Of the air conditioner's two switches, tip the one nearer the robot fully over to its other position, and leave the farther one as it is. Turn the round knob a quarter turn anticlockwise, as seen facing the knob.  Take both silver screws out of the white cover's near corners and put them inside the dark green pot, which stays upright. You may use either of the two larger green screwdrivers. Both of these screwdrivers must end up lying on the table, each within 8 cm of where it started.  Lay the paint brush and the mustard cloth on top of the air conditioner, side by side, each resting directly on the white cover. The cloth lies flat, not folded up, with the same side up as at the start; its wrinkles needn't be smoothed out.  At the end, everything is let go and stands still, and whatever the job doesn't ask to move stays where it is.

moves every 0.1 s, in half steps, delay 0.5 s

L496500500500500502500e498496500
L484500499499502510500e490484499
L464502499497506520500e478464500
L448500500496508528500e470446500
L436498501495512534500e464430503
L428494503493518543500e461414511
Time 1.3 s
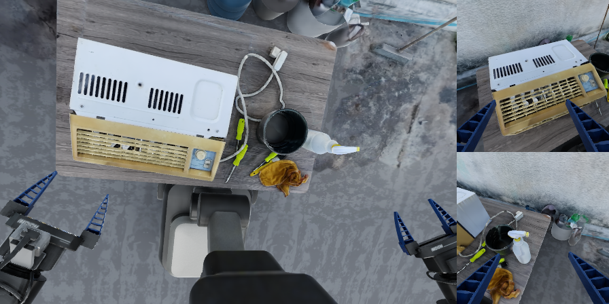C606 R644624181478557579597501526101e628602071 L445626210544556570585499448101e429618109

L424488508492522549500e459402521
L425484516490526551500e462394533
L428482525486532553500e467388547
L436482535484538555500e473386564
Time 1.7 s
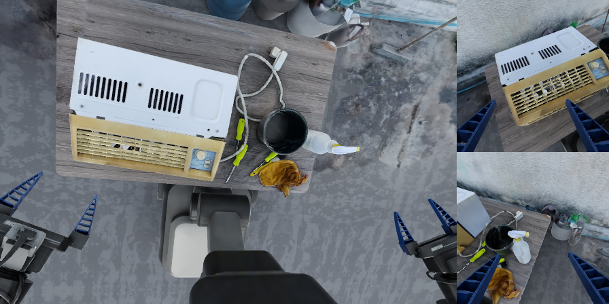C606 R644624181478557579597501526101e628602071 L437626210538564567581512443101e425610109

L449484546484546553500e484392577
L462492555482550549500e491402593
L479504564479554546500e500416606
L495518571477558542500e509432616
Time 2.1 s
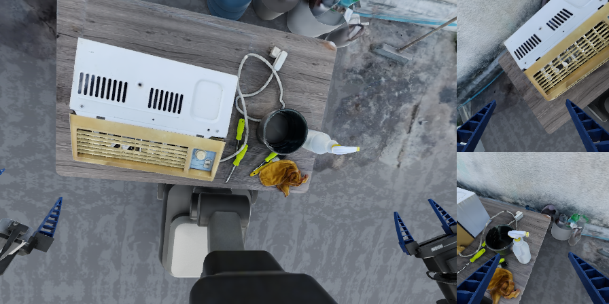C606 R644624181478557579597501526101e628602071 L422624212524578557561534428101e417591114

L511534573476558534500e517452621
L525552572476558528500e523472623
L537568565476558522500e529490618
L546580557477556518500e532508612
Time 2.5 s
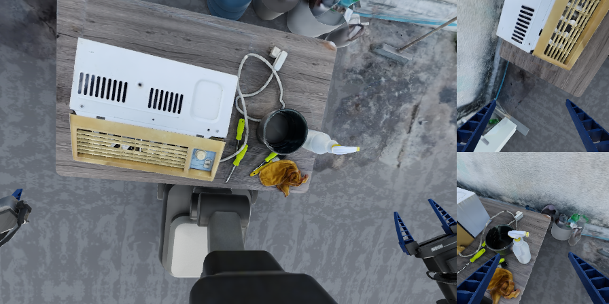C606 R644624181478557579597501526101e628602071 L413621224507592539510539408101e415569134

L552588546477552512500e533522600
L553592534479548508500e533534590
L552592522480542503500e532540576
L547584513482536501500e529540560
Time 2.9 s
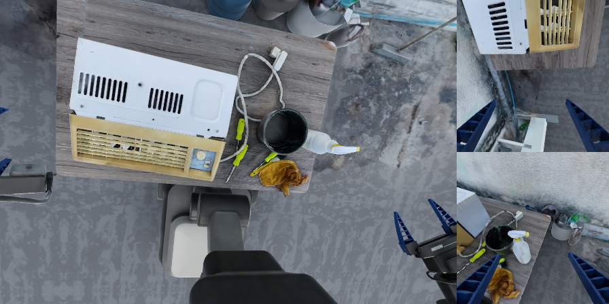C606 R644624181478557579597501526101e628602071 L418630239500598522461520410101e419561158

L541570507486528499500e523536546
L528552504490520499500e516528531
L516530501496512498500e509516517
L506512500e502506506
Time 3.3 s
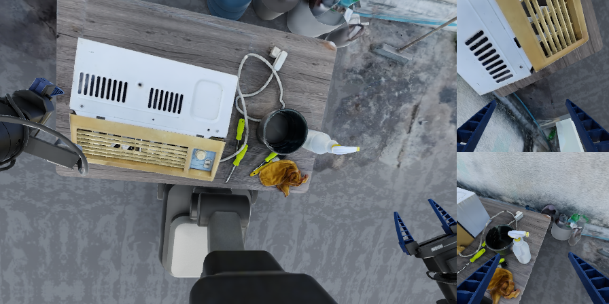C606 R644624181478557579597501526101e628602071 L428648247499600508430505428101e425566176

L502504498
hold
hold
hold
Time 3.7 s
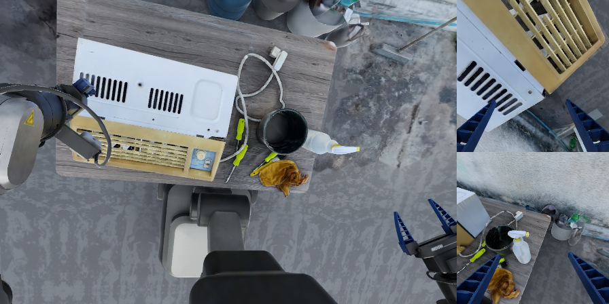C606 R644624181478557579597501526101e628602071 L435659248500600501420501440101e429571184

L500504500498500500460
L500506500500500500460
L500508500500500500460
L498510500500500500460
L496510500500498500460
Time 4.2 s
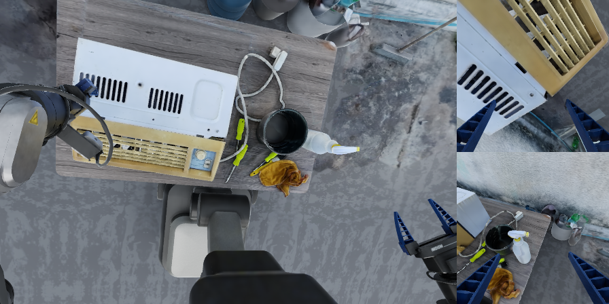C606 R644624181478557579597501526101e628602071 L435659248500600501420501441101e429572184

L498510500498498500474
L498508500498500500489
L498508500
L498508500
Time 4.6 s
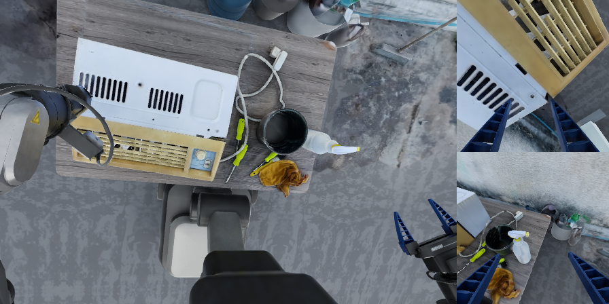C606 R644624181478557579597501526101e628602071 L435660248501600501420501441041e429572185

L500510500
L500506500
L498506500
L500508500
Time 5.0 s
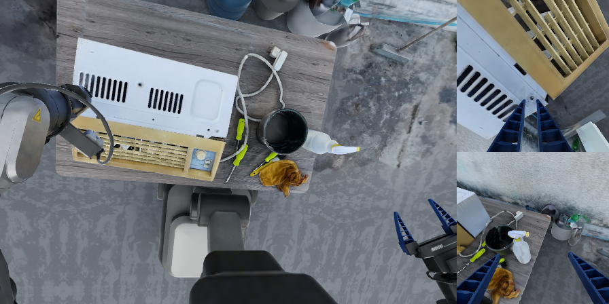C606 R644624181478557579597501526101e628602071 L435662248501600500420501440015e429573185

L500510500e504494504
L500510500e504494504
L500506502
L500500500
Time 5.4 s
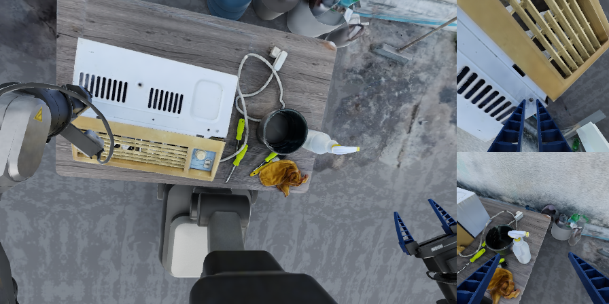C606 R644624181478557579597501526101e628602071 L434663248501600500420500440015e429573185

hold
hold
hold
hold
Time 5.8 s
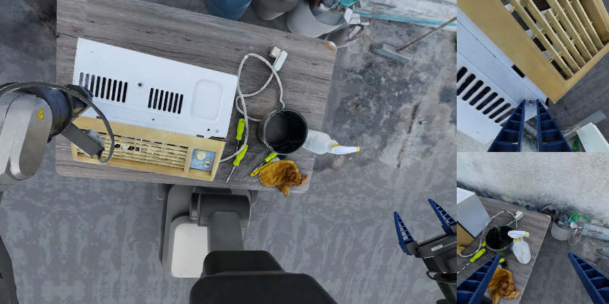C606 R644624181478557579597501526101e628602071 L434664248501600500420501440015e430573186

hold
L502500500500500502486
L502500500500500502486
L500500500500500500494
L500500500500500500494
L500500500500500500494
L500500500500474500494
L500500500500448500494
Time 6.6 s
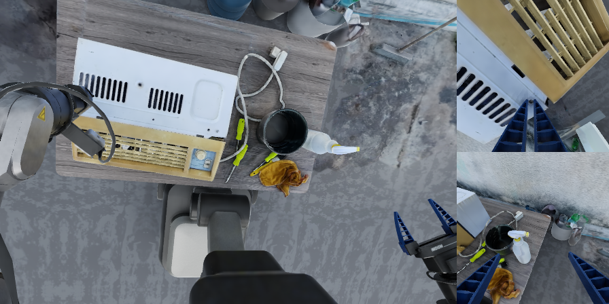C606 R644624181478557579597501526101e628602071 L434664248500600500420500440007e430573186

L500500500500426500494
L500500500500412500494
L502500502500406500494
L502500502500402500494
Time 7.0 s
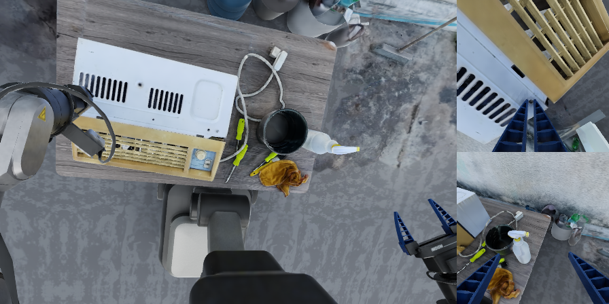C606 R644624181478557579597501526101e628602071 L434664248500600500422500437007e430573186

L502500502502400500494
L502500502502402500494
L502500504500404500494
L502502504500404500494
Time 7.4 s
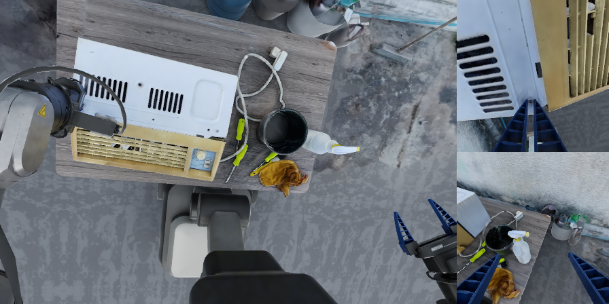C606 R644624181478557579597501526101e628602071 L434664248500600500479500402007e431572187

L502504506502412500494
L502504506502422500494
L500502504502442500494
L500502504502458500494
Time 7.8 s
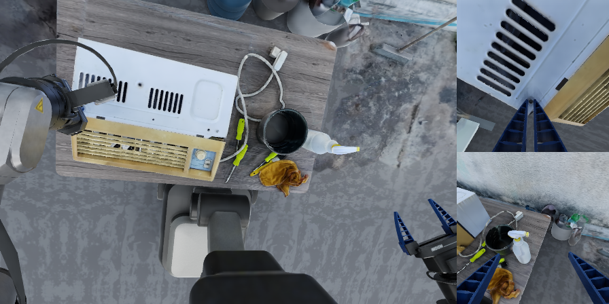C606 R644624181478557579597501526101e628602071 L434664248500600499552500415007e432572188

L500500504502462500494
L498498504502462500494
L498496504502460500494
L498494504502460500494
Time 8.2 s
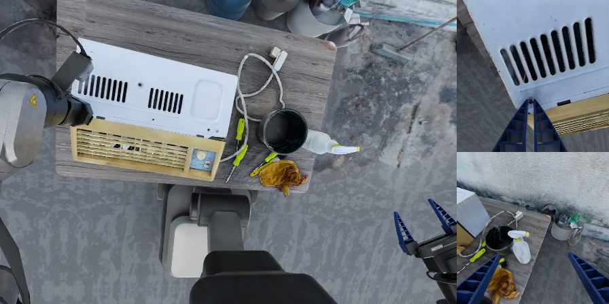C606 R644624181478557579597501526101e628602071 L434663248500600499588500453007e433572189

L498492504502462500494
L498490504502462500494e506486502
L498488504502460500494e506486502
L498486504500462502494
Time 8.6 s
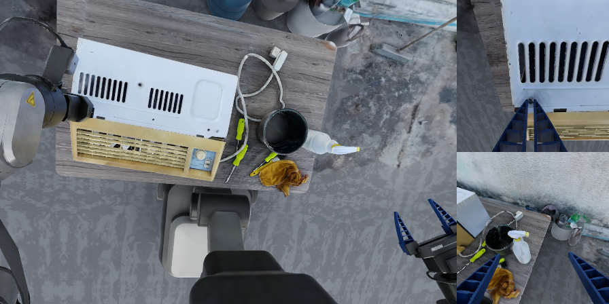C606 R644624181478557579597501526101e628602071 L435663248500600499598500481007e433572189

L500486502500462500494
L498482502500462500494
L502474502502478500494
L508470501502494500494
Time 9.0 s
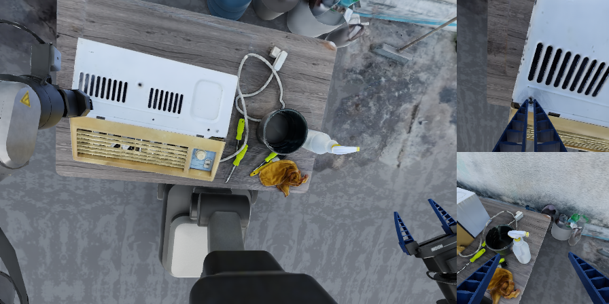C606 R644624181478557579597501526101e628602071 L434662248500600500599500511007e433570189

L514468499
L518468499
L510480501
L502492502
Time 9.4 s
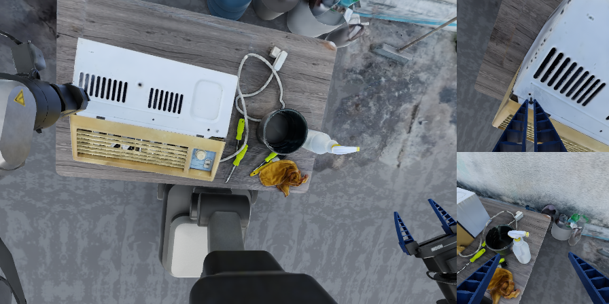C606 R644624181478557579597501526101e628602071 L435658248500600500593500537007e434568188

L496498500
L496498500
hold
hold
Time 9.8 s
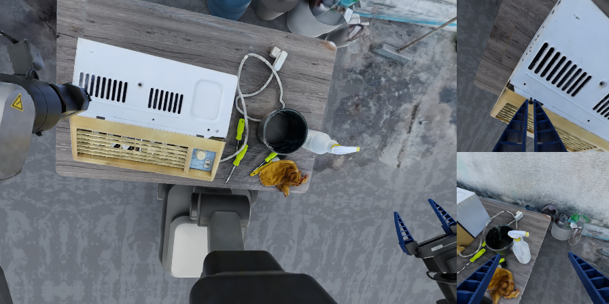C606 R644624181478557579597501526101e628602071 L438654248500600499593500537007e433566187

hold
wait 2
L506502500e502500502
L522506498500508494494e502500504
L544510495497516486494e504502506
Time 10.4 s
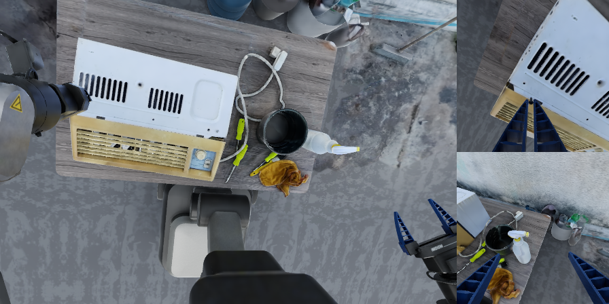C606 R644624181478557579597501526101e628602071 L438653248500600500593500537007e433565187

L567514489497522480494e507504508
L587516484496526474494e507504508
L601516477496530468494e509504509
L611514476497532464494e511504511
L618508473501532462494e511504511
L624500473503532458494e511504511
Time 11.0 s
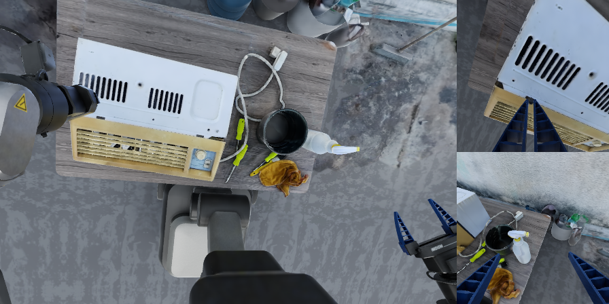C606 R644624181478557579597501526101e628602071 L447654247509600499596492528007e434565188

L624494471505532458494e513506513
L620492473507526457494e513506513
L615486475507522457494e515506513
L605482480509518459494e515506513
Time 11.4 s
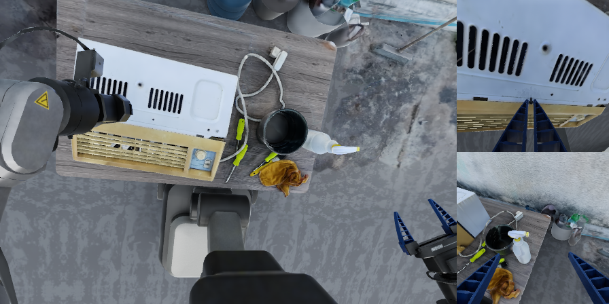C606 R644624181478557579597501526101e628602071 L470656242534594493594467505007e436566190

L597480485511514463494e515504513
L585482488512510467494e513504511
L576482494512506469494e513504511
L564486497510502473494e511504509
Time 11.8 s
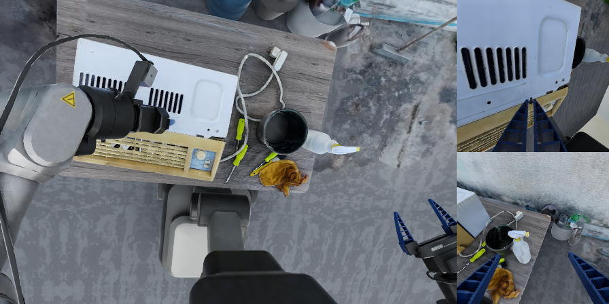C606 R644624181478557579597501526101e628602071 L492654237557581489580442487007e438567192

L552490500510500479494e511504509
L542492503509498483494e509502507
L532494504507498487494e508502505
L522498502505498492494e506502504
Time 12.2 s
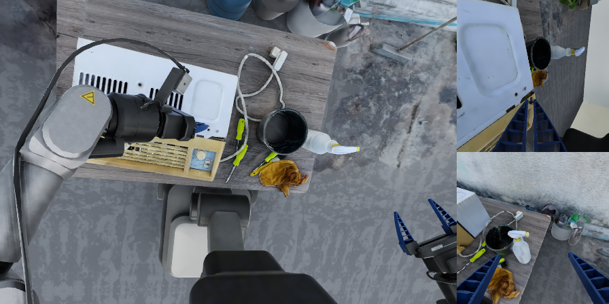C606 R644624181478557579597501526101e628602071 L514649235578562489557423472007e441568194

L512500501e504502504
L504502500e502500502
hold
hold
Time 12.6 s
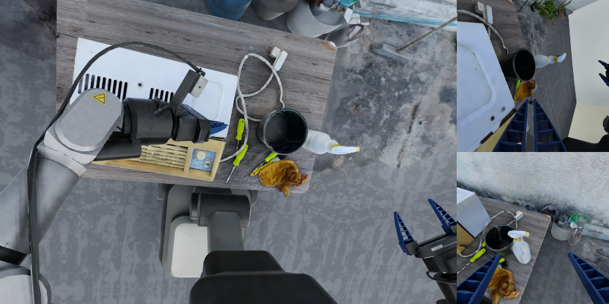C606 R644624181478557579597501526101e628602071 L522646236585552494548419467007e442568196

hold
hold
hold
hold
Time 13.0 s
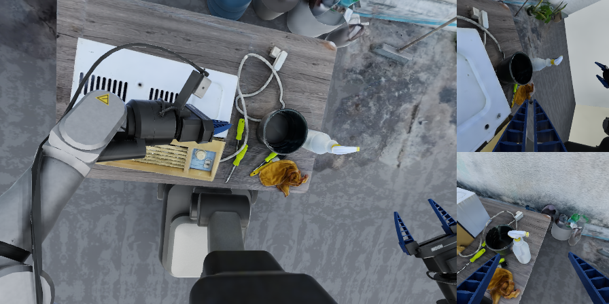C606 R644624181478557579597501526101e629602071 L524646236586550495546418466007e443569196

R498502502e500502502
R495506508502498504500e502510506
R487512519502496506500e507522514
R482518529505496510500e510534523
R471522540505494512500e512544531
R462526551507492516500e515550539
R450528560507488516500e516556549
R439530569507484516500e517560561
R421526576507480516500e517562571
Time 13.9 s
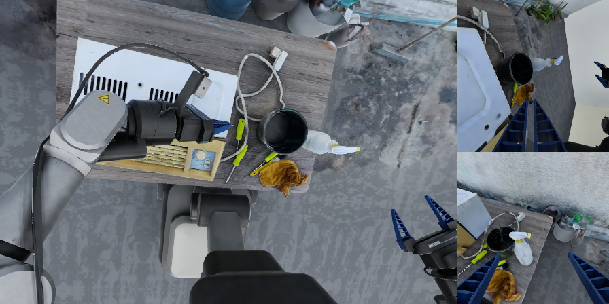C606 R641627184475555579596504528101e630606074 L524646236586550495546418466007e443569196

R408522581507478516500e516560581
R394516584507474514500e515556591
R382512585505472512500e514550601
R370506582505468508500e510544610
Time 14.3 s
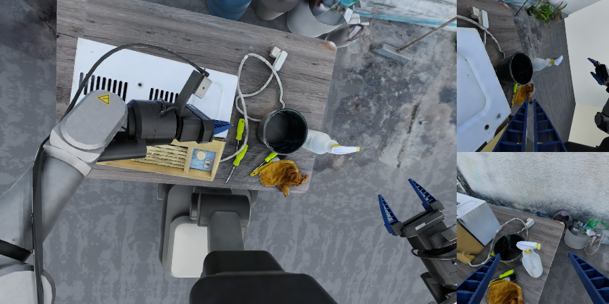C606 R632633196463549579593512536101e633616084 L524646236586550495546418466007e443569196

R359500575506464504500e507534616
R355496567506464500500e503524618
R352494557508464493500e499514620
R351490547509464487500e495504621
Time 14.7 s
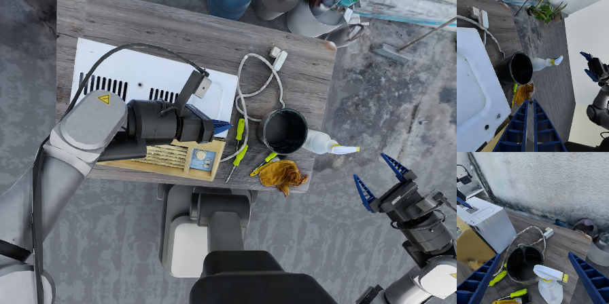C606 R615638210448543574585519549101e635626098 L524646236586550495546418466007e443569196

R354490535509464483500e491492619
R364492526509464481500e489482617
R375496517510466477500e484474609
R388500510512470473500e481468602
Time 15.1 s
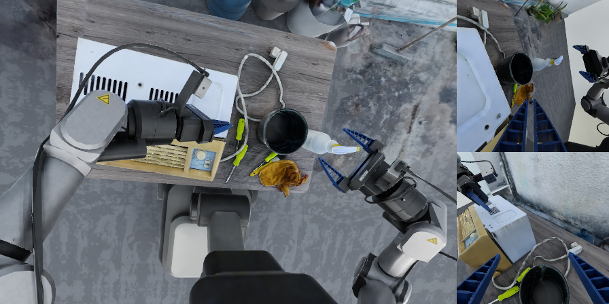C606 R587639224432541560571517568101e637632121 L524646236586550495546418466007e443569196

R402504505512472473500e481462592
R418506502512474473500e480458582
R432510503512478473500e481456572
R444510504514482473500e480458562
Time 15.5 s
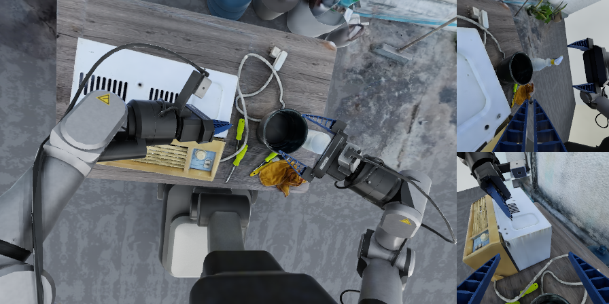C606 R559639231424547545553505584101e635630144 L524646236586550495546418466007e443569196

R458508505514486475500e482460551
R468508502510488479500e485464541
R478508504509490483500e488470531
R486506505507494487500e492478523
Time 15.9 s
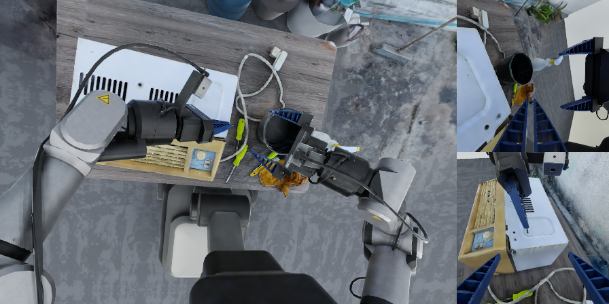C606 R541640232427558535536489593101e631623161 L524646236586550495546418466007e443569196

R492502505506496494500e495488512
R496500502e496494506
hold
hold
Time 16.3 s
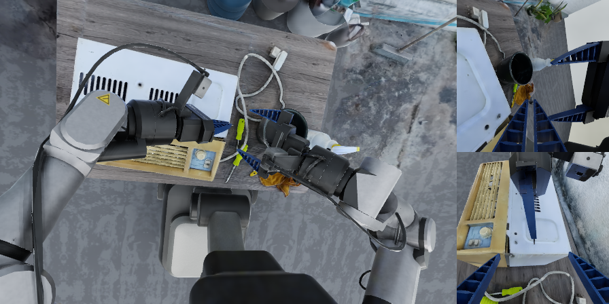C606 R532643233435568534523476594101e628616171 L524646236586550495546418466007e443569196

hold
hold
R496504504500500500460
R492508505500500500460
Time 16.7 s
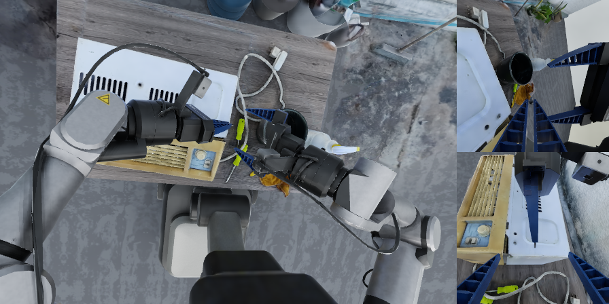C606 R531643233436569534521473594101e627614173 L524646236586550495546418466007e443569196

R490508505500500500460
R490508503500500500460
R490506503500500500460
R490506503500500500471
R492506503500500500487
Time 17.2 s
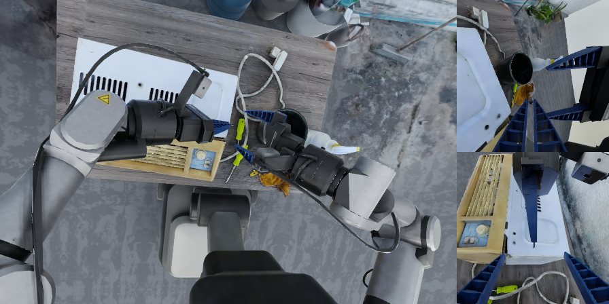C606 R531644234436569534521473594078e627614173 L524646236586550495546418466007e443569196

R494506502
R494504502
R492504503
R492504503
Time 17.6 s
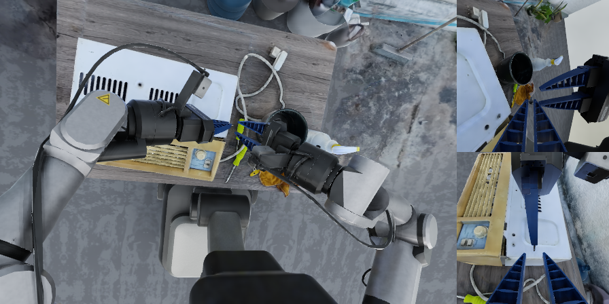C606 R529645235436569535521472594015e625614174 L524646236586550495546418466007e443569196

R494504500
R494504502
R494504502
R494504502
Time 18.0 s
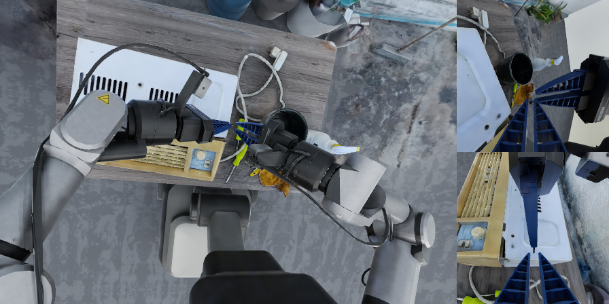C606 R528646235436569535521473594012e624615175 L524646236586550495546418466007e443569196

R492504501
R492504501
R494504500
R496502502
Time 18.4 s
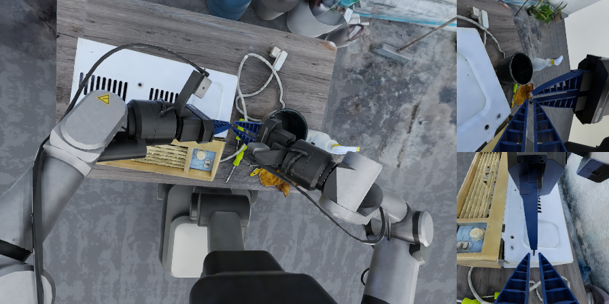C606 R528647236436569534521473594012e623615175 L524646236586550495546418466007e443569196

hold
R498500500500500500488
R498500498500500500488
hold
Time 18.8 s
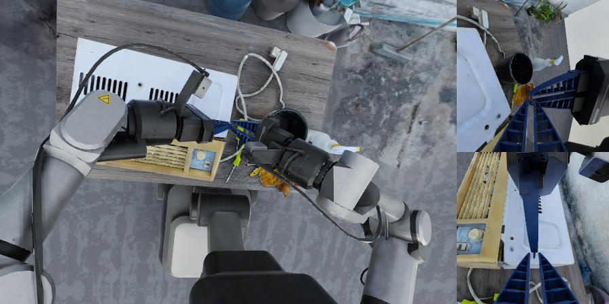C606 R527648236436569535521473594012e623616175 L524646236586550495546418466007e443569196

hold
hold
hold
hold
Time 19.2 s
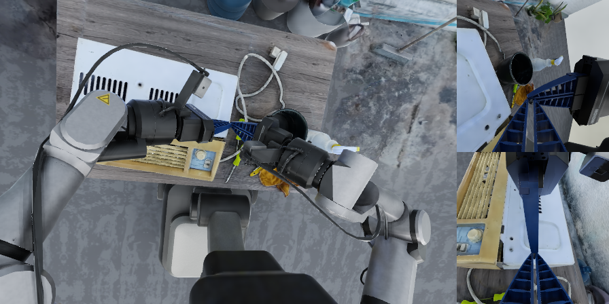C606 R526648236436569534521473594002e622616175 L524646236586550495546418466007e443569196

hold
hold
hold
L502500500500500500514
L502500500500500500510
L500500500500500500507
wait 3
L478468502500500500517
L456434503500500500517
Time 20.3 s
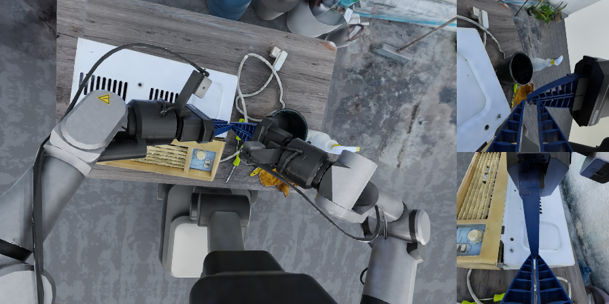C606 R526648236436569535521473594002e622616175 L524646236586550495546418466017e443568196

L468450506502498500510
L490486503
hold
hold
hold
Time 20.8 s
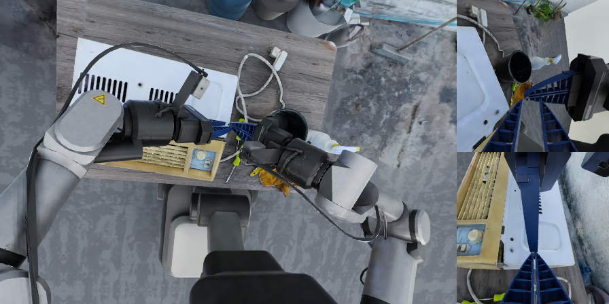C606 R526648236436569535521473594002e622616175 L520640236586550494546418466032e442567195

hold
hold
hold
hold
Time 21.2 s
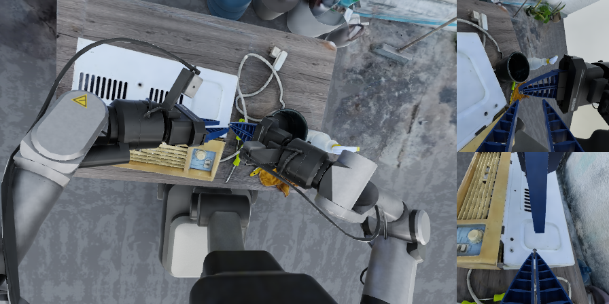C606 R526648236436569535521473594002e623616175 L519638236586550495546418466033e440564192

R530532500489508493498e508496495
R608610494466526474498e529490486
R705682477444548454498e552480472
R771702448436564445498e563476461
R671616459463540465498e540486475
R647582451470534470498e530486478
R629562452474532474498e525486482
R586538472485518483498e517492487
R516508493
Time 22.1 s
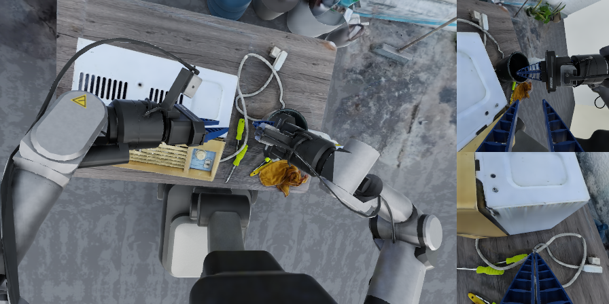C606 R562678231467592522546495589002e629613172 L519638236586550495546418466033e440564192

hold
hold
hold
hold
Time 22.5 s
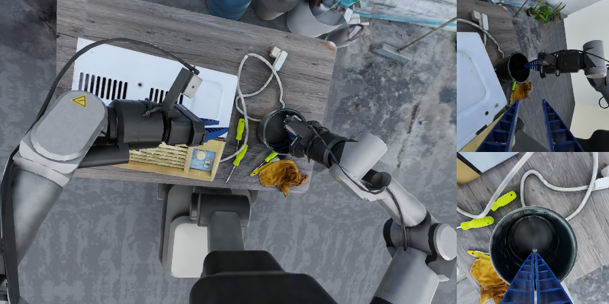C606 R585690224486598511561500579002e635610168 L519638236586550495546418466033e440564192

R496514502e494506502
R486552507498502502498e481518509
R478596506496502504498e465532515
R480622503e453540518
R488626503498500496498e449540516
R496608498500498494498e453534514
R498568500e471522508
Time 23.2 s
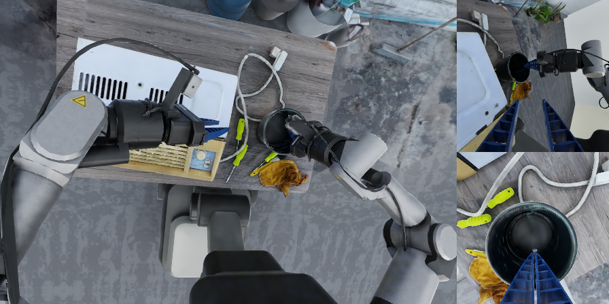C606 R585693224486598511562500578002e634611168 L519638236586550495546418466033e440564192

R502528500e488508503
R500506500
hold
hold
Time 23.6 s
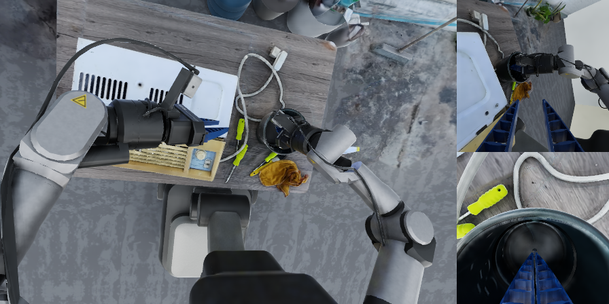C606 R582716225485598510563502578002e626618171 L519638236586550495546418466033e440564192

hold
R498498502502500500514
R498498502502500500512
R500500500500500500508
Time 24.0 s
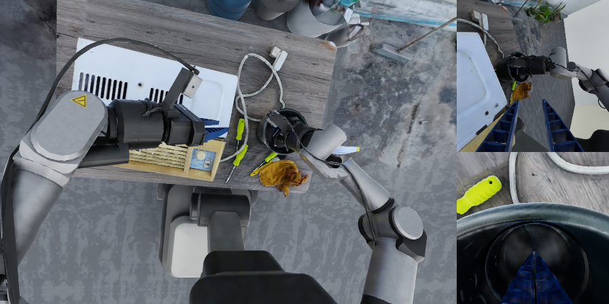C606 R582722225486599510562501578002e623620171 L519638236586550495546418466033e440564192

hold
hold
hold
R500486498
R502474498
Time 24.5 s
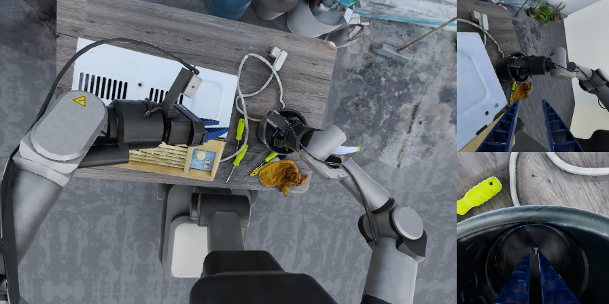C606 R582722225486598511562500578013e623620171 L519638236586550495546418466033e440564192

R508448497
R510428495
R512408495
R512398493
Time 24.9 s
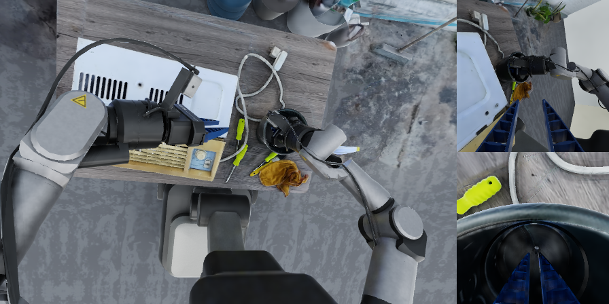C606 R582721225486599510562501578013e624619171 L519638236586550495546418466033e440564192

R508396497
R502396498
R490396503
R482396505
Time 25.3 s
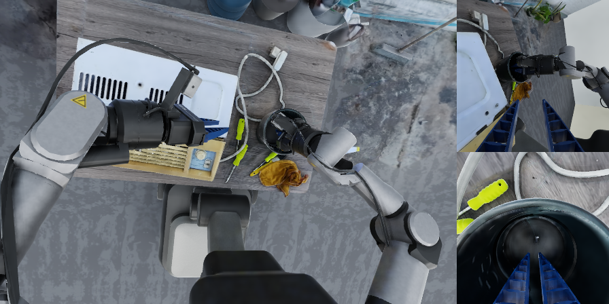C606 R583710224486599510562501578013e629614171 L519638236586550495546418466033e440564192

R473396508
R471396510
R471406510e492432523
R475416510e492428521
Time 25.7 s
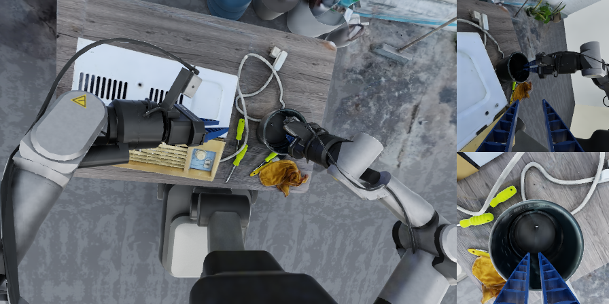C606 R584690222486599510563501578013e636604170 L519638236586550495546418466033e440564192

R487438509
R490458507
R494482502
R496492500e498482502
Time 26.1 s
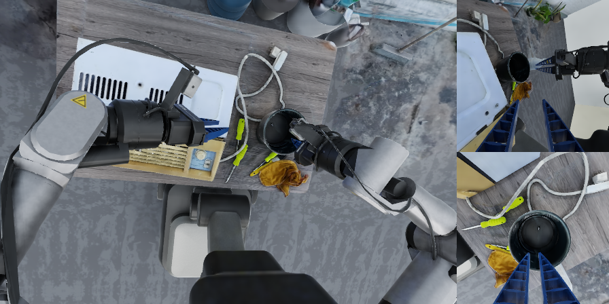C606 R579670222486599509563501578013e636595173 L519638236586550495546418466033e440564192

Re500486500
hold
hold
hold
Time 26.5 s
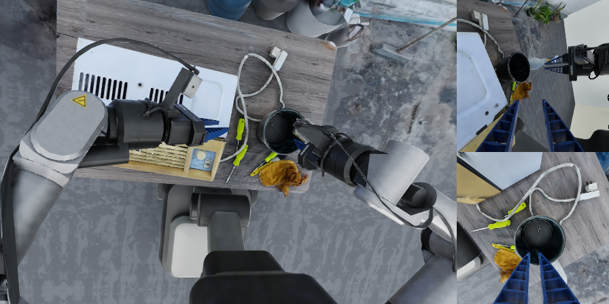C606 R576658224486598511562500578013e635585176 L519638236586550495546418466033e440564192

L502500498500502500500e502500502
L503504488502506502500e502500502
L504512472504514506500e502498502
L507516455507522508500e504498502
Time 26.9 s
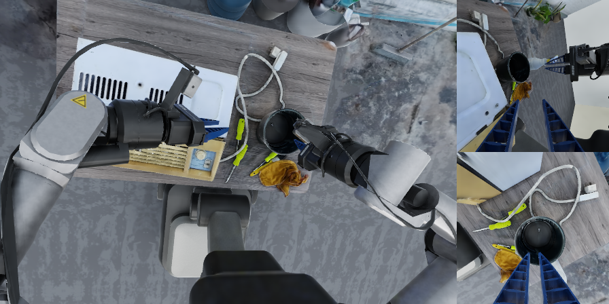C606 R576658224486598511562500578013e635584176 L519638236586550495546418466033e440564192

L508518445509528507500e506496504
L507522435511534509500e506496504
L503526426513540511500e506496504
L498526420515546511500e506494504
L492530416517550511500e508492503
L486532419521554512500e508492503
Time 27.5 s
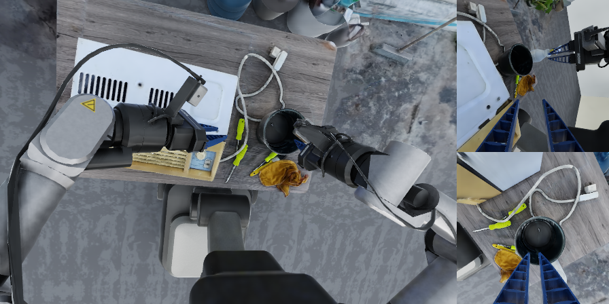C606 R576658224486598511562500578013e635584176 L519642228582555487545422456033e440564193

L478532421523558512500e508492501
L471532428525562510500e508490503
L463532435527564510500e510490503
L460530443527566510500e510490503
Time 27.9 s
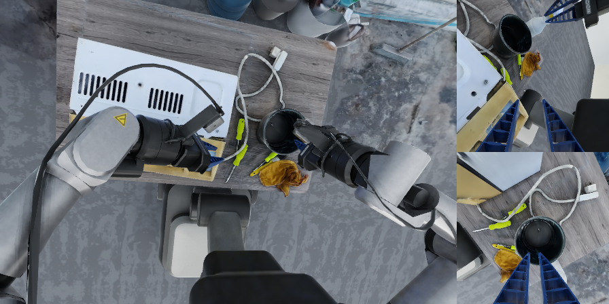C606 R576658223486598511562500578013e635584176 L518648215572564471536431437033e441563193

L459528457529568508500e510492503
L456528471531572506500e510492503
L457524483531572506500e510490503
L464520497533570506500e510490503
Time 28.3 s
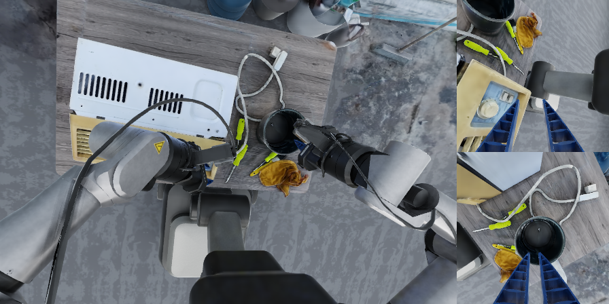C606 R576658223486598511562500578013e635584176 L511656200550576458510447416033e443562194

L471516508532572504500e510490501
L479510518532572502500e510490501
L486506525532570502500e510490501
L496500530532568502500e510490501
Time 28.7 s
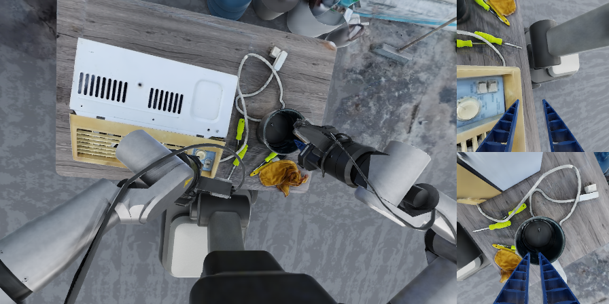C606 R576658223486598511562500578013e635584176 L501663193523588458468466411033e444560194

L506496534530564500500e510490501
L516492533530562498500e510490501
L522488532530558498500e508492501
L528486530526554498500e508492501
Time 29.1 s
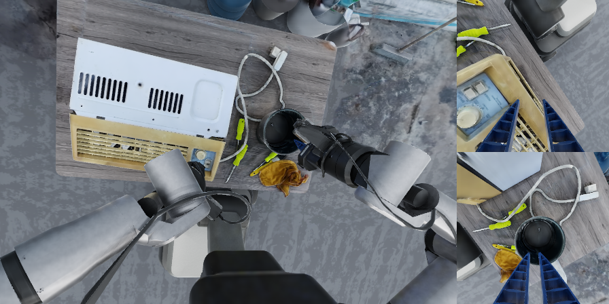C606 R576658223486598510562500578013e635584176 L494666196502597475428484433033e446558194

L532484526524550498500e510494501
L534482522522544498500e508494501
L533482518520538499500e506494502
L531484514518532497500e506494500
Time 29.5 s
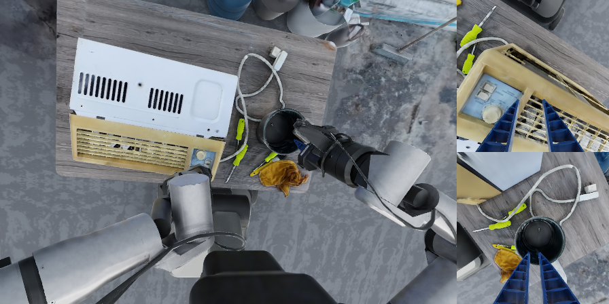C606 R576658223486598510562500578013e635584176 L496666204496600499405496470033e448556194

L525486508514526497500e504494500
L518488503510520499500e504496500
L512492501506512500500e502498500
L506496500e502500500
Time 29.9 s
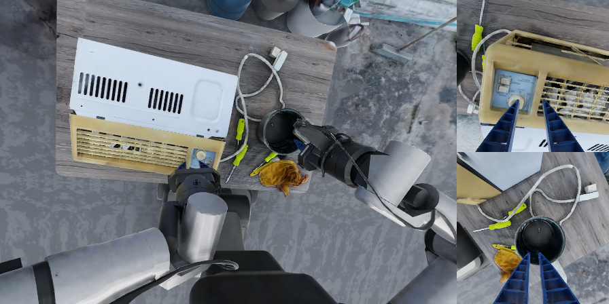C606 R576658223486598510562500578013e635584176 L503662210501598519400500506033e449555195

hold
hold
hold
hold
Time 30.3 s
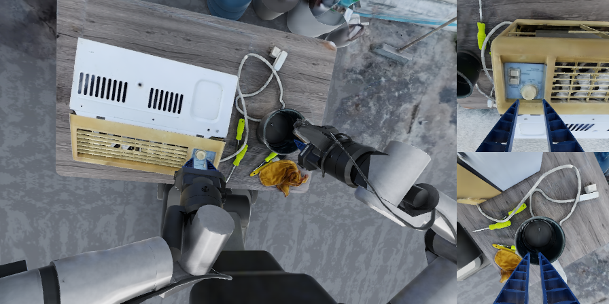C606 R576658223486598510562500578013e635584176 L506660211505597525402500519033e450554195

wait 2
L500510502
L502520504
L500526502
L498524504
L498520504
L498518502
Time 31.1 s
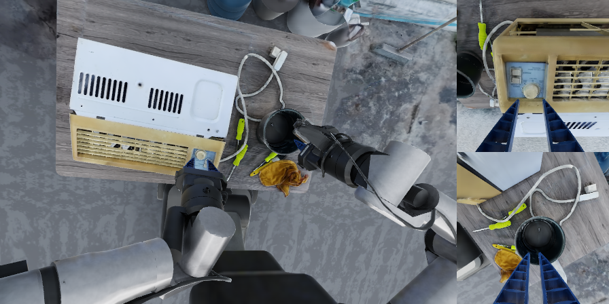C606 R576658223486598510562500578013e635584176 L507660212506596526402500521033e450555195

L500518502
L500514502
L498508500
hold
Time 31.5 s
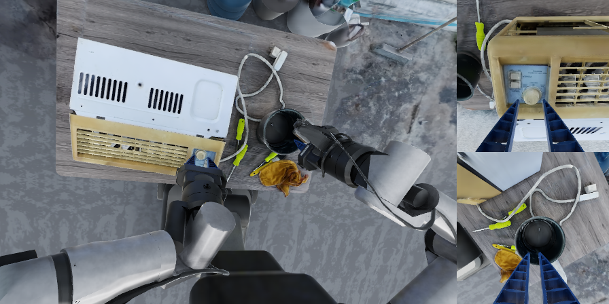C606 R576658223486598510562500578013e635584176 L507664212506596526402500522033e451557197

L498502500498498500484
L500502500498498500484
L500502500500498500491
L500500500500498500495
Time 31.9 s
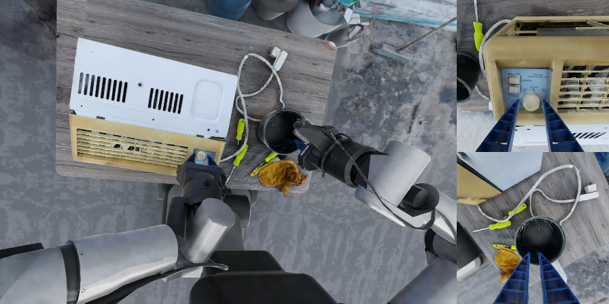C606 R576658223486598510562500578013e635584176 L507666213506596526402500522033e452559198

L500500500500500500495
L500500500500500500495
L500500500497466490505
L500500500495430482500
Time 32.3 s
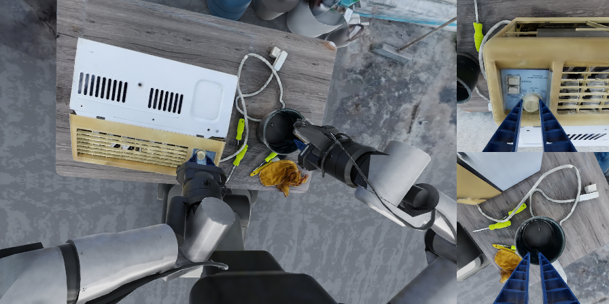C606 R576658223486598510562500578013e635584176 L507667213506596526402500521023e452559198

L500500500494420478500
L500500500497420480500
L500500500497420480500
L500500500496422478500
L500500502496422478500
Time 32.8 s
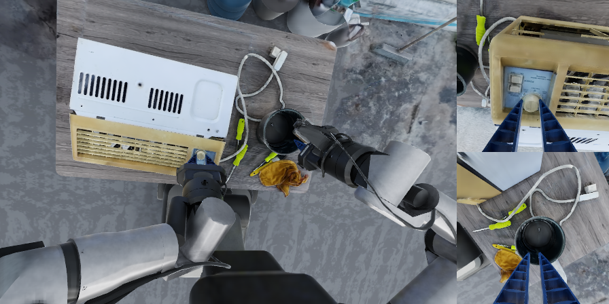C606 R576658223486598510562500578013e635584176 L507667213506597525400505503023e452560198

L500500500494420478500
L500500502494420478500
L500500502494420478500
L500500502497456488500
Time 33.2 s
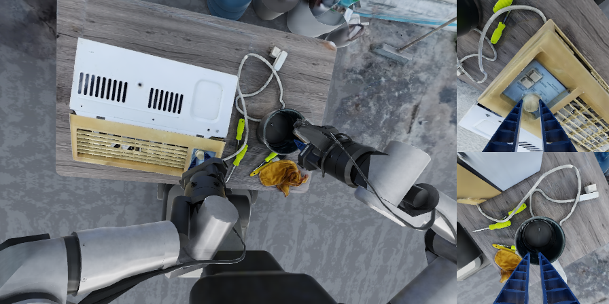C606 R576658223486598510562500578013e635584176 L507667213505596526419519445023e451563199

L500500502500490498500
L500500502500498500514
L500500502500500500508
hold
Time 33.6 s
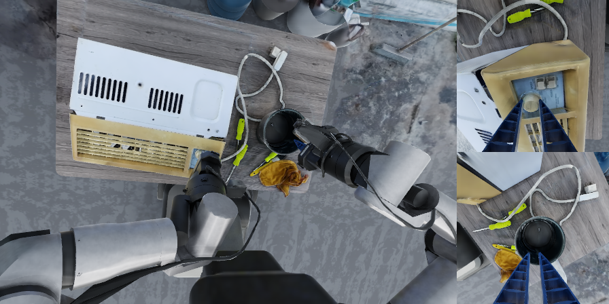C606 R576658223486598510562500578013e635584176 L507667213505597525468526409023e450565199

hold
hold
hold
hold
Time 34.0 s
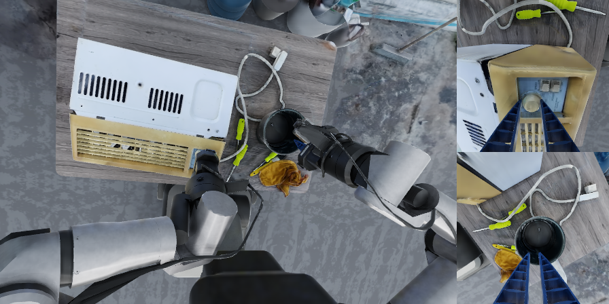C606 R576658223486598510562500578013e635584176 L507667213505597525480526406032e449566199

L499476492
L497452486
L500464494
L500488502
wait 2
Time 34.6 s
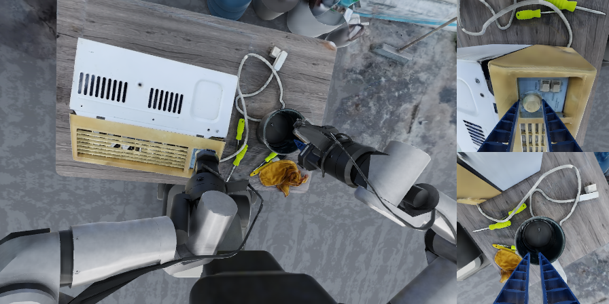C606 R576658223486598510562500578013e635584176 L507666213505597525480525405031e449566199

L511510481492500503500e517506511
L532528445474500506500e547524533
L541532435470500506500e555530536
L525516464486500503500e532518520
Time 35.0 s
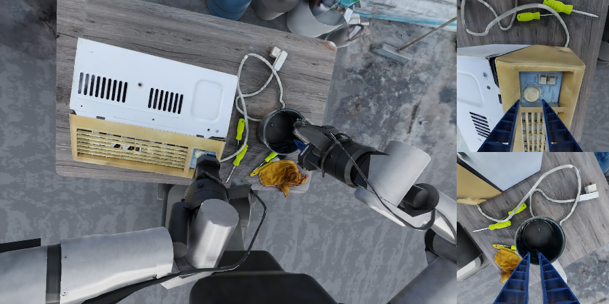C606 R576658223486598510562500578013e635584176 L507661211506597525480526405031e449563198

L507504491
hold
hold
hold
L500504500500500500470
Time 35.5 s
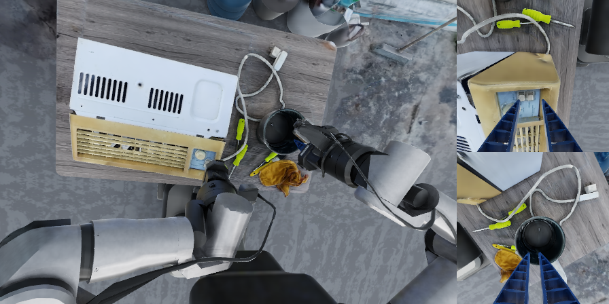C606 R576658223486598510562500578013e635584176 L512665202502599511480511403031e455566202

L500506502500500500470
L500508502500500500483
L500508502
L500508500
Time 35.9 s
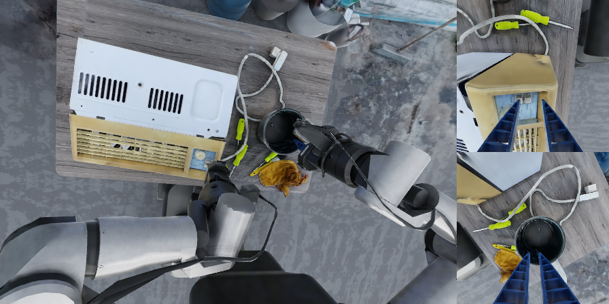C606 R576658223486598510562500578013e635584176 L513665202502599511480511403031e456567202

L500508502
L500508502
L500508502
L500508502
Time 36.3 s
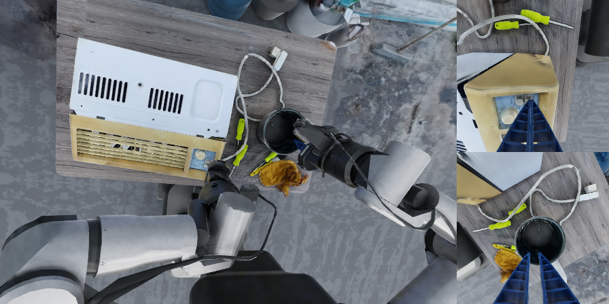C606 R576658223486598510562500578013e635584176 L513667202502599511479511403000e456567203

L500508502
L500508502
L500508502
L500508502
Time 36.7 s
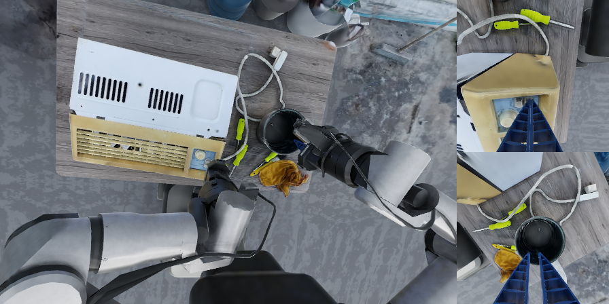C606 R576658223486598510562500578013e635584176 L513668202502599511479511403000e456568203

L500500500
L500500500
hold
hold
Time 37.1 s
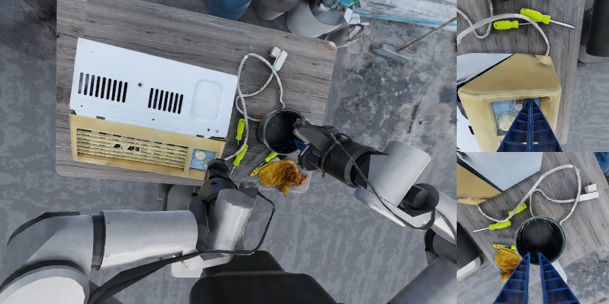C606 R576658223486598510562500578013e635584176 L513669202502599511479511403000e456569203

L497468492
L497436484
L499428486502502498540
L499436488502502498540
L500464494502500500530
L502488500502500500510
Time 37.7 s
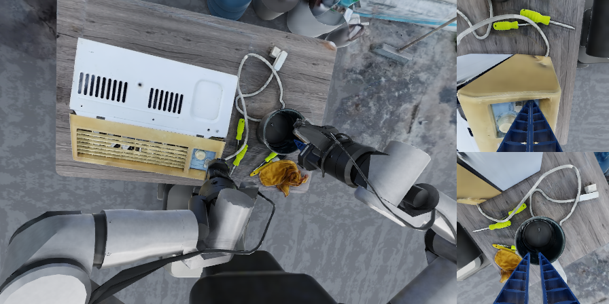C606 R576658223486598510562500578013e635584176 L513668201502599510480510403000e456567203

hold
hold
hold
L496498504500498500500e492500497
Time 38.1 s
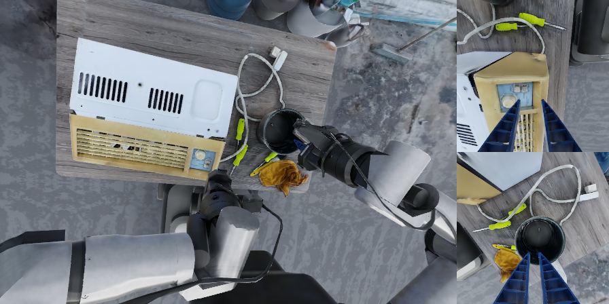C606 R576658223486598510562500578013e635584176 L512656199502599511480511403035e454561200

L484496523498486498500e475502488
L465494549496468494500e450504476
L443492570493450490500e431504461
L418492584491438487500e418506446
L389488594493428484500e411506430
L357486595495420484500e411506414
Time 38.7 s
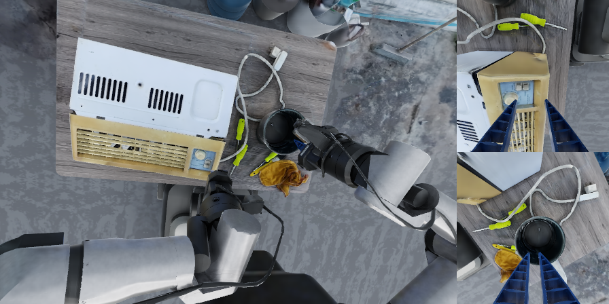C606 R576658223486598510562500578013e635584176 L512655200502599511481511402040e452561198

L326482585499416484500e416504400
L299478569503414484500e425500387
L279472546507416483500e439496382
L269466521511418485500e455492381
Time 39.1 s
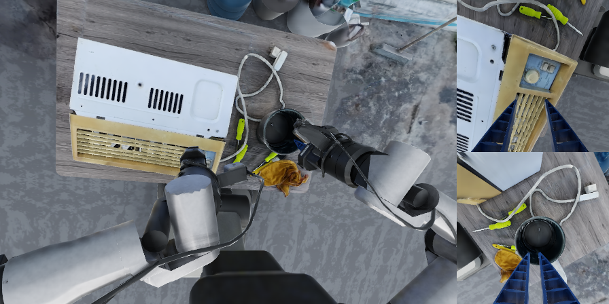C606 R576658223486598510562500578013e635584176 L499653214507599507518506402040e438561189

L271462495513424491500e470490386
L287460474514434495500e483490399
L323462463514446497500e492492416
L365468464512460499500e497492436
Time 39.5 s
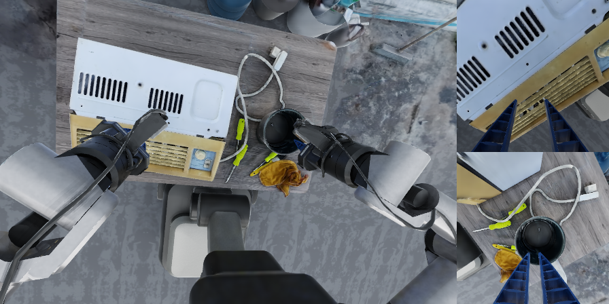C606 R576658223486598510562500578013e635584176 L463649230513598513570500428040e423562169

L420480472506476500500e501494462
L467492486502490500500e501498484
L492498497
L496500498
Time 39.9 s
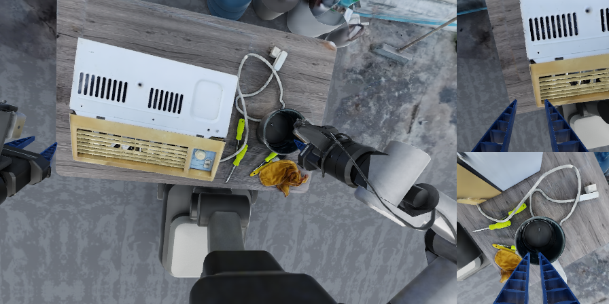C606 R576658223486598510562500578013e635584176 L415639228508595530597499475040e416560147

L496500498
L496500498
hold
hold
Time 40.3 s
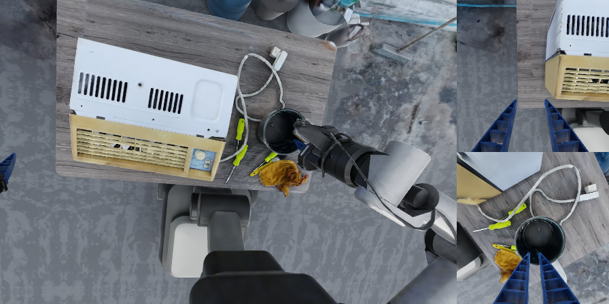C606 R576658223486598510562500578013e635584176 L405637225505594534599500485040e416559141

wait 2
R494502502500496500500e494500504
R477504510498490500500e479502518
R451504520496482500500e456502535
R430504525496476498500e433502549
R410504527496470498500e414498555
R395504524494464496500e394494556
R389502522496460494500e377490551
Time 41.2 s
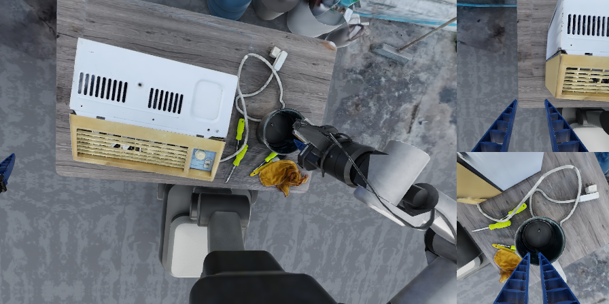C606 R574659224486599509560501580013e632584178 L405637224505594534599500485040e416559141

R385502517497458492500e369486542
R386500510499458490500e364484528
R394498506501458488500e363484514
R404496501503462488500e372484501
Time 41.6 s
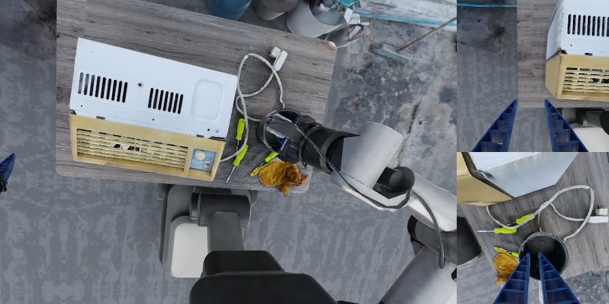C606 R557660229486599502541504591013e616584187 L405637224505594534599500485040e416559141

R416496498505468488500e387486490
R432494497505472490500e407490485
R450496496505480492500e433492485
R472498498504488496500e461496489
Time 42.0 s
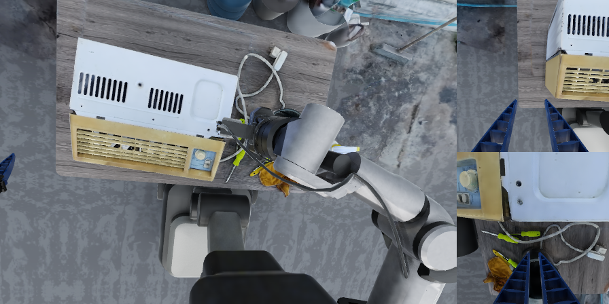C606 R534660231492600497511504599013e591581193 L405637224505594534599500485040e416559141

R488498501e486498495
hold
hold
hold
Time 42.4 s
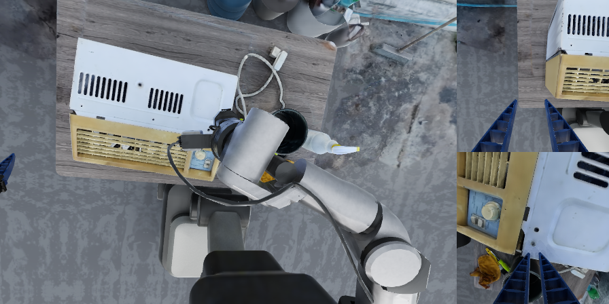C606 R520660230499600499491501600013e572580192 L405637224505594534599500485040e416559141

hold
R502502498
R502506498
R502508500
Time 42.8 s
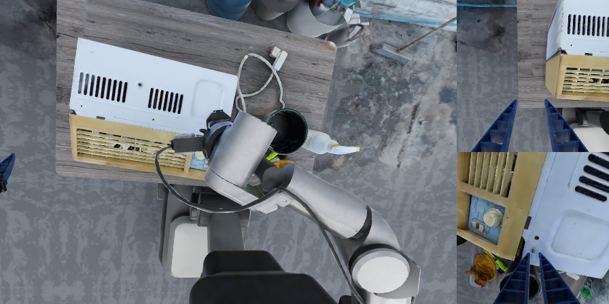C606 R519660230500600500488500599013e569579191 L405637224505594534599500485040e416559141

R504508500
R504510500e498486498
R504510500e496484498
R508504505
R504506500
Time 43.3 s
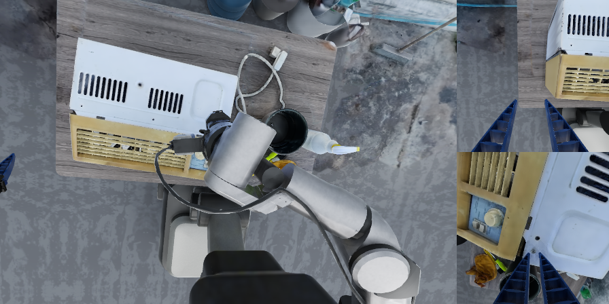C606 R519660230500600500488500599013e569579191 L405637224505594534599500485040e416559141

R502506498
R502506500
R502508500
R502510500
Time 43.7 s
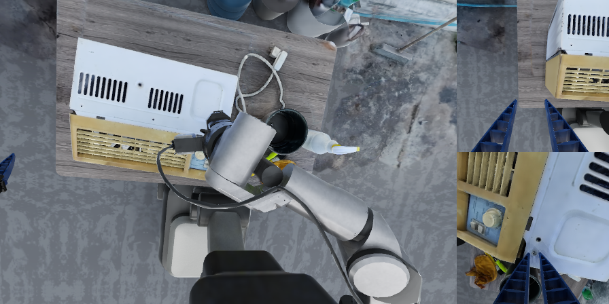C606 R519662230500600500488500599013e569578191 L405637224505594534599500485040e416559141

R502510500e494494498
R500510500e494494496
R502506504
R500508502
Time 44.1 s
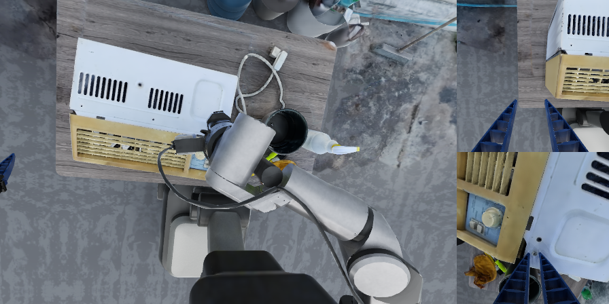C606 R519662230500600500488500599013e569577191 L405637224505594534599500485040e416559141

R500500500
hold
hold
hold
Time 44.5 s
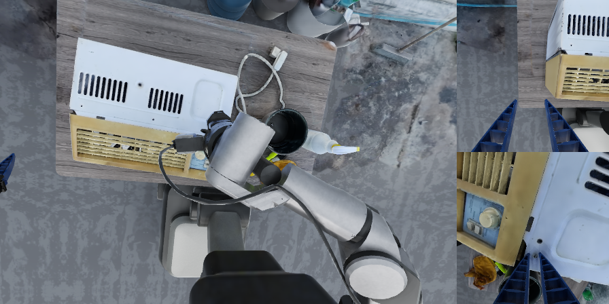C606 R520664229500600500488500599013e568577191 L405637224505594534599500485040e416559141

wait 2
R502500500500500500487
R500500500500500500486
R500500500500502500493
R500500500500502500493
R500500500500500500493
R500500500500474500493
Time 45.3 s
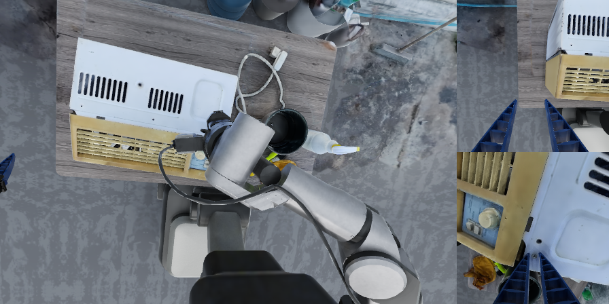C606 R520664230500600500488500599008e568577191 L405637224505594534599500485040e416559141

R500500500500448500493
R500500500500428500493
R500500500500414500493
R500500500500404500493
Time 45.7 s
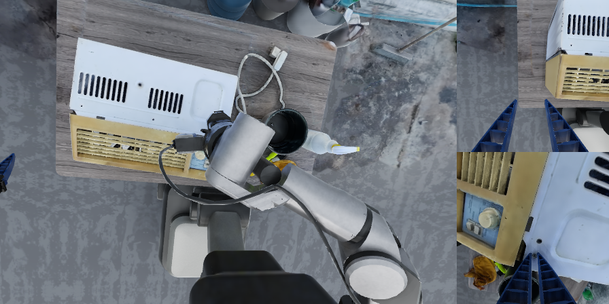C606 R520664230500600500488500599007e568577191 L405637224505594534599500485040e416559141

R502500500500400500493
R502500500500402500493
R502502500498402500493
R502502498498402500493
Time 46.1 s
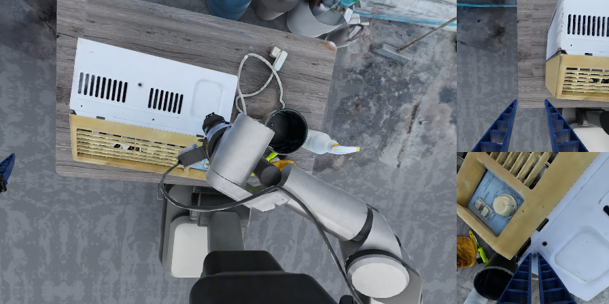C606 R519664230500600500447500585007e569577191 L405637224505594534599500485040e416559141

R502502498500406500493e504492500
R504504498500414500493e502492500
R506506500500422498493
R504506498500440498493
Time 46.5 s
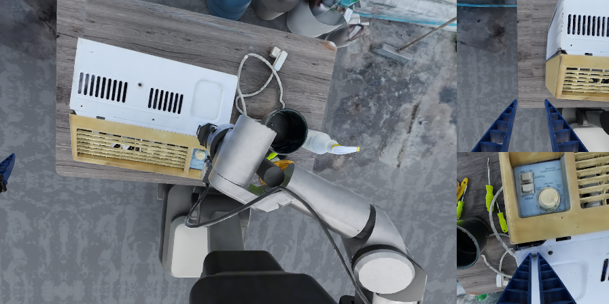C606 R519664230500600501403500525007e571578192 L405637224505594534599500485040e416559141

R504504498500458498493
R504502498500462498493
R504500498498462498493
R504498500498462500493
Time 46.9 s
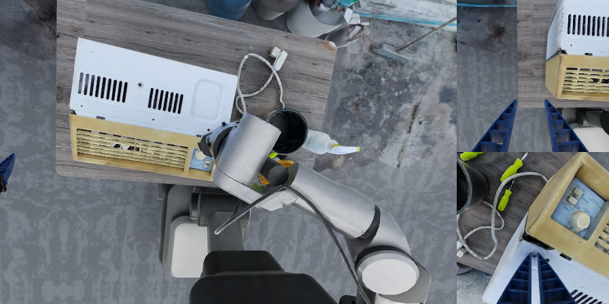C606 R519663230499600501409500457007e572577192 L405637224505594534599500485040e416559141

R504498500500462500493e498486498
R506496500500462498493e496484498
R506492500500462498493
R506492500500462498493
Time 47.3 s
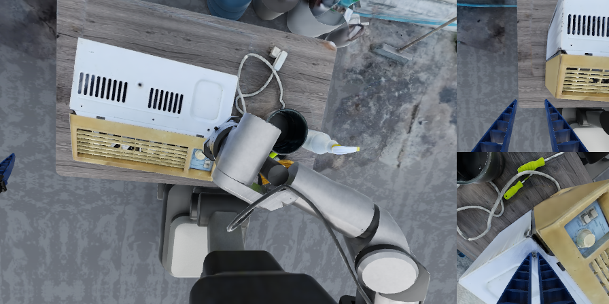C606 R519663230500600500432500426007e572577192 L405637224505594534599500485040e416559141

R504492502500462498493
R502488502500462500493
R502484502500464500493
R508474499500480500493
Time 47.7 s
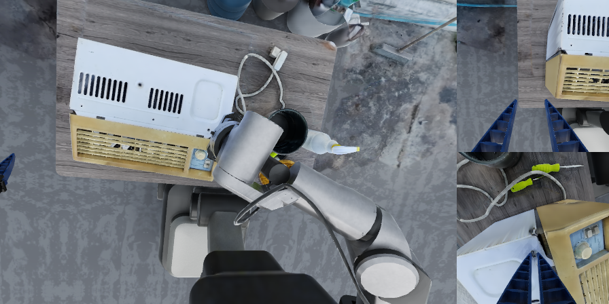C606 R519662230499600500453500412007e571576192 L405637224505594534599500485040e416559141

R516466499e518464499
R538456495e544448501
R560448498
R554456498
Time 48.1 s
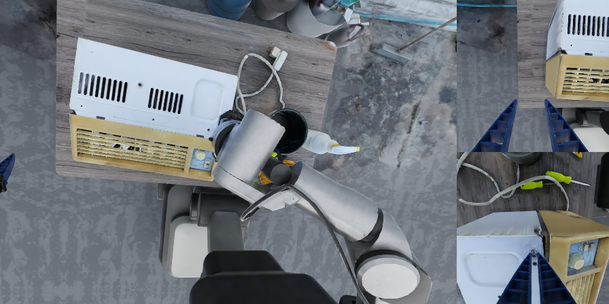C606 R520660229500600500481500402007e572575191 L405637224505594534599500485040e416559141

R540470495
R518486495
R504494500
hold
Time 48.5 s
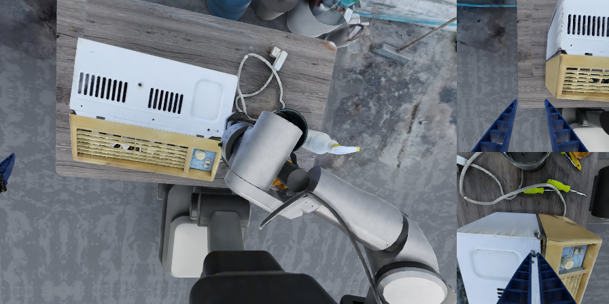C606 R525653228500600499486499401007e577569192 L405637224505594534599500485040e416559141

hold
R527522508500510500493e518508503
R602584525500534494493e557534508
R698662521495558484493e599568509
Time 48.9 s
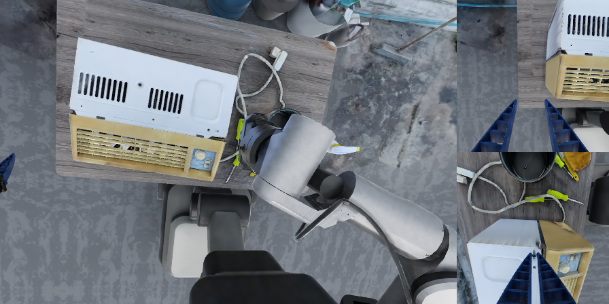C606 R532648228500600500486500401007e586565191 L405637224505594534599500485040e416559141

R751704479488568479493e620586499
R660630466489540485493e574556495
R632608444487530487493e561548487
R609588450493528490493e553538486
R579560456491518493493e537526489
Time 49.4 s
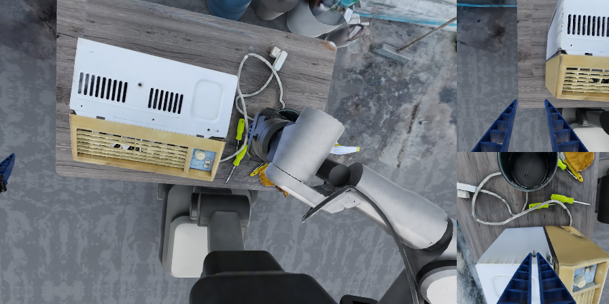C606 R545659232503600501470501405007e592568192 L405637224505594534599500485040e416559141

R513514487
hold
hold
hold
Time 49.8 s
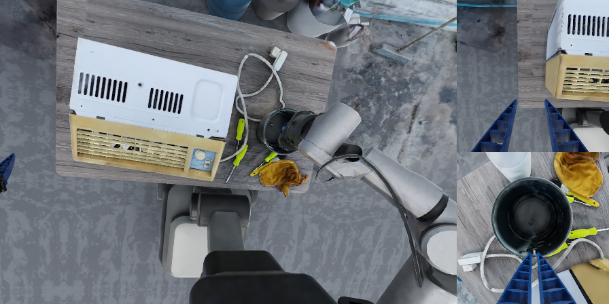C606 R584689224514599491439501421007e608579191 L405637224505594534599500485040e416559141

R500518500e498514500
R506562502e490546503
R510610497e480582501
R517636485e475602494
R516628475e477596488
R512588475e483566487
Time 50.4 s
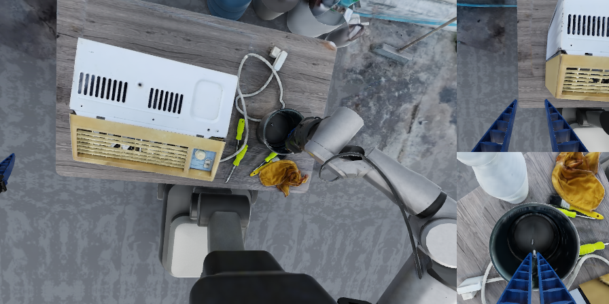C606 R586691223514598489438500422007e611583190 L405637224505594534599500485040e416559141

R505540486e493530492
R502510496
hold
hold
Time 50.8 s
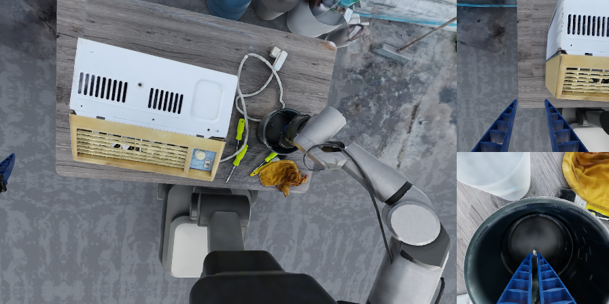C606 R588712223513599490438500422007e607596190 L405637224505594534599500485040e416559141

hold
R500500498500498500514
R500500498500498500507
hold
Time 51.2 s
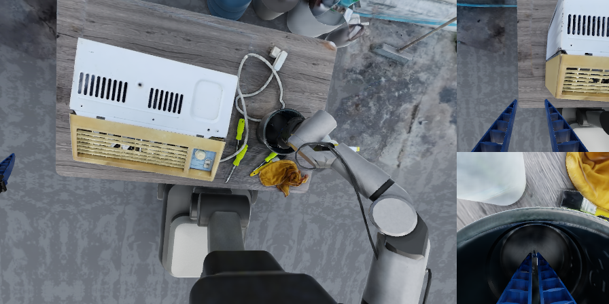C606 R589720220514598489438500422007e606604188 L405637224505594534599500485040e416559141

hold
hold
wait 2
R498488502
R496478504
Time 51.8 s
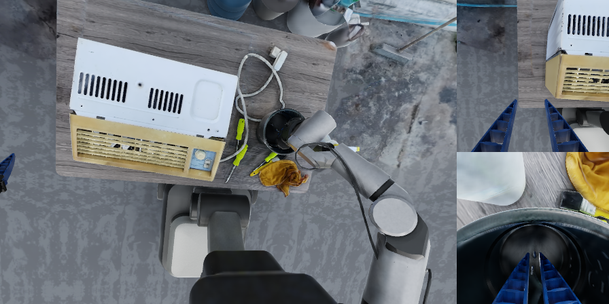C606 R589720220514598489438500421014e606604188 L405637224505594534599500485040e416559141

R493452509500500500508
R489434509500502500508e530470500
R487414515502500500514e536464497
R481408509500500502510
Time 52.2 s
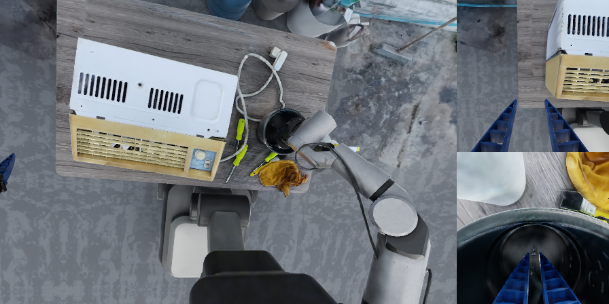C606 R589719220514598489438500421014e606603188 L405637224505594534599500485040e416559141

R482402505500500502514
R484400503502500502510
R489404489502500502513
R488406479502500500509
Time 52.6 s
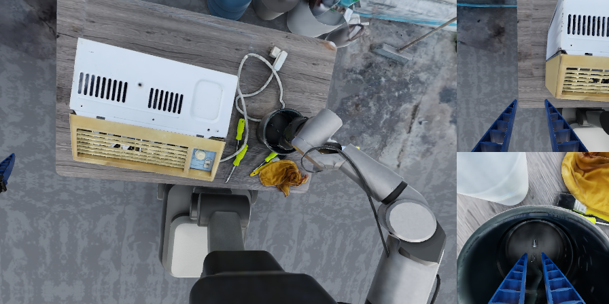C606 R588709221515598489438501421023e610597189 L405637224505594534599500485040e416559141

R490406469500498500513
R489406465500498502509
R494418466502500500511
R494428470502498500507
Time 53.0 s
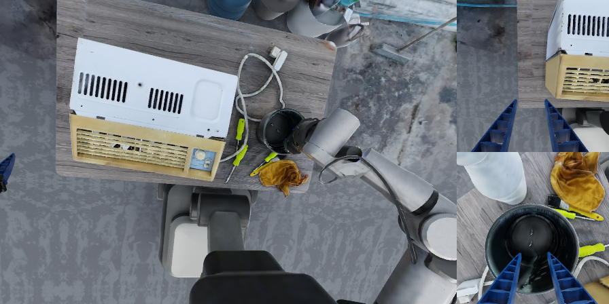C606 R585688220514598489438500422043e616585188 L405637224505594534599500485040e416559141

R494448478500498500506
R497464488
R498482494e498476494
R498492498e496482498
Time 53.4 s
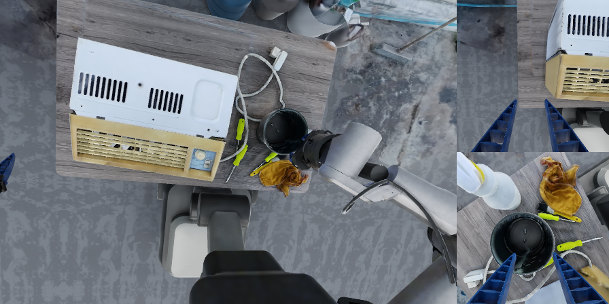C606 R584672214514598489437500422056e621574185 L405637224505594534599500485040e416559141

hold
hold
hold
R498506498500502502500e502502500
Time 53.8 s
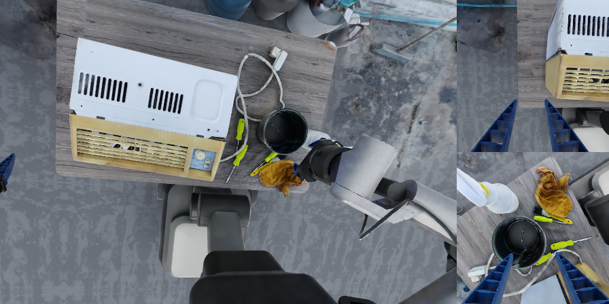C606 R583662210514598489438500422063e623568183 L405637224505594534599500485040e416559141

R498518494498508506500e510510497
R499538486497516510500e521522492
R500556476497526514500e531532488
R500572468495534518500e541540481
R501580458494540523500e546548475
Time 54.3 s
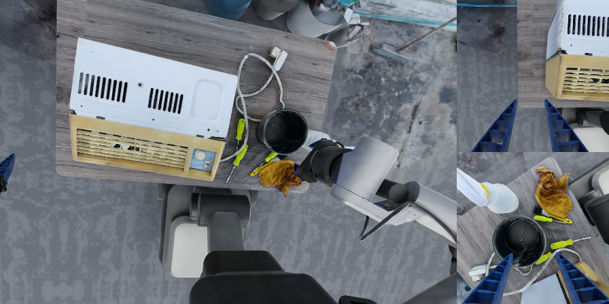C606 R583662210514598489438500422063e623567182 L405637224505594534599500485040e416559141

R502588450492548525500e552552466
R503590438488554525500e553554458
R505590429486560525500e554556450
R508586421486564523500e556554440
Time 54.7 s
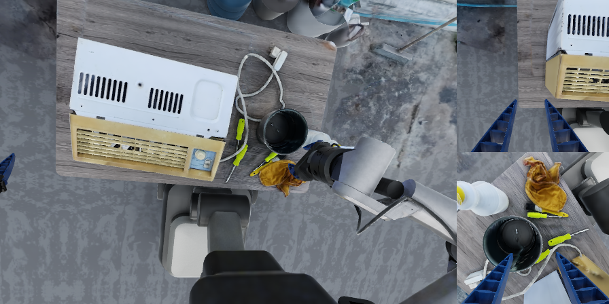C606 R581672206501599487426492433063e629572180 L405637224505594534599500485040e416559141

R512580415484568523500e553550430
R513572409482572523500e551542424
R521564404479574520500e546534418
R527552400479574518500e540526415
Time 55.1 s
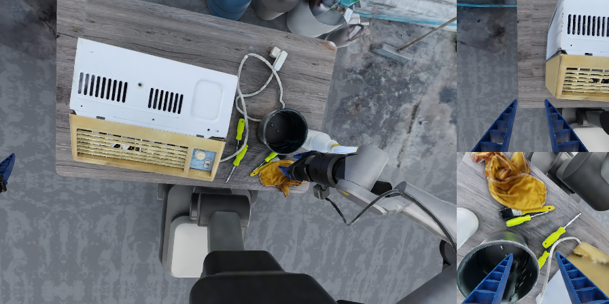C606 R580689196476596486410473467063e639582171 L405637224505594534599500485040e416559141

R531540399479574516500e536514413
R535530399479572514500e530506416
R539520403481568509500e524496420
R541510407480566507500e519488426
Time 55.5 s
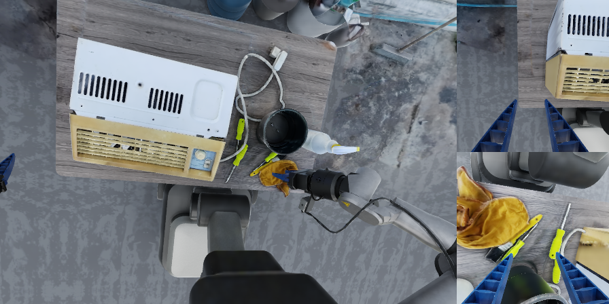C606 R582703181455589494412457518063e649590157 L405637224505594534599500485040e416559141

R542500413482562507500e513484433
R540494419486556505500e510480441
R539492427488548503500e506478451
R535490437488542503500e505478460
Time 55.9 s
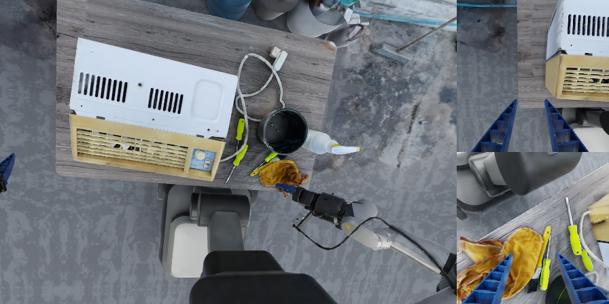C606 R588709163447584510439454564063e655592141 L405637224505594534599500485040e416559141

R530488450490532501500e502480470
R523490462492524501500e500484478
R514494477496514500500e501490488
R505498490e500496494
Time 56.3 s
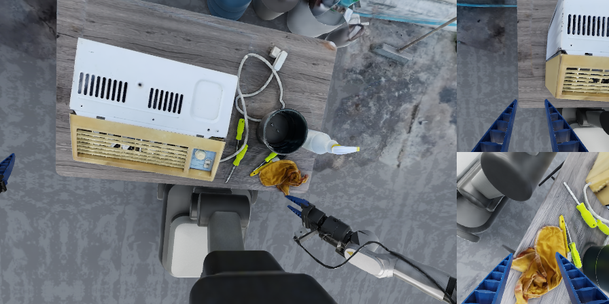C606 R595708151449583523469458585063e657590130 L405637224505594534599500485040e416559141

R502500496
hold
hold
hold
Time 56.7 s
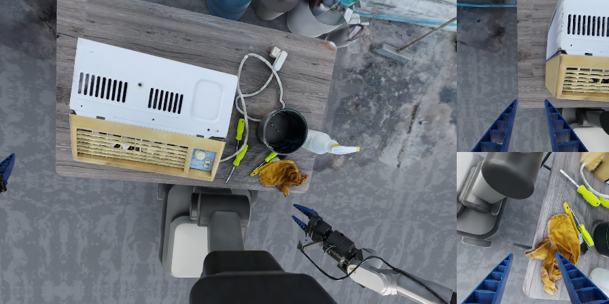C606 R600706142454584529489462592063e658586124 L405637224505594534599500485040e416559141

R506504502e500504500
R514520505504504498500e498518502
R525540510510508495500e496540504
R529558510512510493500e492560503
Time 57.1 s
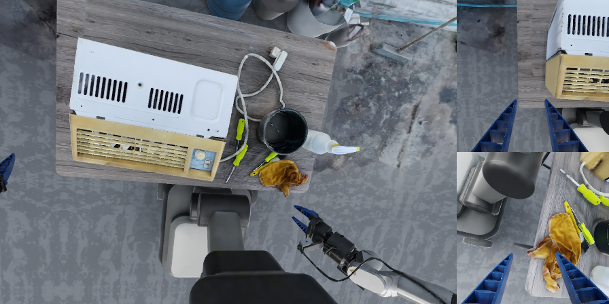C606 R600706141454584529489462592063e658587124 L405637224505594534599500485040e416559141

R531570512516510493500e488574501
R527574516520510495500e480586497
R521572514524512496500e473592490
R513566513526512496500e463596483
R501556508528512498500e454594477
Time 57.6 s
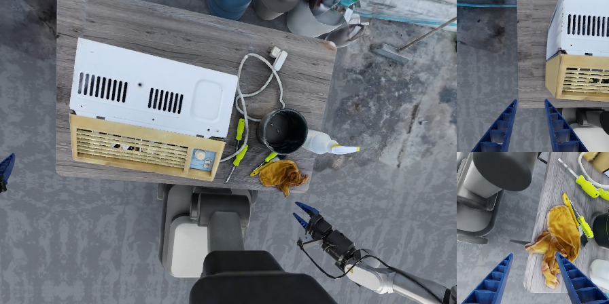C606 R604711144457583535492458590063e657592124 L405637224505594534599500485040e416559141

R488544507530512502500e448590472
R478532502528510502500e441582468
R474520498526508502500e441570468
R470508498524508504500e443560468
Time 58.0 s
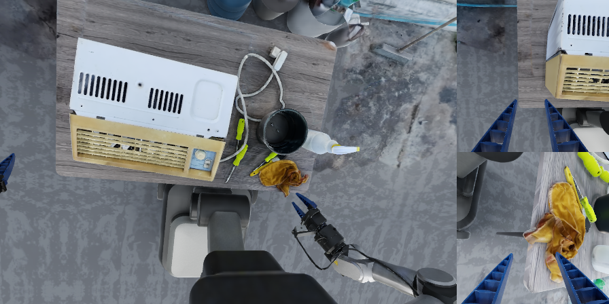C606 R610727149465577554498442581063e651611123 L405637224505594534599500485040e416559141

R471502494520506505500e450546472
R477498494516506503500e458534479
R486498495510504501500e473520486
R494500496e490508495
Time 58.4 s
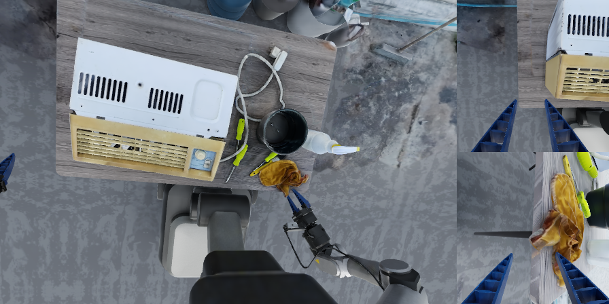C606 R607733151469562572505426567063e641627117 L405637224505594534599500485040e416559141

hold
hold
hold
hold
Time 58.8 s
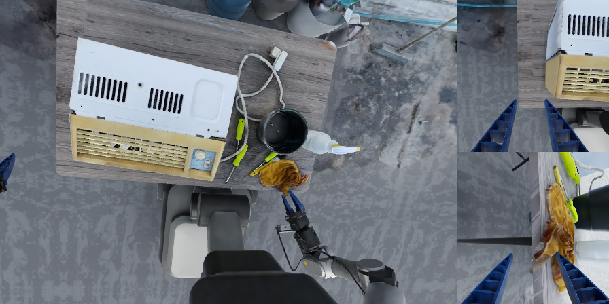C606 R602733150470553580509419557063e633635113 L405637224505594534599500485040e416559141

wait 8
R495502510
R490504521
R484504527
R489502519500502500494e501496488
R497500510500502500494e501494480
R506500498500502500488
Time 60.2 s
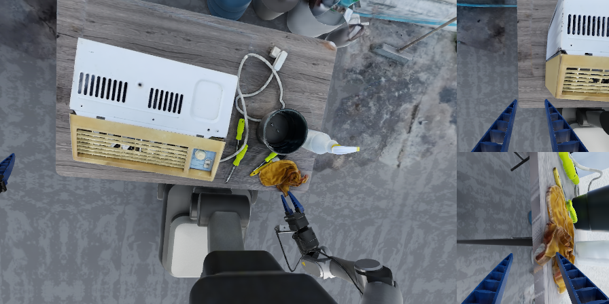C606 R602733150471552580509418557063e632635113 L405637224505594534599500485040e416559141

R502500496500500500488
R499500492500500500488
R497500488500500500488
R497502484498500500488
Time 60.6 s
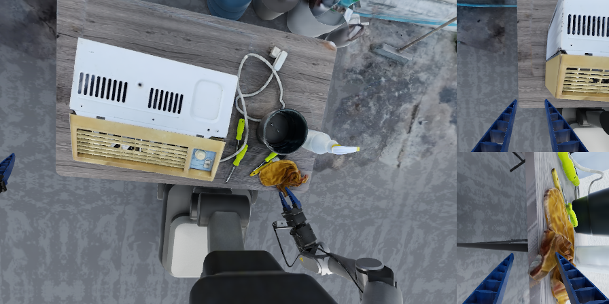C606 R599734155471552580509418557060e632636113 L405637224505594534599500485040e416559141

R499504482498500500488e497496480
R499502484496500500488e503492482
R501500486496500498488
R501498488496498498488
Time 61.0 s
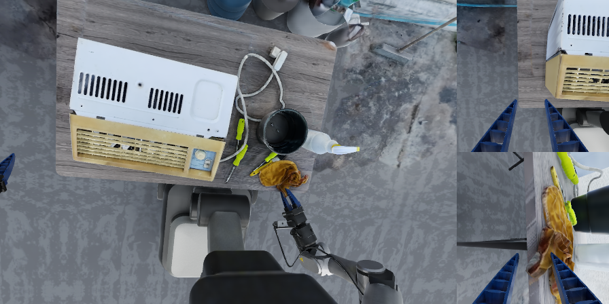C606 R600733154471551581510417556042e632635111 L405637224505594534599500485040e416559141

R501496488496500500488
R501496490496500500488
R501494492496500500489
R502488494498500498491
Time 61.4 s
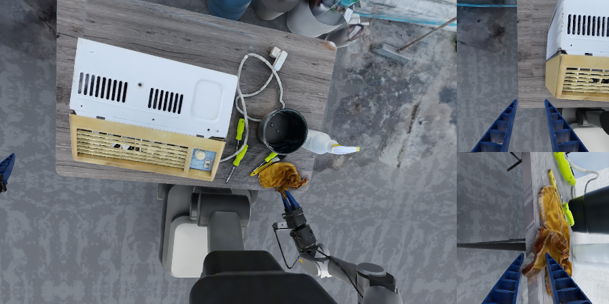C606 R600732154471550581510417555029e632635109 L405637224505594534599500485040e416559141

R502478498500500500494
R502460504500500500494
R503446510500500500504
R503464508
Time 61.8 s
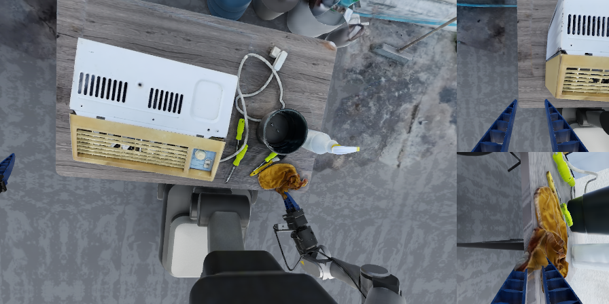C606 R600730153471551581510418556016e634633109 L405637224505594534599500485040e416559141

R502488504
hold
hold
hold
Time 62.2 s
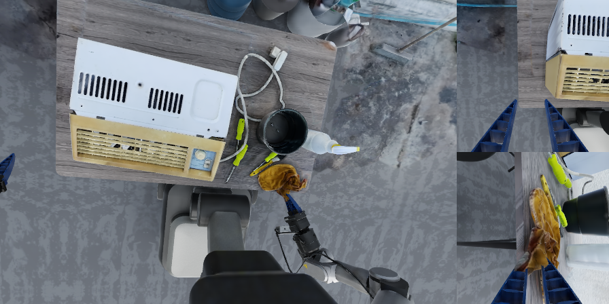C606 R600724153471552580509418556016e638629109 L405637224505594534599500485040e416559141

hold
hold
hold
R498490504500498500490
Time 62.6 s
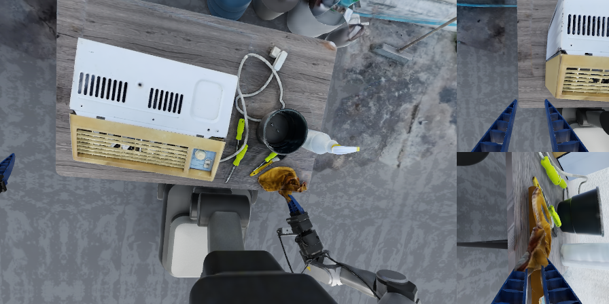C606 R600722154471552581510418556016e641625109 L405637224505594534599500485040e416559141

R496478506500496500490
R495458512502494500490
R493442517502490500490
R490422525504488500490
R488406531506486500490
R487398537504484502490
R489398543504484500490
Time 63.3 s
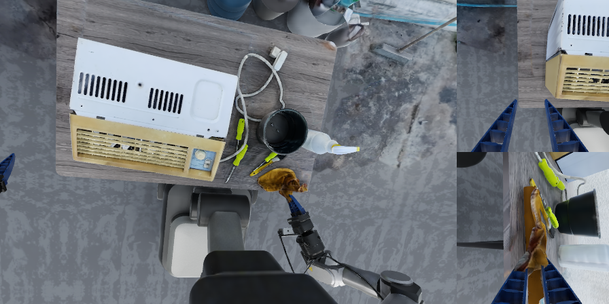C606 R599717155469552580508418556016e645621111 L405637224505594534599500485040e416559141

R490400555504484500490
R488402561502484500490
R491404571502484500490
R491406573502486500490
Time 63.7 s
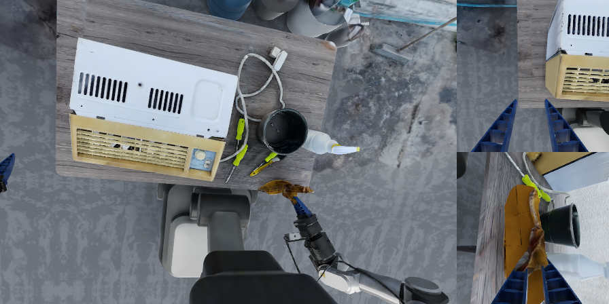C606 R597702160462550578503416555016e651609113 L405637224505594534599500485040e416559141

R490406577504486500490
R490406577504484500490
R490408579504484500490
R490408581504484500490
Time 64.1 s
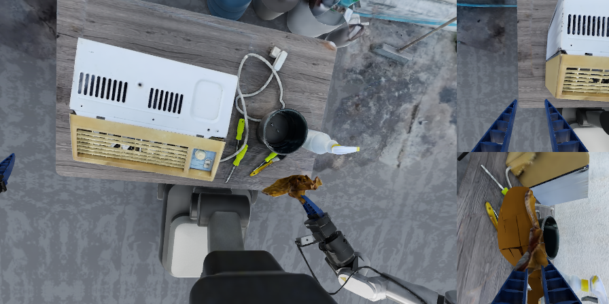C606 R594680172452549573496416554016e657588119 L405637224505594534599500485040e416559141

R482410582504486498490
R480414584504486498490
R470418586504488500490
R471426590506492498490
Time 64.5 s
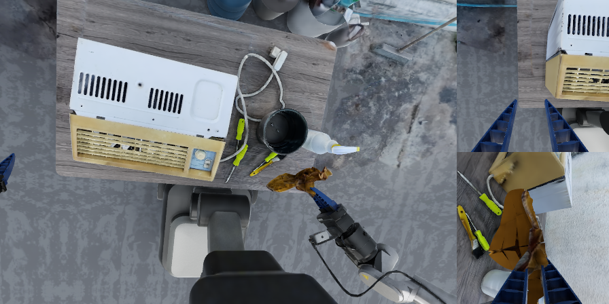C606 R592662187444549567491416554016e656571121 L405637224505594534599500485040e416559141

R461430591506492500490
R464444577506494500490
R473456562506496498490
R476458556506498502490
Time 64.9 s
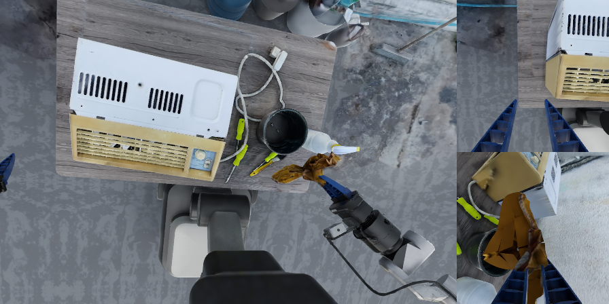C606 R588648200439549562487417554016e654562122 L405637224505594534599500485040e416559141

R479466548502496500490
R470456560500494496490
R467450569500494496490
R464442579502494496490e474454580
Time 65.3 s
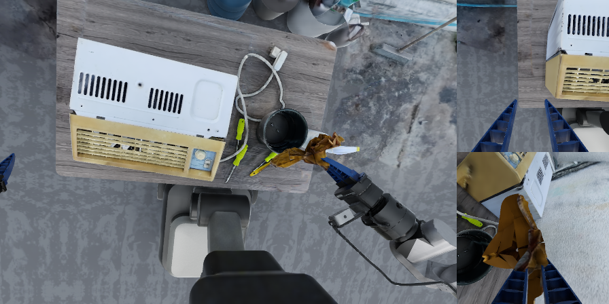C606 R582636215437549560484416552016e655565126 L405637224505594534599500485040e416559141

R471446572502494494490e473454570
R480454560504496494490e476462552
R492472531506498494490
R498494506
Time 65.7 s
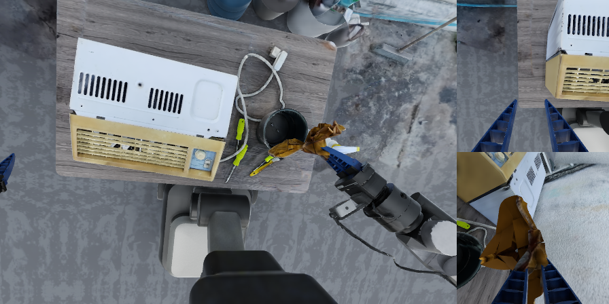C606 R578631223435547560486415551015e655566132 L405637224505594534599500485040e416559141

hold
hold
hold
hold
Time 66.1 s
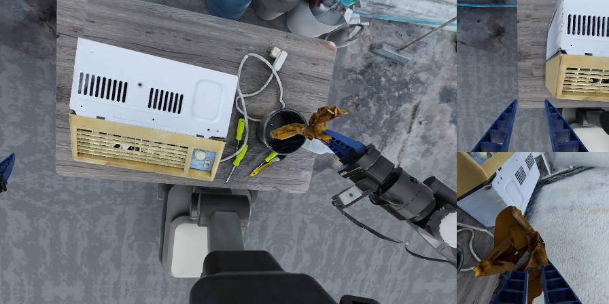C606 R573624234434548558483415550015e652561142 L405637224505594534599500485040e416559141

hold
hold
R500500504e498500504
R499504516498502498490e495498516
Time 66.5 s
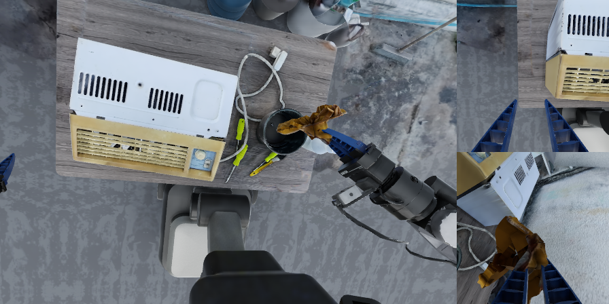C606 R573623234434548558482415549015e651561142 L405637224505594534599500485040e416559141

R494508533498506498490e488496533
R490510549498508498490e479494548
R482510561496508496490e471492562
R477514574496510496490e461492573
R468514583496512496490e452494580
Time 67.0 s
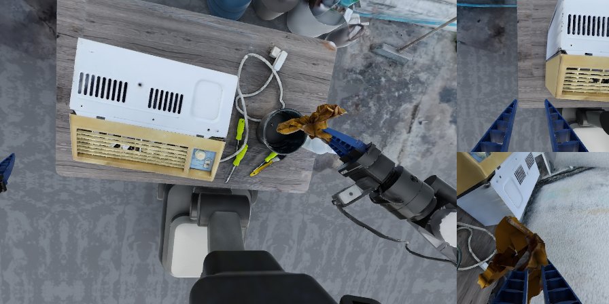C606 R573624235434548558482415550015e651560144 L405637224505594534599500485040e416559141

R456516587498514496490e440496585
R444518588498514496490e426498588
R430516587500514496490e414500587
R420516584500514494490e404506583
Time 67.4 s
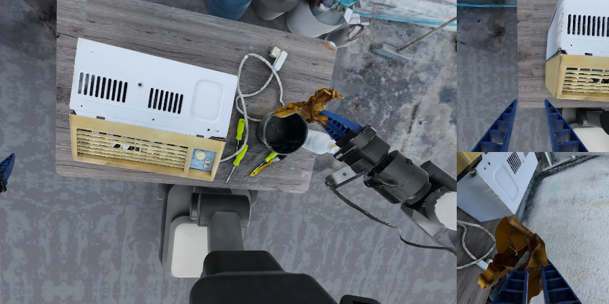C606 R570626248440551562484417553015e644559156 L405637224505594534599500485040e416559141

R405516575500514498490e397512574
R395514566502514500490e389516566
R387516550502512500490e384518555
R383516539500512502490e383522543
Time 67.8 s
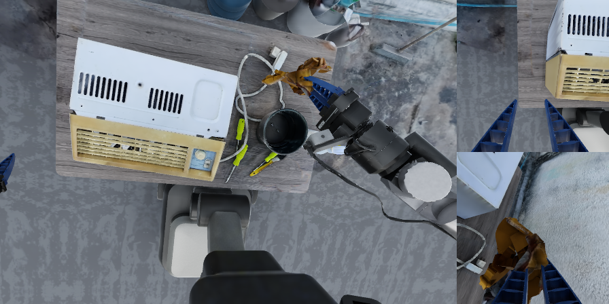C606 R560629267449553568488418556015e630559173 L405637224505594534599500485040e416559141

R380516525502512502490e384526531
R380518511502512502490e387528520
R386520498500510504490e394528510
R395520490498508504490e404528501
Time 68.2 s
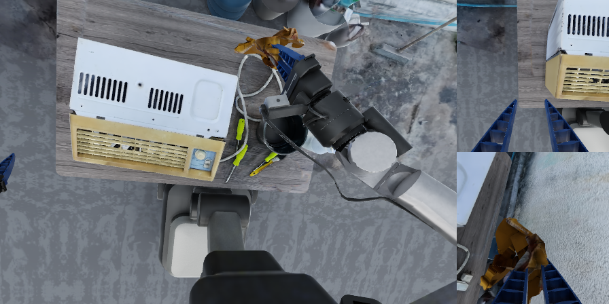C606 R543633279457554572493418557015e611561186 L405637224505594534599500485040e416559141

R408518483498508504490e415526494
R420516480500508504490e429524491
R436516479500506504490e443522490
R454514481e459516491
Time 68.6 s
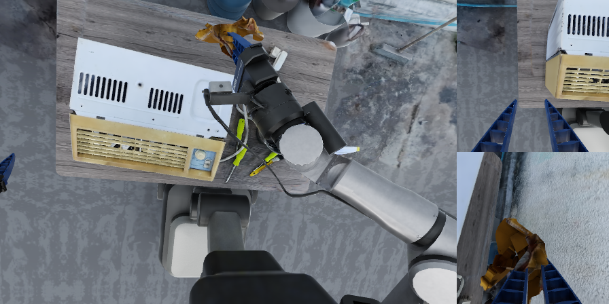C606 R517637284464553577500418557015e586567192 L405637224505594534599500485040e416559141

R475508490498502502490e477508494
R492502497e490504497
hold
hold
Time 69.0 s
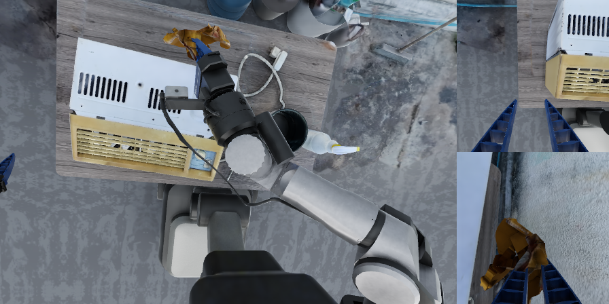C606 R503640281467552579505418557015e572571191 L405637224505594534599500485040e416559141

hold
hold
R483532459486500503490e500506502
R446592360456494505490e506516504
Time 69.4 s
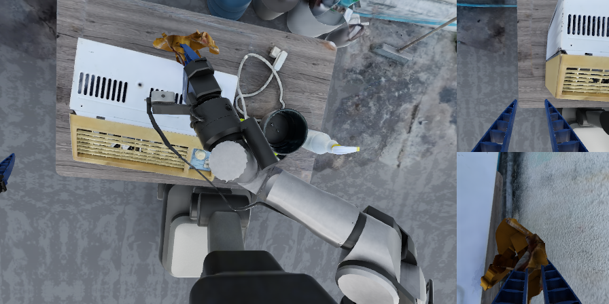C606 R498642279467552579507418557015e567573190 L405637224505594534599500485040e416559141

R417622268432484505490e513526507
R426590287440482506490e513526507
R464562372464490505490e506522504
R500522470490500499488
R502502500500502500491
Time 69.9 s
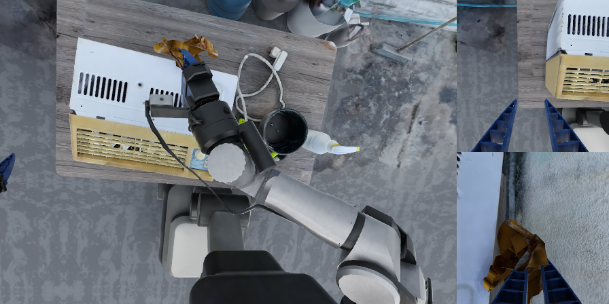C606 R496646273466558575507423563015e568573190 L405637224505594534599500485040e416559141

R500500500500500500491
R500502498500498500491
hold
hold
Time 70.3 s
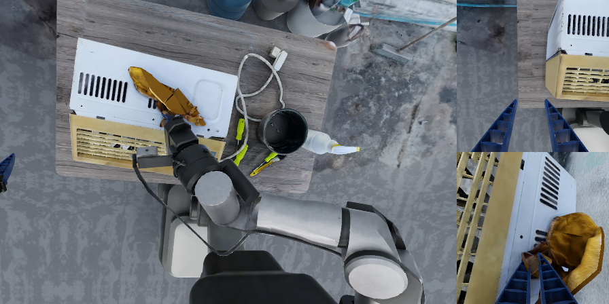C606 R485660241459576551503446584009e569577191 L405637224505594534599500485040e416559141

hold
hold
hold
hold
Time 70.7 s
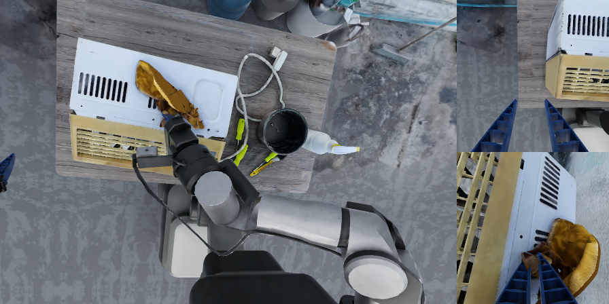C606 R485660242459576551503445584009e569577191 L405637224505594534599500485040e416559141

hold
hold
hold
R502500498500500500514
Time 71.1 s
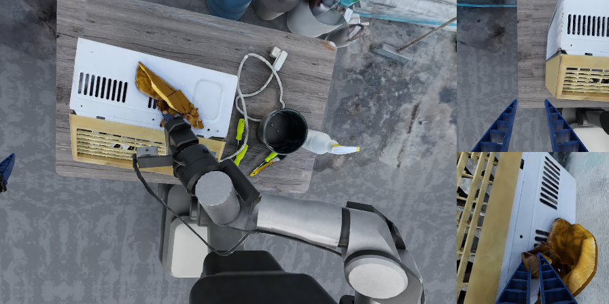C606 R485660241459576551503445584009e569577191 L405637224505594534599500485040e416559141

R502500496500500500508
R507500489500500500505
R515498485e523508506
R517494481e527506508
R516492477
R514490479
R515464481500500500507
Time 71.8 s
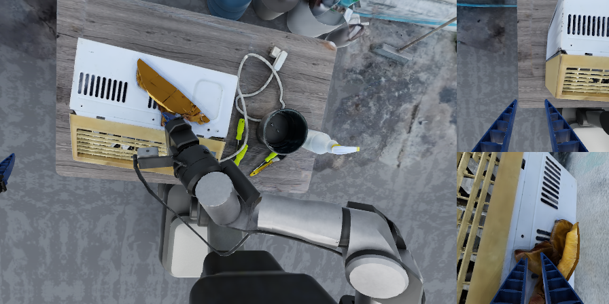C606 R485660241459576551503445584018e570577191 L405637224505594534599500485040e416559141

R513438481500500500507
R505410490
R502400496
R496432502e514478497
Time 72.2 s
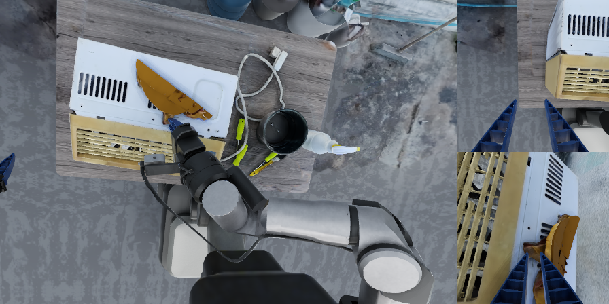C606 R489660237459576551503446584017e575576192 L405637224505594534599500485040e416559141

R496474502e508504501
hold
hold
hold
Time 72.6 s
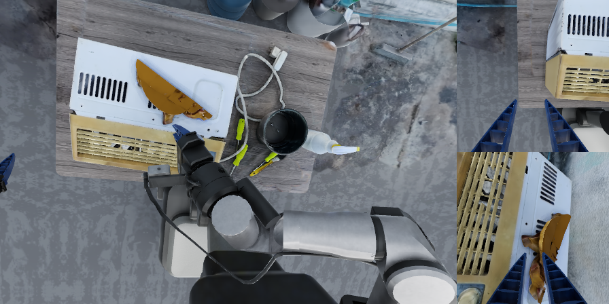C606 R491645233460577550503447585023e579569192 L405637224505594534599500485040e416559141

hold
hold
hold
R516506495498500496500e510502501
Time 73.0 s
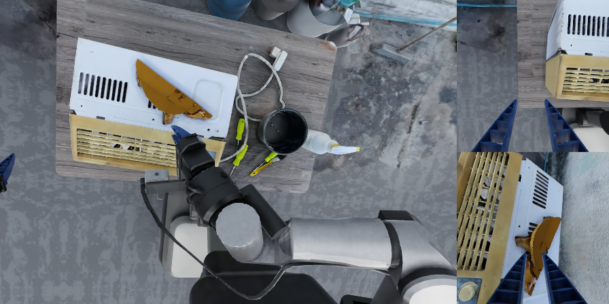C606 R491642234459576551503446584023e582567192 L405637224505594534599500485040e416559141

R555524480493498488500e536510505
R603544458488494479500e571520507
R644558437484490469500e599532505
R664562416479486465500e612538496
R667558403477482466500e615540485
R655548402480482469500e607536478
R624534415484484475500e584528476
R576518442491488485500e551518482
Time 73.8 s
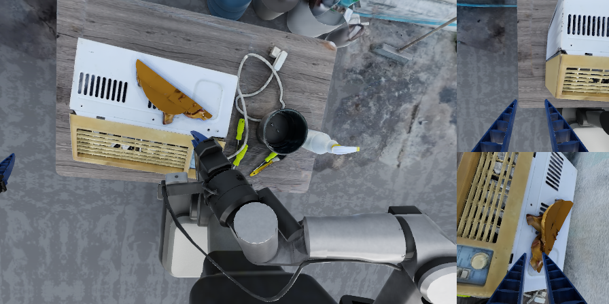C606 R510649226470585544490452587023e593570192 L405637224505594534599500485040e416559141

R530506476496496494500e521508492
R506502496
hold
hold
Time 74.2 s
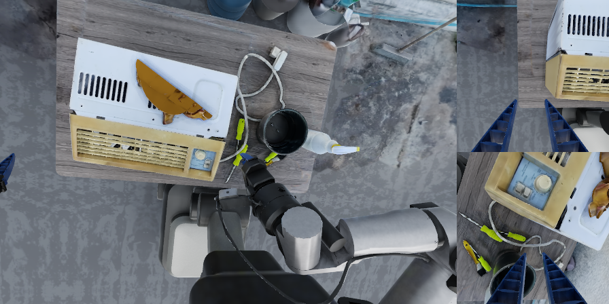C606 R542659208486595529469468590023e612576190 L405637224505594534599500485040e416559141

hold
hold
R506518502e502512500
R524566504495500492500e502544500
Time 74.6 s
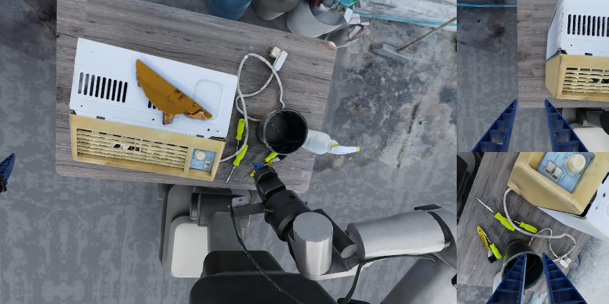C606 R545660205488595527467470590023e616580188 L405637224505594534599500485040e416559141

R554630498489502481500e502584498
R581682478486500473500e501616490
R600710446484492467500e502632474
R610712412481486465500e501634460
R602688392482482467500e498622450
R580642394484482473500e496596452
R549586424489488483500e495560466
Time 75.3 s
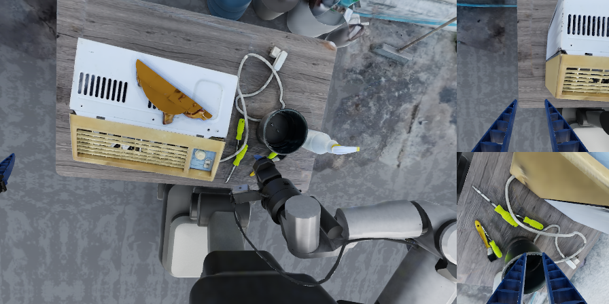C606 R552677206496597525464476590023e616590187 L405637224505594534599500485040e416559141

R517536465494494494500e499524484
R504508494
hold
hold
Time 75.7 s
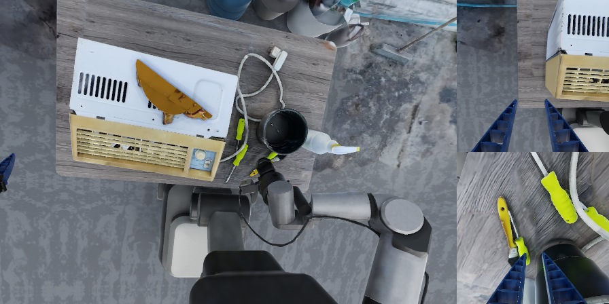C606 R572715191516597516450494587023e617613180 L405637224505594534599500485040e416559141

hold
hold
L504500504502500500500e500500498
L515498511508500495500e499502492
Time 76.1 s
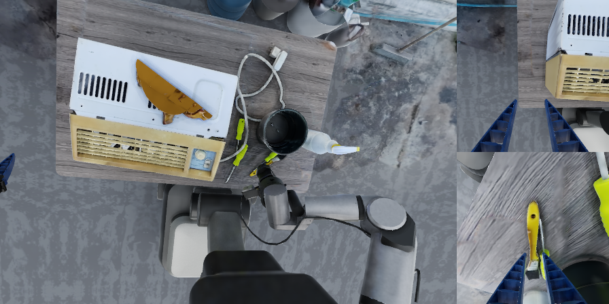C606 R576723184520597512447500585023e616619177 L405637224505594534599500485040e416559140

L532498520515502487500e497506486
L546496527521504480500e497512480
L557492534526502476500e494516476
L567486543532498472500e494522472
L572478547536496467500e494528468
L572470551539492463500e494534468
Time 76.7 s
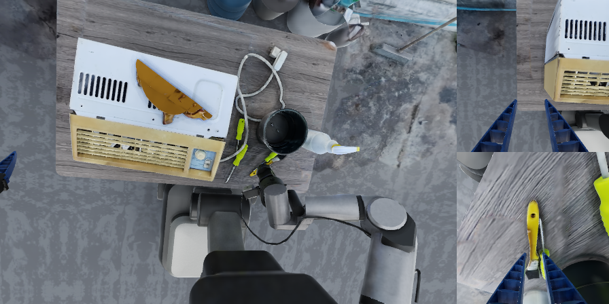C606 R577723184520597512447500585023e616619177 L407637226508592538599498485040e416560139

L568464551541486461500e494542466
L560462548539480457500e494550468
L552464546537474453500e494556472
L539472543531470454500e496562478
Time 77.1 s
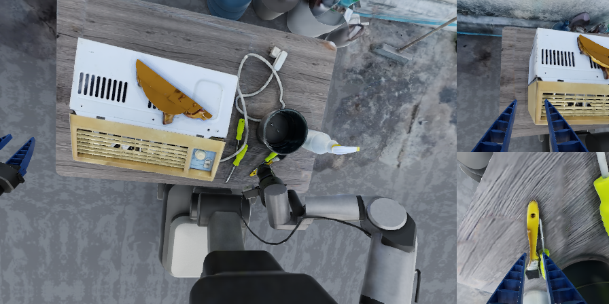C606 R577723184520597512447500585023e616619177 L419634234524579556597483483040e415564134

L535486536523468452500e497570482
L532502530516466451500e499574488
L538524521506468451500e502574496
L547546513494472452500e504572504
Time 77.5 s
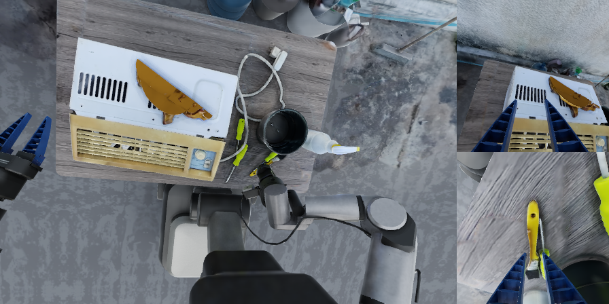C606 R577723184520597512447500585023e616619177 L432625247534546582589456487040e414574127

L563560505487476457500e507570510
L578572496479482459500e511572513
L595574487475490462500e513568517
L605570480474498468500e514560521
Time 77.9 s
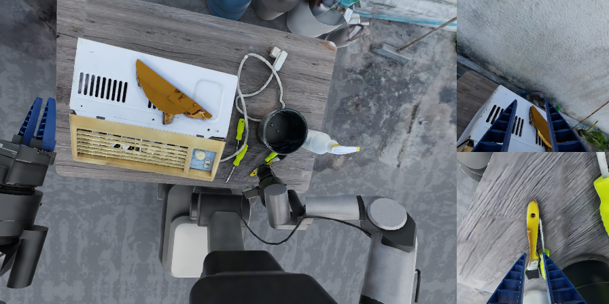C606 R577723184520597513447500585023e616619177 L437625253525527593574432500040e413587125

L608564474474504472500e514552521
L602554472476506478500e514544521
L590542471479508484500e511536519
L570526477483508487500e509526515
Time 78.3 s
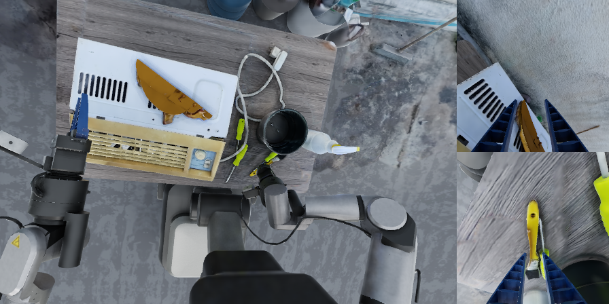C606 R577723184520597513447500585023e616619177 L452640252517533593546414522040e415602127

L541512485491504493500e505514510
L518504495e502506504
L506502498
hold
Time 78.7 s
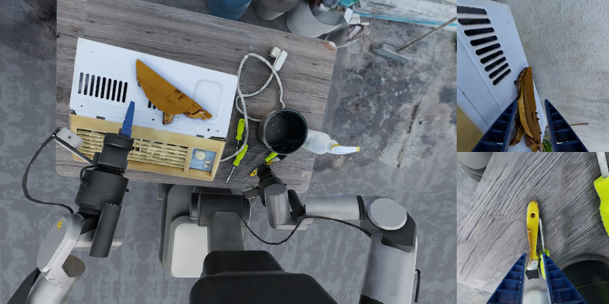C606 R577723184520597513447500585023e616619177 L469651247525544586534413535040e418611130

hold
hold
L503508508
L503516516
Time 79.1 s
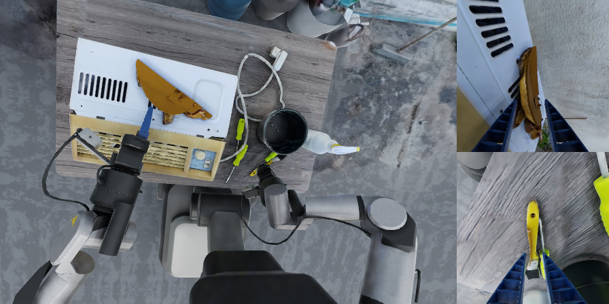C606 R577723184520597513447500585023e616619177 L477654245529548583531413539040e419614132

L501518520
L501512516
L503508516
L503508518
L503506518
L501504512
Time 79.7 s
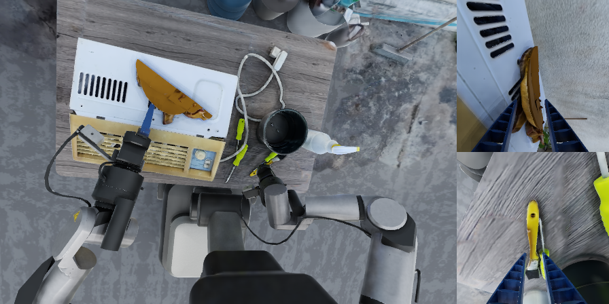C606 R577723184520597513447500585023e616619177 L477656247530548583531413540040e419615134

L503502510
L503502512
L503502512
L503502510
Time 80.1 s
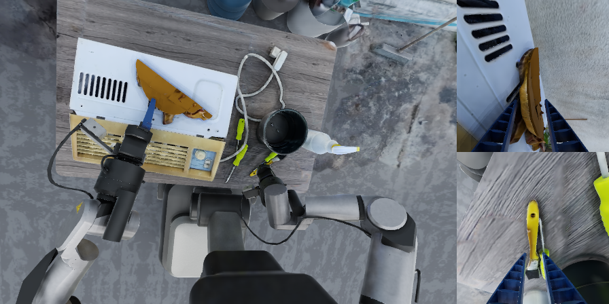C606 R577723184520597513447500585023e616619177 L478658250530548583530413539040e420617137

L503502508
L503500508
L500500506
L500500504500500500461
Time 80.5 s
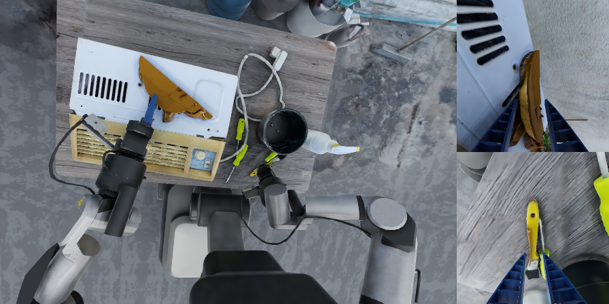C606 R577723184520597513447500585023e616619177 L479658252530548583531413539040e421619139

L500502504500500500461
L500502504498500500475
L500502504498500500494
hold
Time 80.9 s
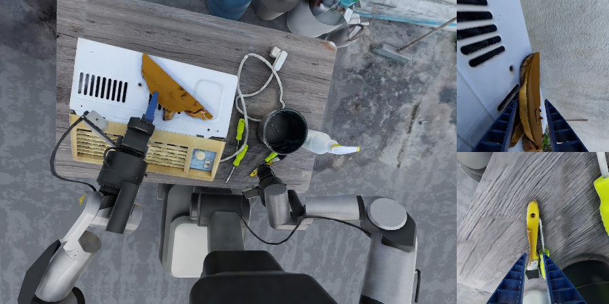C606 R577723184520597513447500585023e616619177 L480658254530548583531413539040e421619141

hold
L498500500
L500498502
L502488504492500507500
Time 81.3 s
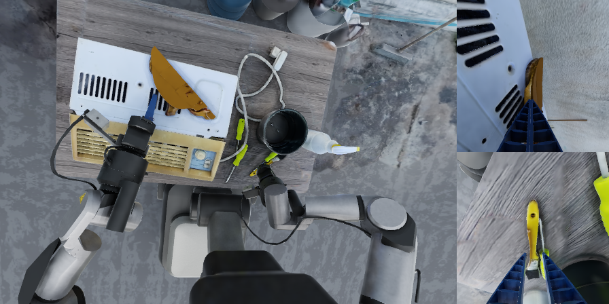C606 R577723184520597513447500585023e616619177 L480658254530548583531413539000e421619141

L502478504485500513500
L506476504493502509500
L506488502
hold
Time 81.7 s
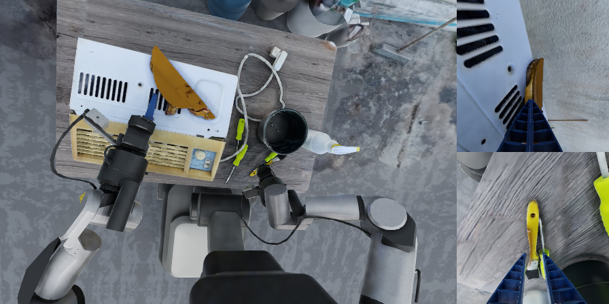C606 R577723184520597513447500585023e616619177 L480658255530548582531413540000e421619143

hold
L496498494
L487498489
L491496481502504500514
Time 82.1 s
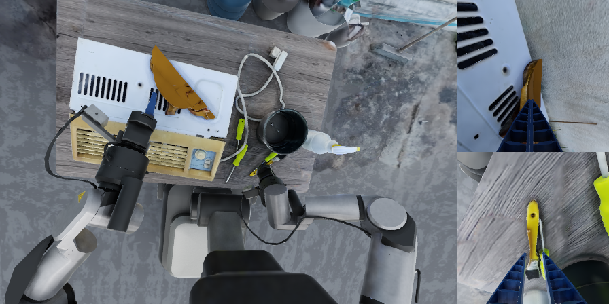C606 R577723184520597513447500585023e616619177 L480655255527555579535418545000e419614148

L500496476504508498508
L501498484502506498505
L505500488502504498508
L515498489504508498510
L519498489504508498506
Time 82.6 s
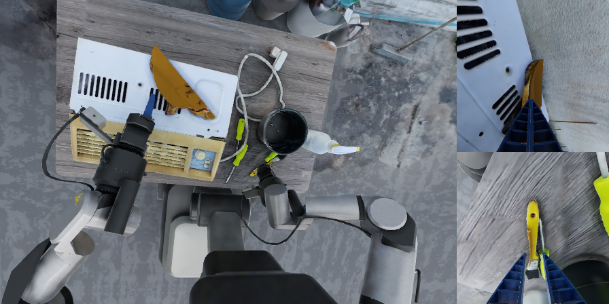C606 R577723184520597513447500585023e616619177 L479655254527555579535418545002e418613146

L517500489504506498500
L515500489504508498500
L510502493
L506502496502502500511
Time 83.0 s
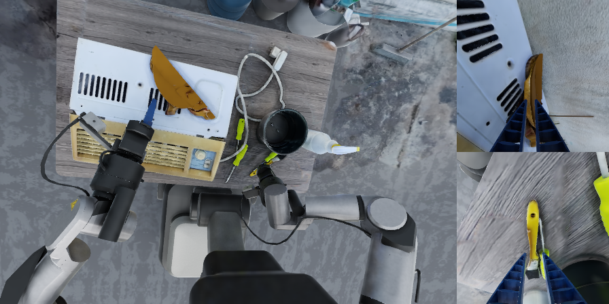C606 R577723184520597513447500585023e616619177 L480654250532553579536416541014e417611142

L508502493502504500511
L511502491502506498506
L510502493
L508502493502502500500
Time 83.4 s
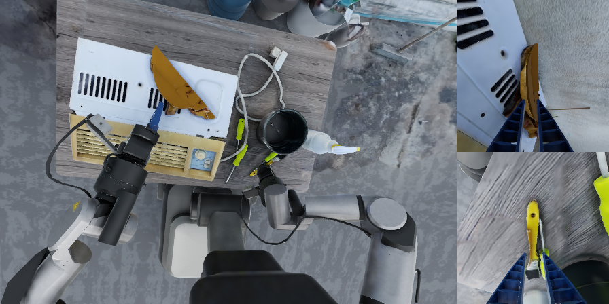C606 R577723184520597513447500585023e616619177 L484654248537550578536414537017e417611141

L508500495502504500500
L508500493
L506502496502502498500
L506502496502504498500
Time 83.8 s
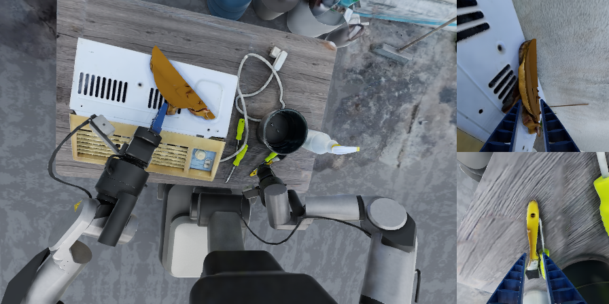C606 R577723184520597513447500585023e616619177 L485654247540548578536414535027e417610141

L506502496
hold
L504502496502502500505
L506500496502504500505
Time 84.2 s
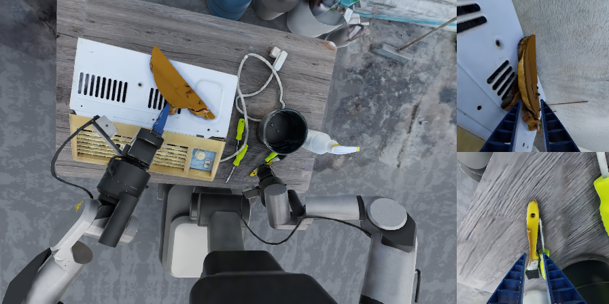C606 R577723184520597513447500585023e616619177 L487654246542547578537413533027e417610140

L506502496
L506502496500502500500
L506500496502502500500
L508498495502504498500
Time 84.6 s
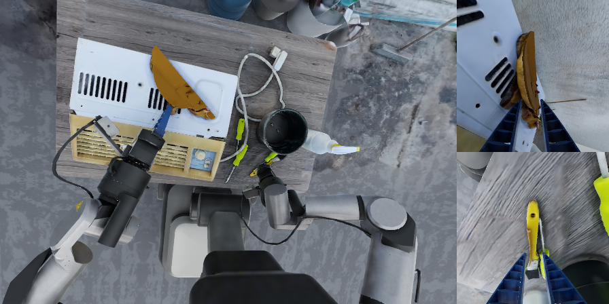C606 R577723184520597513447500585023e616619177 L488654246544546577536412531029e417610140

L506500498
hold
hold
hold
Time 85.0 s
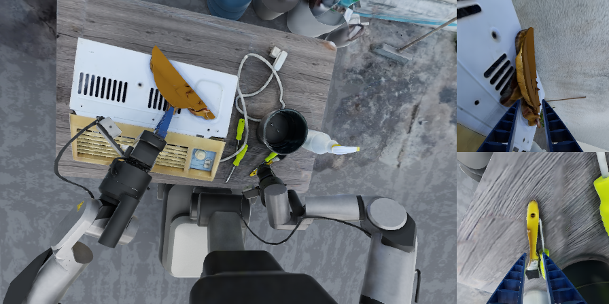C606 R577723184520597513447500585023e616619177 L489654245545545577537412530032e416610140

hold
L502502502
L504502502
L504504502
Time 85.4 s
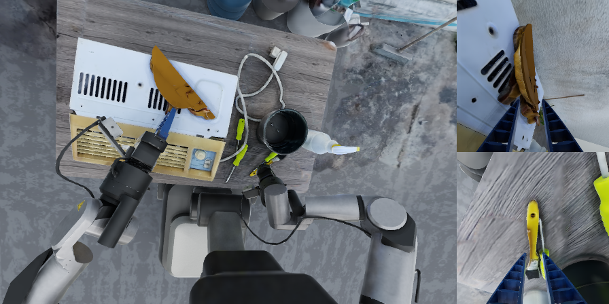C606 R577723184520597513447500585023e616619177 L490654244546545576536412530032e416610140

L504504502
L504504504
L506504504
L506504504
L506504502
L504504504
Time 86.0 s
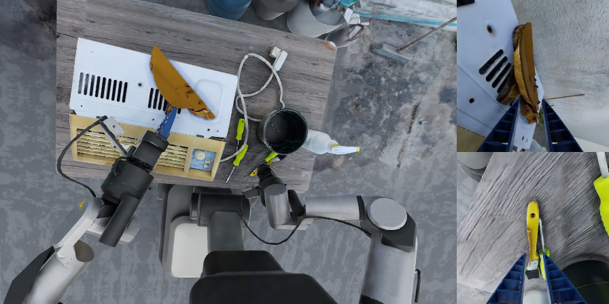C606 R577723184520597513447500585023e616619177 L491655245547545576536412530032e417611140

L504504504
L504504504
L502504504
L502504506
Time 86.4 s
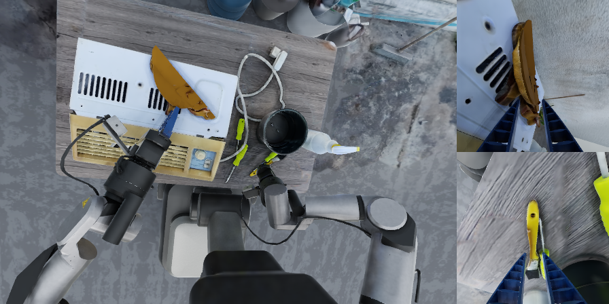C606 R577723184520597513447500585023e616619177 L492655245547545576536412530032e417612141

L503504508
L502504506
L502504506
L502504506
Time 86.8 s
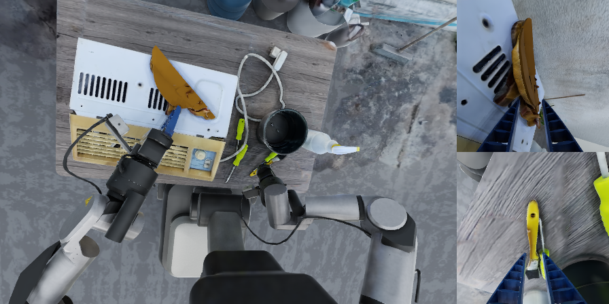C606 R577723184520597513447500585023e616619177 L493656246547545576536412530032e418614142

L502504506
L502504506
L504504506
L505504508
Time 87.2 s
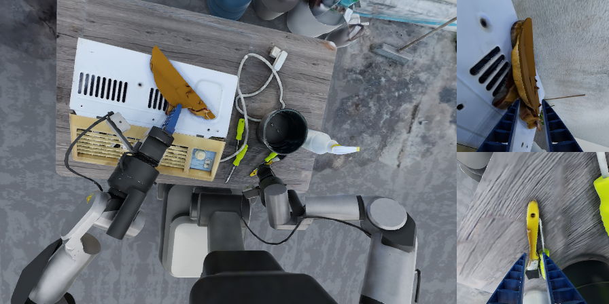C606 R577723184520597513447500585023e616619177 L494657247547545576536412530032e419615143

L503504508
L502504506
L502504506
L502502504
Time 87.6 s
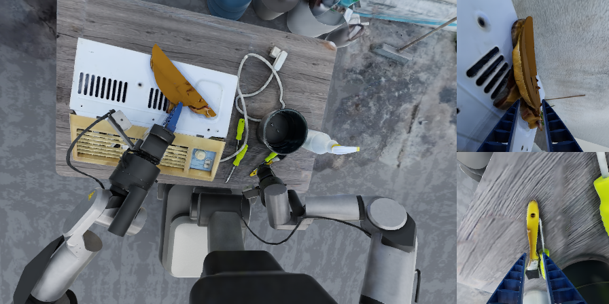C606 R577723184520597513447500585023e616619177 L494657248547545576536412530032e419616144

hold
hold
hold
hold
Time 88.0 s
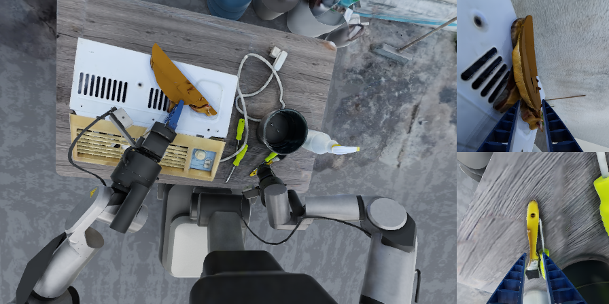C606 R577723184520597513447500585023e616619177 L495658249547545576536412530032e420617145

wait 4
L500492500
L500484500
L502478502
L502476504
L502484502
L500492502
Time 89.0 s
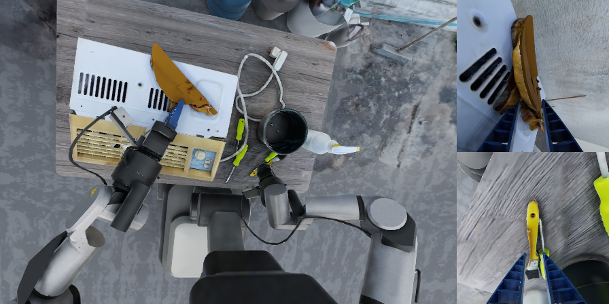C606 R577723184520597513447500585023e616619177 L495658250546545576536412530032e420617145

hold
hold
hold
hold
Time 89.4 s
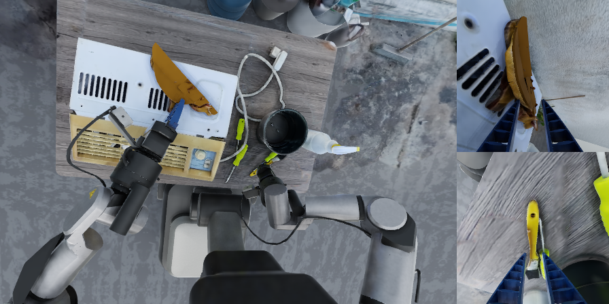C606 R577723184520597513447500585023e616619177 L495655250546545576536412530032e419616146

hold
hold
hold
hold
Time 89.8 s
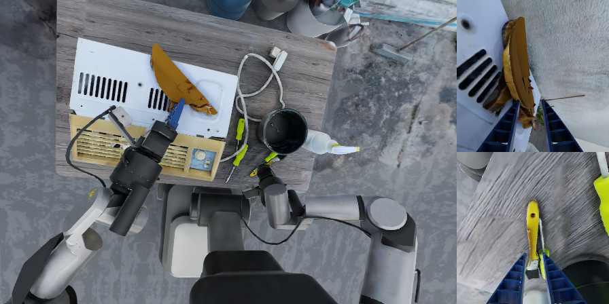C606 R577723184520597513447500585023e616619177 L495654250546545576536412530032e419615146

L494494496
L490488495
L482488497494500506500
L476488502489502511500
L484490505493502509500
L487496511489502513506
L481506515479504518506
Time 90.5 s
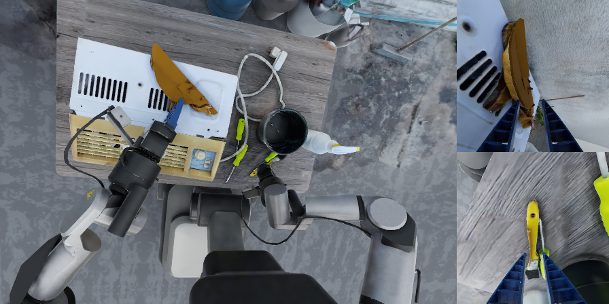C606 R577723184520597513447500585023e616619177 L495653250546545576536412530032e418613147

L485498517487504515500
L483500517487502515500
L483506513481504517500
L485498517487504515500
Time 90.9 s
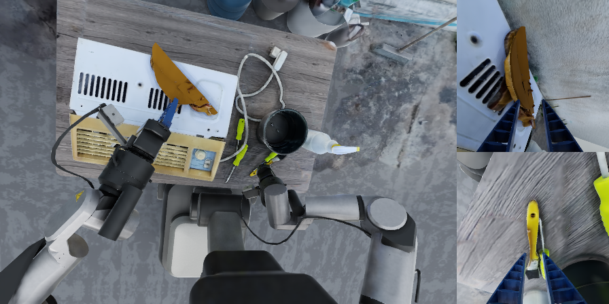C606 R577723184520597513447500585023e616619177 L491651250544552573542416535033e415604151

L491500517489502511507
L491508517487500513507
L493506519489500513500
L497506514489502509500
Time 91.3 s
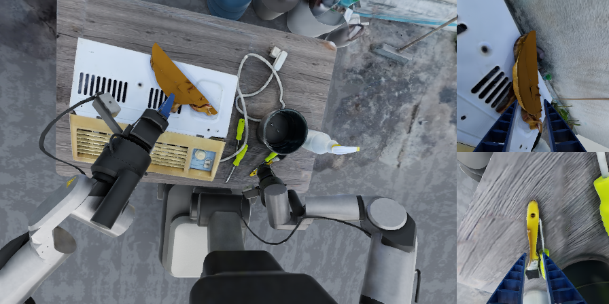C606 R577723184520597513447500585023e616619177 L488652253540566564551426544037e415593160

L497506512490502507500
L497508512494500506500
L499510510494500506500
L499510510494500506500
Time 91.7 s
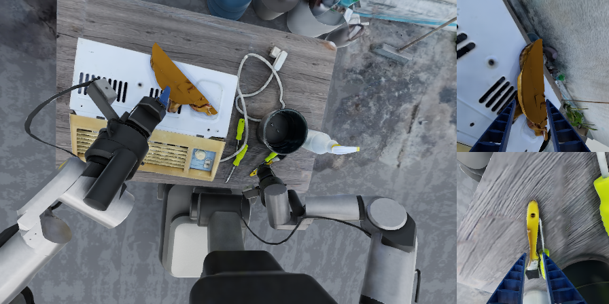C606 R577723184520597513447500585023e616619177 L485653256533575557559437550044e417591167

L501506508494500506500
L500506506496500506500
L502506506496500504500
L500508506
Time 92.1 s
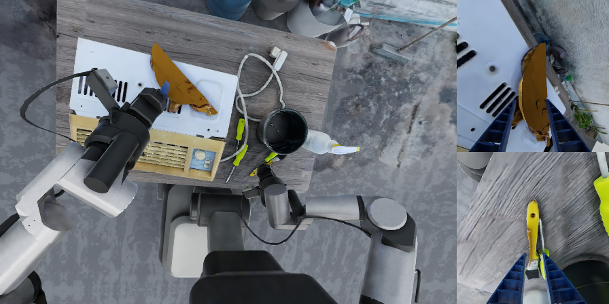C606 R577723184520597513447500585023e616619177 L484654258529580552562443553044e420592172

L500508506496502504500
L498508504494502504500
L500506506496500504505
L500506506496500504505
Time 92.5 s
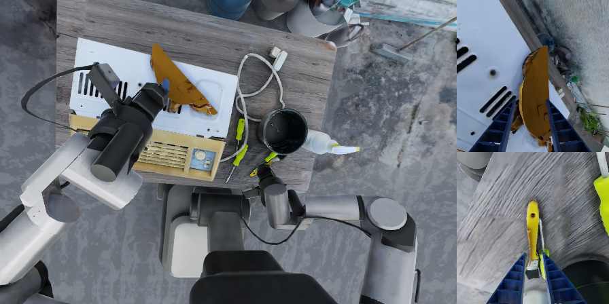C606 R577723184520597513447500585023e616619177 L484655260525583549565448555044e422594176

L500508506
L498506506496500504500
L498508504496500504500
L502506506496500504500
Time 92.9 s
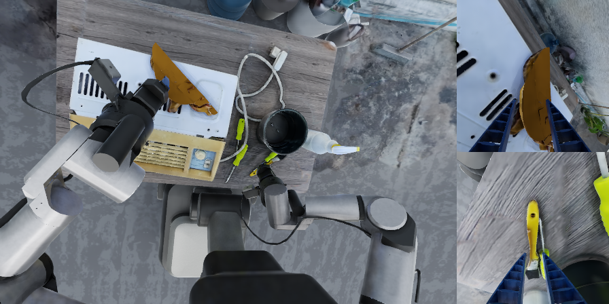C606 R577723184520597513447500585023e616619177 L484656261523585547566451556045e424595178

L498508504
L502504502
hold
hold
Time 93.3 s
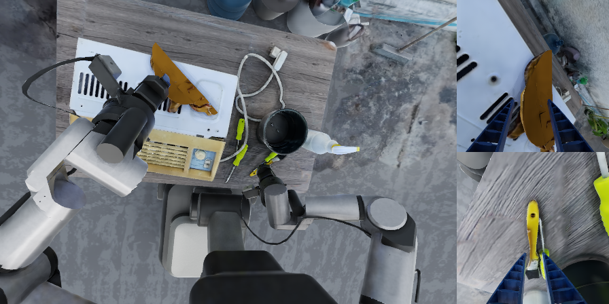C606 R577723184520597513447500585023e616619177 L483657262521587545568454558048e426596181

hold
L502506500
L502506502
L502506504
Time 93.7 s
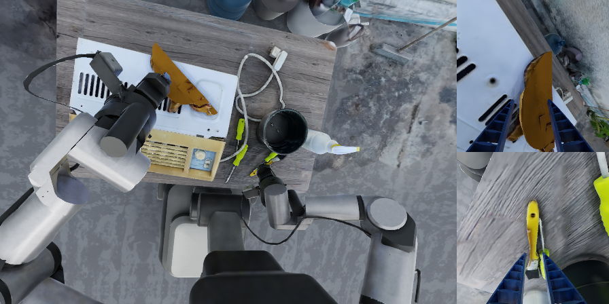C606 R577723184520597513447500585023e616619177 L484658263519588544568456558048e427596182

L502506504
L502508502
L502508504
L502508504
L504506504
L504506504
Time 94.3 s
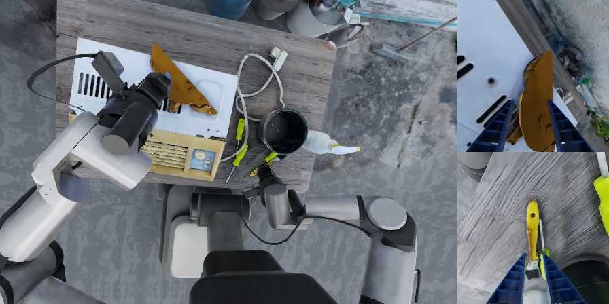C606 R577723184520597513447500585023e616619177 L484659263519588544568456558048e427597183

L502504504
L502504504
L502506504
L502508502
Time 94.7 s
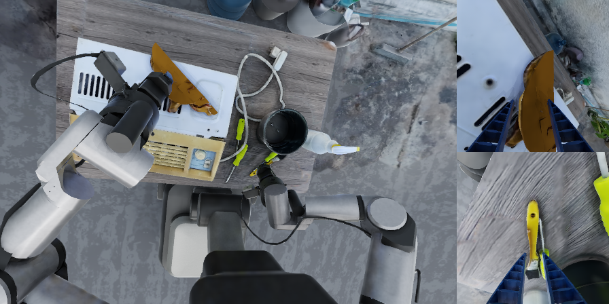C606 R577723184520597513447500585023e616619177 L485660263519588544568456559048e428598183

L502508502
L502508502
L502510502
L500508502
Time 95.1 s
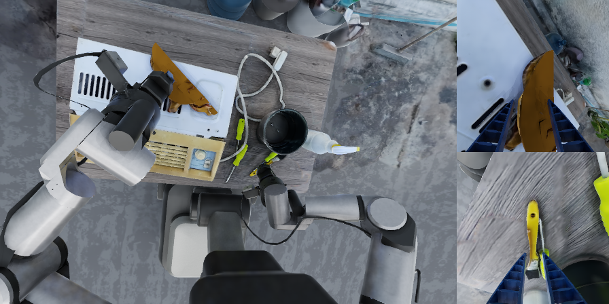C606 R577723184520597513447500585023e616619177 L485661264519588544568456559048e429599183

L500508502
L500510502
L502508502
L500500500
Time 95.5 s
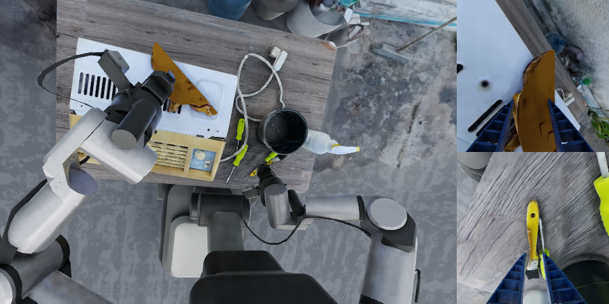C606 R577723184520597513447500585023e616619177 L486662264519588544568456558048e429599184

L500500500
hold
hold
hold
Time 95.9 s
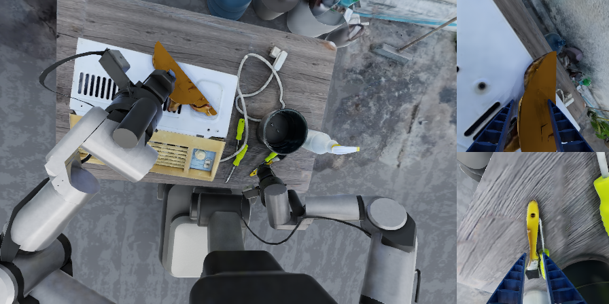C606 R577723184520597513447500585023e616619177 L486663265519587544568455558048e429600184

hold
L500502500502500500492
L500504502502500500492
L500504500500500500495
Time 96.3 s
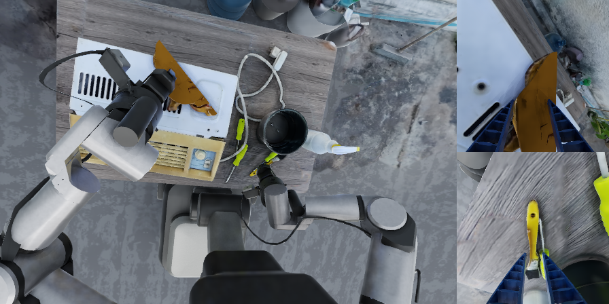C606 R577723184520597513447500585023e616619177 L486663265519588544568456558048e430600184

hold
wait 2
L502508504500500500493
L502508504500500500493
L500506502500500500489
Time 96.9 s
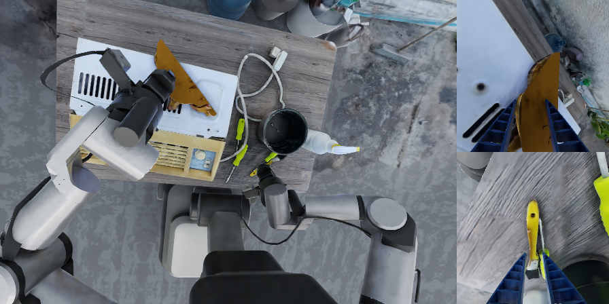C606 R577723184520597513447500585023e616619177 L486663265519588544568456558041e430600184

L496502498500500500492
L496496496500500500489
L494492496500500500492
L496490496500500500475
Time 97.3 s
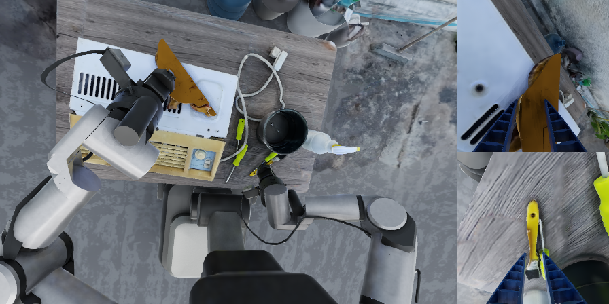C606 R577723184520597513447500585023e616619177 L486664266519587545568455558035e430601184

L496492496500500500478
L498494498500500500483
L498496498500500500485
L498496498500500500485
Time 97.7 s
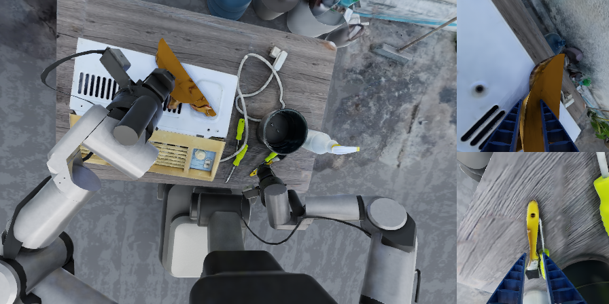C606 R577723184520597513447500585023e616619177 L486663266519587544568455558023e430601184

L498500500500500500485
hold
L500504502
L502506504
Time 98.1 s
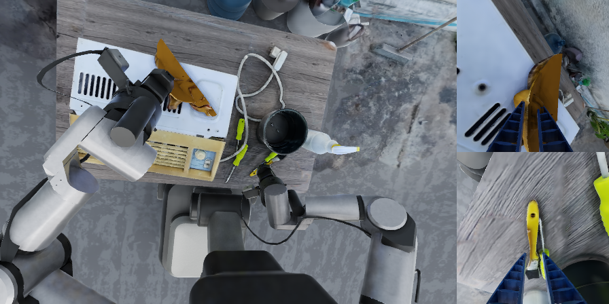C606 R577723184520597513447500585023e616619177 L486662265520588544568455558016e429600184

L500506504
L500500500
L500500500
hold
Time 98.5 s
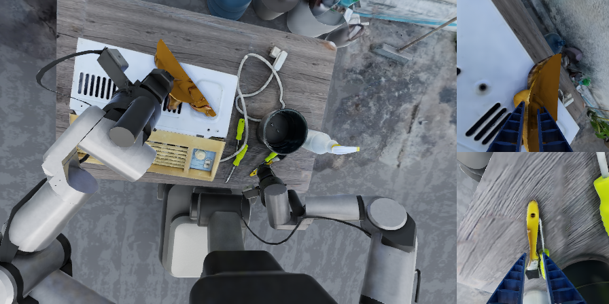C606 R577723184520597513447500585023e616619177 L485662265519588544568455558016e429600184

hold
hold
hold
hold
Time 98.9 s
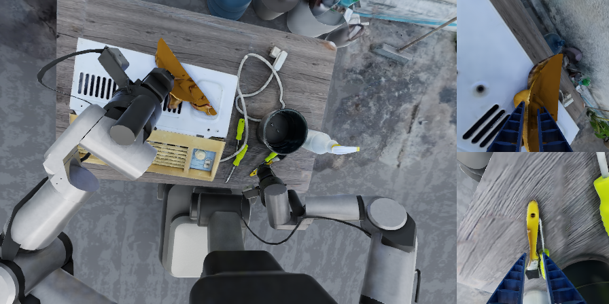C606 R577723184520597513447500585023e616619177 L486663266520587544568455558016e430600185

hold
L500492500
L500484502
L502470504498500502490
L502456506
L507446508498500502490
L505446508496500504490
L509442511496502506490
L511440509496502506490
L511452507
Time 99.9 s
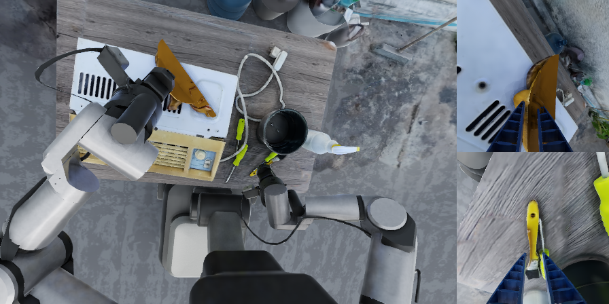C606 R577723184520597513447500585023e616619177 L486658266518589543569457559016e431598186

L508464505498500502490
L504482502
L504490504
hold
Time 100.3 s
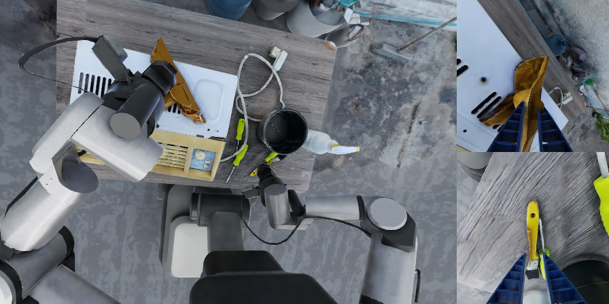C606 R577723184520597513447500585023e616619177 L487648267514591539571463560016e434594190

hold
hold
hold
hold
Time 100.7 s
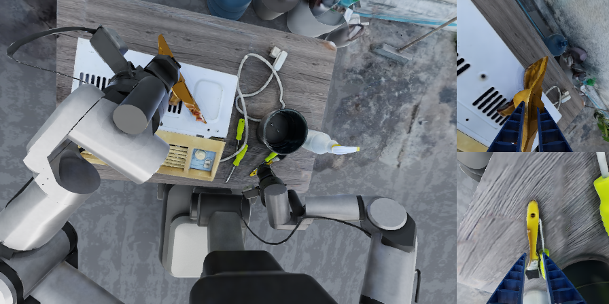C606 R577723184520597513447500585023e616619177 L488644267513592538571465561016e436592193

hold
L501498508500506502490
L501498514500510504490
L504500522498516506490
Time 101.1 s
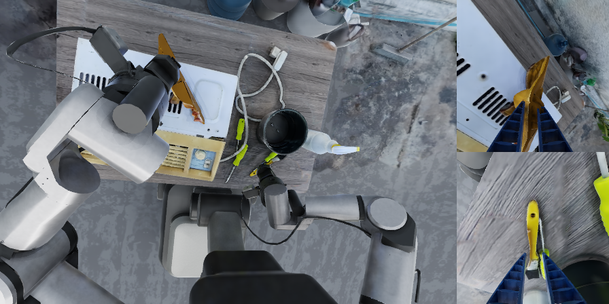C606 R577723184520597513447500585023e616619177 L488644267513592538571465561016e436592193

L504500526497520508490
L504498526497518508490
L506496524499524510490
L510496525499530514490
L516496521499532516490
L517496517501532516490
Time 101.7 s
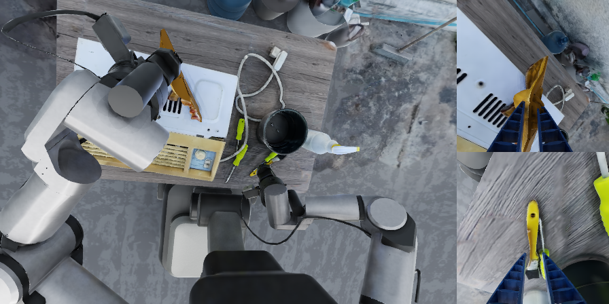C606 R577723184520597513447500585023e616619177 L488643271513592536578468553016e440592195

L515496513501532514490
L515496513501534514490
L515496513501534516490
L515498513501532516490
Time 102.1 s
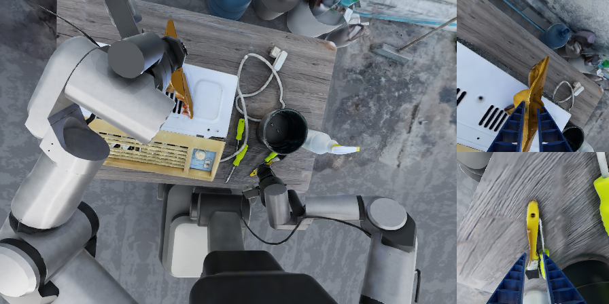C606 R577723184520597513447500585023e616619177 L489643276512594533590476537016e447590200

L515496511503532516490
L513496507505534516490
L512496501507534514490
L512498497509532513490
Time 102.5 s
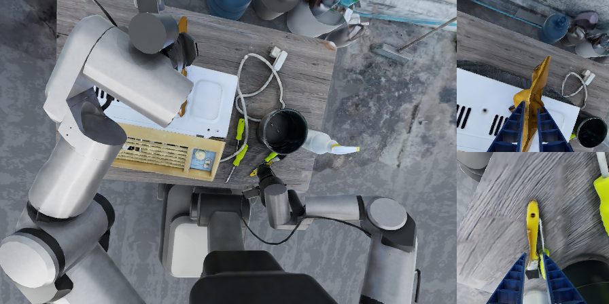C606 R577723184520597513447500585023e616619177 L493642279510595531598486512016e454588204

L510498495509534513490
L506500496509534513490
L508498495509534513490
L510498493509534513490
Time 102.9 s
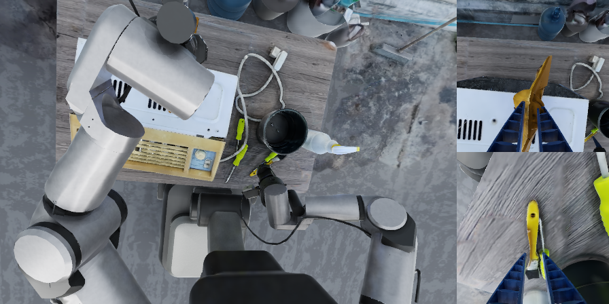C606 R577723184520597513447500585023e616619177 L496641280507595531599497487016e458587206

L506498494511532511490
L501500492511532511490
L493500488513534511490
L491500485515534509490
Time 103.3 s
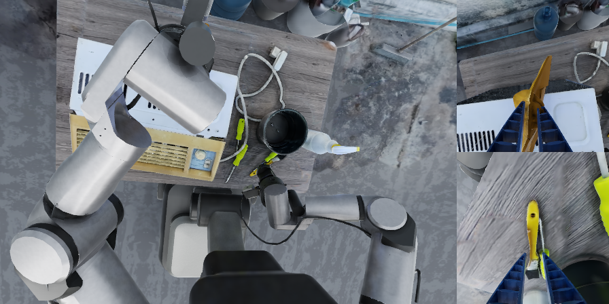C606 R577723184520597513447500585023e616619177 L499641279507593536591509459016e456587205

L483500481515532509490
L483498481515534507490
L483498481517534507490
L484500479517532507490
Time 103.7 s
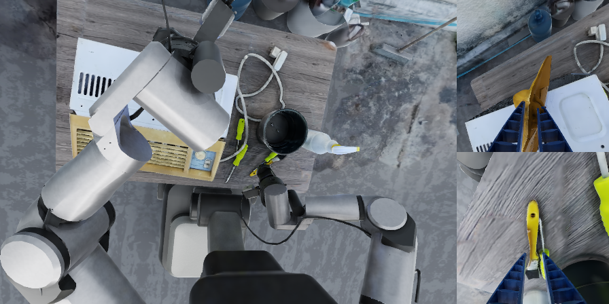C606 R577723184520597513447500585023e616619177 L501640277509591541577520439015e452588203

L484504477517528507490
L480504475519522507490
L487504483510512505490
L489508485510506503490
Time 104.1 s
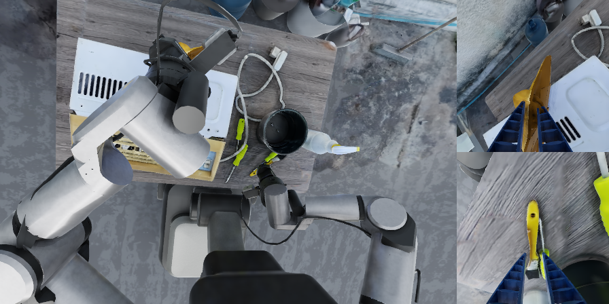C606 R577723184520597513447500585023e616619177 L499639274515587548560530426015e443588198

L489506481516506503490
L486510477514504505490
L488512479514504503490
L490512477516504503490
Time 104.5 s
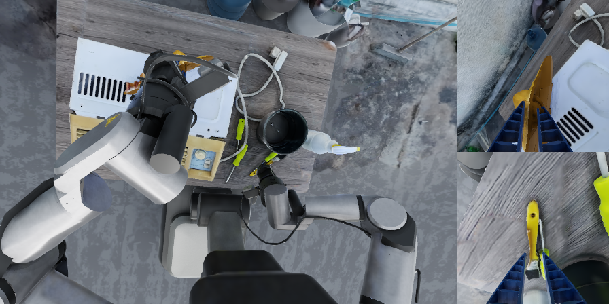C606 R577723184520597513447500585023e616619177 L496640270520581554545542421015e433588191

L488514477512502503490
L496514476510502503490
L498514476512502503490
L500516476510502501490
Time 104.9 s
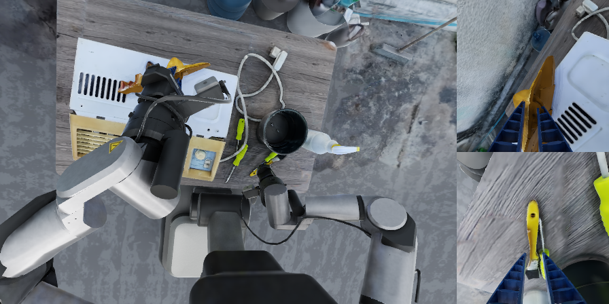C606 R577723184520597513447500585023e616619177 L494641266521575563541552425015e428588185

L498520476508502501490
L500520476508500501490
L500518476506500502490
L502518476508502501490
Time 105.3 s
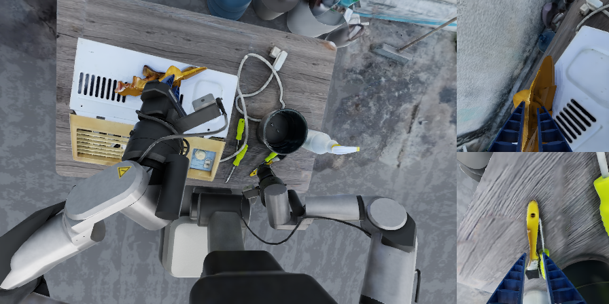C606 R577723184520597513447500585023e616619177 L493643262521569570539560430015e424588180

L502520474510500503490
L502522474506500502490
L504520476506502500490
L503518480506500502490
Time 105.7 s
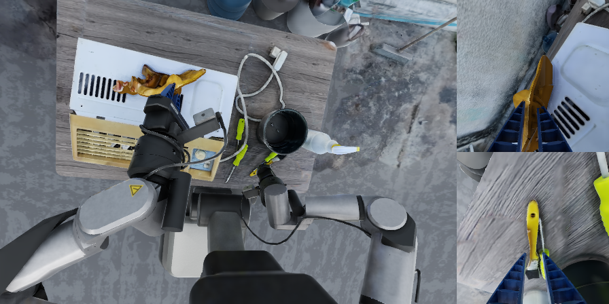C606 R577723184520597513447500585023e616619177 L493646258520564574538564434015e423591177

L504522478504500502490
L505514484504500500490
L501514486504500500490
L501514488504502500490
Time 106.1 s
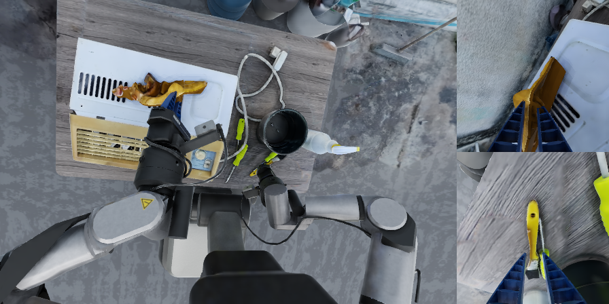C606 R577723184520597513447500585023e616619177 L493648255520560578537569438015e422594175

L501516486504502502490
L503512486
L503512486502500500490
L501510490
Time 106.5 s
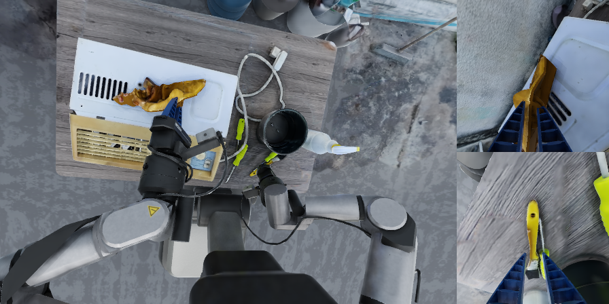C606 R577723184520597513447500585023e616619177 L493651252519556580537572441015e422598173

L501510490502500500490
L501508492
L503510490502500500490
L503508492
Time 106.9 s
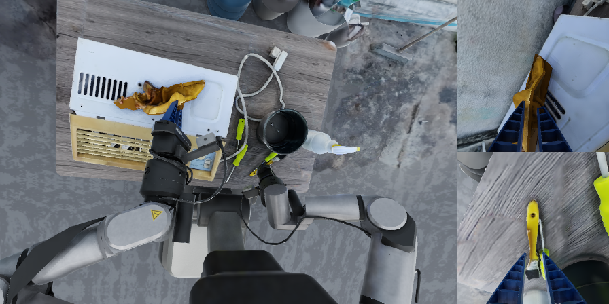C606 R577723184520597513447500585023e616619177 L493653250519554582536574443015e421600172

L501508490502500500493
L501506492
L501508490502500500500
L501506492
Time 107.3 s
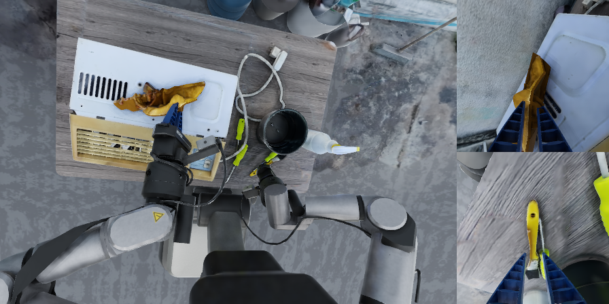C606 R577723184520597513447500585023e616619177 L493655249519552583536575445011e421603171

L501508492
L501506492502500500497
L501506492
L501508492502500500497
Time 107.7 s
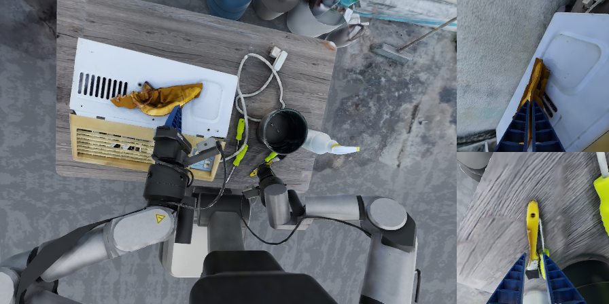C606 R577723184520597513447500585023e616619177 L494656248518551584536576446004e421605170

L501506492
L502506494
L502504496
L502502496
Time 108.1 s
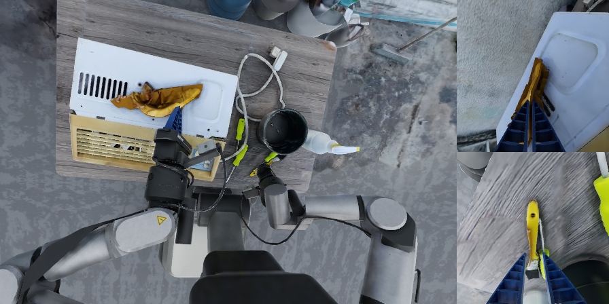C606 R577723184520597513447500585023e616619177 L494657247518549585535577448004e422606169

hold
hold
hold
hold
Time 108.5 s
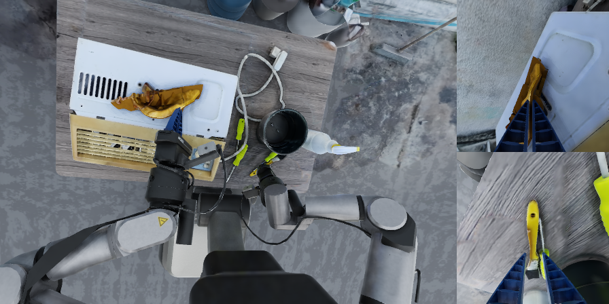C606 R577723184520597513447500585023e616619177 L494657246518548586535578448004e422607168

hold
hold
hold
hold
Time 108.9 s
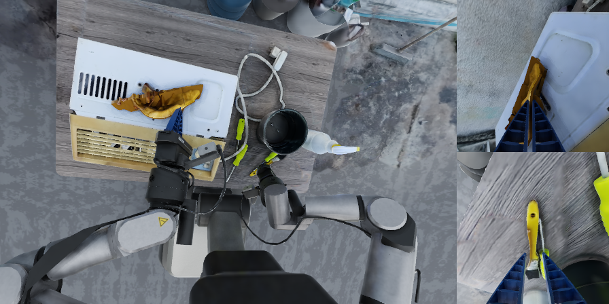C606 R577723184520597513447500585023e616619177 L494658246518549585535578448004e422607168

L498494502500502502497
L498488504498502506497
L499472508497506514497
L499458514497508520497
L497448518498508524497
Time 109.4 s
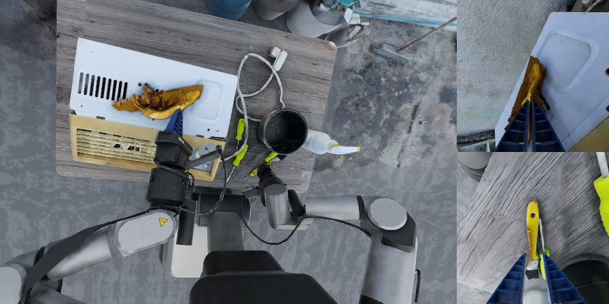C606 R577723184520597513447500585023e616619177 L494658246518549585535578448004e422607168

L499446516496510524497
L500444522497510520497
L498442528497508516497
L495444536495508510497
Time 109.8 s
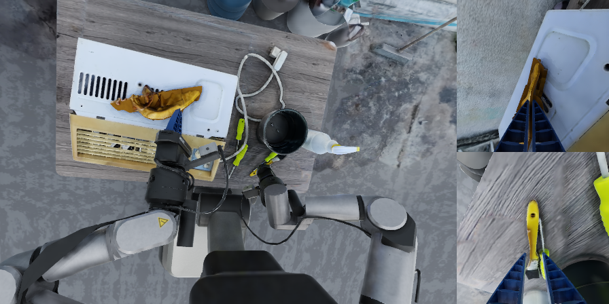C606 R577723184520597513447500585023e616619177 L493655246517553583528578445004e422604171

L493442547494508504497
L492440551496506500497
L494440553496504498497
L494444551494504498497
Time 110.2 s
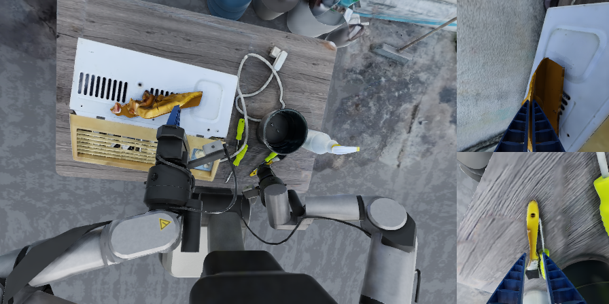C606 R577723184520597513447500585023e616619177 L493647248514559579511579439004e423595177

L496446548494506498497
L495456536
L496468526500502498497
L499484512
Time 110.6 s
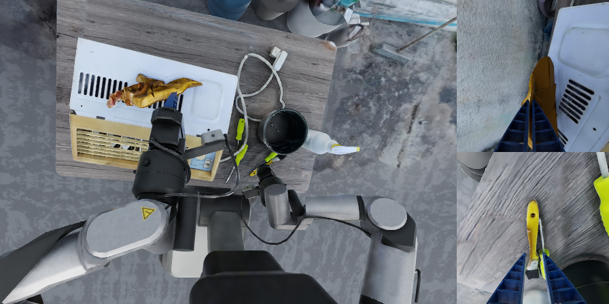C606 R577723184520597513447500585023e616619177 L492637256516564575505575434004e423586179

L499488508
L500492504
L500492504
L500494504
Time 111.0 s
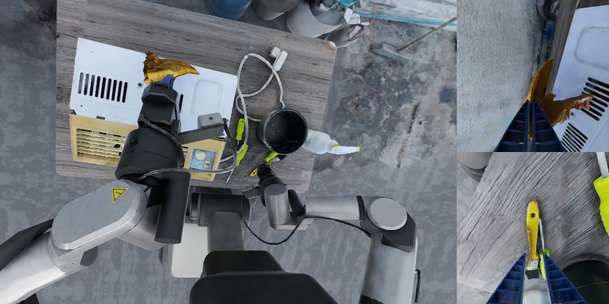C606 R577723184520597513447500585023e616619177 L491629263519568571502572431004e424581180

L500494504
L500496502
hold
hold
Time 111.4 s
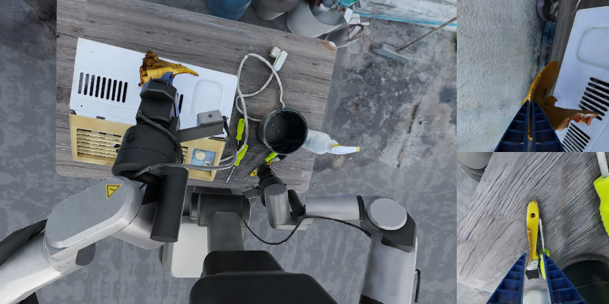C606 R577723184520597513447500585023e616619177 L491628264519568571502572430004e424581180

hold
hold
hold
hold
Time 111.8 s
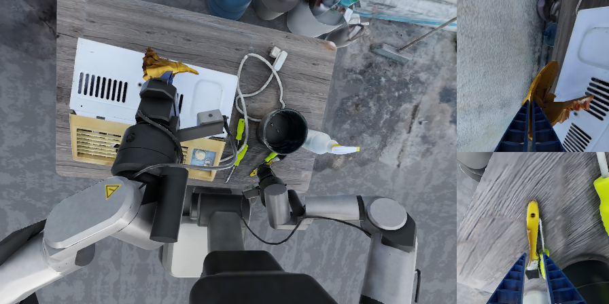C606 R577723184520597513447500585023e616619177 L491628265519568571502572431004e424580180

hold
hold
hold
hold
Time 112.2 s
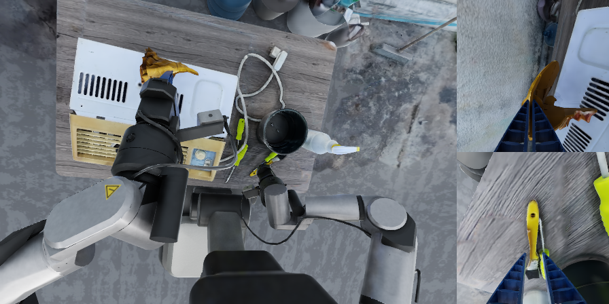C606 R577723184520597513447500585023e616619177 L491628265520568571502572431004e424580180

hold
hold
hold
hold
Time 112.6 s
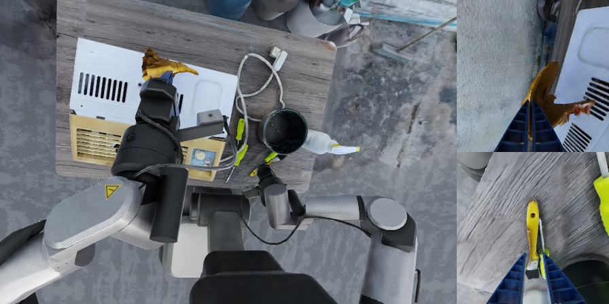C606 R577723184520597513447500585023e616619177 L491628265520568571502572431004e424580180

hold
L498504504496498498497
L497508508492498497497
L497512510486498495497
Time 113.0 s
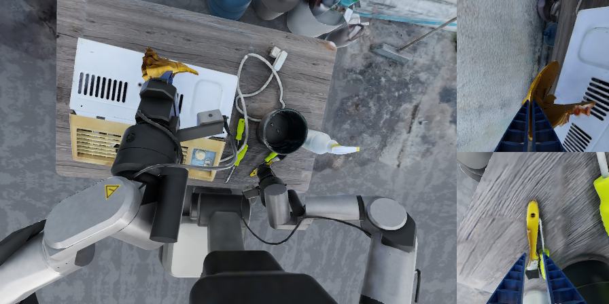C606 R577723184520597513447500585023e616619177 L491628265520568571502572431004e424580180

L497514510483498493497
L497512512485496493497
L499510510489496493497
L499510508485498493497
L496510506483498491497
L497506508485498491497
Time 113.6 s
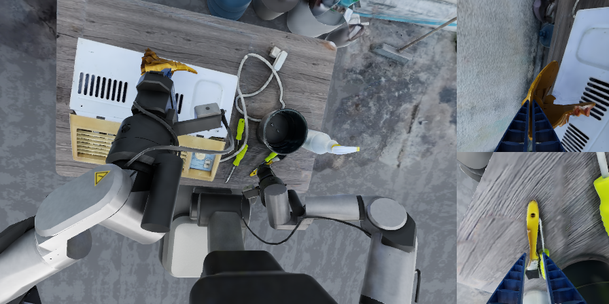C606 R577723184520597513447500585023e616619177 L490629266520572566505567426004e425581181

L498506506487498493497
L498504504483498491497
L496502504479498490497
L496500506481498489497
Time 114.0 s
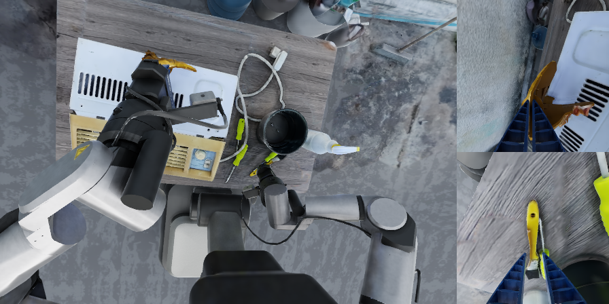C606 R577723184520597513447500585023e616619177 L490632268523577559510559420004e427582184

L498500504481498489497
L498502502481498489497
L498502502481498489497
L500502500488498495497
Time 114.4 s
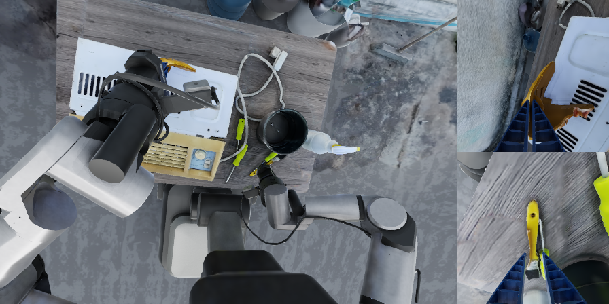C606 R577723184520597513447500585023e616619177 L489633269527582550514549414004e429583186

L500500500483498493497
L500502498473498488497
L498502496469498486497
L502502494467498488497
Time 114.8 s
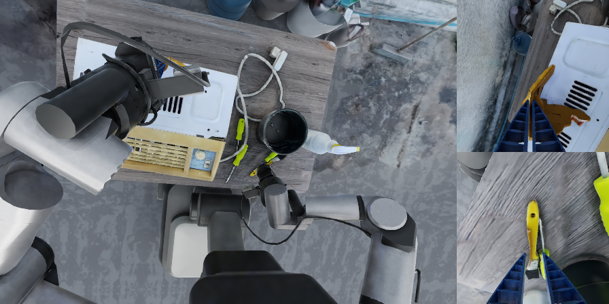C606 R577723184520597513447500585023e616619177 L487633270533586538518534408004e432584190

L502502494469498490497
L504500494471500490497
L504498494479500492497
L506498496486498495497
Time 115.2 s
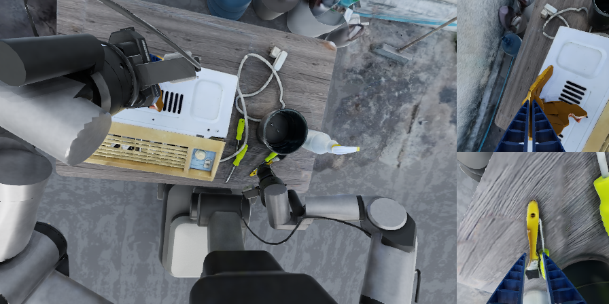C606 R577723184520597513447500585023e616619177 L486633270538589524521517404004e439584195

L504500498492500499497
hold
hold
L502502498
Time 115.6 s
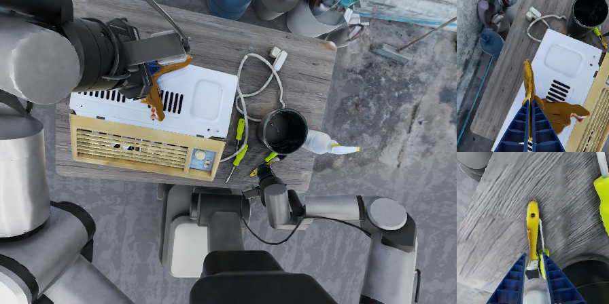C606 R577723184520597513447500585023e616619177 L485633269543590509523498403004e448583201

L502502498
hold
hold
hold
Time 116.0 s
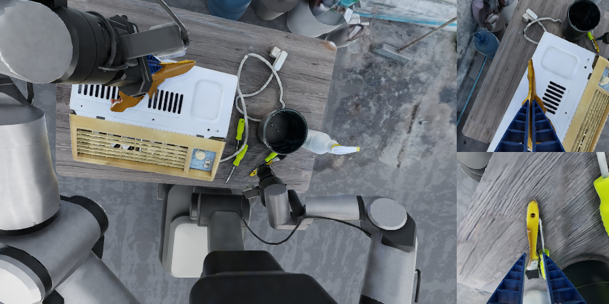C606 R577723184520597513447500585023e616619177 L486633269545589505523494403004e452582203

hold
hold
L498496500502500500497
L498492502506500502497
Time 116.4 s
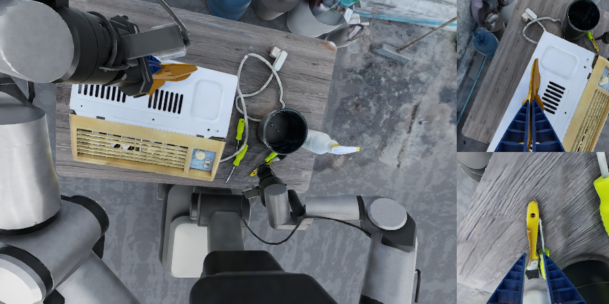C606 R577723184520597513447500585023e616619177 L486633268545589504523493403004e453582204

L495484508512500503497
L493480513514502505497
L489480519519504507497
L490484523521504508497
L493492515512502505497
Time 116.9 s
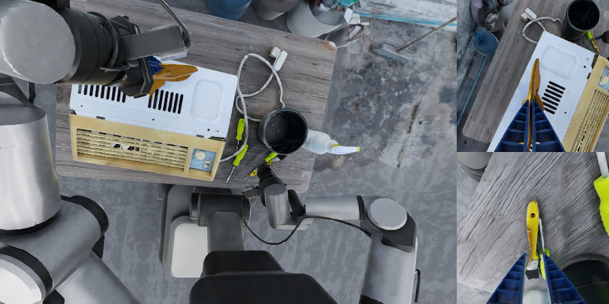C606 R577723184520597513447500585023e616619177 L486633268544590505523494403004e452582203

L495496516510504505497
L492498525517504507497
L495498520514504505497
L493500517510502503497
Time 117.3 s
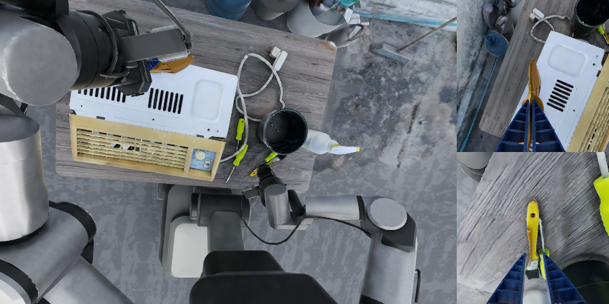C606 R577723184520597513447500585023e616619177 L485629271541590514520506402004e448581201

L495500520512502505497
L495500520512504505497
L495500514508504503497
L495502512508502501497
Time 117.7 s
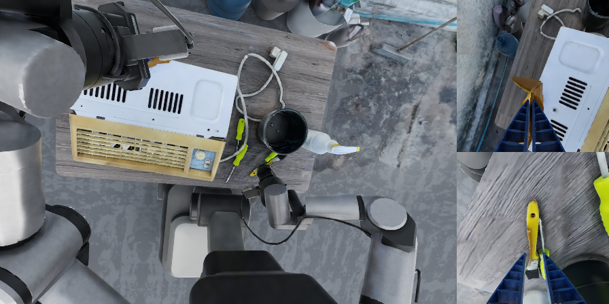C606 R577723184520597513447500585023e616619177 L484628276537590523517518403004e446581200

L497502514508500501497
L495502514508500501497
L497502514508502501497
L495502512508502501497
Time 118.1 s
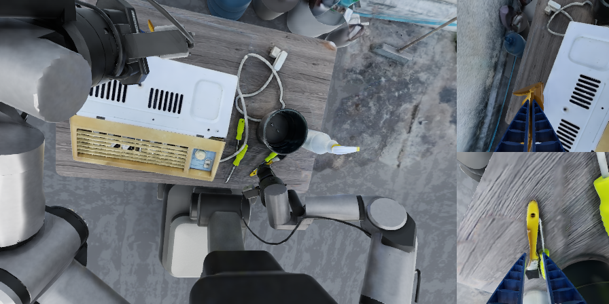C606 R577723184520597513447500585023e616619177 L483628279535589528514525404004e445582200

L497500510506502502497
L496500506
L496500506504500502497
L499498508
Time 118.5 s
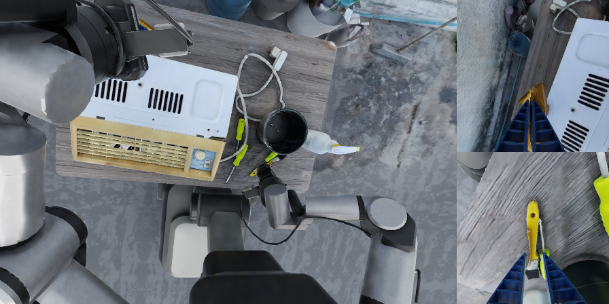C606 R577723184520597513447500585023e616619177 L482629282534588533513530406004e444582199

L499500508504502502497
L497502508506502502497
L497500508
L494502506502502500497
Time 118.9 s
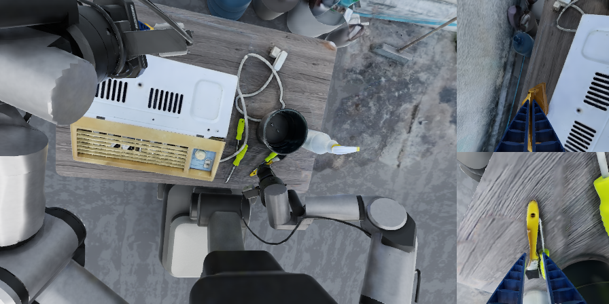C606 R577723184520597513447500585023e616619177 L482629284533587536512534407004e444583199

L499500508504502500497
L499498508
L498500506
L498500506504504500497
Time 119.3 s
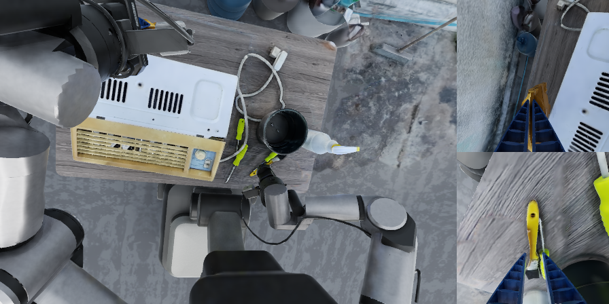C606 R577723184520597513447500585023e616619177 L482629286532586539511537408004e443583198

L497498508
L496502506502504500497
L498500506
L498498504
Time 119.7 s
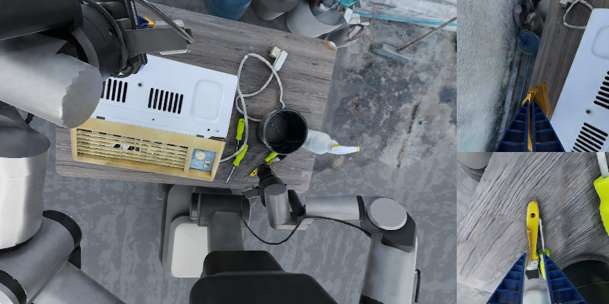C606 R577723184520597513447500585023e616619177 L482630287532586541511539409004e442583198

hold
L500496502
hold
hold
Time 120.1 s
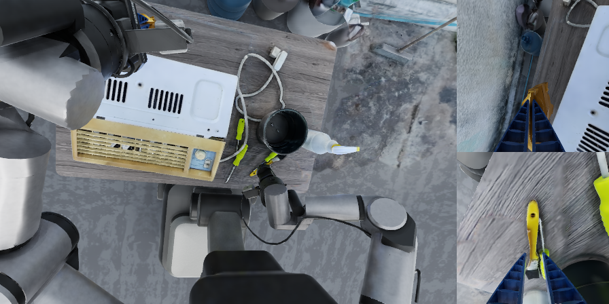C606 R577723184520597513447500585023e616619177 L481630288531585543510542410004e442582198

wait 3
L502500500498500504497
L504500500496500506497
L506502500493498511497
L506504500491498515497
L510502501491498515497
L506500502495498508497
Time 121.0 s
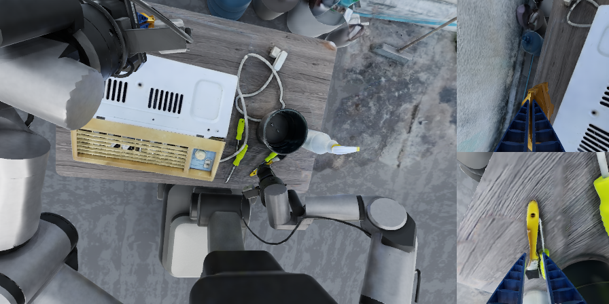C606 R577723184520597513447500585023e616619177 L481630288530585543510542410004e443582198

L504500500497498508497
L502504498493498513497
L508504499491500513497
L506500502495500508497
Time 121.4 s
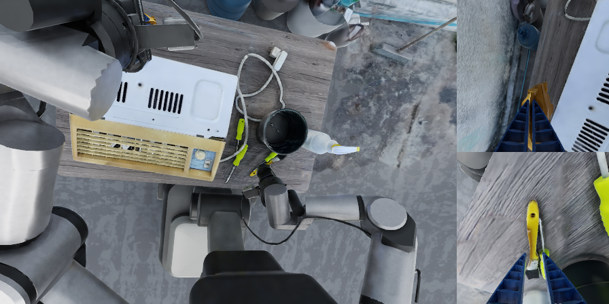C606 R577723184520597513447500585023e616619177 L482630288524589539508539408004e447580201

L504500500495498510497
L504502500493498513497
L510500499491498513497
L504500500495498510497
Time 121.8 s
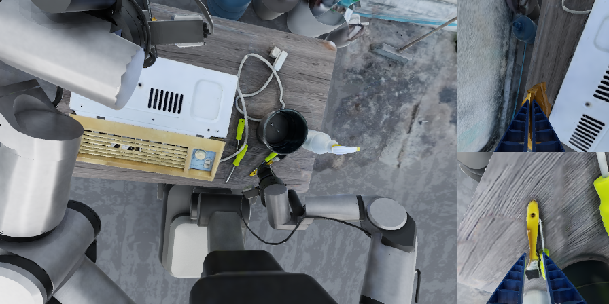C606 R577723184520597513447500585023e616619177 L483631288516592535506535406004e453578204

L504500500495500508497
L502502500495500508497
L502498502496500506497
hold
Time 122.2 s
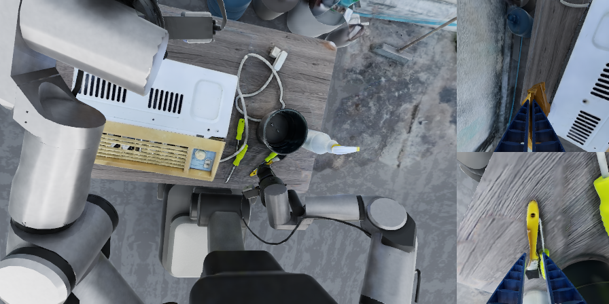C606 R577723184520597513447500585023e616619177 L484631288510594532505532405004e460577206

hold
hold
hold
hold
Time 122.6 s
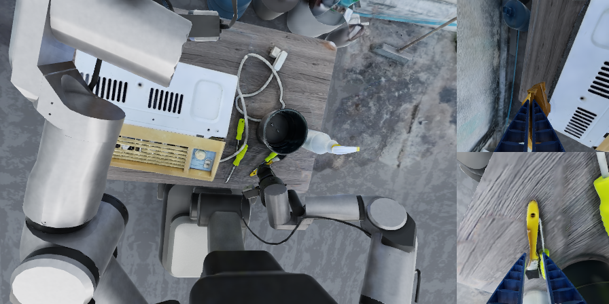C606 R577723184520597513447500585023e616619177 L485631288505595530504529405004e465574207

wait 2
L500500494498498500497
L499498488496498500497
L503496480492496499497
L504494474490494497497
L503496486496496498497
L503498486496496498497
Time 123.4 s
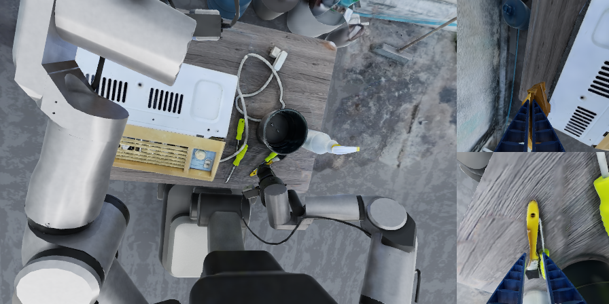C606 R577723184520597513447500585023e616619177 L485631288504596529504529404004e466573207

L501498480494496496497
L501498482494496496497
L501498484494496498497
L503498482494496498497
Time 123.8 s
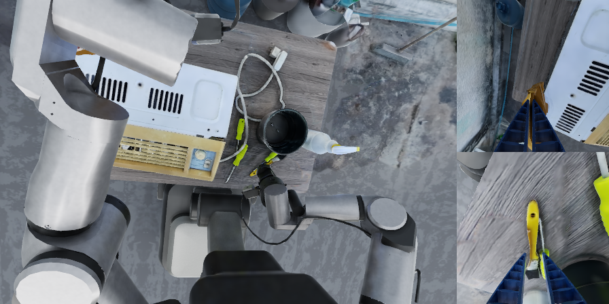C606 R577723184520597513447500585023e616619177 L485630284503597524507524403004e466572207

L505496484494496498497
L503496490
L501498490496498498497
L503498488496498498497
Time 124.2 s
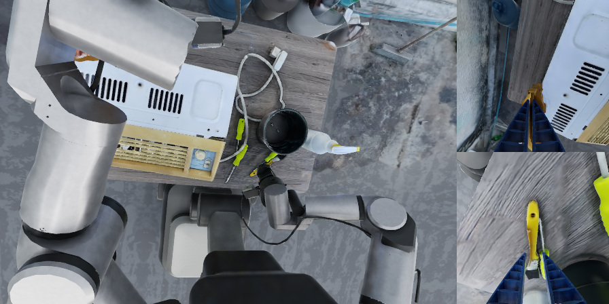C606 R577723184520597513447500585023e616619177 L485630280504598521510520403004e465572207

L503498488496496498497
L503496488
L501496490496498498497e496488496
L499498490e500486498
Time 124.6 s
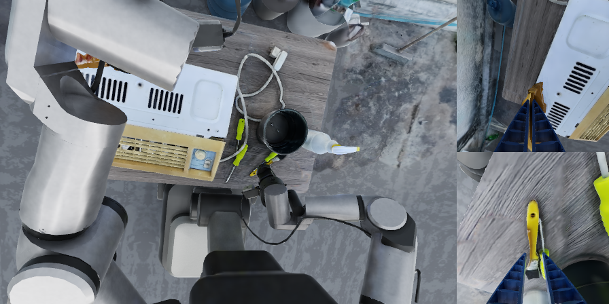C606 R577723184520597513447500585023e616619177 L486629277504599517512516402004e465572207

L496498494498496500497
L500498494
L501498492498498498497
L501498492
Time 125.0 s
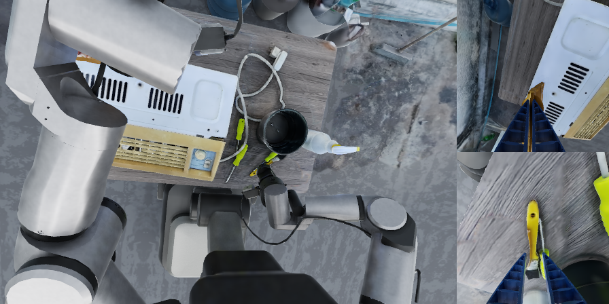C606 R577723184520597513447500585023e616619177 L487629275505599513514513402004e465571206

L499498492496498498497
L499500492
L502498494
L503498492498498498497
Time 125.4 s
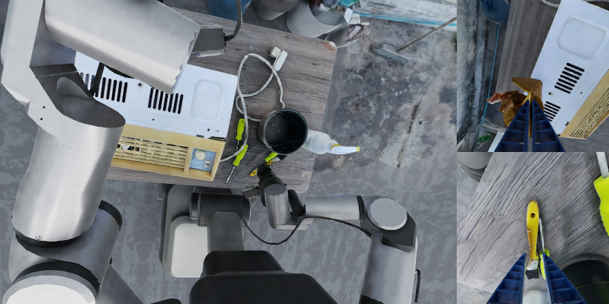C606 R577723184520597513447500585023e616619177 L486629274504599513516512402004e464570206

L501498492
L501500492496498498497
L499500492
L502500496e500490498
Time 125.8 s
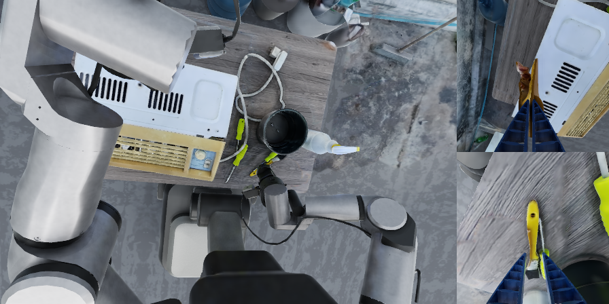C606 R577723184520597513447500585023e616619177 L486629272505599511516510402004e464570206

Le500490498
L496498500
hold
hold
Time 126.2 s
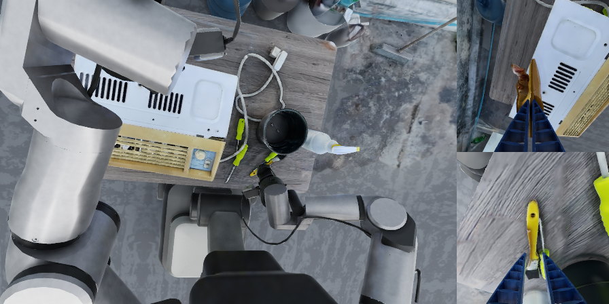C606 R577723184520597513447500585023e616619177 L486629271505599509518508402004e464570206

hold
hold
hold
hold
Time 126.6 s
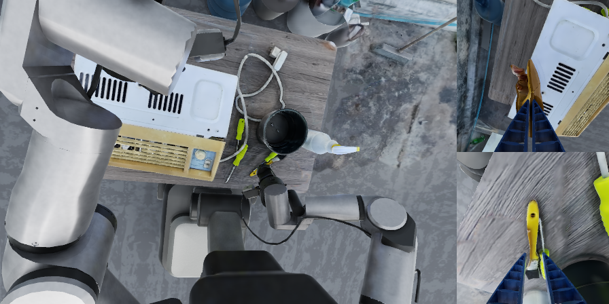C606 R577723184520597513447500585023e616619177 L487628270506599508518507402004e464568206

hold
L500500500500498498497
L500500500500498494497
L500500500501500490497
L500500498501500486497
L498500496501500486497
L498500498501498486497
L500500498501498484497
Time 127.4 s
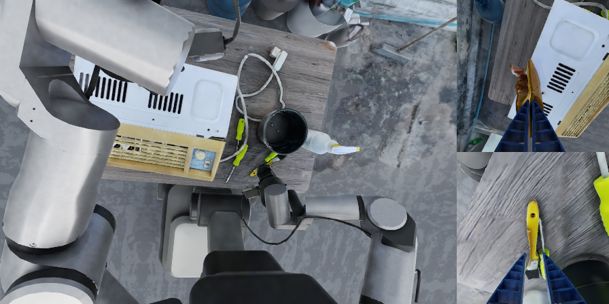C606 R577723184520597513447500585023e616619177 L486628270507599508519507402004e462569205

L500500498501500484497
L498500498501500486497
L498500498501498486497
L500500498499500488497
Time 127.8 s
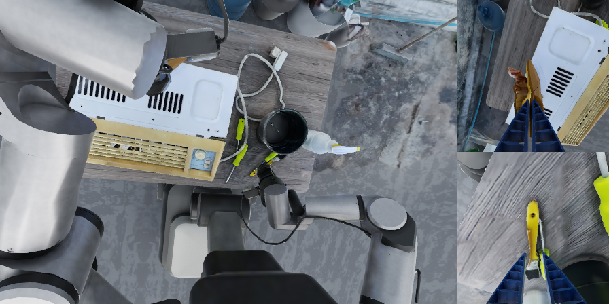C606 R577723184520597513447500585023e616619177 L486628270516598509520506402004e458569204

L500500498499500492497
hold
hold
hold
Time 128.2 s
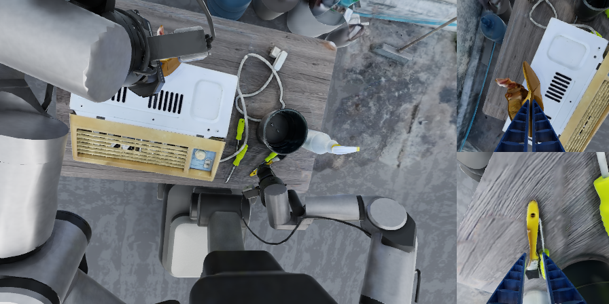C606 R577723184520597513447500585023e616619177 L486628270527596510521504402004e453571202

hold
hold
hold
hold
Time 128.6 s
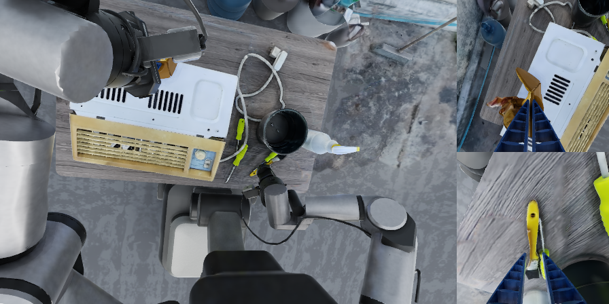C606 R577723184520597513447500585023e616619177 L486628269530595510521503402004e451571202

hold
hold
hold
L498500502502500498497
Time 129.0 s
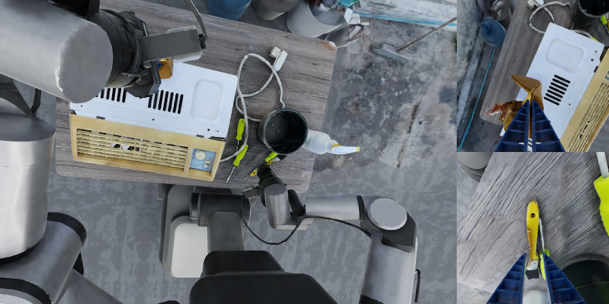C606 R577723184520597513447500585023e616619177 L486628269530595510521503402004e451571202

hold
L498500502502500496497
L500500502504500494497
L496500504505500492497
L496502504507500491497
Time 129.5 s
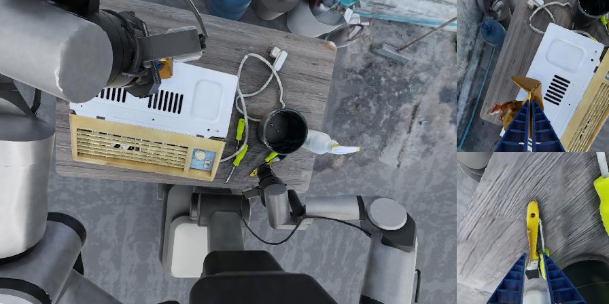C606 R577723184520597513447500585023e616619177 L486628270531594510522504402004e451572202

L496502506508498493497
L496502506506498496497
L499500508
L499500508504500500497
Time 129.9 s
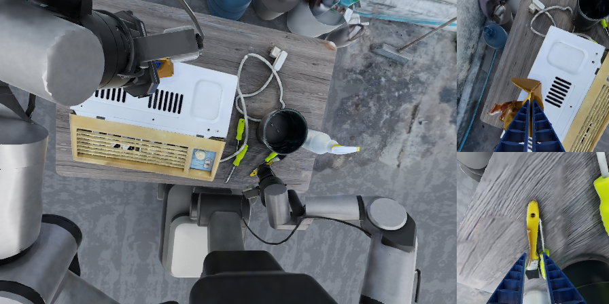C606 R577723184520597513447500585023e616619177 L486628270534593512522505402004e449572201

L499500510506500502497e494512498
L499500510508502501497e494514498
L501502508
L501502508504500502497
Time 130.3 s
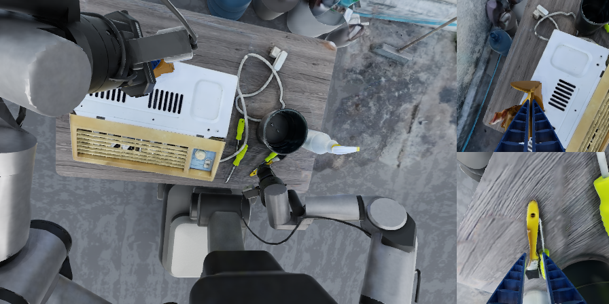C606 R577723184520597513447500585023e616619177 L486629271538591516523508403004e445573199

L498502506
L498502504504500502497
L495502508506500502497
L496502506
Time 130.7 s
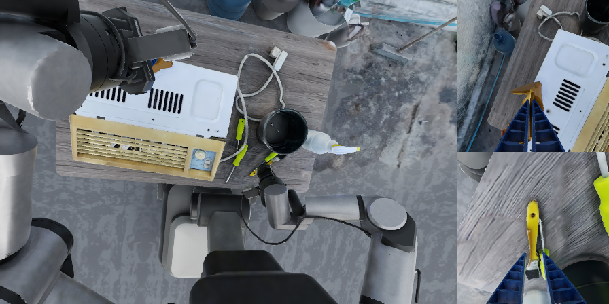C606 R577723184520597513447500585023e616619177 L485628273537591520522512403004e445574199

L496502506
L497500508504500502497
L498500506
L498500506504500500497
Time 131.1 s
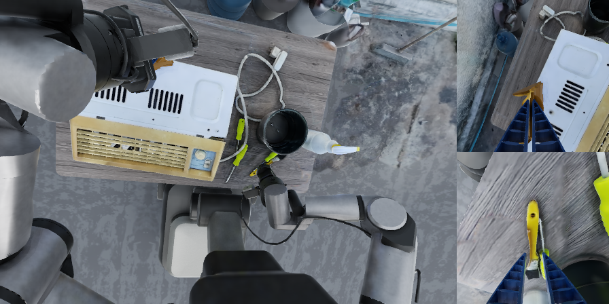C606 R577723184520597513447500585023e616619177 L486629274536590522522515404004e445575199

L495502508506500502497e494514498
L496502506e494514498
L502502504
L500502506504500500497
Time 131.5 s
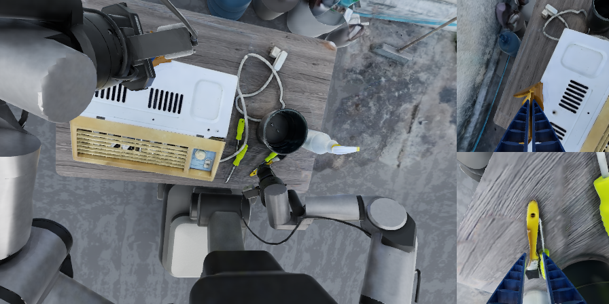C606 R577723184520597513447500585023e616619177 L486629276536590524522517404004e444575198

L498500506
L496500504
L496500502
hold
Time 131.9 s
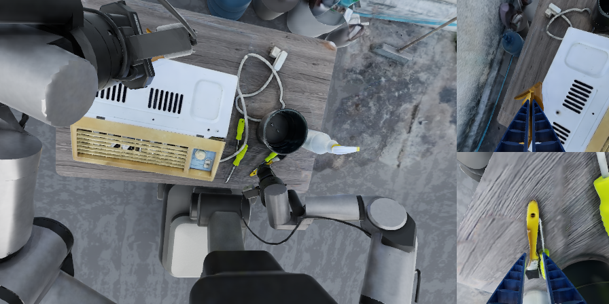C606 R577723184520597513447500585023e616619177 L485629277535590526522520404004e443576198

hold
hold
hold
hold
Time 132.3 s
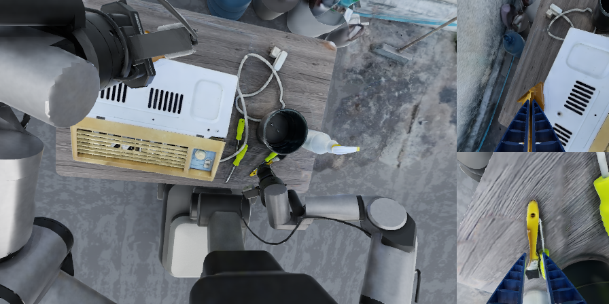C606 R577723184520597513447500585023e616619177 L485629278535589528522521405004e443577198

hold
hold
hold
L498500498
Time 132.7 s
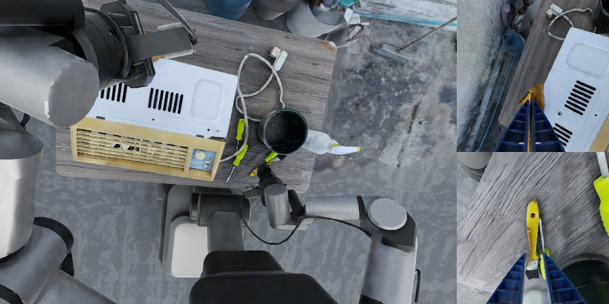C606 R577723184520597513447500585023e616619177 L485629278535589528522521405004e443577198

L496500494498500502497
L491500489492500503497
L489500483490500503497
L491500485490500501497
L491500485490500501497
L495500488494500500497
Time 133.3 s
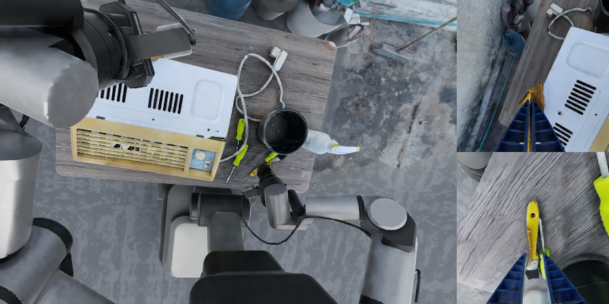C606 R577723184520597513447500585023e616619177 L484629277535589528522521405004e443577198

L497500490494500500497
L495500488492500501497
L495498488494500500497
L499500492
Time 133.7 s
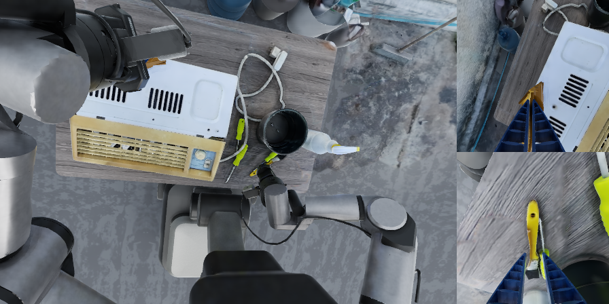C606 R577723184520597513447500585023e616619177 L482629274533592522522516404004e444576198

L497500492496502500497e506506504
L495500490494500500497e508506505
L497502492494500500497
L495502492
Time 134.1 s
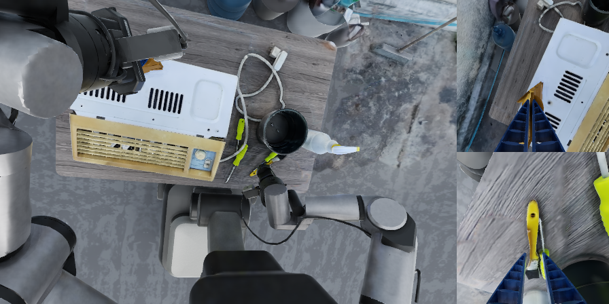C606 R577723184520597513447500585023e616619177 L480629272533593518522511403004e445576199

L498500494496500500497
L498500494
L498500494496500500497
L497500492494500500497
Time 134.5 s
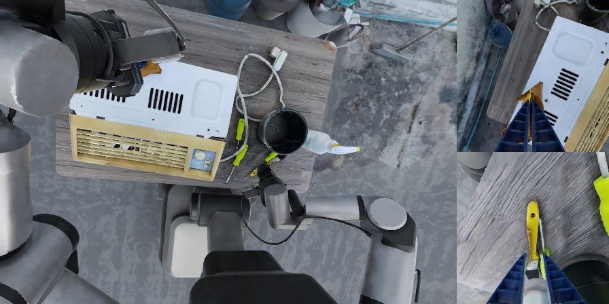C606 R577723184520597513447500585023e616619177 L479629271532593516521509403004e445576199

L499498492
L499498492496502500497
L497500492
L498500494496500500497
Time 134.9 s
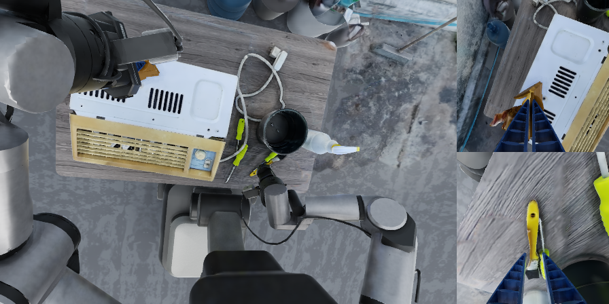C606 R577723184520597513447500585023e616619177 L478629270532594514522507403004e446576200

L498500494
L500500494496500500497
L502500496
hold
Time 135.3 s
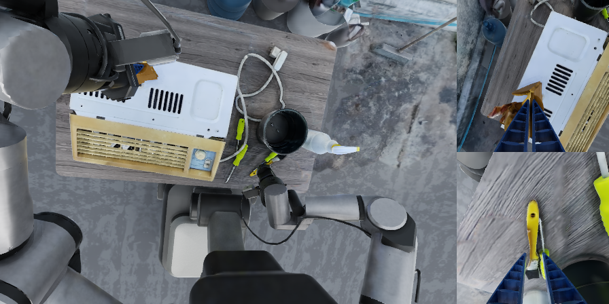C606 R577723184520597513447500585023e616619177 L477629268532594511521504402004e447576200

hold
hold
hold
hold
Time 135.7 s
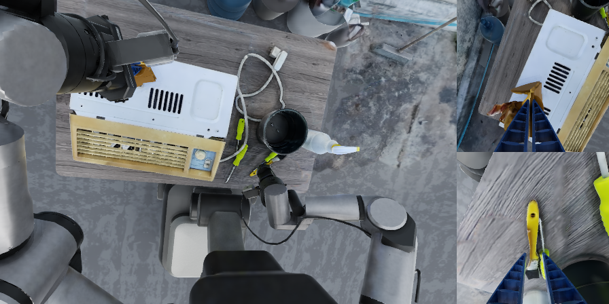C606 R577723184520597513447500585023e616619177 L476629268531595509521502402004e447575200

hold
hold
hold
L500500500498500504497
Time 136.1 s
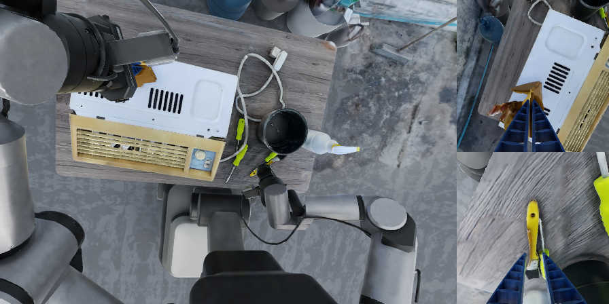C606 R577723184520597513447500585023e616619177 L477629267531595508521502402004e448575201

L500500500499500508497
L500500500499500512497
L500500500497500512497
L502500500498500506497
hold
L498502500
L500502502
L502504502
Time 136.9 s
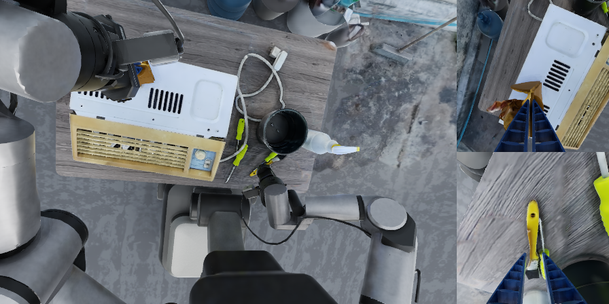C606 R577723184520597513447500585023e616619177 L477629267526596507521502402004e449575201

L502504502
L504504502502500496497e494494494
L506506502502500494497e489496493
L504504500502500494497
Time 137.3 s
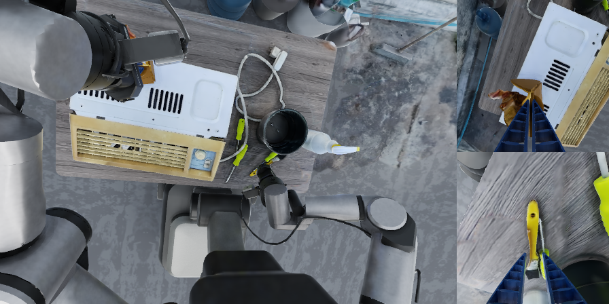C606 R577723184520597513447500585023e616619177 L477629267524597507521502402004e451574202

L510506501501500492497
L510506501502500494497
L512506501502500496497
L516506501
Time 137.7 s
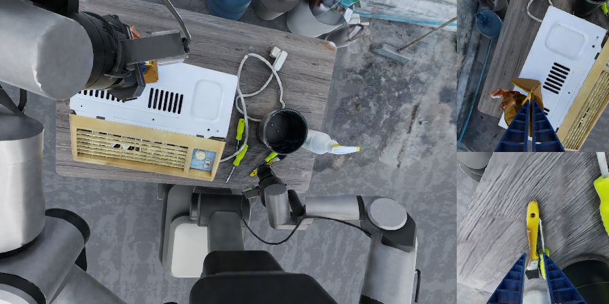C606 R577723184520597513447500585023e616619177 L478630268527596507521502402004e450574202

L518506501
L522506500
L522506500
L520508503
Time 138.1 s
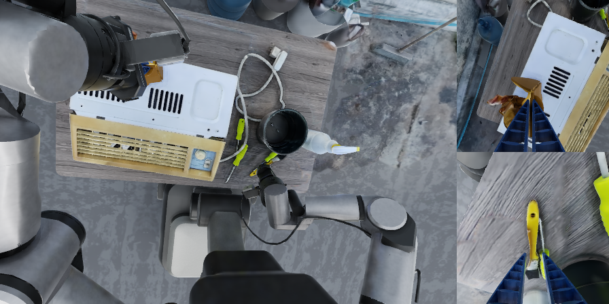C606 R577723184520597513447500585023e616619177 L481631268531595508521502402004e449575201

L520508503
L514504501
L512502501502500500497
L514504503
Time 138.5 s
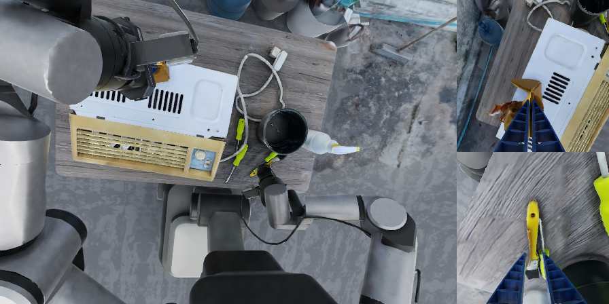C606 R577723184520597513447500585023e616619177 L484632268532594509521502402004e449576201

L512506501
L512506501
L512506501
L510506501
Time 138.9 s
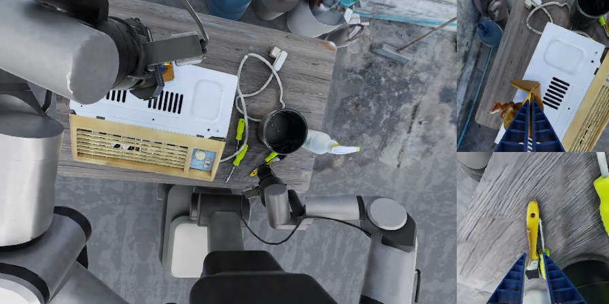C606 R577723184520597513447500585023e616619177 L488633268532594509521502402004e450576202

L508504501
L508504501
L510502501
L510502499
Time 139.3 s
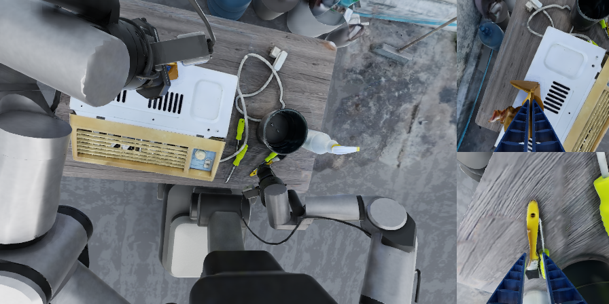C606 R577723184520597513447500585023e616619177 L490634269532594509522502402004e451577202

L510502501
L508504501
L506502502
L504502502
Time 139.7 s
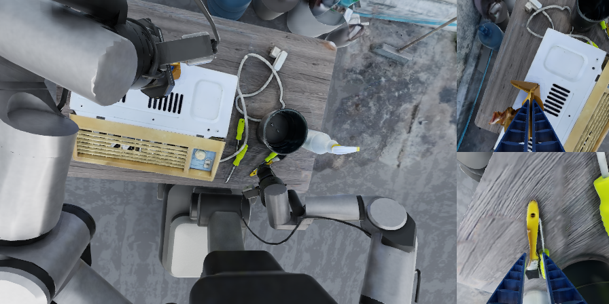C606 R577723184520597513447500585023e616619177 L492634269532594509522502402004e452577203

L506502502502500502497
L508502501
L506502500
L504504502
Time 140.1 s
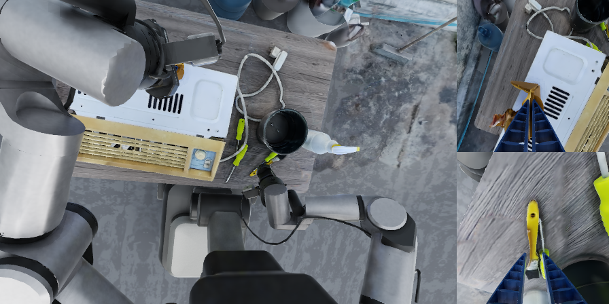C606 R577723184520597513447500585023e616619177 L494635269532594509521502402004e452577203

L506504502
L508504501
L504502502
hold
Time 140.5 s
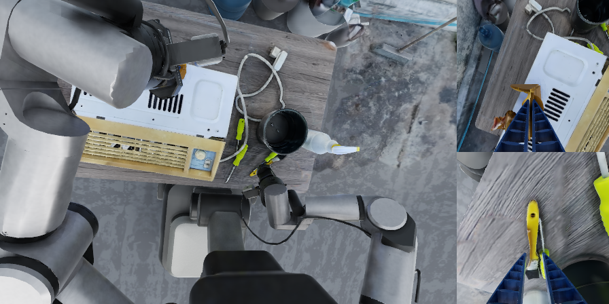C606 R577723184520597513447500585023e616619177 L495635269532594510521503402004e453577203

hold
hold
hold
hold
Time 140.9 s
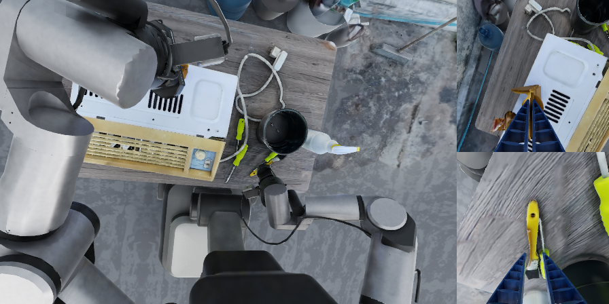C606 R577723184520597513447500585023e616619177 L496635269532594510521503402004e453577203

hold
L502500500
L504500500502500502497
L508500499502500506497
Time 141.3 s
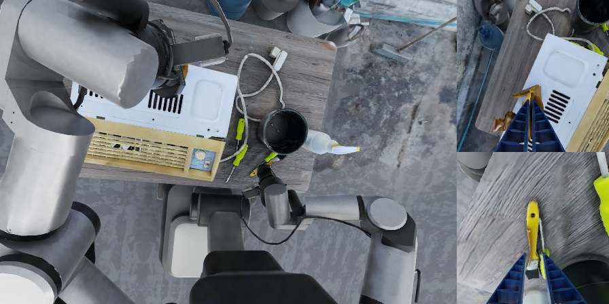C606 R577723184520597513447500585023e616619177 L496635269532594510521503402004e453577203

L508500499503500508497
L508500499500502506497
L510500497500502506497
L508500497
L508500497500502506497
L504500498
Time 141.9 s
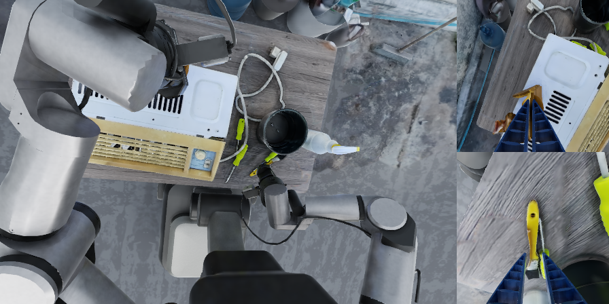C606 R577723184520597513447500585023e616619177 L497636269528595512522505403004e454577204

L506500498502500504497
L506502500502500504497
L506500500500500506497
L506500500
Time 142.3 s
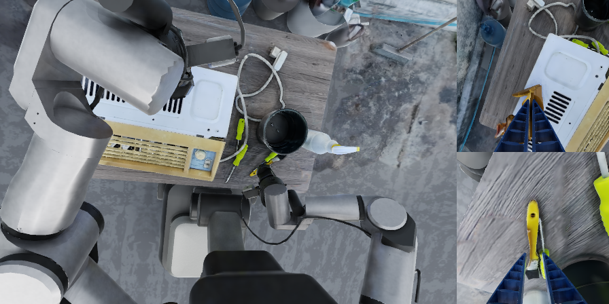C606 R577723184520597513447500585024e616619177 L498636269525596512522506403004e455576204

L506500498500500504497
L504500500502500506498
L508500497502502506497
L508500497
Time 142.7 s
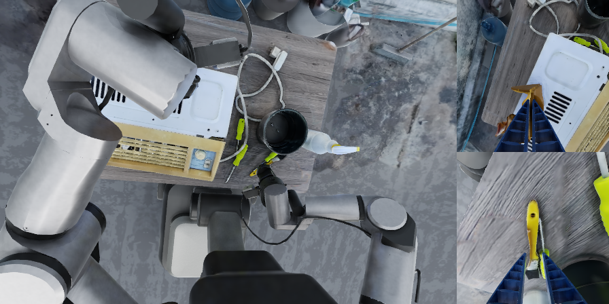C606 R577723184520597513447500585024e616619177 L500636269522597513521508403004e456576205

L506500500500500504497
L506500500
hold
hold
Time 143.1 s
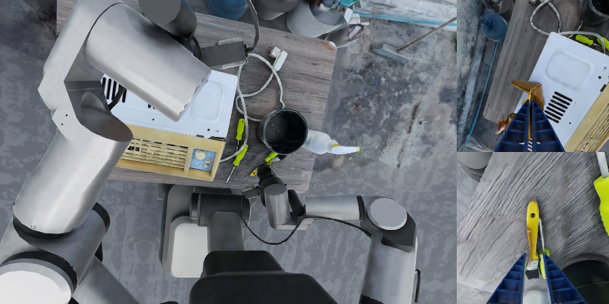C606 R577723184520597513447500585024e616619177 L501636269519597514522510403004e458576205

hold
hold
hold
hold
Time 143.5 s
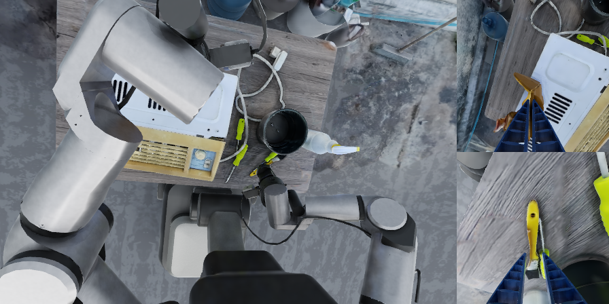C606 R577723184520597513447500585024e616619177 L502636269517598514521511403004e459575206

hold
hold
L498498496504502500497
L497498492506502498498
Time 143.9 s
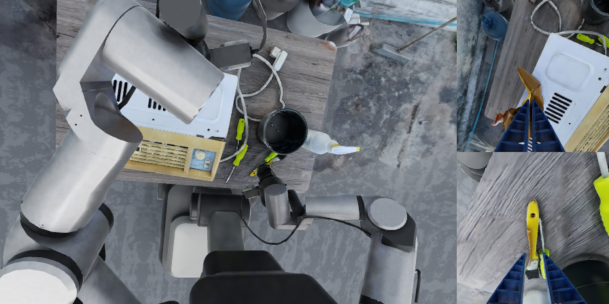C606 R577723184520597513447500585024e616619177 L502636269517598514521510403004e459575205

L493496486511500491498
L491494483515500489497
L488494477517502489498
L490494475519504487498
L492496473519502491497
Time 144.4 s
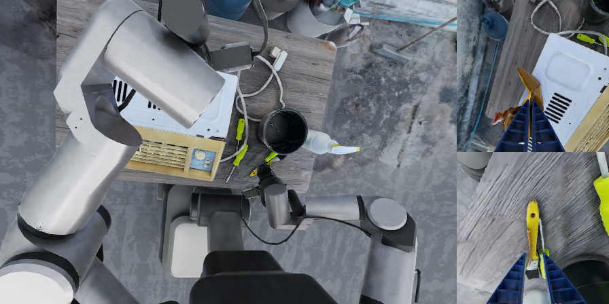C606 R577723184520597513447500585024e616619177 L502636269517597516521512403004e457575204

L492500473522500494497
L499500480514502497498
L496504478514502499497
L500502476520502499498
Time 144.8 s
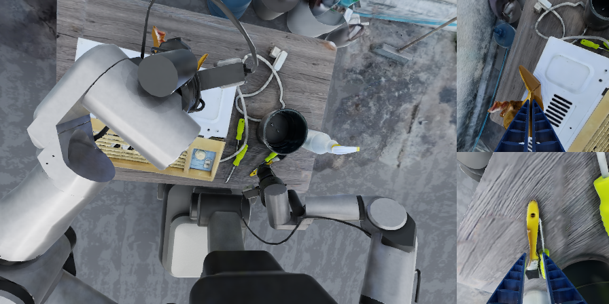C606 R577723184520597513447500585024e616619177 L501634264526592528521523405004e443575197

L498504474516502501498
L500506474514500501498
L502508472518500501497
L500510474514502501498
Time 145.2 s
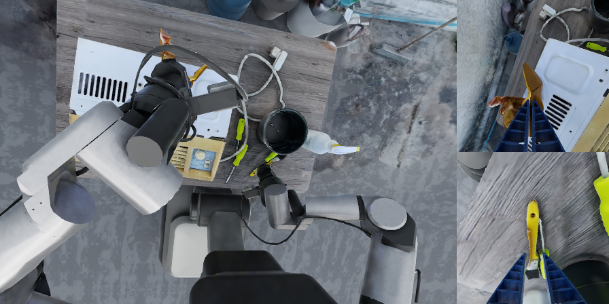C606 R577723184520597513447500585024e616619177 L500633260529587540522534409004e433574190

L500512474510504501498
L502514476510502501498
L502516476508502503498
L502516476506504504498
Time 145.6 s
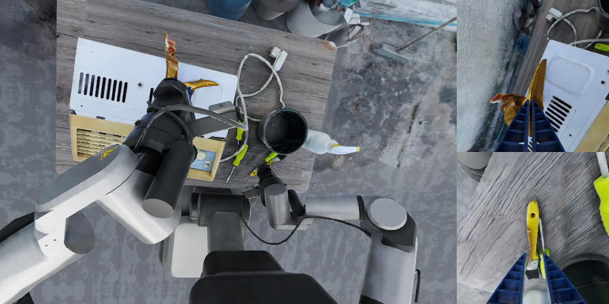C606 R577723184520597513447500585024e616619177 L500634256529582550522545413004e429572185

L502516474506502504498
L502516476506502502498
L502518478504504502498
L501518480504502504498
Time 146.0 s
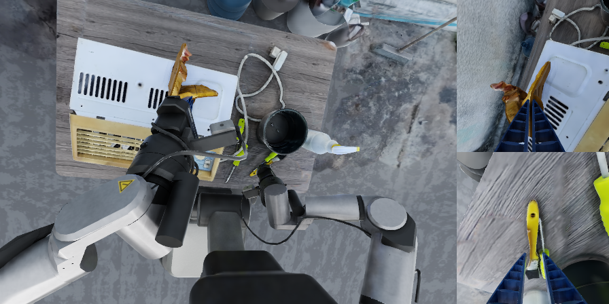C606 R577723184520597513447500585024e616619177 L501636251529577557520553418004e426572180

L503518480504502504498
L503516484
L501516486502502502498
L501514488
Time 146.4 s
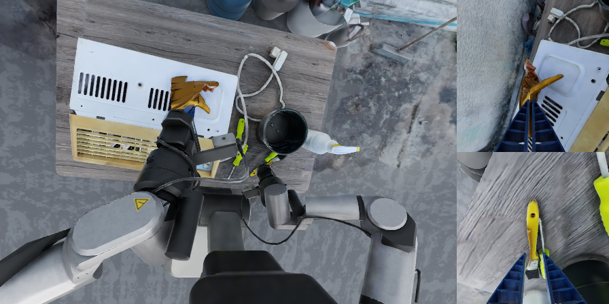C606 R577723184520597513447500585024e616619177 L502639247529575560518557420004e425573179

L503516484502502502498
L503514488
L503514488500502502498
L501510490
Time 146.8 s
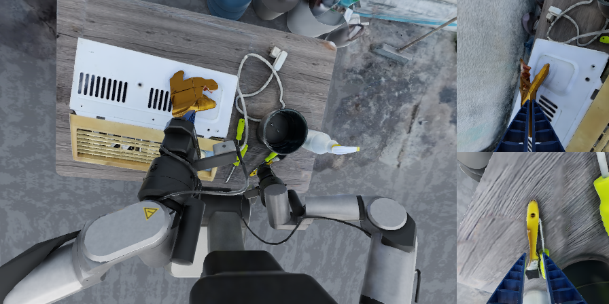C606 R577723184520597513447500585024e616619177 L502641245528573562516560422004e424574179

L501510490500502502498
L501510492
L501510492502502500498
L501510492
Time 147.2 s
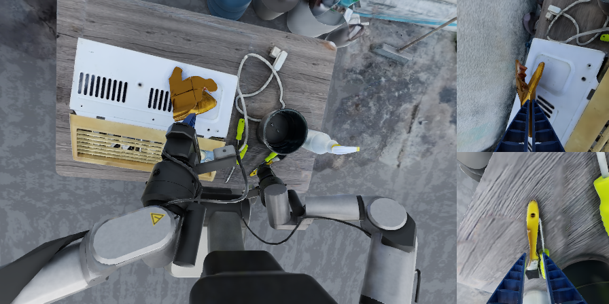C606 R577723184520597513447500585024e616619177 L502643243527572564515562423004e424575179

L501510490
L501508492500500502498
L501508492e500516502
L503508492
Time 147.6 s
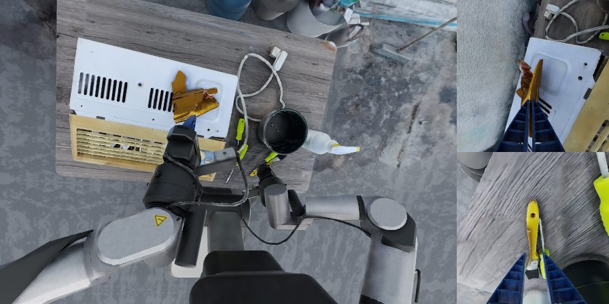C606 R577723184520597513447500585024e616619177 L502644242527572564514563424004e424576180

L502508494502502500498
L502506494
L501510490
L501508492500502502498
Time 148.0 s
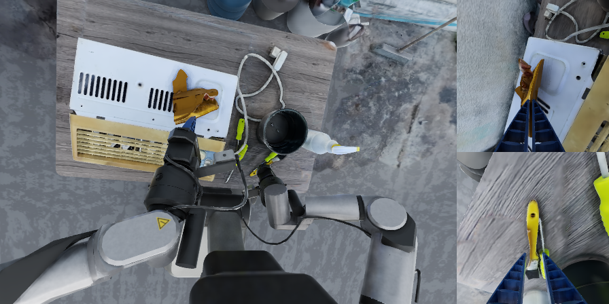C606 R577723184520597513447500585024e616619177 L502646241527571565513564424004e424577180

L501508492
L502506494
L502504496
hold
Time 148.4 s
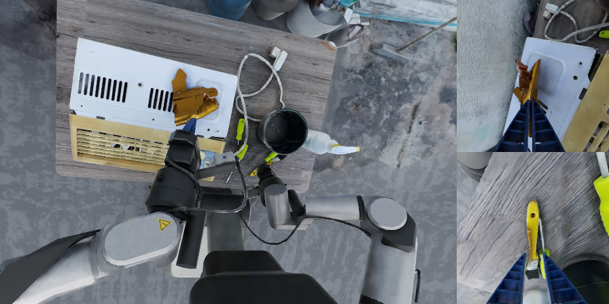C606 R577723184520597513447500585024e616619177 L503647240527570566513565425004e424579180

hold
hold
hold
hold
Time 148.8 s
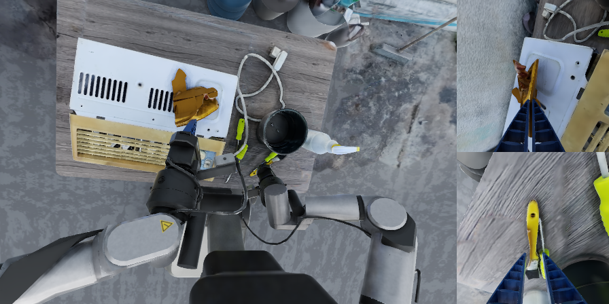C606 R577723184520597513447500585024e616619177 L503648239527570566511565425004e424580180

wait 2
L498504498502500500498
L498510498504500500498
L496520496508502501498
L496524494510504501498
L495520492
L496518494504504500498
L494518496506504500498
L490522495504502502498
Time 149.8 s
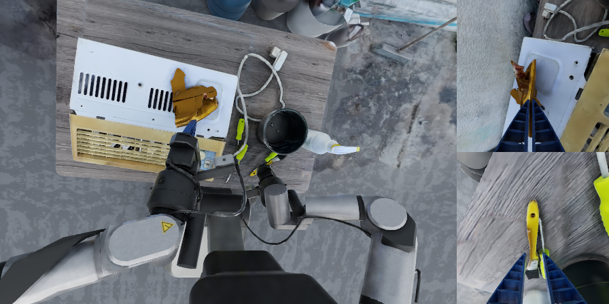C606 R577723184520597513447500585024e616619177 L503649239527568568511568428004e424582179

L490516497506502502498
L490514499506504500498
L488514499
L484510503502500502498
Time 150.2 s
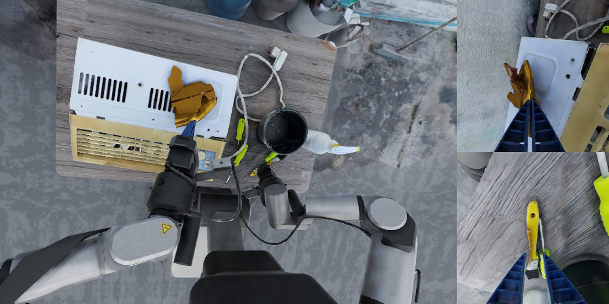C606 R577723184520597513447500585024e616619177 L502653238529565570508572431004e422585178

L486506503
L486506503502502502498
L484506505
L484506505502500500498
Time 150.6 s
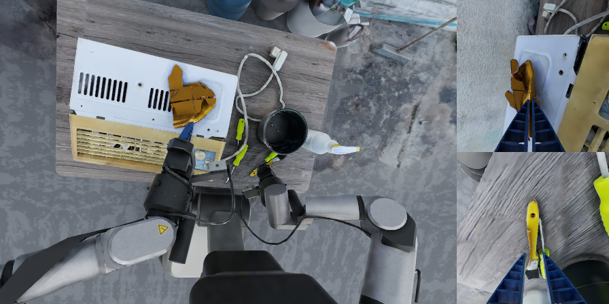C606 R577723184520597513447500585024e616619177 L501656237531562572507574433004e421586176

L486504505504500500498
L490504503
L490504503
L490502505
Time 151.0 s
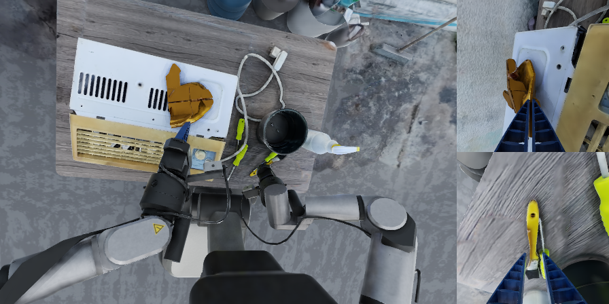C606 R577723184520597513447500585024e616619177 L499657237532562572505575434004e420586174

L488502505500502502498
L488502505
L486502505
L486502503
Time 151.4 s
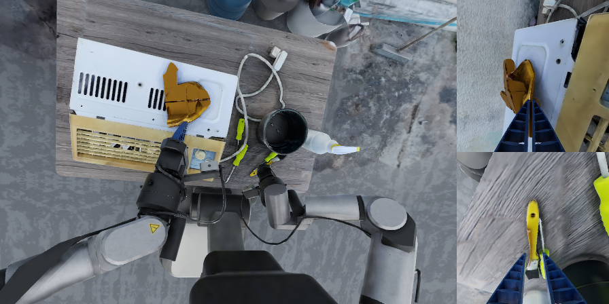C606 R577723184520597513447500585024e616619177 L497658237532560573505576435004e419585172

L486502503502500500498
L490502505
L490502505
L488502505
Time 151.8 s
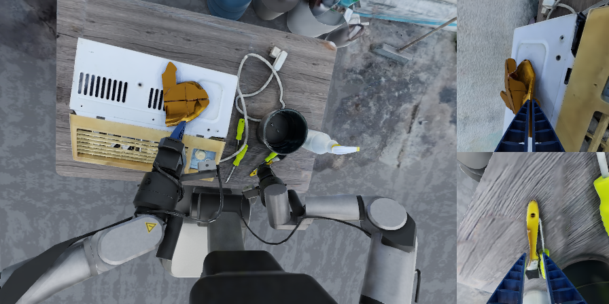C606 R577723184520597513447500585024e616619177 L496658238533561572504576435004e419584171

L488502503
L490502503
L494502502
L494500502
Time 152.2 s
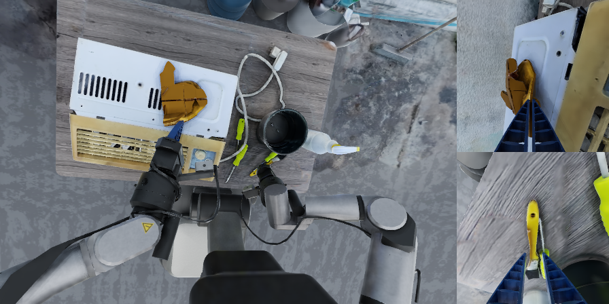C606 R577723184520597513447500585024e616619177 L495658238534560573504576435004e418583170

L494500502
L494500502
L496502502
hold
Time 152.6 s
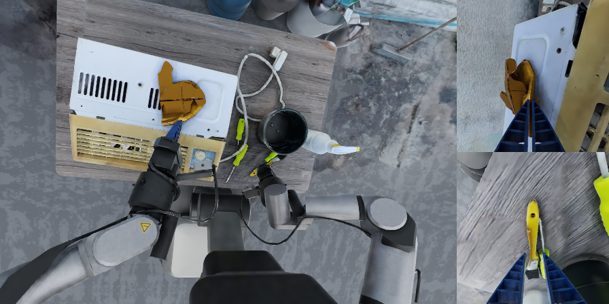C606 R577723184520597513447500585024e616619177 L494658238534560573504576436004e418582170

hold
hold
hold
L500500498500502500514
L500500496500502500508
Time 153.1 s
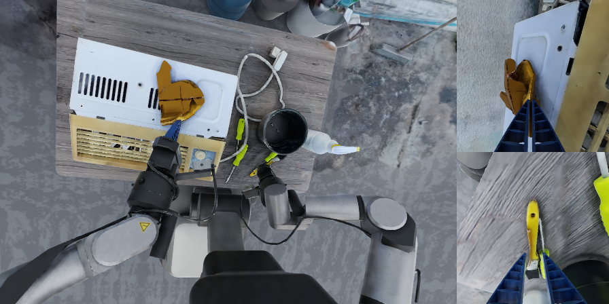C606 R577723184520597513447500585024e616619177 L493659238533560573504576436004e418582169

L497498488
L499498480
L498496472
L500500500
L500500500
L502496498
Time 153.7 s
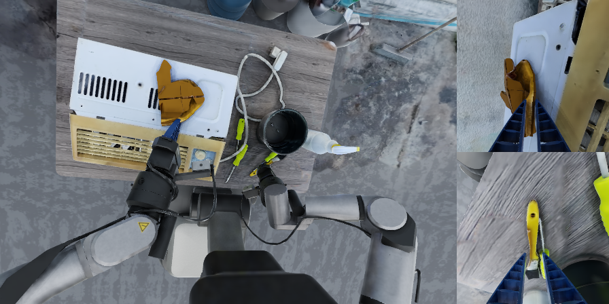C606 R577723184520597513447500585024e616619177 L493659238533560573504576435012e418582169

L504496494
hold
hold
hold
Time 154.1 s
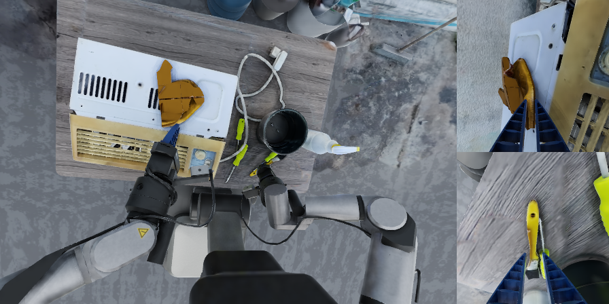C606 R577723184520597513447500585024e616619177 L492659235533560573504576435012e417581168

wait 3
L500498498494500500519
L498496494490502501519
L499482490482502503500
L497476486472502506491
L506456494473498508500
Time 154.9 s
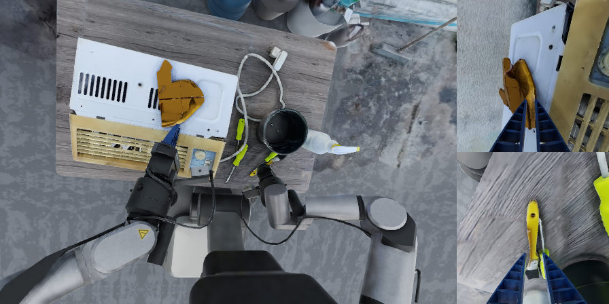C606 R577723184520597513447500585024e616619177 L493659235534560573504576435012e417580167

L504446498475494512504
L512438505477490514511
L519436511481484515507
L529434514483482515500
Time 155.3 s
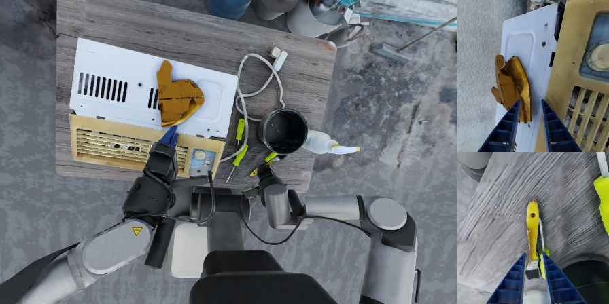C606 R577723184520597513447500585024e616619177 L491658232532570564501567426028e418575167

L529436516483480515500
L529438518485480515500
L529440516485480515500
L525454510489486511500
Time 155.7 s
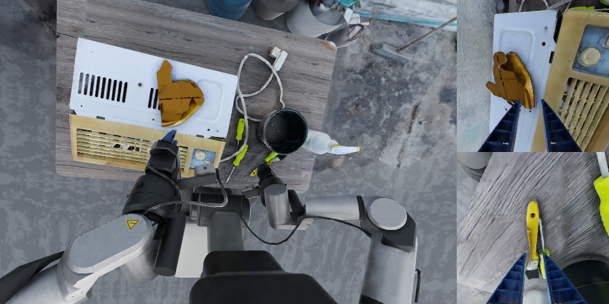C606 R577723184520597513447500585024e616619177 L491648230517586549502549413031e423570174

L521468508493490509500
L510486503496494504500
L506494502
hold
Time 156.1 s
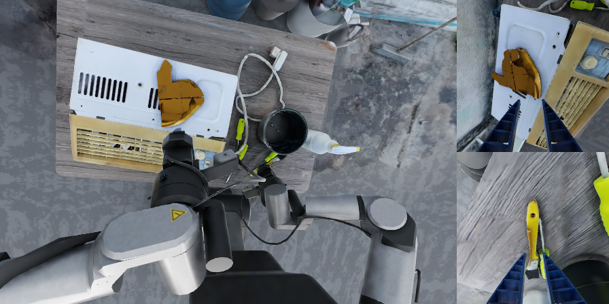C606 R577723184520597513447500585024e616619177 L495636232499593538511538408031e434571189

hold
hold
hold
L504502500e502500502
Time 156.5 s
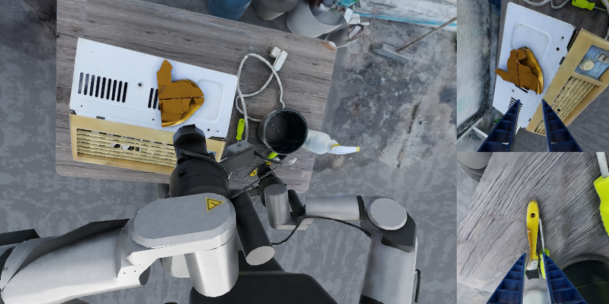C606 R577723184520597513447500585024e616619177 L497632233494593535513536408031e441570195

L506506502500494500500e509502507
L512512503498486498500e519504515
L517518507498480500500e530506522
L521524507498476502500e542506527
L523528506500472504500e550506530
L523528510502466506500e558506530
L525530510505464508500e566506531
L525530512509462509500e572504529
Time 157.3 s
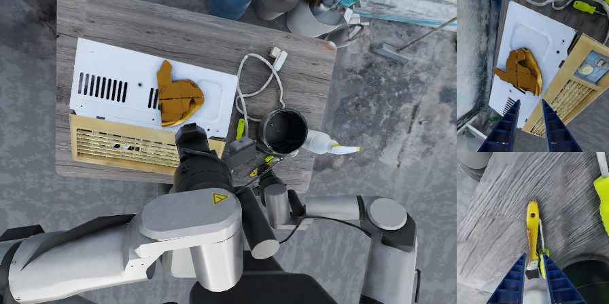C606 R577723184520597513447500585024e616619177 L499634234492594534521535409031e444571197

L523528512513462511500e578502524
L521522514517460513500e582502520
L519518517523460514500e585502516
L517514519529464516500e587500510
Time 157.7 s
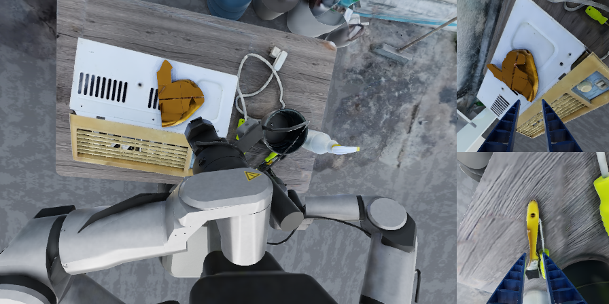C606 R577723184520597513447500585024e616619177 L503639235482593531541536416031e454572203

L516506521533466516500e585500504
L514498523537468513500e580500498
L514492525539472511500e576498494
L514488523539478509500e570498491
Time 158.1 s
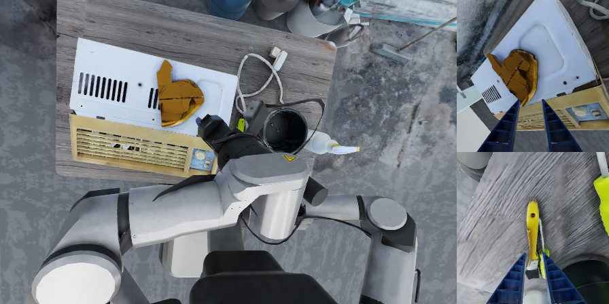C606 R577723184520597513447500585024e616619177 L508645238463587534563550440031e472572208

L514484523537480507500e561500489
L511484519535484507500e553502488
L511484517529488506500e543502489
L509486511520494505500e531500492
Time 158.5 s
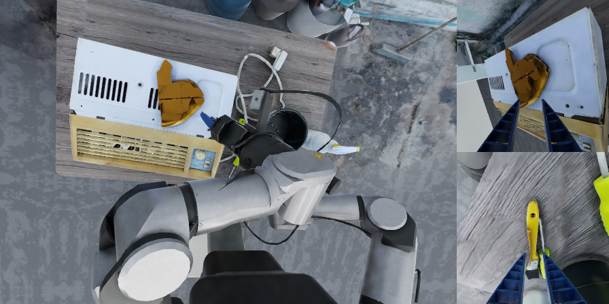C606 R577723184520597513447500585024e616619177 L511645243446572543568567472031e488572208

L505490508514496501500e518498495
L502496504506500502500e508500497
hold
hold
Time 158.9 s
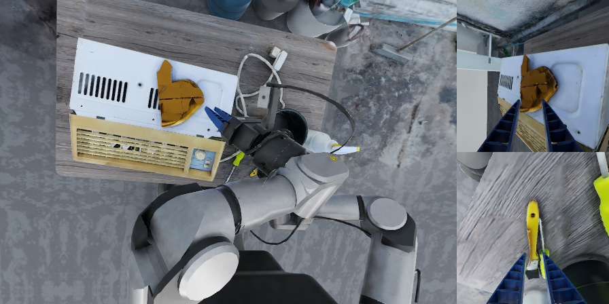C606 R577723184520597513447500585024e616619177 L513642247437558551567574498031e499572206

hold
hold
L500510502
L496518506
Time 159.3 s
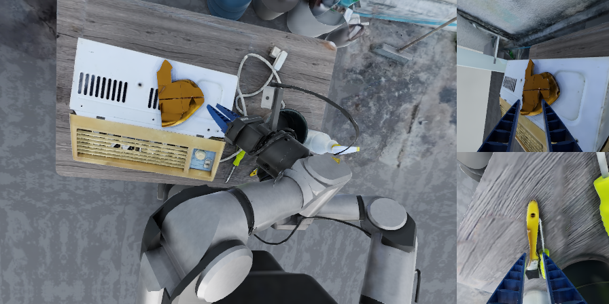C606 R577723184520597513447500585024e616619177 L513641248436555554567574504031e502572205

L494528506
L492530507e510496495
L492530507e514492495
L493520511
L496512504
L496514502
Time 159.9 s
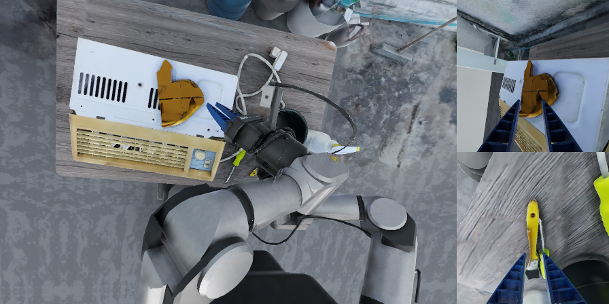C606 R577723184520597513447500585024e616619177 L513644249436554554566575504031e503573205

L496518504
L494520504
L496518504
L496518504
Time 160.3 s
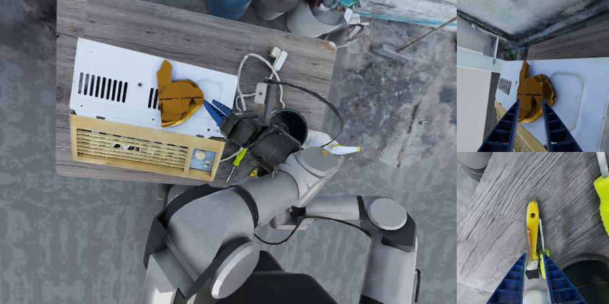C606 R577723184520597513447500585024e616619177 L512648250436554554566575504031e504574205

L496514502
L494510502
L494510504
L494510504
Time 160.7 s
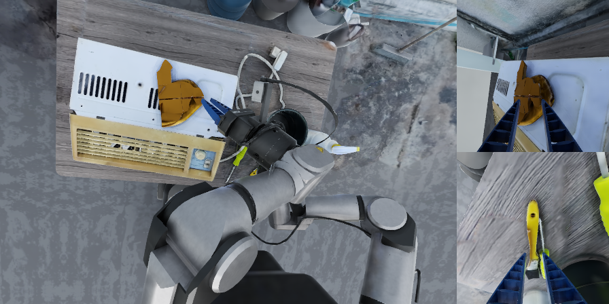C606 R577723184520597513447500585024e616619177 L511651251436554554566575504031e504576205

L492508505
L492508505
L494506502
L494506502
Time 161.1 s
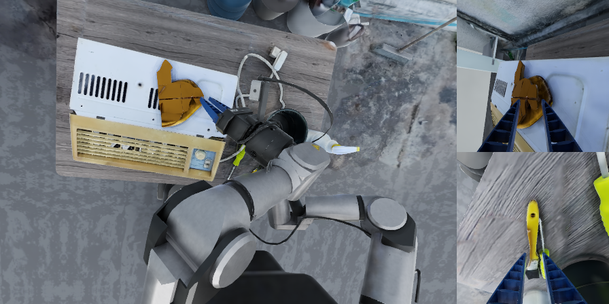C606 R577723184520597513447500585024e616619177 L510653252436554554566575503031e504577205

L494506504
L494508504
L494506502
L492506503
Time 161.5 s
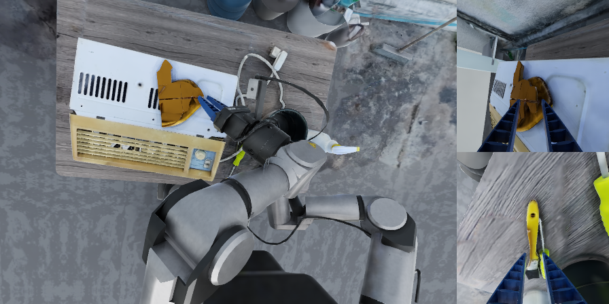C606 R577723184520597513447500585024e616619177 L509654253436554554566575503031e503578206

L492506503
L494508502
L496506502
L494506502
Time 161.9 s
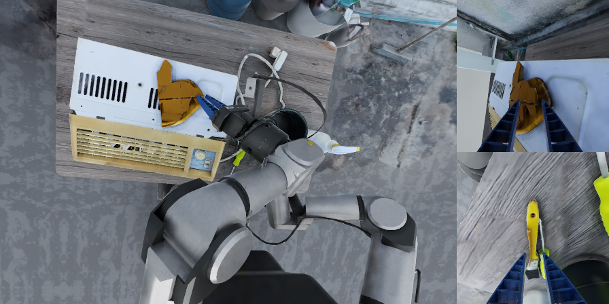C606 R577723184520597513447500585024e616619177 L508655253436554554566575504031e503578206

L494506502e488512505
L496504500e488512505
L498504498
hold
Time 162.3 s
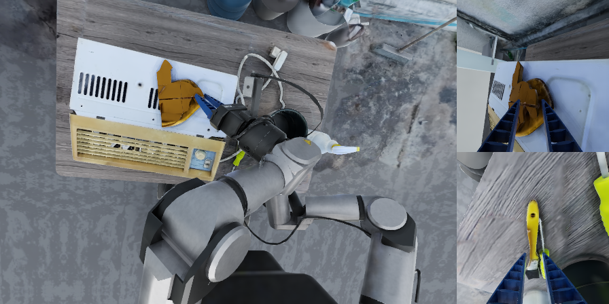C606 R577723184520597513447500585024e616619177 L507656254436554554566575504031e502578206

hold
hold
hold
hold
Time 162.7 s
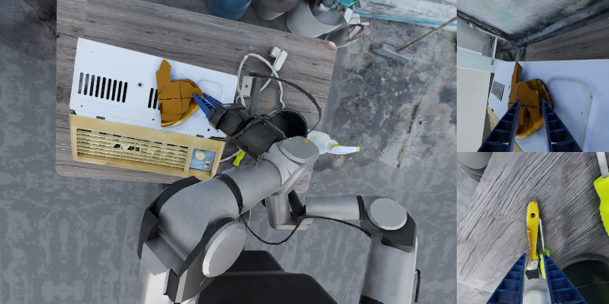C606 R577723184520597513447500585024e616619177 L506657254436554554566575504031e501580207

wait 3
L498500500
L496502500
L496500498
L494498498
L496492500
L498486500
L498484500500498500492
L498486498500498500492
L498486500500500500488
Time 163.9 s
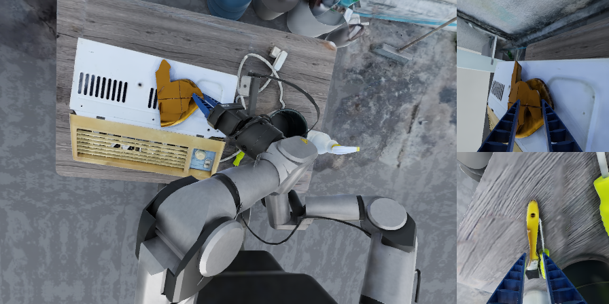C606 R577723184520597513447500585024e616619177 L506657254436555554567575503031e500580207

L498486498500500500492
L496486498500500500489
L496488498500500500492
L496490500500500500488
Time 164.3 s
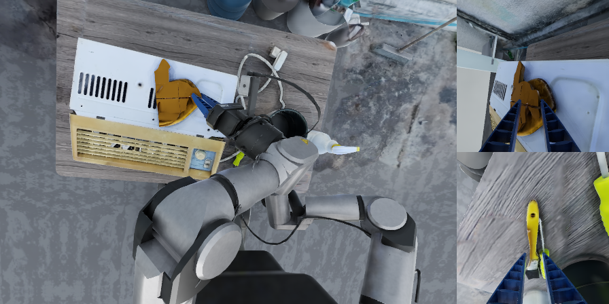C606 R577723184520597513447500585024e616619177 L505655254436555554566575504026e499578207

L496492500500500500492
L496494498500500500493
L498496498500500500493
L500496498502498500493
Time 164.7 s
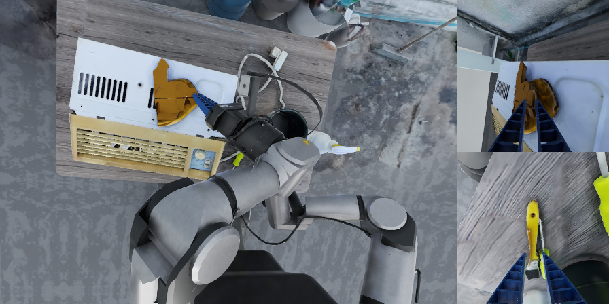C606 R577723184520597513447500585024e616619177 L504652254436555554567575503009e498577207

L500496500
hold
hold
hold
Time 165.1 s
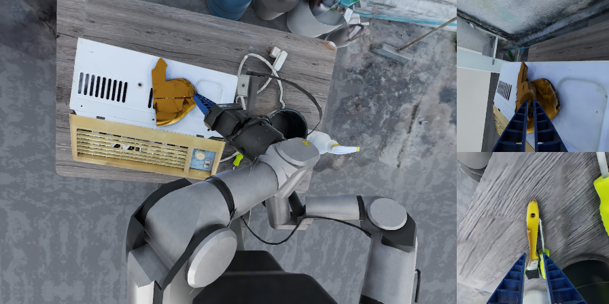C606 R577723184520597513447500585024e616619177 L504652254436555554567575503008e497576207

hold
hold
hold
L496496498500500496493
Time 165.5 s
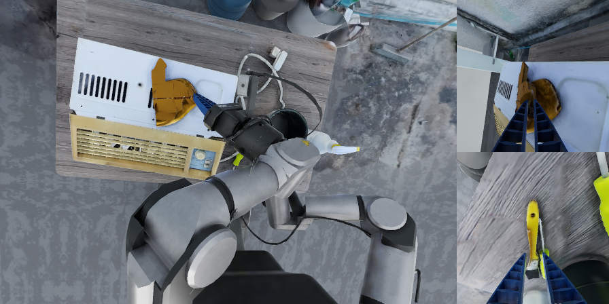C606 R577723184520597513447500585024e616619177 L503651254436554554567574504008e497575207

L494494498499500492493
L488486501501500484493
L484482499500502478493
L480474499502502474493
L480472499502500472493
L478472502502500472493
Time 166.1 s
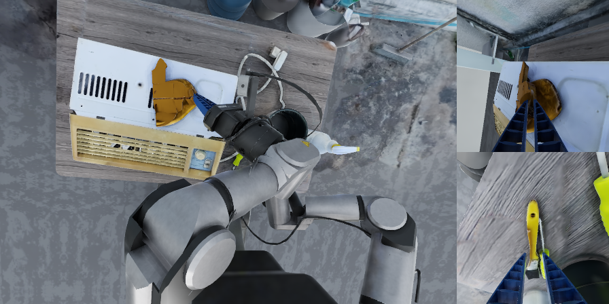C606 R577723184520597513447500585024e616619177 L503650254437556554568573504008e493573207

L478472500502500472493
L476474500502500470493
L476476500502500470493
L472480500502500474493
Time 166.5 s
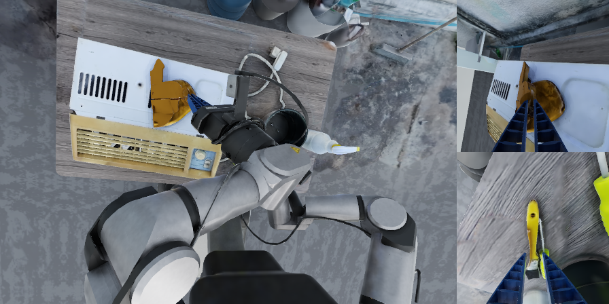C606 R577723184520597513447500585024e616619177 L500647254447565554579561504008e483568207

L474486498502502476493
L478492498501500482494
L478492498501500482494
L478490498500502478494
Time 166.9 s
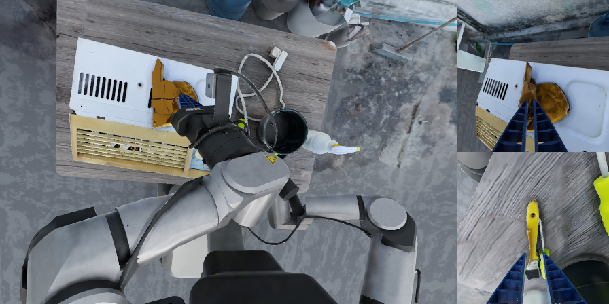C606 R577723184520597513447500585024e616619177 L495641254461574555590544505008e466561204

L476492498501500482494
L476494498501498482494
L476494496500500478494
L476494496501500482494
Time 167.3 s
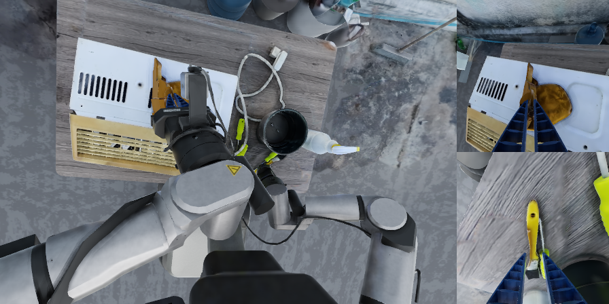C606 R577723184520597513447500585024e616619177 L491638254473579556596528506008e451559197

L476498496501500482494
L476500496501500480494
L472500496499498482494
L474502496499500482494
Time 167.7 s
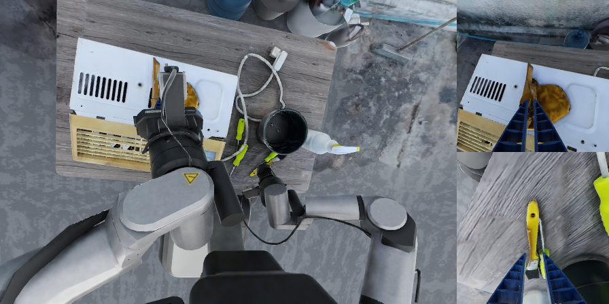C606 R577723184520597513447500585024e616619177 L486636253487581557599512505008e439559189

L472502498499500480494
L470504498499498482494
L470506498499498480494
L470506496498500478494
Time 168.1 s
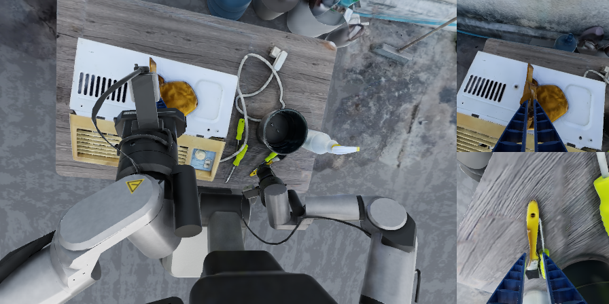C606 R577723184520597513447500585024e616619177 L481636253498582557600499505008e429559179

L468506496499498482494
L468510498497498482494
L470512498497500480494
L468514498497496482500
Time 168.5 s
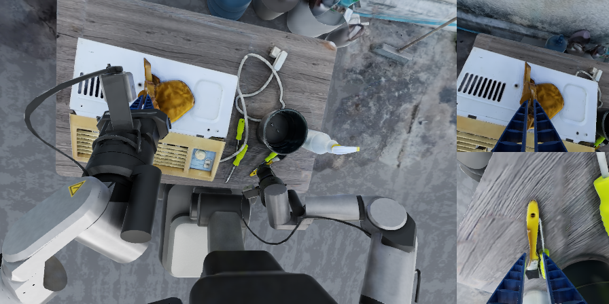C606 R577723184520597513447500585024e616619177 L477636253511582556599484504008e423560170

L470516496497498482500
L469518494497500480500
L500500500500500500496
L500500500500500500496
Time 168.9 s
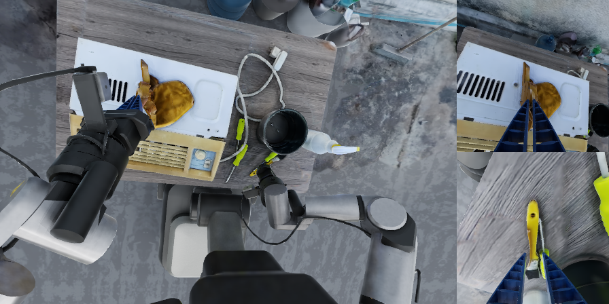C606 R577723184520597513447500585024e616619177 L472636253523580555595470503005e420561163

L510498499502506496496
L484506499
L496502498
L498502498
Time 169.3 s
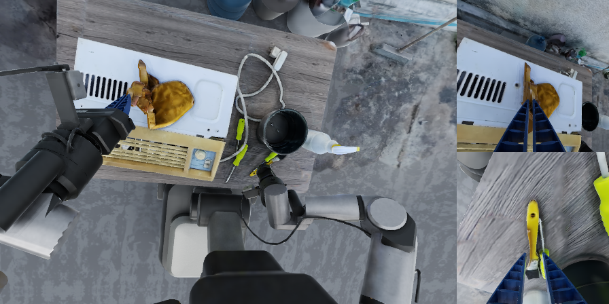C606 R577723184520597513447500585024e616619177 L467638253529579555592462506005e418561159

L498502498
L498502498
L494504498500500498497
L490506499
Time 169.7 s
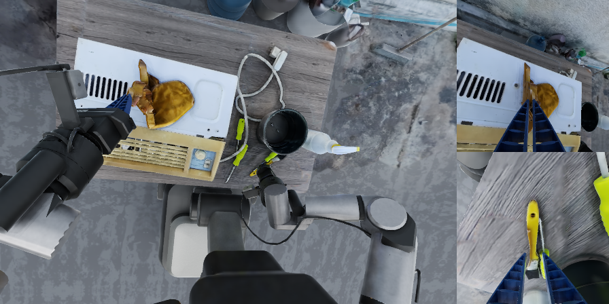C606 R577723184520597513447500585024e616619177 L469637253532577555592460503005e418561160

L480510497497498492497
L474512498497498488497
L468516498497496488497
L470516498497498490497
L474512500497498490497
L474512502499496490497
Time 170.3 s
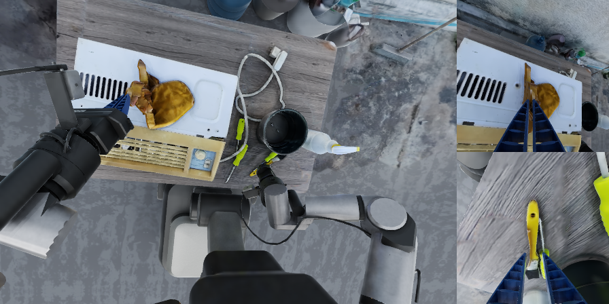C606 R577723184520597513447500585024e616619177 L467637253534576555591458502005e418562159

L472516502499498488497
L474516502497498488497
L478518502497498490497
L484518501497500490497
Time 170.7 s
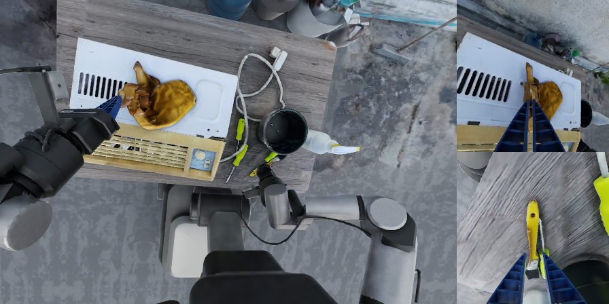C606 R577723184520597513447500585024e616619177 L463640252539575553588452503005e418562158

L482520499497500488497
L488514501497500492497
L488516501498498494497
L492514503499500492497
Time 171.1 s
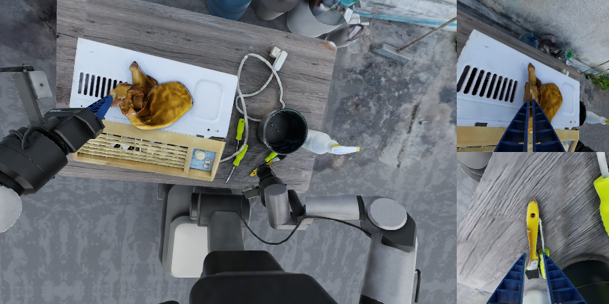C606 R577723184520597513447500585024e616619177 L458642253545572553583445504005e417563158

L488518499497500492497
L490516499498500494497
L494510500
L496510500500500496497
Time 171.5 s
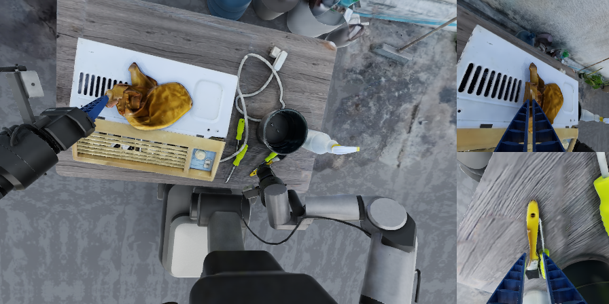C606 R577723184520597513447500585024e616619177 L455645253550569552579439504005e418564161

L496510502500502494498
L494512500
L494512500500500496500
L496510500500500494500
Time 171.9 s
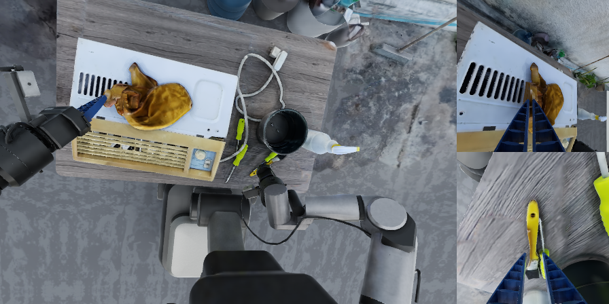C606 R577723184520597513447500585024e616619177 L453648253553567551576436505004e418566163

L500500500500500500500
L500500500500500500500
hold
hold
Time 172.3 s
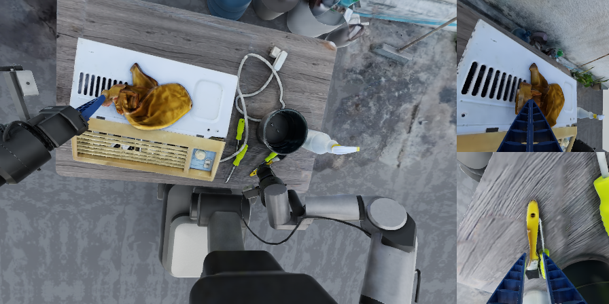C606 R577723184520597513447500585024e616619177 L453649253556566551575434504000e418568164

hold
hold
L490492495500500500514
L481482487500500500507
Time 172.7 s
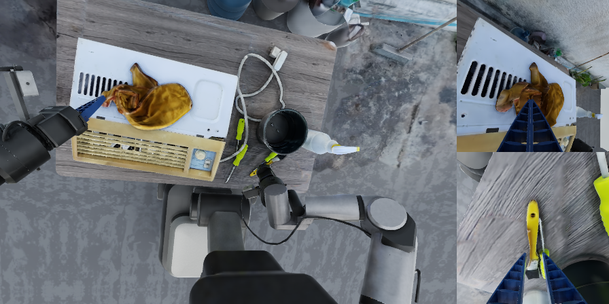C606 R577723184520597513447500585024e616619177 L452650253557565551574433503000e417569164

L458466477500498500508
L445458468
L437452467502498502511
L439452466502498500509
L441450466504498498513
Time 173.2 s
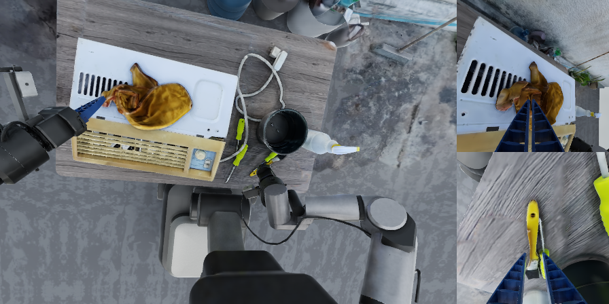C606 R577723184520597513447500585024e616619177 L452649252558565550573432503006e417568163

L444448470504500498509
L456458479504500500508
L467474484
L483488489
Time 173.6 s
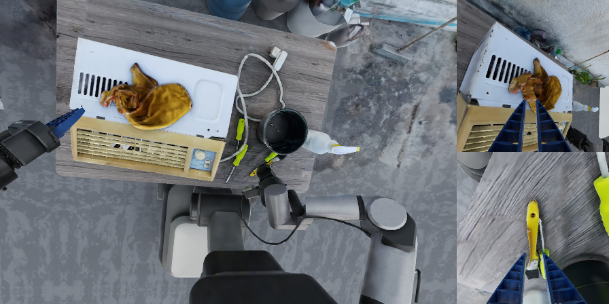C606 R577723184520597513447500585024e616619177 L441641245557566549574433504016e417564158

L492496497
hold
hold
R500502500
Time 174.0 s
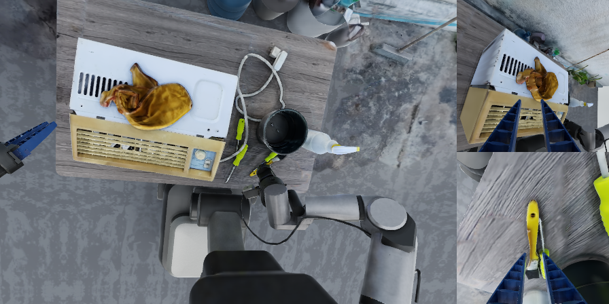C606 R577723184520597513447500585024e616619177 L432632239558564550573432503029e416562152

R500506498
R502508498
R502508496
R500508498
R500508498e501516488
R500508498e503516486
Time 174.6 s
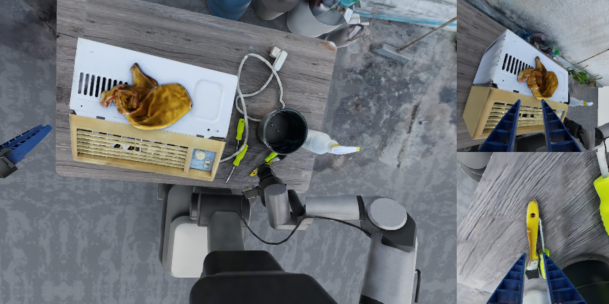C606 R577723184520597513447500585024e616619177 L430631239557564551573432503030e416561151

R502510496500504500500
R502508498
R500508498
R500508498
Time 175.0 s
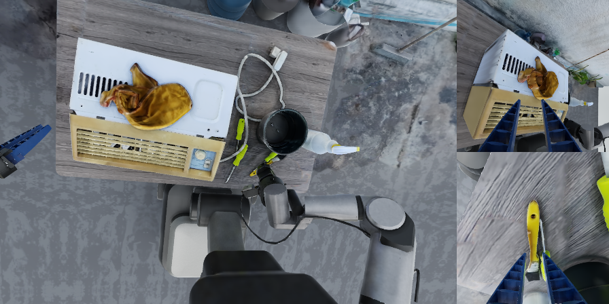C606 R577725184520597513446500584024e616621176 L430631239557565551574432503030e416561151

R500508498
R500508496
R500508498
R502508498
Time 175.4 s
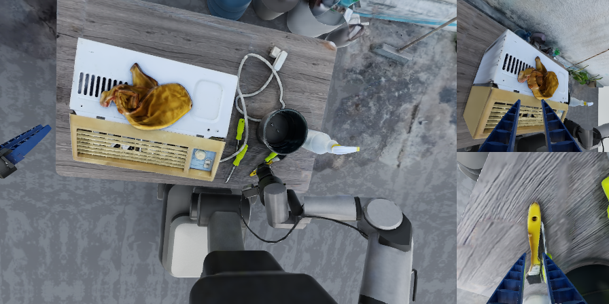C606 R577726184520597513447500585024e616622174 L430631239557565551574432503030e416561151

R502508498e501512488
R500508496e501514488
R500508498
R500508500
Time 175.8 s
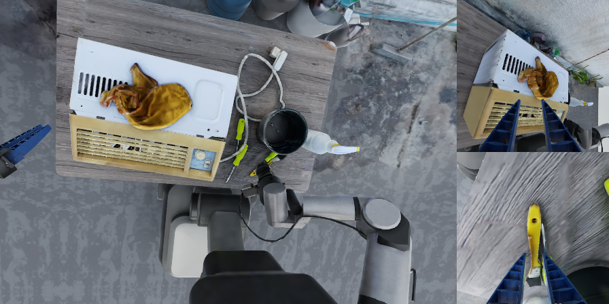C606 R577727184520597513448500585024e616623174 L430631239557565551574432503030e416561151

R498508500
R500508498
R500508498
R500508498
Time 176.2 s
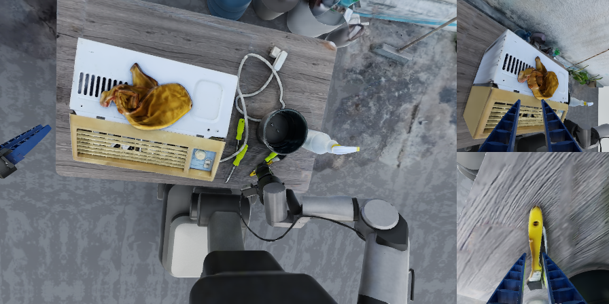C606 R577729183521597513448500585024e616625172 L430631239557565551574432503030e416561151

R500508498
R500500500
hold
R500498500
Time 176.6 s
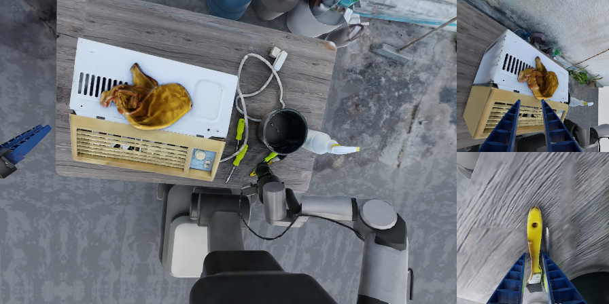C606 R577730184520597513448500585024e616625172 L430631239557565551574432503030e416561151

R500496500
hold
hold
hold
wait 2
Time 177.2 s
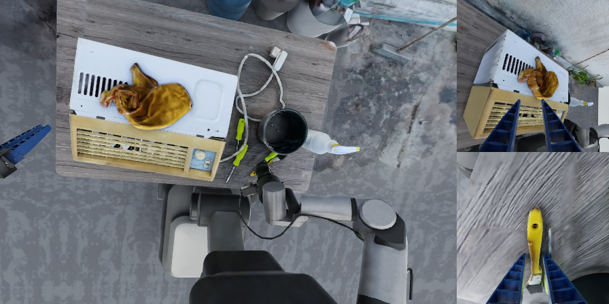C606 R577730183521597513448500585024e616625172 L430631239557565551574432503030e416561151

hold
R500498500500500500475
R500498500500500500476
R500500500500500500484
R500500500500500500484
R500500500500500500484
R500486500
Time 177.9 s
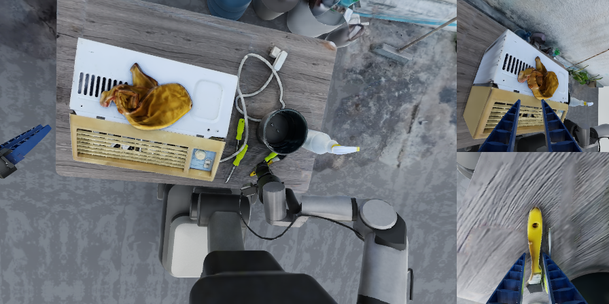C606 R577730183520597513448500585020e616625172 L430631239557565551574432503030e416561151

R500472500
R492444501
R486420501
R476404504
R472400506
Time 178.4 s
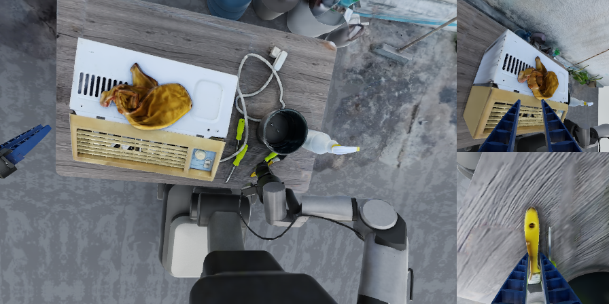C606 R577729183521597512447500585016e616625172 L430631239557565551574432503030e416561151

R469400508e480428552
R469400510502496502490e470414558
R470404526504480500490
R466412535504474500490
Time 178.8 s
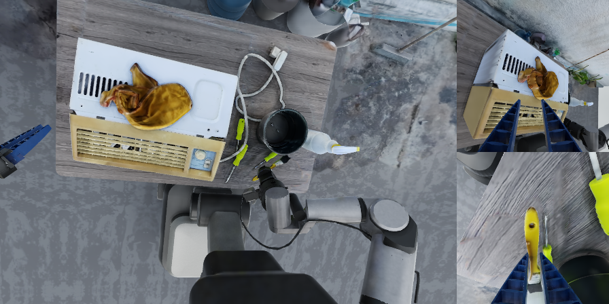C606 R575714183521597512448501585016e618618177 L430631239557565551574432503030e416561151

R467418541502470502490e476410532
R467420545502464502490e478400528
R472420552504462500490
R470422550504464500490
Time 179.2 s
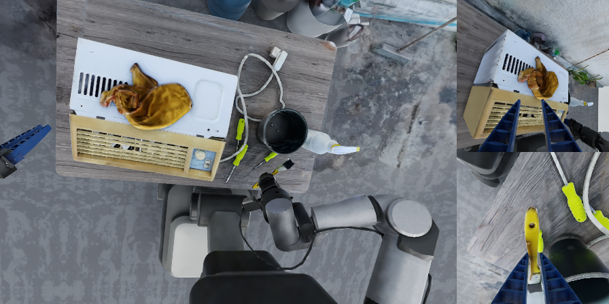C606 R570697183520597512446501584016e615606184 L430631239557565551574432503030e416561151

R467422549504466502490e488408503
R467422549502466502490e488400497
R474420552504468500490
R473424548504470500490
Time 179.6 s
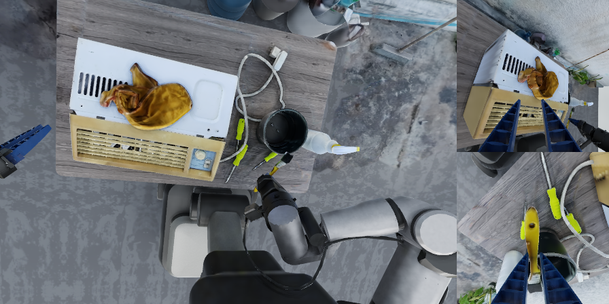C606 R563678192516597517425501566016e611587190 L430631239557565551574432503030e416561151

R477444536502476502490e495438486
R484460525502484502490e493444486
R497480516504494500490
R499494508
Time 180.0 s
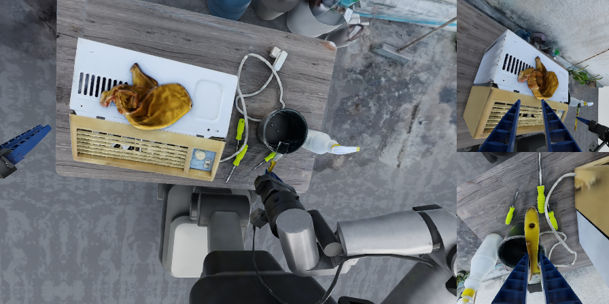C606 R558665199512597520412501547016e609572190 L430631239557565551574432503030e416561151

hold
hold
hold
R498500504e498500500
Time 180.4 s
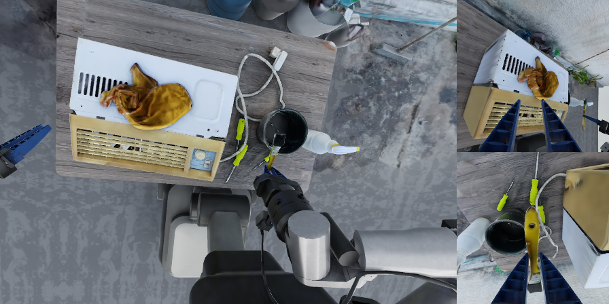C606 R554654205508597523405500532016e609562187 L430631239557565551574432503030e416561151

R493502513e490502503
R484502523498498498490e482506507
R476504534e473510510
R469504544498500498490e465512513
R463508549498498498490e459516515
R458508553498498498490e453518514
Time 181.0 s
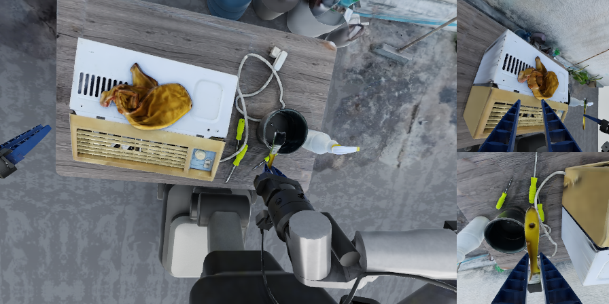C606 R553654206508597523405500532016e608562188 L430631239557565551574432503030e416561151

R454508556496498498490e449520514
R452508558496498500490e445522512
R452510556496498500490e445524510
R450510554496496500490e440526506
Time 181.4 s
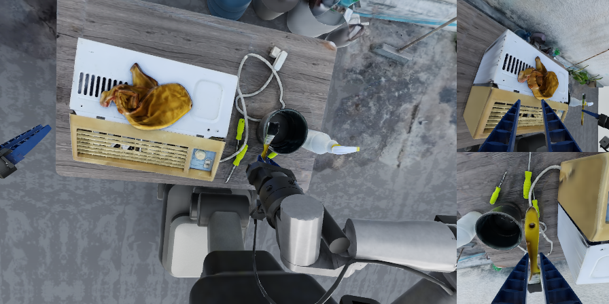C606 R547655215509597522405502530016e601564190 L430631239557565551574432503030e416561151

R452510550496496502490e440526504
R453510546496498502490e442526500
R457510541496498502490e442526498
R458510535496498502490e446526496
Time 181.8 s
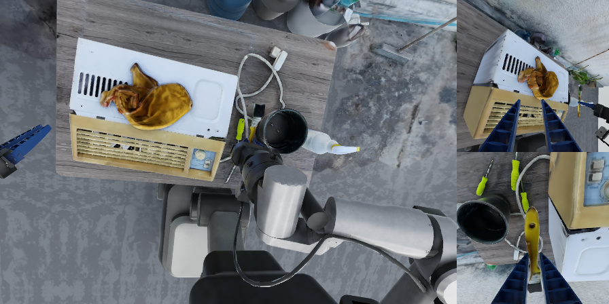C606 R538656227509597520404503528016e590567192 L430631239557565551574432503030e416561151

R464508531496498502490e451524494
R468508522496498504490e457520493
R473506518498498504490e465516493
R479506516e471514494
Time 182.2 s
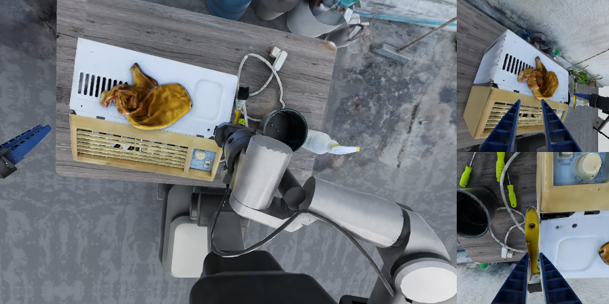C606 R529657236508598519403503524016e580572192 L430631239557565551574432503030e416561151

R485506509498498502490e477512494
R492506503e490508497
R498504500e498504500
R498504498
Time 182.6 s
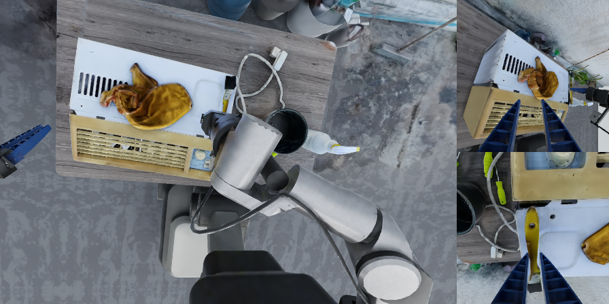C606 R522658243505598517402501522016e570576191 L430631239557565551574432503030e416561151

hold
hold
hold
hold
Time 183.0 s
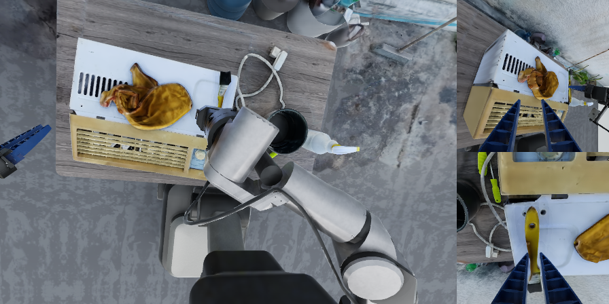C606 R520659245504599517402500521016e566578190 L430631239557565551574432503030e416561151

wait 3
R500502500
R500506500
R500508500
R500508500
R502508500
R502508500
R502508500
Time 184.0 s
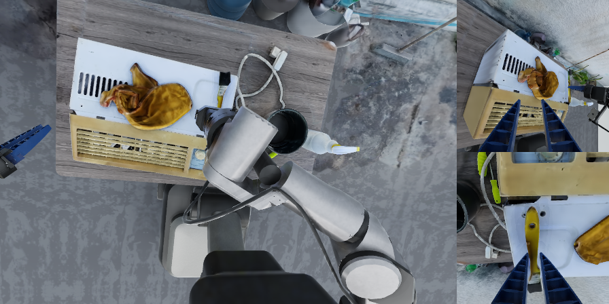C606 R520660244504599516402500521016e566578190 L430631239557565551574432503030e416561151

R500508500
R500508500
R500508500e496492498
R502508502e496492498
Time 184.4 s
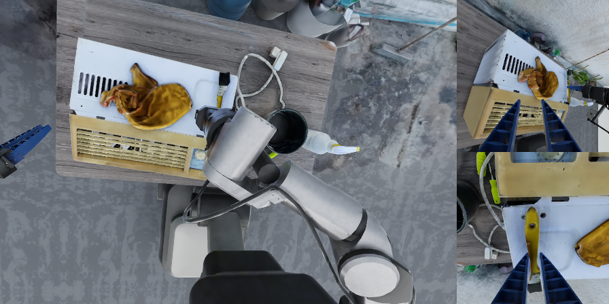C606 R520661244504599516402500521016e566579190 L430631239557565551574432503030e416561151

R504502506
R500504504
R498506502
R500508500
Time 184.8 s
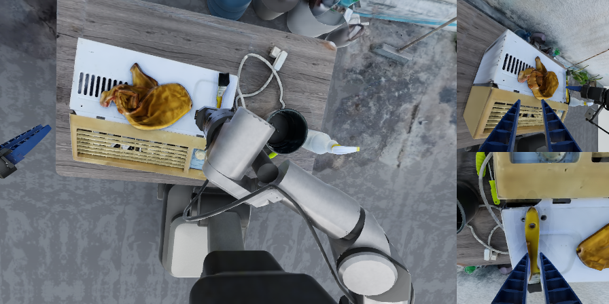C606 R519663244503599516402500521016e566580190 L430631239557565551574432503030e416561151

R500508500
R500508500
R500508500
R500500500
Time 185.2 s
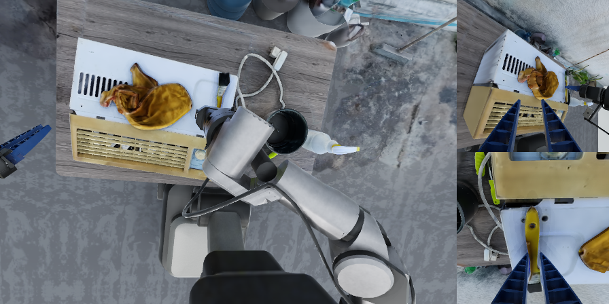C606 R520664244504599516402500521016e565579190 L430631239557565551574432503030e416561151

hold
hold
hold
R500500500500500500514
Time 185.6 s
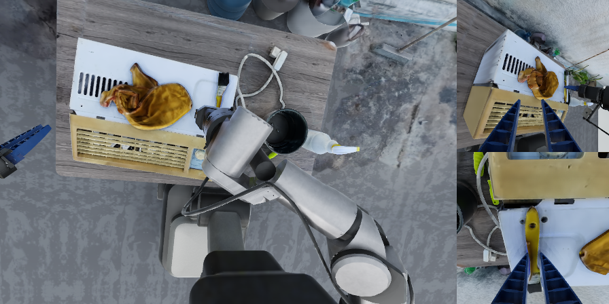C606 R519665245504599516402500521016e565580190 L430631239557565551574432503030e416561151

R500500500500500500510
R500500500500500500508
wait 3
R500486500
R500472500
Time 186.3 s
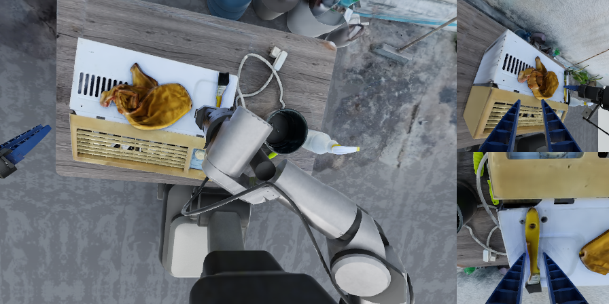C606 R519665245504599516402500521025e565580190 L430631239557565551574432503030e416561151

R508448495
R517432489
R531424482502500500513
R540426473502500500513
R544428471500498502515
R544428471500498502509
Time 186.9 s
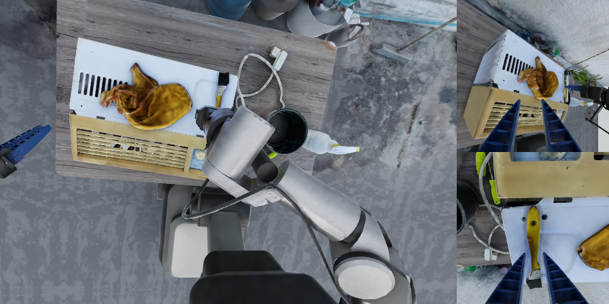C606 R520661244504599516402500521025e566577190 L430631239557565551574432503030e416561151

R534444477502500500508
R523460484502500500505
R509480491
R502492498
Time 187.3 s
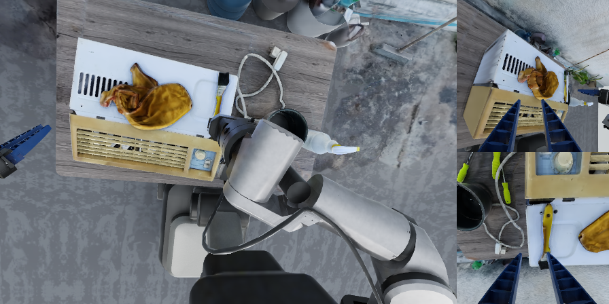C606 R528646239504599516402500521041e578565190 L430631239557565551574432503030e416561151

hold
hold
hold
hold
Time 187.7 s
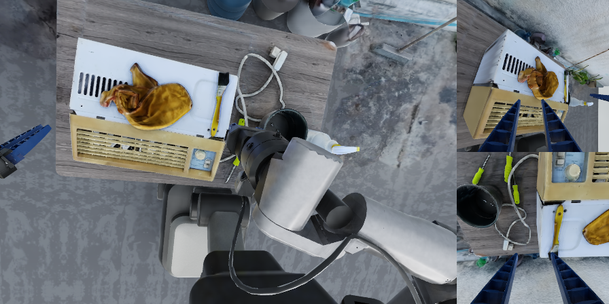C606 R533638235504599516402500521049e586558189 L430631239557565551574432503030e416561151

hold
hold
hold
hold
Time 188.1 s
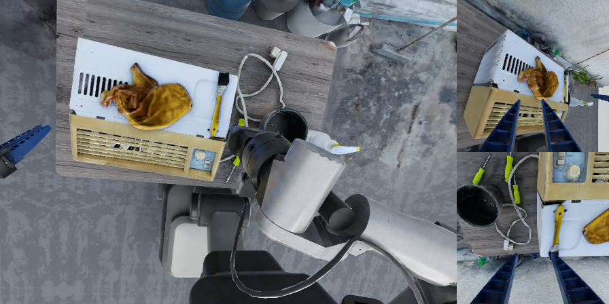C606 R533638235504599516402500521049e586557189 L430631239557565551574432503030e416561151

hold
hold
hold
hold
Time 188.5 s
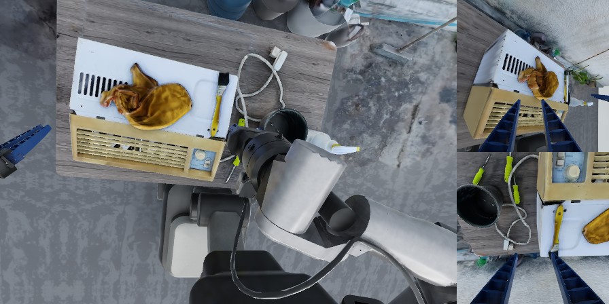C606 R533637235504599516402500521049e586557189 L430631239557565551574432503030e416561151

hold
hold
hold
hold
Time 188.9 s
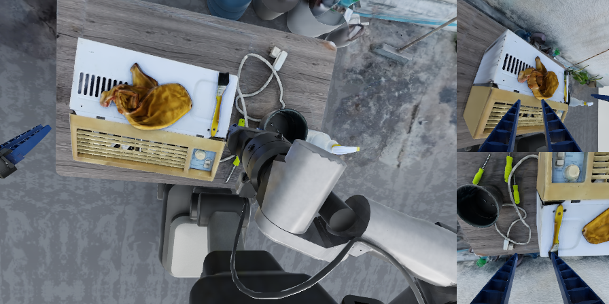C606 R533637235504599517402500521049e586557189 L430631239557565551574432503030e416561151

done
